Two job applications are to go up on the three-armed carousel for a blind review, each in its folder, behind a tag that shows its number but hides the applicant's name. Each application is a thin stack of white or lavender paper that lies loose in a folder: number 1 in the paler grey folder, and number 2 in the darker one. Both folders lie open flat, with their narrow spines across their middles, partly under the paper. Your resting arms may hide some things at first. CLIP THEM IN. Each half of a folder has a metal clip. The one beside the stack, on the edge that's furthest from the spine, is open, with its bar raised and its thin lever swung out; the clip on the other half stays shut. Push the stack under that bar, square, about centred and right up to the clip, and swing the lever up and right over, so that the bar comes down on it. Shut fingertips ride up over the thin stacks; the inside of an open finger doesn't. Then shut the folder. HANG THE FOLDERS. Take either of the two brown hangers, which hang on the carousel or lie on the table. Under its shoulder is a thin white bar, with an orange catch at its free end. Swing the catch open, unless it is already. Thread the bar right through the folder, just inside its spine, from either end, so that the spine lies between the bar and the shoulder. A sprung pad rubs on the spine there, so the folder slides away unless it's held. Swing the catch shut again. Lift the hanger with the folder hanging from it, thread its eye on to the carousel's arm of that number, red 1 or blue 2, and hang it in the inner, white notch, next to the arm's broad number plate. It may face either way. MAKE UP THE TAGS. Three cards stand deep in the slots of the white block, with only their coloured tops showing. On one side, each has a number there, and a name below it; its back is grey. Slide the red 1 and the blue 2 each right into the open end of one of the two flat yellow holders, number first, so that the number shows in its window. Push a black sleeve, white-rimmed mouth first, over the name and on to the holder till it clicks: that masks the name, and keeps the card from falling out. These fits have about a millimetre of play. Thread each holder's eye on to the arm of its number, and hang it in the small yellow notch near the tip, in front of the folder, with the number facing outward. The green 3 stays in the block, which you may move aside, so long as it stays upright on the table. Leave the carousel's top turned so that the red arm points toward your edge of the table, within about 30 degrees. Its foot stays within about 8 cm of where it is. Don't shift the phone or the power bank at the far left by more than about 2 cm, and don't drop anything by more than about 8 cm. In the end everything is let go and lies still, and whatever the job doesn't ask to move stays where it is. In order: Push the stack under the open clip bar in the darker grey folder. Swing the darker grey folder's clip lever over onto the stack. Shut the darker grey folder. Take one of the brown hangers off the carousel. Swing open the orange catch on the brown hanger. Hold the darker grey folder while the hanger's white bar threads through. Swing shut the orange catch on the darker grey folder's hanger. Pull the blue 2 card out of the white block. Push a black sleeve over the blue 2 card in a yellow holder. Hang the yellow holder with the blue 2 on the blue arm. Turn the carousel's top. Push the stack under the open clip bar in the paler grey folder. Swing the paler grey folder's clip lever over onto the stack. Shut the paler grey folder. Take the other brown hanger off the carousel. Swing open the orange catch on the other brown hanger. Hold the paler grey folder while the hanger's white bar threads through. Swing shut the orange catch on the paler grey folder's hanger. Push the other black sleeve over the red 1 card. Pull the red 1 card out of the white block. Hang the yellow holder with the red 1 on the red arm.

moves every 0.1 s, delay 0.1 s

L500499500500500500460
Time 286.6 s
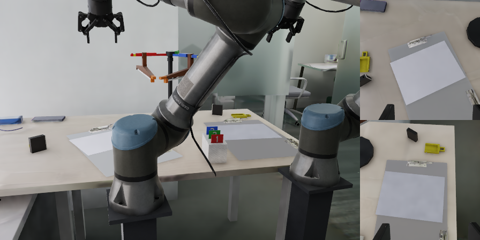C516 R599513572486588545596501528087 L432513527489588546597500524088

L500497500500500500460
L500497500500500500460
L500498500500500500460
L500500500500500500460
L500500500500500500460
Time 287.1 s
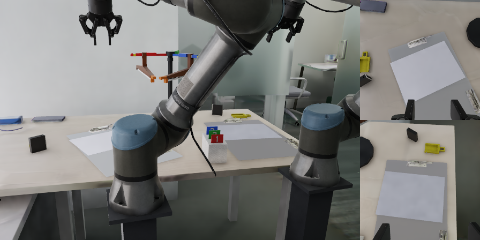C516 R599513572486588545596501528087 L432512527489588546597500524037

L500500500500500500471
L500500500500500500487
L500500500500500500495
hold
hold
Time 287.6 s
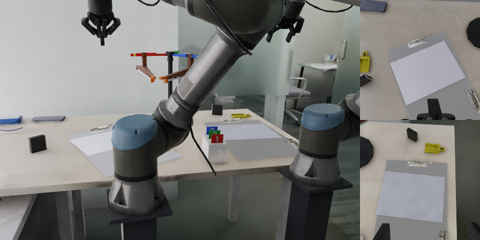C516 R599513572486588545596501528087 L432512527489588546597500524000

L501502502
L505508508500502501500
L512518518499504502500
L522528527499506503500
L532536533500507504500
L543542536502508505500
L555546537503509506500
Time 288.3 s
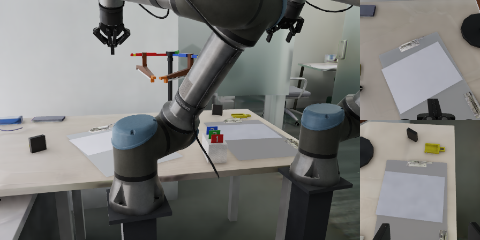C516 R599513572486588545596501528087 L441522537488588547598504517000

L567548535504509506500
L576548528505510505500
L581546519507509504500
L582542509508509502500
L580538500508508501500
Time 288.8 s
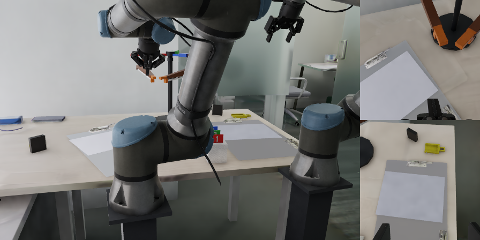C516 R599513572486588545596501528087 L472543549489582556599511503000

L572532492507508500500
L561526487507506500500
L545519487506505499500
L528512490504503499500
L512505495
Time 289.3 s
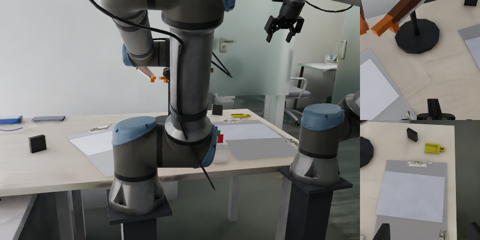C516 R599513572486588545596501528087 L500555546495576565599511494000

L503502498
hold
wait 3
L503502501
L513505505501501500500
L527510510502503500500
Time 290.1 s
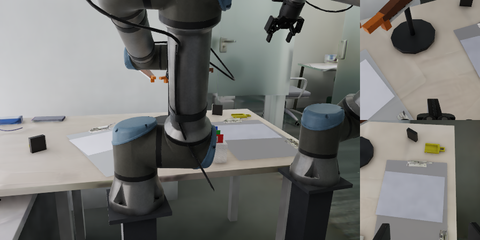C516 R599513572486588545596501528087 L502556545496575566599511493000

L542516514503505499500
L556522515504506498500
L569529511505507498500
L579534504505508497500
L585540494505508496500
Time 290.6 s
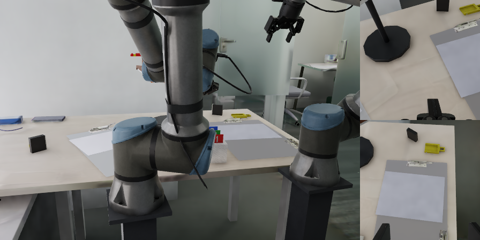C516 R599513572486588545596501528087 L525566550503571570599510486000

L586543483505508495500
L584545473506508495500
L576543466505508495500
L566541462505508495500
L553535462503506495500
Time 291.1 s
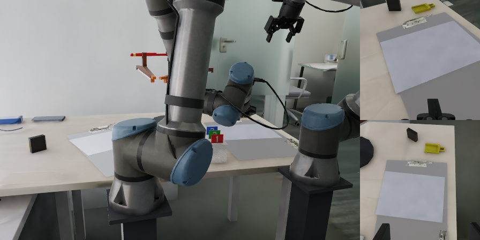C516 R599513572486588545596501528087 L561585541517565574596504474000

L539528468503505496500
L524517479501503497500
L510507491
L503501498
hold
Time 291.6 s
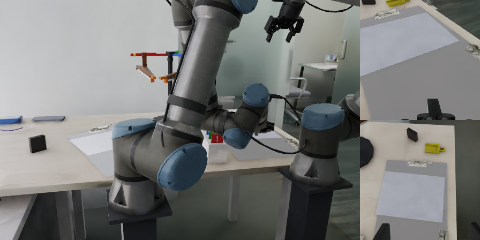C516 R599513572486588545596501528087 L574594530525562575595500468000

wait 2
R499502501500499499500
R496507504499496498500
R492516507499492495500
R487526511498487493500
R484535513497483491500
R481542515496479490500
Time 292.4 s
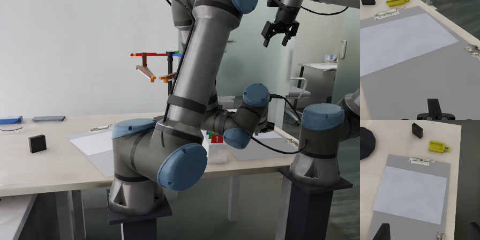C516 R596519575487590542592495538087 L575594530525562575595500468000

R480548514496477488500
R479554514496474488500
R479559512495472487500
R480562510494470487500
R481564506493469487500
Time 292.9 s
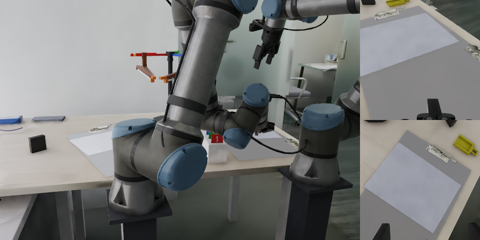C516 R587542581490594532569484571087 L575594530525562575595500468000

R483565502493468489500
R486565499493469490500
R489562496493470491500
R491559494493471491500
R493554491493473493500
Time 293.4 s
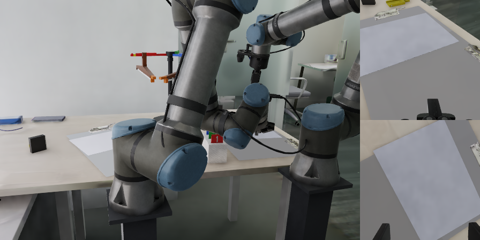C516 R581570582494598517525485596087 L575594530525562575595500468000

R495549490494475494500
R497542490494479495500
R498534491495482496500
R499525493496487497500
R500516495498492499500
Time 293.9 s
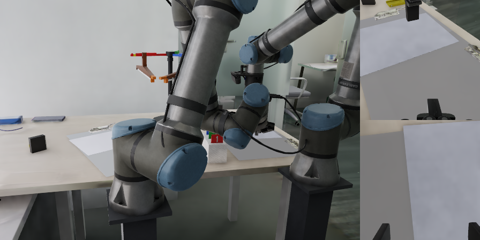C516 R579589578498600507490493599087 L575594530525562575595500468000

R500508497499497499500
R500502499
hold
hold
hold
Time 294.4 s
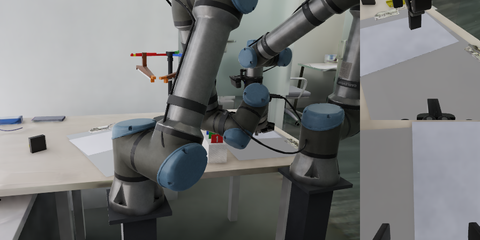C516 R579592577499600506485494599087 L575594530525562575595500468000

hold
R500506500 L500506500
R500512500 L500511500
R500518500 L499516500
R501518499 L499516499
R501517499 L499517499
R501516499 L499517499
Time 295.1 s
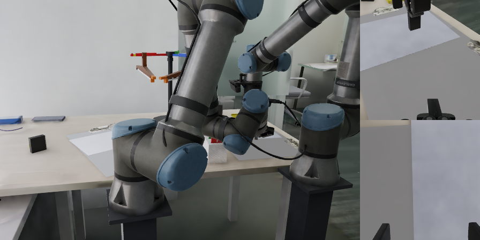C516 R579598577499600506485494599087 L575600530525561575595500468000

R500517499 L499517500
R501517499 L499516500
R501517499 L499515500
R501515499 L499514500
R501512499 L499511500
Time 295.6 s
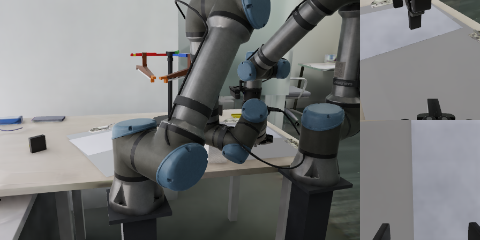C516 R579605577499600506485494599087 L574607530525562575595500468000

R501510499 L500507500
R501510500 L500504500
R501510499 L500504500
R501509499 L499504500
R501508499 L500503500
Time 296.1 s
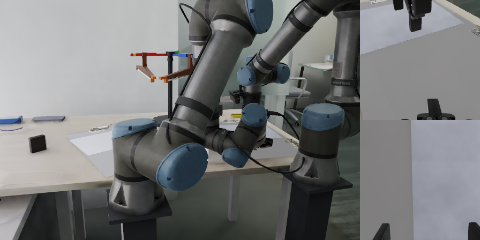C516 R579609577499600506485494599087 L574610530525562575595500468000

R500508500 L500503500
R500508499 L500503500
R501507499 L499503500
R501506499 L500502500
R501505499 L500502501
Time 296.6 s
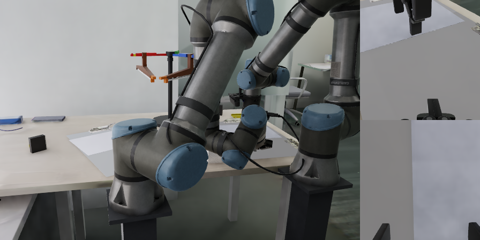C516 R579612577499600506485494599087 L574611530525562575595500468000

R501505499
R501505499 L500502500
R500504500
R501503499
L499501500
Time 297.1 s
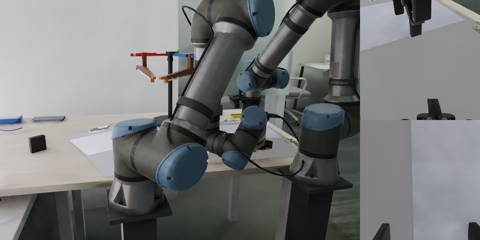C516 R579614577499600506485494599087 L574612530525562575595500468000

L499502500
L500503500
L500504500
L500503500
L500503500
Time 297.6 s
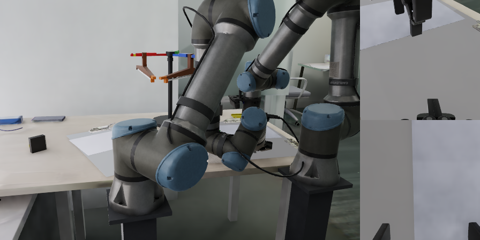C516 R579614577499600506485494599087 L574612530525562575595500468000

L500503500
L500503500
L500503500
L500502500
hold
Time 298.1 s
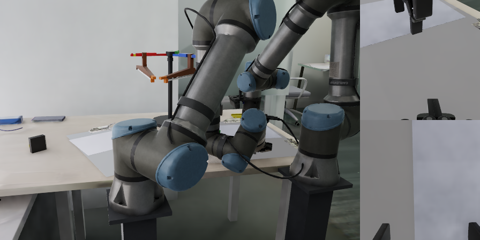C516 R579614577499600506485494599087 L574614530525562575595500468000

hold
hold
hold
L500501500
L500502500
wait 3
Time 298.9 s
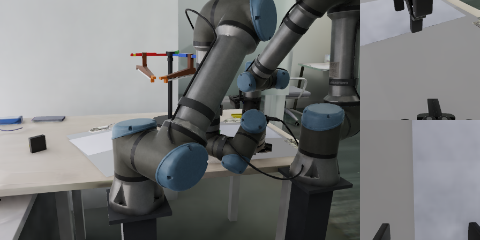C516 R579614577499600506485494599087 L574614530525562575595500468000

hold
hold
L500501500
hold
hold
hold
hold
hold
L500501500
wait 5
L500501500
hold
hold
hold
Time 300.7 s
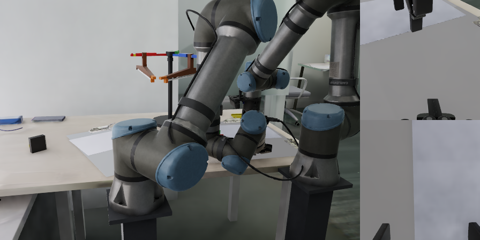C516 R579614577499600506485494599087 L574615530525562575595500468000

hold
L500501500
L500502500
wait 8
R500502501
R500504501
R500506502
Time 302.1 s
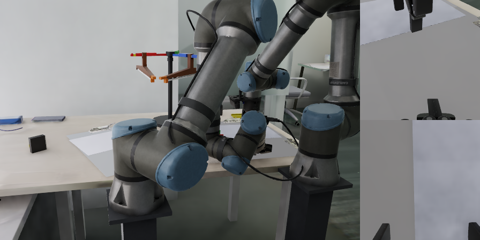C516 R579614577499600506485494599087 L574615530525561575595500468000

R500506501
R501505501
R500504501
R501504501
R500504500
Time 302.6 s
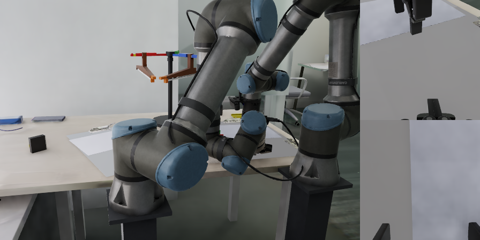C516 R579616578499600506485494599087 L574615530525561575595500468000

R500503501
R500503501
R499503502
R499502503
R499502503
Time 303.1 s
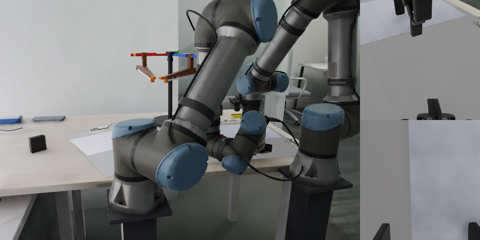C516 R579617578499600506485494599087 L574615530525561575595500468000

R499501503
R499502503
R498501504
R499502503
R498501503
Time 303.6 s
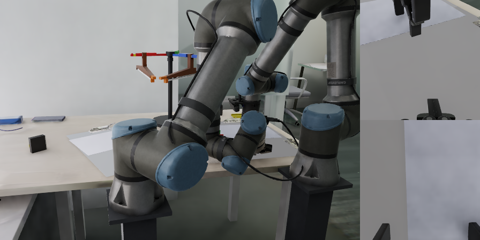C516 R579618579499600506485494599087 L574615530525561575595500468000

R500502502
R499501502
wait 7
R500501501
hold
hold
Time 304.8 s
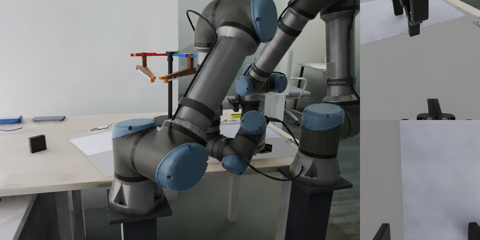C516 R579618580499600506485494599087 L574615530525561575595500468000

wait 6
R499500501
R499500502
R499501502
hold
hold
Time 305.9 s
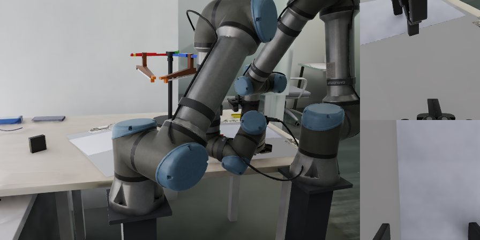C516 R578619581499600506485494599087 L574615530525561575595500468000

hold
hold
hold
hold
hold
R500500501
R500500502
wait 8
R500501501
hold
hold
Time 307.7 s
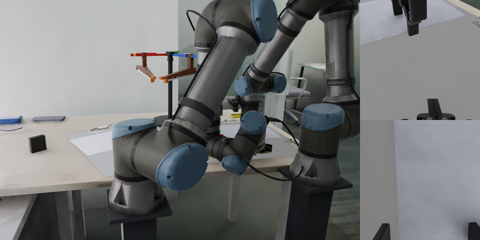C516 R578619581499600505485495599087 L574615530525561575595500468000

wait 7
R499501501
R499501502
R499501502
hold
hold
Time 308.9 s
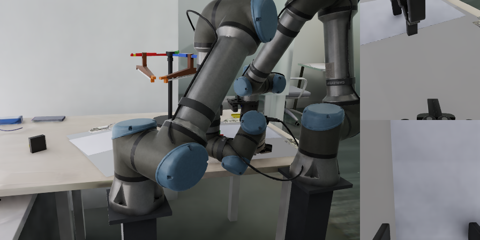C516 R578619582499600506485494599087 L574615530525561575595500468000

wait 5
R500501501
R500501503
R500501506
R500501508
R500500500
R500500500
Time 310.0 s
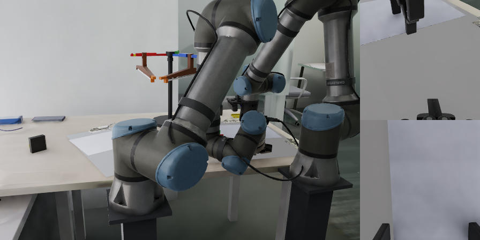C516 R578619583499600506485494599087 L574615530525561575595500468000

R501498494
R501499499
hold
hold
R502498496
R504495492
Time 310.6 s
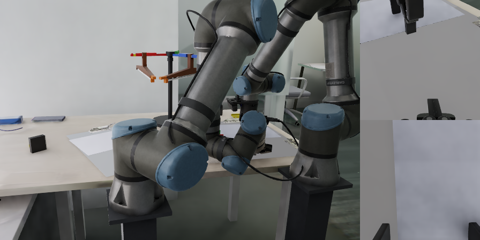C516 R578619583499600506485494599087 L574615530525561575595500468000

R504497492
R502500495
R501503498
R501503500
R501503501
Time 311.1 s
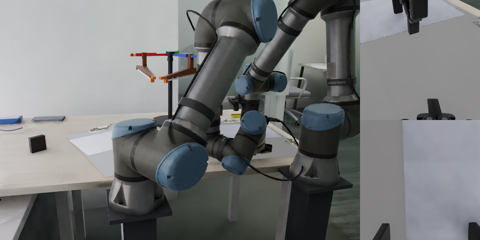C516 R579618581499600506485494599087 L574615530525561575595500468000

R500502502
R499501503
R499501503
R500502502
R500501502
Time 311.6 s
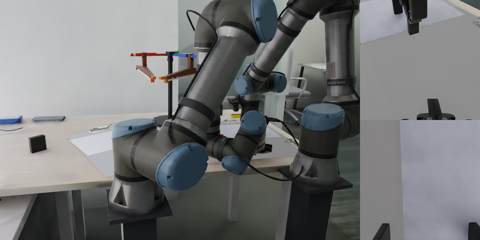C516 R579618581499600506485494599087 L574615530525561575595500468000

hold
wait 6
R500501501
hold
hold
hold
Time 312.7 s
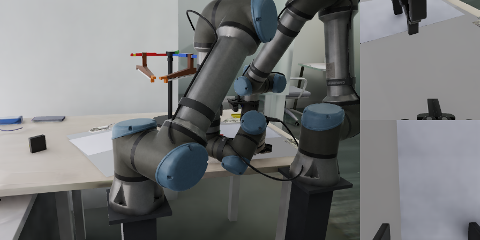C516 R579619582499600505485495599087 L574615530525561575595500468000

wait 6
R499501501
R499501502
R499501502
hold
hold
hold
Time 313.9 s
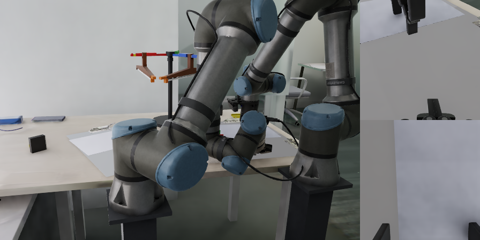C516 R578619583499600506485494599087 L574615530525561575595500468000

hold
hold
hold
hold
R500501501
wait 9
R500500502
R500500503
R499500507
R499500508
R499500511500499500500
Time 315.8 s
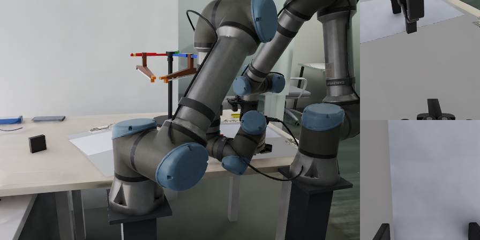C516 R578619585499600506485494599087 L574615530525561575595500468000

R500500510
R500500511
R500500510500499500500
R500500511
R500500510500498500500
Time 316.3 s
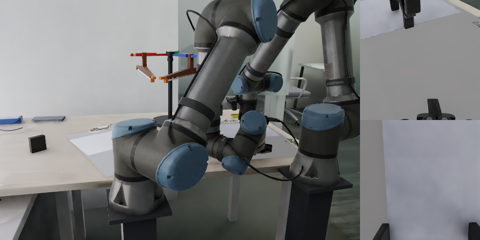C516 R578619589499600506483494598087 L574615530525561575595500468000

R500500507
R500500505
R500500506
R500500507
R500500506
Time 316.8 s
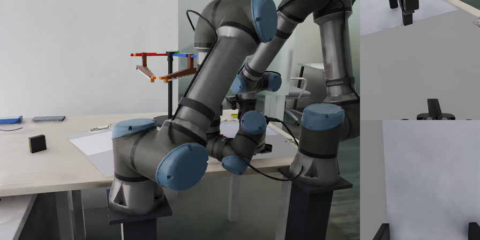C516 R578619593499600506482494598087 L574615530525561575595500468000

R500500505500499500500
R500500505
R500500505
R500500504
R500500504
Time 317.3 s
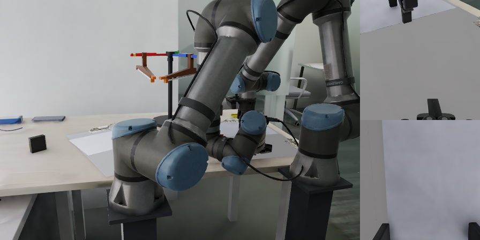C516 R578619595499600506481494598087 L574615530525561575595500468000

R500500504500499500500
R500500504
R500500503
R500500502
R500500502
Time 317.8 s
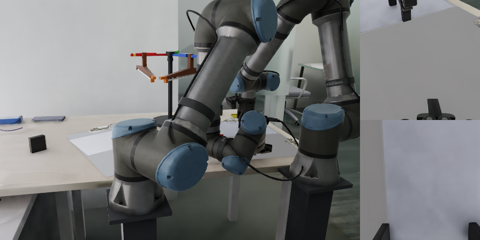C516 R578619597499600506480494598087 L574615530525561575595500468000

hold
R500500502
R500501502
R500501503
R500500503
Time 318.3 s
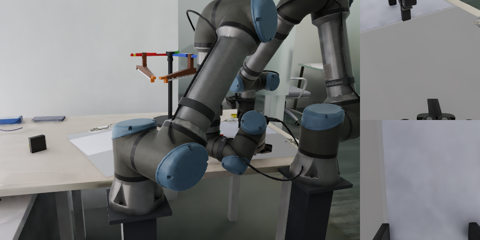C516 R578619598499600506480494598087 L574615530525561575595500468000

R500500503499499500500
R500500502
R500500502
hold
hold
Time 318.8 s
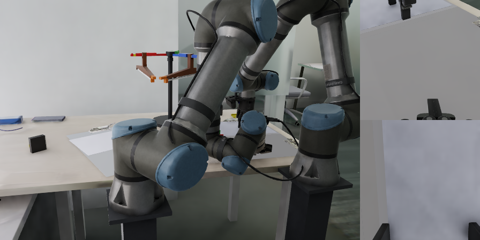C516 R578619599499600505479495598087 L574615530525561575595500468000

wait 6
R500496496
R501492493
R501479492
R502470494
R501475497
R500488500
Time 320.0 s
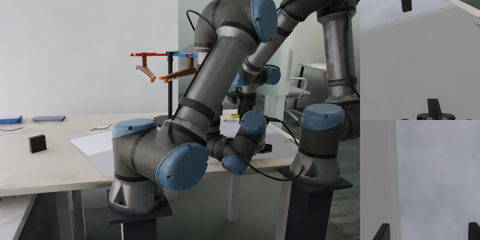C516 R579612597499600505479495598087 L574615530525561575595500468000

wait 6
R498500502500502501500
R496500506497508504500
R494501513493517508500
R493502520488526511500
R492502527485534513500
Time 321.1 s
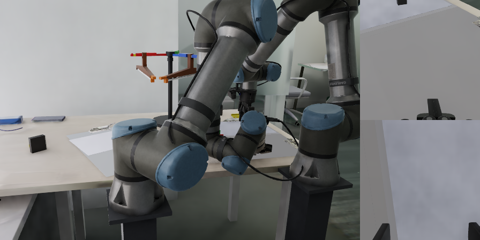C516 R577610600493600500493499600087 L574615530525561575595500468000

R493499535481540515500
R496497542478544516500
R501493548476545517500
R506491551475546517500
R513488553474544516500
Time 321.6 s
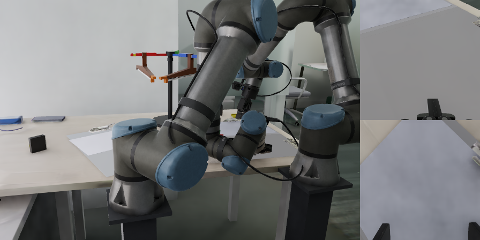C516 R575608620460590483554538575087 L574615530525561575595500468000

R518487552474542516500
R521487549476536514500
R522488542480531513500
R520491533484523510500
R514495520490514507500
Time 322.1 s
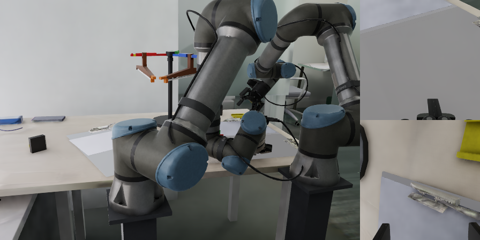C516 R584602641432572485569569521087 L574615530525561575595500468000

R507499509495506503500
R502501501
hold
hold
hold
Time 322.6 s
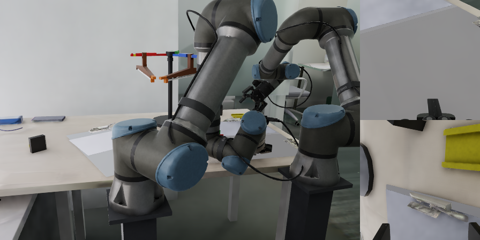C516 R585601643429569485568572514087 L574615530525561575595500468000

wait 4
R499506500
R498512500
R498514500
R497515499
R497515499
R497515499
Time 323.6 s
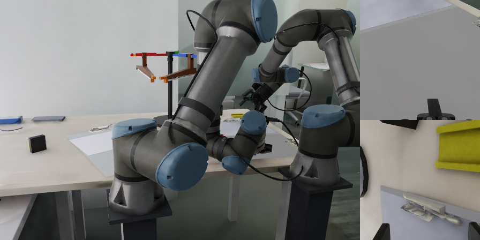C516 R585607643429569486568572514087 L574615530525561575595500468000

R493508499
R489503498
R486501497
R486499497
R490495498
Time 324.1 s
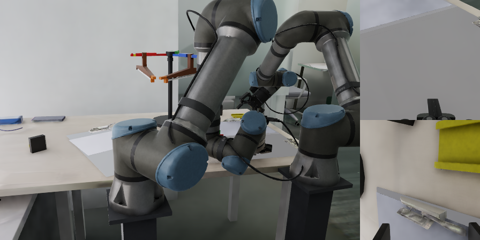C516 R581609642429569485568572514087 L574615530525561575595500468000

R493492498
R497490500
R497489500
R493486499501500498500
R488481498501500497500
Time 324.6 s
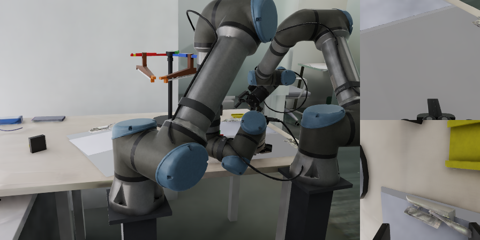C516 R579606641430570485568572514087 L574615530525561575595500468000

R484480497502500495500
R484482497501499494500
R484486497502499494500
R484489497501500494500
R486491498502500495500
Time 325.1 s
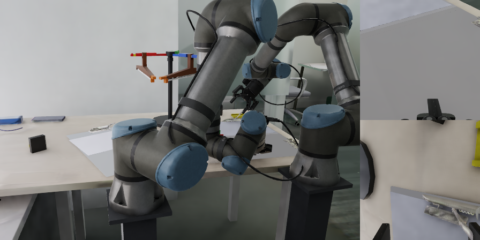C516 R573600640435575486573566515087 L574615530525561575595500468000

R485494497501500495500
R485495497501500495500
R484496497501500495500
R485497497501500495500
R485500497502499496500
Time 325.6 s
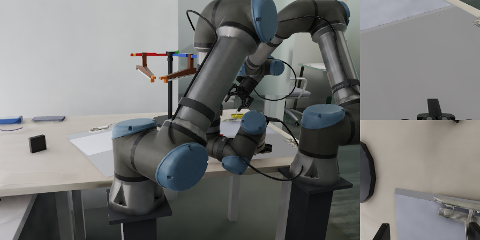C516 R566598639442581488579559516087 L574615530525561575595500468000

R485501497501500496500
R485502498502500496500
R485503497501500495500
R486505497501500495500
R486506497501500496500
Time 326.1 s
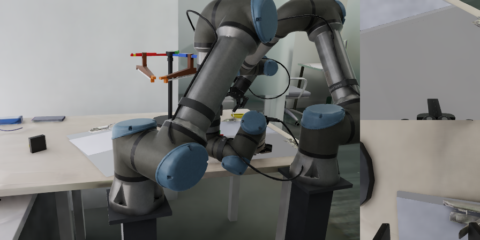C516 R559600637448585489583553517087 L574615530525561575595500468000

R487506498501500497500
R488506497501499497500
R492504498
R493505499
R493506499
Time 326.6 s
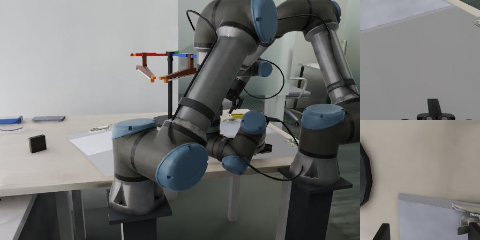C516 R555602636451587490585550518087 L574615530525561575595500468000

R491508498
R492507498
R494506498
R495506499
R496506498
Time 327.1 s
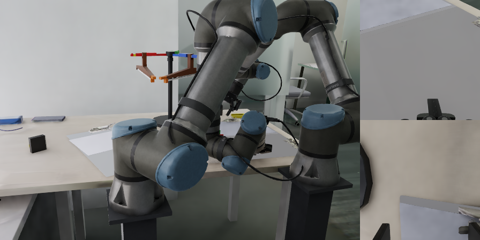C516 R552605636451587490585550518087 L574615530525561575595500468000

R496506499
R497505498
R497505499
R497505499
R497504499
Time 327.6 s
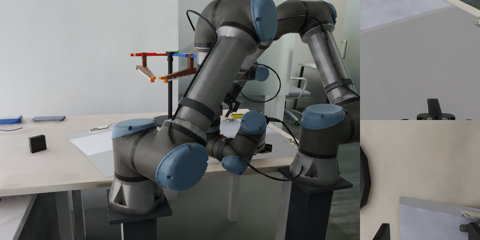C516 R551607635451587490585550518087 L574615530525561575595500468000

R497504499
R498504499
R498504499
R498503499
R498503499
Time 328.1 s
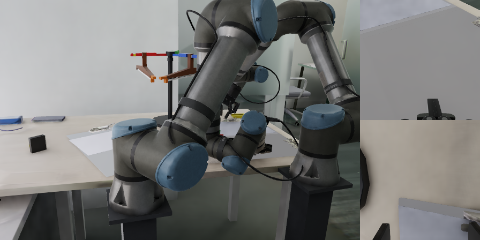C516 R550608635451587490585550518087 L574615530525561575595500468000

R498503500
R498503500
R498503499
R498503499
R499504499
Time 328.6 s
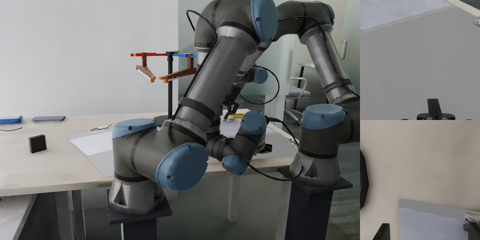C516 R549609635451587489585550518087 L574615530525561575595500468000

R499504500
R498503500
R498502499
R498501500
hold
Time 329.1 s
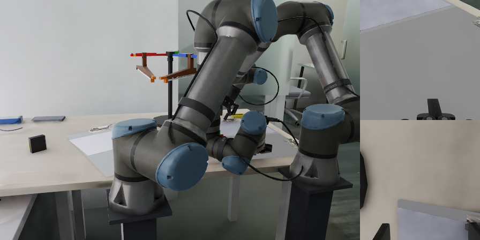C516 R549610635451587489585550518087 L574615530525561575595500468000

hold
hold
hold
hold
hold
hold
R500501500
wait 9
R500501499
hold
hold
hold
hold
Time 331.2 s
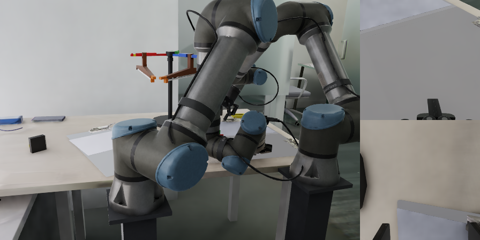C516 R549611635451587490585550518087 L574615530525561575595500468000

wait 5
R506488497
R512476494
R517464493
R516463494
R510475496
R505488498
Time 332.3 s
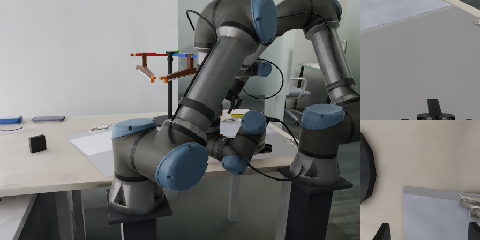C516 R554600632451587489585550518087 L574615530525561575595500468000

R501498500
R500498501
R500498501
R500498501
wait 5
L499489499
L499476499
L499465500
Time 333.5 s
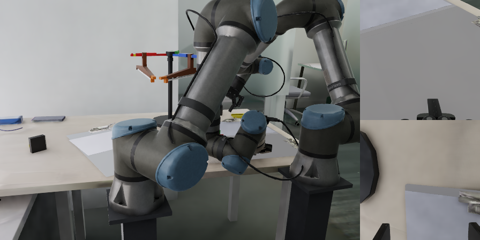C516 R554598632451587489585550518087 L574613530525562575595500468000

L500464500
L500477500
L500488500
hold
hold
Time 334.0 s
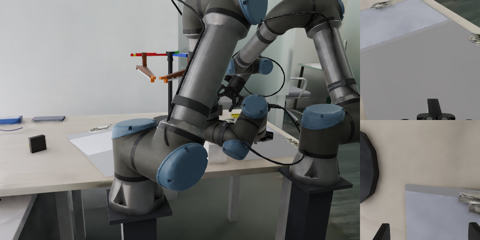C516 R554598632451587489585550518087 L574603530525562575595500468000

R503498497501500499500
R512493489502501498500
R526486475504501495500
R540481461505501493500
R551478449506500490500
R561479438507501489500
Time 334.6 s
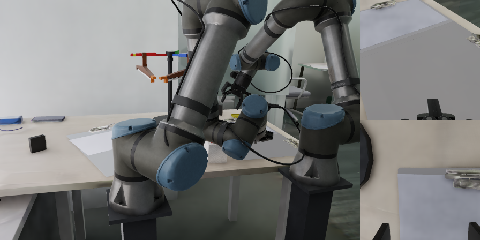C516 R564593623457590494588544519087 L574603530525562575595500468000

R567483428508501488500
R573489421509501487500
R574497417509501486500
R574505416509502486500
R569513418508502487500
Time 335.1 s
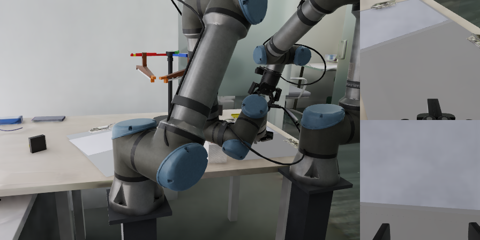C516 R598587585477597508595520522087 L574603530525562575595500468000

R564519424507502487500
R556523433506501488500
R547523445505501490500
R535520459504501493500
R521514474502501496500
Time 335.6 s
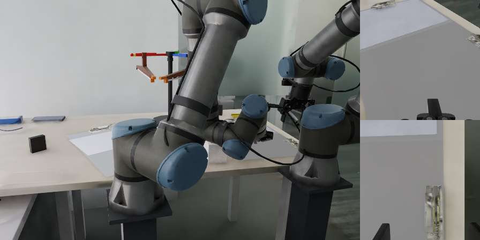C516 R622596557494598518598502521087 L574603530525562575595500468000

R509507488
R503503496
R501501499
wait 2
L498500502499500501500
L494498508499499502500
L486496518498498503500
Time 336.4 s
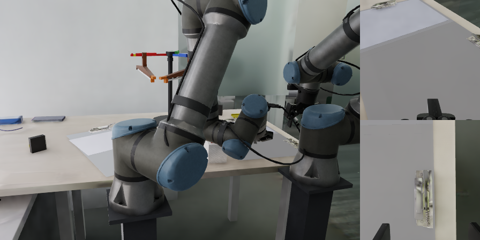C516 R625598554495598519598501521087 L574603530525562574595501468000

L478493528497497505500
L468489536495496506500
L460486541494495507500
L450483544492494507500
L442481544491494507500
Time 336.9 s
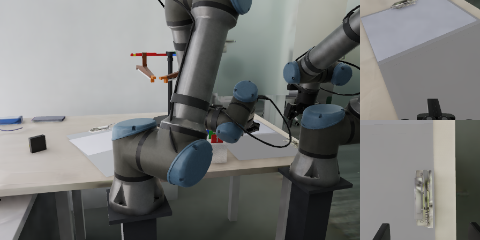C516 R625598554495598518598501521087 L558598546513570570596507475000

L433478541490494506500
L426477536490494505500
L420475530489493505500
L417473522489493504500
L416471513488493502500
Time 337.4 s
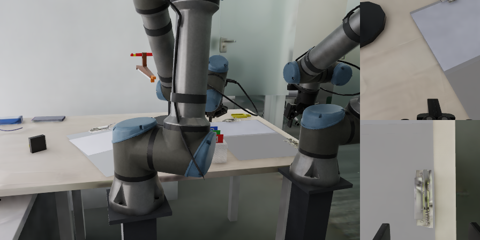C516 R625598554495598518598501521087 L525588561500581558598512483000

L417471503489493500500
L421471495489493499500
L426472487490494498500
L433472481491494497500
L441474477492494496500
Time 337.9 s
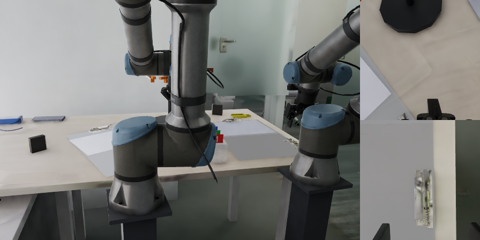C516 R625598554495598518598501521087 L493577559496590544599509491000

L451476475493494496500
L459479475494495496500
L468482476496496496500
L475486479497497497500
L483489484498497497500
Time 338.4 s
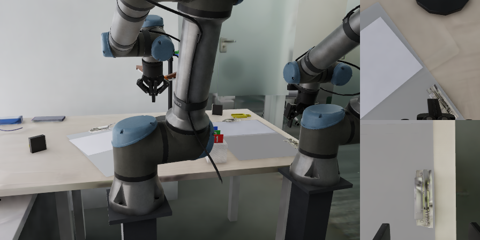C516 R625598554496598518598501521087 L472567547499594535600501499000

L490493491
L496497497
hold
hold
hold
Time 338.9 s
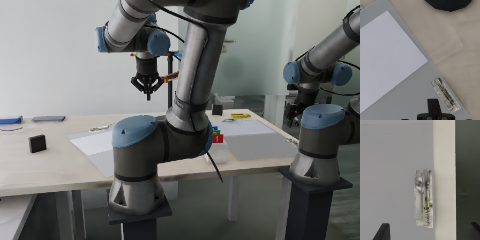C516 R625598554496598518598501521087 L470565545500594534600500501000

hold
R500506500500500500460
R500512500500500500460
R500517500500500500460
R501516500500500500472
R501514500500500500486
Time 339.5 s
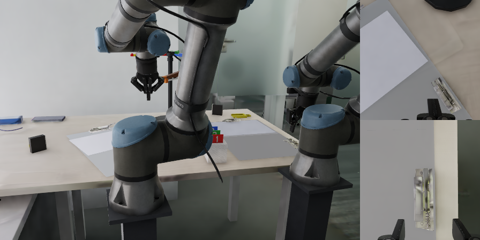C516 R625602554496598518598501521052 L470565545500594534600500501000

R501510500
R500509500
R500509500
R500510500
R500509500
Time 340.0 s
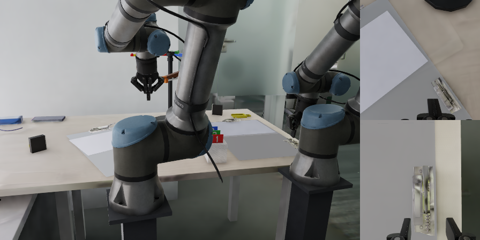C516 R625607554496598518598500521043 L470565545500594534600500501000

R500508500
R500507500
R500506500
R500506501
R500505501
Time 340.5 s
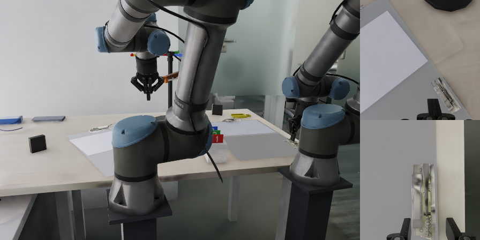C516 R625610553496598518598500521043 L470565545500594534600500501000

R500505501
R500503500
R500503500
R500503500
R500503500
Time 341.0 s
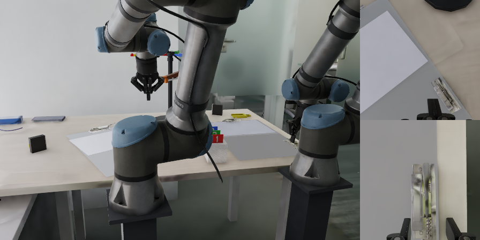C516 R625612553496598518598500521043 L470565545500594534600500501000

R500503500
R500502501
R500503501
R500502501
R500502500
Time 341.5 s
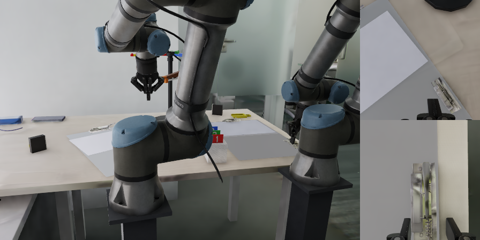C516 R625614553496598518598500521043 L470565545500594534600500501000

R500502500
R500503500
R500503501
R500502501
R500502501
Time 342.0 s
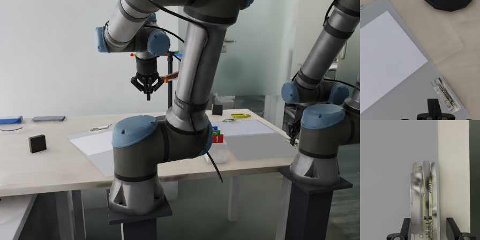C516 R625615553496598518598500521043 L470565545500594534600500501000

hold
hold
hold
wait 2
R500501500
hold
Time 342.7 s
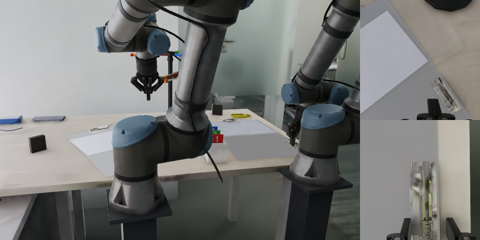C516 R625616554496598518598500521043 L470565545500594534600500501000

hold
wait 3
R500501500
hold
hold
hold
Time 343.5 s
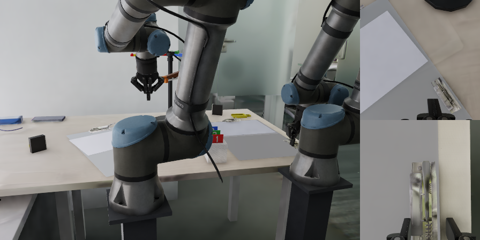C516 R625616554496598518598501521043 L470565545500594534600500501000

hold
hold
R500501500
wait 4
R500501500
hold
hold
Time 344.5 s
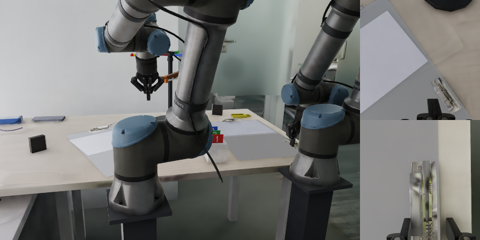C516 R625616553496598518598501521043 L470565545500594534600500501000

hold
hold
hold
R500501500
R500502500
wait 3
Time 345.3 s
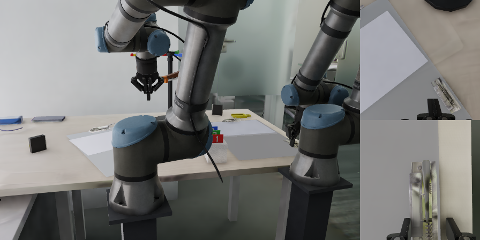C516 R625617554495598518598501521043 L470565545500594534600500501000

hold
R500497500
R500494500
R500494500
R499496502
R500498502501500500460
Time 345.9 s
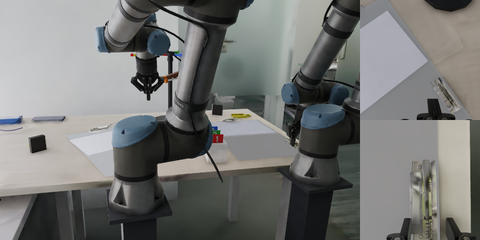C516 R625616553496598518598501521043 L470565545500594534600500501000

R500498502501500500460
R500498502501500500460
R500499501501500500472
R500500501500500500486
R500500500500500500493
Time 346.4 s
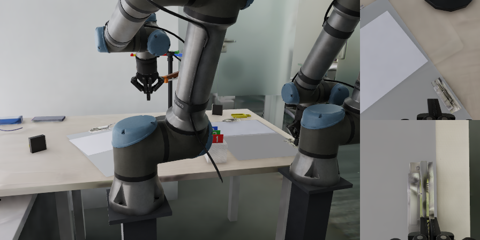C516 R625615553496598519598500521007 L470565545500594534600500501000

R500500500500500500493
R500500500500500500493
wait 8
R500489501492500498493
R500479503484500496493
R505470508479498495493
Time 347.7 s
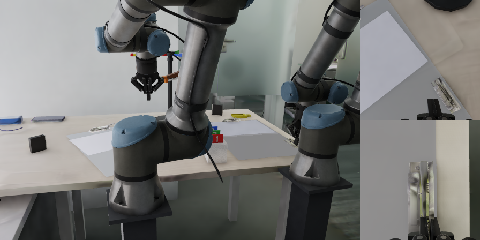C516 R625614554497599513598500521007 L470565545500594534600500501000

R511472511480495495493
R514479511485494496493
R513486510490494497493
R512492508494494498493
R512492509494494498493
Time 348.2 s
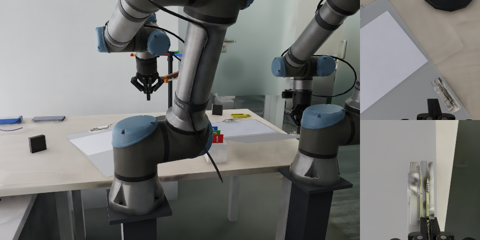C516 R630604558504599488596500528007 L470565545500594534600500501000

R512492509494494498493
R508495506496496499493
R509495506497496499493
R509495507496495498493
R513493510495494498493
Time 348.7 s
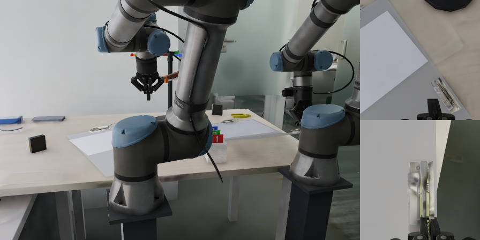C516 R634601561507598481594500535007 L470565545500594534600500501000

R512494510495494498493
R513494509495494498493
R510495508496495498493
R509495509496495498493
R509494510496494498493
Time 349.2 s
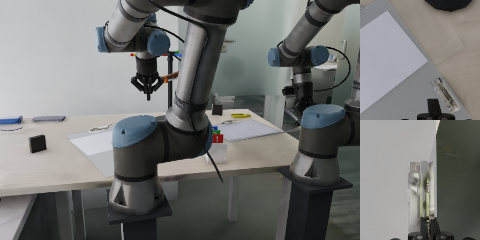C516 R639598565512596475590500544007 L470565545500594534600500501000

R510493513495493497493
R510493512495493497493
R510494512495494497493
R507496508497496498493
R506496509497495498493
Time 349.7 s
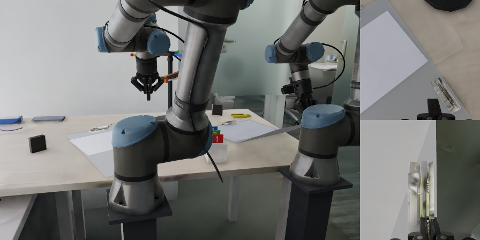C516 R643595570519593469585500553007 L470565545500594534600500501000

R506495510497494497493
R508493513495492496493
R508494513495493496493
R508494512495494497493
R506494513496493497493
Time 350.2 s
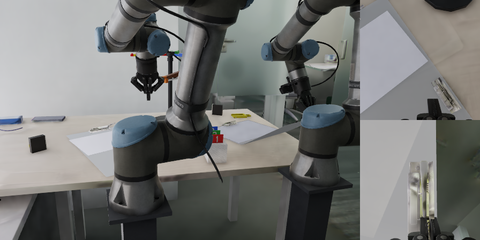C516 R647593575527590465579500561007 L470565545500594534600500501000

R506494514496493496493
R505494515495492496493
R505494515495493496493
R504495512496493497493
R503495513496493496493
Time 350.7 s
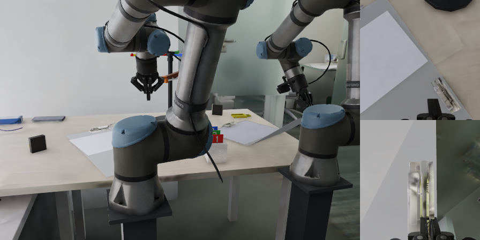C516 R649590581535586463573500568007 L470565545500594534600500501000

R502494514496493495493
R502493516495492494493
R502494516496492495493
R501496511497494497493
R500496512497494496493
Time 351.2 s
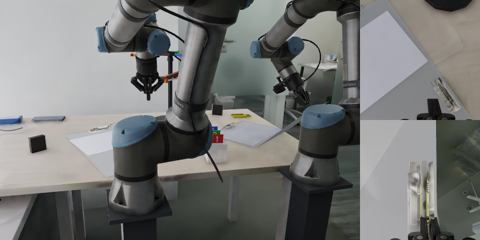C516 R650588587545580462565500576007 L470565545500594534600500501000

R500495512496493495493
R499494517495491494493
R499494516496492495493
R499496511497495496493
R498496510498494496493
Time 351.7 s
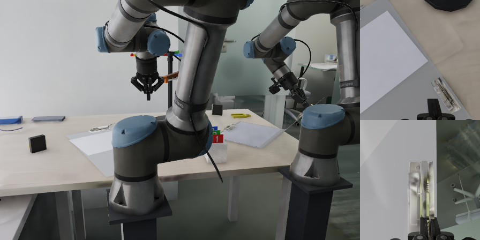C516 R650585593555574462556500583007 L470565545500594534600500501000

R496496511497493495493
R494495515497491493493
R495496515496492493493
R494496514497491493493
R493496514497491494493
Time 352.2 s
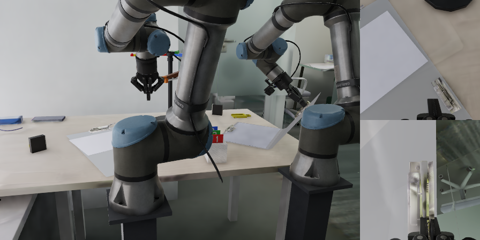C516 R648583598566567466546500589007 L470565545500594534600500501000

R492495514497490493493
R493495513497492494493
R491496513497492493493
R490496512498492493493
R488497512498490492493
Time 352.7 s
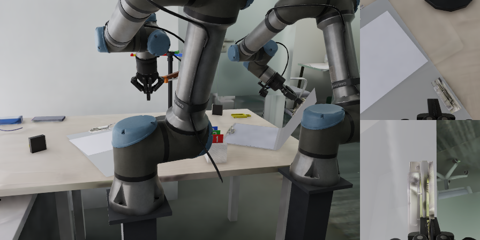C516 R645581604576559472534500594007 L470565545500594534600500501000

R489497510498491493493
R489498509498492493493
R488497508498492493493
R486497509498491493493
R487497508498491493493
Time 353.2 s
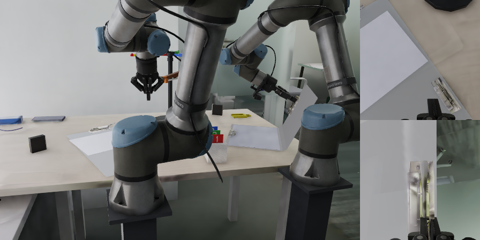C516 R640580609585549482521500598007 L470565545500594534600500501000

R488499507499492493493
R486499506499492493493
R485499506499491492493
R485499505499491493493
R486499504500492493493
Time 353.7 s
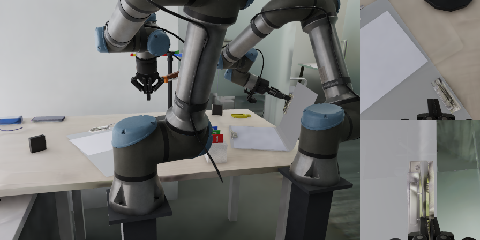C516 R633578613593537495506500600007 L470565545500594534600500501000

R485500503500492493493
R484500503500492493493
R483501503500492493493
R487501502500494495493
R500500500500500500493
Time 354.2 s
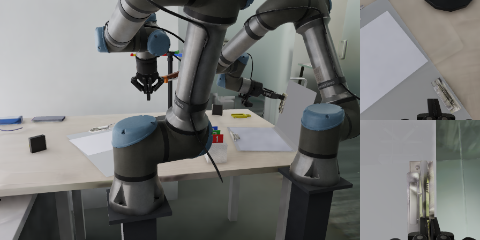C516 R628577614595530503497500600007 L470565545500594534600500501000

R500500500500500500493
R509499498500504503493
R503497499
R500497500
R500498501
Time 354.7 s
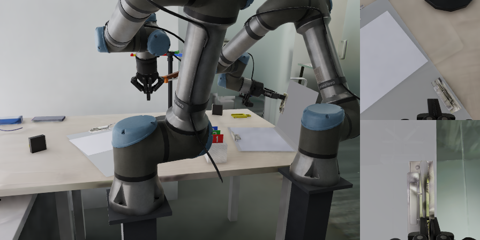C516 R628577614595530503497500600007 L470565545500594534600500501000

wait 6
R494498501500497498493
R488497502500495496493
R484496502500493494493
R485497501500494494493
R485499502500493494493
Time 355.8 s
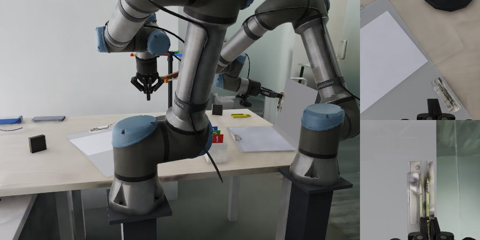C516 R623575615596525510490499600007 L470565545500594534600500501000

R484501502500493494493
R484502502501493494493
R484502501501493494493
R488502501500495495493
R487503501500494495493
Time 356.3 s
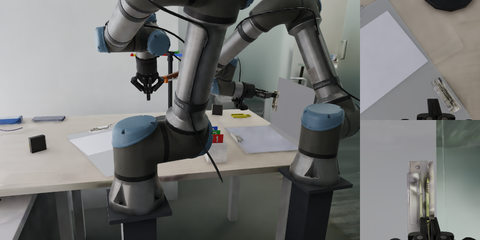C516 R616575616597516520480499598007 L470565545500594534600500501000

R486503501500494495493
R483503502501493494493
R484503501501494494493
R486502501501495495493
R485502500501494495493
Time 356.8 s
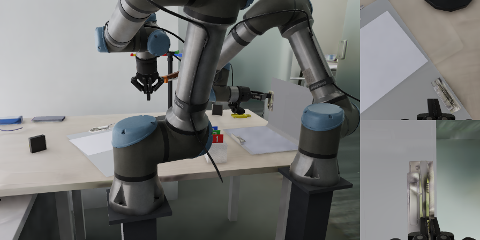C516 R611576617596509528472499596007 L470565545500594534600500501000

R485503500501494494493
R483504500502494493493
R483504499502494493493
R486503500502495495493
R487503498502495495518
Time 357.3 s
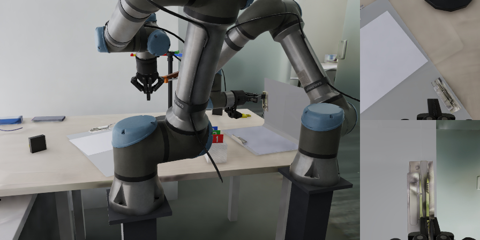C516 R604576617593500537463499593007 L470565545500594534600500501000

R486503498502496494518
R483504497502495493518
R483505498502495493510
R487504497502495495500
R485493495498497503500
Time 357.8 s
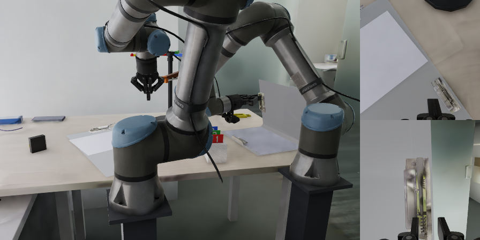C516 R597577616590490543457500590025 L470565545500594534600500501000

R484482492494499510500
R480475489491500516500
R479476488491500517500
R481488489492500515500
R485499490493500513500
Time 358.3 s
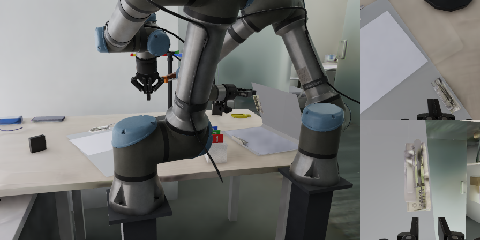C516 R588569612588514545455499589025 L470565545500594534600500501000

R487509492494500511500
R490507493495500509500
R489508494496500508500
R490509493495500508500
R487510492495500510500
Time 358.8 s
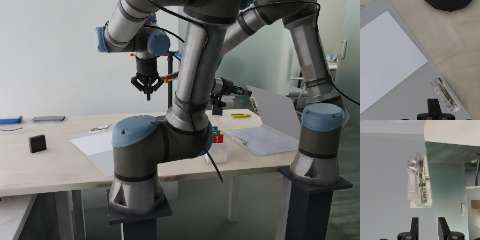C516 R583572610586528543455499589025 L470565545500594534600500501000

R489509493495500509500
R489509493495500509500
R489510493495500508500
R488511492495500509500
R488512492495500509500
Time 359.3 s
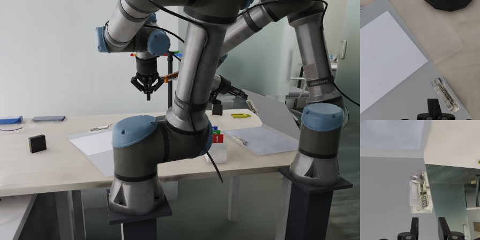C516 R577576607580545540455499589025 L470565545500594534600500501000

R492509494496500506500
R492509495497500505500
R491510495497500505500
R489513493496499507500
R489513492496500507500
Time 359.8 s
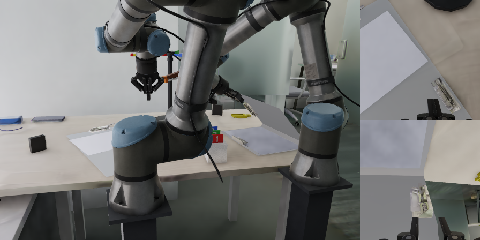C516 R573580605575554538455499589025 L470565545500594534600500501000

R489513493496500507500
R492510495497500505500
R493511495497499505500
R493512494497500504500
R491515494497500505500
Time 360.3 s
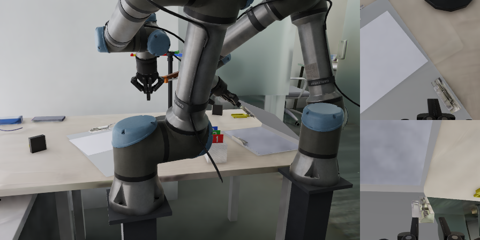C516 R569585602568564535455499589025 L470565545500594534600500501000

R491515494497500504500
R491516495497500504500
R492514494497500503500
R493515495498500503500
R493515495
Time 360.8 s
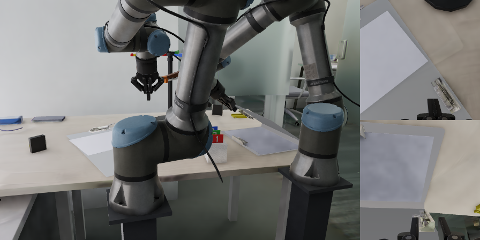C516 R565590601565569533455499589025 L470565545500594534600500501000

R493517495499500502500
R493517494498500502500
R494518494498500502500
R496514496
R496514496
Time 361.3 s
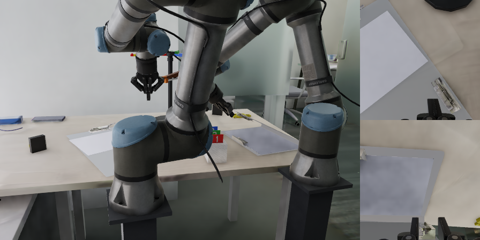C516 R562596599562572532455499589025 L470565545500594534600500501000

R496514496
R494518495
R495518495
R496515496
R495514496
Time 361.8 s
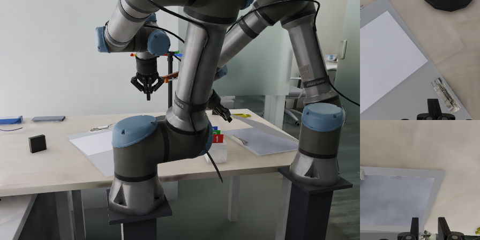C516 R559602598562572532455499589025 L470565545500594534600500501000

R494514495
R493514495
R490510494
R488508493
R488505492
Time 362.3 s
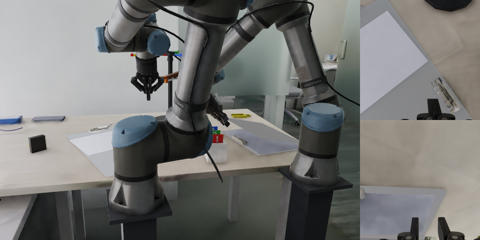C516 R556607596562572532455499589025 L470565545500594534600500501000

R489503492
R488501493
R488501493
R487482492
R487461491
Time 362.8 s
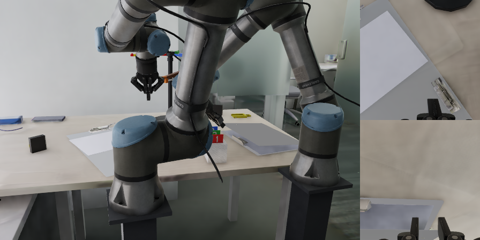C516 R551607593562572532455499589025 L470565545500594534600500501000

R489465494
R496485497
hold
hold
R501502499
R501502499
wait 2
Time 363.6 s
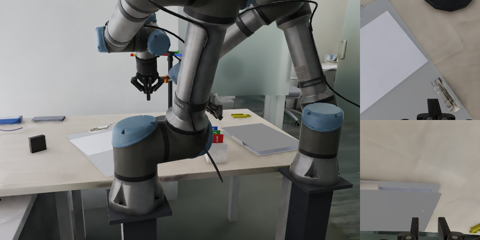C516 R548597592562572532455499589025 L470565545500594534600500501000

hold
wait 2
R497494501501502508526
R495488502502504516526
R493482503502505522526
R494481503502505522514
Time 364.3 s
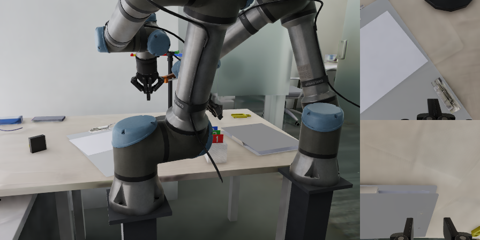C516 R546596592554578531458493590043 L470565545500594534600500501000

R493481503503505521500
R494481503503505521500
R493482503503505521500
R494482503503505522500
R494482503503506521500
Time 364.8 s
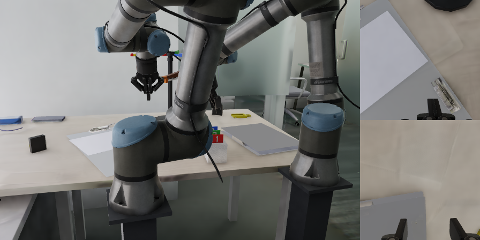C516 R543588593528591531470478593051 L470565545500594534600500501000

R494481503503506521500
R493481503503506521500
R493481503503505522500
R494481503503505521500
R494480503503505521500
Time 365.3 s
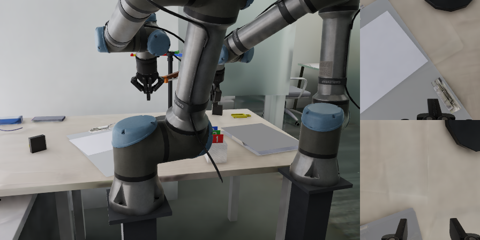C516 R540580594500594534487466593051 L470565545500594534600500501000

R494480503503505521500
R494480503503505522500
R494481503503505521500
R494481503503506521500
R494481503503506521500
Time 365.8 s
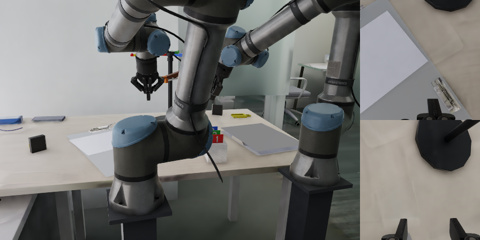C516 R536571596470587540509461592051 L470565545500594534600500501000

R494480503503506522500
R494480503503505521500
R494480503502505521500
R495480503502505521500
R494481503502505521500
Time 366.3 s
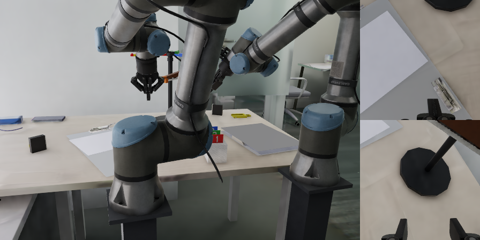C516 R534564597449572546527463589051 L470565545500594534600500501000

R494482503503505521500
R494482504503505521500
R495482504503506521500
R495481503503506521500
R495482503502506521500
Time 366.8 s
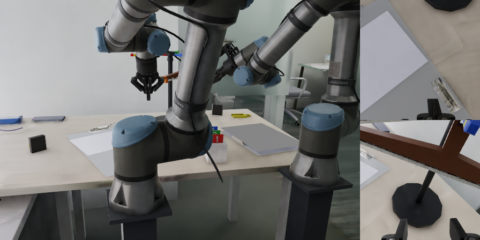C516 R530554598431548555547472584051 L470565545500594534600500501000

R495482503502505521500
R495482504502505521500
R495481503503505521500
R495481503503505521500
R495482503503505521500
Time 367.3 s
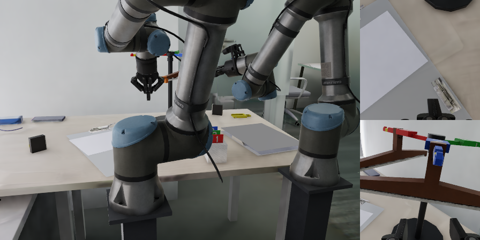C516 R528546599424521562561487578051 L470565545500594534600500501000

R495482503503505521500
R494481503503505521500
R496487502501504513500
R498494502500502506500
hold
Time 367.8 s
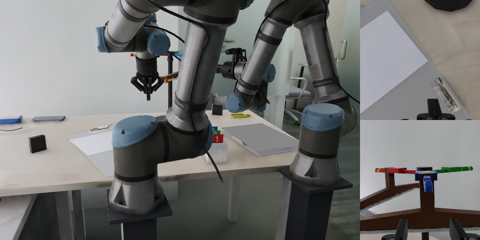C516 R526540600426500567567501574051 L470565545500594534600500501000

hold
hold
hold
R496499505
R491499509
R488499512501500499500
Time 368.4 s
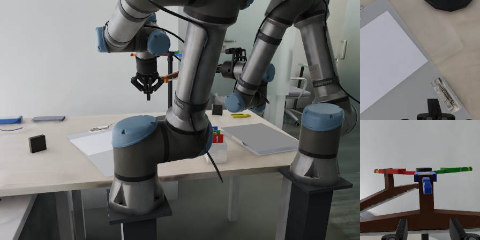C516 R525539601426500567567501574051 L470565545500594534600500501000

R488499511
R491500509
R490500509
R490500510
R489499510500500499500
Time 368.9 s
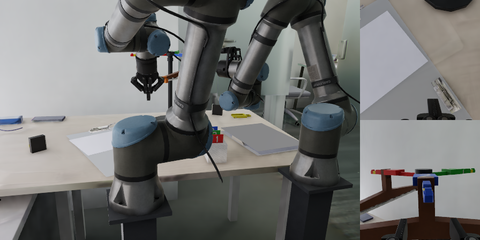C516 R521539606426500567567500574051 L470565545500594534600500501000

R490500509
R491500508
R493500507
R494500506
R494501506
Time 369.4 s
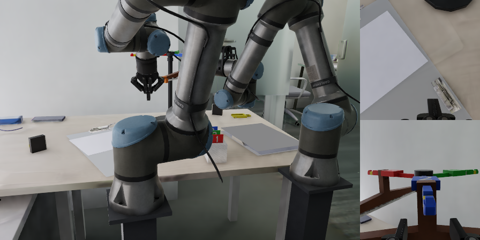C516 R516538610426500567567499574051 L470565545500594534600500501000

R494501506
R494501505
R495500504
R496500503
R496501503
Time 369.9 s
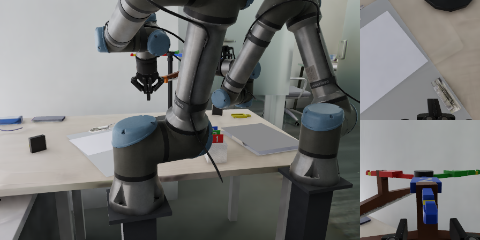C516 R514538612426500567567499574051 L470565545500594534600500501000

R496501503
R496501504
R496500503
R497501503
R497501503
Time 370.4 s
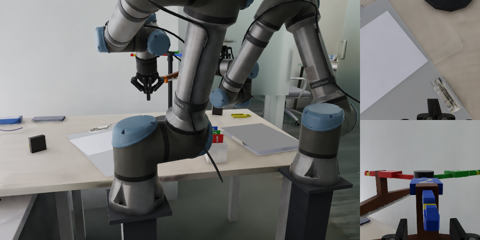C516 R513538613426500567567499574051 L470565545500594534600500501000

R497501503
R497500502
R498501502
R498501502
R498501501501500499460
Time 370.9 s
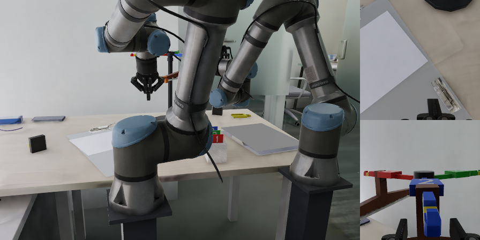C516 R512538614426500567567499574051 L470565545500594534600500501000

R499500501501500499460
R500501500500500499460
R500501500500500500463
R500501500500500500475
R500500500500500500475
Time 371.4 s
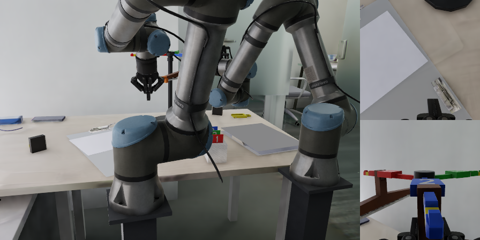C516 R511538614426500567567498574025 L470565545500594534600500501000

R500501500500500500475
hold
hold
hold
hold
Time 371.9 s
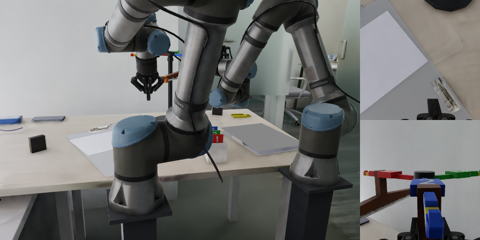C516 R511538614426500567567498574025 L470565545500594534600500501000

R500499500
R500497499499500501490
R500496499
R500494498499500502490
R500495499
R500496499
R500498499
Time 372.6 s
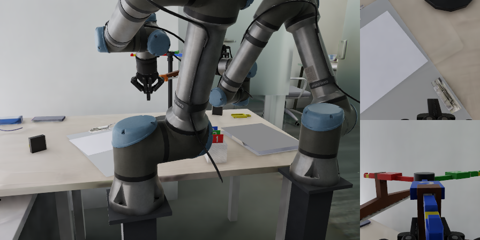C516 R511538614426500567567500574025 L470565545500594534600500501000

R500498499
R500498499
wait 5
R501500500
R502499499
R502499498499500500490
R502499498
hold
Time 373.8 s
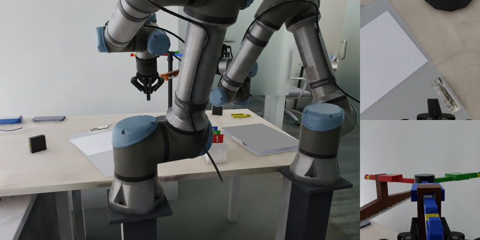C516 R512537613426500567567501574025 L470565545500594534600500501000

R502500499
R502500499
R502500498
R502500498
R502500498
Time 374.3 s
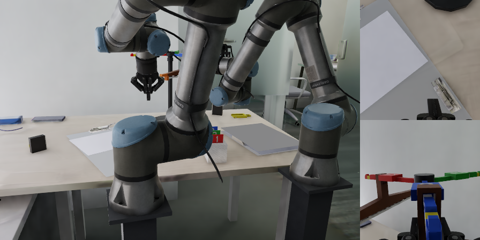C516 R513537613426500567567501574025 L470565545500594534600500501000

R502500498
R502500498
R502500498
R502500498
R502500498
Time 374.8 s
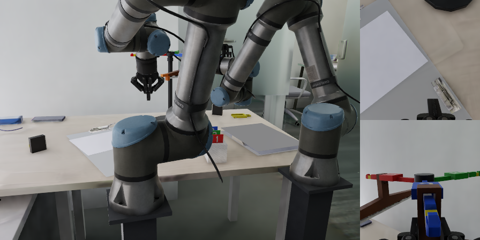C516 R514537612426500567567501574025 L470565545500594534600500501000

R502500498
R502500498
R502500498
R502500498
R502500499
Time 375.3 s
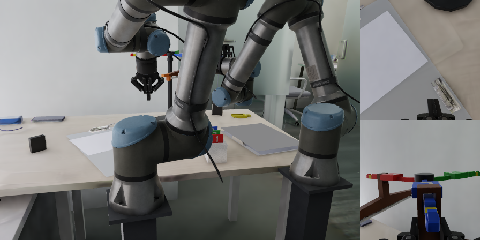C516 R514537611426500567567501574025 L470565545500594534600500501000

R502500499
hold
hold
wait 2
R505500496
R509500492
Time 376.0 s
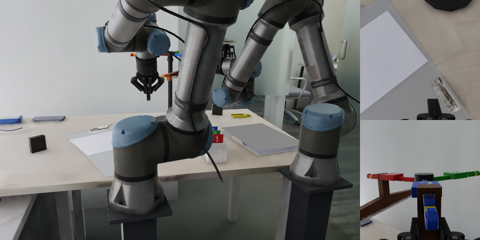C516 R515537610426500567567501574025 L470565545500594534600500501000

R512500489
R510500491
R509500492
R508500493
R508500493
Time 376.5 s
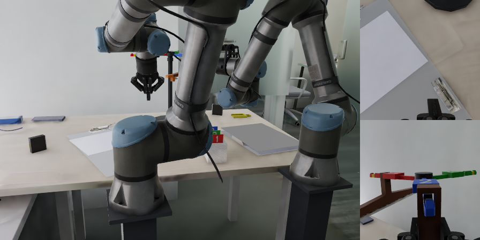C516 R520537606426500567567501574025 L470565545500594534600500501000

R507500494
R506500494
R505500495
R504500496
R504500497
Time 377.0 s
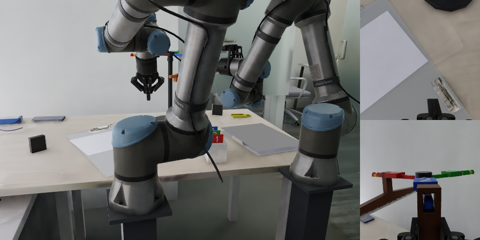C516 R522537604426500567567501574025 L470565545500594534600500501000

R504500497
R504500496
R503500496
R503500497
R503500498
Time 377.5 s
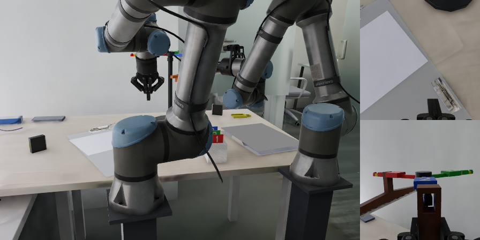C516 R524537602426500567567501574025 L470565545500594534600500501000

R503500498
R502500498
R502500498
R502500498
R502501498
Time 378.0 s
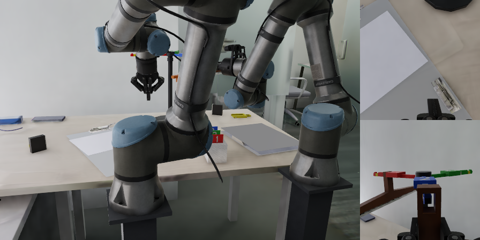C516 R525537602426500567567501574025 L470565545500594534600500501000

R502501498
R502500498
R502501498
R502500498
R502501498
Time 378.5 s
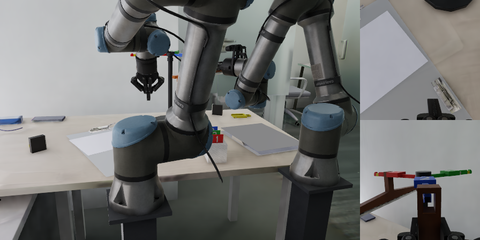C516 R526537601426500567567501574025 L470565545500594534600500501000

R502500498
hold
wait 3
R501500499
R502499498
R502499498
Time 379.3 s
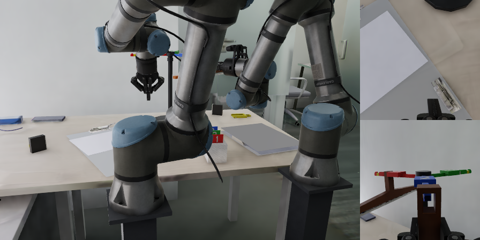C516 R527537600426500567567501574025 L470565545500594534600500501000

R502498498
R502499498
R502499498
R502499499
R502499499
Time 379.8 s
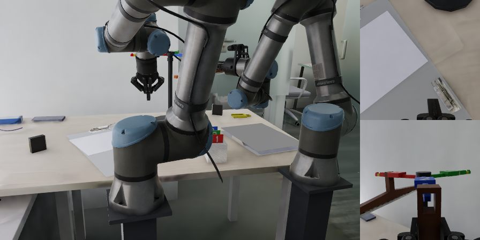C516 R528536599426500567567501574025 L470565545500594534600500501000

R502499498
R502499498
R501498498
R501498499
R502499498
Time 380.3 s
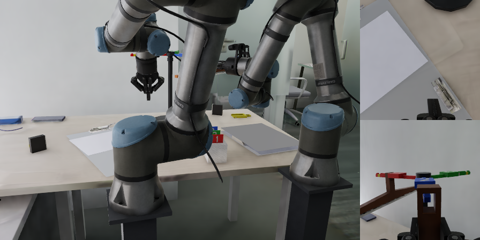C516 R529535598426500567567501574025 L470565545500594534600500501000

R502500498
hold
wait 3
R501500501499500500490
R504502502496501499490
R509506504492502499490
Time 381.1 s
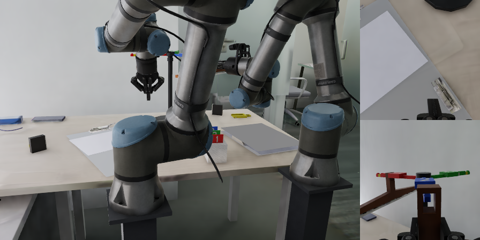C516 R529535598426501567567501574025 L470565545500594534600500501000

R515509504487503498490
R521513505484505498490
R526516503480506497490
R531521501478508498490
R536524498476509498490
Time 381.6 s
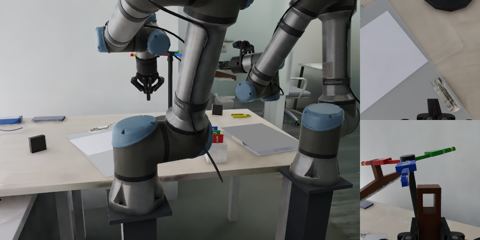C516 R537541599431519570572516567025 L470565545500594534600500501000

R540527494476510498490
R544529490475512497490
R546532485475513498490
R547533481475514498490
R547533479476514498490
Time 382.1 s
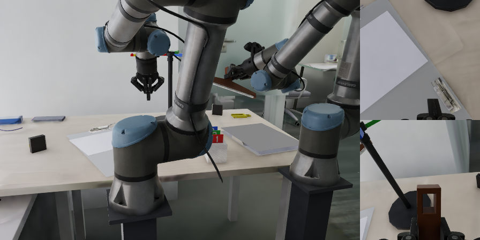C516 R556554595444548567583535544025 L470565545500594534600500501000

R545531476478514498490
R542530475480513499490
R537527476483512499490
R531522479486510499490
R522516483490508499490
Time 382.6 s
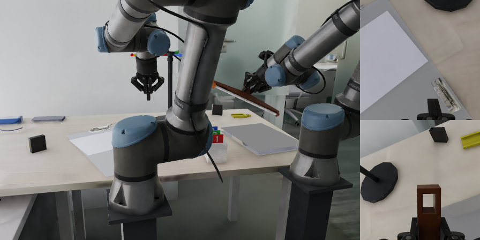C516 R575567585458570558590542513025 L470565545500594534600500501000

R515510489493505499490
R506505495497502499490
R502502499
hold
hold
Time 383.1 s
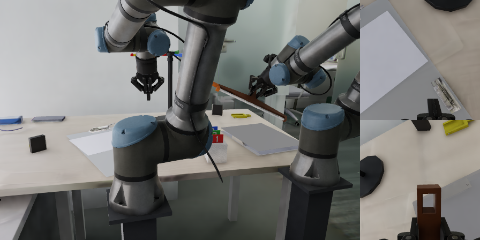C516 R580570581462575555591542505025 L470565545500594534600500501000

hold
R507504500498502500490
R526512498494508499490
R553524493488516497490
R578534484483524496490
R596542471479531496490
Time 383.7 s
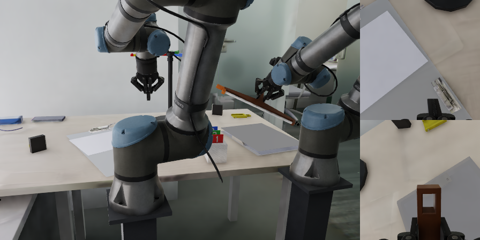C516 R595577579474582551591538485025 L470565545500594534600500501000

R605545455476536497490
R604545437474539498490
R596542423473540499490
R581537413474539501490
R564531413476536502490
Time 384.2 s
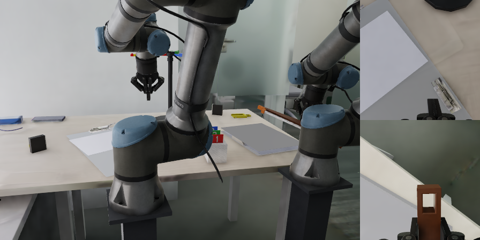C516 R636595554497597525569520430025 L470565545500594534600500501000

R545523419480531502490
R528516435485524502490
R515509457491515501490
R506504481496507501490
R501501495
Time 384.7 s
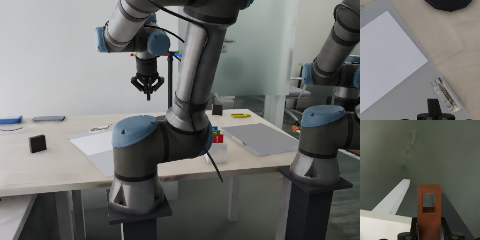C516 R652604525500600501536501407025 L470565545500594534600500501000

hold
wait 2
L503498503500503500500
L513495514499509501500
L530490530497519502500
L550488547496528503500
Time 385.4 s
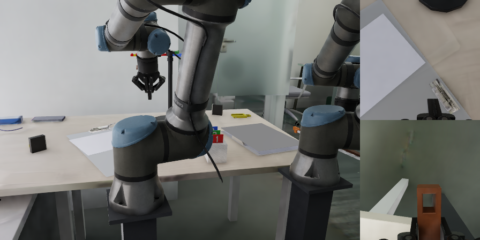C516 R652604524499600500535500406025 L472564548502594533600500494000

L570489558496537504500
L592494564496544504500
L616502563495549505500
L638513556495552505500
L596512532497534503500
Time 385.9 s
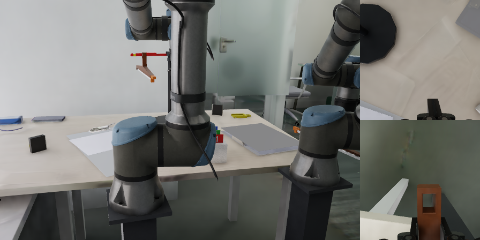C516 R652604524499600500535500406025 L511561574513597522577504436000

L605520522497535503500
L623528511497538504500
L612526510497534503500
L609532494498532503500
L615537482498534503500
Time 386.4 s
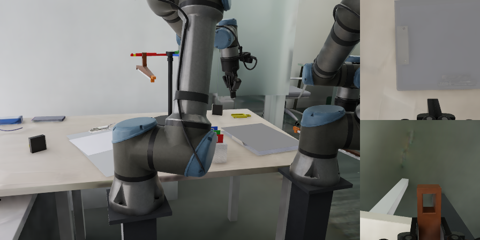C516 R652604524499600500535500406025 L562572582517598508529503404000

L604533483498530503500
L589534475498526502500
L581533470498524502500
L596539461499528502500
L558526473499517502500
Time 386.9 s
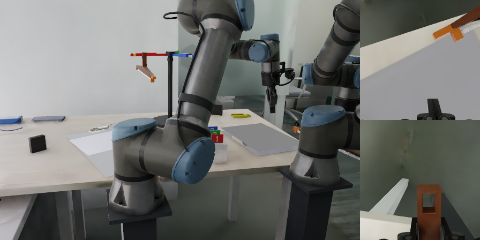C516 R652604524499600500535500406025 L606587571514599498485501401000

L525512487500507501500
L506503497
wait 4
L503504499
L507509498
L509514497
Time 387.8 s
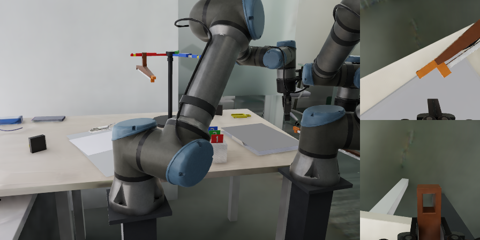C516 R652604524499600500535500406025 L617593566513599497475500403000

L509516497
L509515498
L508513498
L505514499
L502515500
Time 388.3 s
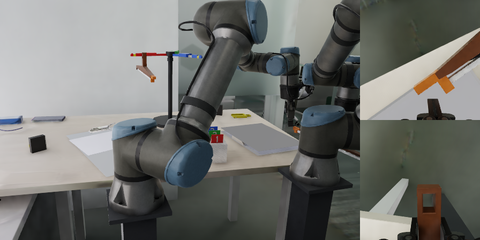C516 R652604524499600500535500406025 L620599565513599497475500403000

L501516500
L505510503
L510505506
L513501508
L513501507
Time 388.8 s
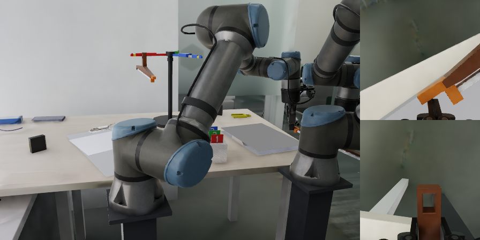C516 R652604524499600500535500406025 L623603567513599497475500403000

L509501505
L509502504
L509501503
L510501503
L509501502
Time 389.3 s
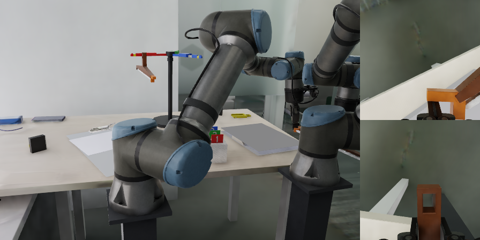C516 R652604524499600500535500406025 L627603568513599497475500403000

L508502501
L509501500
L508501500
L507501499
L506501498
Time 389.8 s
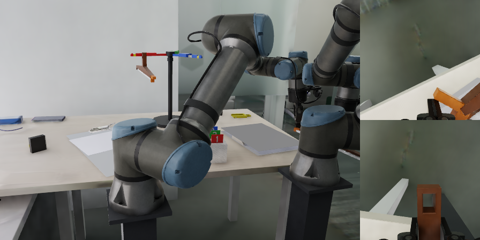C516 R652604524499600500535500406025 L631603569513599497475500403000

L505501497
L505501498
L505501498
L505501498
L503501498
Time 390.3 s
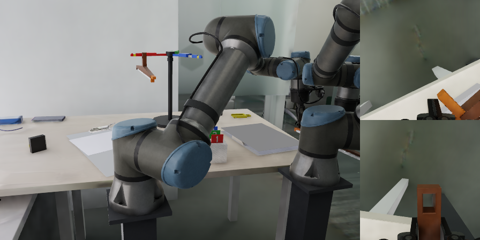C516 R652604524499600500535500406025 L633603568513599497475500403000

L503501499
L502501499
L503501498
L502502498
L503502497
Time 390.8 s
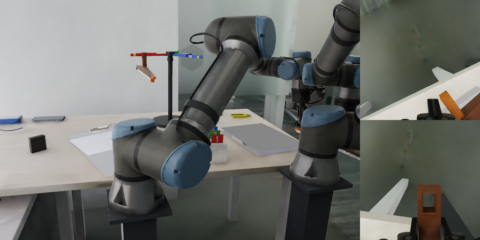C516 R652604524499600500535500406025 L634603567513599497475500403000

L503502498
L503501498
L503501499
L502501498
L503501498
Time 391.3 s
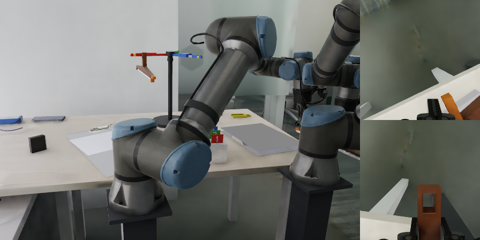C516 R652604524499600500535500406025 L635603567513599497475500403000

L502501498
L502501498
L502501498
L502501498
L502501498
L501501498
L501501498
L501501498
L501501498
L501501498
L501495499
L500489500
L500484502499501499500
L500481503
L499481505
L499487503
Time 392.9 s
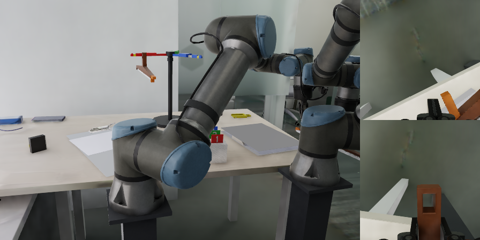C516 R652604524499600500535500406025 L635598567513599496474499403000

L496491506500500496500
L492494508499500493500
L488493511498500490500
L488494511498500490500
L490495509498500492500
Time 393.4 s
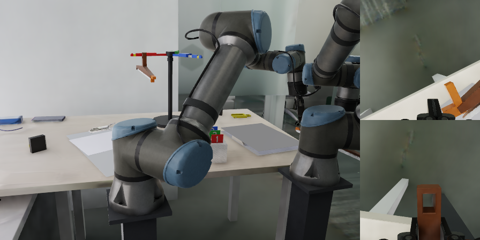C516 R652604524499600500535500406025 L632595570522597494474500403000

R502502495 L491496508498500493500
R505503489 L491497508498500493500
R507504484 L490498509498500493500
R507503484 L491497509499500493500
R506504484 L491497509499500493500
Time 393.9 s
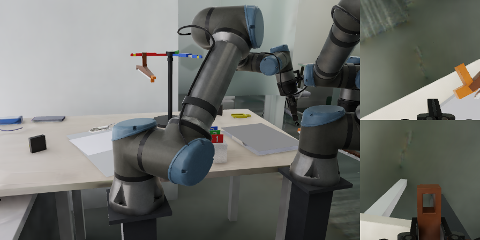C516 R654605521499600500535500406025 L628594573533594491474500403000

R506504485499500500490 L491497508499500492500
R506504484 L491498508498500493500
R507503484 L491498508498500493500
R507504483 L490498509498500493500
R507504484 L490498508498500492500
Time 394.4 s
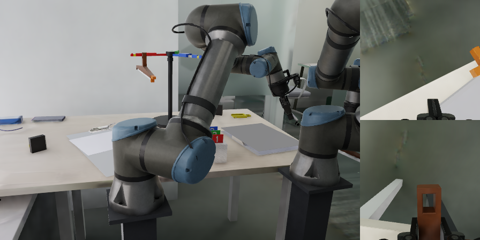C516 R657606514499600500535500406025 L624594577544589488474500403000

R507504484499500499490 L490497508498500492500
R507503485 L491497508499500493500
R506504484 L491497509499500493500
R506504484 L491498508499500493500
R506504485 L491498508498500493500
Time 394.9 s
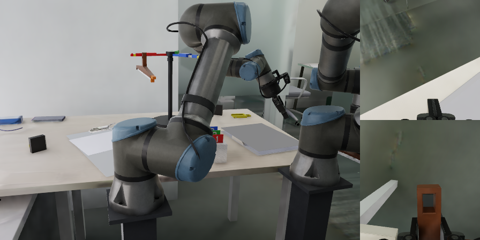C516 R660608508500600499535499406025 L620593580553584486474500403000

R506503487 L492498507498500494500
R505503488 L493498507499500494500
R505503489499500500490 L493500505499500495500
R504503489 L494500505499500496500
R504503490 L494499505499500496500
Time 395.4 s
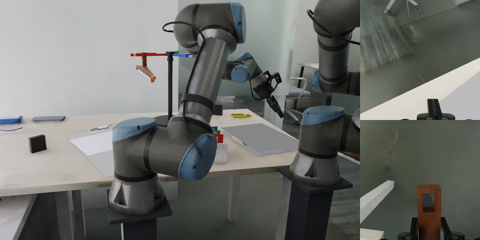C516 R662609503500600499535499406025 L617593583560578485474501403000

R502502494 L496500503
R501501497 L496501503499500497500
L496500504499500497500
L495500504499500496500
L495502504499500497500
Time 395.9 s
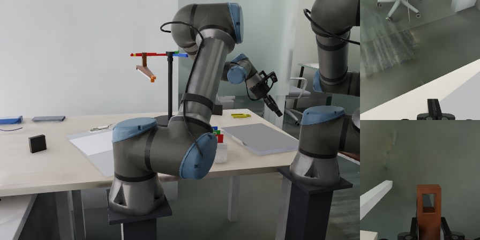C516 R663609501500600498535499406025 L615592585564575484475501403000

L496502503499500497500
L496501504
L496501503499500497500
L496501503
L497501503499500497500
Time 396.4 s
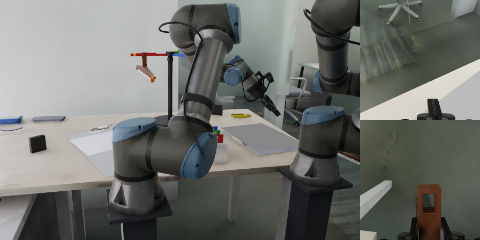C516 R663609501500600498535498406025 L613592586567572483475501403000

L497501502
L498502502
L497502502499500499500
L498501502
L497500503499500498500
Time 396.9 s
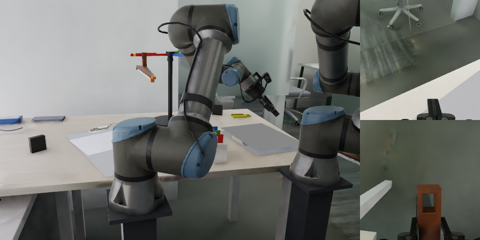C516 R663609501500600498535498406025 L612592587569570482475500403000

L498501502
L497501503500500498500
L498501502500500498500
L497501502
L498501502499500498500
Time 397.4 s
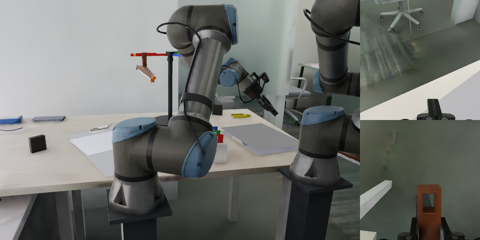C516 R663609501500600498535498406025 L611592588571568482475501403000

L498502502
L499502501
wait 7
R500502501 L501505497
R499504503 L502510495
R499505504 L502515492
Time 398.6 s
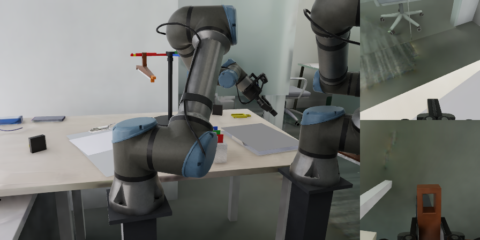C516 R663610501500600498535498406025 L611593588572567482475500403000

R498505504 L503516491
R499505503 L502513492
R498505503 L503512493
R499504503 L502512493
R498504503 L503513493
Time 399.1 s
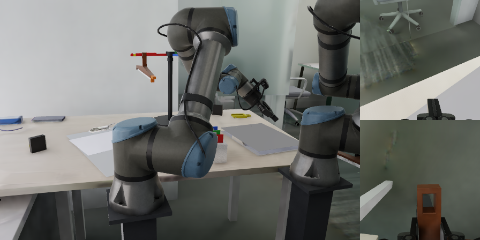C516 R662612502500600498535498406025 L612599585572567482475501403000

R499504502 L502511494
R499504502 L502510494
R499503502 L501509494
R499503502 L501509495
R499502502 L501506496
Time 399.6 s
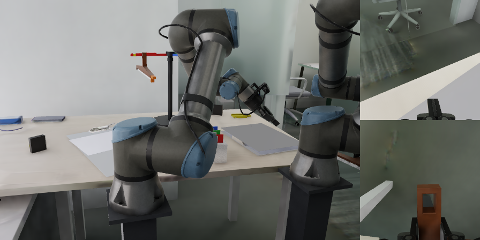C516 R662613503500600498535498406025 L612603583572567482475501403000

R499502502 L501506497
R499503503 L501506497
R499504502 L501507497
R499504502 L501506497
R499503502 L501505497
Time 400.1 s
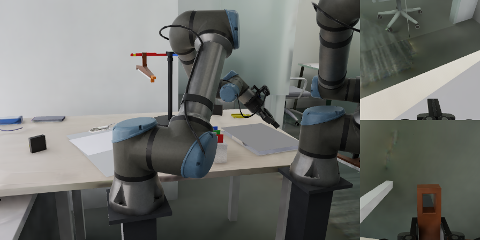C516 R662614504500600498535498406025 L613605582572567482475501403000

R499502503499500500490 L501505498
R499502502 L501505497
R499502502 L501505498
R500502502 L501504497
R499501501 L500503498
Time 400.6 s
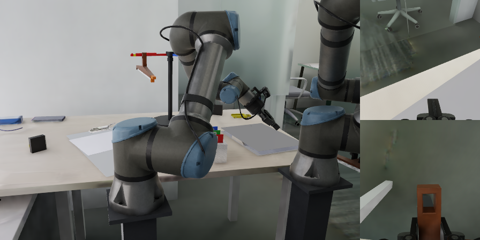C516 R661615504500600497535497406025 L613607582572567482475500403000

R500501500 L500502498
R500500500 L500503499
L500504499
L500504499
L500503499
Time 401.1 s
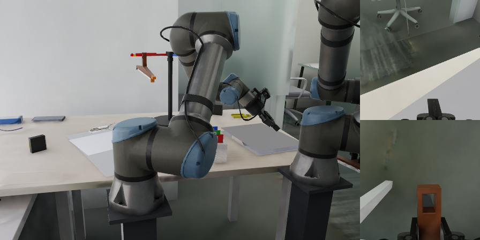C516 R661616504500600497535497406025 L613608581572567482475500403000

L500504499
L500504499
L500504499
L500504499
L500503499
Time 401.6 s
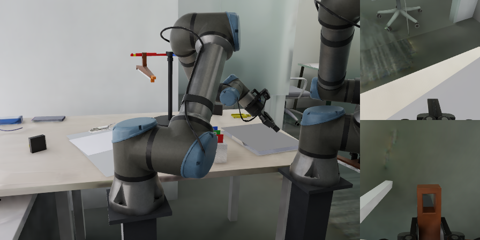C516 R661616504500600497535497406025 L613609581572567482475500403000

L500502499
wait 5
L500501500
hold
hold
hold
hold
L500501500
L500502500
hold
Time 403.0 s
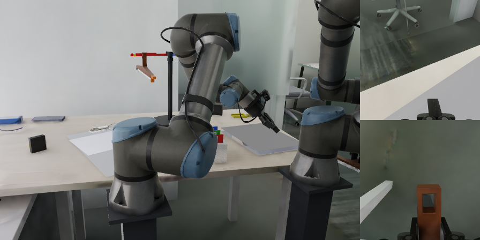C516 R661616504500600497535497406025 L613610581572567481475500403000

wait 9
L500501500
L500502500
hold
hold
hold
hold
hold
hold
hold
hold
R498501503
R497502505
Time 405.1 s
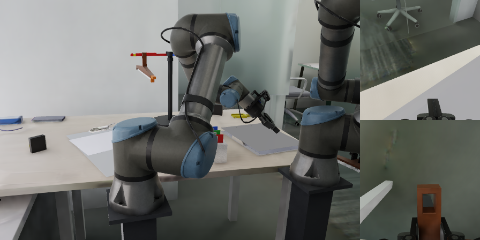C516 R661616504500600497535497406025 L613611581572567482475501403000

R496502508
R496502507
R496501508
R496501508
R498501506
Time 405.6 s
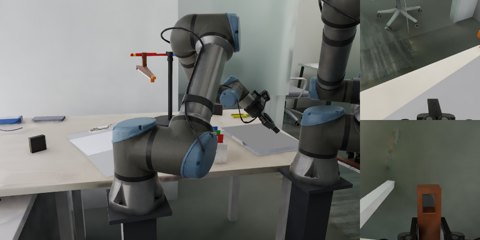C516 R660616508500600497535497406025 L613611581572567482475501403000

R498501505
R498500505
R497500506
R497500505
R498501504
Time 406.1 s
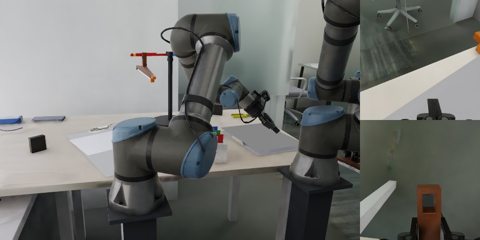C516 R659616511500600497535497406025 L613611581572567482475501403000

R498501505
R498500504
R498500504
R499500503
R499500504
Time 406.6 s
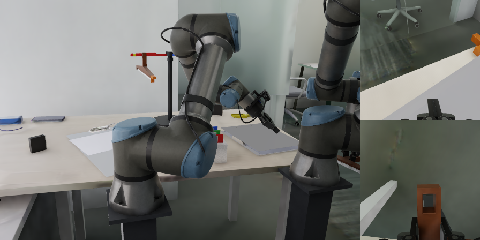C516 R658616512500600497535497406025 L613611581572567482475501403000

R499500503
R499500503
R499501502
R499500502
R499500502
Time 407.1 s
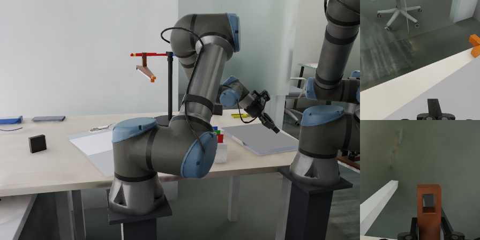C516 R657616514500600497535497406025 L613611581572567482475501403000

R499500502
R499501503
R499501503
R499500503
R499500502
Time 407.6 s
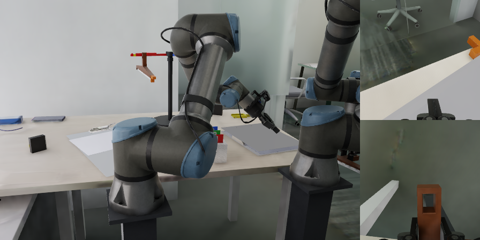C516 R657616515500600497535497406025 L613611581572567482475501403000

R499500502
hold
hold
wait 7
R497500506
R495500512
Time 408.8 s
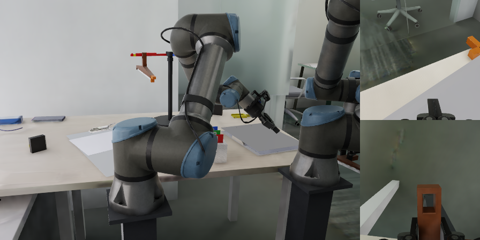C516 R657616516500600497535497406025 L613611581572567482475501403000

R494500516
R494500515
R494500515
R495499514
R495499514
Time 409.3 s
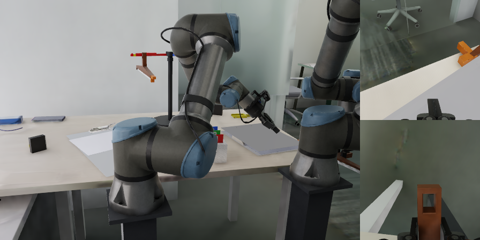C516 R654616522500600497535497406025 L613611581572567482475501403000

R495500514
R494500516
R494500516
R494499516
R494500513
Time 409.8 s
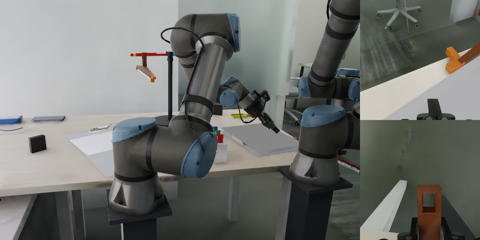C516 R652616529500600497535497406025 L613611581572567482475501403000

R495500514
R494500514
R494500516
R494500515
R494500516
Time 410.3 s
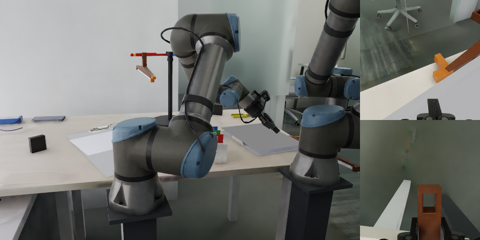C516 R649616535500600497535497406025 L613611581572567482475501403000

R495500514
R494500514501500500490
R494500514
R493500515
R494500516
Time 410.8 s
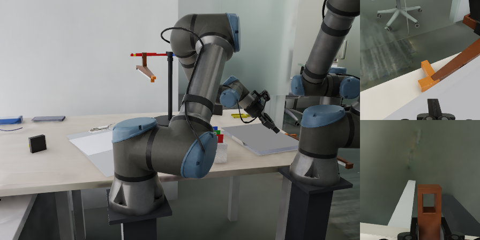C516 R647616542500600498535498406025 L613611581572567482475501403000

R494500515
R495500514
R495500513
R494500514
R494500516
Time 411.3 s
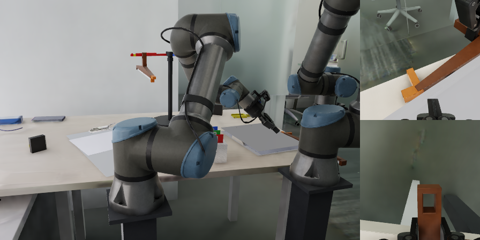C516 R644616549500600498535498406025 L613611581572567482475501403000

R493500516
R494500516
R494500513
R495500513
R494500514
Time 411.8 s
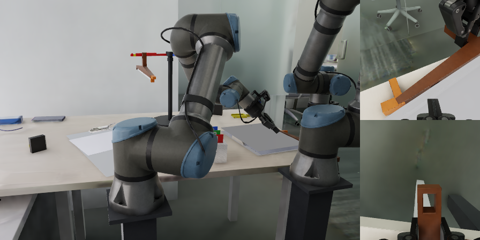C516 R642616555500600498535498406025 L613611581572567482475501403000

R494500516
R494500516
R494500515
R494500514
R494500514
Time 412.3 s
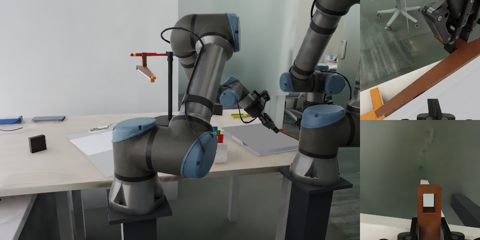C516 R639616562500600498535498406025 L613611581572567482475501403000

R495500514
R494500515
R494500515
R493500515
R495500513
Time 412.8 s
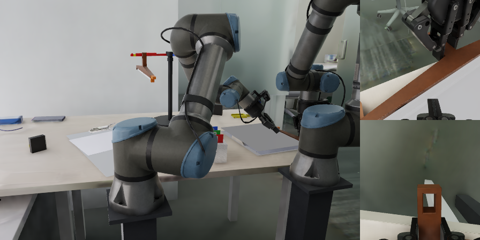C516 R637616568500600498535498406025 L613611581572567482475501403000

R495500513
R495500514
R493500516
R493501515
R494501514
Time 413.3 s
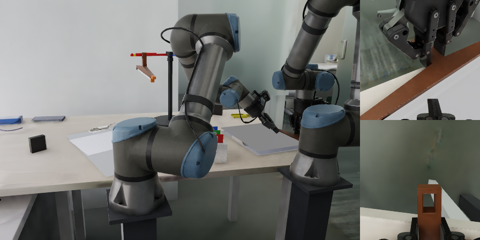C516 R634616575500600498535498406025 L613611581572567482475501403000

R496500509
R496500509
R496500508
R496500511501500501490
R496500509
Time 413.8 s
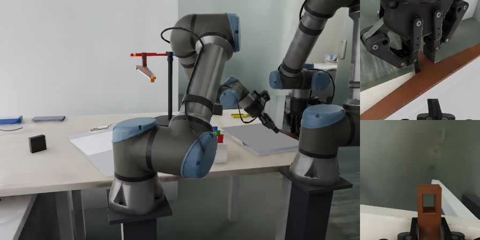C516 R632616580500600498535498406025 L613611581572567482475501403000

R497500509
R497500507
R498500506
R497501505
R498501505
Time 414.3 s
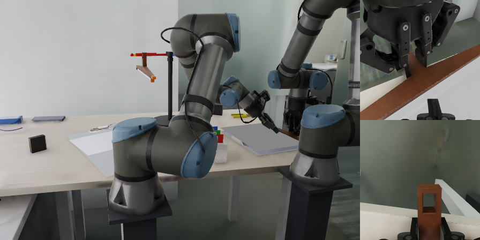C516 R631616583499600499535500406025 L613611581572567482475501403000

R497500505
R498500504
R498500504
R499501503
R498500503
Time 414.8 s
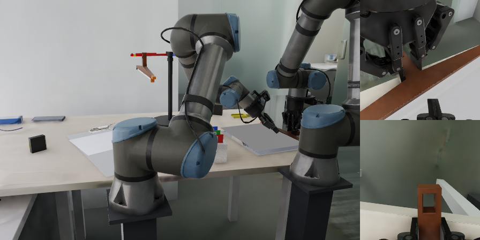C516 R630616586499600499534500406025 L613611581572567482475501403000

R498500502
R498500503
R499500503
R499500503
R499500502
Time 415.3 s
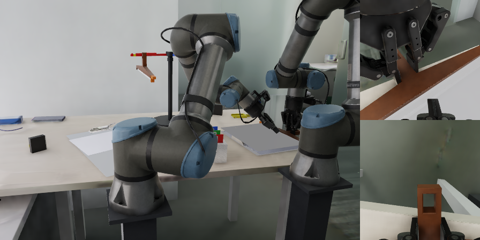C516 R630616587499600499534499406025 L613611581572567482475501403000

R499501502
R498501502
R498500502
R498500502
R499500502
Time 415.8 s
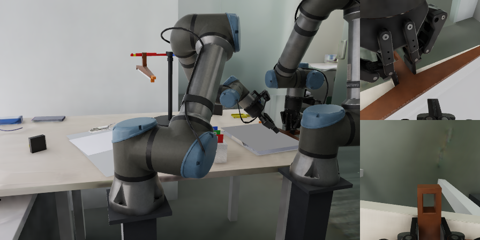C516 R629616588499600499535499406025 L613611581572567482475501403000

R499500502
hold
hold
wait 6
L500499505
L501496510
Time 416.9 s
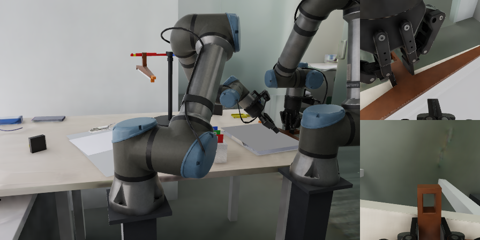C516 R629616589499600499535499406025 L613611581572567482475501403000

L501494515
L501492516
L501492516
L501491516
L500494511
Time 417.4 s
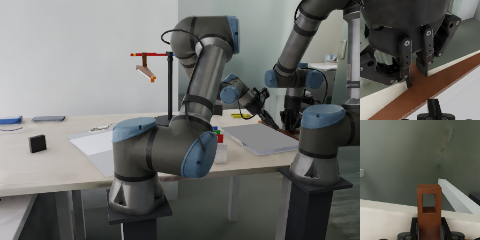C516 R629616589499600499535499406025 L614608587572567481475500403000

L500496512
L501499514
L502499518
L502499518
L501499517
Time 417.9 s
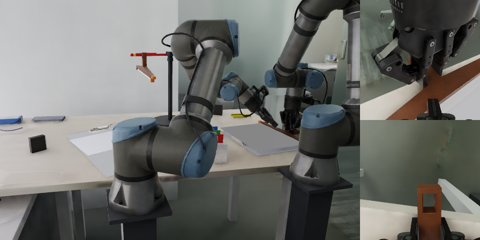C516 R629616589499600499535499406025 L614607594572567481475500403000

L501499518
L501499517
L501499516
L501499515
L501499516
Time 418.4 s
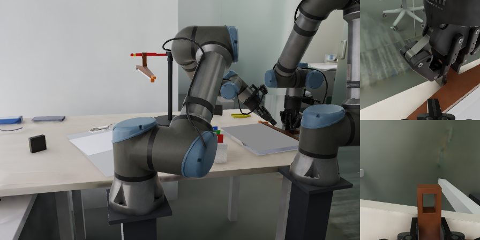C516 R629616589499600499535499406025 L615607600572567481475500403000

L501498518
L501499518
L501499518
L502499517
L501499517
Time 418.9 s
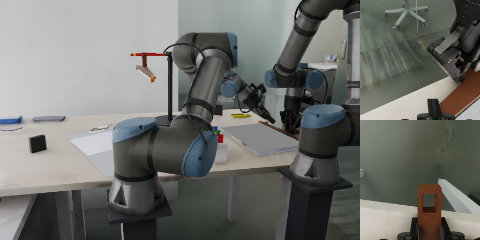C516 R629616589499600499535499406025 L616607608572567481475500403000

L501499515
L501501515
L501502515
L501503517
L501503517
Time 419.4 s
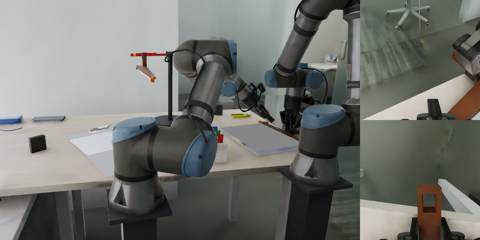C516 R629616589499600499535499406025 L616608615572567481475500403000

L501503517
L500508511
L499512506
L499513502
L500509508
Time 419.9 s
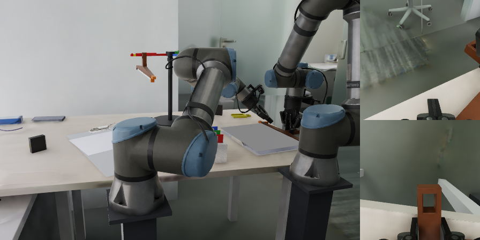C516 R629616589499600499535499406025 L617611619572567481475500403000

L501505513
L500501512
L499500511
L498499512
L499499513
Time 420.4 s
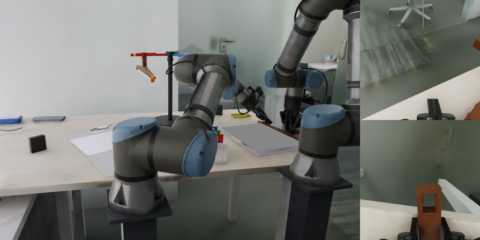C516 R629616589499600499535499406025 L617613623572567481475500403000

L497500511
L496500511
L494500512
L496499508
L495499506
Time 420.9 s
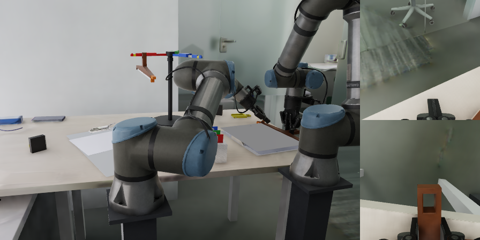C516 R629616589499600499535499406025 L615613628572567481475500403000

L495499506
L494500508
L494500507
L495500506
L495499504
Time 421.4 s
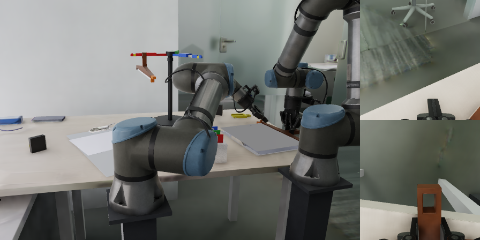C516 R629616589499600499535499406025 L613613631572567481475500403000

L495499503
L494499503
L494499503
L495497503
L496498502
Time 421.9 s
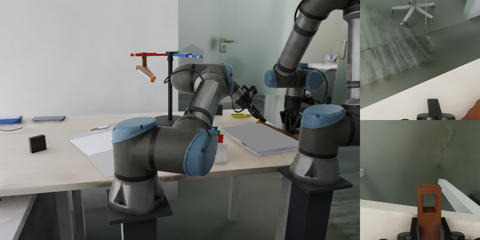C516 R629616589499600499535499406025 L612614632572567481475500403000

L496498502
L497497502
L497496502
L497496501
L497496501
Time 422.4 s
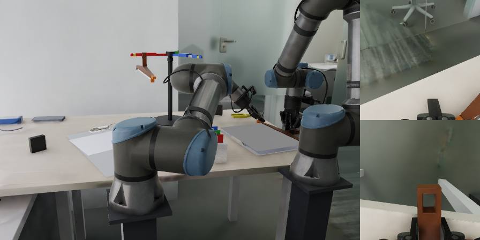C516 R629616589499600499535499406025 L610614632572567481475500403000

L496496501
L496496501
L496496501
L496496502
L496496502
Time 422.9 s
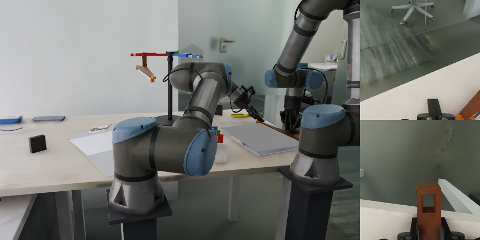C516 R629616589499600499535499406025 L609614632572567481475500403000

L496496502
L496496501
L497497501
L498497501
L499496501
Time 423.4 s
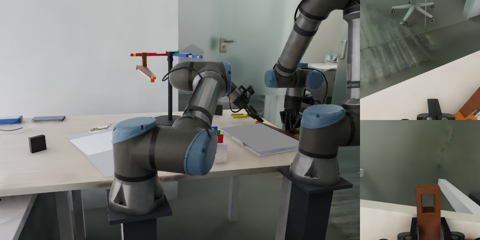C516 R629616589499600499535499406025 L608614632572567481475500403000

L499496501
L499496501
L500497501
L500498501
hold
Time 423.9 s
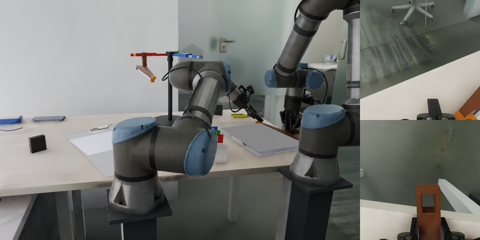C516 R629616589499600499535499406025 L608614632572567481475500403000

hold
L499500500
L498500499
hold
hold
hold
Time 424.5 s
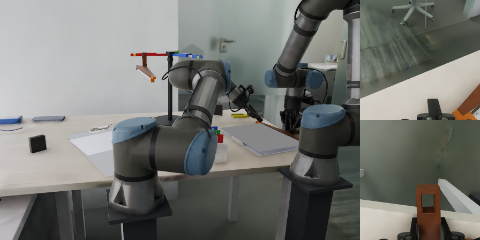C516 R629616589499600499535499406025 L608613632572567481475500403000

hold
hold
L499500500
L499501500
L499500500
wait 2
L502491501
L505481502
L506465502500499500540
L506456501500499500540
L503468500500500500540
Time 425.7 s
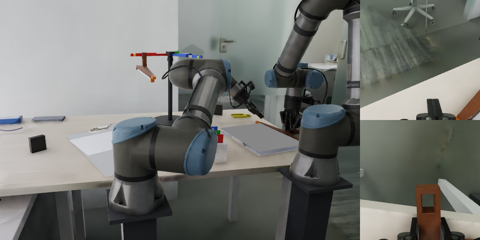C516 R629616589499600499535499406025 L608606633572567482475500403008

L502486500500500500531
L501499499500500500518
L501502499500500500505
hold
hold
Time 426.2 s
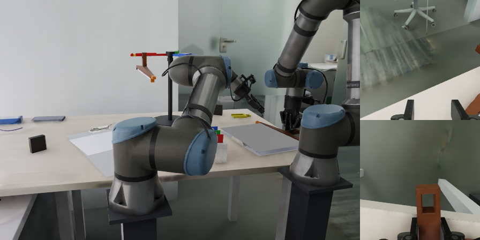C516 R629616589499600499535499406025 L609600633572567482475500403046

L500500499
L498500498
L494500496501500500500
L490500493502500500500
L485500489503500500500
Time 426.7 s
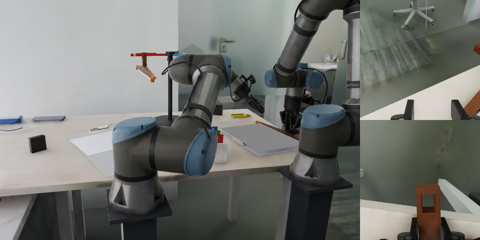C516 R629616589499600499535499406025 L608600631572567482475501403046

L482500485503500500500
L479500480504499500500
L477501474504499500500
L475501468504499500500
L473501463504500500500
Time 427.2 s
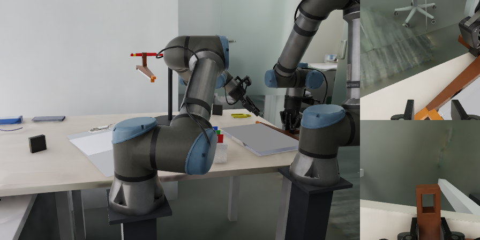C516 R629616589499600499535499406025 L600601622572568486476506403046

L472502457504500501500
L472502452504500501500
L472502448504500501500
L473502447505500500500
L474503446504500500500
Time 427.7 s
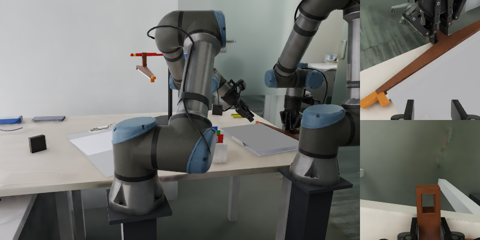C516 R629616589499600499535499406025 L587602602571569490476511404046

L476503447504499500500
L478503449503499501500
L482502454503500501500
L485502462
L489502471502500500500
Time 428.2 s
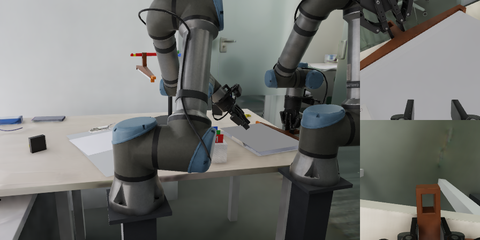C516 R629616589499600499535499406025 L578604579571570494476516404046

L493501482
L497500492
hold
hold
hold
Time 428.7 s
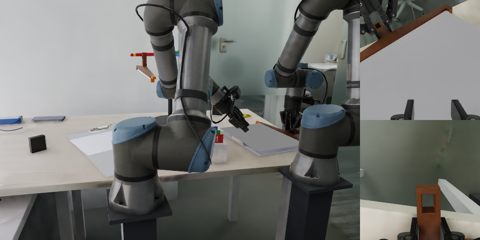C516 R629616589499600499535499406025 L576604573571570495476517404046

hold
L487498502501498501500
L452492507502494503500
L406486509503488506500
L369482502503483508500
L353484486502480510500
L357489468501480510500
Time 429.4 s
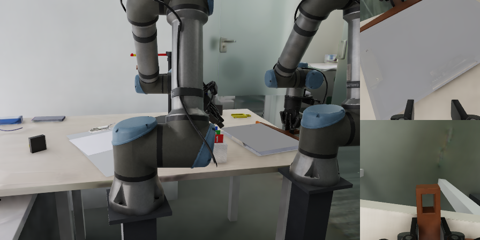C516 R629616589499600499535499406025 L541599574565576508490519402046

L376495457500481510500
L406499456500485508500
L442501468499490505500
L475501484499496502500
L495501496
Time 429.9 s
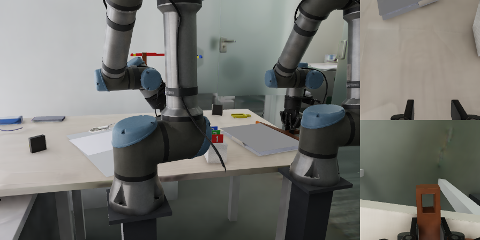C516 R629616589499600499535499406025 L496597558551583522511519403046

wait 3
L491500504500498500500
L465498514499494501500
L425495525497489502500
L385492530495484503500
L352490523494479503500
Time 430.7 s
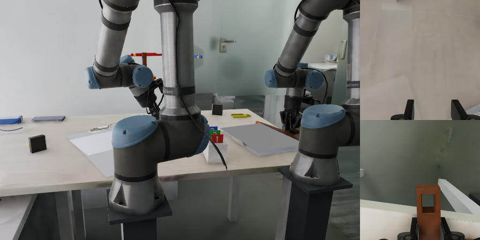C516 R629616589499600499535499406025 L479596563548584525520517403046

L396493512496485502500
L384491499495484501500
L365489482494482501500
L377490483495483501500
L382491466495483500500
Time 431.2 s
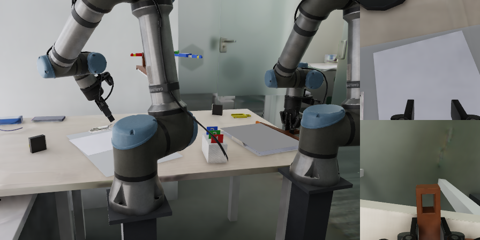C516 R629616589499600499535499406025 L420592565537588530546510412046

L379489450494482499500
L389489454495484499500
L409491447495487499500
L418492442496488499500
L405489429495485499500
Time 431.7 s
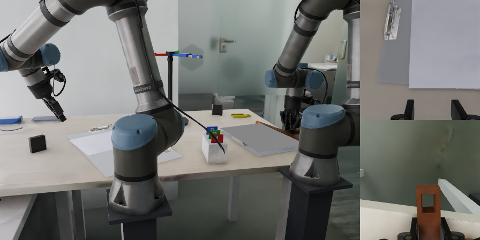C516 R629616589499600499535499406025 L375587546531590531565504424046

L443494452497490499500
L476497478499496499500
L494500494
hold
hold
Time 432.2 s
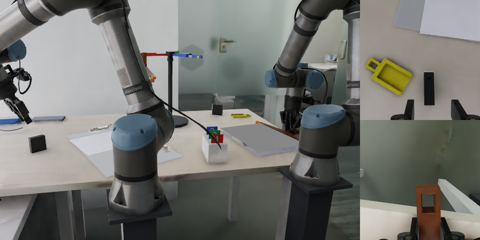C516 R629616589499600499535499406025 L355585530528591531573500432046

hold
R499489500502500496490
R498477500504500492490
R487465506507496488490
R478462512508493488490
R464461520509489487490
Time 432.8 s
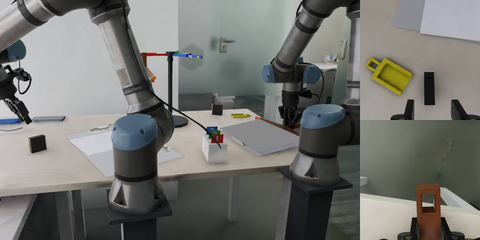C516 R625606590511599506538501408025 L355585530529591531573500432046

R458461524510487486490
R453460528510485486490
R453460528510485486490
R454460527510485486490
R453461526511485486490
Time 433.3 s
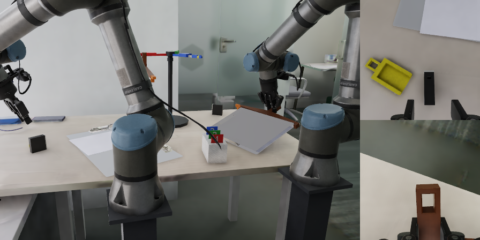C516 R608591600528593522556503417025 L355585530529591531573500432046

R454462522511484487490
R455464520512484488490
R456467514512483490490
R457469511513484491490
R459471505513483492490
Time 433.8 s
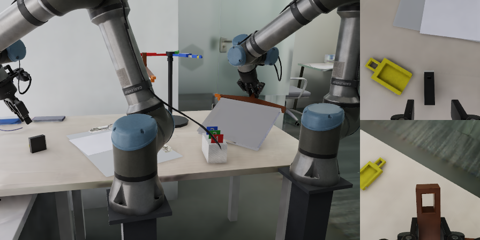C516 R588575609536581546575504434025 L355585530529591531573500432046

R461474502513483492490
R462475499513482493490
R461476499513483494490
R462476498514482494490
R462476498514483494490
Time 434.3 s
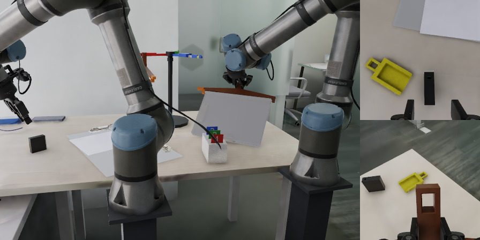C516 R569563610527564572592506460025 L355585530529591531573500432046

R465477496514482495490
R467477495514483496490
R472480493514482497490
R474480492515483498490
R478482491515482499490
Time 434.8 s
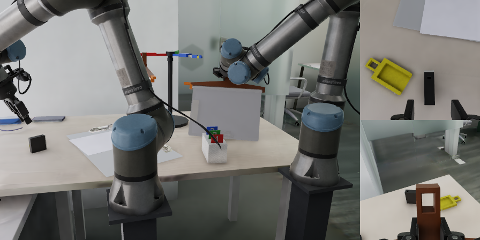C516 R556554608510546588599506485025 L355585530529591531573500432046

R480482490515482500490
R483483489514482500490
R483484488514483501490
R483484488514483501490
R483484488514482502490
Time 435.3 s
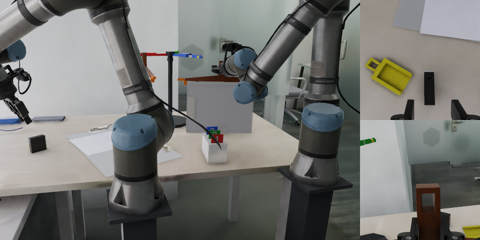C516 R546545603482523596598506517025 L355585530529591531573500432046

R483485491512481501490
R484487493511480501490
R487491497508483501490
R490494498506486502490
R493496500503489501490
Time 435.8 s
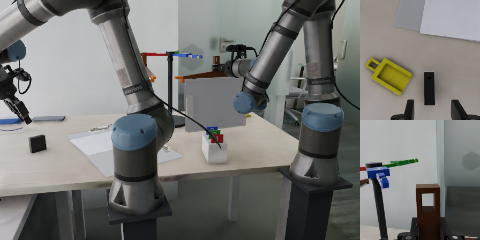C516 R540540600458508590591504542025 L355585530529591531573500432046

R493496500503490501490
R496497501502493500490
R496498501501494501490
R496498502501493501490
R495498502501492501490
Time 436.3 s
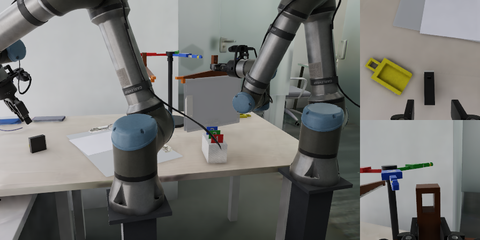C516 R538539600446505584584503554025 L355585530529591531573500432046

R495498502501492500490
R496498502501494500490
R496499502501494500490
R497499502501496501490
R497498501500496501490
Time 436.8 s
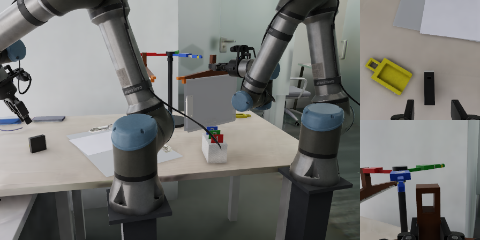C516 R536538601437504578578503563025 L355585530529591531573500432046

R497498501500496501490
R497499501500495500490
R497499502501495500490
R497499502501495500490
R497499502501495500490
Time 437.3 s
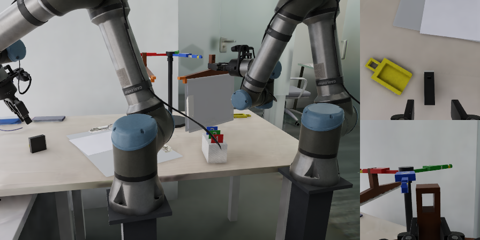C516 R535538602431503573573503568025 L355585530529591531573500432046

R497498501500495501490
R497499501500496500490
R497499501500496501490
R497499502501496500490
R498499501501497501490
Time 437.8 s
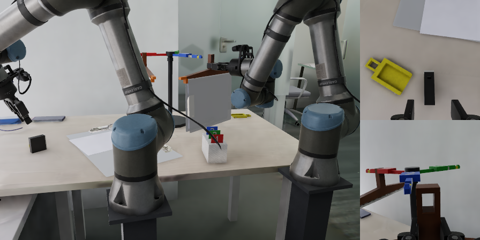C516 R534538602427503568568503573025 L355585530529591531573500432046

hold
hold
hold
hold
R495500498
R491499497
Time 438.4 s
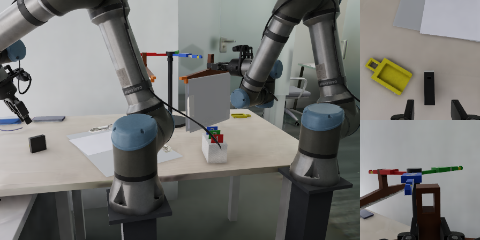C516 R533538602426502567567503574025 L355585530529591531573500432046

R488499496
R493499498
R493499497
R493498497
R491498496
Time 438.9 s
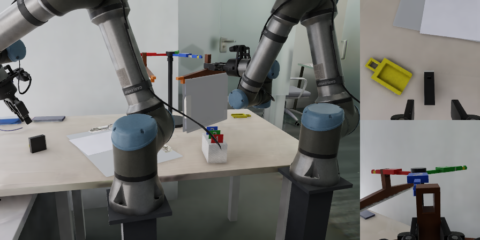C516 R530538601426502567567503574025 L355585530529591531573500432046

R493498497500499500490
R494499498
R495499501
R495498503
R496499504
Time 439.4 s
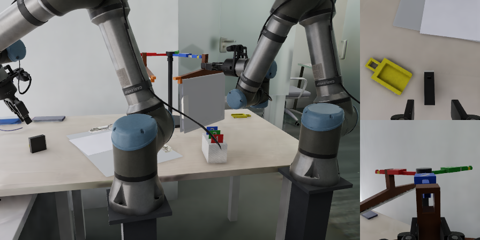C516 R527538600425502566566503575025 L355585530529591531573500432046

R496500504
R496500503
R496500503
R497500502
R498500503
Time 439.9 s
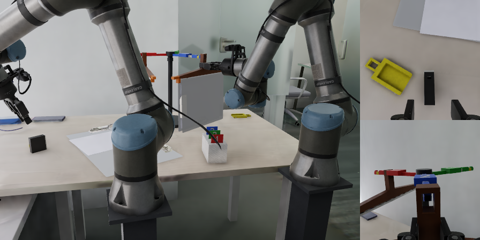C516 R525537602425502566566503575025 L355585530529591531573500432046

R498499502
R498499502
R498500502
R497500502
R497500503
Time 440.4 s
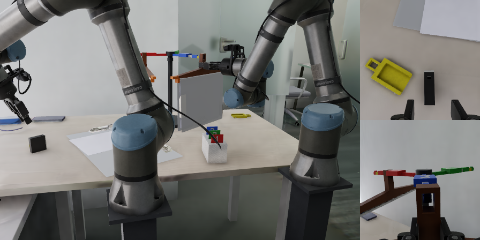C516 R524537602425502566566503575025 L355585530529591531573500432046

R497499502
R498500503
R498500502
R498500502
R498499502
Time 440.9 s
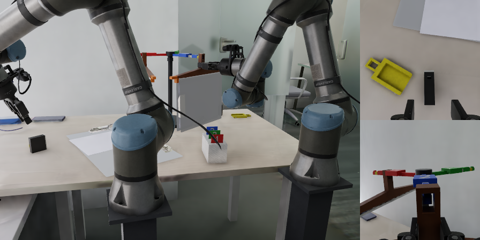C516 R523537603425502566566503575025 L355585530529591531573500432046

R498500502
R499500501
hold
hold
hold
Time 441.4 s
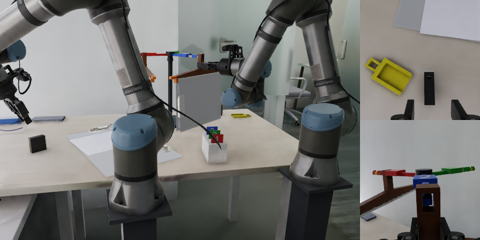C516 R523538604425502566566503575025 L355585530529591531573500432046

R495499504
R491499508
R488500511
R490501509
R491501508
R491501508
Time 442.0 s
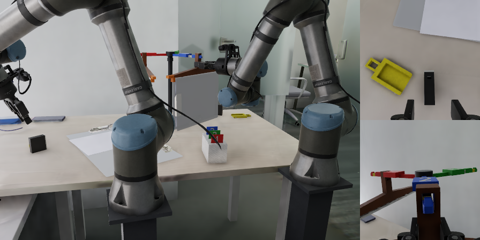C516 R519537607425502566566503575025 L355585530529591531573500432046

R491501507
R492501507
R493500506
R494501506
R496501504
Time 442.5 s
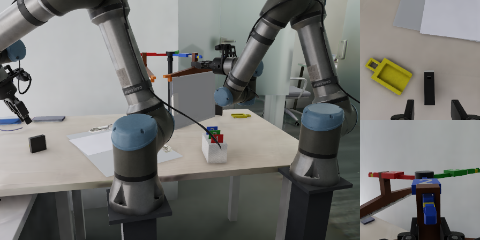C516 R516537610425502566566503575025 L355585530529591531573500432046

R496501504
R496500504
R496500504
R496501503
R496501503
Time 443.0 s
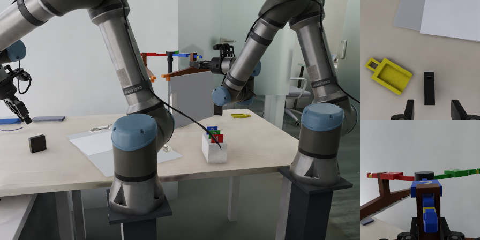C516 R514537611425502566566503575025 L355585530529591531573500432046

R496501503
R497501503
R497501502
R497501502
R497501502
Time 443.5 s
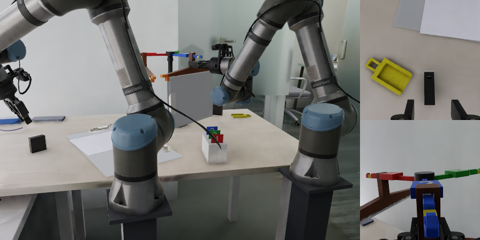C516 R513537612425502566566503575025 L355585530529591531573500432046

R498501503
R498501503
R497501503
R497501502
R497501502
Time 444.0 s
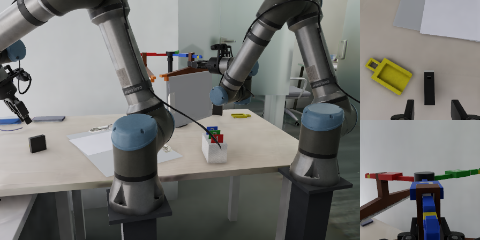C516 R512537613425502566566503575025 L355585530529591531573500432046

R498500502
R497500502
R498501501
hold
hold
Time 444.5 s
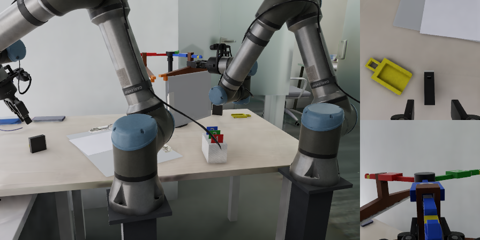C516 R511537614425502566566503575025 L355585530529591531573500432046

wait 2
R500502500
R500504500
R500504500500500500521
R500503500500500500521
R500501500500500500521
R500501500500500500514
hold
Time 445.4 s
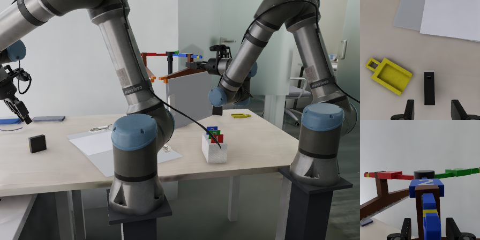C516 R511538614425502566566503575044 L355585530529591531573500432046

hold
hold
hold
hold
hold
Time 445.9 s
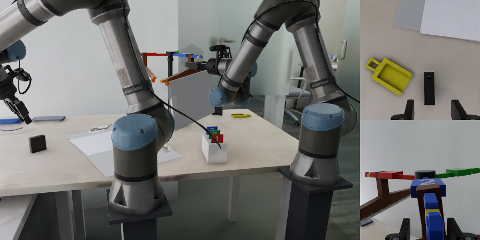C516 R511538614425502566566503575045 L355585530529591531573500432046

hold
hold
R505500496
R509500492
R513499489
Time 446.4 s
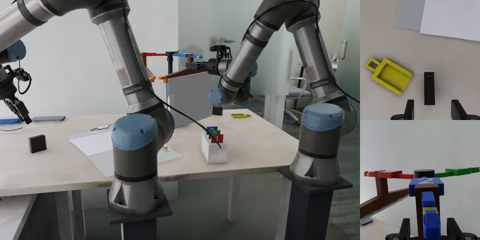C516 R512539613425502566566503575045 L355585530529591531573500432046

R513498489
R513498489
R513497489
R513497489
R513497489
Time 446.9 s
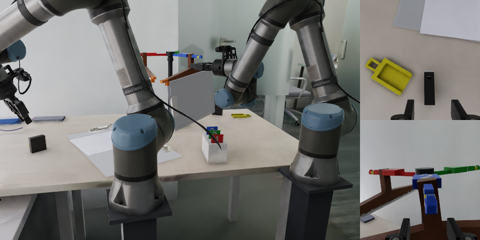C516 R518539608425502566566503575045 L355585530529591531573500432046

R513498489
R513497489
R512498490
R511498491
R509498492
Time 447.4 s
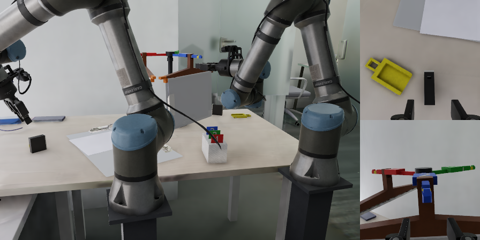C516 R522539604425502566566503575045 L355585530529591531573500432046

R516487486
R523477479
R519480483
R509490493
hold
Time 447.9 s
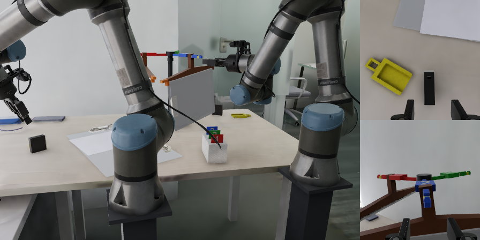C516 R529533598425502566566503575045 L355585530529591531573500432046

hold
hold
hold
hold
hold
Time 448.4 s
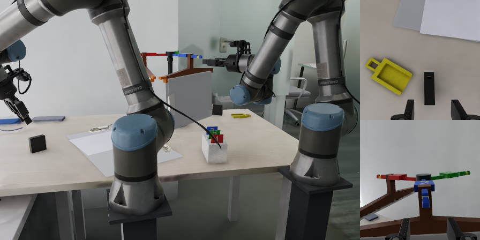C516 R529533598425502566566503575045 L355585530529591531573500432046

hold
hold
hold
hold
hold
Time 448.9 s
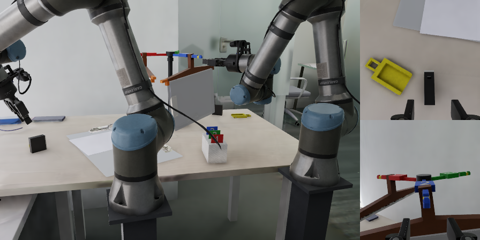C516 R530533598425502566566503575045 L355585530529591531573500432046

hold
hold
hold
hold
hold
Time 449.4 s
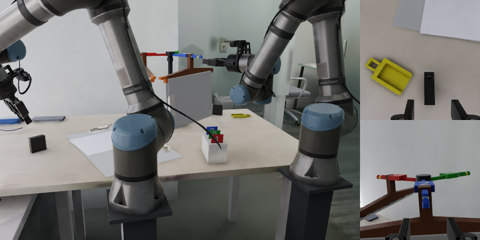C516 R530533598425502566566503575045 L355585530529591531573500432046

hold
hold
hold
hold
hold
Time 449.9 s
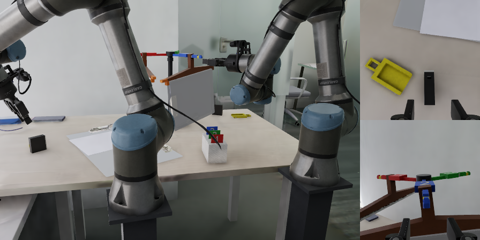C516 R530533598425502566566503575045 L355585530529591531573500432046

hold
hold
hold
hold
hold
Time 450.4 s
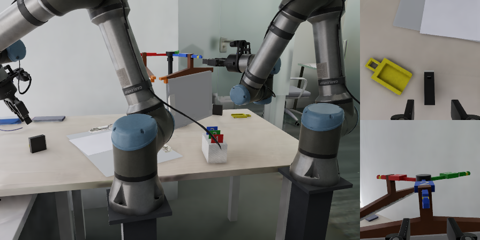C516 R530533598425502566566503575045 L355585530529591531573500432046

hold
hold
hold
hold
hold
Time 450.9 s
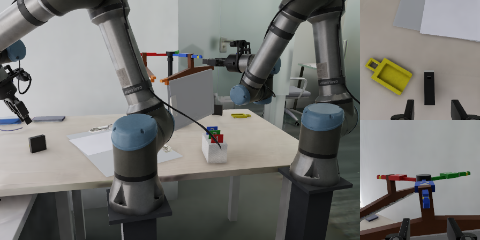C516 R530533598425502566566503575045 L355585530529591531573500432046

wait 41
R499502499500500499500
R497505497499499497500
R495510494498497493500
R493515489498495489500
R491520485497493486500
R490524481497492483500
R491528476496490481500
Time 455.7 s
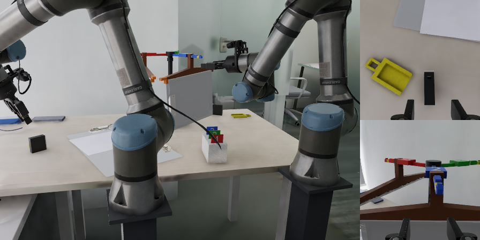C516 R527539594422515561561496579045 L355585530529591531573500432046

R494532471496488480500
R497536466495487479500
R500539462494486479500
R504540457494485479500
R509540453493483480500
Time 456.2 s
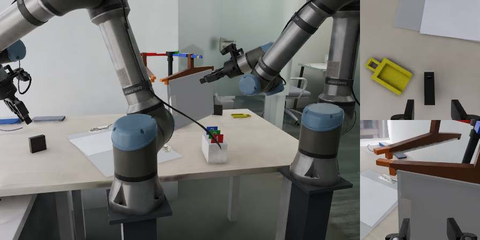C516 R525556578422547542540485591045 L355585530529591531573500432046

R513539450493483480500
R516537449492483481500
R519535450492483483500
R521532451492483485500
R522529453493485487500
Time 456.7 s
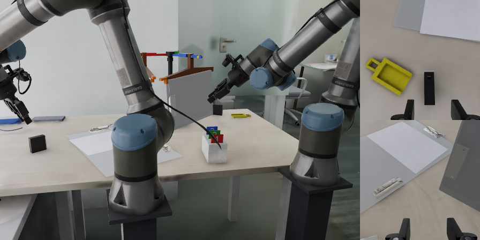C516 R532570558430570517513488598045 L355585530529591531573500432046

R522525457493487488500
R521521462494488490500
R518517469494490492500
R514513476496492495500
R509508485497496497500
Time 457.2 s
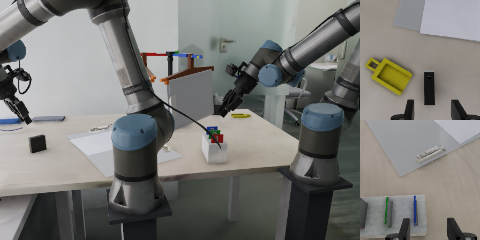C516 R541580541441581498493498600045 L355585530529591531573500432046

R504504493
R501502497
hold
hold
hold
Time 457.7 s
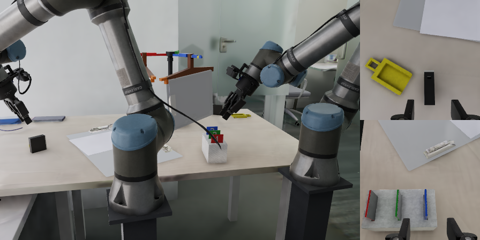C516 R542581538443582495490499600045 L355585530529591531573500432046

L500513500
L500537501
L501547501
L501532500
L501510500
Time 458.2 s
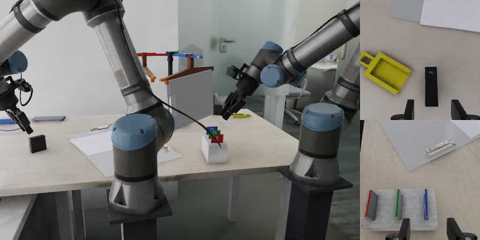C516 R542582538443582495490499600045 L355597530528591531573500432046

hold
hold
hold
hold
hold
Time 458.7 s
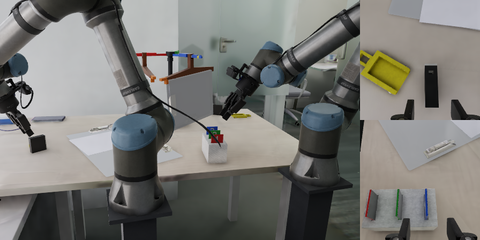C516 R542582538443582495490499600045 L355597530528591531573500432046

hold
hold
hold
hold
hold
hold
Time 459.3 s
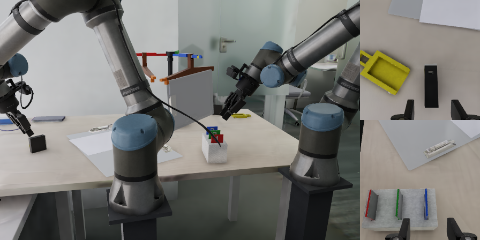C516 R542582538443582495490500600045 L355597530529591531573500432046

hold
hold
hold
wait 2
R497504500500500500480 L502505502
R493509500500500500480 L504511504
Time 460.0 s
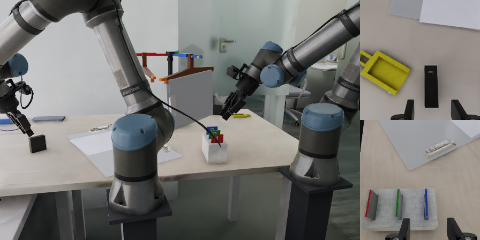C516 R542582538443582495490499600045 L355597530529591531573500432046

R490513499500500500481 L505515505
R491513499500500500495 L505514505
R494509499 L503509503
R495508500 L503508503
R495508499 L502508503
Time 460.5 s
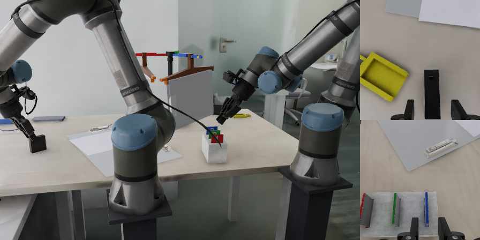C516 R539586538443582495490499600025 L357603532529591531573500432046

R494509499 L503511504
R494508499 L503510503
R494507500 L503509503
R495507500 L503507503
R496506500 L502506502
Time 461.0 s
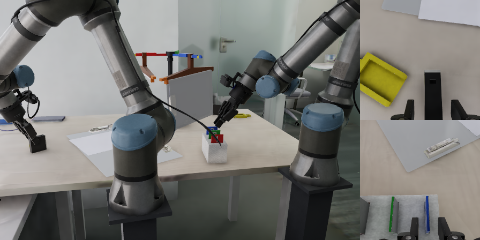C516 R536590538443582495490499600025 L358607534529591531573500432046

R497505499 L502505502
R497505499 L501505501
R497505499 L501505502
R497505500 L501505501
R497504500 L502504502
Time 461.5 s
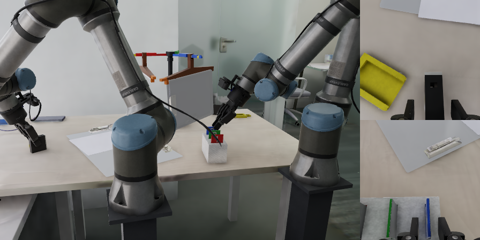C516 R535593537443582495490499600025 L359609534529591531573500432046

R497503500 L502504501
R498503500 L501503502
R498503500 L501503501
R499502500 L501502501
R498502500 L500502501
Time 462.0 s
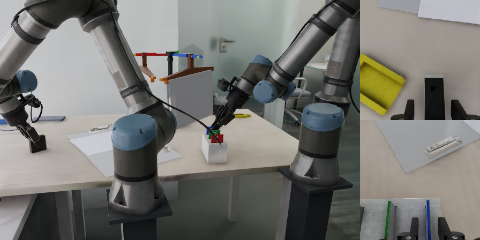C516 R534594537443582495490499600025 L359611535529591531573500432046

R499502500 L500502501
R498503500 L500503501
R499502500 L500502501
R498502500 L501503501
R498502500 L501502501
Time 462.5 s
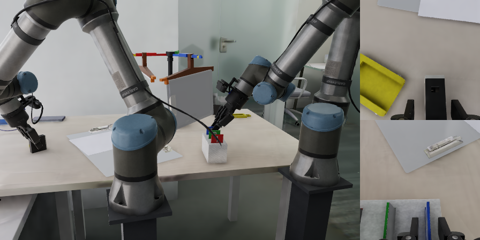C516 R533595537443582495490499600025 L360612535529591531573500432046

R498502499 L501503501
R499502500 L501502501
R499502500 L501503501
R499502500
R499501500500500500474 L500501500499500499460
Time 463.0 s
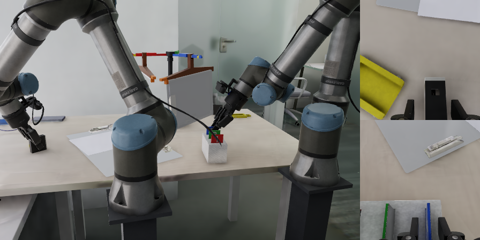C516 R532596537443582495490499600025 L360613535529591531573500432046

R500500500500500500474 L500500500499500499460
R500500500500500500475 L500500500499500500460
R500500500500500500489 L499500500500500501473
L500500500500500500481
L500499500500500500481
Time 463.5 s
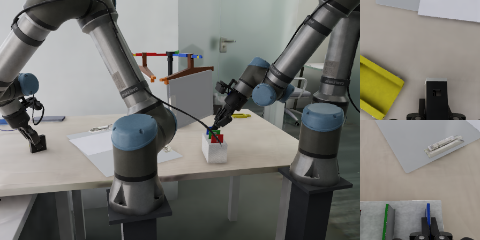C516 R532596537443582495490500600004 L360613536529591531573500432019

L500499500500500500481
hold
hold
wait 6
R500486500 L500492500
R500473500 L500485500
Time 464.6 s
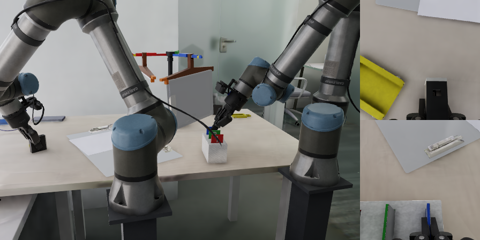C516 R532596537443582495490500600004 L360613536529591531573500432019

R499460501 L500479500
R499461501 L500480500
R499470500 L500485500
R499481500 L500491500
R499490500 L500496500
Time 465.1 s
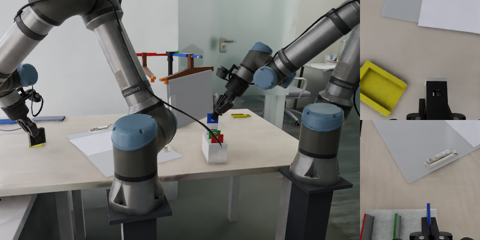C516 R532582537443582495490500600004 L360605536529591531573500432019

R499491501 L500497500
R499492500 L500497500
R499492500 L500497500
R499493500 L500497500
R500493500 L500498500
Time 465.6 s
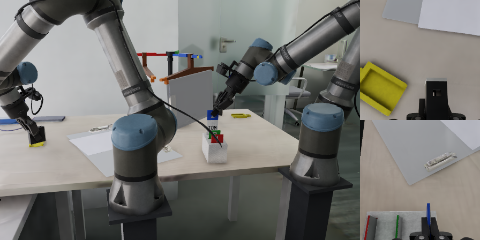C516 R532579537443582495490500600004 L360604536529591531573500432019

R500494500 L500498500
R499494500
R499495501 L500498500
R499495501
R500495500 L500498500
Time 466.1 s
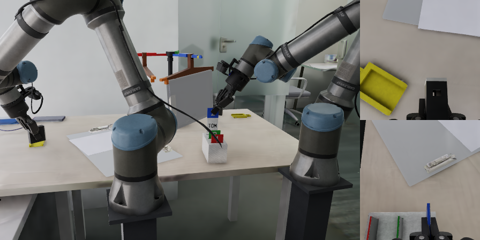C516 R532577537443582495490500600004 L360603535529591531573500432019

R499495500
R499496500
R499496500 L500499500
R499496500
R499495500 L500498500
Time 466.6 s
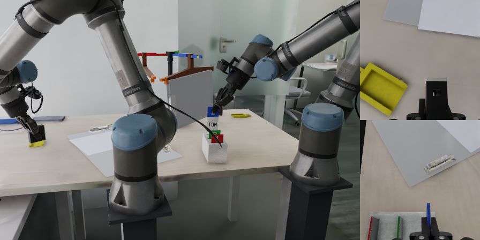C516 R532575537443582495490500600004 L360602535529591531573500432019

R499496500
R499496500 L499498500
R499496500
R499495500
R500496500
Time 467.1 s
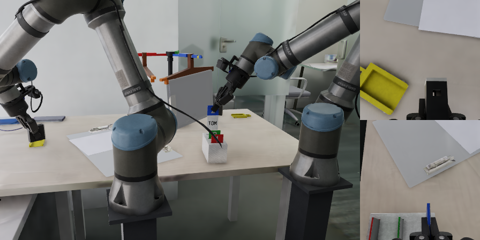C516 R532574537443582495490500600004 L360602536529591531573500432019

R499497500
hold
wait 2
R493496502499500502496
R477489506495501507496
R456479513491503513496
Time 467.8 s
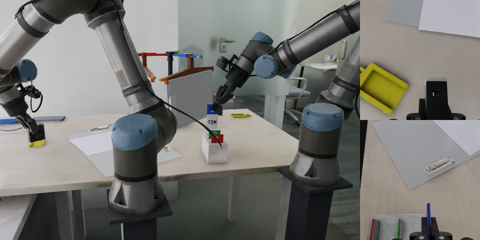C516 R530572538441580494490501600004 L360602535529591531573500432019

R440472521486503518496
R434471528484502522496
R437475534483500523496
R446481535484499522496
R460488533487498519496
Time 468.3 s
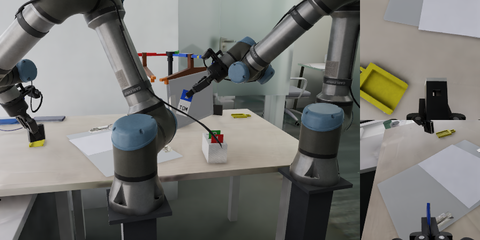C516 R505561548420557481490519598004 L360602535529591531573500432019

R474496526490498516496
R487500517494498510496
R495501507497499504496
R499500502
hold
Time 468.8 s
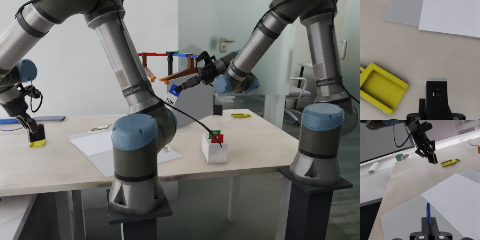C516 R495559557412539473483528595004 L360602535529591531573500432019

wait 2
L510501504501502497490
L537505513502507492490
L577509525505513483490
L616511532507519475490
L644504533509521469490
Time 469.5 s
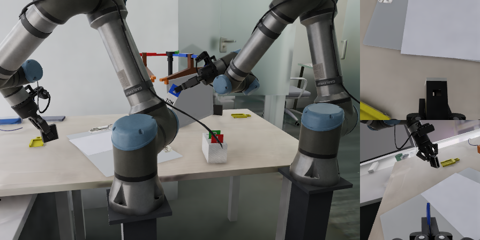C516 R495559557412539473483528595004 L377604541543585530565493424019

L660495527510522465490
L607494515506514476490
L605487508506512475490
L613480503505510472490
L601483502505509476490
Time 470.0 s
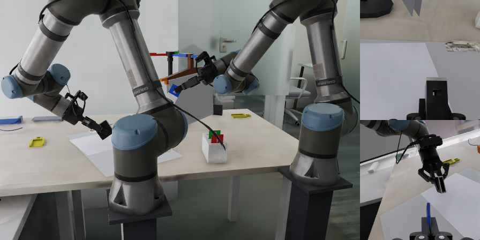C516 R495559557412539473483528595004 L440600550585548521534480408019

L588479498503506478490
L584477495502505478490
L602469492501505473490
L574476492500502480490
L545486494499501488490
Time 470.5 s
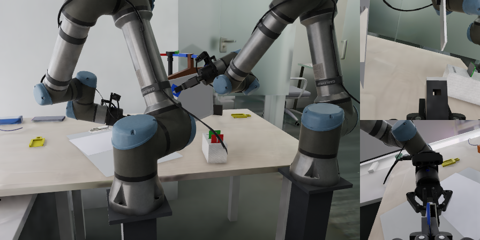C516 R495559557412539473483528595004 L476590548597518515520474405019

L520494497499500495490
L506499499
hold
hold
hold
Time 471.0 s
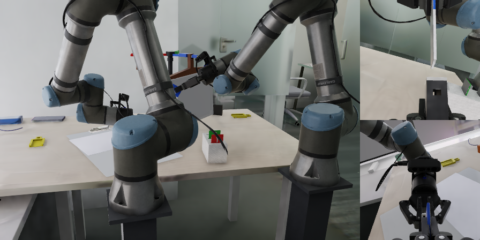C516 R495559557412539473483528595004 L484587547598511515517472406019

R496503499
R493506497
R490509496500500499496
R491510496
R492511496
R493511496
R495510497
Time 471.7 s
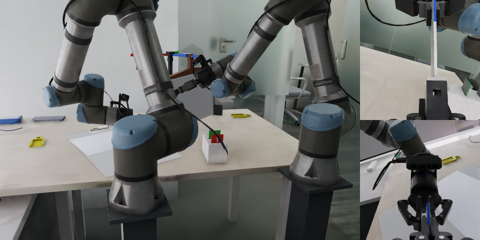C516 R492563555412540473483528595004 L484587547598511515517472406019

R495509497
R495509497
R495509497
R496509497
R496507498
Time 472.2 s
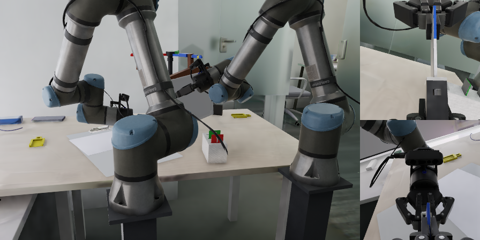C516 R490567554412540473483528595004 L484587547598511515517472406019

R496507497
R497505498
R498505498
R498504499
R498505499
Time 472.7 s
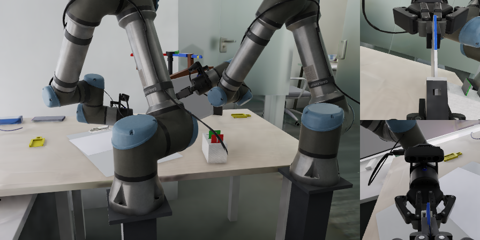C516 R488569553412540473483528595004 L484587547598511515517472406019

R497504499
R498504499
R498503499
R498503499
R498503499
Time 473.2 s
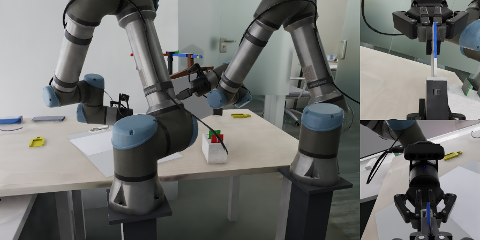C516 R487571552412540473483528595004 L484587547598511515517472406019

R498503499
R499503500
R499503499
R499503500
R498503499
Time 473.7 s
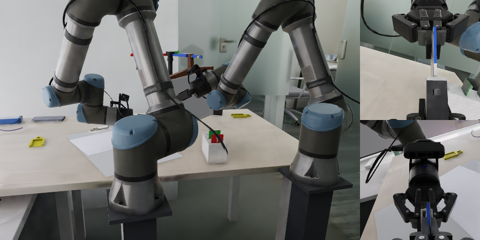C516 R487572552412540473483528595004 L484587547598511515517472406019

R498503500
R498502499
R498502500
R498502499
R499502500
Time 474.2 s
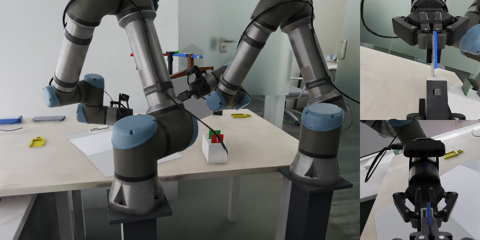C516 R486573551412540473483528594004 L484587547598511515517472406019

hold
hold
hold
R500500501500500500525
R500500501500500500525
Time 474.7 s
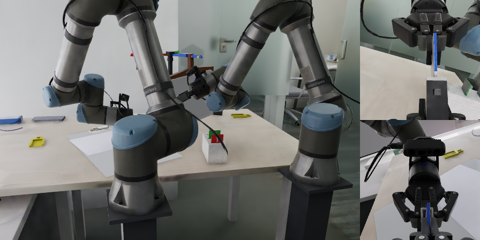C516 R486574551413540473483528594004 L484587547598511515517472406019

R500500500500500500525
R500499500500500500514
hold
hold
hold
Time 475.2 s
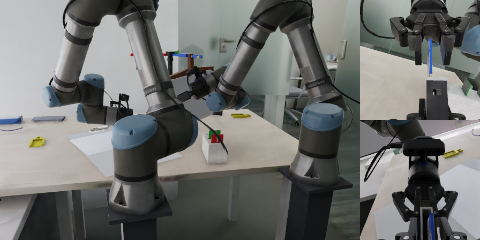C516 R486574552413540473484528594029 L484587547598511515517472406019

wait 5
R504498501
R508497503
R511495503
R511496503
R510496502
R509497502
R507498501
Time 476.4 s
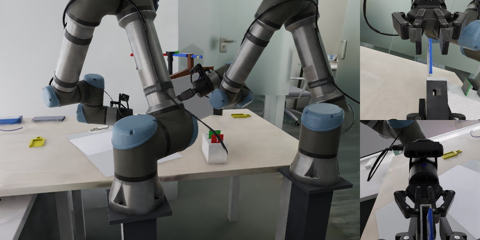C516 R490571553412540473483528595029 L484587547598511515517472406019

R506499501500500500517
R506499501500500500517
R506498501500500500516
R506497501500500500505
R505498501
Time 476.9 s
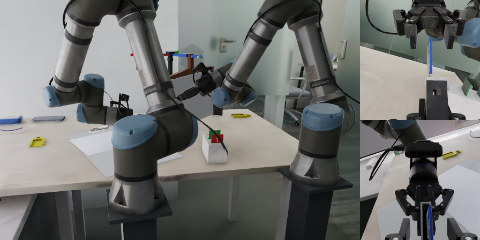C516 R493570554412540473483528595046 L484587547598511515517472406019

R505499501
R504499501
R504499501
R504499500
R504499500
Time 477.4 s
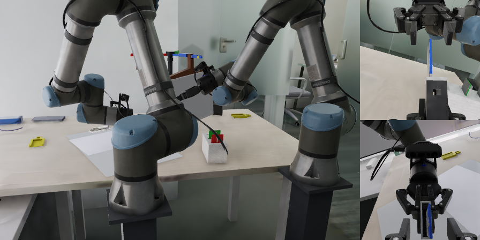C516 R494569554412540473483528595045 L484587547598511515517472406019

R504499500
R503499501
R503500500
R503500500
R503499500
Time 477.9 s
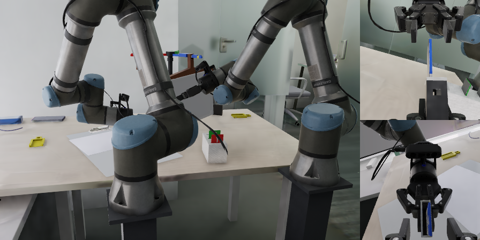C516 R495569555412540473483528595045 L484587547598511515517472406019

R503499500
R503499500
R503500500
R503500501
R503500500
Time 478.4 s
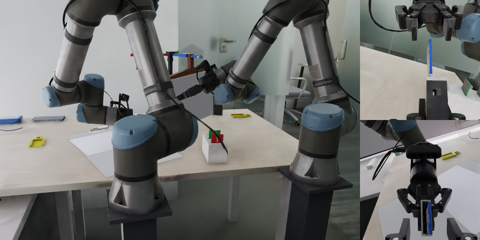C516 R496568555412540473483528595045 L484587547598511515517472406019

hold
hold
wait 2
R504503510501502499500
R516509539505506496500
R536518576510511492500
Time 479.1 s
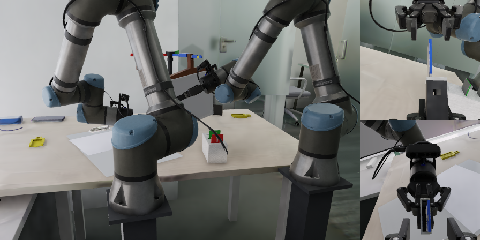C516 R498568557412541474485527595045 L484587547598511515517472406019

R560525606514515489500
R584529616515516486500
R602530611513515483500
R607528592510513483500
R596522568507509485500
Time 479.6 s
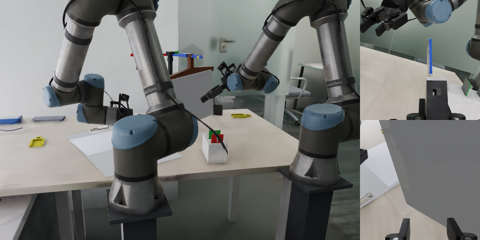C516 R531580602420560503510509599045 L484587547598511515517472406019

R566514541505506490500
R531506518502502495500
R508502504
hold
hold
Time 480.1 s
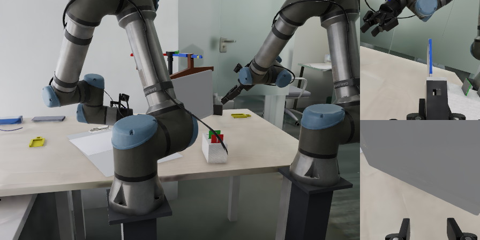C516 R552584616428569511517502599045 L484587547598511515517472406019

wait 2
R501501505
R506505516501499497500
R513509533502498494500
R522513549503497490500
R531516560503496488500
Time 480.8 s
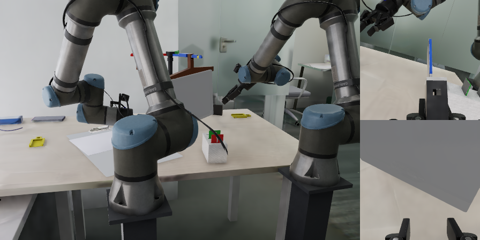C516 R556587625432572511515499599045 L484587547598511515517472406019

R540518565503494486500
R548519567502493485500
R554518564501491484500
R559517558500490484500
R562515550499489485500
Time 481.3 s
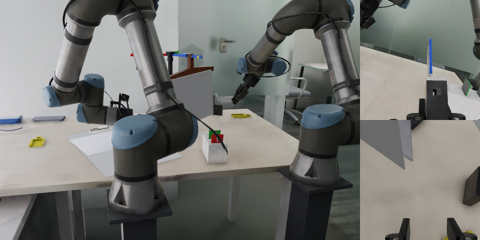C516 R575593652448585507504494600045 L484587547598511515517472406019

R562514541498489487500
R558511532497490489500
R550509523497491491500
R539506515497493493500
R524504508498495495500
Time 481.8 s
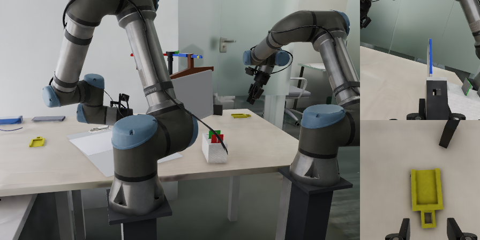C516 R600598668463593497488498599045 L484587547598511515517472406019

R511503503499497498500
R503502501
hold
hold
hold
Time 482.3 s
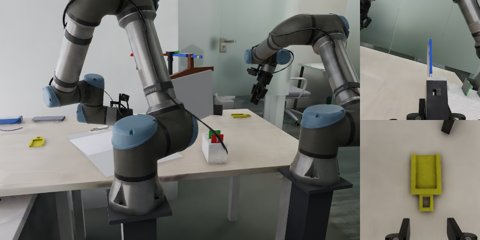C516 R605599669466594495484500599045 L484587547598511515517472406019

L500500500498500500490
L502499499493501500490
L505498498487501500490
L507497497481502500490
L507497496476501500490
L508497495474501501490
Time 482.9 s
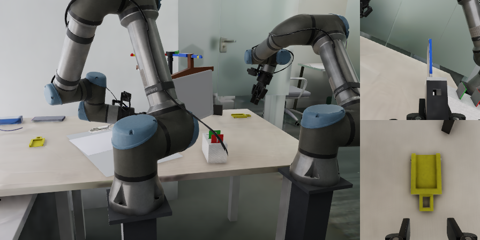C516 R605599669466594495484500599045 L486586546599513511516456412019

L508496496474501501490
L508497496477501502490
L506497497481501501490
L503498498488500502490
L501499499495500500490
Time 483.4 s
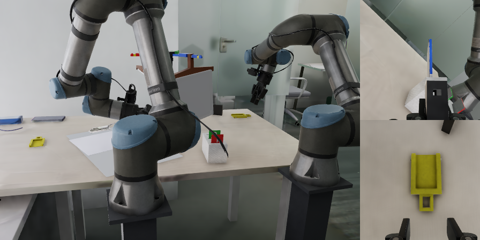C516 R605599669466594495484500599045 L489585544598518504516428433019

hold
hold
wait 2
R498505500
R496511499
R494516499500501500500
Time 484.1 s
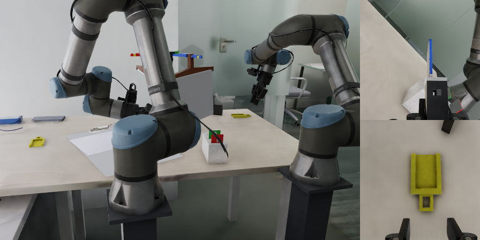C516 R604600669466594495484499599045 L489585544598518504516426435019

R493516498
R495511499
R495510499
R495510498
R495512498
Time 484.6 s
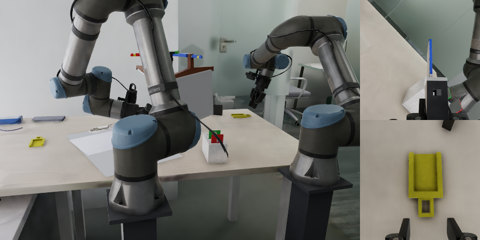C516 R603605669466594495485500599045 L489585544598518504516426435019

R495511498
R496510499500501500500
R495509499
R497507499
R497507499
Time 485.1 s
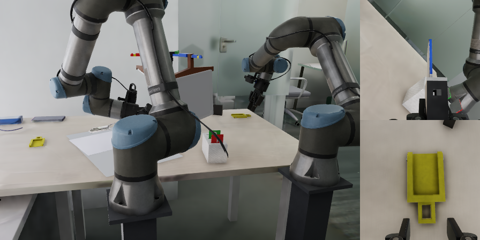C516 R601609669466594496486499599045 L489585544598518504516426435019

R497507498
R497507498
R497506498
R497505499
R497505499
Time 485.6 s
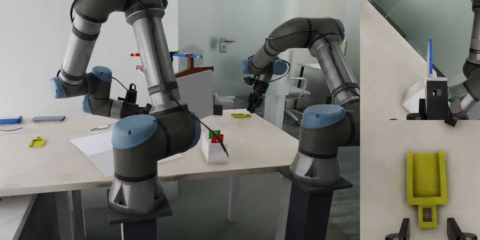C516 R600611669466594496486499599045 L489585544598518504516426435019

R497505499
R498505499
R498504499
R498504499
R498504499
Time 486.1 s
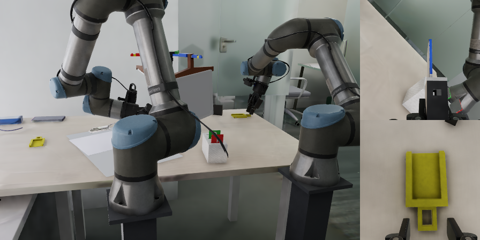C516 R600613669466594496486499599045 L489585544598518504516426435019

R498504499
R498504499
R498504498
R498504498
R498503498
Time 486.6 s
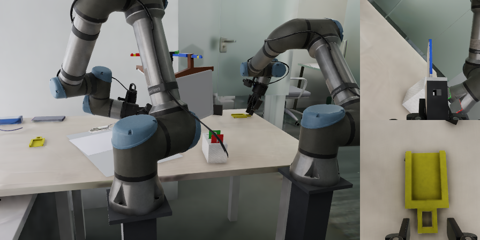C516 R599614668466594496486499599045 L489585544598518504516426435019

R498503499
R498504499
R498504499
R498502499500500500460
R499501499500500500460
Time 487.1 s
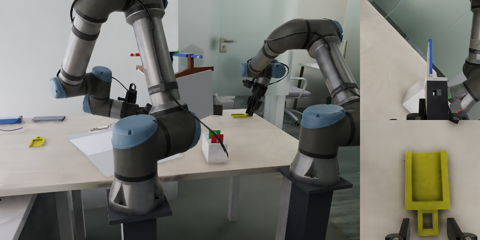C516 R599615668466594496486499599045 L489585544598518504516426435019

R499501499500500500460
R499500499500500500469
R499500499500500500476
R499500499500500500476
R499500499500500500476
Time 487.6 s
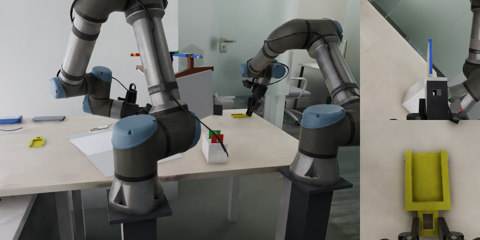C516 R599615668466594496486499599024 L489585544598518504516426435019

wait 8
R500478499
R500455499
R500458501
R500478502
R500498501
hold
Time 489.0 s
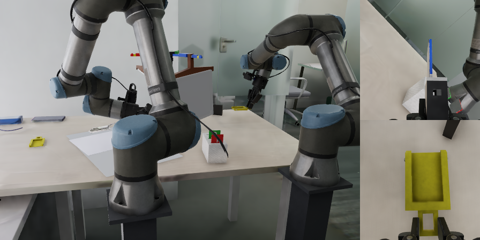C516 R599605668466594496486499599024 L489585544598518504516426435019

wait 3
R490493493501498499490
R467478474503491496490
R440461446506482492490
R425452422508476489490
R430453410510475489490
R446463416509477490490
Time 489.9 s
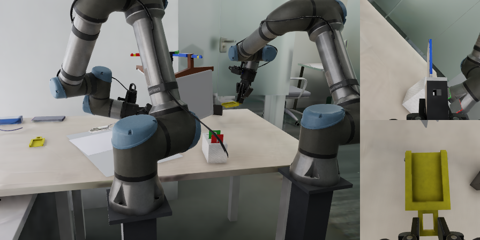C516 R578591648476597497464495593024 L489585544598518504516426435019

R468477440507484493490
R486490472503492497490
R498498492
hold
hold
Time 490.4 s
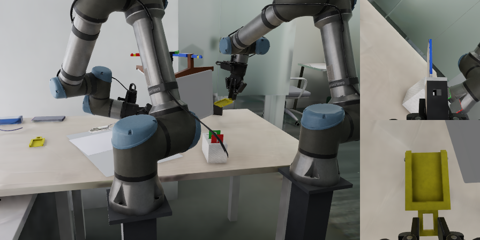C516 R567583629484599500447491585024 L489585544598518504516426435019

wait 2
R493497494502498499490
R475486480508491499490
R451471460516481498490
R436459440522473499490
R432455426526470500490
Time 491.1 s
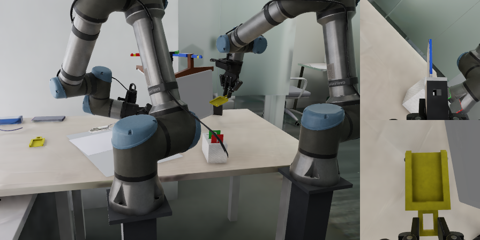C516 R556577620484598510436482575024 L489585544598518504516426435019

R440457420527470502490
R453463423526472504490
R468472436521477504490
R482482457513486504490
R492492481506494502490
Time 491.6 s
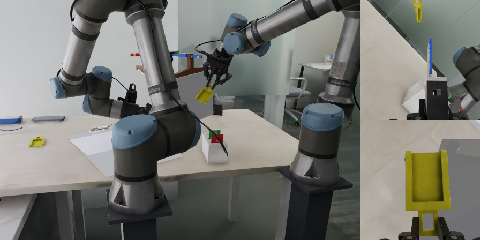C516 R534561588471588537414459531024 L489585544598518504516426435019

R498498495
hold
hold
hold
L515501506
L548502517500500501490
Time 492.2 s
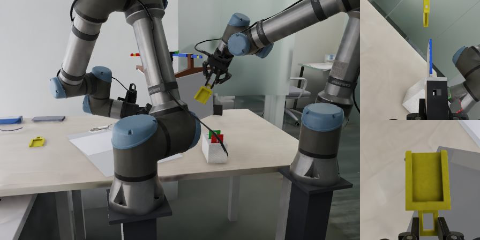C516 R532559585468587539414457527024 L490585545598518504516426435019

L579501523
L576498518
L542497508
L512499501
hold
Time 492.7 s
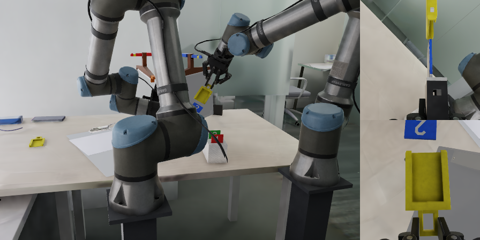C516 R532559585468587539414457527024 L513585551598519504517426435019

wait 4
R499501499500500499490
R498501498499500498490
R498502498
R498500499
R498501499500500499490
R498501498
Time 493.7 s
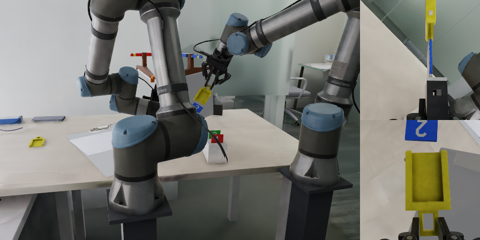C516 R532560585470588538413458527024 L513585551598519504517426435019

R498501499
R498500499499500499490
R498500499
R498500498499500498490
R498501498
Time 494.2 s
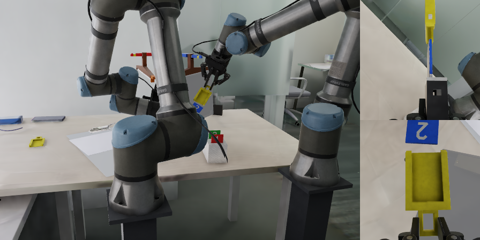C516 R531561584472588537412460528024 L513585551598519504517426435019

R498501498
R498500499500501499490
R498501499
R498501499
R498501498
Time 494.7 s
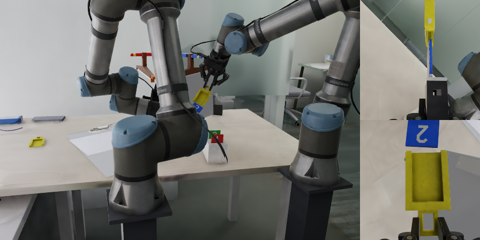C516 R531561583474589537412462528024 L513585551598519504517426435019

R498501498
R499501498
R499500499
R499501498
R499501498
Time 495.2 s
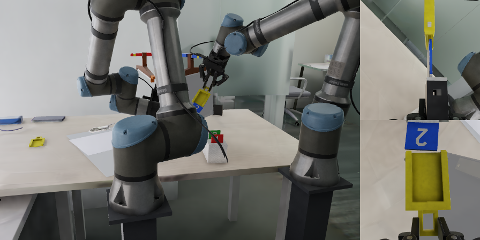C516 R530562582474589537412462528024 L513585551598519504517426435019

R498501498
R499501498
R499501498
R499501498
R498501498
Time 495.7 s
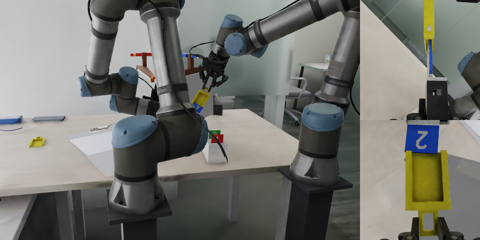C516 R530562582474589537412462528024 L513585551598519504517426435019

R500500500
hold
R501499501
hold
hold
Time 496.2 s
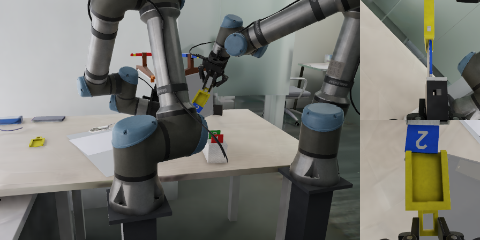C516 R530562582474589537412462528024 L513585551598519504517426435019

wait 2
R501497503
R503496505
R505497505500501501490
R505500502500501502490
R504501500501501503490
R504501499501501503490
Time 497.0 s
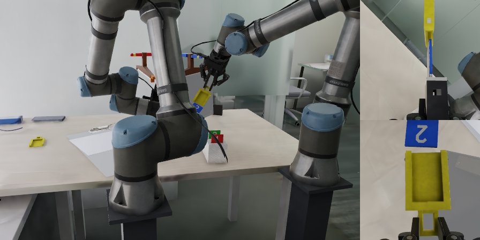C516 R531561583473589538413461529024 L513585551598519504517426435019

R503501499500501503490
R503501500
R503501499500500503490
R503502499
R503502499500500503490
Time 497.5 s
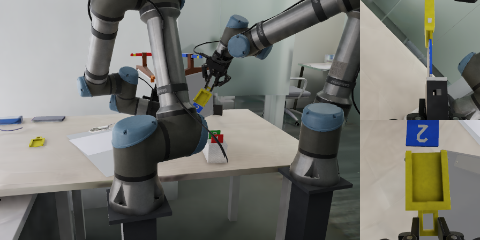C516 R532562583469587538415457530024 L513585551598519504517426435019

R503501500
R503501500500501502490
R503501499
R503502499501501502490
R503501499500501502490
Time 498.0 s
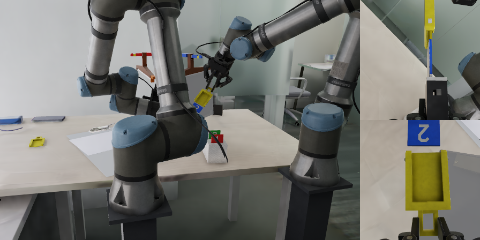C516 R533562583467586538416455530024 L513585551598519504517426435019

R503501499500501503490
R503501499
R502501499
hold
hold
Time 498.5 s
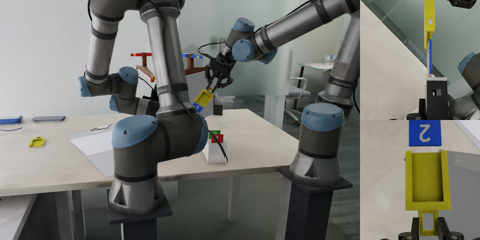C516 R534563582465585539418452531024 L513585551598519504517426435019

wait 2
R500501500
R499501499
R498501499
R498502498
R498502499
R499502498500499499490
R499502499
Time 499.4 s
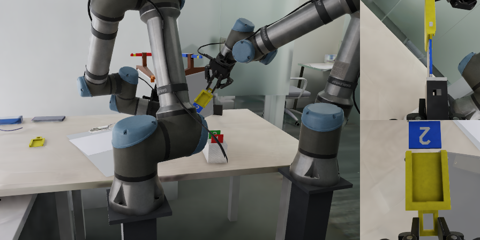C516 R533563582465585539418452531024 L513585551598519504517426435019

R499502498
R498502498
R498502498
R499501499
R499501499
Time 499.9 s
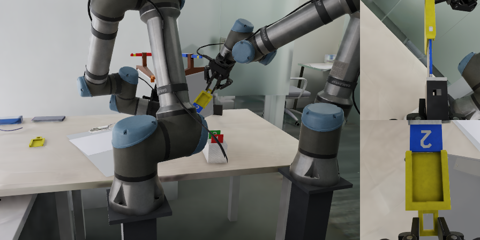C516 R533564581465586538417453530024 L513585551598519504517426435019

R499502498
R498502498
R498502498
R498501499
R499502499
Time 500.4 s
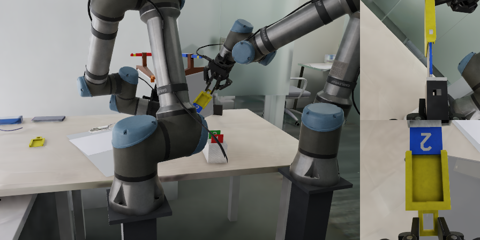C516 R532564580465586538417453530024 L513585551598519504517426435019

R499502499
R499502498
R498502498
R498502498
R498502498
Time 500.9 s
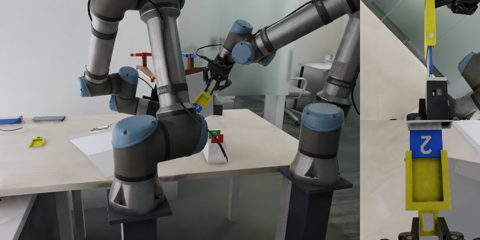C516 R532565579465586538417453530024 L513585551598519504517426435019

R499502499
R499502499
R499502499
R498502498
R498502498
R498501498
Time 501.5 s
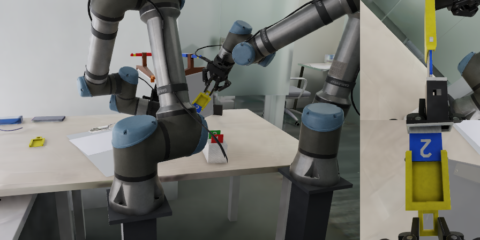C516 R531565579465585538417453530024 L513585551598519504517426435019

R498502498
R498501498
R499501499
R499501499
R499501499500500499490
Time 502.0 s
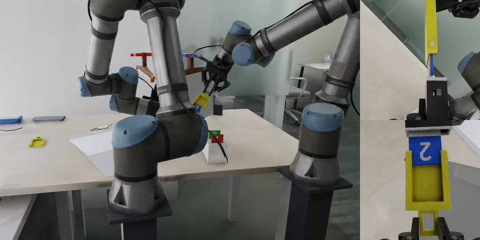C516 R530566578465585538417453530024 L513585551598519504517426435019

R498501499
R498500499
R497499499501499499490
R497499498
R497499499
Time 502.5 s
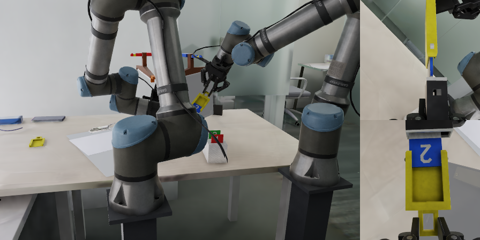C516 R529566577466586539416454529024 L513585551598519504517426435019

R498500499
R498500499
R497500499
R497500499
R497500499500500499490
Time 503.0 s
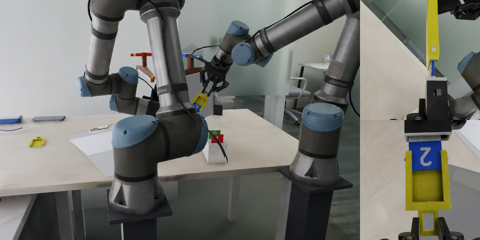C516 R528566576466586539416454529024 L513585551598519504517426435019

R497499499
R497499499
R497500499500499499490
R498500499
R498500499
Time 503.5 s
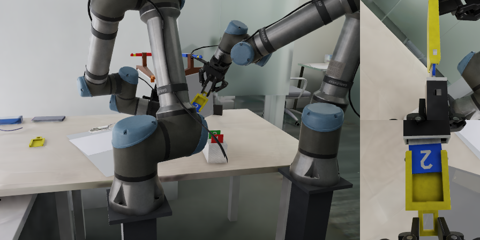C516 R527566576467586539415455528024 L513585551598519504517426435019

R498500499
R497500499
R498501498
R498501498
R498501498
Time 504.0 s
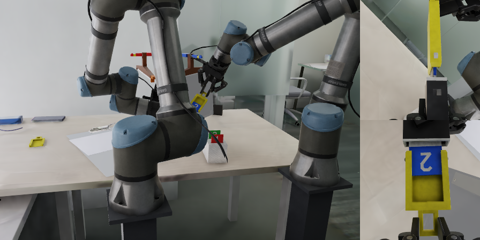C516 R527566575467586538415455528024 L513585551598519504517426435019

R498501499
R498501499
hold
hold
hold
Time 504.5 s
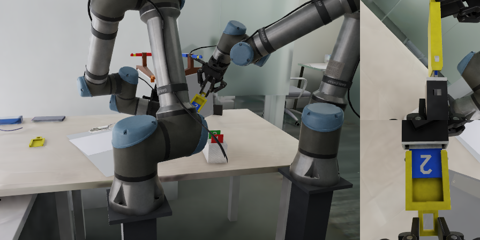C516 R526566575467586539415455528024 L513585551598519504517426435019

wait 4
R500501499
R500501498
R500502498
R499501499
R499501499
R499501498
R499501498
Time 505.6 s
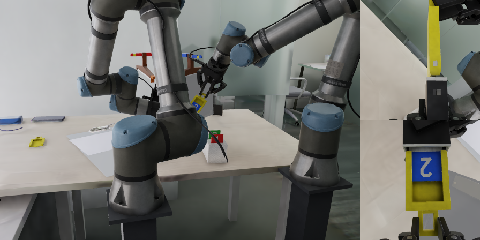C516 R526567574467586538415455528024 L513585551598519504517426435019

R499500498
R499500499
R499501498
R499501498
R499501498
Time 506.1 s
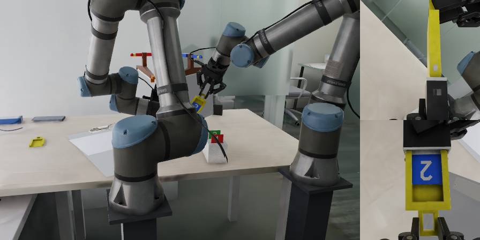C516 R525568573467586538415455528024 L513585551598519504517426435019

R499500499
R499501499
R498501498
R498502498
R498502498
R499501499
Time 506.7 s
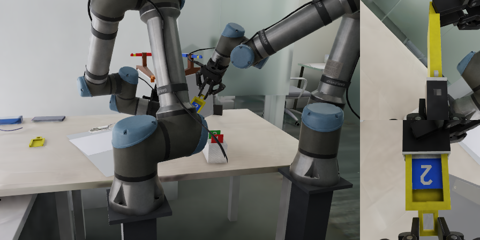C516 R524568572467586538415455528024 L513585551598519504517426435019

R499501498
R499501498
R499502498
R499501498
R499502498
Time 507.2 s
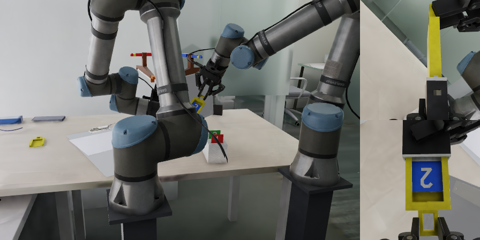C516 R524569571467586539415455528024 L513585551598519504517426435019

R499502498
R499501498
R499501498
R498501498
R499502498
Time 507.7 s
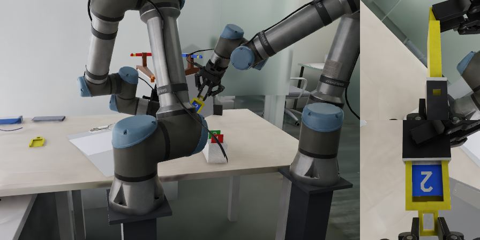C516 R523569571467586539415455528024 L513585551598519504517426435019

R498502498499501501490
R499502498
R498501498
R499501498
R499501498
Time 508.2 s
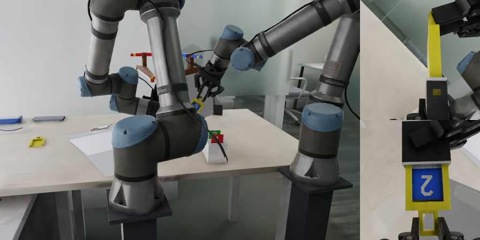C516 R523570570467586538416455529024 L513585551598519504517426435019

hold
hold
hold
hold
hold
R499500500
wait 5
R499500499
hold
hold
hold
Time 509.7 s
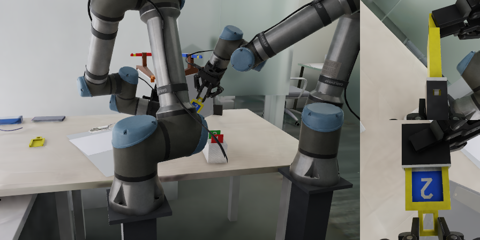C516 R522571569467586538416455529024 L513585551598519504517426435019

hold
hold
R500501499
hold
hold
hold
hold
R499501499
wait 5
L500499501500500499526
L500499501500500499526
L500500501500500499526
L500501500500500500516
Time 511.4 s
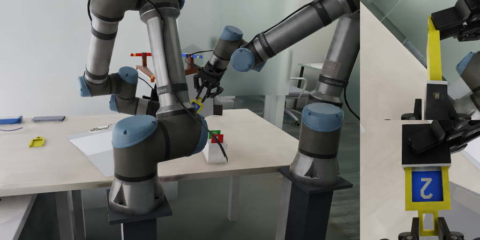C516 R522571569467586538416455529024 L513585551598518504516426435035

hold
hold
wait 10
L494499500
L488498499
L483497500
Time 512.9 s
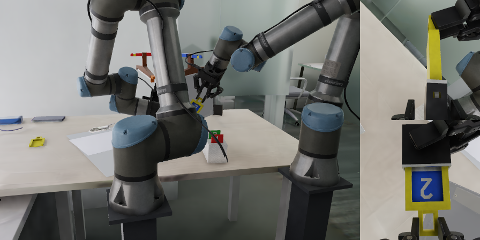C516 R522571569467586538416455529024 L513585551598518504516426435045

L483497500
L488497501
L488497500
L488497501
L486497501
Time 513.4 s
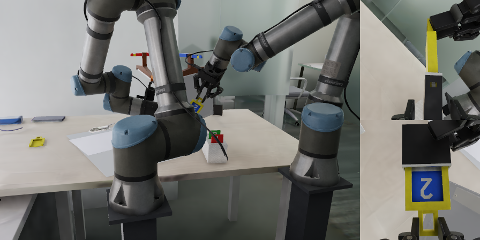C516 R522571569467586538416455529024 L507584550598518504516426435045

L488498501
L489498500
L490498500
L492498500
L493499501
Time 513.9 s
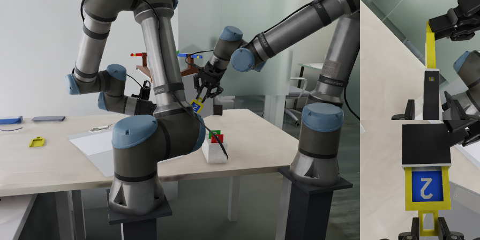C516 R522571569467586538416455529024 L502583550598518504516426435045

L493499501
L493499501
L493499501
L494499501
L494499501
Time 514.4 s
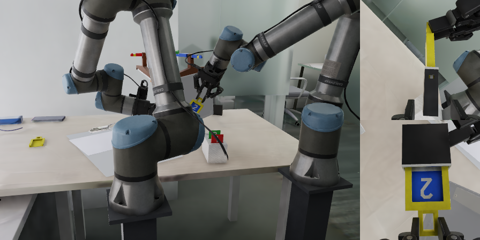C516 R522571569467586538416455529024 L500583550598518504516426435045

L495499500
L495499500
L495499501
L495499501
L496499501
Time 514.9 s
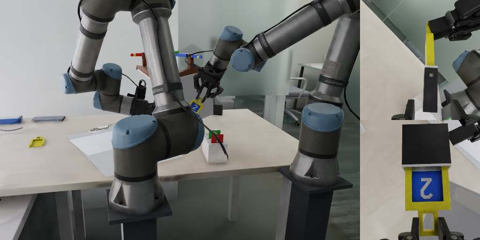C516 R522571569467586538416455529024 L498582550598518504516426435045

L496499500
L496499501
L496499501
L496499501
L496499501
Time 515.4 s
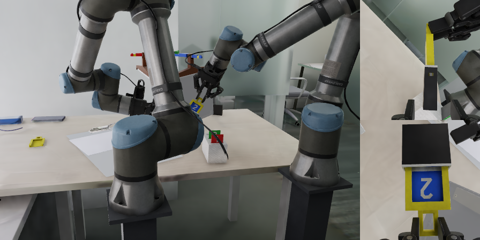C516 R522571569467586538416455529024 L497582550598518504516426435045

L496499501
L496499501
L496499500
L497499501
hold
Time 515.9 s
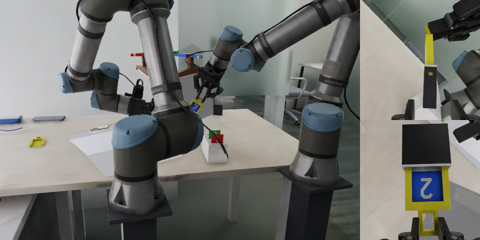C516 R522571569467586538416455529024 L495582550598518504516426435045

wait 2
R500499500501499500490
R499497502502497500490
R497493505504494501490
R495488509506490502490
R494485511508487502490
R495482514510485502490
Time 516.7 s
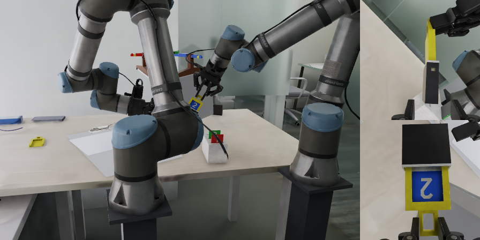C516 R521568571462584540414452519024 L495582550598518504516426435045

R495479515513484502490
R496476517515482502490
R497473518518481501490
R499470519520481500490
R500468519522482500490
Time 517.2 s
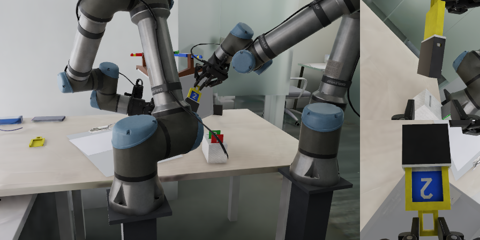C516 R519558578449573546415450485024 L495582550598518504516426435045

R502467518523482499490
R504466518524483499490
R507466517525484498490
R509466515526486497490
R510467513525488497490
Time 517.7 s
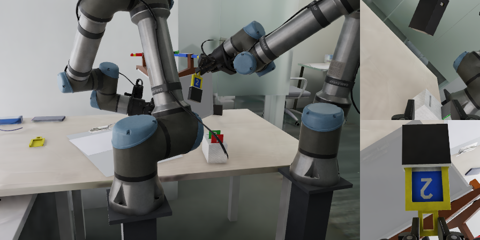C516 R521542587437555555423465446024 L495582550598518504516426435045

R510469511524490497490
R510472510522492497490
R510477508519493496490
R509481506516495496490
R507485504512496497490
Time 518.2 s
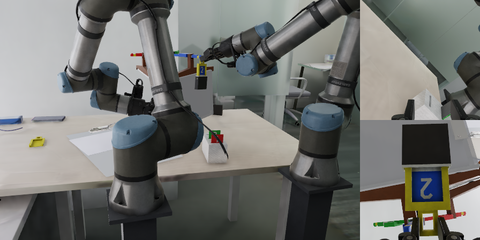C516 R526529592431538562432493427024 L495582550598518504516426435045

R503490502508498499490
R502495501503499500490
hold
hold
hold
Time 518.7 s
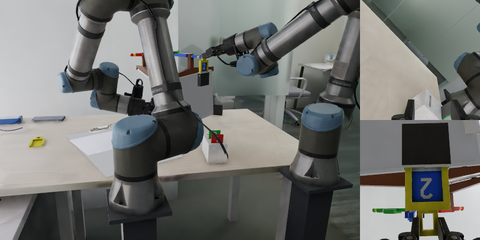C516 R527527592430534563433499426024 L495582550598518504516426435045

hold
R500499506
R501500512
R501501513
R501501512
R501501511499500500490
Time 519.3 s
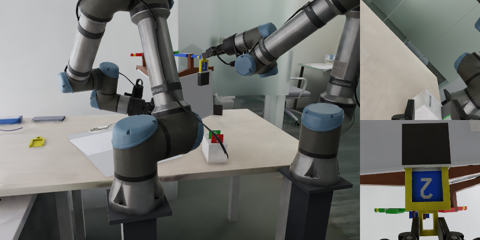C516 R527527596430534563433499426024 L495582550598518504516426435045

R501501512
R500501508
R497501507
R495500506
R494500506
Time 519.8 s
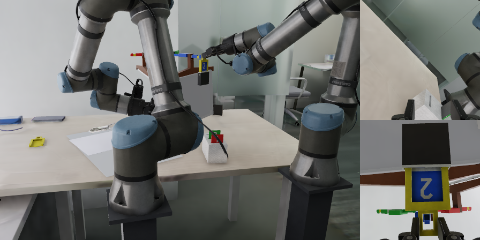C516 R527527599430535563433498426024 L495582550598518504516426435045

R494500505
R495500505
R495500505
R495500504
R495500504
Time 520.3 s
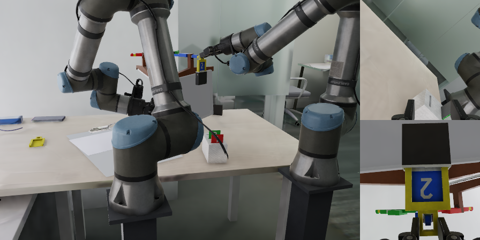C516 R525527602430535563433498426024 L495582550598518504516426435045

R496501503
R497500503
R498500502
R497499502
R497500502
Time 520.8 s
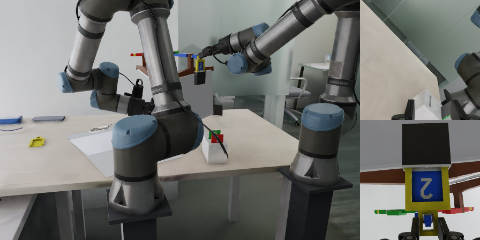C516 R524527603430535563433498426024 L495582550598518504516426435045

R497501503
R497501503
R497500503
R498500502
R498500502
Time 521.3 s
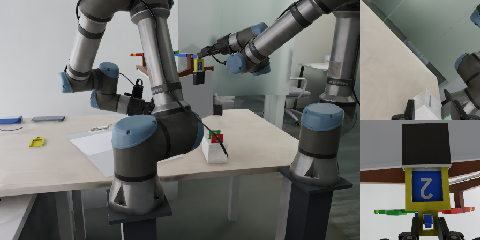C516 R522527604430535563433498426024 L495582550598518504516426435045

R498501502
R497500502
R497500502
R497500502
R498501502
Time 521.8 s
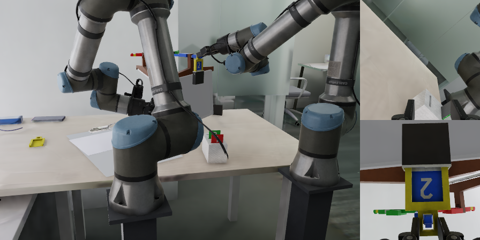C516 R522527604430535563433498426024 L495582550598518504516426435045

R499501501
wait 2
R499502501
R500505501
R500504501500500500522
R500503500500500500522
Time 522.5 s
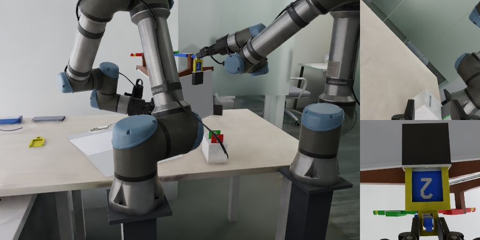C516 R521528605430534563433498426024 L495582550598518504516426435045

R500501500500500500522
R500501500500500500516
hold
hold
hold
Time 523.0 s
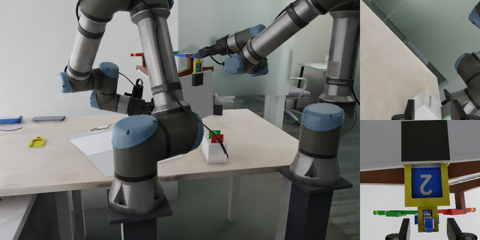C516 R521528605430534563433498426045 L495582550598518504516426435045

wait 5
R504499497
R507497494
R509495492
R508494492
R507495493
R506496494
R505497495
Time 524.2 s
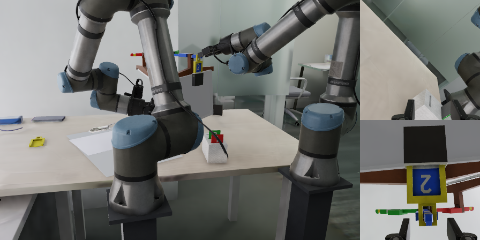C516 R525527602430535563433498426045 L495582550598518504516426435045

R504497495
R504496496
R504496496
R504497496
R504498496
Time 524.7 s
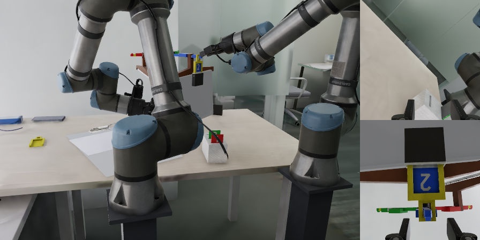C516 R527526600430535563433498426045 L495582550598518504516426435045

R503498497
R503497497
R503497497
R503498497
R502498498
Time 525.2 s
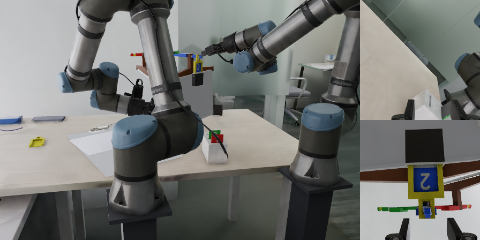C516 R528525599430535563433498426045 L495582550598518504516426435045

R502498498
R502498498
R502498497
R502498497
R502498498
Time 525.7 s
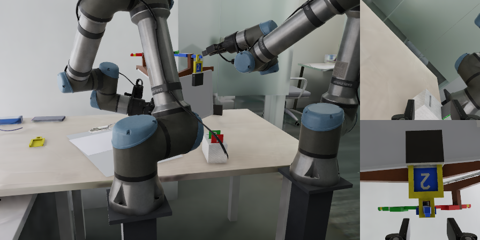C516 R529525598430535563433498426045 L495582550598518504516426435045

R502498498
R502498498
R502498497
R502498498
R501498499
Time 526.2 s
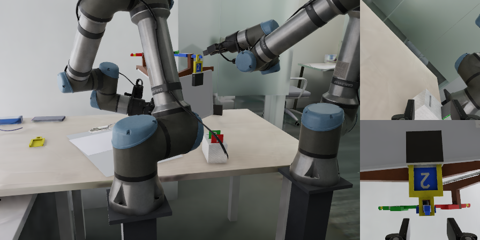C516 R530524597430535563433498426045 L495582550598518504516426435045

hold
hold
hold
R494498501499496494460
R489497503498492488460
R489496504498492489460
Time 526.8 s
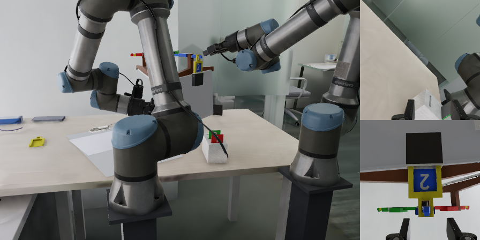C516 R528524597430540559436502423030 L495582550598518504516426435045

R489497504498492489470
R488498504497491488484
R489497504497491489495
R489498505497491489500
R488499505497491487500
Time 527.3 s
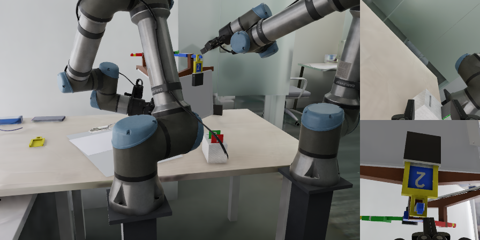C516 R524523599431553549447508416000 L495582550598518504516426435045

R489498505498492488500
R489499504498492488500
R488499504497491488500
R488497504498492489500
R489498504497492489500
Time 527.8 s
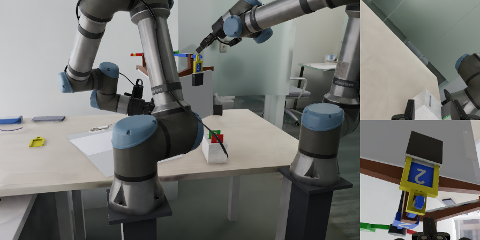C516 R519523601437568537461513409000 L495582550598518504516426435045

R488499505497491487500
R489498505497491488500
R489499504498491489500
R488499504497491488500
R488498504498492489500
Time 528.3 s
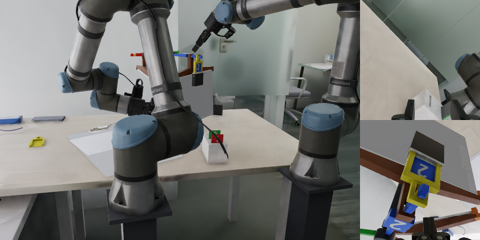C516 R515522603446580527475515404000 L495582550598518504516426435045

R488498504498492488500
R488499504498491487500
R488498505497491489500
R490499504497492489500
R490499504497492489500
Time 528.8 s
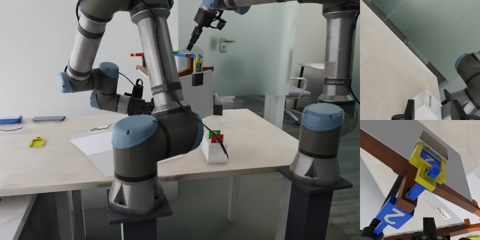C516 R509522605459590516492514401000 L495582550598518504516426435045

R489497505498492488500
R490499504498492490500
R491499503498493490500
R491499503498493490500
R492500503498494491500
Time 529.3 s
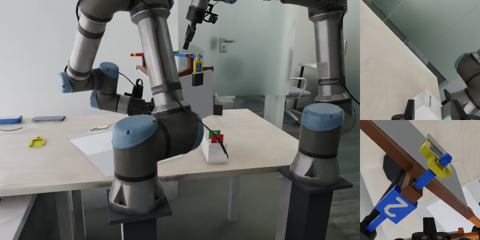C516 R505521606474596508506510401000 L495582550598518504516426435045

R493500503499495493500
R493500503499495494500
R493499503499495494500
R494499503498496494500
R494499502499496494500
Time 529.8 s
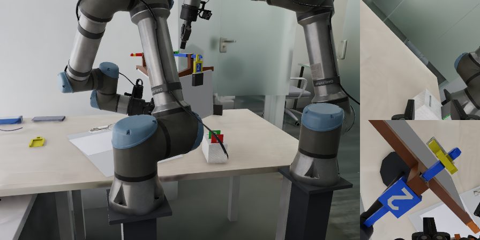C516 R503520607483598505514507401000 L495582550598518504516426435045

R495500502499497495500
R496500501500497496500
R497500502499498497500
R497500501499497497500
R496500502499498497500
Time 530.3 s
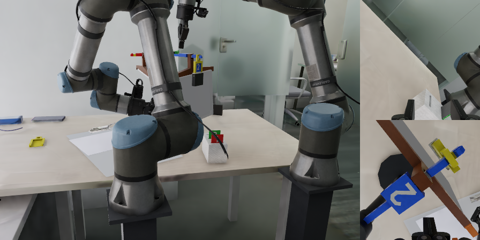C516 R501520608489599503519505402000 L495582550598518504516426435045

R496500501500498497500
R496500501500498497500
R497500501499498497500
R497500501499498497500
R497500501499498497500
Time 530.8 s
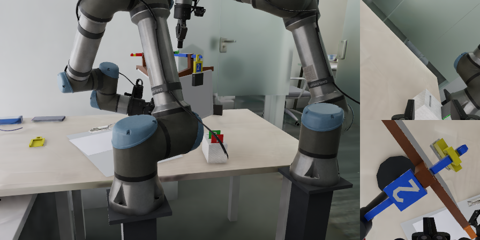C516 R500520609494600501522503403000 L495582550598518504516426435045

R497500501500498497500
R497500501500498497500
R497500501500498497500
R497500501499498497500
R497500501499498498500
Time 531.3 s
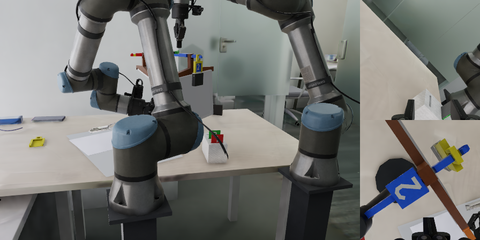C516 R499519609498600501525501403000 L495582550598518504516426435045

R497501501
hold
hold
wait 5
R501506500
R501512501
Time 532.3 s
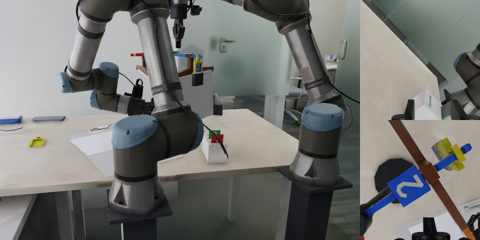C516 R498520609499600500527500404000 L495582550598518504516426435045

R502517501
R503515501
R503510500
R505509502
R506510504
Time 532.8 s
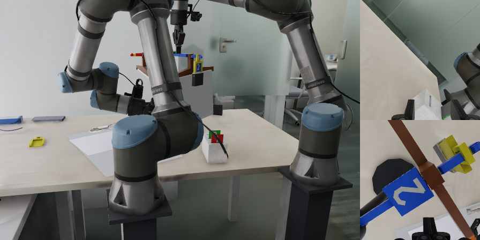C516 R499526610500600500527500404000 L495582550598518504516426435045

R507512504
R509506506
R512501509
R511499508
R510499508
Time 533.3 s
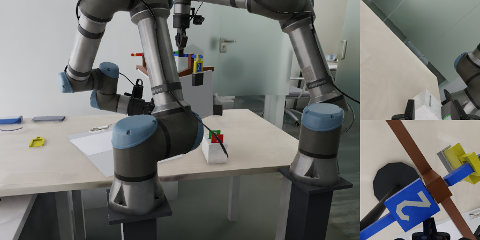C516 R502529613500600500527500404000 L495582550598518504516426435045

R511499508
R514499511
R511500508
R509500510
R509500511
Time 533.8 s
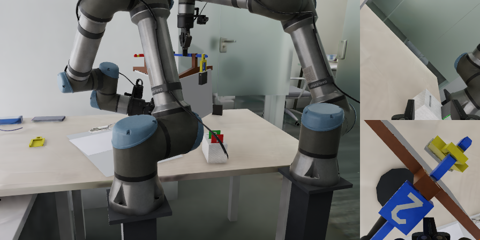C516 R506529616499600500527500404000 L495582550598518504516426435045

R511500514
R508500510
R507500510
R507500511
R509500515
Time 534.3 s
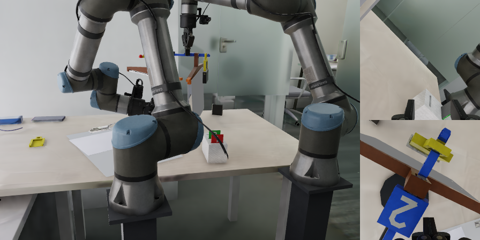C516 R510529622500600500527500404000 L495582550598518504516426435045

R507501511
R505501512
R504501512
R504500515
R504500512
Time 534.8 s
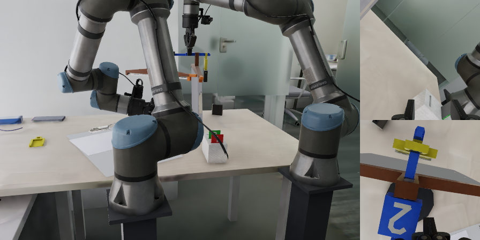C516 R512529627500600500527500404000 L495582550598518504516426435045

R503500511
R503501510
R502501509
R502501508
R501500508
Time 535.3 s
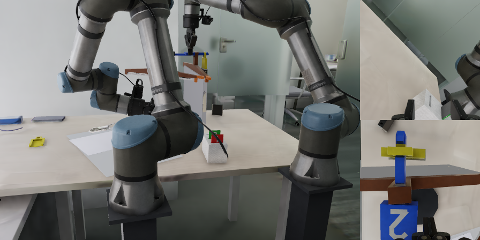C516 R513529632500600500527500404000 L495582550598518504516426435045

R501500508
R501500506
R501501505
R501501504
R501500505
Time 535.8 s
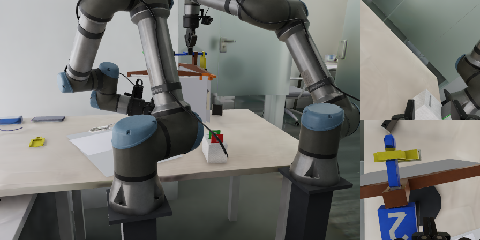C516 R513529635500600500527500404000 L495582550598518504516426435045

R501500504
R501500504
R501501503
R501500503
R501500503
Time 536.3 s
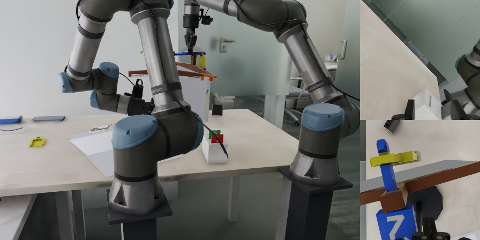C516 R513529636500600500527500404000 L495582550598518504516426435045

R500500503
R501501503
R500501503
R501501503
R500500503
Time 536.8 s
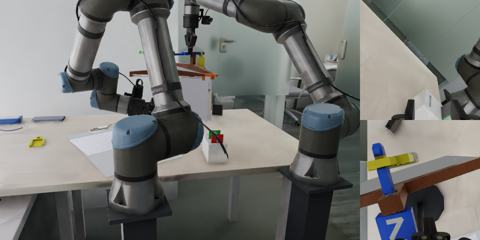C516 R513529638500600500527500404000 L495582550598518504516426435045

R501500503
R501500503
R501501503
R501501502
hold
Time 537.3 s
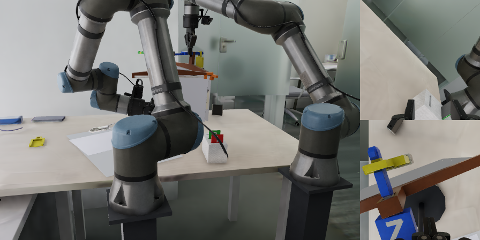C516 R513529639500600500527500404000 L495582550598518504516426435045

hold
hold
hold
hold
hold
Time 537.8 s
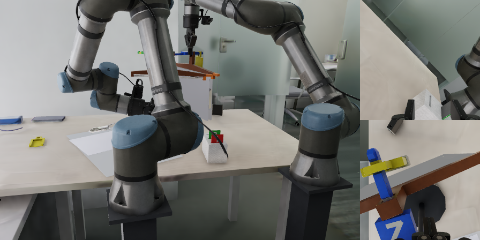C516 R513529639500600500527500404000 L495582550598518504516426435045

hold
hold
hold
hold
hold
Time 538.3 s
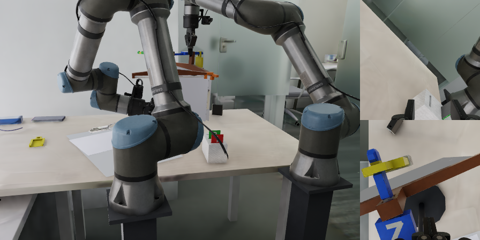C516 R513529639500600500527500404000 L495582550598518504516426435045

hold
hold
hold
hold
hold
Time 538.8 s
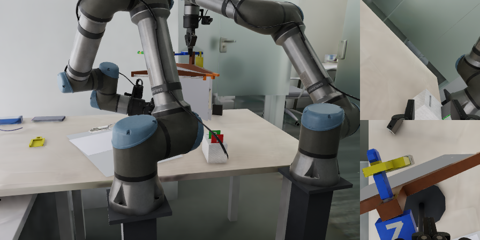C516 R513529639500600500527500404000 L495582550598518504516426435045

hold
hold
hold
hold
hold
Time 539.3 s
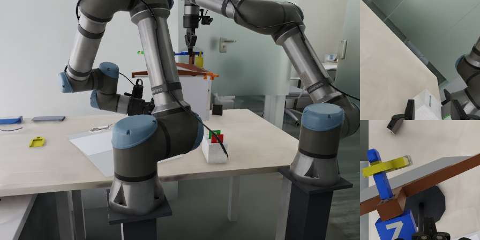C516 R513529639500600500527500404000 L495582550598518504516426435045

hold
hold
hold
hold
hold
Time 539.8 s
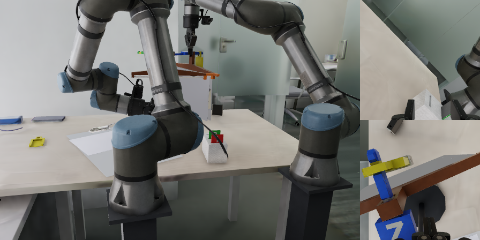C516 R513529639500600500527500404000 L495582550598518504516426435045

hold
hold
hold
hold
hold
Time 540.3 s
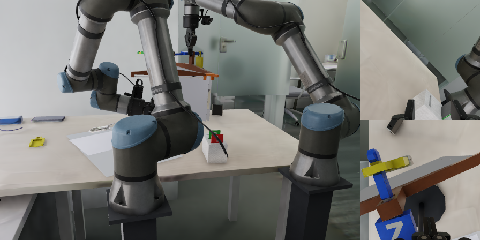C516 R513529639500600500527500404000 L495582550598518504516426435045

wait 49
R501497497
R503494494
R503473494500500500540
R502453495500500500540
R500460499501500500540
R500485499500500500531
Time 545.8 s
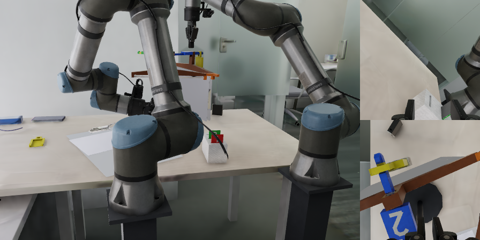C516 R514519638499600500527500404018 L495582550598518504516426435045

R500501499500500500520
R500498499500500500508
R500498499
R500498500
hold
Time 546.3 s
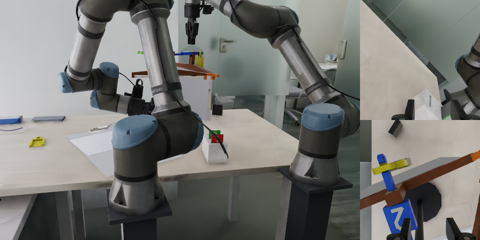C516 R514517637500600500526500404043 L495582550598518504516426435045

R499501500
R498500498500502500500
R496500496501505501500
R495499494501508501500
R494499492501510502500
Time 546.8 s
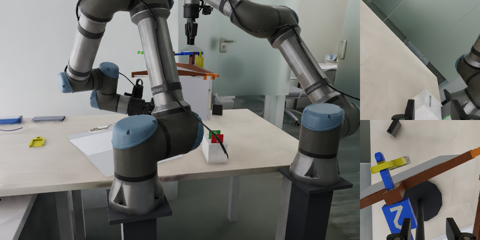C516 R513518636499600500522501402043 L495582550598518504516426435045

R492499491501512502500
R491500488501515503500
R490500486501517503500
R490501483501519503500
R490502481501520503500
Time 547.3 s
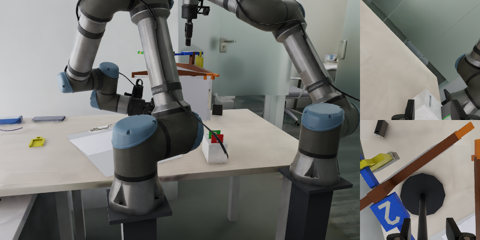C516 R510519632496600502501502400043 L495582550598518504516426435045

R491503479501522504500
R492505478501523505500
R493506476501524505500
R494508473500524506500
R495510471500525506500
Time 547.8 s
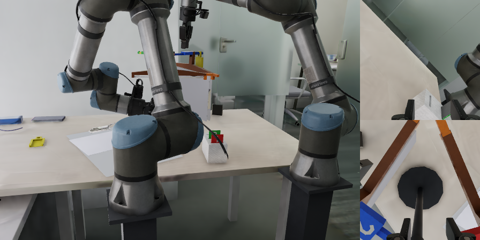C516 R506521622491599505466502406043 L495582550598518504516426435045

R497511470499526506500
R498512469499526506500
R500514469498526507500
R502516467498525507500
R504516467498525508500
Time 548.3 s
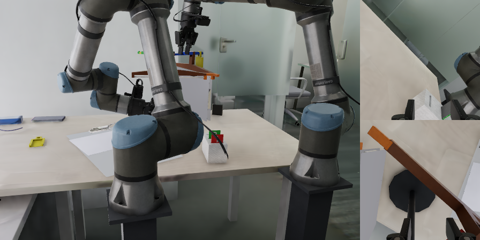C516 R504528609484598508432495427043 L495582550598518504516426435045

R506517467498524507500
R507518468497524508500
R508518469496523507500
R509518470496522507500
R510518471497521507500
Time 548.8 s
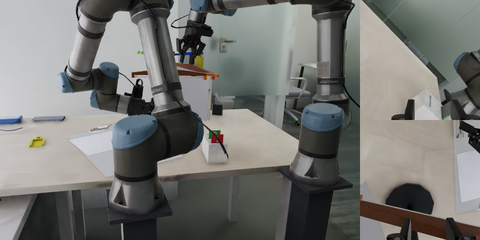C516 R507536594477597511411484457043 L495582550598518504516426435045

R511518473497519506500
R511517475497518506500
R510515478496515505500
R509513480497514505500
R508511484497511504500
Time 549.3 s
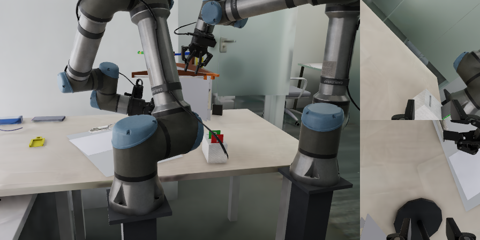C516 R512545583472595513405474485043 L495582550598518504516426435045

R507509487498509504500
R505507491498506503500
R503503493499504502500
R501501497
hold
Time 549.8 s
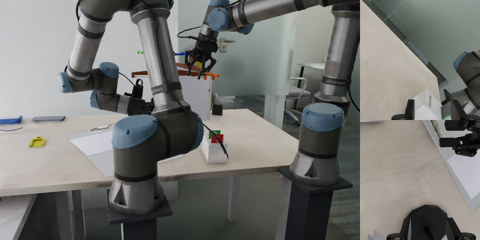C516 R514548578469594513405469496043 L495582550598518504516426435045

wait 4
R500500499
R498503497500503500500
R496507494499505501500
R494511490498508501500
R493515487498510502500
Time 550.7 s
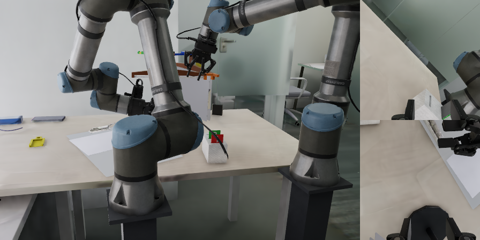C516 R514551576469594514405468502043 L495582550598518504516426435045

R492518483498513502500
R491521481498515502500
R491522478497517503500
R492524476497518503500
R493525475496519504500
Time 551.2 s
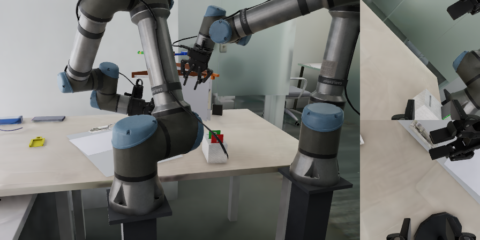C516 R510559569469594518409466523043 L495582550598518504516426435045

R493526474496519504500
R494526474496520506500
R496526473497520506500
R498525474497521506500
R499525474496520506500
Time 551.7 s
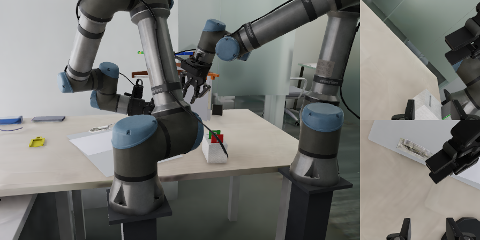C516 R508571557468592522423461551043 L495582550598518504516426435045

R501523475496519506500
R502521477496518506500
R502519479497517506500
R503517481497516506500
R503515483497514506500
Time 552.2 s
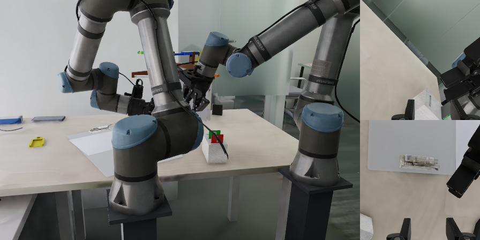C516 R508581547467591526445459573043 L495582550598518504516426435045

R504512486497512505500
R503510489498510504500
R502507492499507503500
R501504495499504502500
R500502498
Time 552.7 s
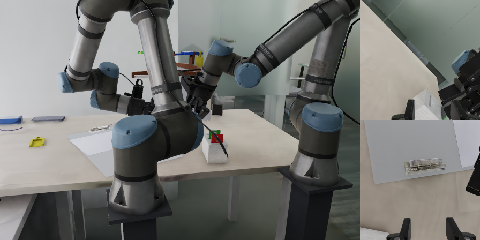C516 R510586541465589529461458582043 L495582550598518504516426435045

hold
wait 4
R499501500500503501500
R497502500499507502500
R494503500498511503500
R493504500497513504500
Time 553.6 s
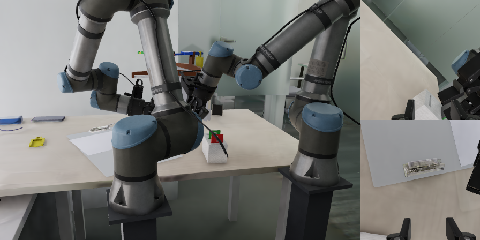C516 R509586541465589530466458585043 L495582550598518504516426435045

R490503500496516505500
R489504500496518506500
R488505500495521507500
R487505499495522508500
R486505499495524509500
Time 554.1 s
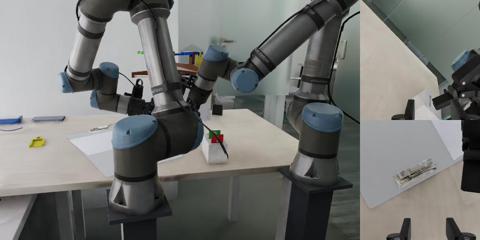C516 R505589541466588533494463593043 L495582550598518504516426435045

R486506498495524510500
R486507499495525510500
R486507498494525510500
R486507498494525510500
R486506497494525511500
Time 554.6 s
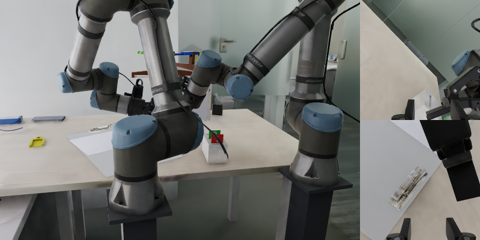C516 R500592540467586539535473590043 L495582550598518504516426435045

R486506498495524511500
R487506497495523511500
R488506497495521510500
R489506497495519510500
R490505498496517509500
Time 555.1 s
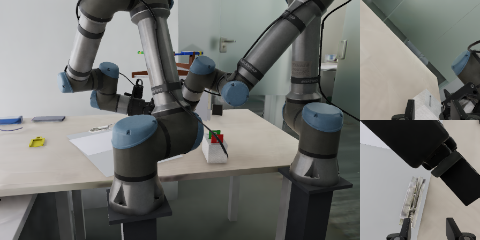C516 R494595539468584543568489572043 L495582550598518504516426435045

R492504498497515508500
R493503498498512506500
R494502498498508505500
R496501499499505503500
R498500499
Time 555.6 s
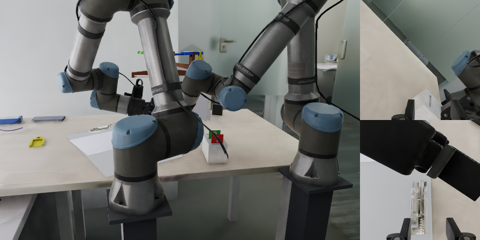C516 R491597538468583546582500557043 L495582550598518504516426435045

hold
hold
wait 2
L496502498501501502500
L486506495503503509500
L469513491506505519500
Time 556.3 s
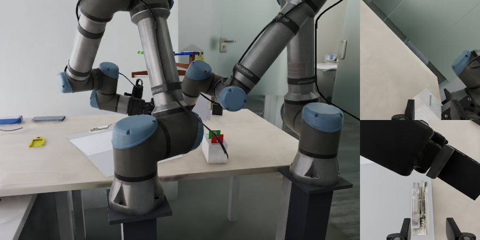C516 R491597538468583546583500556043 L494582550598520503517427434045

L452517490507506529500
L436520492507505535500
L425517495506502538500
L421512498505499537500
L430504500504496532500
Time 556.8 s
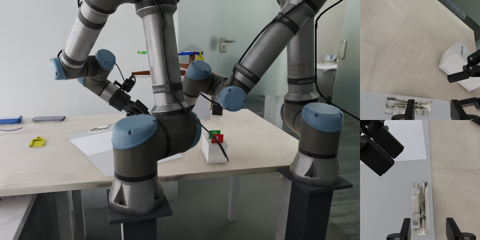C516 R491597538468583546583500556043 L465590547574567502546452425045

L452500501502496522500
L478499500501498510500
L494500500
hold
hold
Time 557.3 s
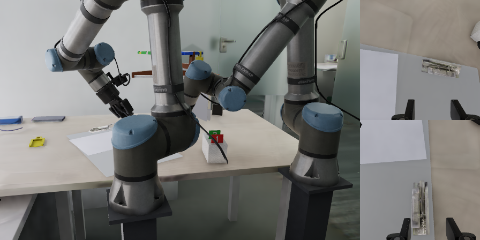C516 R491597538468583546583500556043 L453590547560580506556463426045

hold
L495502500499499502500
L480507497498498509500
L457513495496497519500
L437515493494494528500
L423511493494491534500
L418503493495488536500
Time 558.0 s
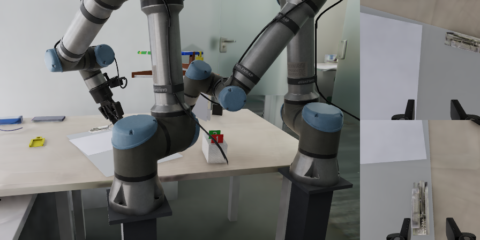C516 R491597538468583546583500556043 L437594545539592504567474431045

L421494494497487533500
L435489495498487527500
L457489496499491518500
L481494497500496509500
L496498499
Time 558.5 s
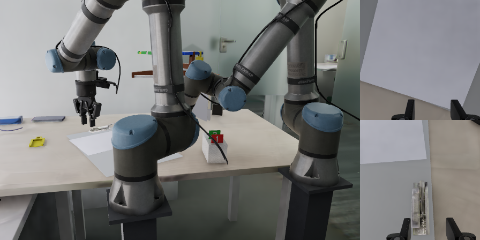C516 R491597538468583546583500556043 L408592543497600502583504445045

hold
hold
hold
R499505502 L500504500500500500540
R497511504 L500509500500500500540
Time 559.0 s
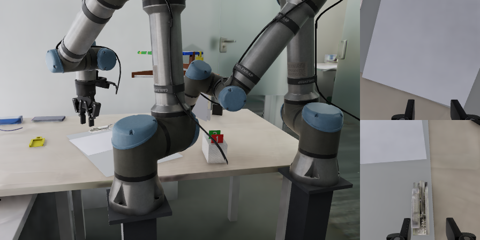C516 R491597538468583546583500556043 L408592543495600503583505445046

R496515505 L500514500500500500540
R497516505 L501515500500500500528
R497515504 L500514500500500500515
R498512504 L500511500
R498510503 L500506500
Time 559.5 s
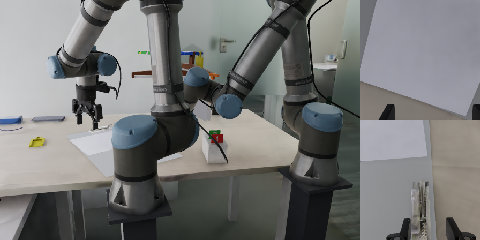C516 R489604540468583546583500556043 L407597543495600503583506445087

R498509503 L501503499
R498510503
R499510503
R499508503
R498508502
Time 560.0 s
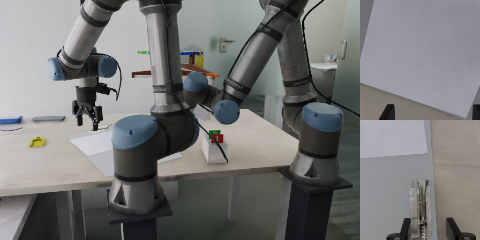C516 R489607541468583546583500556043 L408598543495600503583506445087

R498507502
R499506502
R499505502
R499505501
R499505501
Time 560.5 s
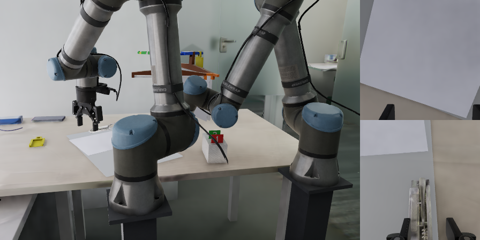C516 R488610542468583546583500556043 L408598543495600503583506445087

R500504501
R500503501
R500503500
R500503500
R500503500
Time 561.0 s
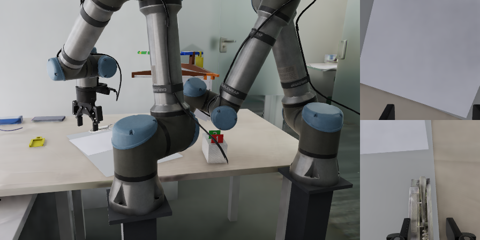C516 R488612542468583546583500556043 L408598543495600503583506445087

R500503500
R500503500
R501503500
R501503500
R501503500
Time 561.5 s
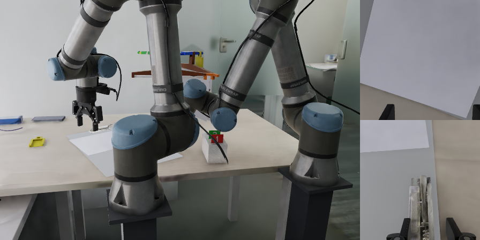C516 R488613542468583546583500556043 L408598543495600503583506445087

R501504501
R501504501
R501504501
R501503500
hold
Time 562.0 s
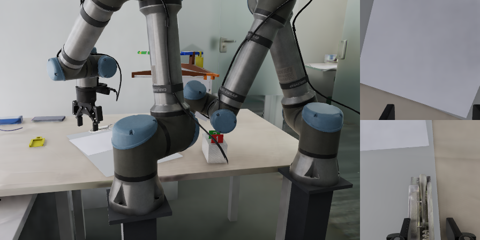C516 R488615542468583546583500556043 L408598543495600503583506445087

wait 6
R500501500
hold
hold
hold
hold
hold
R500501500
hold
hold
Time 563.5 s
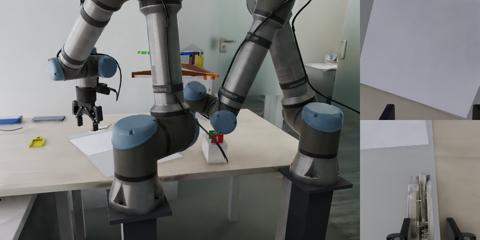C516 R488615542468583546583500556043 L408598543495600503583506445087

hold
hold
R500501500
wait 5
R500501500
R500502500
hold
hold
hold
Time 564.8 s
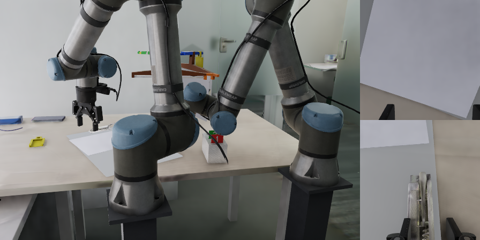C516 R488616542468583546583500556043 L408598543495600503583506445087

hold
R500497500
R500494500
R500494500
R499495500
R498498500500500501460
R498498500500500501460
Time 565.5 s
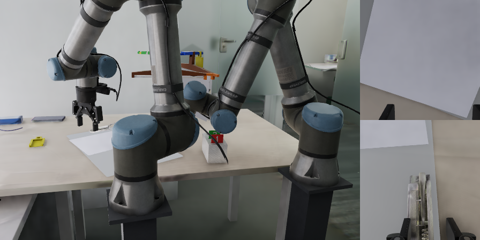C516 R488615542469583546583500556043 L408598543495600503583506445087

R499498500500500501460
R500499500500500500471
R500499500500500500485
R500500500500500500493
R499500500500500500493
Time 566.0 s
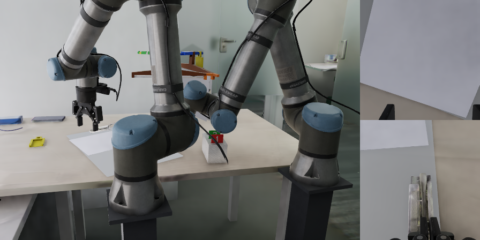C516 R488614543468583546583500556007 L408598543495600503583506445087

R499500500500500500493
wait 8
R500499506500498500493
R500499512500495500493
R501499516500494500493
R500499516500494500493
R500499516500494500493
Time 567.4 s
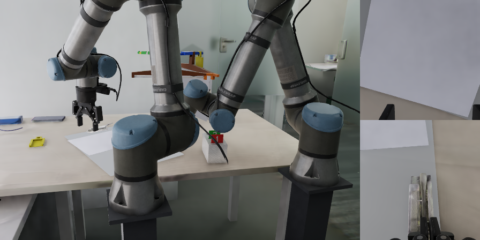C516 R488614546466583544579500561007 L408598543495600503583506445087

R500499515500494500493
R500499515500495500493
R499499516500495500493
R498499517500495500493
R499500516500494500493
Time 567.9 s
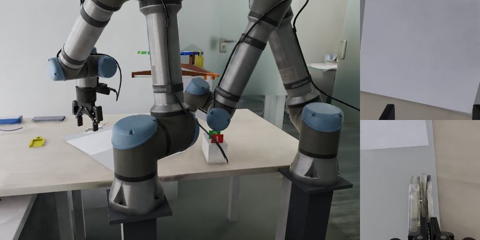C516 R488614553462583541574500567006 L408598543495600503583506445087

R499500514500495500493
R499500513500495500493
R499499510500497500493
R499500509500497500493
R499500508500497501493
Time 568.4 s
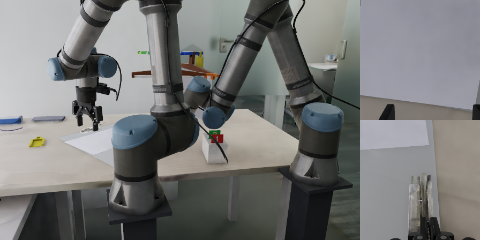C516 R487614559460583538569500573006 L408598543495600503583505445087

R498500509500497501493
R499500508500497500493
R498499507
R499500506500498500493
R499500505
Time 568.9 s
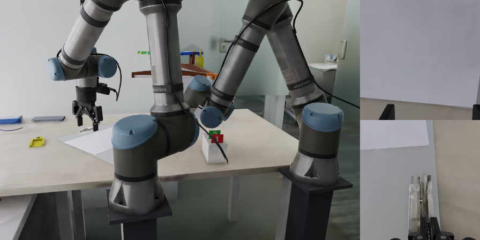C516 R487614563458583537566500575006 L408598543495600503583505445087

R500500505501498500493
R499500505
R499500505500498500493
R499500504
R500499503
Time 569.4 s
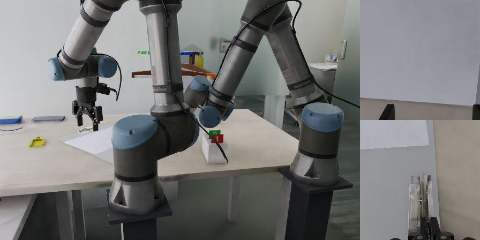C516 R486614565457583536564500577006 L408598543495600503583505445087

R500499503500499500493
R500500503
R499500503
R499500503500499500493
R499500503
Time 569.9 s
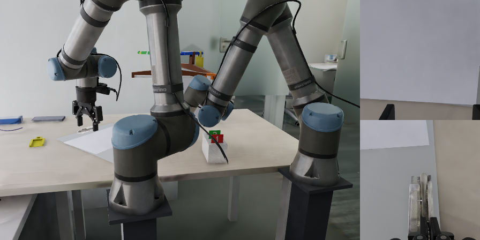C516 R486614566456583535563500578006 L408598543495600503583505445087

R500500503
R500500503500499500493
R500500503
R500500503
R499500502
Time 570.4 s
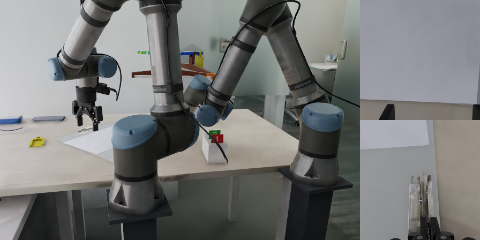C516 R486614567456583534561500579006 L408598543495600503583505445087

R500499502
hold
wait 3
L514510507
L546532520
L577551527500501500500
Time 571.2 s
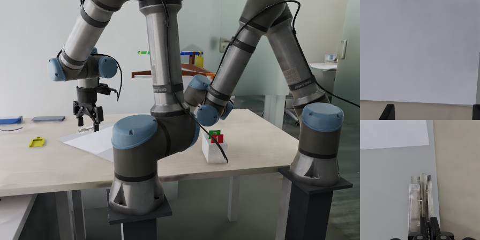C516 R486614568456583534561500579006 L410600544495600503583506445087

L575548521
L542526509
L512507502
hold
hold
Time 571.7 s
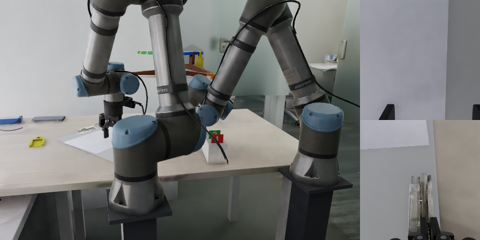C516 R486614568456583534561500579006 L431614551495600503583505444087

hold
L499502501
L498504501
L497506501
L497505501
L498505501
L499504501
L499504501
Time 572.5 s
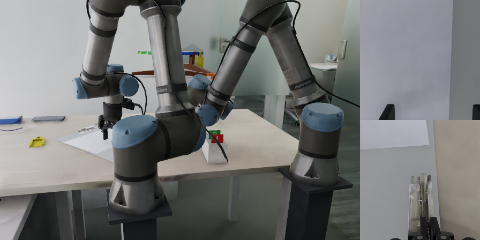C516 R486614568456583534561500579006 L431616551495600503583505444087

L499503501
L499502501
L498501501
L498501502
L497502502
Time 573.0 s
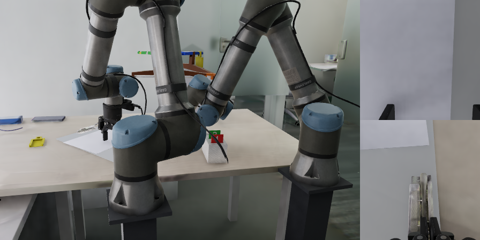C516 R486614568456583534561500579006 L430617551495600503583505444087

L498502503
L497502503
L498501503
L497501502
L498501502
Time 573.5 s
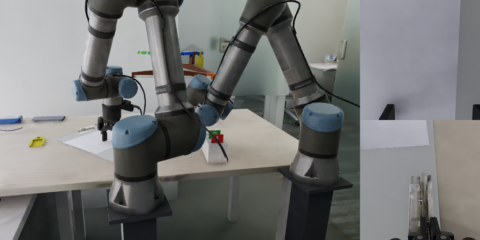C516 R486614568456583534561500579006 L429618552495600503583505444087

L497501503
L498501503
L498500503
hold
hold
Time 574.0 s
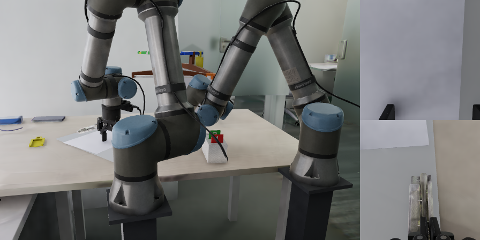C516 R486614568456583534561500579006 L429618553495600503583505444087

hold
hold
L499501501
L498501501
L498501501
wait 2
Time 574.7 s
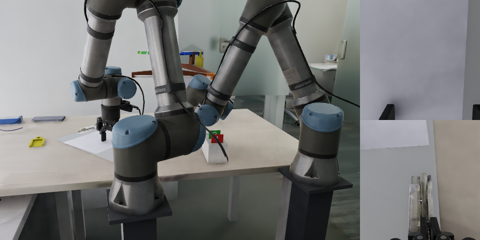C516 R486614568456583534561500579006 L428618553495600503583505444087

hold
L500500501
L499501501
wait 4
L499500501
L498501501
L499501501
hold
hold
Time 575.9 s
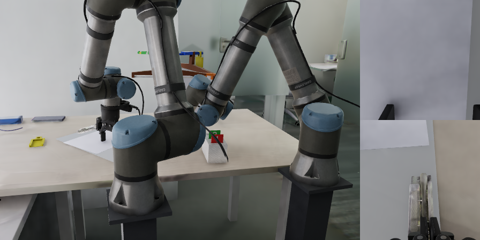C516 R486614568456583534561500579006 L427619554495600503583506444088

hold
L499500501
L497500502
L495500503
L493500504
L493500506500501500500
L492500507500502500500
L493500507
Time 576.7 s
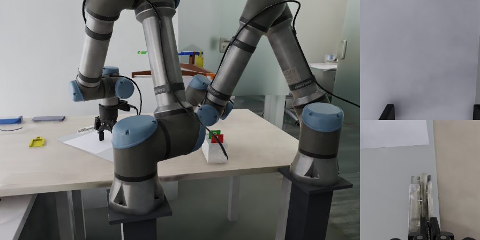C516 R486614568456583534561500579006 L425618556495600503582506444088

L493500506500502500500
L496500504
L496500504
L496500504500501499500
L495500504
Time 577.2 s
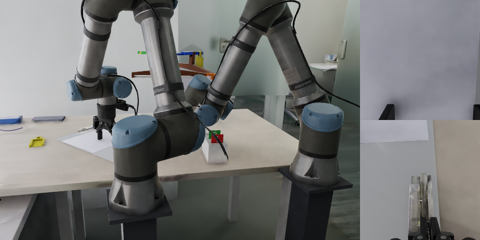C516 R486614568456583534561500579006 L422618558495600503581506442088

L496500504
L497500504
L497500504499501500500
L497501503
L497500503
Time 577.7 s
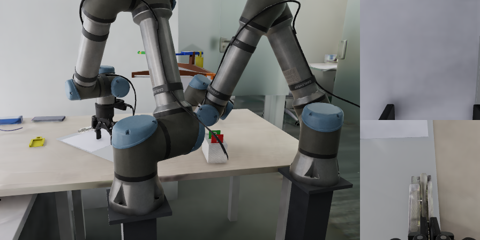C516 R486614568456583534561500579006 L421618560496600503580505441088

L498500502
L498500502500501500500
L498501502
L497500502
L498500502
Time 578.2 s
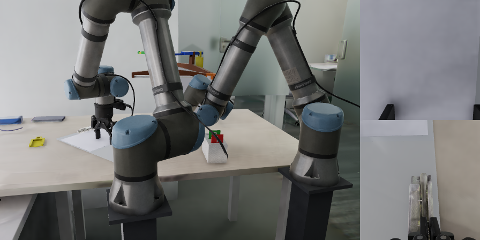C516 R486614568456583534561500579006 L419619561496600503580505440088

L499500501
L499500502
L498500502500501500500
L498500502
L498500501
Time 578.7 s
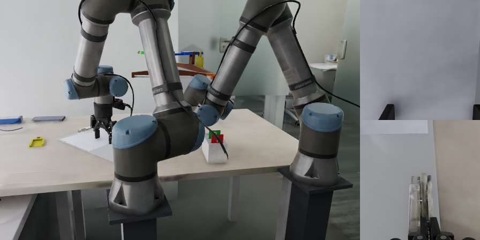C516 R486614568456583534561500579006 L419618562496600503579505439088

L498500502
L498500502
L499501502
L499500502
hold
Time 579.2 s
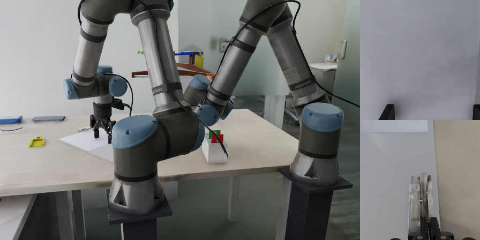C516 R486614568456583534561500579006 L418618562496600503579505439088

hold
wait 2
L504499501500501500500
L508499502500502500500
L508499502
L507499503
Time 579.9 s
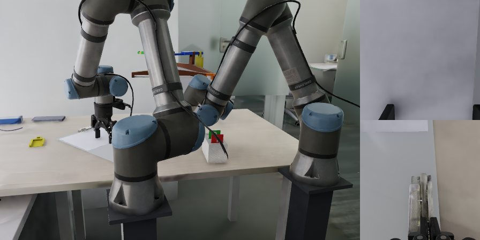C516 R486614568456583534561500579006 L419618563496600503578505438088

L506499505
L507499506
L505499506
L504500504
L503500505
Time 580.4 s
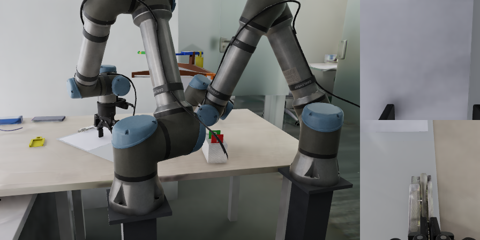C516 R486614568456583534561500579006 L422618565496600503578505438088

L503501505
L502501506
L501501504
L499500503
L498500502
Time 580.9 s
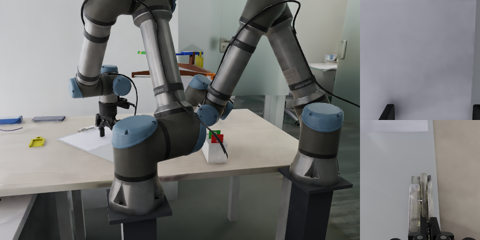C516 R486614568456583534561500579006 L422619567496600503578505438088

L497500503
L497500502
L497500502
L498500502
L498500502
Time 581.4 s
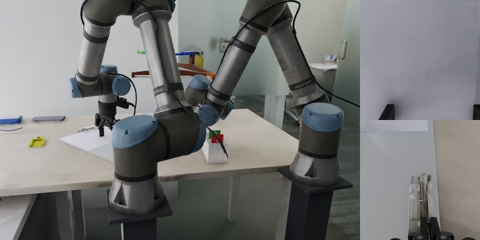C516 R486614568456583534561500579006 L421619568496600503578505438088

L498500502
L498500502
L498500502
L498500501
L498500502
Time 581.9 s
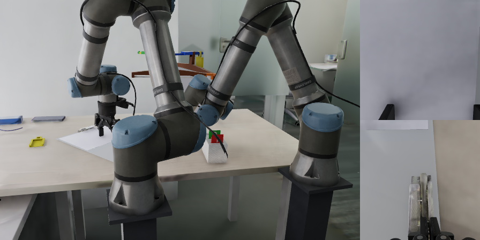C516 R486614568456583534561500579006 L421619569496600503578505438088

L498500502
L498500502500499500500
L498500502
L498500502
hold
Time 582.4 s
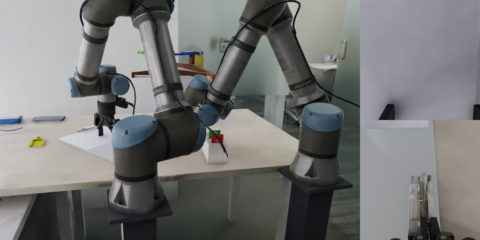C516 R486614568456583534561500579006 L420619570496600503578505438088

hold
hold
hold
L503486497
L506472495
L504458501500492500500
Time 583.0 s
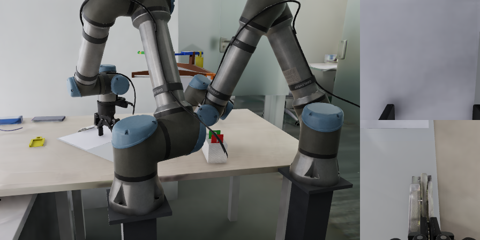C516 R486614568456583534561500579006 L421615569496600503579505438088

L499456509499485499500
L494456517499479499500
L494458518499479498500
L493462519499478499500
L492463520498478499500
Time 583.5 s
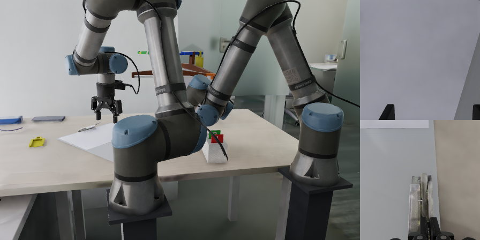C516 R486614568456583534561500579006 L420598574498600500591502460088

L490466521497478502500
L488470521496479503500
L486475521496480506500
L484478522495480507500
L487485518495484507500
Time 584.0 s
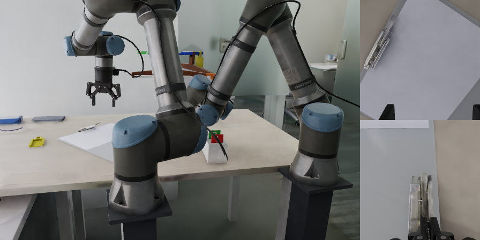C516 R486614568456583534561500579006 L414584584495600494600505492088

L489490515496488506500
L491494511496491505500
L491494511497491505500
L490495511496491506500
L490496511496492507500
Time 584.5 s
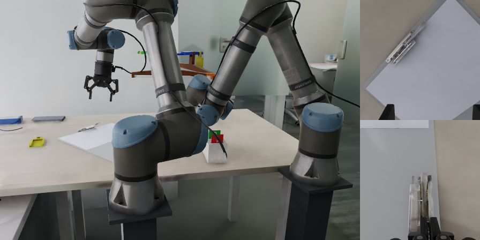C516 R486614568456583534561500579006 L409580590487598486599514510088

L489496512495491507500
L491496510496492506500
L491497511496492506500
L491497511496492507500
L489497513495491508500
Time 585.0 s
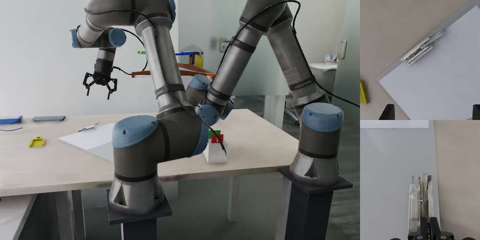C516 R486614568456583534561500579006 L405578595480595477595525521088

L491498510496493507500
L491500511496492507500
L492501510496491507500
L490501513496489509500
L494501508497494506500
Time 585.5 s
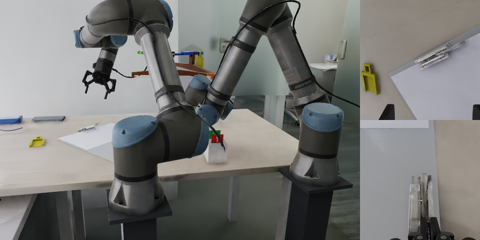C516 R486614568456583534561500579006 L400577600472590467586539532088

L494504508497493507500
L495506508497492507500
L493508512496489510500
L496511510497491509500
L497513508497492509500
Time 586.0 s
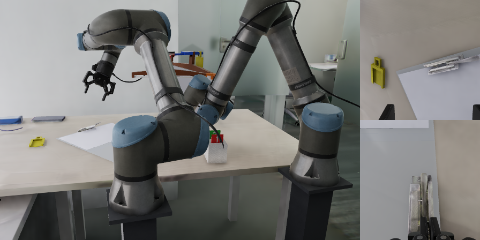C516 R486614568456583534561500579006 L397580604467585459577549540088

L498515507498492508500
L498512506498493507500
L500513505498494506500
L502514503499495506500
L502516504499494507500
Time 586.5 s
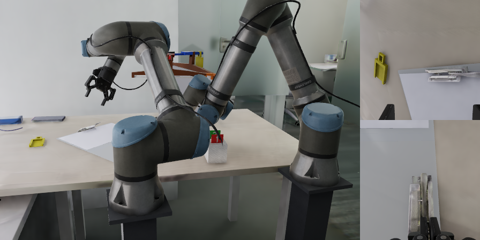C516 R486614568456583534561500579007 L397586607462579452565560547088

L502516503499494507500
L502517503499494507500
L502512502499496504500
L502512503500497504500
L502512503499497504500
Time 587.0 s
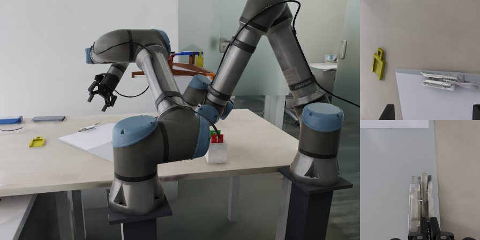C516 R486614568456583534561500579007 L398592608459575448556565551088

L502516503500495506500
L502517502499495506500
L502517502499495506500
L503515502499496506500
L501515502500497504500
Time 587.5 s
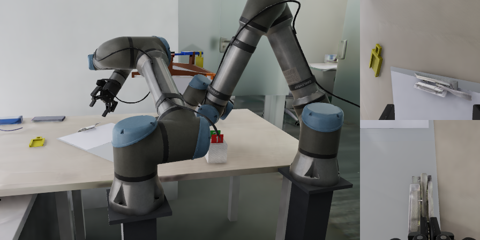C516 R486614568456583534561500579007 L398599609457571445547570553088

L501516500500498502500
L499516500
L499517498
L499517498
L499515498
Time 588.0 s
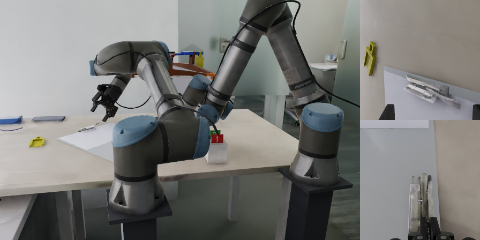C516 R486614568456583534561500579007 L398606609456570444544571555088

L496509495
L493504492
L491501488
L491499489
L493496492
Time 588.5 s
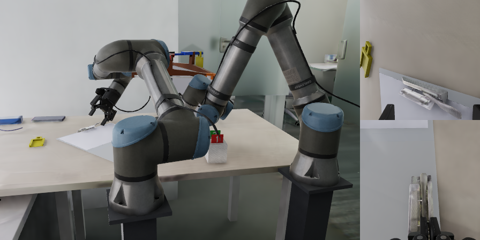C516 R486614568456583534561500579006 L396609606456570444544571554088

L496492496
L498490498
L499488498
L495485495501500500500
L493482491503500499500
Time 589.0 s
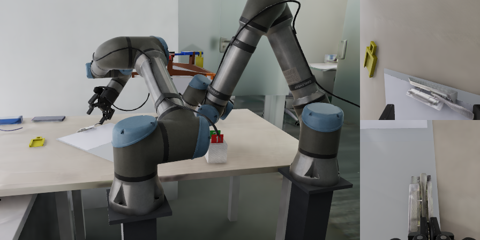C516 R486614568456583534561500579006 L395606605456570443544571554088

L490481488504500498500
L490482487505500496500
L489485487505500496500
L490488488505500496500
L491491489505500498500
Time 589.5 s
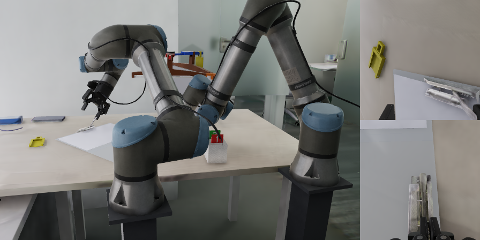C516 R486614568456583534561500579006 L391599599460575448547566559088

L491493489504500498500
L491495488504500497500
L491496489504500497500
L491497488504500497500
L490498488504500498500
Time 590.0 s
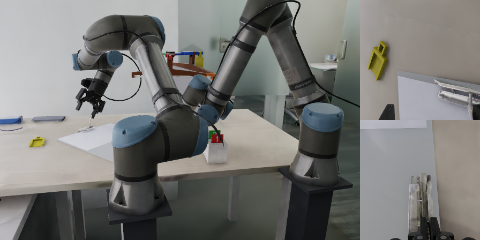C516 R486614568456583534561500579006 L387598594463580453550560562088

L490500488504500497500
L490502488504500497500
L491504488504500497500
L492504489504500498500
L492505490503500498500
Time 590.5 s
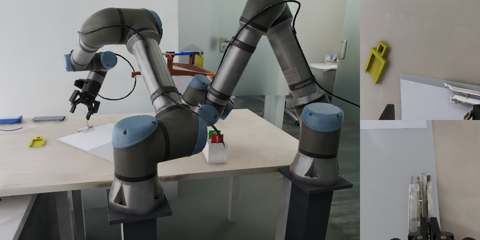C516 R486614568456583534561500579006 L383599589467584457553554566088

L492505490503500498500
L492507490502500498500
L495504493
L495503495
L496503495
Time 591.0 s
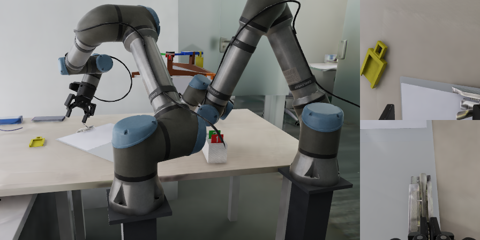C516 R486614568456583534561500579006 L380602585469586460554550567088

L495505493
L495504493
L495503495
L496502496
L498503497
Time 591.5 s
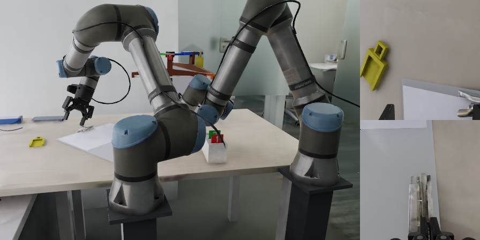C516 R486614568456583534561500579006 L378605583469586460554550567088

L498504496
L498504497
L498504497
L498503497
L499503498
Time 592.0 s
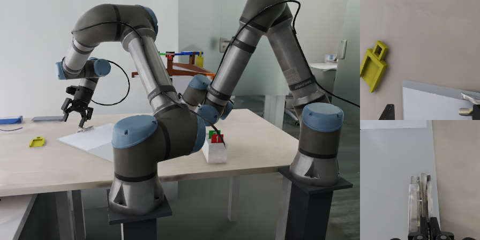C516 R486614568456583534561500579006 L377606582469586460554550568088

L499503498
L499503498
L499504498
L499504498
L499504498
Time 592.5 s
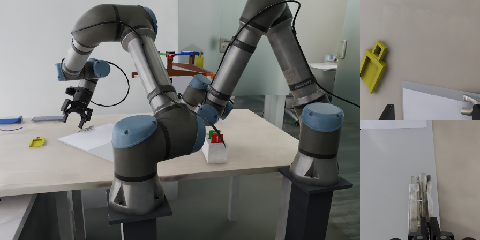C516 R486614568456583534561500579006 L377607581469586460554550568088

L499503498
L499503498
L499503498
L499504498
L499504497
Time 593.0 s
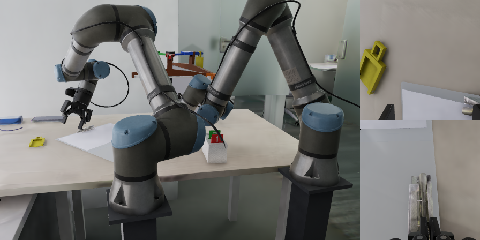C516 R486614568456583534561500579006 L376609581469586460554550568088

L499504498
L499503498
L499502499
L499501499
L500501499
L500501499
hold
hold
L500501499
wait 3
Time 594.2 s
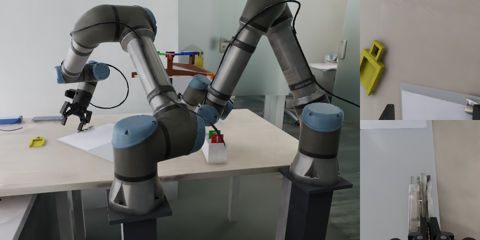C516 R486614568456583534561500579006 L376610580469586460554550568088

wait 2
L506488502
L512476503
L517464505
L517461506
L511474505
L505487504
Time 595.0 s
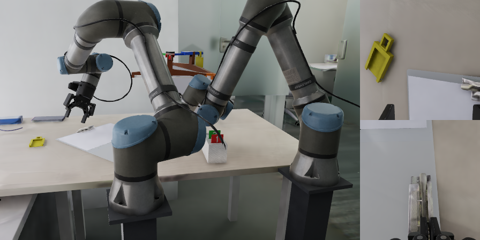C516 R486614568456583534561500579006 L382598581469586460554551567088

L500497502
L500497502
L501498501
L501498501
L500498501
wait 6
L498499497500500499500
L493497486499501497500
L486494471498502494500
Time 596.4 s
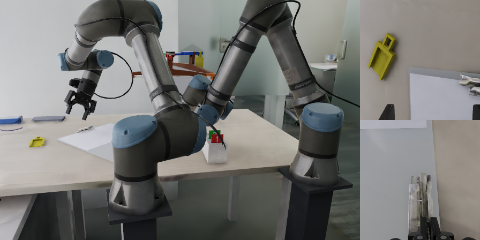C516 R486614568456583534561500579006 L381597580470587460555550567088

L480492454496504490500
L476489441496505487500
L476487429495506484500
L478486420496506482500
L482486414497507481500
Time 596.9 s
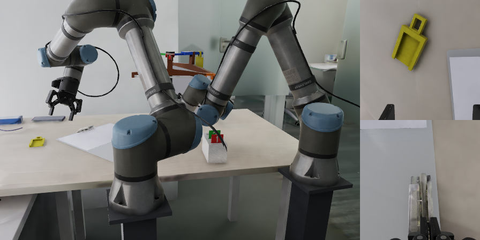C516 R486614568456583534561500579006 L372592558482589457567543561088

L488487410498507480500
L495488410500508479500
L502489413502508479500
L508490418504508480500
L513492425505507482500
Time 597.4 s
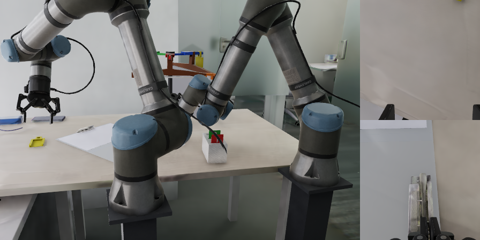C516 R486614568456583534561500579006 L368586518506590458584519551088

L517495434505507484500
L518497444505506486500
L518498456505505489500
L514499468505503491500
L510500481503502495500
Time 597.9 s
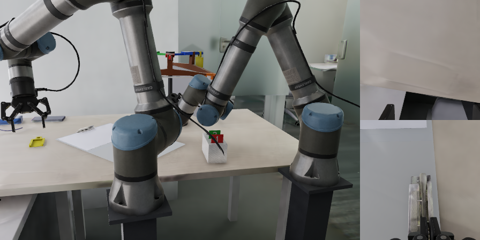C516 R486614568456583534561500579006 L375584492522590463590496543088

L505501491501501497500
L503501497
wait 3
L499501497
L497500492502500499500
L493498483504499497500
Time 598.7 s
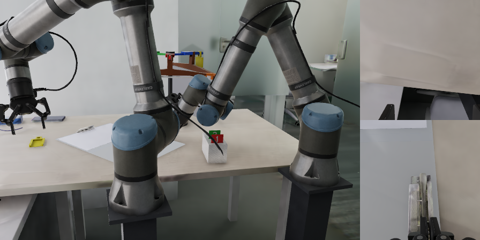C516 R486614568456583534561500579006 L377584488525590465590491542088

L490497473507499496500
L487495464509499495500
L485494456511499495500
L485493449513499495500
L487492443515498496500
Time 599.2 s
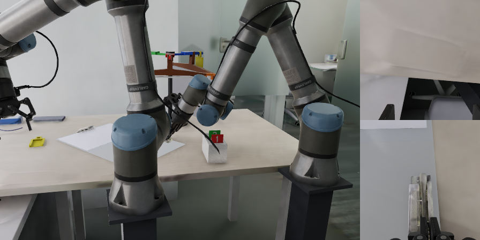C516 R486614568456583534561500579006 L371582474532592477589480542088

L489490437517499498500
L491490433517499500500
L494489429518500502500
L498489427518499504500
L502488425518500506500
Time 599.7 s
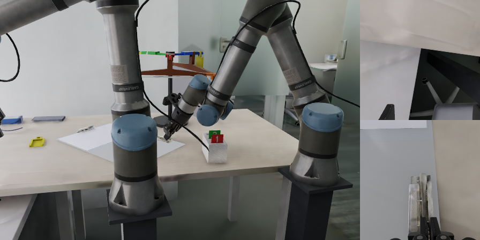C516 R486614568456583534561500579006 L367577445533594502588469536088

L506487426516500509500
L510487427515500511500
L515487429513500513500
L518487432511500513500
L521487436508500514500
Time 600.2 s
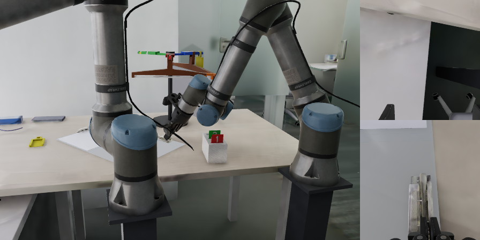C516 R486614568456583534561500579006 L371572411518595525592475529088

L522488441506500514500
L523489447504501514500
L522489454502501513500
L520491461501500511500
L518492469501500509500
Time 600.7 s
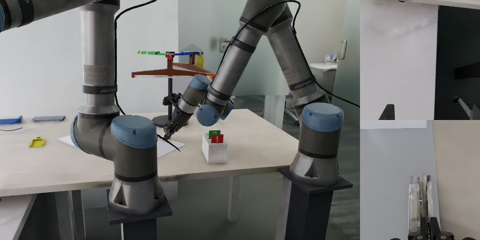C516 R486614568456583534561500579006 L381566387498595532596493527088

L514495477501500506500
L509497487500500504500
L503499494
hold
hold
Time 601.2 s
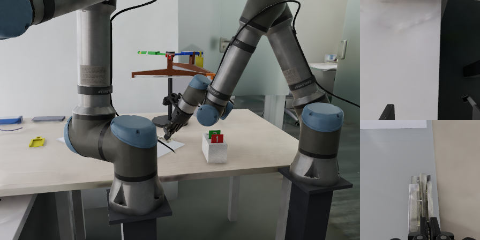C516 R486614568456583534561500579006 L385565379491594533596500527088

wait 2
R499490500495499494493
R497479501490499487493
R494470493487503483493
R493471484487507484493
R493480479491509489493
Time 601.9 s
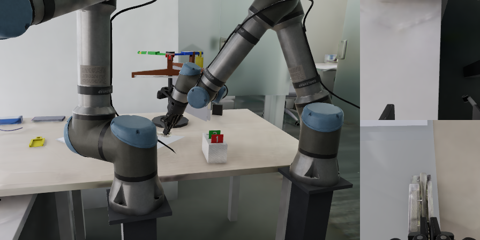C516 R485608566470592524563500578006 L385565379491594533596500527088

R493487483494507494493
R494493485496506497493
R494492486496506497493
R495492485496506497493
R495493486497505497493
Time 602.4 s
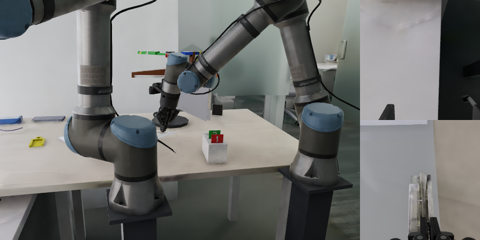C516 R483602558482597518572500570006 L385565379491594533596500527088

R495493486497505498493
R494494485497505498493
R494494484497506498493
R494494484497506497493
R494494485497506498493
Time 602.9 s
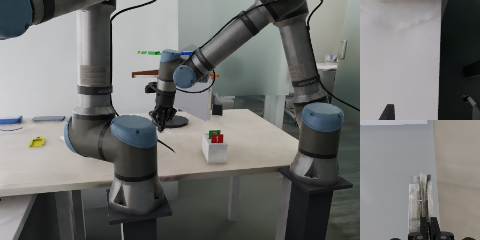C516 R481600552487598515577501564006 L385565379491594533596500527088

R494494485497506498493
R495496488498505499493
R494495488498505498493
R493495488498505498493
R492494485497506498493
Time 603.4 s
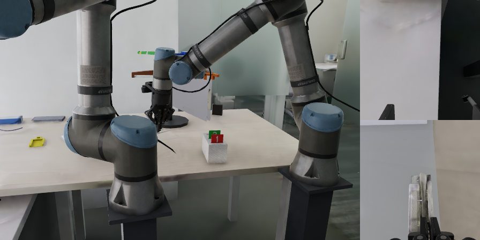C516 R479599546491599512582500557006 L385565379491594533596500527088

R492496485496507498493
R493496485496507498493
R492496486496507498493
R492496486497506498493
R491496486496506498493
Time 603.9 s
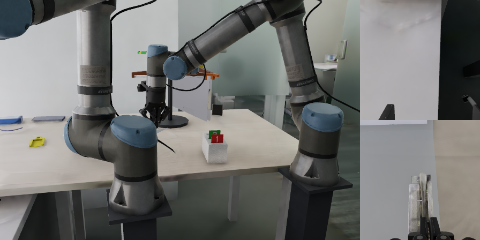C516 R475596540495600507587501548006 L385565379491594533596500527088

R491496486496506498493
R491496486496507498493
R490496486497507498493
R491496487497506498493
R491496488496506499493
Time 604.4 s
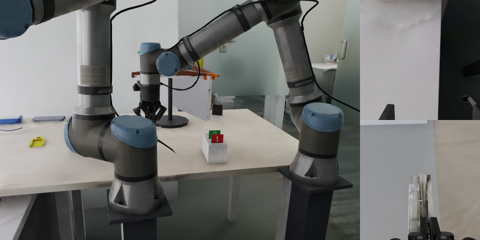C516 R471594534499600502592500539006 L385565379491594533596500527088

R491496488496507499493
R489496487496508499493
R489496487496507498493
R489496487496507498493
R492497490496505499493
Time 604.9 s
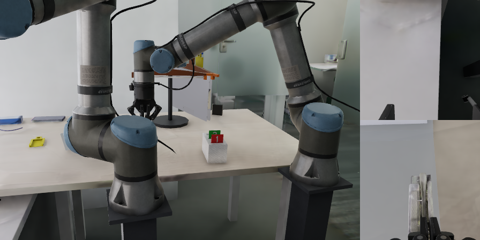C516 R467592528501600496596501529006 L385565379491594533596500527088

R491497490496506499493
R490496490496506499493
R488495489496508499493
R488495489496508499493
R488495489495508499493
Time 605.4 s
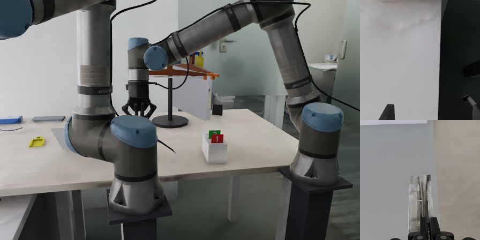C516 R463590524501599490598501519006 L385565379491594533596500527088

R491497493497505499493
R492497493496505500493
R490497493496506500493
R487495489495508499493
R487495490495508499493
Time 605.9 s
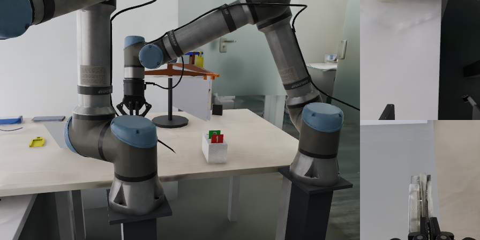C516 R457588519500598482600501508006 L385565379491594533596500527088

R488496490496507499493
R487496492495508500493
R486496493495509500493
R485495493494509500493
R485495493494509500493
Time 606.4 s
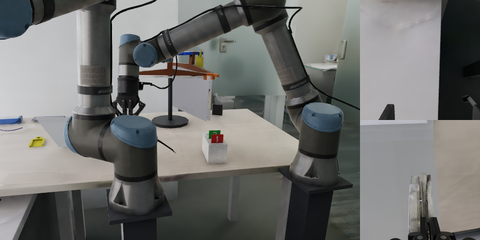C516 R452586515498597475600501495006 L385565379491594533596500527088

R489496495496507500493
R489497495496507501493
R487496495496508501493
R484495493494509501493
R485495494494510501493
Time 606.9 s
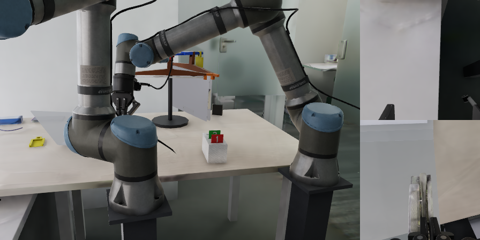C516 R447584513494595469599501484006 L385565379491594533596500527088

R489497496496506501493
R489497497496507501493
R487497497495508501493
R484496497493511502493
R486496498495509502493
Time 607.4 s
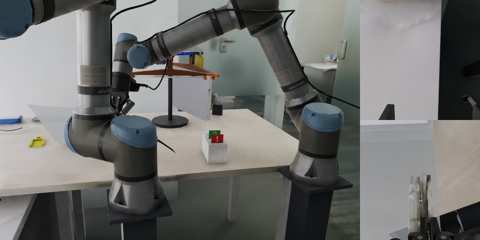C516 R441582511488592463596501471006 L385565379491594533596500527088

R486496498495509502493
R485496498494510502493
R483496497493512502493
R486496498495509502493
R486497499495510503493
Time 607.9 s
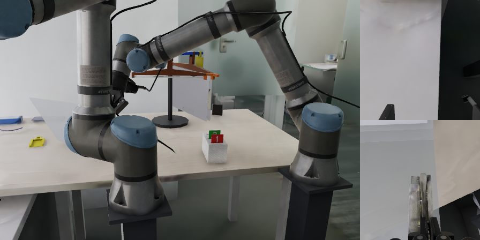C516 R434580510479588457590501457006 L385565379491594533596500527088

R486498501494511504493
R485498502493513504493
R485498502493513504493
R484497502493514504493
R485498502493513504493
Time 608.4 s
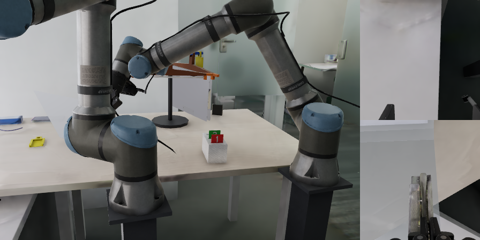C516 R427578510465582454581501441006 L385565379491594533596500527088

R485498503493514505493
R485500504493515506493
R489500504495513505493
R489501505495513505493
R489500506494514506493
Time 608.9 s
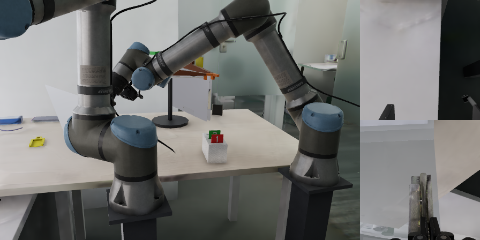C516 R421576512449574456566501425006 L385565379491594533596500527088

R490501504495512506493
R491501505495513506493
R491502506496514507493
R492502506496512506493
R493502505497511506493
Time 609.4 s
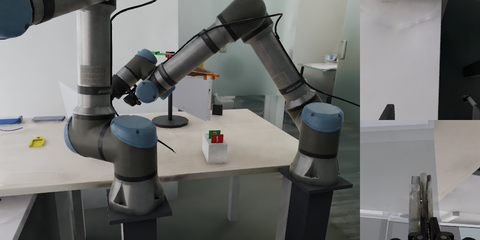C516 R416576515431563464547501412006 L385565379491594533596500527088

R493502505497512506493
R493502506496513506493
R494503506497512506493
R495503506498512507493
R496503505498513507493
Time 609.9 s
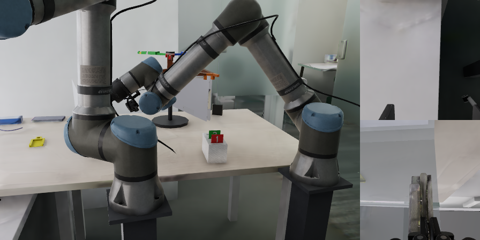C516 R413576517420554475530501405006 L385565379491594533596500527088

R497503505498512507493
R497503505498511506493
R497504505499510506493
R497503504499509505493
R499503504499508505493
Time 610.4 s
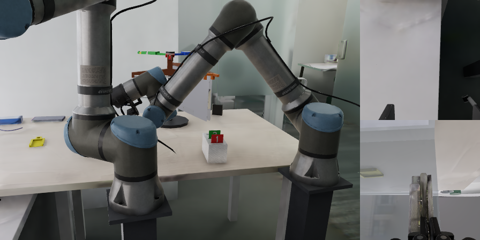C516 R411576520412546487514501401006 L385565379491594533596500527088

R500504503499508505493
R501504503500507505493
R500504502500506505493
R500504502500506504493
R500504502500505503493
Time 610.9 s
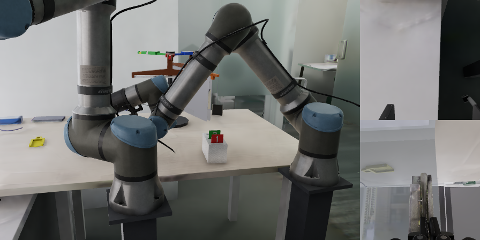C516 R411577521407538498502501400006 L385565379491594533596500527088

R501504501500505503493
R501503502500504504493
R501504501500504504493
R501504502500504504493
R502504501500504503493
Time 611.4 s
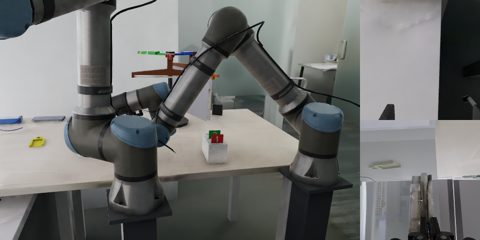C516 R411577522406533504496501400006 L385565379491594533596500527088

R502504501500505504493
R502503501500504504493
R501504501500504503493
R501503501
R500502500
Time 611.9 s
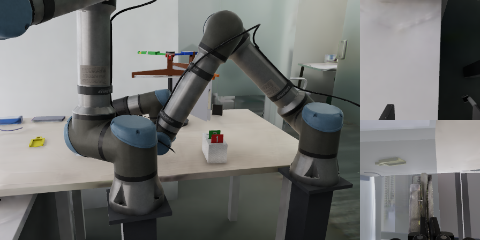C516 R412578523404527510489500401006 L385565379491594533596500527088

hold
hold
hold
R500501500500500500518
R500501500500500500518
R500501500500500500518
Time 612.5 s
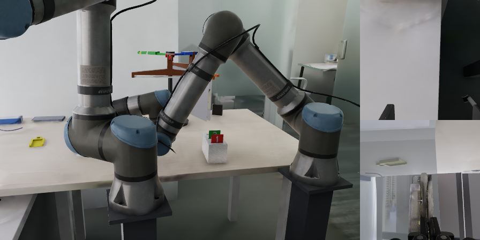C516 R412578523404527510489500401011 L385565379491594533596500527088

R500500500500500500510
hold
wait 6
R509491499499500496500
R519482497499500491500
R528477496498500486500
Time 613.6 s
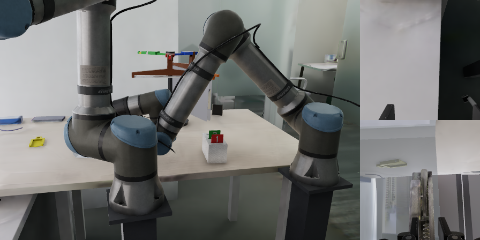C516 R413578523405530510489500401025 L385565379491594533596500527088

R530479495498500484500
R525490497498500486500
R520498497499500489500
R515506498499500491500
R516506498499500491500
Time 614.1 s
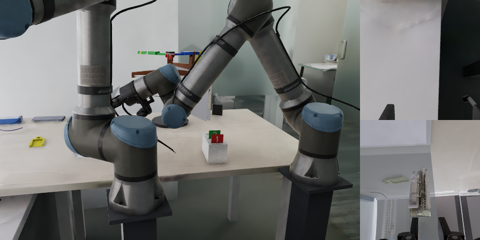C516 R425573521414551509489500401025 L385565379491594533596500527088

R514505498499500492500
R514506498499500493500
R513507498499500493500
R514509498499500492500
R514509498499500492500
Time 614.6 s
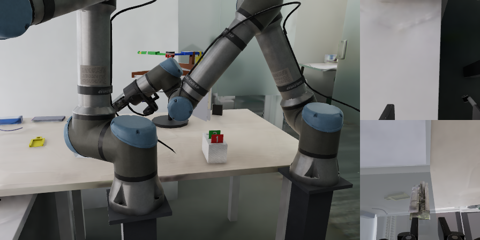C516 R431576520421560509489500401025 L385565379491594533596500527088

R515508498499500492500
R511505498500500495500
R510506498500500495500
R510508498500500495500
R513510499499500494500
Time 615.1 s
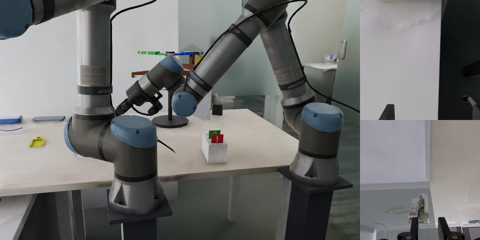C516 R436580520427568508489500401025 L385565379491594533596500527088

R513510498499500494500
R513511498499500494500
R511509499499500495500
R510509499500500496500
R510510499500500497500
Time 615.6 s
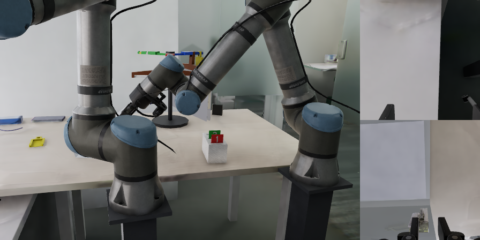C516 R441585519434574507489500401025 L385565379491594533596500527088

R511512499500500496500
R511513498499500496500
R511513498499500496500
R509511499
R508512499500500498500
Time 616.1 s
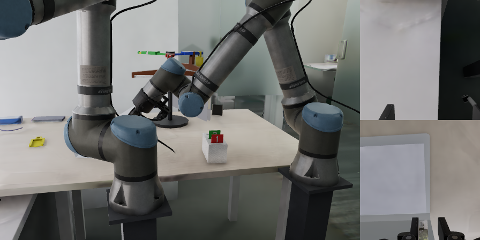C516 R446591519438578507489500401025 L385565379491594533596500527088

R508513499500500498500
R509515499
R509515499500500498500
R508516499500500498500
R506511499
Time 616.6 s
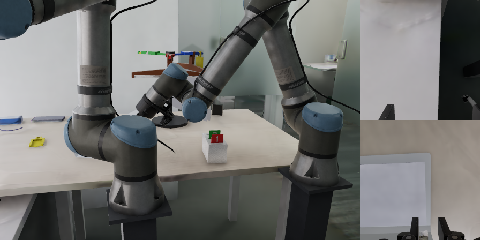C516 R449596518440580507489500401025 L385565379491594533596500527088

R505511499
R506512499
R507516499
R507516499
R505512500
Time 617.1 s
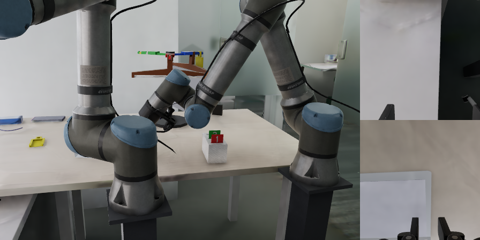C516 R452602518441580507489500401025 L385565379491594533596500527088

R506512499
R508512499
R509513499
R512509499
R514506499
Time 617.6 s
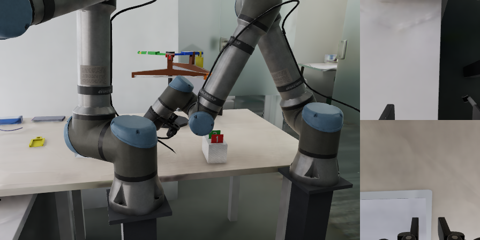C516 R455607517441580507489500401025 L385565379491594533596500527088

R514503499
R512500499
R513498498
R513498498
R514477498
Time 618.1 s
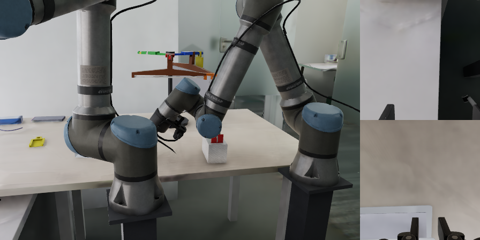C516 R462609517441581507489500401025 L385565379491594533596500527088

R515458498
R511462499
R505483500
hold
hold
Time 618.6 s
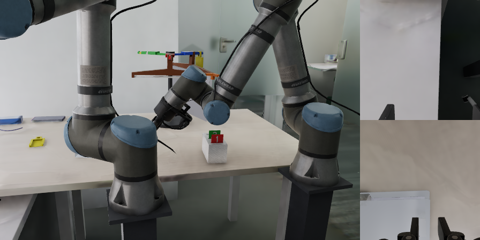C516 R466598516441580507489500401025 L385565379491594533596500527088

R502496505
R508486519500503499500
R518470539499506499500
R530453559499510500500
R545440572500512501500
R561432579501514501500
R577427579500515500500
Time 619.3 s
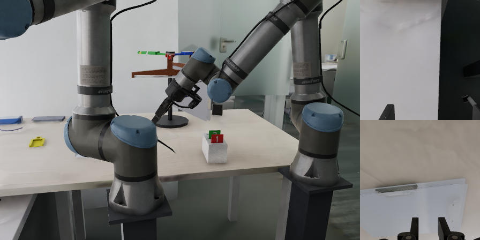C516 R481579542443581515474500403025 L385565379491594533596500527088

R591426574500516500500
R602427563500516500500
R607433549501516501500
R606440534500515501500
R598450520500514501500
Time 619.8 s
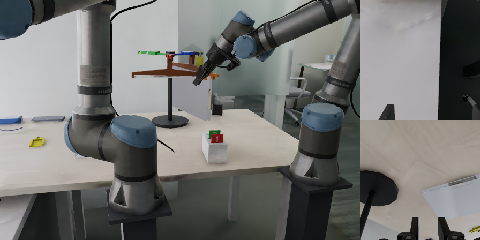C516 R521551567448581527453500411025 L385565379491594533596500527088

R585460509500511500500
R565471502501508500500
R541482500501505500500
R518491499
R504497500
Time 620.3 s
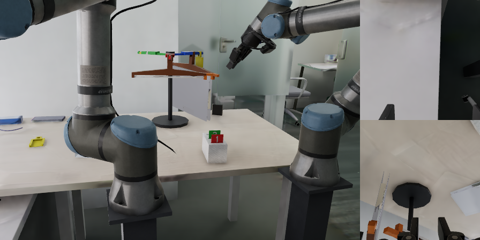C516 R553536571453581535441501419025 L385565379491594533596500527088

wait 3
L498501502
L491504509498501500500
L481508519496502500500
L472513532494502500500
L465516543493503501500
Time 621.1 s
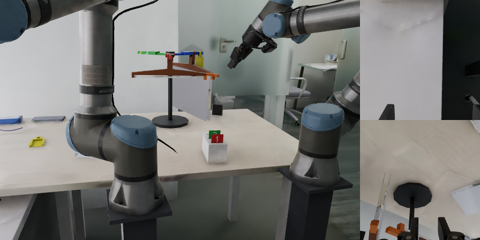C516 R553536571453581535441501419025 L381567383491595530597501525088

L460519556492503503500
L458520568491504505500
L460520581491503507500
L464519592492504509500
L472517602493504510500
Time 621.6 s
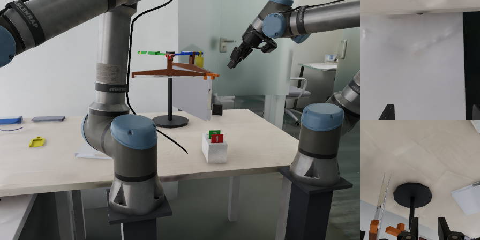C516 R553536571453581535441501419025 L363575411486597518597511520088

L482515609495504512500
L494512614498504513500
L506509615501505515500
L518506613503505514500
L530503608505505514500
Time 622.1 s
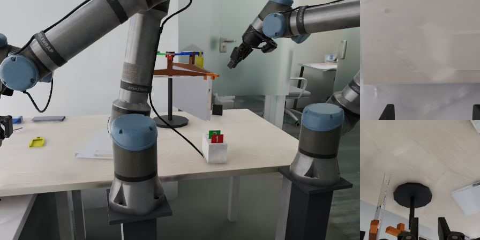C516 R553536571453581535441501419025 L359581466466593516594533512088

L539501599507505512500
L546499588509506511500
L548498575510505509500
L547496562510505508500
L542496548508504506500
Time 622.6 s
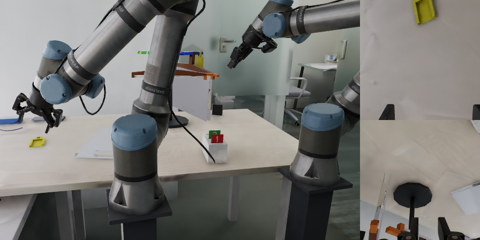C516 R553536571453581535441501419025 L377581502454584529589545510088

L533496534506503504500
L521498520504502502500
L510499508
L503500502
hold
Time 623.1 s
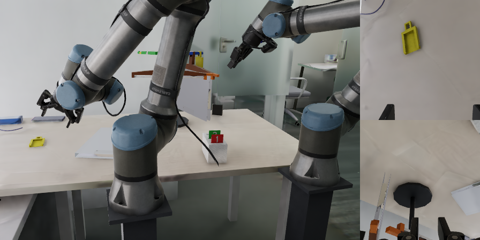C516 R553536571453581535441501419025 L388580514451579537587549510088

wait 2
L500498503501500501500
L502494513503500502500
L506488528506501503500
L511482545510502504500
L518476559515503505500
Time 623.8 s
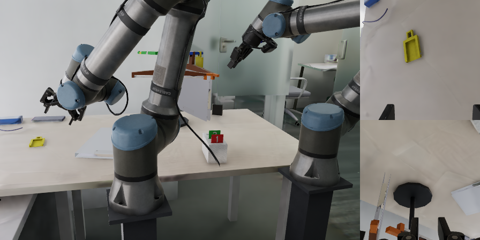C516 R553536571453581535441501419025 L389578520449576542585551512088

L528471570519504505500
L541467578522506503500
L554464583525507501500
L569463583528509498500
L583462579530511496500
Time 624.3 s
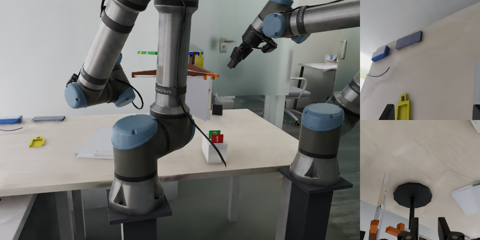C516 R553536571453581535441501419025 L406564553450555567584549522088

L596462571530513492500
L605464560529515489500
L609467547527516486500
L608471533525516485500
L603475521523516484500
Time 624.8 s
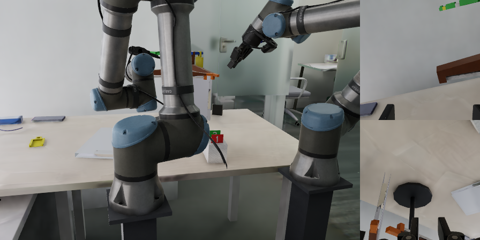C516 R553536571453581535441501419025 L451547581474523594595526520088

L593479510519515485500
L578484503515513487500
L559488499510510490500
L535493498506507493500
L515497499503503497500
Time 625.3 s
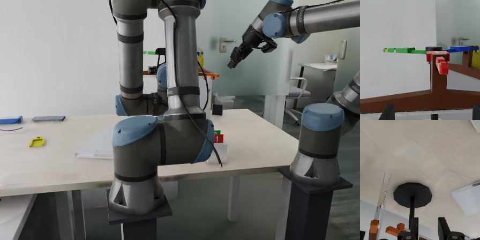C516 R553536571453581535441501419025 L487539584496502600600502504088

L504499500
hold
hold
hold
L500500506500499500464
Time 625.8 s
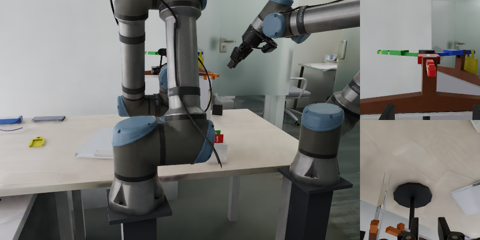C516 R553536571453581535441501419025 L489539584498500600600500502088

L500500512500497501464
L500500517500496501466
L500500517499496501483
L500500513
L500501512500497501500
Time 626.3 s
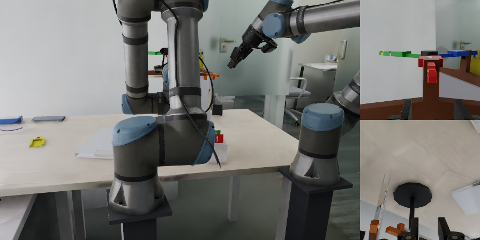C516 R553536571453581535441501419025 L489538589494500600600501506052

L499501513500497501500
L500501515500496501500
L500500513499497501500
L500501512500497501500
L499501509
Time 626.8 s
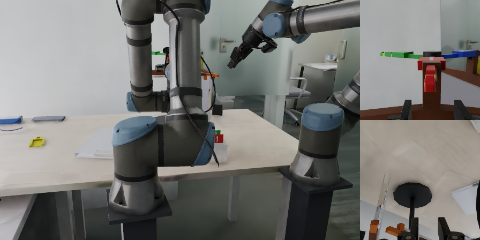C516 R553536571453581535441501419025 L489538595489500599599503511052

L499501509
L500500507
L500500508
L500501507
L499501507500499500500
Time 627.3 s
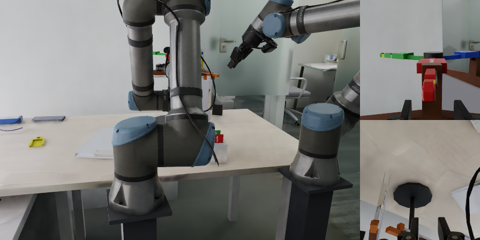C516 R553536571453581535441501419025 L489538599488500599599503512052

L499501505
L499501504
L499501504
L499501505
L499501505
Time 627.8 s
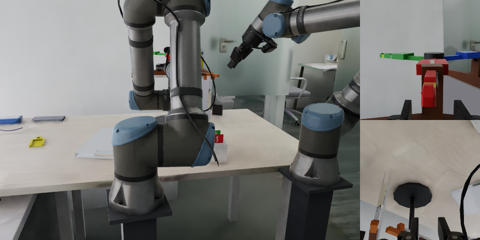C516 R553536571453581535441501419025 L489538601487500599599503513052

L499501505
L499501504
L499501504
L499501503
L499501503
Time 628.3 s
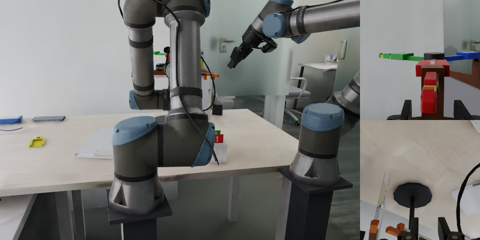C516 R553536571453581535441501419025 L489538602487500599599503513052

L499501503
L499501502499500500460
L499501501499500500460
L499501500500500500460
L500500500500500500466
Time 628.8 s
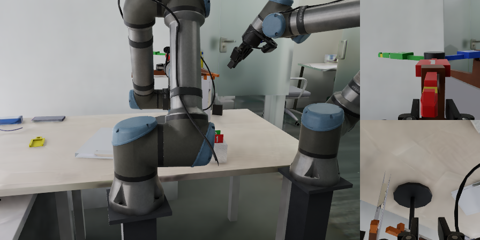C516 R553536571453581535441501419025 L488539603487500599599503513026

L500500500500500500475
L500500500500500500475
L500500500500500500475
hold
hold
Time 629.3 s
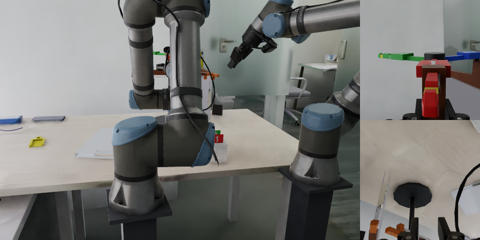C516 R553536571453581535441501419025 L488538603487500599599503513026

hold
hold
L500498500500503499490
L500497499500507498490
L500495499501509498490
L501495499501509498490
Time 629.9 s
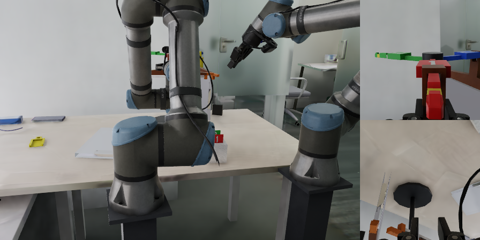C516 R553536571453581535441501419025 L488538603492501600600502508026

L501496499501506499490
L500498499
hold
hold
hold
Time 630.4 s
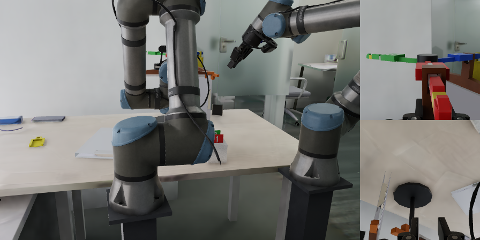C516 R553536571453581535441501419025 L489537603499500600600501501026

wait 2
L500499499
L500499498499499500490
L500500497
L500501497
L501501498499499501490
L501500497
L501501497
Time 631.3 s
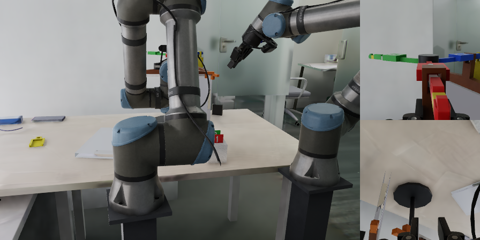C516 R553536571453581535441501419025 L489537602497501600600501503026

L500501497
L500500498
L500500497
L501500497
L500501497
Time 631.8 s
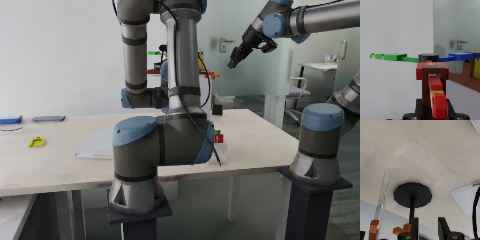C516 R553536571453581535441501419025 L489537601497501600600502503026

L500500497
L500501497
L501500497
L501501497
L500500497
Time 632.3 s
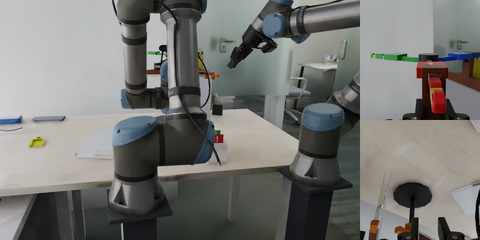C516 R553536571453581535441501419025 L489537599497501600600502503026

L500500497
L500500497
L501501497
L501501497
L500500499
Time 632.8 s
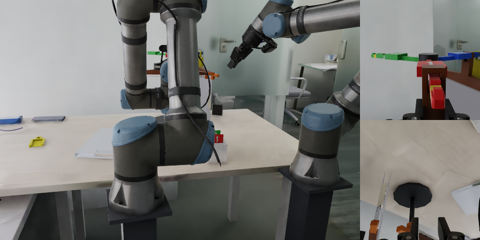C516 R553536571453581535441501419025 L489537598497501600600502503026

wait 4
L501500494
L501500488
L501500484
L500500486
L500500488
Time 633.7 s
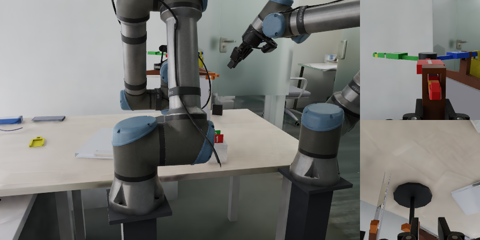C516 R553536571453581535441501419025 L489537594497501600600502503026

L500500489
L500500489
L500501490
L500501491
L500500492
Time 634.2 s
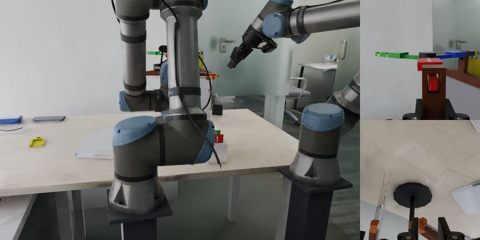C516 R553536571453581535441501419025 L489537590497501600600502503026

L500500494
L500500494
L500501495
L500501494
L500500495
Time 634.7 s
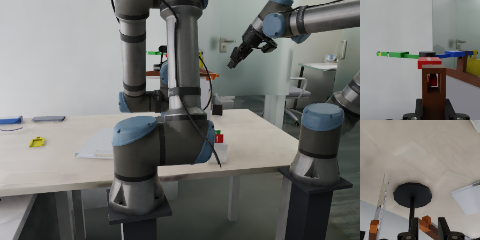C516 R553536571453581535441501419025 L489537587497501600600502503026

L500500495
L500500496
L500500496
L500500496
L499500496
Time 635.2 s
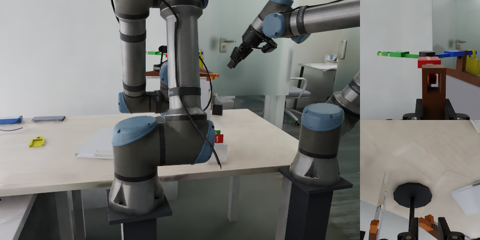C516 R553536571453581535441501419025 L489537585497501600600502503026

L499501497
L500500497
L500500497
L500500496
L500501497
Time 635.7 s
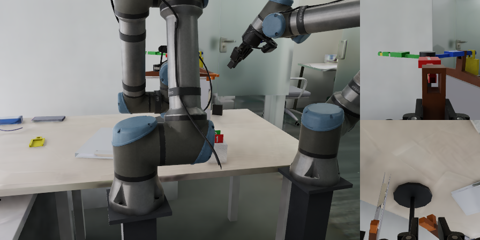C516 R553536571453581535441501419025 L489537584497501600600502503026

L500501497
L500501497
L500501496
L500500497
hold
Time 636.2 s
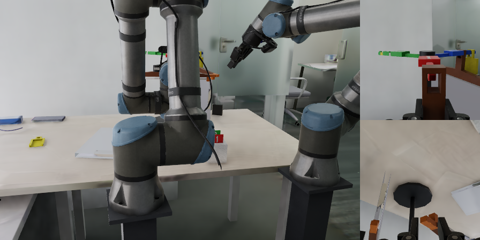C516 R553536571453581535441501419025 L489537583497501600600502503026

hold
hold
hold
R500500500500500501474 L500499499
R500499500500500501474 L500499498
R500499500500500500475 L500498497
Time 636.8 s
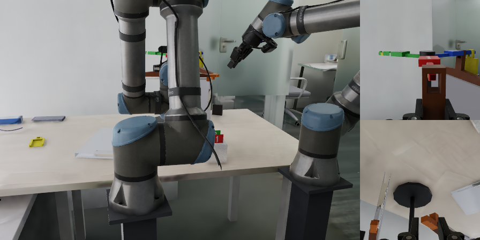C516 R553536571452581535441500419017 L489537582497501600600502503026

R500499499500500500490 L500499497
L500498497
L500499498
L500499498
R500499500 L500499498
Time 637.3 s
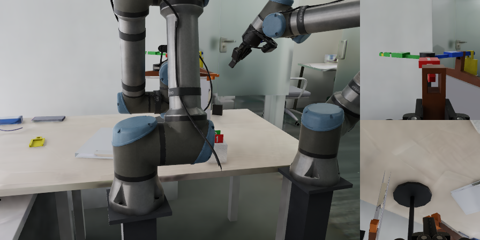C516 R553536571452581535441500419000 L489536581497501600600502503026

L500499497
L500499497
L500499498
L500499498
L500499498
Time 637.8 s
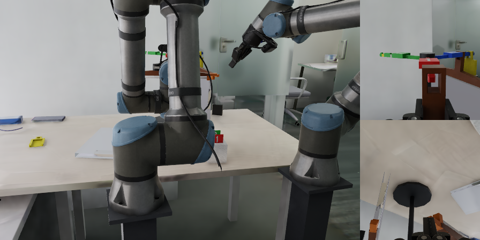C516 R553536571452580535441500419000 L489536580497501600600502503026

R500499500 L500499497
hold
hold
hold
hold
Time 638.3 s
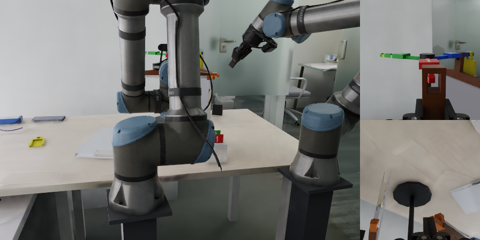C516 R553535571452580535441500419000 L489535579497501600600502503026

hold
L497502501
L487509503496497498490
L472520504490494496490
L458530503484489494490
L449537499481487493490
L444543493479485492490
L443547486478484490490
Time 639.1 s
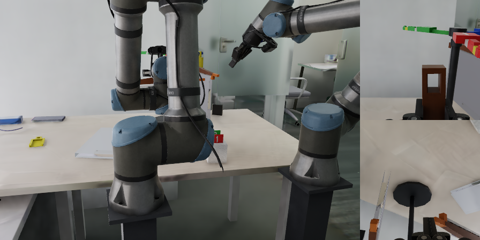C516 R553535571452580535441500419000 L474547580485522596599496516026

L445547479478484490490
L452543475480485491490
L460538474482487492490
L471530477486490494490
L482519484491493496490
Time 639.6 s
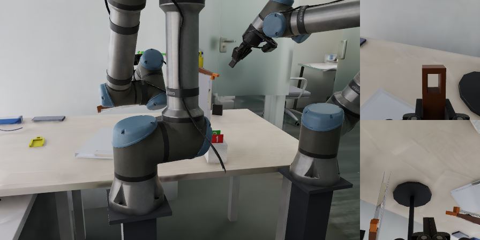C516 R553535571452580535441500419000 L451568569469556577590492542026

L492508492496497498490
L498502498
hold
hold
hold
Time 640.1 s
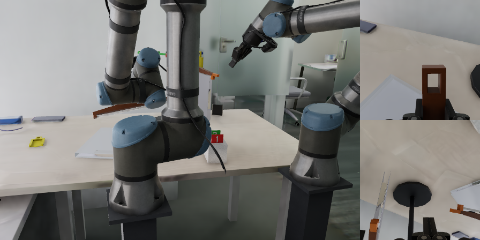C516 R553535571452580535441500419000 L449570567468559574589492544026

L496502499500499500490
L484507496497496499490
L467516491493492496490
L450524484489487494490
L437529475487484491490
L428533465485481489490
L424536453484478486490
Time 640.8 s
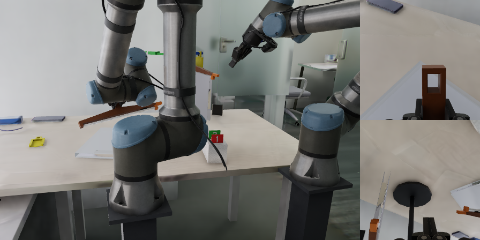C516 R553535571452580535441500419000 L430579560463571559580492560026

L425536443483476485490
L430535432483475483490
L437533425484475482490
L448529420486474480490
L459524419487475480490
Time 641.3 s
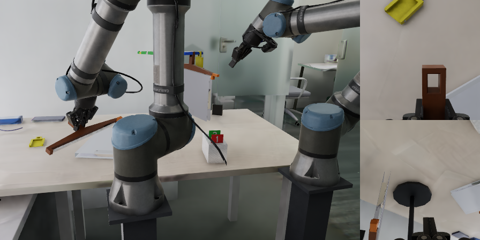C516 R553535571452580535441500419000 L399596532469592524550495586026

L471518422489476480490
L481514428491479482490
L489509437493481483490
L495506448495485486490
L498502462497488489490
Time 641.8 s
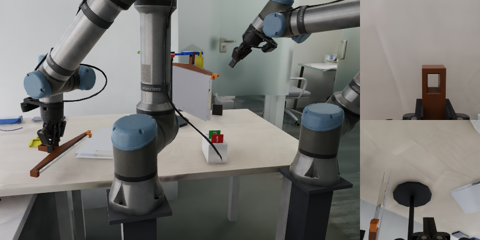C516 R553535571452580535441500419000 L388603499493600502517499598026

L500501477498493494490
L499499490499497497490
L499499497
hold
hold
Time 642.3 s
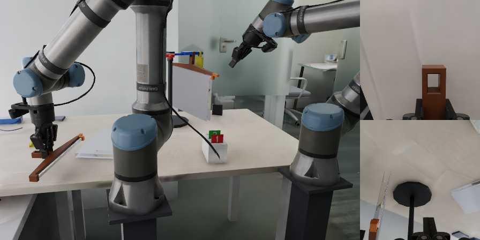C516 R553535571452580535441500419000 L388604491501600499509501600026

hold
R498500500500499499500
R493502500500496498500
R484504499501490496500
R475508498502485495500
R467510496503480494500
R460513495503476493500
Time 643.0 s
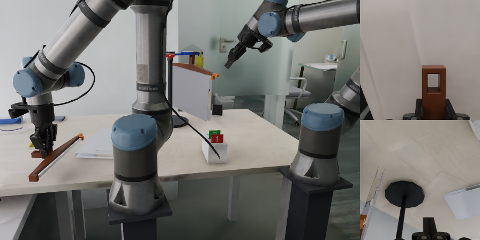C516 R547537570452582530452504412000 L388604491501600499509501600026

R455515493504472492500
R450518491504469492500
R447521488504467493500
R444523487504466493500
R444525484505465494500
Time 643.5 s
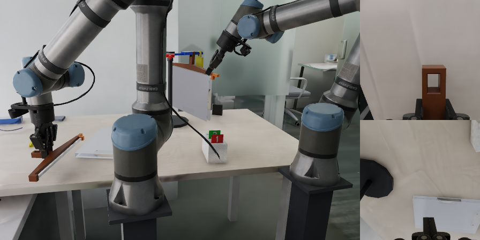C516 R526544566451586513497513401000 L388604491501600499509501600026

R444527482505464495500
R446529480505464497500
R448529479504466498500
R452529478504468499500
R456528478503470499500
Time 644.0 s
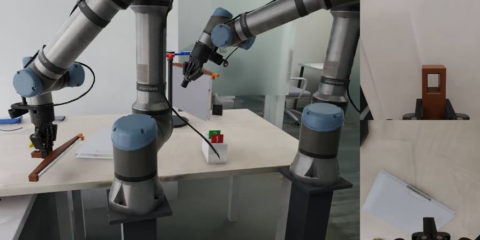C516 R501557558455589494549519415000 L388604491501600499509501600026

R461527479503472500500
R466524481502476501500
R473521483501481501500
R480515487501486501500
R488510492501492500500
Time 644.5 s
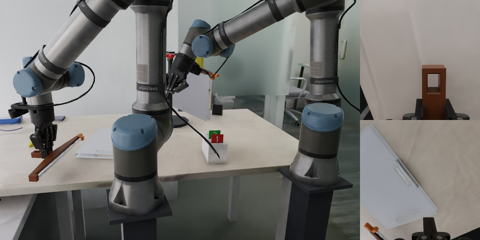C516 R485568549460589480578522442000 L388604491501600499509501600026

R495505496500496500500
R498502499
hold
hold
hold
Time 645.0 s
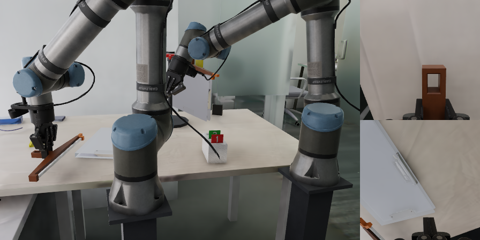C516 R484569548460589479580523445000 L388604491501600499509501600026

hold
R498501500501498501500
R495500500502496501500
R492500501503493502500
R489500501503491503500
R487501501504488504500
R484501501505486504500
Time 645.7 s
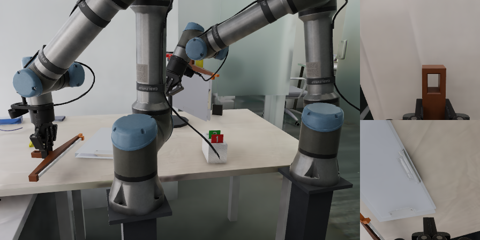C516 R481569548460589478584527453000 L388604491501600499509501600026

R482501501506484504500
R480502500507483505500
R478502500507481506500
R476502500508479507500
R474502500508478507500
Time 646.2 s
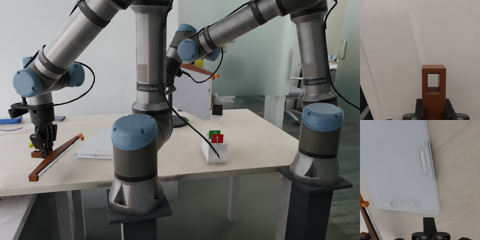C516 R471570549459588476591538483000 L388604491501600499509501600026

R473504499509477508500
R472505499509476509500
R471505500510474509500
R470505500510474510500
R469506499511473510500
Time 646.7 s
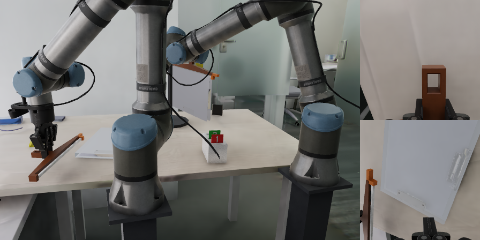C516 R460571549457586473585549519000 L388604491501600499509501600026

R469508498511473511500
R468507497512472511500
R469509497511472511500
R469509496512472512500
R469511496511472512500
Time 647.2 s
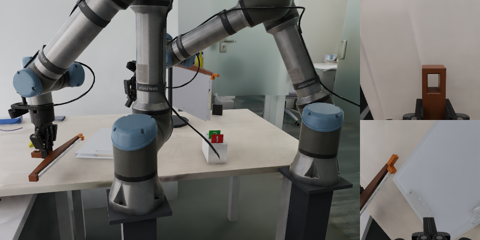C516 R446574549455584469559554560000 L388604491501600499509501600026

R469510496512472512500
R469511496511472512500
R471512495512473512500
R472513494511474513500
R473512494511474513500
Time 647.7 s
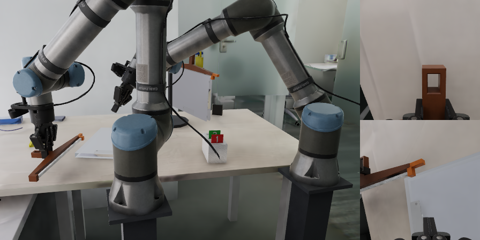C516 R432580547453581464512546588000 L388604491501600499509501600026

R474512494511475513500
R475512494511475512500
R476513494510477512500
R477513494509477512500
R479513493509479512500
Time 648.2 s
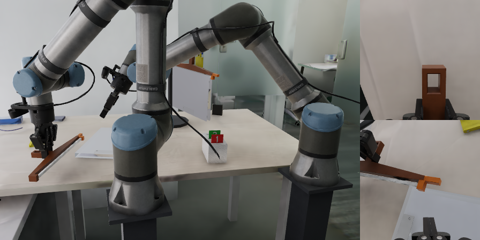C516 R421585545453578459473532591000 L388604491501600499509501600026

R481512493509480511500
R483512494508482510500
R484511494507483510500
R486510494507484509500
R487509495506486508500
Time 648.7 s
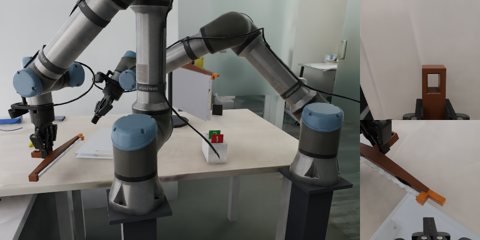C516 R413590542452576455444513582000 L388604491501600499509501600026

R489508496506488507500
R491508496504490506500
R493506496504492505500
R494504497502495503500
R497503498501497502500
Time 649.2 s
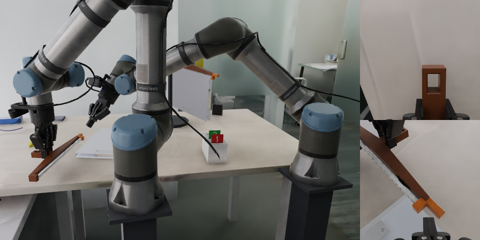C516 R409593541453574453430501571000 L388604491501600499509501600026

R498501499
hold
hold
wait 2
R498506497
R496511495
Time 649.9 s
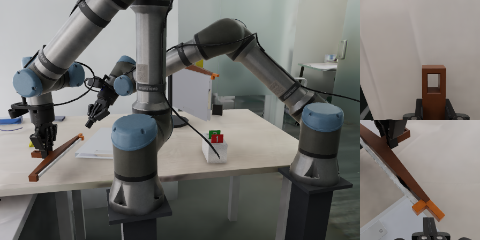C516 R409593541453574452429500570000 L388604491501600499509501600026

R495515492
R495515492
R497511494
R499513497
R500514499
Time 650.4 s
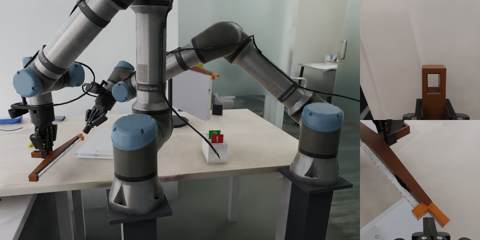C516 R407598538452574452429500570000 L388604491501600499509501600026

R500515499
R495508501
R489503503
R485501505
R485501506
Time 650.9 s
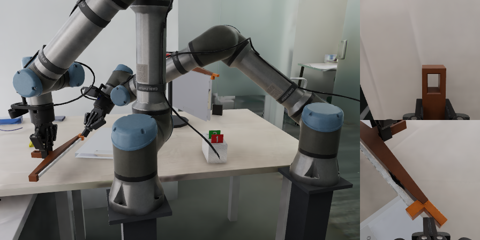C516 R404602539452574452429500570000 L388604491501600499509501600026

R491501504
R491500502
R491501501
R489500501
R491501498
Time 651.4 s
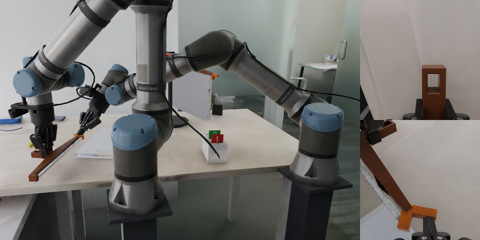C516 R399602540452574452429500570000 L388604491501600499509501600026

R492500497
R492501497
R492501498
R493501497
R494501496
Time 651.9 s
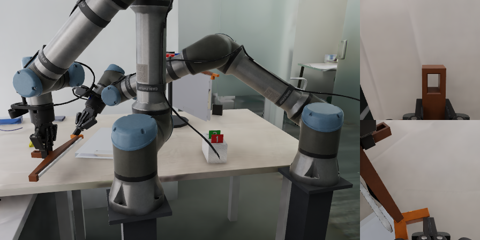C516 R395602540452574452429500570000 L388604491501600499509501600026

R496500495
R496501496
R496500496
R496500497
R498500497
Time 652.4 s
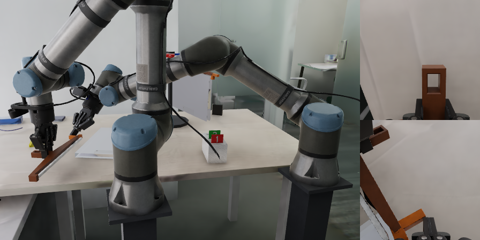C516 R393602538452574452429500570000 L388604491501600499509501600026

R498501497
R498501497
R498501497
R499501497
R499501497
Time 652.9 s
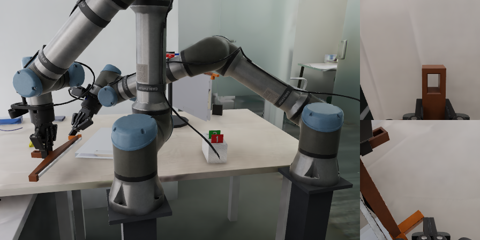C516 R393602537453574452429500570000 L388604491501600499509501600026

R498501497
R499501497
R498500497
R499500497
R499500497
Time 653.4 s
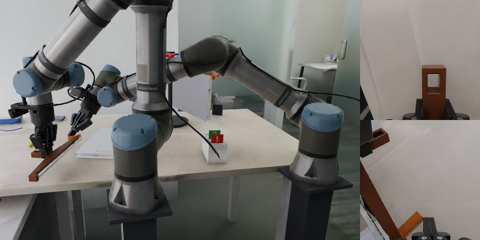C516 R392602536453574452429500570000 L388604491501600499509501600026

R499501497
R499501497
R499501497
hold
hold
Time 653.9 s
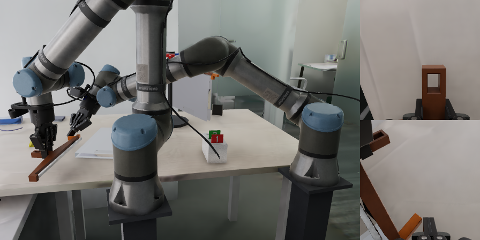C516 R391602535453574452429500570000 L388604491501600499509501600026

hold
R500495500
R500489502
R500483503
R499479504
R500481504
R503485508500504501500
R506488512500508501500
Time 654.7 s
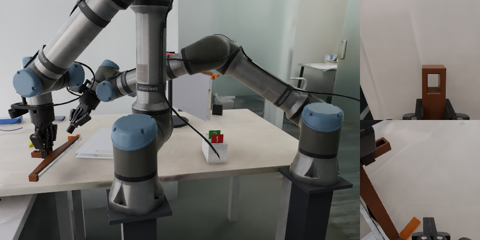C516 R391597536453574452429500570000 L388604491501600499509500600026

R509490515500511502500
R509491514500510502500
R509493513500509502500 L499501494
R507495512500508501500 L499502489
R507497510500507501500 L498503484
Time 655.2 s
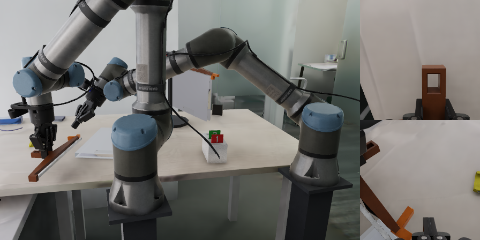C516 R395594542444573460441499580000 L388604490501600499509500600026

R506496510499507501500 L499503484
R507496510499507501500 L498504483
R506496511500507501500 L499504483499499500490
R505497507500504501500 L499502489
R504497507500505501500 L499502489
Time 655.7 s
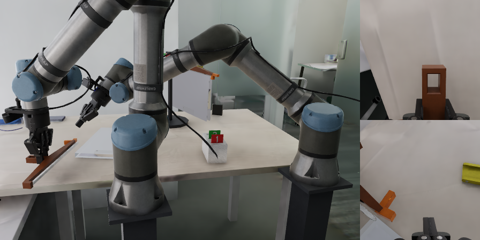C516 R397594545440572465448499586000 L387605483501600499508501600026

R505497508500505501500 L499502488
R507497510500507501500 L499503483
R507497510500507501500 L499503483
R507497510499507501500 L498503483
R506497510500507501500 L498504483
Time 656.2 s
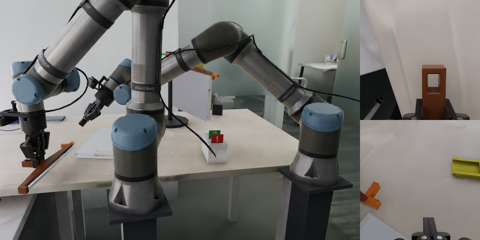C516 R400594549436571470456499590000 L386606477501600499508501600026

R504497507500505501500 L499502489
R504497507500505501500 L500502489
R505497507500505501500 L499502488499500500490
R507496510500507501500 L499503483
R507496511500507501500 L498504484
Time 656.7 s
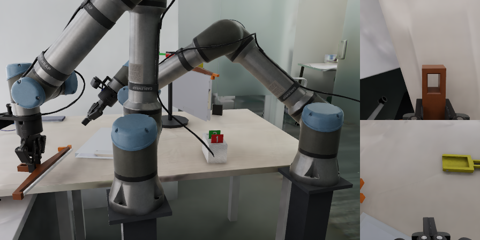C516 R402593552433570475464499593000 L386607471501600498508502600026

R507496510499507501500 L499504484
R506497510499507501500 L499503485
R505497507500505501500 L500503489
R505497508500505501500 L500501495
R506497509500506501500
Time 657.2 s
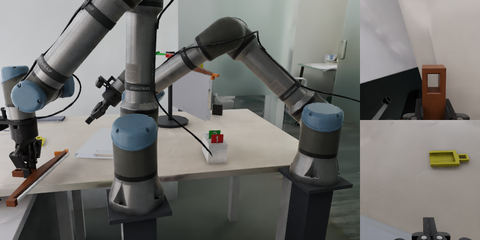C516 R404593555430569481473499596000 L385608465501600498508502600026

R507497511500508501500
R507497510500507501500
R506497509500506501500
R505497508500505501500
R505497507500505501500
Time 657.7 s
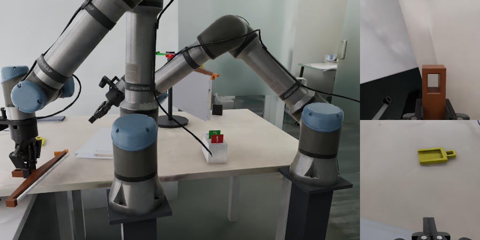C516 R407593559428568488483499598000 L385608465501600498508502600026

R505497506500504501500
R504497506500504501500
R504497506500504500500
R504497506500504500500
R503497505500503500500
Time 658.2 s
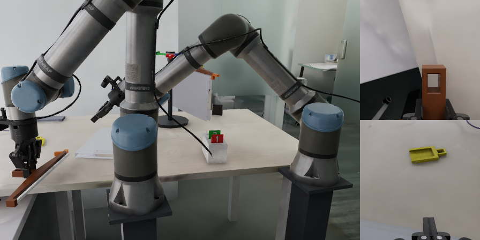C516 R408593562427568493489499599000 L385608465501600498508502600026

R503497504500503501500
R503497504
R503497504500502501500
R502497504500502501500
R502497503
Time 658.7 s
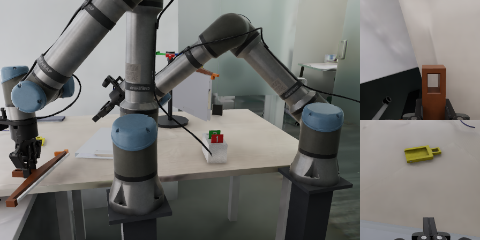C516 R409593563426567495493499600000 L385608465501600498508502600026

R503497503500502500500
R502497503500502500500
R503498504
R502498503500502501500
R503498503500502500500
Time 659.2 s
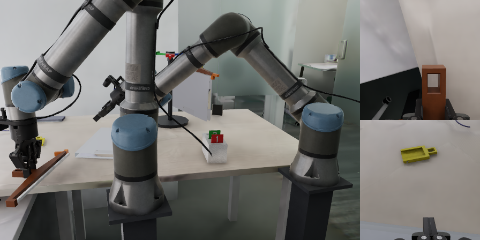C516 R410593564426567497495500600000 L385608465501600498508502600026

R502497504500503500500
R502497503
R502498502500502501500
R502498501
R501497501
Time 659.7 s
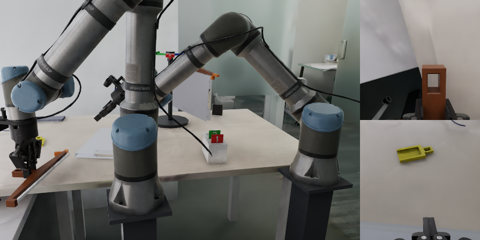C516 R411593565425567499499500600000 L385608465501600498508502600026

R500497501
R500497501
R500498501
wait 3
R500504497500496500500 L500502501
R499510494500492500500 L501505502
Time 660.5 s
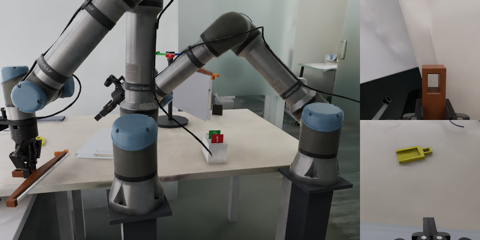C516 R411592565425566499498499600000 L385608465501600498508502600026

R499515491500489500500 L501506504
R499519491500489499500 L501506504
R500518491500489499500 L500505504
R499517492499490499500 L500506503499500501490
R500516492499491500500 L500505504
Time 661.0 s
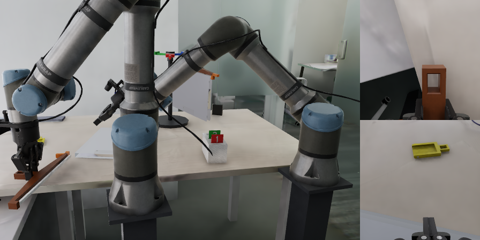C516 R410597562426567488483499599000 L386611466501600498508502600026

R499514493499492500500 L500505503
R500514493500492500500 L500504503
R500510496500495499500 L500503502
R501510496500496499500 L500502502
R500509497500497499500 L500502502
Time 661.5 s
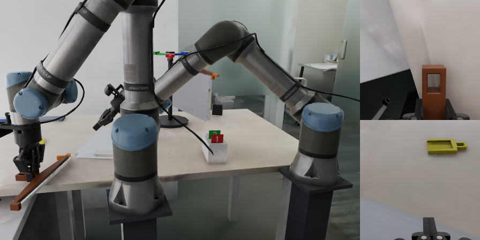C516 R410601559428566480472499596000 L386613468501600497508503600026

R500511496500496500500 L500503503
R500511497500496499500 L500503503
R500510497499496499500 L500503502
R500508497499497499500 L500502502
R500509497499497500500 L500502502
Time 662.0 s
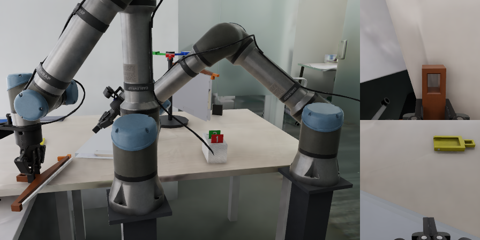C516 R410604558430567476467499594000 L386614468501600497508503600026

R501508497 L500502502
R500508498500497500500 L500502501
R501507498
R501508498
R501507499
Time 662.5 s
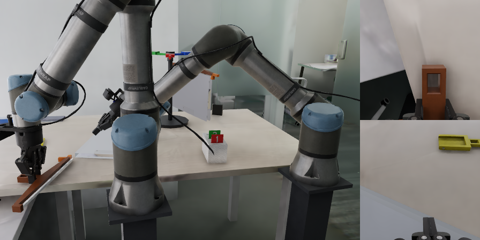C516 R410606557430566473463499593000 L386615469501600497508503600026

R501507499
R501507499
R501507499
R501507499
R501507499
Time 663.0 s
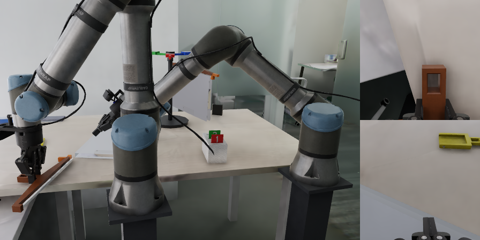C516 R410607557430566473463499593000 L386615469500600497508503600026

R501507499
R501508499
R501507499
R501507499
R501506499
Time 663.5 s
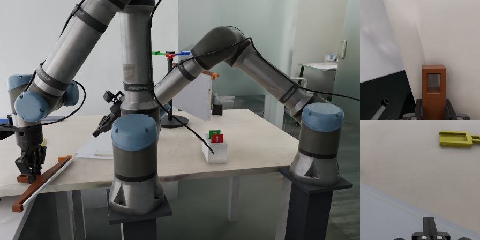C516 R410608557430566473463499593000 L386615469500600497508503600026

R501506499
R501504499
R501504499
R500503499
R500502499
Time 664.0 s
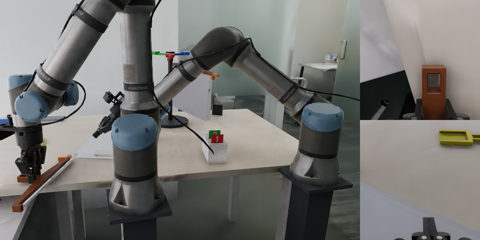C516 R410609557430566473463499593000 L386615469500600497508503600026

hold
hold
hold
R500500500
R500501500
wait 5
R500501500
hold
hold
hold
hold
R500501500
R500502500
hold
hold
hold
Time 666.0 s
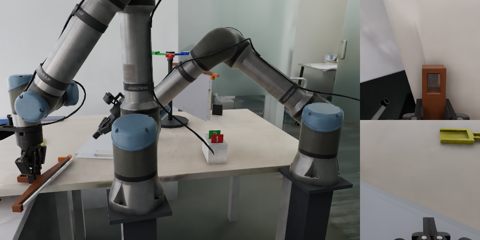C516 R410610557430566473463499593000 L386615469500600497508503600026

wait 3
L500501503
L500501506
L500501509
L499500509
L499500509
L499500509
L499500506
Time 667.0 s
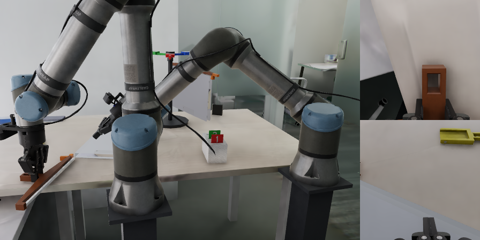C516 R410610557430566473463499593000 L387616473501600497508503600026

L500500506
L500500506
L500499507
L499499506
L499499505
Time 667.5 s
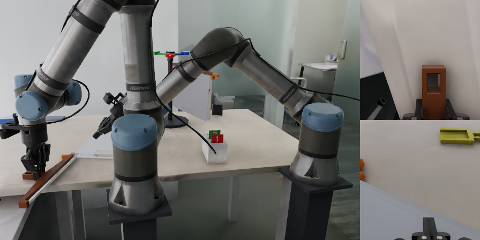C516 R410610557430566473463499593000 L387616476500600497508503600026

L500500505
L500500505
L500500505
L499499504
L499499504
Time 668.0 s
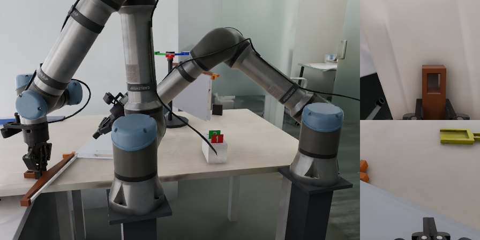C516 R410610557430566473463499593000 L387616478500600497508503600026

L499499503
L499500503
L500500503
L500500503
L500499502
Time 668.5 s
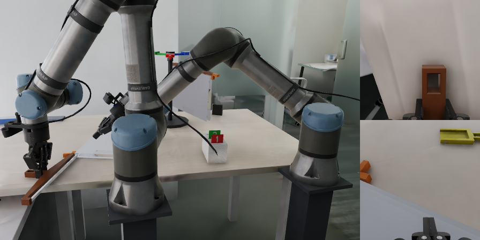C516 R410610557430566473463499593000 L387616479500600497508503600026

L499499502
L500499503
L500500504
L500500503
L499500503
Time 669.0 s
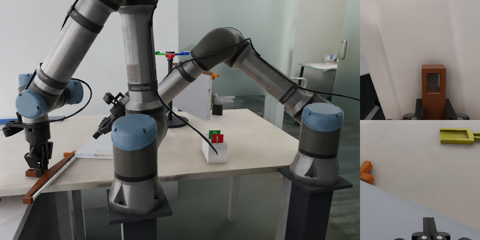C516 R410610557430566473463499593000 L387616480500600497508503600026

L499499503
L499499502
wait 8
L501500506
L501500512
L502500517
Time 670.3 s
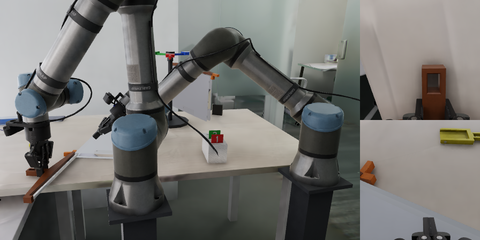C516 R410610557430566473463499593000 L387615483500600497508503600026

L502501517
L502501517
L501501515
L501500515
L502500515
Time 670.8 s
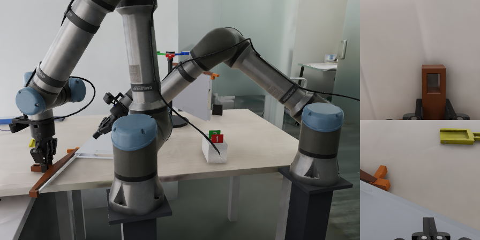C516 R410610557430566473463499593000 L387615489500600497508503600026

L502500517
L502501517
L502501517
L502501515
L502500515
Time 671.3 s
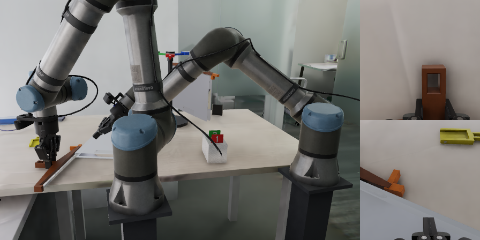C516 R410610557430566473463499593000 L388615497500600497508503600026

L502501516
L503501517
L503501517
L502500517
L502501515
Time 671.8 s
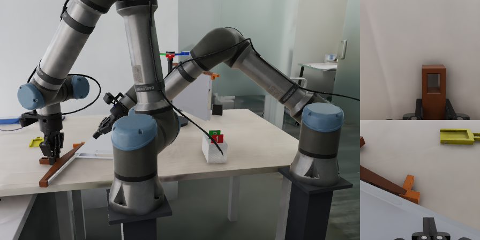C516 R410610557430566473463499593000 L388615503500600497508503600026

L502501515501500499490
L502501515
L502501517
L502501517
L502501517
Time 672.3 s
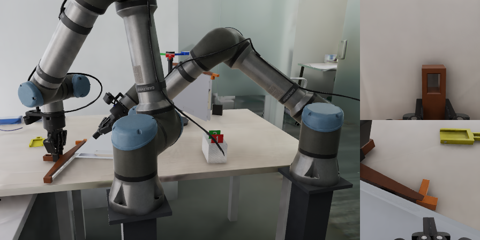C516 R410610557430566473463499593000 L389615510501600498508502600026

L502501515
L502501515
L502501515
L502501517
L503501517
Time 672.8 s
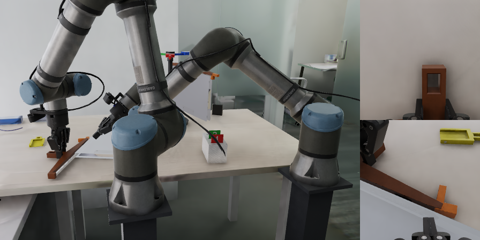C516 R410610557430566473463499593000 L389615518501600498508502600026

L503501517
L503501515
L502501515
L502501515
L502501517
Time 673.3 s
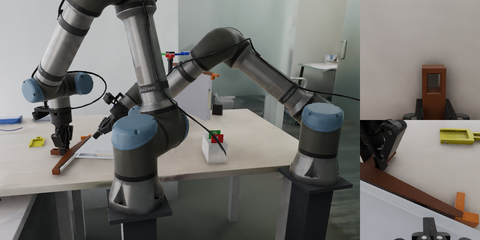C516 R410610557430566473463499593000 L390615524501600498508502600026

L502501517
L502501517
L502501515
L503501515
L503501515
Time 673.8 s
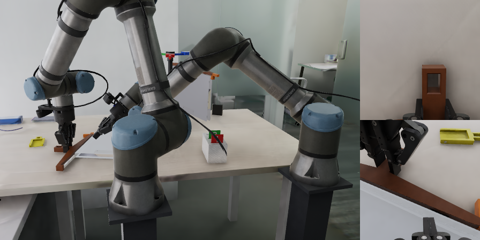C516 R410610557430566473463499593000 L390615532501600498508502600026

L502501517
L502501517
L502501517
L503501515
L502502515
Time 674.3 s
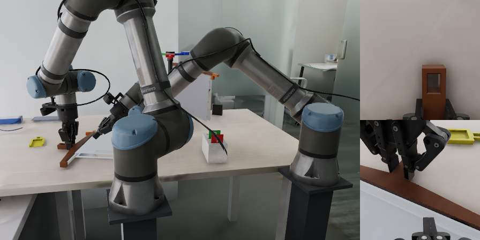C516 R410610557430566473463499593000 L391615539501600498508502600026

L502502515
L502502517
L503501517
L503501516
L502501511
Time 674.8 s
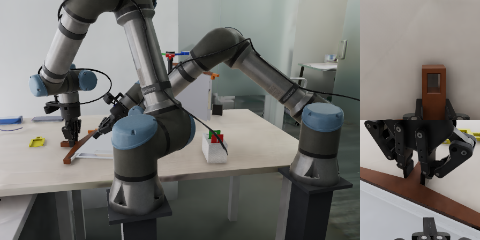C516 R410610557430566473463499593000 L392615547501600498508502600026

L502501510
L502501510
L502501511
L502502510
L502502509
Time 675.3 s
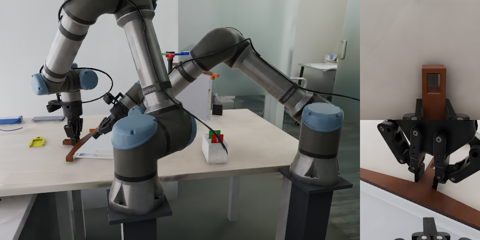C516 R410610557430566473463499593000 L392615551501600498508502600026

L502502508
L502501506
L502501506
L502501506
L501502506
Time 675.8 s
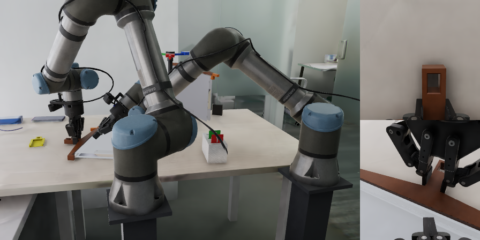C516 R410610557430566473463499593000 L392615554501600498508502600026

L501502505
L501502505
L502501505
L502501504
L502501503
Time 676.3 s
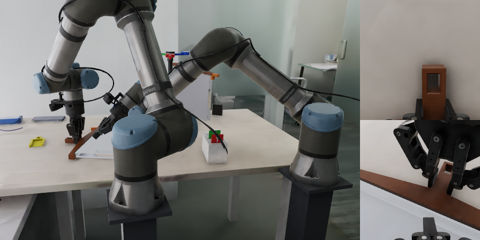C516 R410610557430566473463499593000 L392615556501600498508502600026

L501501503
L501501503
L501501503
L502502503
L502502503
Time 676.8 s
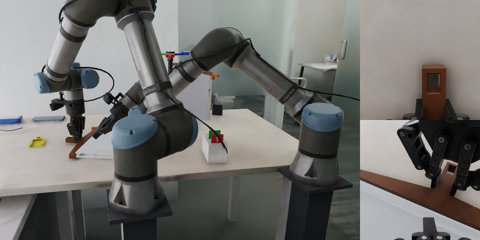C516 R410610557430566473463499593000 L392615557501600498508502600026

L502502503
L501501503
L501501504
L501501503
L502501503
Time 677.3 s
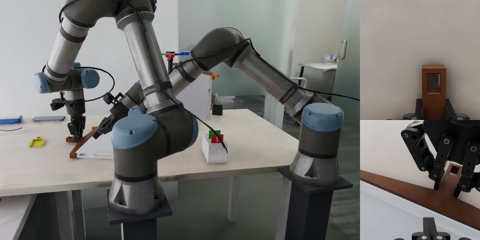C516 R410610557430566473463499593000 L392615559501600498508502600026

L502501501
L501502501
L501502500
hold
hold
hold
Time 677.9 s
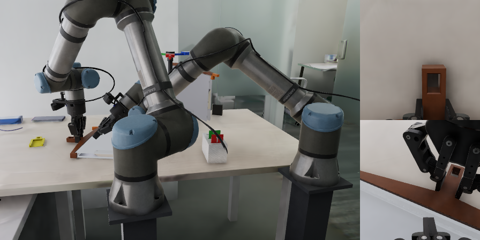C516 R410610557430566473463499593000 L393615559501600498508502600026

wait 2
R498499505
R496496510
R495494514
R495492515
R494492515
R494492515
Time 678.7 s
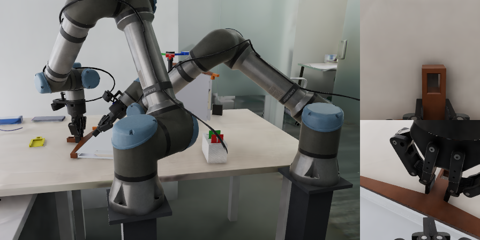C516 R408609561431567473463500593000 L393616559501600498508502600026

R496494510
R496497511
R495499512
R493499516
R494499516
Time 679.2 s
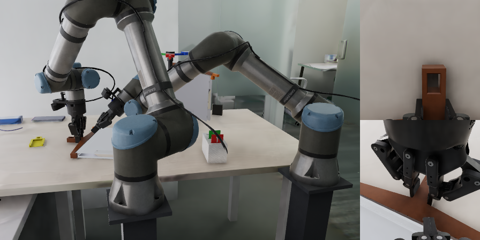C516 R406607567431567473463500593000 L393616559501600498508502600026

R494499517
R494499517
R493499516
R494499514
R494499514
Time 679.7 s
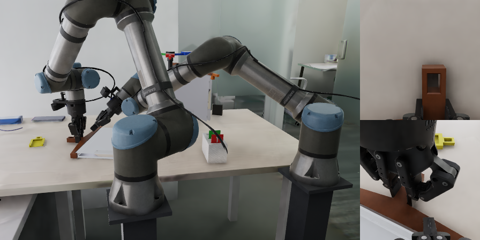C516 R403607574431567473463500593000 L393616559501600498508502600026

R495499515
R494499516
R494500516
R494500516
R494499516
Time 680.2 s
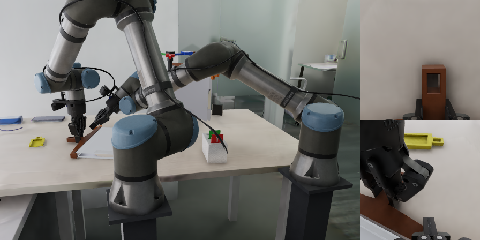C516 R400607580431567473463500593000 L393616559501600498508502600026

R494499516
R494499514
R495501514
R495502514
R494503516
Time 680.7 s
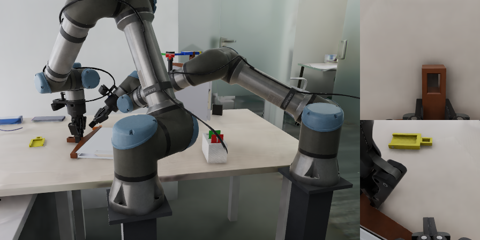C516 R398607587431567473463500593000 L393616559501600498508502600026

R494503516
R494504516
R496503511
R498507506
R500511502
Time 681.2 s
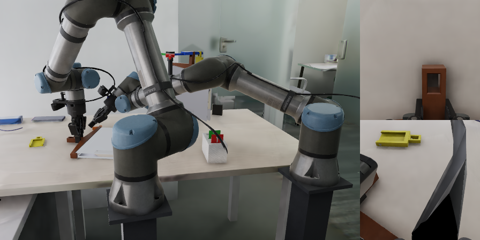C516 R395609592431567473463500593000 L393616559501600498508502600026

R500512502
R498508507
R496504512
R496502511
R497500511
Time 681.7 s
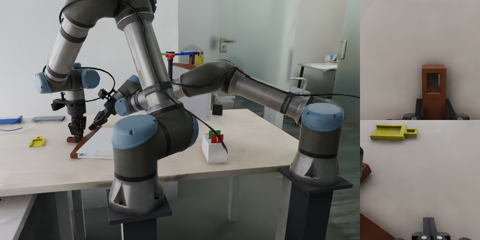C516 R394614596431567473463500593000 L393616559501600498508502600026

R498499512
R498499513
R500500512
R501500511
R502499513
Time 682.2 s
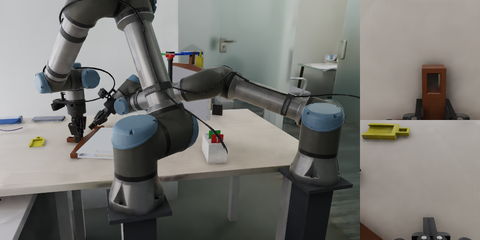C516 R393614600431567473463500593000 L393616559501600498508502600026

R502499509
R503499508
R503500507
R504499508
R504499508
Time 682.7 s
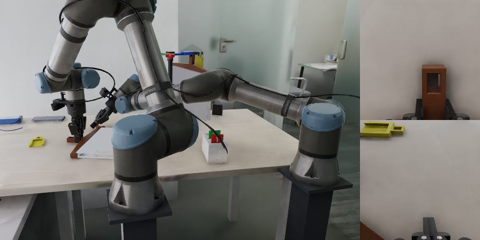C516 R394614603431567473463500593000 L393616559501600498508502600026

R503499507
R503499506
R504500504
R505500504
R505497504
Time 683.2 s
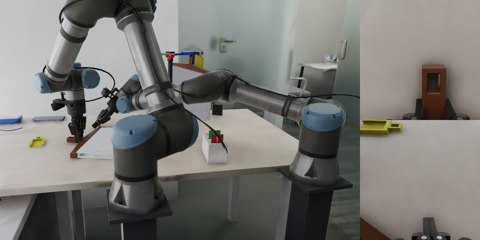C516 R396614605431567473463500593000 L393616559501600498508502600026

R504496504
R503496503
R502496503
R502496503
R503496502
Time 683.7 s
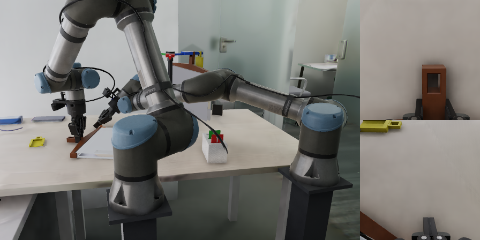C516 R397615606431567473463500593000 L393616559501600498508502600026

R503496502
R503496501
R503496502
R503496502
R503496502
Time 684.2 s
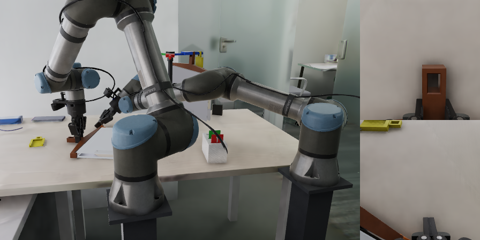C516 R398615607431567473463500593000 L393616559501600498508502600026

R503496502
R503496502
R503496502
R503497502
R502497502
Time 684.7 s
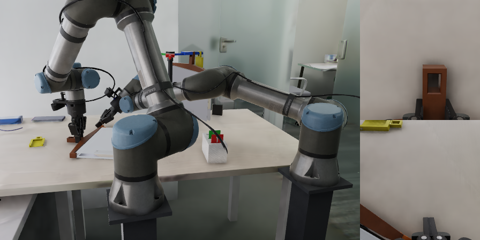C516 R399614607431567473463500593000 L393616559501600498508502600026

R502497502
R501497502
R501497502
R501497502
R501498502
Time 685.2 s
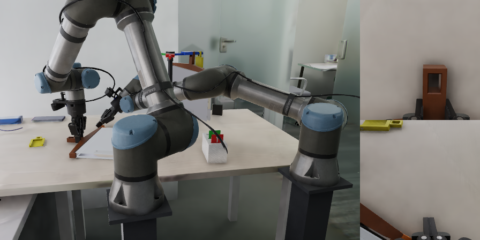C516 R400614607431567473463500593000 L393616559501600498508502600026

R500498501
hold
R501498500
R502499500
R501499500
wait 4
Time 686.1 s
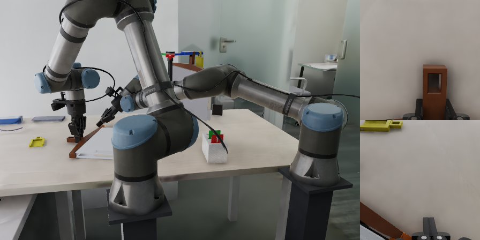C516 R400613607430567473463500593000 L393616559501600498508502600026

R501501500
R502501500
R502501500
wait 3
R498490500
R495479500
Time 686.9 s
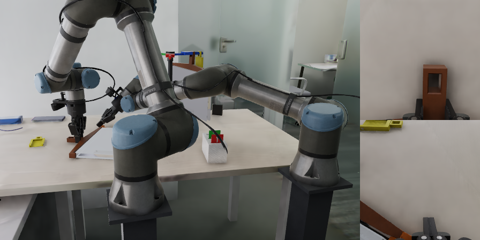C516 R401613607430567473463500593000 L393616559501600498508502600026

R497463500500500500540
R501454499501500500540
R516454498500500500540
R527460498500500500534
R522475499500500500522
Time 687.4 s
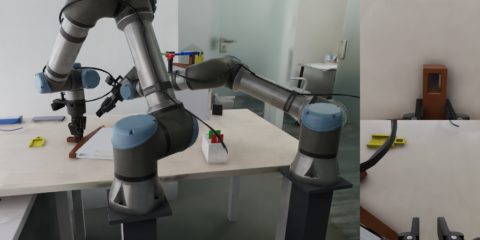C516 R403598607431567473463500593029 L393616559501600498508502600026

R509487500501500500510
R499498500
hold
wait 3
R470426481508495513500
R432285433523487537500
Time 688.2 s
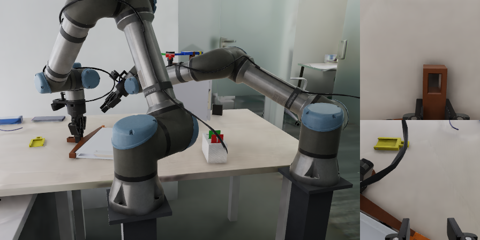C516 R406592607430567473463498593046 L393616559501600498508502600026

R438299436522487534500
R470380459513493520500
R484400462510494517500
R490423469507496513500
R492437474506496511500
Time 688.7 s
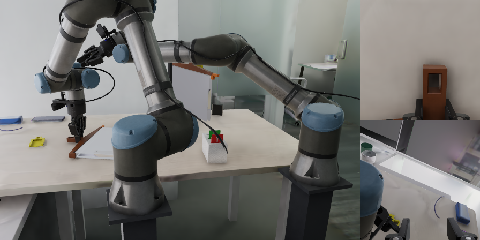C516 R387521583411539475459458581046 L393616559501600498508502600026

hold
R500502501
R500504501
R500504501
R500503501
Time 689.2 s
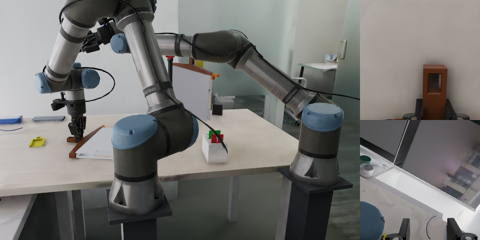C516 R387520582411539475459458581046 L393616559501600498508502600026

hold
R508498515500502499500
R532488553499507498500
R569476605498515496500
R559475585499512497500
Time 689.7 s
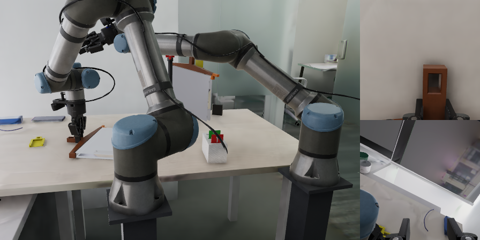C516 R393520594411541479462459583046 L393616559501600498508502600026

R584470603498516496500
R615465621497519496500
R605468610498518497500
R617466600498518497500
R632466593497519496500
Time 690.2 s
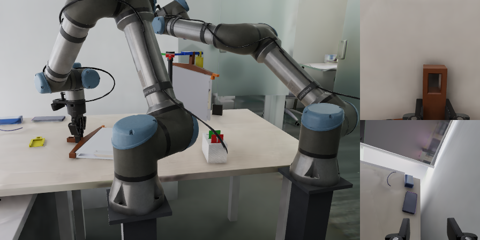C516 R435508642411546501483465592046 L393616559501600498508502600026

R621470585497518496500
R609472562497515497500
R595477546497513498500
R600476547497513498500
R546485518499506500500
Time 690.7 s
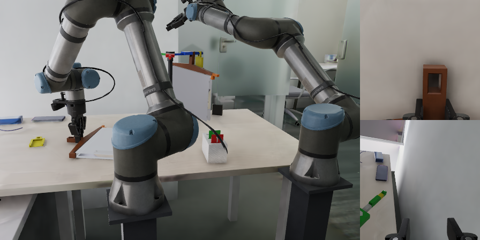C516 R492496677417552522507471595046 L393616559501600498508502600026

R511493503
R500497499
R500497499
R500497499
R500497499
R500498499
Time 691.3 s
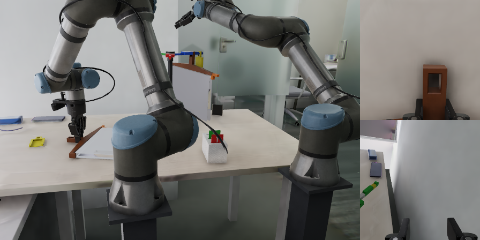C516 R494495678417551523508471595046 L393616559501600498508502600026

hold
R503505502
R510522509498502498500
R523545517496504497500
R537568524494506495500
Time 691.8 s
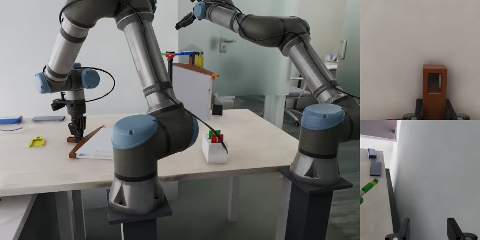C516 R496499679418552523509472596046 L393616559501600498508502600026

R550588525493507495500
R561602523492509494500
R571613515490510494500
R578618505489510494500
R582618493489510494500
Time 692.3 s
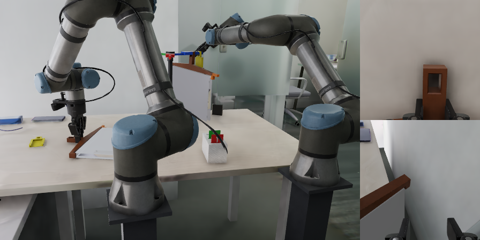C516 R521541688426562526519483597046 L393616559501600498508502600026

R582612482490510494500
R578602473490509495500
R570589467491508496500
R559574466492507496500
R545555471494506497500
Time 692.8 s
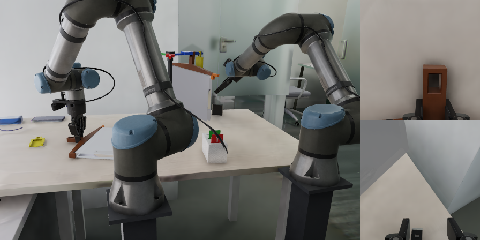C516 R555588678435572525532496595046 L393616559501600498508502600026

R529533481496504498500
R513514491
R504504497
hold
hold
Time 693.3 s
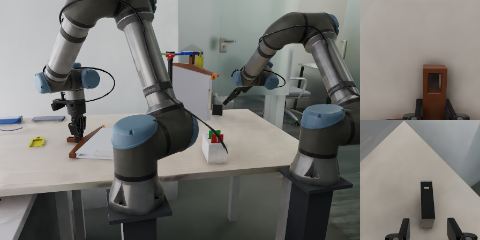C516 R565599672438574524536500593046 L393616559501600498508502600026

hold
L501488500501500504490
L502476500502500509490
L513465502503505513490
L522465504504509514490
L534466507505514514490
L538467508506516513490
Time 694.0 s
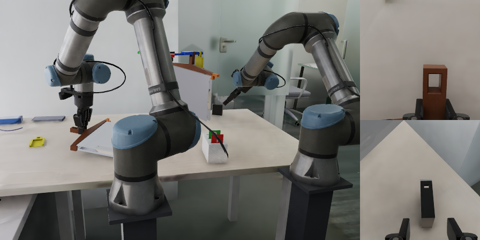C516 R565600672438574524536500593046 L398605560486599502515500599026

L543468510506518513490
L543468509506518513490
L543468509506518513490
L542468509506518513490
L543468509506518513490
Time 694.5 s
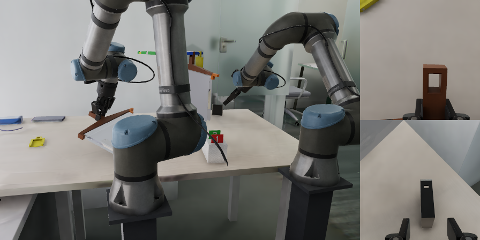C516 R565600672438574524536500593046 L417591564469594517541497591026

L543467509506517514490
L543465508508516515490
L543464507509514515490
L542464505511512516490
L541463503512509516490
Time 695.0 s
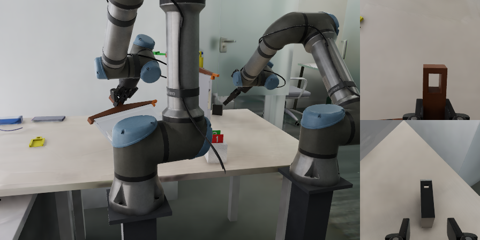C516 R565600672438574524536500593046 L436576568456582537563499578026

L538463502514507517490
L537463501515505516490
L535466501516506515490
L535468501517508514490
L533472503516511512490
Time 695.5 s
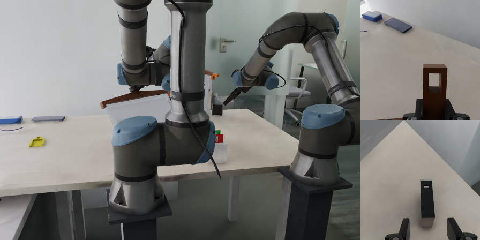C516 R565600672438574524536500593046 L453560569444558559571499570026

L532474505515512511490
L529479507514514509490
L529482508514516508490
L527484508513518507490
L527484508512518507490
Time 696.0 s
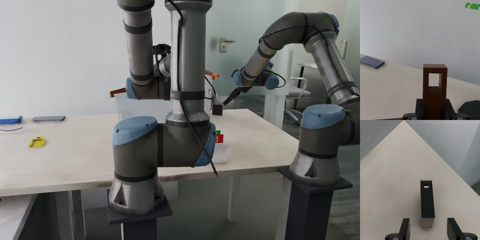C516 R565600672438574524536500593046 L466549571452533581585496552026

L525484508512518506490
L526484508513518506490
L525484508513518506490
L524485509512518506490
L519487511510519504490
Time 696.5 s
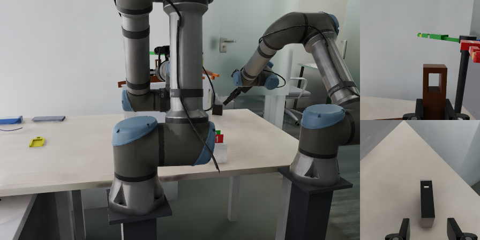C516 R565600672438574524536500593046 L478541575475511596597497525026

L515488512508520503490
L507493508504513502490
L503497503502506501490
hold
hold
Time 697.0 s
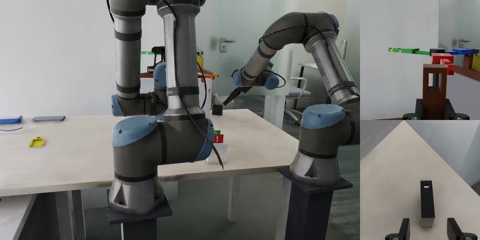C516 R565600672438574524536500593046 L483538579495502600600499505026

hold
hold
hold
hold
hold
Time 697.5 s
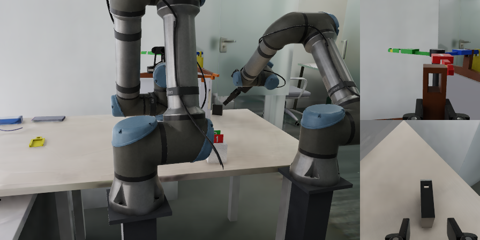C516 R565600672438574524536500593046 L483538579495502600600499505026

hold
hold
hold
hold
hold
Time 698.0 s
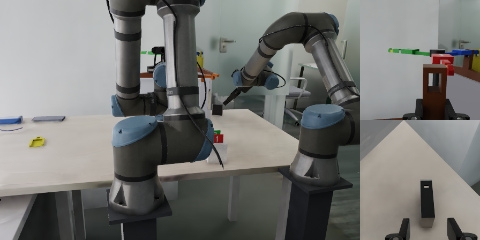C516 R565600672438574524536500593046 L483538579495502600600499505026

hold
hold
hold
hold
hold
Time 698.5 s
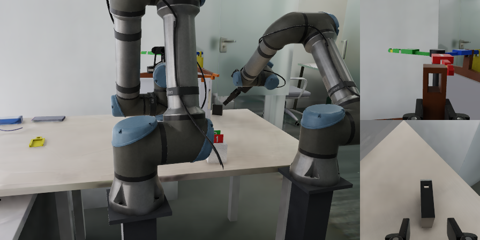C516 R565600672438574524536500593046 L483538579495502600600499505026

hold
L504499503
L508499505
L512499506
L508500504
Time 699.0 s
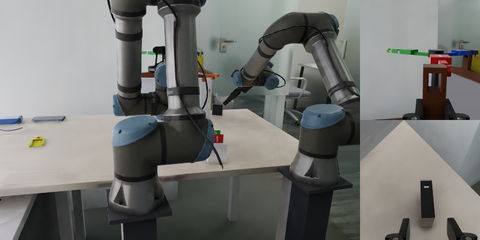C516 R565600672438574524536500593046 L485538580495502600600499505026

L507500504
L507500504500501500490
L509499505
L508499504
L506499503
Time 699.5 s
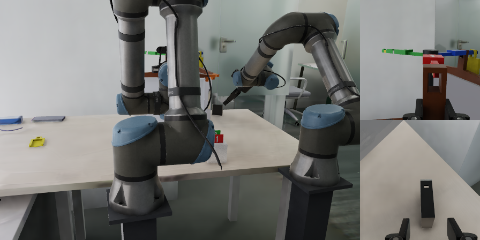C516 R565600672438574524536500593046 L488537581496502600600499504026

L503500504
L501500506
L500500507
L501500506
L501500505
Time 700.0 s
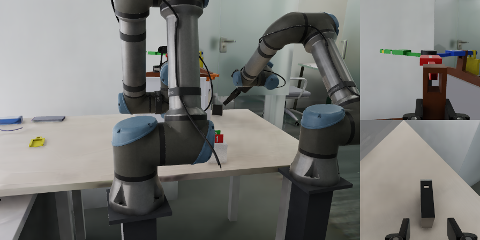C516 R565600672438574524536500593046 L489538583496502600600499504026

L501500505
L500500504
L500500504
L501500503
L501499504
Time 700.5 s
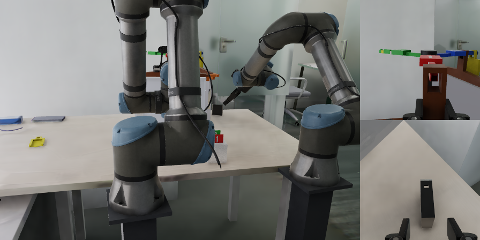C516 R565600672438574524536500593046 L489538585496502600600499504026

L501499503
L500499504
L500500503
L500500504
L501500504
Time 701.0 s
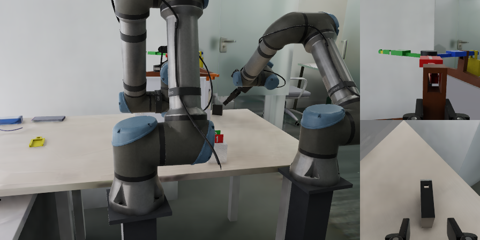C516 R565600672438574524536500593046 L489538586496502600600499504026

L501500504
L501500503
L500500503
L500499503
L500500502
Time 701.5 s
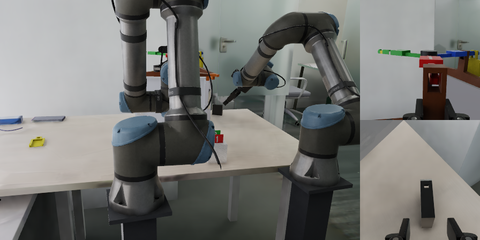C516 R565600672438574524536500593046 L489538587496502600600499504026

hold
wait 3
L500499507
L500499512
L500500516
L500501513
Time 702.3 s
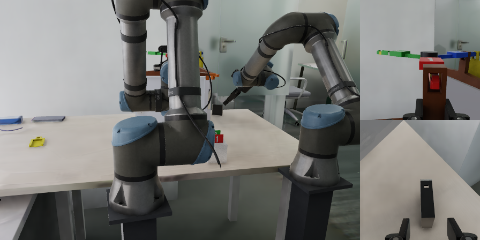C516 R565600672438574524536500593046 L489537591496502600600499504026

L500501512
L500500511
L501500511
L501500510
L501501508
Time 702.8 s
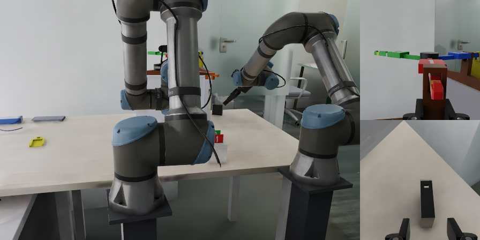C516 R565600672438574524536500593046 L489537595496502600600499504026

L500501507
L500501506
L500500506
L500500505
L500500505
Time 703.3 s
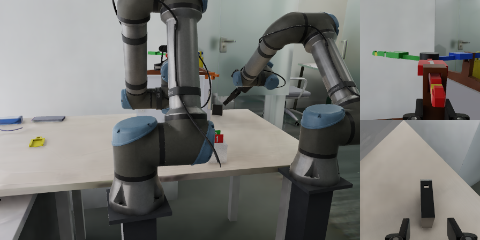C516 R565600672438574524536500593046 L489537599496502600600499504026

L500501505
L501501505
L501501504
L501500503
L500500503
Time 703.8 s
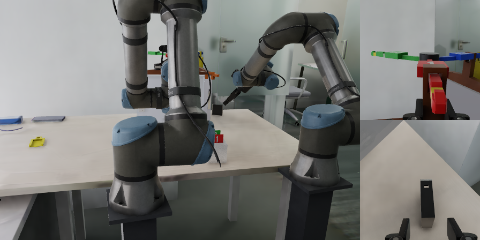C516 R565600672438574524536500593046 L489537600496502600600499504026

L500500503
L500501503
L500501503
L500501503
L500500503
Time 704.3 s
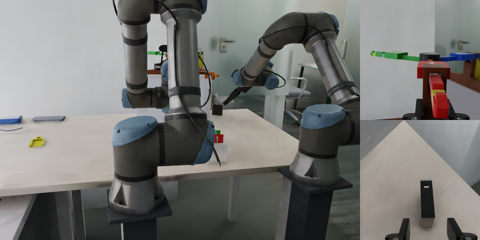C516 R565600672438574524536500593046 L489537601496502600600499504026

L501500503
L501500503
L501501503
L500501503
L500501502
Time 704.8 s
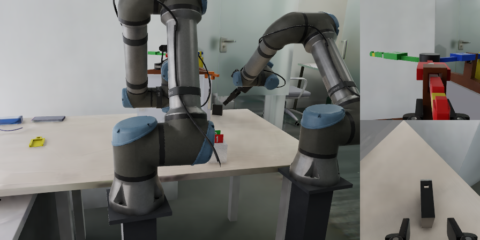C516 R565600672438574524536500593046 L489537603496502600600499504026

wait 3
L500502500
L500505500
L500504500500501500521
L500502500500501500521
L500500499500500500521
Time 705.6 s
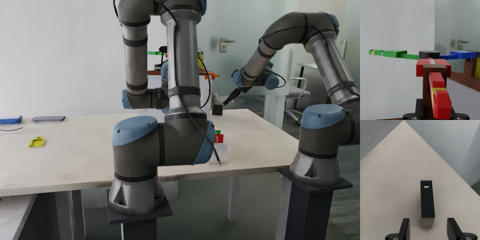C516 R565600672438574524536500593046 L489539603497502600600499503030

L500500499500500500512
hold
hold
hold
hold
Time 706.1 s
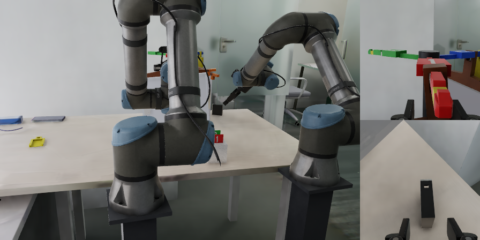C516 R565600672438574524536500593046 L489539603497502600600499503046

hold
hold
hold
L500500494
L501500488
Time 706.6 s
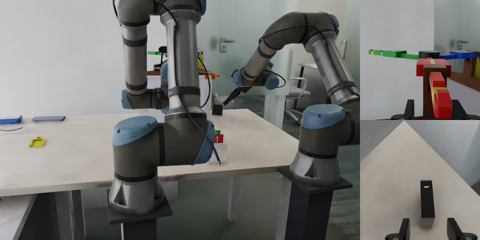C516 R565600672438574524536500593046 L489539603497502600600499503046

L501500483
L500499484
L500499484
L500499485
L500500484
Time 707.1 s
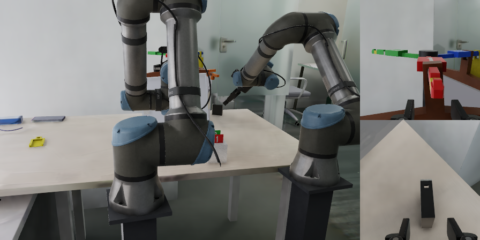C516 R565600672438574524536500593046 L489538595497502600600499503046

L500500484
L500500484
L500500485
L500500486
L500500487
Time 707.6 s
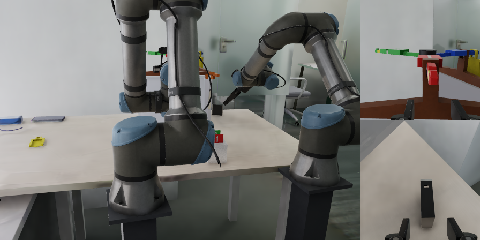C516 R565600672438574524536500593046 L489538589497502600600499503046

L500500489
L500490480
L501479470
L500481475
L500492490
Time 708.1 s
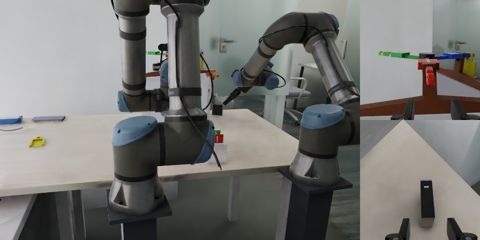C516 R565600672438574524536500593046 L490533578497502600600499503046

L499502501
hold
hold
hold
hold
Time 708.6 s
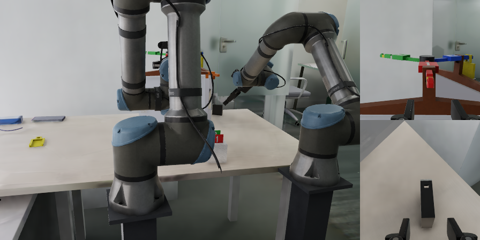C516 R565600672438574524536500593046 L490533578497502600600499503046

hold
hold
hold
hold
hold
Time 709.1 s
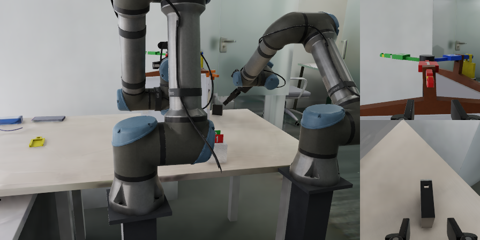C516 R565600672438574524536500593046 L490533579497502600600499503046

hold
hold
hold
hold
hold
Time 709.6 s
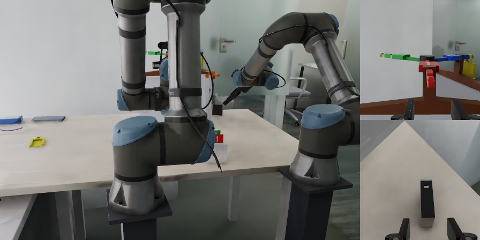C516 R565600672438574524536500593046 L490533579497502600600499503046

hold
hold
hold
hold
hold
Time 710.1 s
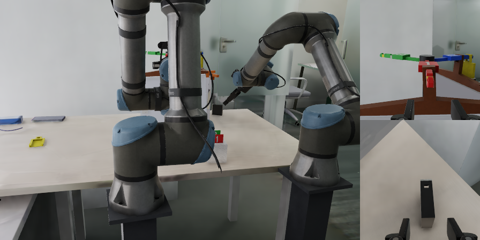C516 R565600672438574524536500593046 L489533579497502600600499503046

hold
hold
hold
hold
hold
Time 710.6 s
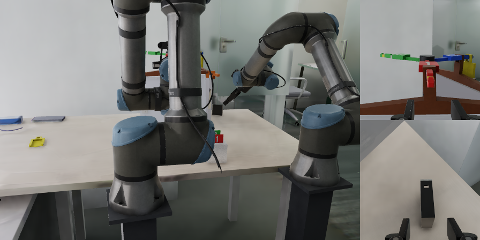C516 R565600672438574524536500593046 L489533579497502600600499503046

hold
hold
hold
hold
hold
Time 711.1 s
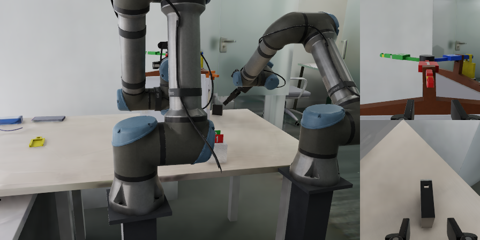C516 R565600672438574524536500593046 L489533579497502600600499503046

hold
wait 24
L502501501498500502500
L504503502495501503500
L506504502492502505500
L507505501490503506500
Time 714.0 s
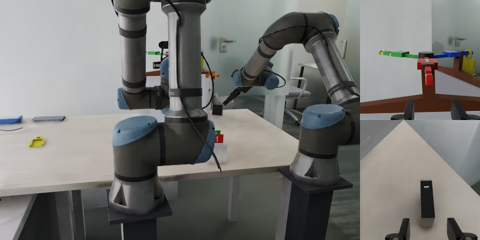C516 R565600672438574524536500593046 L490535579497506600600501503046

L509507499488504507500
L511509497486504508500
L513510494485505508500
L514511491485506509500
L514511487484507509500
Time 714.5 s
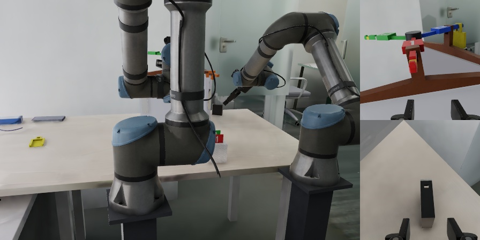C516 R565600672438574524536500593046 L494539578502527596599512495046

L515512483484508509500
L515512479484508509500
L515512476485509508500
L514511475486509507500
L512510475488508506500
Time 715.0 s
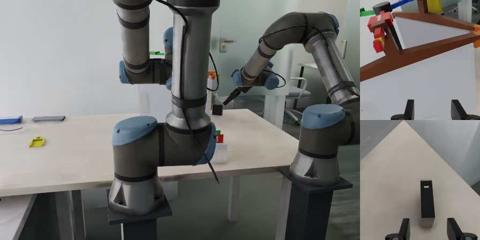C516 R565600672438574524536500593046 L501545570508551586595522478046

L511509477490507505500
L509507479492506505500
L507505484493505503500
L505503490496503502500
L502500496
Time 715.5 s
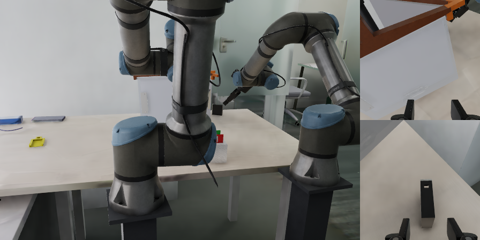C516 R565600672438574524536500593046 L505549560512564576591525466046

hold
hold
hold
hold
L503503497499502501500
L509512493495506504500
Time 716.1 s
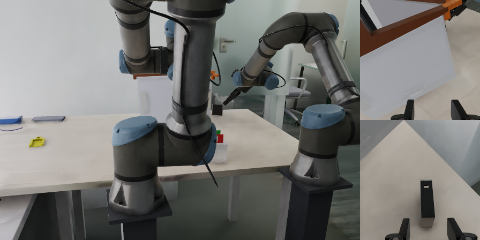C516 R565600672438574524536500593046 L505549560512564576590525465046

L517523485490513508500
L525533476485520511500
L531538466482526513500
L535540456479531514500
L535540447479534513500
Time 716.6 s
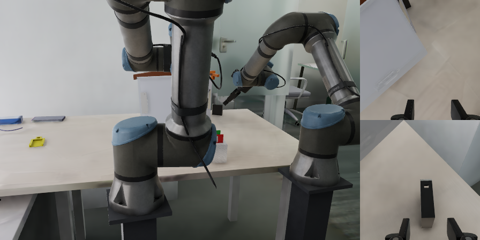C516 R565600672438574524536500593046 L514562550519580557573527437046

L533537441479536511500
L529532438480536509500
L524524440482534507500
L519517445484529505500
L514511456488522502500
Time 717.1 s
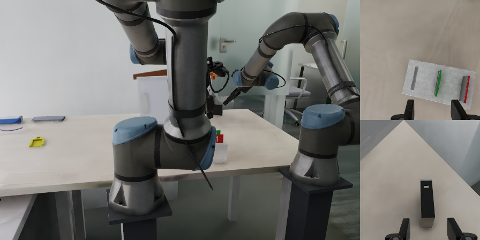C516 R565600672438574524536500593046 L527577523526595516525509404046

L508506472492514501500
L503502488497507500500
L501500498
hold
hold
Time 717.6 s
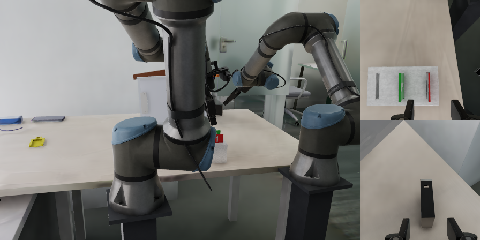C516 R565600672438574524536500593046 L530580514526597502509500400046

hold
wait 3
R496504502 L502505500500500500480
R492509503 L503511500500499500480
R489512505 L504517500500499500482
R489512504 L504517500
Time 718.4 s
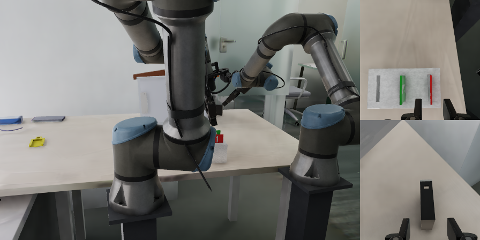C516 R563602672438574524536500593046 L531582514526597503509501400026

R493507503 L503511499
R493507502 L502510499
R493507503 L502510499
R492509504 L503513499
R493508503500499500500 L503512499
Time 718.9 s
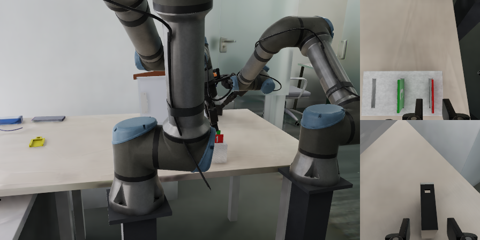C516 R560605673438574524536500593046 L532587515526597503509501400026

R493507503 L502511499
R493507502 L501510499
R494506502 L501508499
R495505502 L501507499
R496504502 L501506499
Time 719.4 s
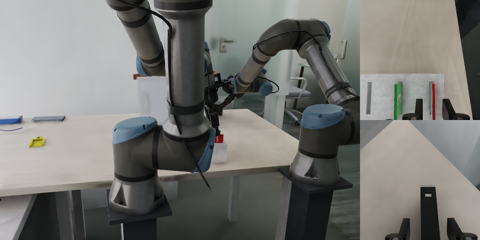C516 R557608675437574524535500594046 L534591515526597503509501400026

R496504501 L501507498
R496504501 L501507498
R496504502 L501506499
R496504502 L501505499
R497503501 L501505499499499501500
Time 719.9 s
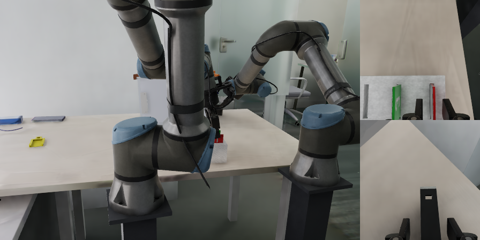C516 R556610675437574524535500594046 L534593515526597503509501400026

R497503501 L501505499
R497502501 L500504499
R497503501 L500503500
R497502501 L500503500
R497502501 L500504499
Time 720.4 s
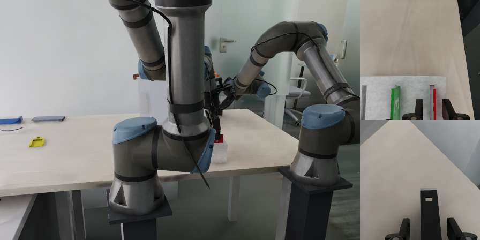C516 R555611675437574524535500594046 L535594515525597503510500400026

R497502501 L500504499
R498502501 L500504498
R498503501 L501504499
R498502501 L501504499
R497503501 L500504499
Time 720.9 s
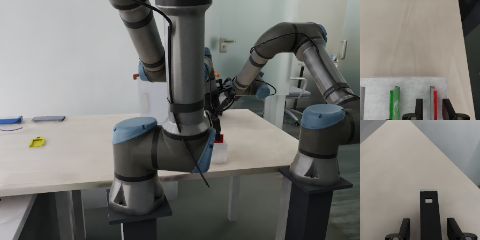C516 R555612676437574524535500594046 L535596515525597503510500400026

R497502501 L500504499
R497502501 L500503498
R498501501500500500460 L500503499500500500474
R499501501500500500460 L499502498500500500474
R499501500500500500460 L499501499500500500475
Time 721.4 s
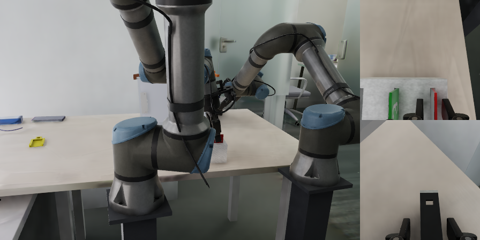C516 R554612676437574524535500594038 L535596515525597503510501400017

R499500500500500500469 L499501499500500500492
R499500500500500500481
R500500500500500500481
R500500500500500500481
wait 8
R500494500 L500497499
R500488500 L500494499
R500482500 L500492499
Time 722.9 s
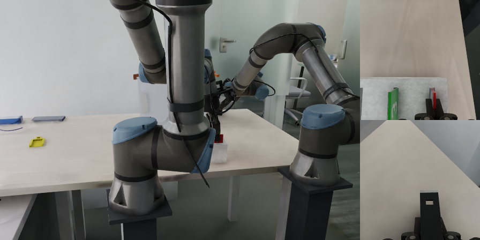C516 R554612676437574524535500594018 L535596514525597503510500400004

R500480501 L500491500
R500480501 L500491500
R500480501 L500491501
R500479500 L500491501
R500483500 L500493501
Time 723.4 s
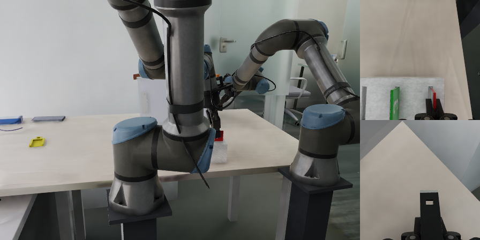C516 R554605676437574524535500594018 L535593514525597503510500400004

R500489501 L500489500
R500495501 L500486500
R500496501 L500482501
R500497500 L500485501
R500497500 L500485501
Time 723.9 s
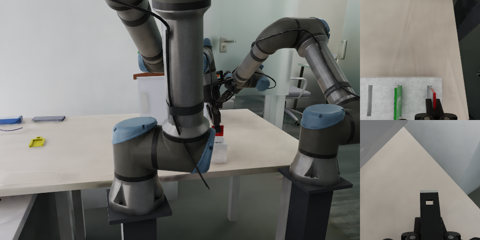C516 R554602676437574524535500594018 L535587514525597503510500400004

R500498500 L500485500
L500484500
L500486500
L500489501
L500490501
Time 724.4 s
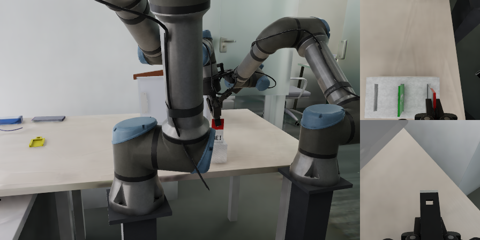C516 R554601676437574524535500594018 L535581514525597503510500400004

L500491500
L500490500
L500491500
L500492501
L500493501
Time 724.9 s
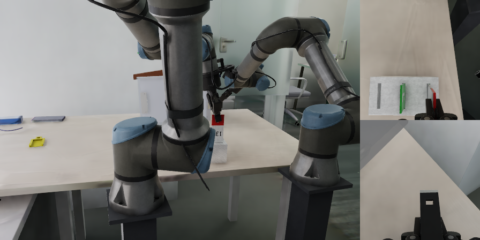C516 R554601676437574524535500594018 L535577514525597503510500400004

L500493501
L500493500
L500494500
L500495500
L500496501
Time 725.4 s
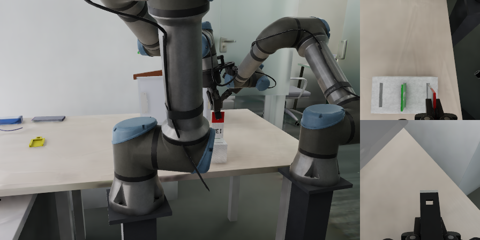C516 R554601676437574524535500594018 L535575514525597503510500400004

L500496500
L500496500
L500496500
L500496501
L500496501
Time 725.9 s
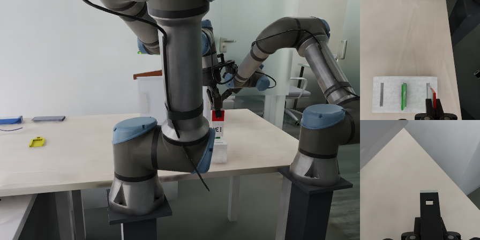C516 R554601676437574524535500594018 L535574514525597503510500400004

L500496500
L500496500
L500496500
L500496501
L500497500
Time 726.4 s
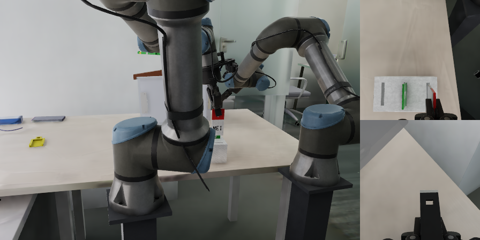C516 R554601676437574524535500594018 L535572514525597503510500400004

L500497500
L500497500
L500498501
hold
hold
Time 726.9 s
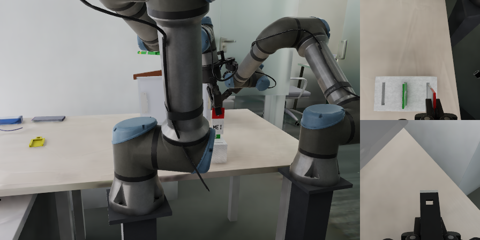C516 R554601676437574524535500594018 L535571514525597503510500400004

hold
L496498503498501500496
L487496509495503499496
L476492517491506497496
L470489521489507495496
L470488519489506494496
L478491513493504495496
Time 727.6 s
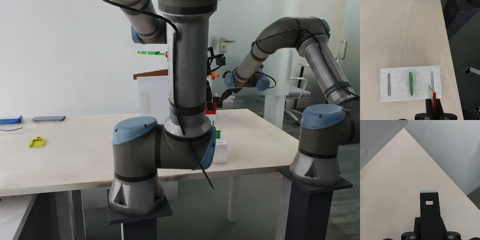C516 R554601676437574524535500594018 L525568521530595489502488401004

L489495506497502498496
L497499502
hold
hold
hold
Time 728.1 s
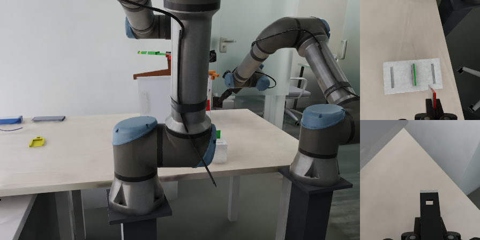C516 R554601676437574524535500594018 L523567522531594486500485401004

L499500501499500499496
L496498504497501497496
L491496509495503495496
L485494515494505492496
L480491520493505489496
L474488525492505485496
L469485529492504482496
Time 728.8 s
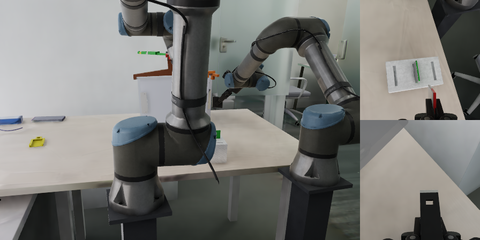C516 R554601676437574524535500594018 L516563529542587475491476403004

L464483532494504479496
L459481534496502476496
L453479536498500474496
L448478538500498473496
L444478538503495474496
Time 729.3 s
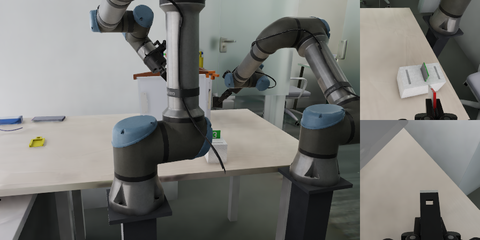C516 R554601676437574524535500594018 L497555545570564468479476405004

L442479536506493475496
L440480532508491477496
L442482529509491479496
L446485524508491482496
L454488520507492486496
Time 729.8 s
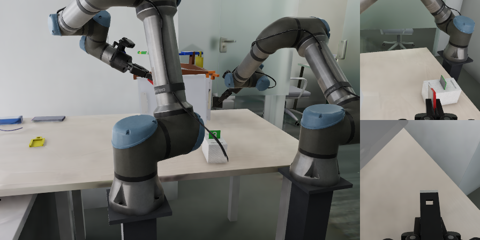C516 R554601676437574524535500594018 L473547558590540483485492402004

L464491514506493490496
L477495508504496494496
L489498503502498497496
L497500501
hold
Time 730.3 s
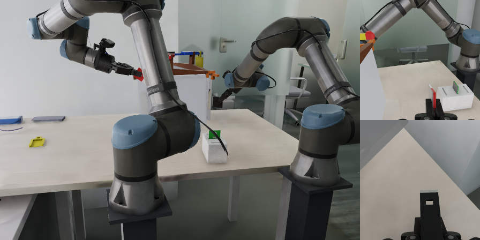C516 R554601676437574524535500594018 L461543563595529492492500400004

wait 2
R500500497
R498502488
R496504475
R494506460500501501490
R495507447499502502490
R496507435499503503490
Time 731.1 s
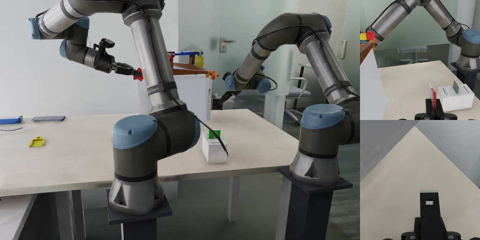C516 R552603663437574524536500593018 L461543563595529492492500400004

R497506426499503502490
R500505418499502502490
R504503413499502502490
R508502410499502503490
R510499410499503503490
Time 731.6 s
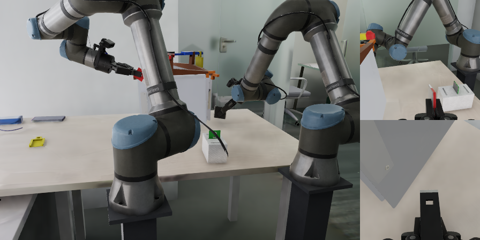C516 R552605631435572525539503592018 L461544563595529492492500400004

R512498415499503503490
R513497424499502503490
R513497436
R511497451499501502490
R506497469
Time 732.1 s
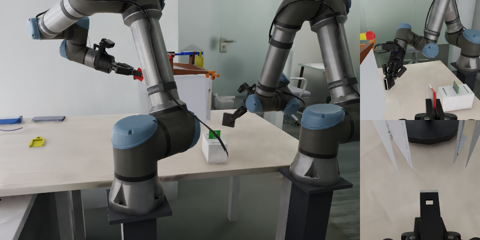C516 R558604596433569526542506591018 L461544563595529492492500400004

R503499487
R500500497
hold
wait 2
R490496501501499501490
R460483501505496504490
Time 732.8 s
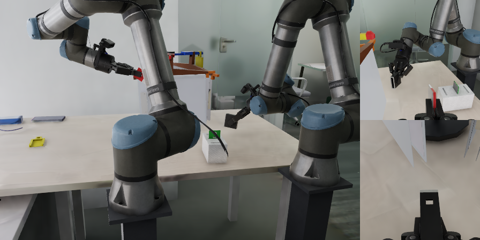C516 R559604590432569527543507590018 L461544563595529492492500400004

R419463497509491510490
R384445485512487516490
R366432466511484521490
R410454471507489514490
R414452458505488515490
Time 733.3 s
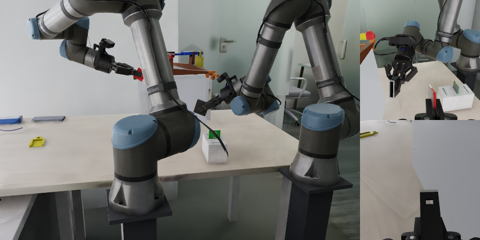C516 R518584584416550523527501596018 L461544563595529492492500400004

R418451448504487516490
R403439430503484521490
R441461450501490514490
R474483475500495506490
R493496494
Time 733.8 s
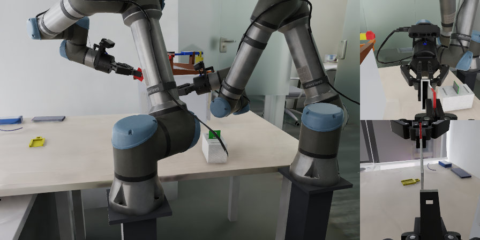C516 R485563562404528508509500600018 L461544563595529492492500400004

hold
hold
hold
L504503499
L507506498
L511508498
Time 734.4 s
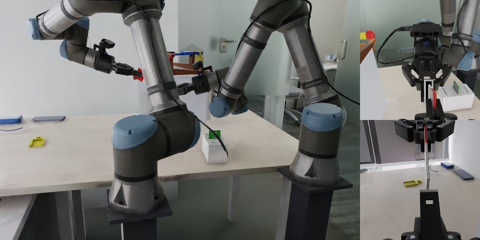C516 R484563561404527508508500600018 L461544563595529492492500400004

L512506498500499501496
L513506499
L512506499
L510505500
L509504499
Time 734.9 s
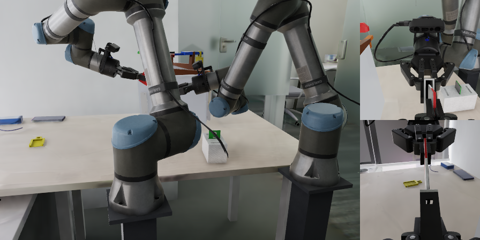C516 R484563561404527508508500600018 L466548562595530493493500400004

L509503499
L509504499
L508503499
L507503499
L507502499
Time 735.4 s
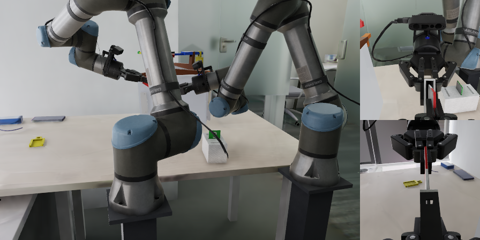C516 R484563561404527508508500600018 L470550562595530493493500400004

L506502500
L505502500
L504501500
L505501500
L505501500
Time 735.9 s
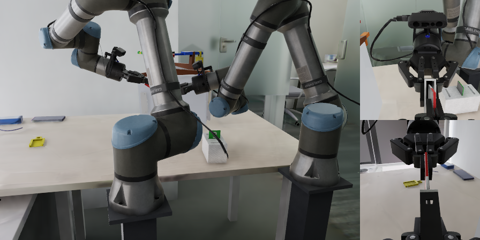C516 R484563561404527508508500600018 L472552562595530493493500400004

L504501499
L503501499
L503500499
L503500500
L503500500
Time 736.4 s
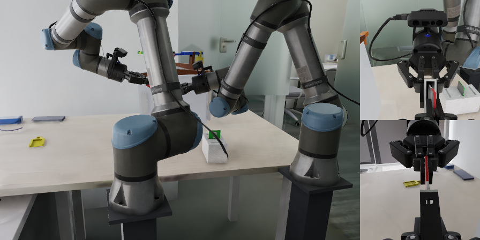C516 R484563561404527508508500600018 L474552562595530493493500400004

L503500500
L503501500
L503500500
L503500500
L503500499
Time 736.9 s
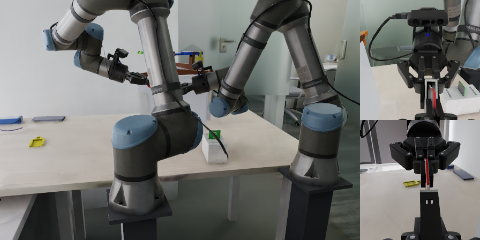C516 R484563561404527508508500600018 L475553562595530493493500400004

L503501499
L503501499
L503500500
L502499500
hold
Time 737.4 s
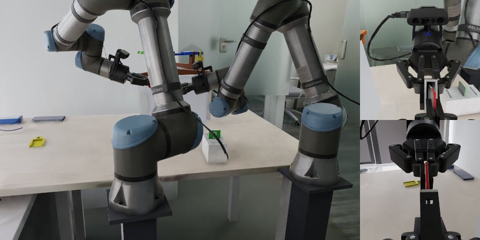C516 R484563561404527508508500600018 L476554561595530493493500400004

hold
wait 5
L500500500500500500525
L500500500500500500525
L500500500500500500524
L500500500500500500512
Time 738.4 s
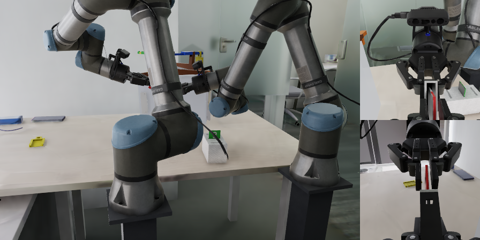C516 R484563561404527508508500600018 L476553561595530493493500400023

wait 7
L495499500
L491497501
L487496501
L488497501
L489498501
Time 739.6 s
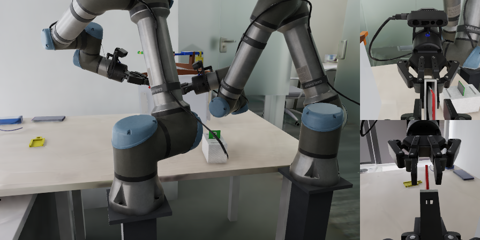C516 R484563561404527508508500600018 L473552562595530493493500400029

L490498501
L492498501
L493498501500500499517
L493498501500500499517
L493499501500500500516
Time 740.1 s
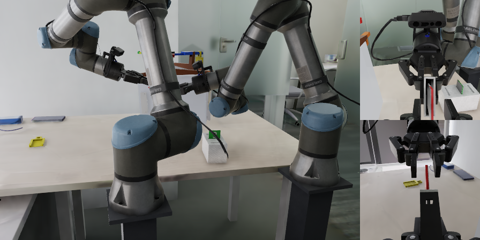C516 R484563561404527508508500600018 L470551562595530493493500400037

L493499500
L494499501
L494498501
L495499501
L495499500
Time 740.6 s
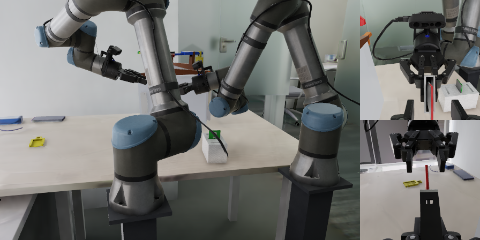C516 R484563561404527508508500600018 L468550562595530493493500400046

L496499500
L496499500
L496499501
L496499501
L496500501
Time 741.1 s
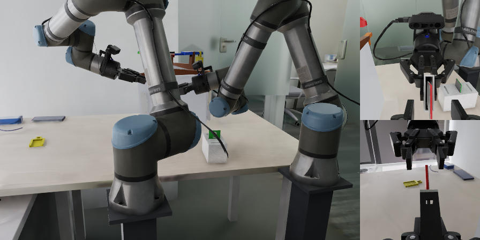C516 R484563561404527508508500600018 L466550562595530493493500400046

L496500500
L496500500
L496499500
L496499501
L496499501
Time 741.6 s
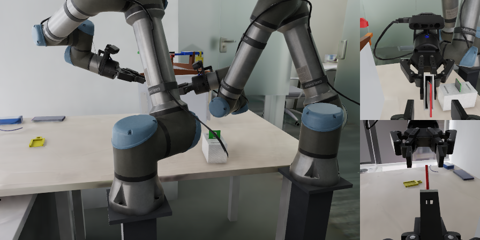C516 R484563561404527508508500600018 L465549562595530493493500400046

L496500501
L497500500
L498500500
hold
hold
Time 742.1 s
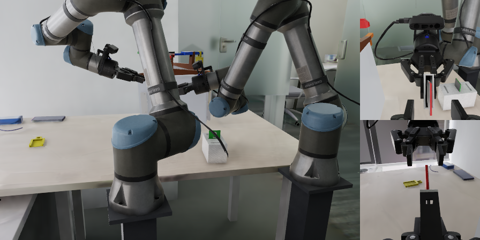C516 R484563561404527508508500600018 L464549562595530493493500400046

hold
L493504501502502501500
L476516502508507506500
L450533505517514512500
L422550508524522519500
L396562511528529523500
L373570514528534528500
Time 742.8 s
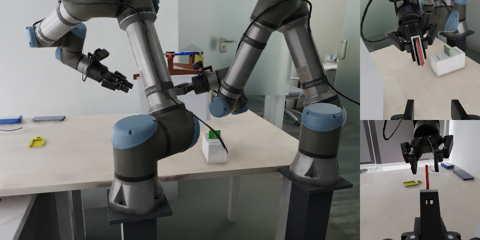C516 R484563561404527508508500600018 L444561564586548484472519406046

L354573516526537530500
L402547511516524520500
L397542510512524520500
L386539509510526522500
L398534509509523520500
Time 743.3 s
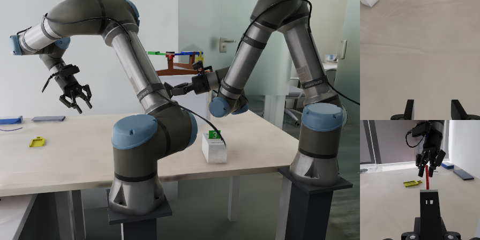C516 R484563561404527508508500600018 L393586570551581472426525438046

L408527506505520518500
L413521505504518517500
L397521505503521520500
L436512501501513513500
L472505501500505506500
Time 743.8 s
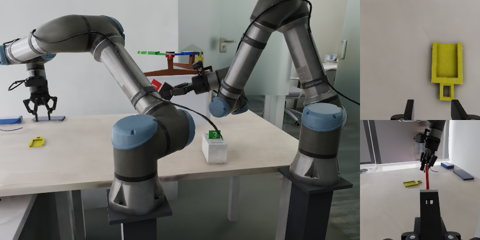C516 R484563561404527508508500600018 L348598573514594468405503467046

L493502500
hold
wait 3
R499500500499501500490
R495500500496501501490
R489499499492503501490
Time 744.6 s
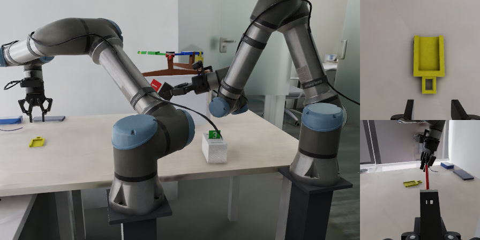C516 R484563561404527508508501600018 L344599573510594468405500470046

R482499498487503502490
R477499497483505502490
R472499497480505503490
R469499495478506503490
R466499494476506503490
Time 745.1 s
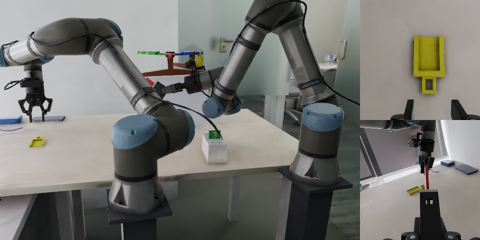C516 R475562560404526508514524596018 L344599573510594468405500470046

R465499492474507503490
R464498491474507503490
R464499489474506503490
R465498488474505503490
R467499488475505503490
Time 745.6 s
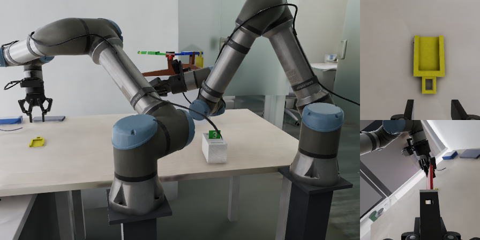C516 R457560555403523507521563574018 L344599573510594468405500470046

R470499488477505502490
R474500489480504502490
R479500490483503502490
R484501493487503501490
R490501496492502501490
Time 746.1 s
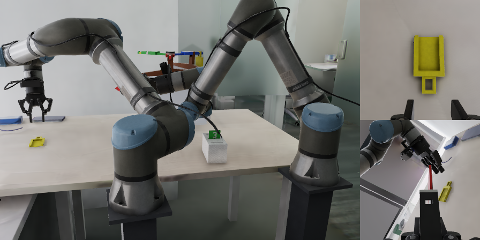C516 R447559551403522506522582552018 L344599573510594468405500470046

R495501498497501500490
R498501500
hold
hold
hold
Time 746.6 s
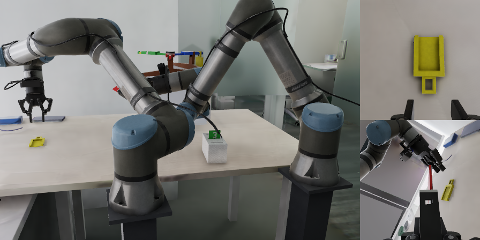C516 R445559550403522507522585548018 L344599573510594468405500470046

L501506498
L502511496
L503516494
L502513495
L501507497
L501506497500501500500
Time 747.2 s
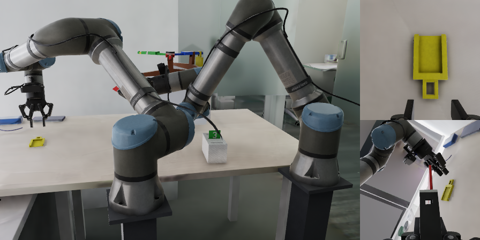C516 R445559550403522507522585548018 L344604571510594468405500470046

L501506496
L501508495
L501507496
L501507497
L501506497
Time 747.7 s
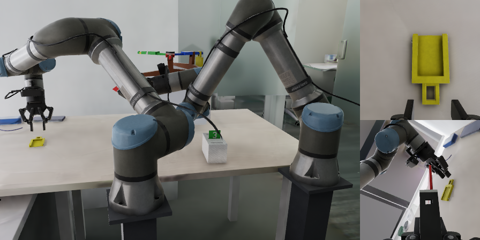C516 R445559550403522507522585548018 L345608570510594468405500470046

L501504497
L501504497
L501503498
L500503498
L501503498
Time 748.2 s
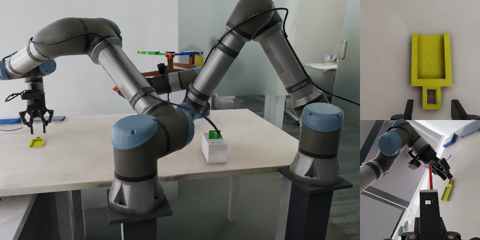C516 R445559550403522507522585548018 L345611569510594468405500470046

L501503498
L501502498
L500501498
L500501498
L501501499
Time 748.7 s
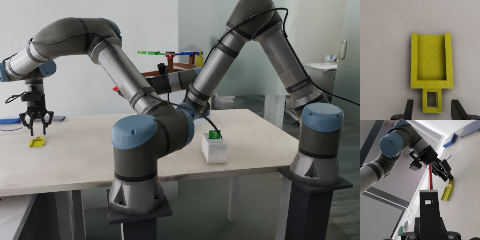C516 R445559550403522507522585548018 L345612568510594468405500470046

L501501499
L501501499
L501501499
L500501499
L500502498
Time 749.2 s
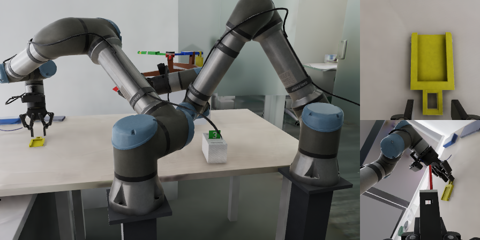C516 R445559550403522507522585548018 L345614568510594468405500470046

L500502498
L501502498
L501502499
L501502499
L501501499
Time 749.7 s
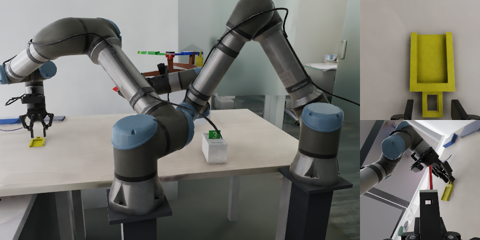C516 R445559550403522507522585548018 L345615567510594468405500470046

L501501499500501500460
L501500499500501500460
L500499499500501500460
L500499499500500500472
L500499499500500500476
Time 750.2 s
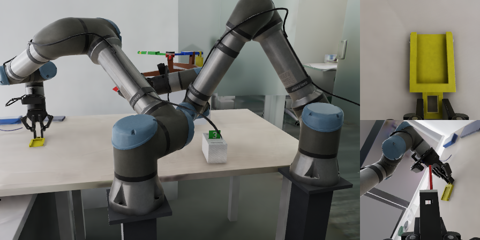C516 R445559550403522507522585548018 L346615567510594468404500471024

L500499500500500500476
L500499500500500500476
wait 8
L502478501
L505456501
L520446505504497498490
L535453508507494495490
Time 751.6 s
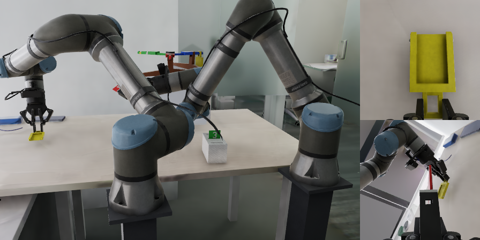C516 R445559550403522507522585548018 L347606567510594468404500471024

L547461511509492493490
L549462511508492493490
L550464511509491493490
L549464510509491493490
L549464511509491493490
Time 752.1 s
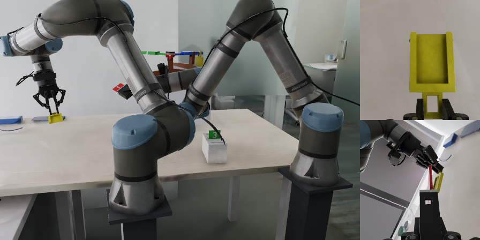C516 R445559550403522507522585548018 L367587572523596483409514460024

L549464511508492493490
L550464511509492493490
L550464510509492493490
L550464510509491493490
L549463511509491493490
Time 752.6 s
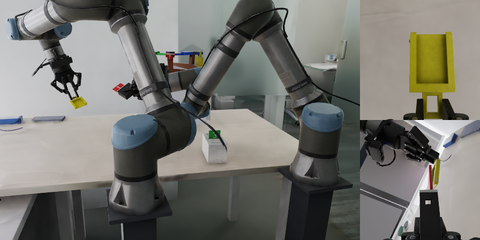C516 R445559550403522507522585548018 L388570576534594500418530452024

L549464511509492493490
L549463511509492493490
L549464511508492493490
L549463511508491493490
L531477507505495496490
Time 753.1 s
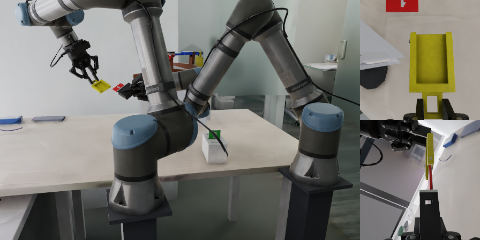C516 R445559550403522507522585548018 L412552582543588519430546446024

L514491503503498498490
L500502500
L500503500
L500502500
L500502500
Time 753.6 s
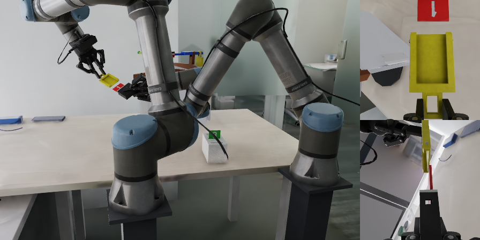C516 R445559550403522507522585548018 L416549583544587522431549446024

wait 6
L501501500
L501501499
L502501498
L502500498
L502500498
L502500498
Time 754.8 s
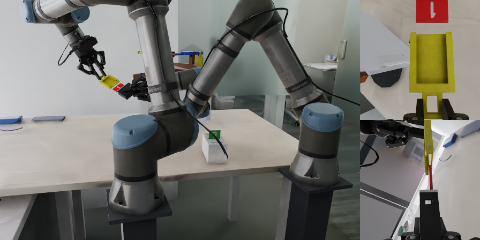C516 R445559550403522507522585548018 L416550582545587522432549446024

L502500498
L501499498
L501499498
L501499498499500500490
L502499498
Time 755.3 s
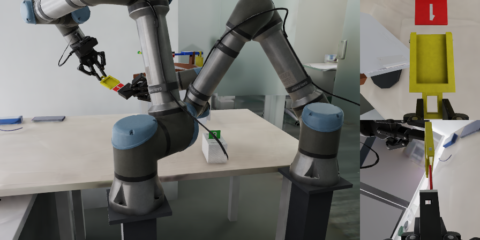C516 R445559550403522507522585548018 L417551581545587522432549446024

L502499498
L502500499
L503500498
L503499498
L502499498
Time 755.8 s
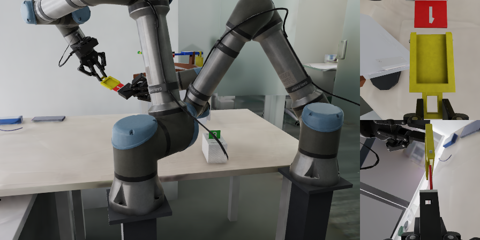C516 R445559550403522507522585548018 L417551580545587521432549445024

L502499499
L502499499
L502499498
L502498498
L502499498
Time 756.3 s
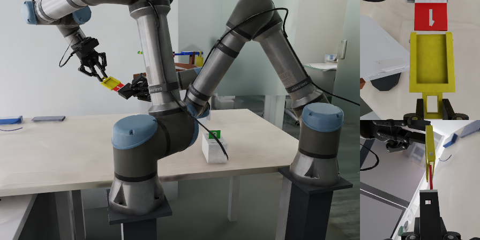C516 R445559550403522507522585548018 L418552580545587521432549445024

L502498498
L502499498
L503498498
L503499498
L502499498
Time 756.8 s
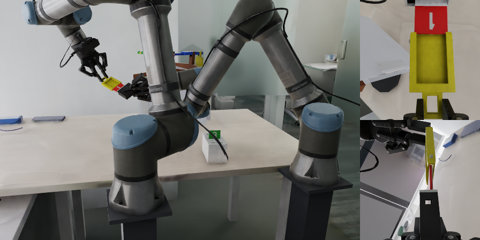C516 R445559550403522507522585548018 L419552579545587521432549445024

L502499498
L502499498
L502499498
L502499498
L502499498
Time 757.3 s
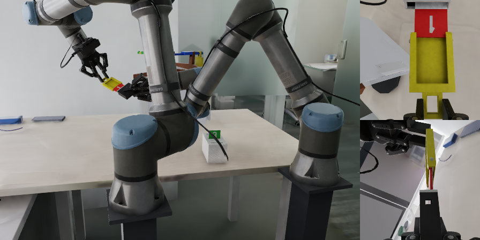C516 R445559550403522507522585548018 L420552578545587521432549445024

L502498498
L502498498
L503498498
L503499497
L502499498
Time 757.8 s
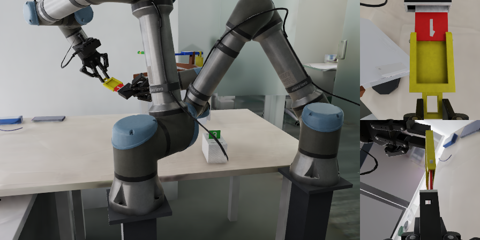C516 R445559550403522507522585548018 L421552577545587521432549445024

L502499498
L502499498
L502499498
L502498498
L502498498
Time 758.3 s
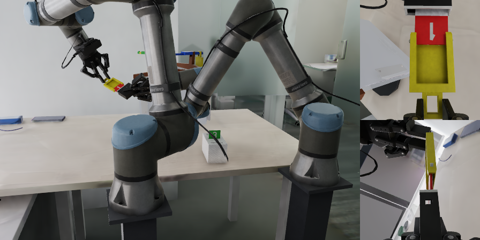C516 R445559550403522507522585548018 L422552577545587521432549445024

L503498498
L503498498500501500490
L503498498
L503498498
L502497499
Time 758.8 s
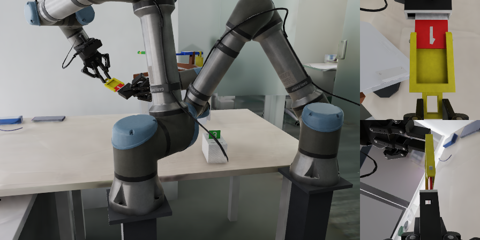C516 R445559550403522507522585548018 L423552576545587521432549446024

L502498499
L503498499
L503498498
L503498498
L503498498
L503498498
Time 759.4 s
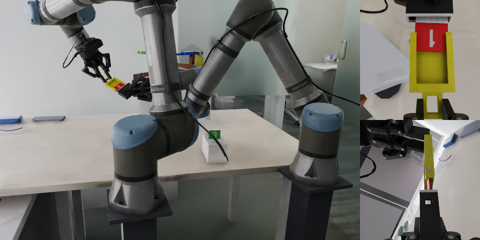C516 R445559550403522507522585548018 L424552575545587521431549446024

L503497498501500501490
L503497499
L502498499
L502498499
L503499498
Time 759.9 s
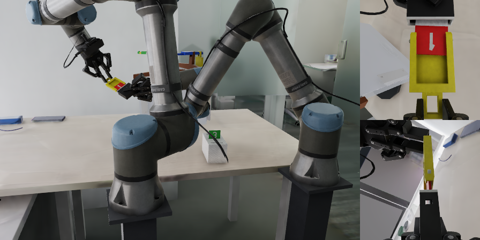C516 R445559550403522507522585548018 L424552575545587521431549446024

L503498498
L503499498
L502498498
L503499498
L503499498
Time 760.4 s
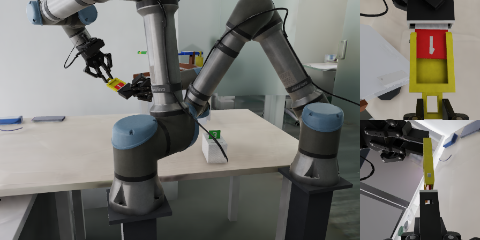C516 R445559550403522507522585548018 L425552574545587521431549446024

L502499499
L501498499
L501498500
L501498500
hold
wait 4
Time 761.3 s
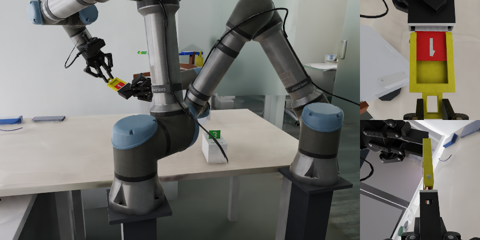C516 R445559550403522507522585548018 L426552573545587522431549446024

L501500499
L501500499500501500490
L502501498
L501501499
L501501499
L501501498
L502501498
L501501498
L501501498
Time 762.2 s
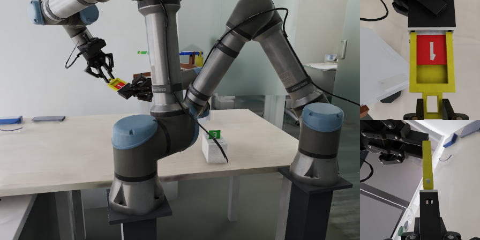C516 R445559550403522507522585548018 L427552572545587521431549447024

L501501498
L502501498
L501501498
L501501498
L501501498
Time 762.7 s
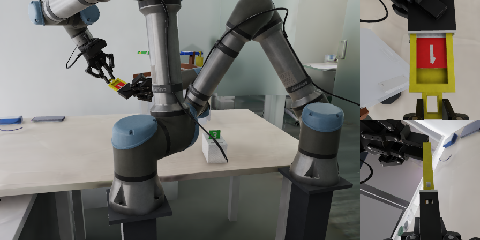C516 R445559550403522507522585548018 L428552572545587521431549447024

L501501498
L502501498
L502501497
L502501498
L501501498
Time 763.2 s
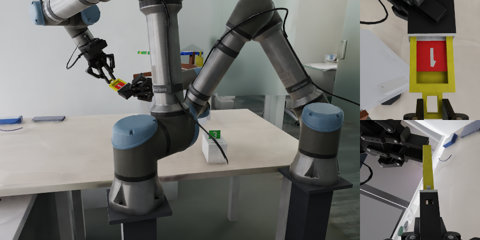C516 R445559550403522507522585548018 L429552571545587521431549447024

L501501498
L502501498
L502501498
L502501498
L502501498
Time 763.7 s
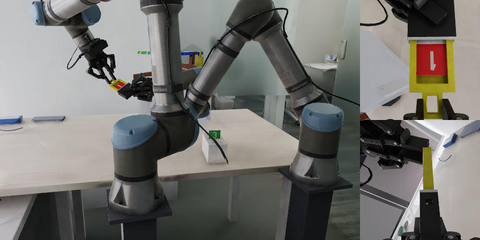C516 R445559550403522507522585548018 L429552570545587521431549447024

L502501498
L502501498
L502501498
L502501497
L502501497
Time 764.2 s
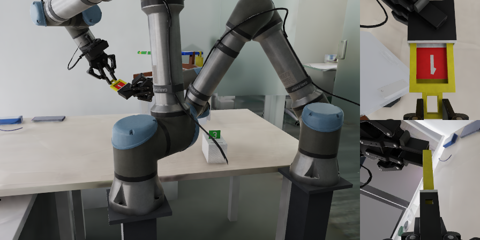C516 R445559550403522507522585548018 L430553569545587521431549447024

L502501498
L501501498
L501501498
L501501498
hold
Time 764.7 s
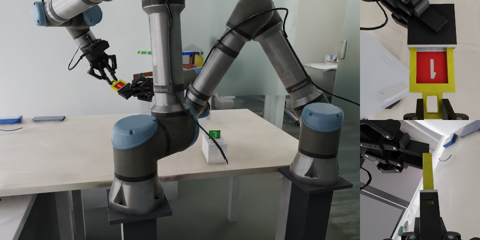C516 R445559550403522507522585548018 L431553568545587521431549447024

hold
hold
hold
hold
L500500500
hold
hold
hold
hold
L501500499
hold
hold
hold
hold
hold
L501501499
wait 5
R500500500500500500526
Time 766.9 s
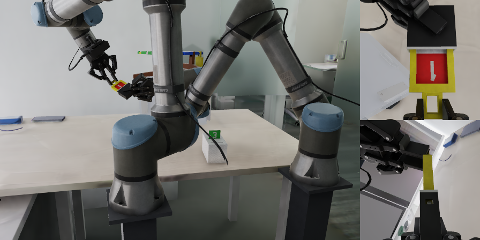C516 R445560550403522507522585548018 L431553568545587521431549447024

R500500500500500500526
R500500500500500500526
R500500500500500500519
R500500500500500500507
hold
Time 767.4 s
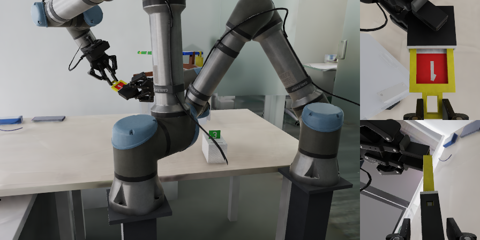C516 R445560550403522507522585548044 L432553568545587521431549447024

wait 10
R506499500
R512497499
R517496499
R517495499
R512496499
R512496499
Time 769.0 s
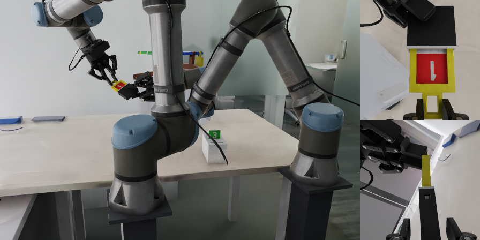C516 R450559550403522507523585548044 L432553568545587521431549447024

R513495499
R517495499
R517495499
R512496499
R512496499
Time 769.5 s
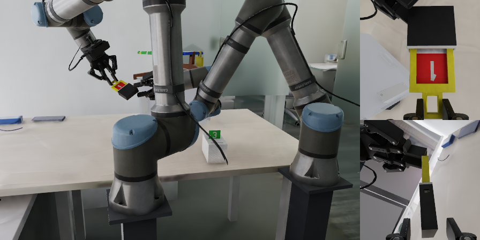C516 R457557549403522507523585548044 L432553568545587521431549447024

R513496499
R517495499
R516495499
R511496499
R511496501 L503498501502501502490
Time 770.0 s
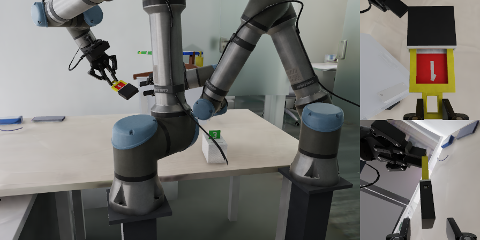C516 R463556549403522507523585548044 L432553568545587521431549447024

R513495503500502500500 L506497501504501503490
R517494504 L509496502505502504490
R517495504500503500500 L509496502505501503490
R516495503500502500500 L509496502505501504490
R516495503500503500500 L508496501505501504490
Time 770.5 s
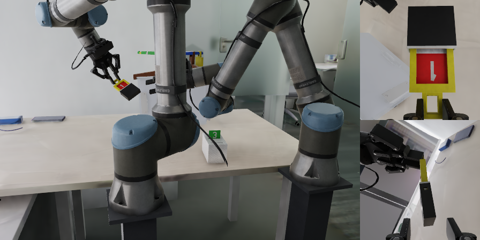C516 R469554550403522509524585548044 L434552568541587526427549451024

R515495504 L508496502505501504490
R516495504500503501500 L508496502505501503490
R516495504 L508496502505501504490
R517495503500503500500 L508495502505501504490
R516495504 L509495502505501504490
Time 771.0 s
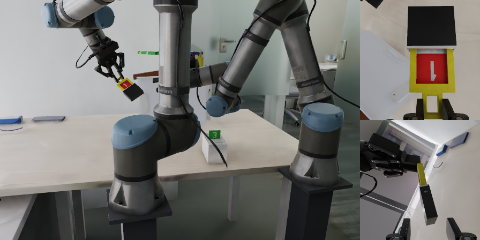C516 R476552552403522513525585546044 L438550569536588532423547457024

R516495503500503500500 L509496502505501503490
R516495504 L509496502505501504490
R515495503500503500500 L508496502505501504490
R515495504 L508496501505500504490
R515496503500503500500 L508496501505500503490
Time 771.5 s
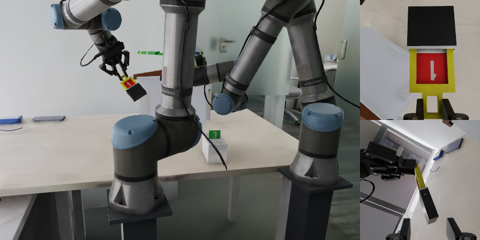C516 R482551553404522516527585546044 L442548570531587538420546461024

R517496504 L508496502505501503490
R517495503500503500500 L509495502505501504490
R517495504 L509496502505501504490
R516495503500503500500 L509496502505501504490
R515496503 L507496502504501503490
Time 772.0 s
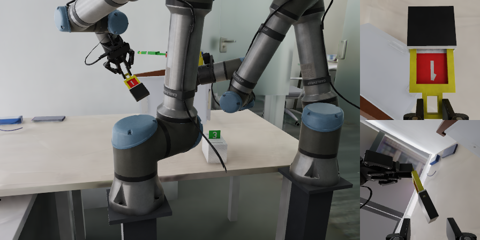C516 R490549555405522520529585544044 L446546571526585545417544466024

R515495503500503501500 L508496502504501504490
R516495503 L508496501505501504490
R516495503500503500500 L509496502505501504490
R516495504 L508495502505501503490
R516496504500503500500 L509495502505501504490
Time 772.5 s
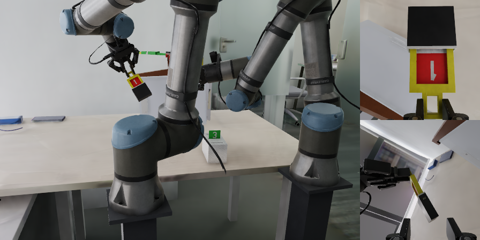C516 R496547556405522523530585543044 L449544571523583551414541470024

R517496504 L508496501505501504490
R516496503500503500500 L508496501505501504490
R515495503 L508497502504500503490
R515496503500503500500 L508496502505500504490
R516496503 L509496502505501504490
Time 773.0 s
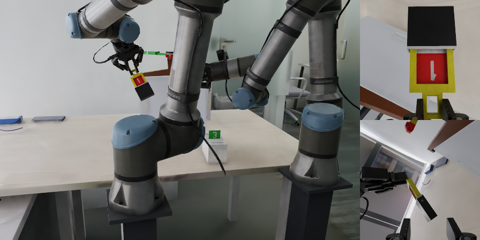C516 R503545558406522527532585542044 L453543572518580557411538474024

R517496503500503500500 L508496501505501504490
R517495504 L509496502505501503490
R516495504500503500500 L508496502505501504490
R515496504 L508496502504501504490
R509497501 L510495502505501505490
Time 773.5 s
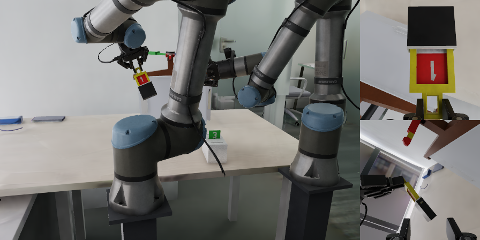C516 R510543559407522530533585541044 L457541573514577563409535478024

R505499501 L513494502507501505490
L514493503509502506490
L514493503509502506490
L514492503508501507490
L515492502508501507490
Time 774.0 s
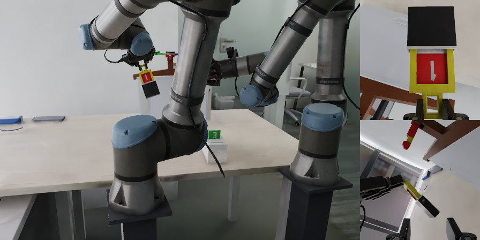C516 R512543560407522531534585541044 L462538574509570571405529484024

L515492503508501507490
L514493503509502506490
L514493503509502506490
L514494503508502506490
L515494503508501507490
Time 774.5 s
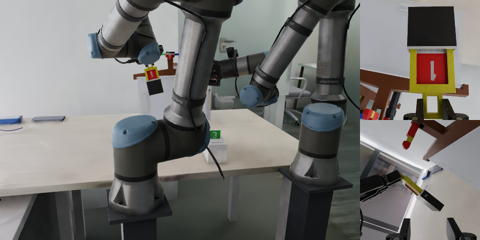C516 R512543560407522531534585541044 L469534575504560580403520490024

L514494503508501507490
L509497502505501504490
L508497502504501503490
L508497502504501504490
L510495502506501505490
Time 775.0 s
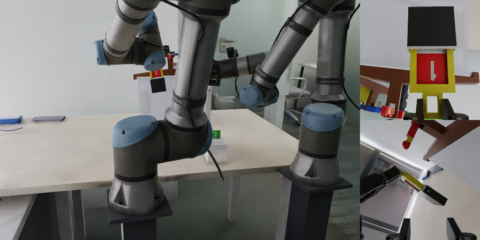C516 R512543560407522531534585541044 L474531576501552585401513493024

L509496502506501504490
L508497502505501503490
L508497502504501503490
L506498501503500503490
L505498501503500503490
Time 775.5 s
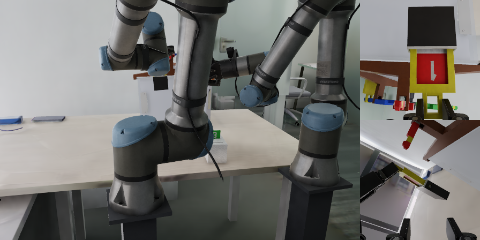C516 R512543560407522531534585541044 L478529577499544590400507496024

L505499501503500502490
L505499502503501502490
L505499502502501502490
L504499501502501502490
L504499501
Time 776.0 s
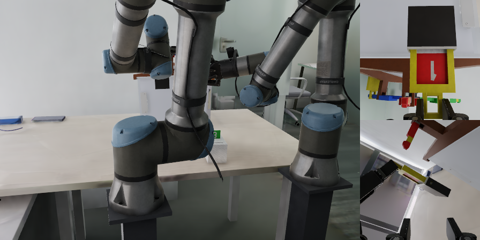C516 R512543560407522531534585541044 L480528577498541591400504496024

L503499501502500502490
L503500501
L502499501502500502490
L502500501
L502500501502501501490
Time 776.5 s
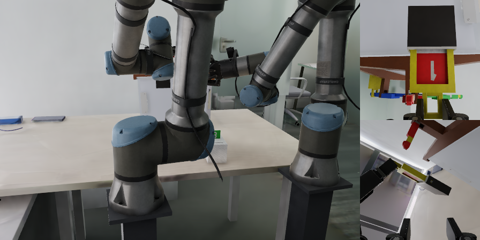C516 R512543560407522531534585541044 L482527577498538592400501497024

L502500501
L502499501501500501490
L502499501501500501490
L503499502
L502499502502500501490
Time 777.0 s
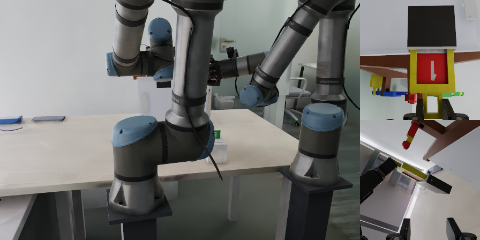C516 R512543560407522531534585541044 L483527577498536593400500497024

L502500501501500502490
L502499501
hold
hold
hold
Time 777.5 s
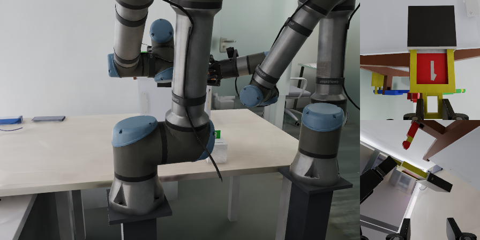C516 R512543560407522531534585541044 L484526578497535594400498498024

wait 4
L505501503
L509502506
L510501507501501500490
L509501506
L509501506
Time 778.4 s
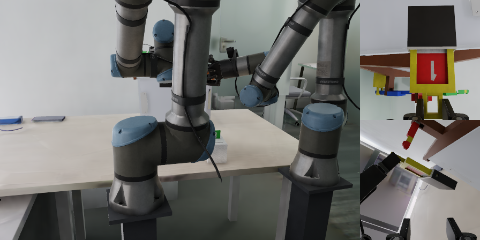C516 R512543560407522531534585541044 L486527580497535594400498498024

L510502506
L506501504
L503500505
L501499507
L500499509
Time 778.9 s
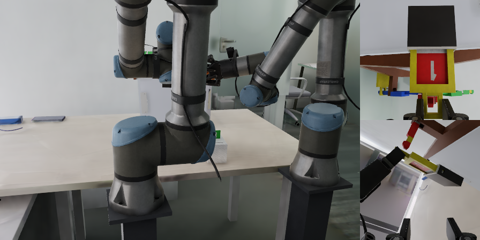C516 R512543560407522531534585541044 L489528583498534594400498498024

L500499507
L500500506
L500500505
L500500505
L500499505
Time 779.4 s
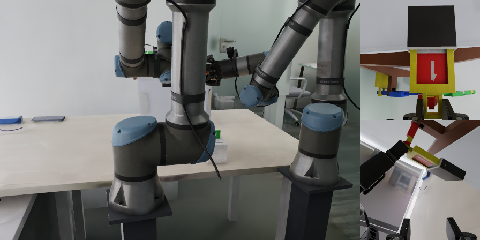C516 R512543560407522531534585541044 L489528585498534594400498498024

L500499505
L500499504
L500500503
L501500503
L501500503
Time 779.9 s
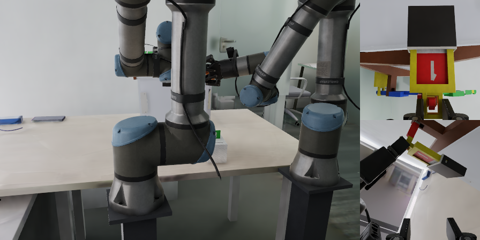C516 R512543560407522531534585541044 L489528587498534594400498498024

L501499503
L500500503
L500499503
L500500503
L500499502
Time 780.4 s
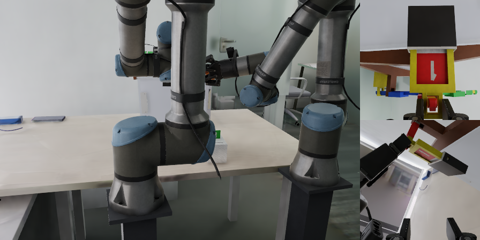C516 R512543560407522531534585541044 L489527588498534594400498498024

L500500502
L500499502
L500500503
L500500503
L500500502
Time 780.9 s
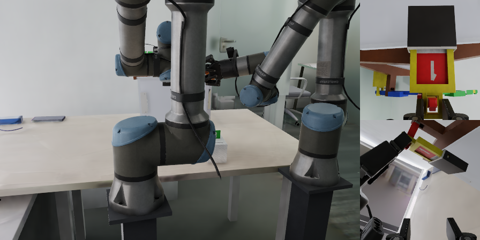C516 R512543560407522531534585541044 L489527589498534594400498498024

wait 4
L501501500
L501502500
L500503500
L500504500
L500504500499501499522
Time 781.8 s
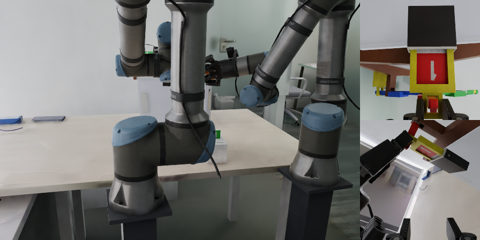C516 R512543560407522531534585541044 L489528590498534594400498498024

L500503500499501499522
L500502499499500500522
L500501499500500500514
hold
hold
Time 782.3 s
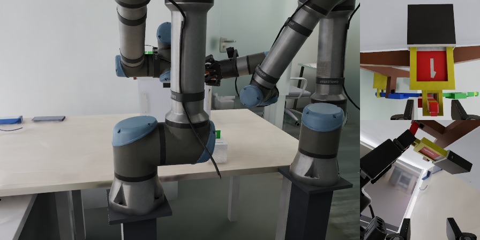C516 R512543560407522531534585541044 L489529590499535594400499499046

hold
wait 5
L500498495
L500497491
L500495488
L499496490
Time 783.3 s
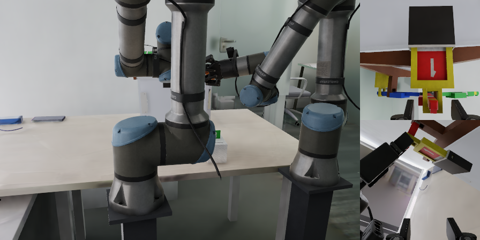C516 R512543560407522531534585541044 L489528588499535594400499499046

L499496491
L499497492
L500498493
L500498494
L499498495
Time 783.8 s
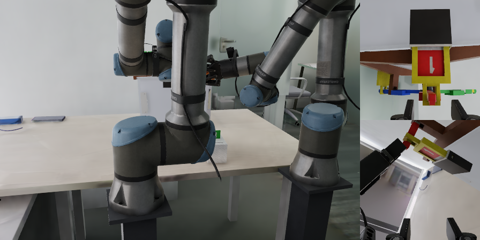C516 R512543560407522531534585541044 L489526584499535594400499499046

L499498495
L499498495
L500498495
L499498496
L499499496
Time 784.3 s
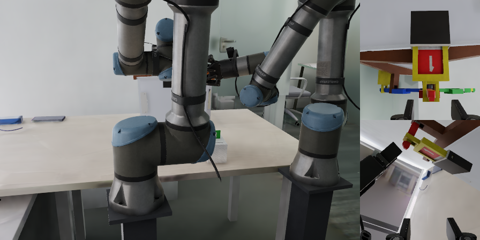C516 R512543560407522531534585541044 L489525582499535594400499499046

L499499497
L500499497
L500499497
L500499497
L499499497
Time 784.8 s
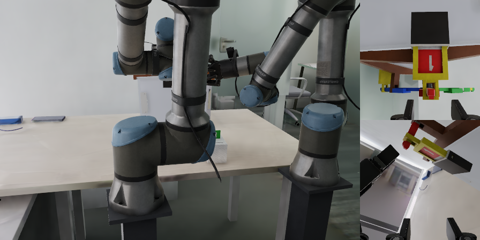C516 R512543560407522531534585541044 L489525580499535594400499499046

L499499498
L499499498
L500499498
L500499497
L499500497
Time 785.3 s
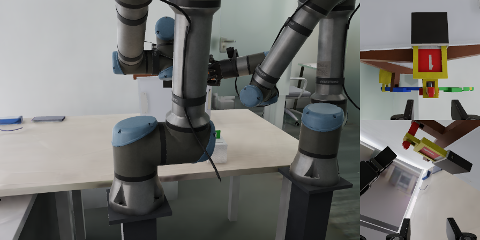C516 R512543560407522531534585541044 L489524579499535594400499499046

L499500497
L499500498
hold
hold
hold
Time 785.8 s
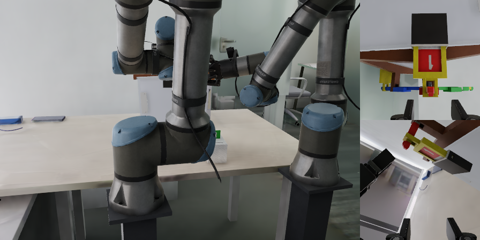C516 R512543560407522531534585541044 L489524578499535594400499499046

hold
hold
hold
hold
hold
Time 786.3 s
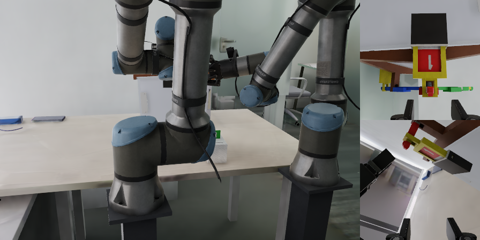C516 R512543560407522531534585541044 L489524578499535594400499499046

hold
hold
hold
hold
hold
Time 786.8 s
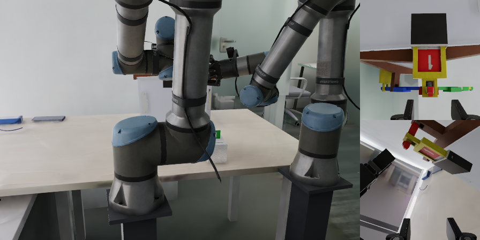C516 R512543560407522531534585541044 L489524578499535594400499499046

hold
hold
hold
hold
hold
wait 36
done
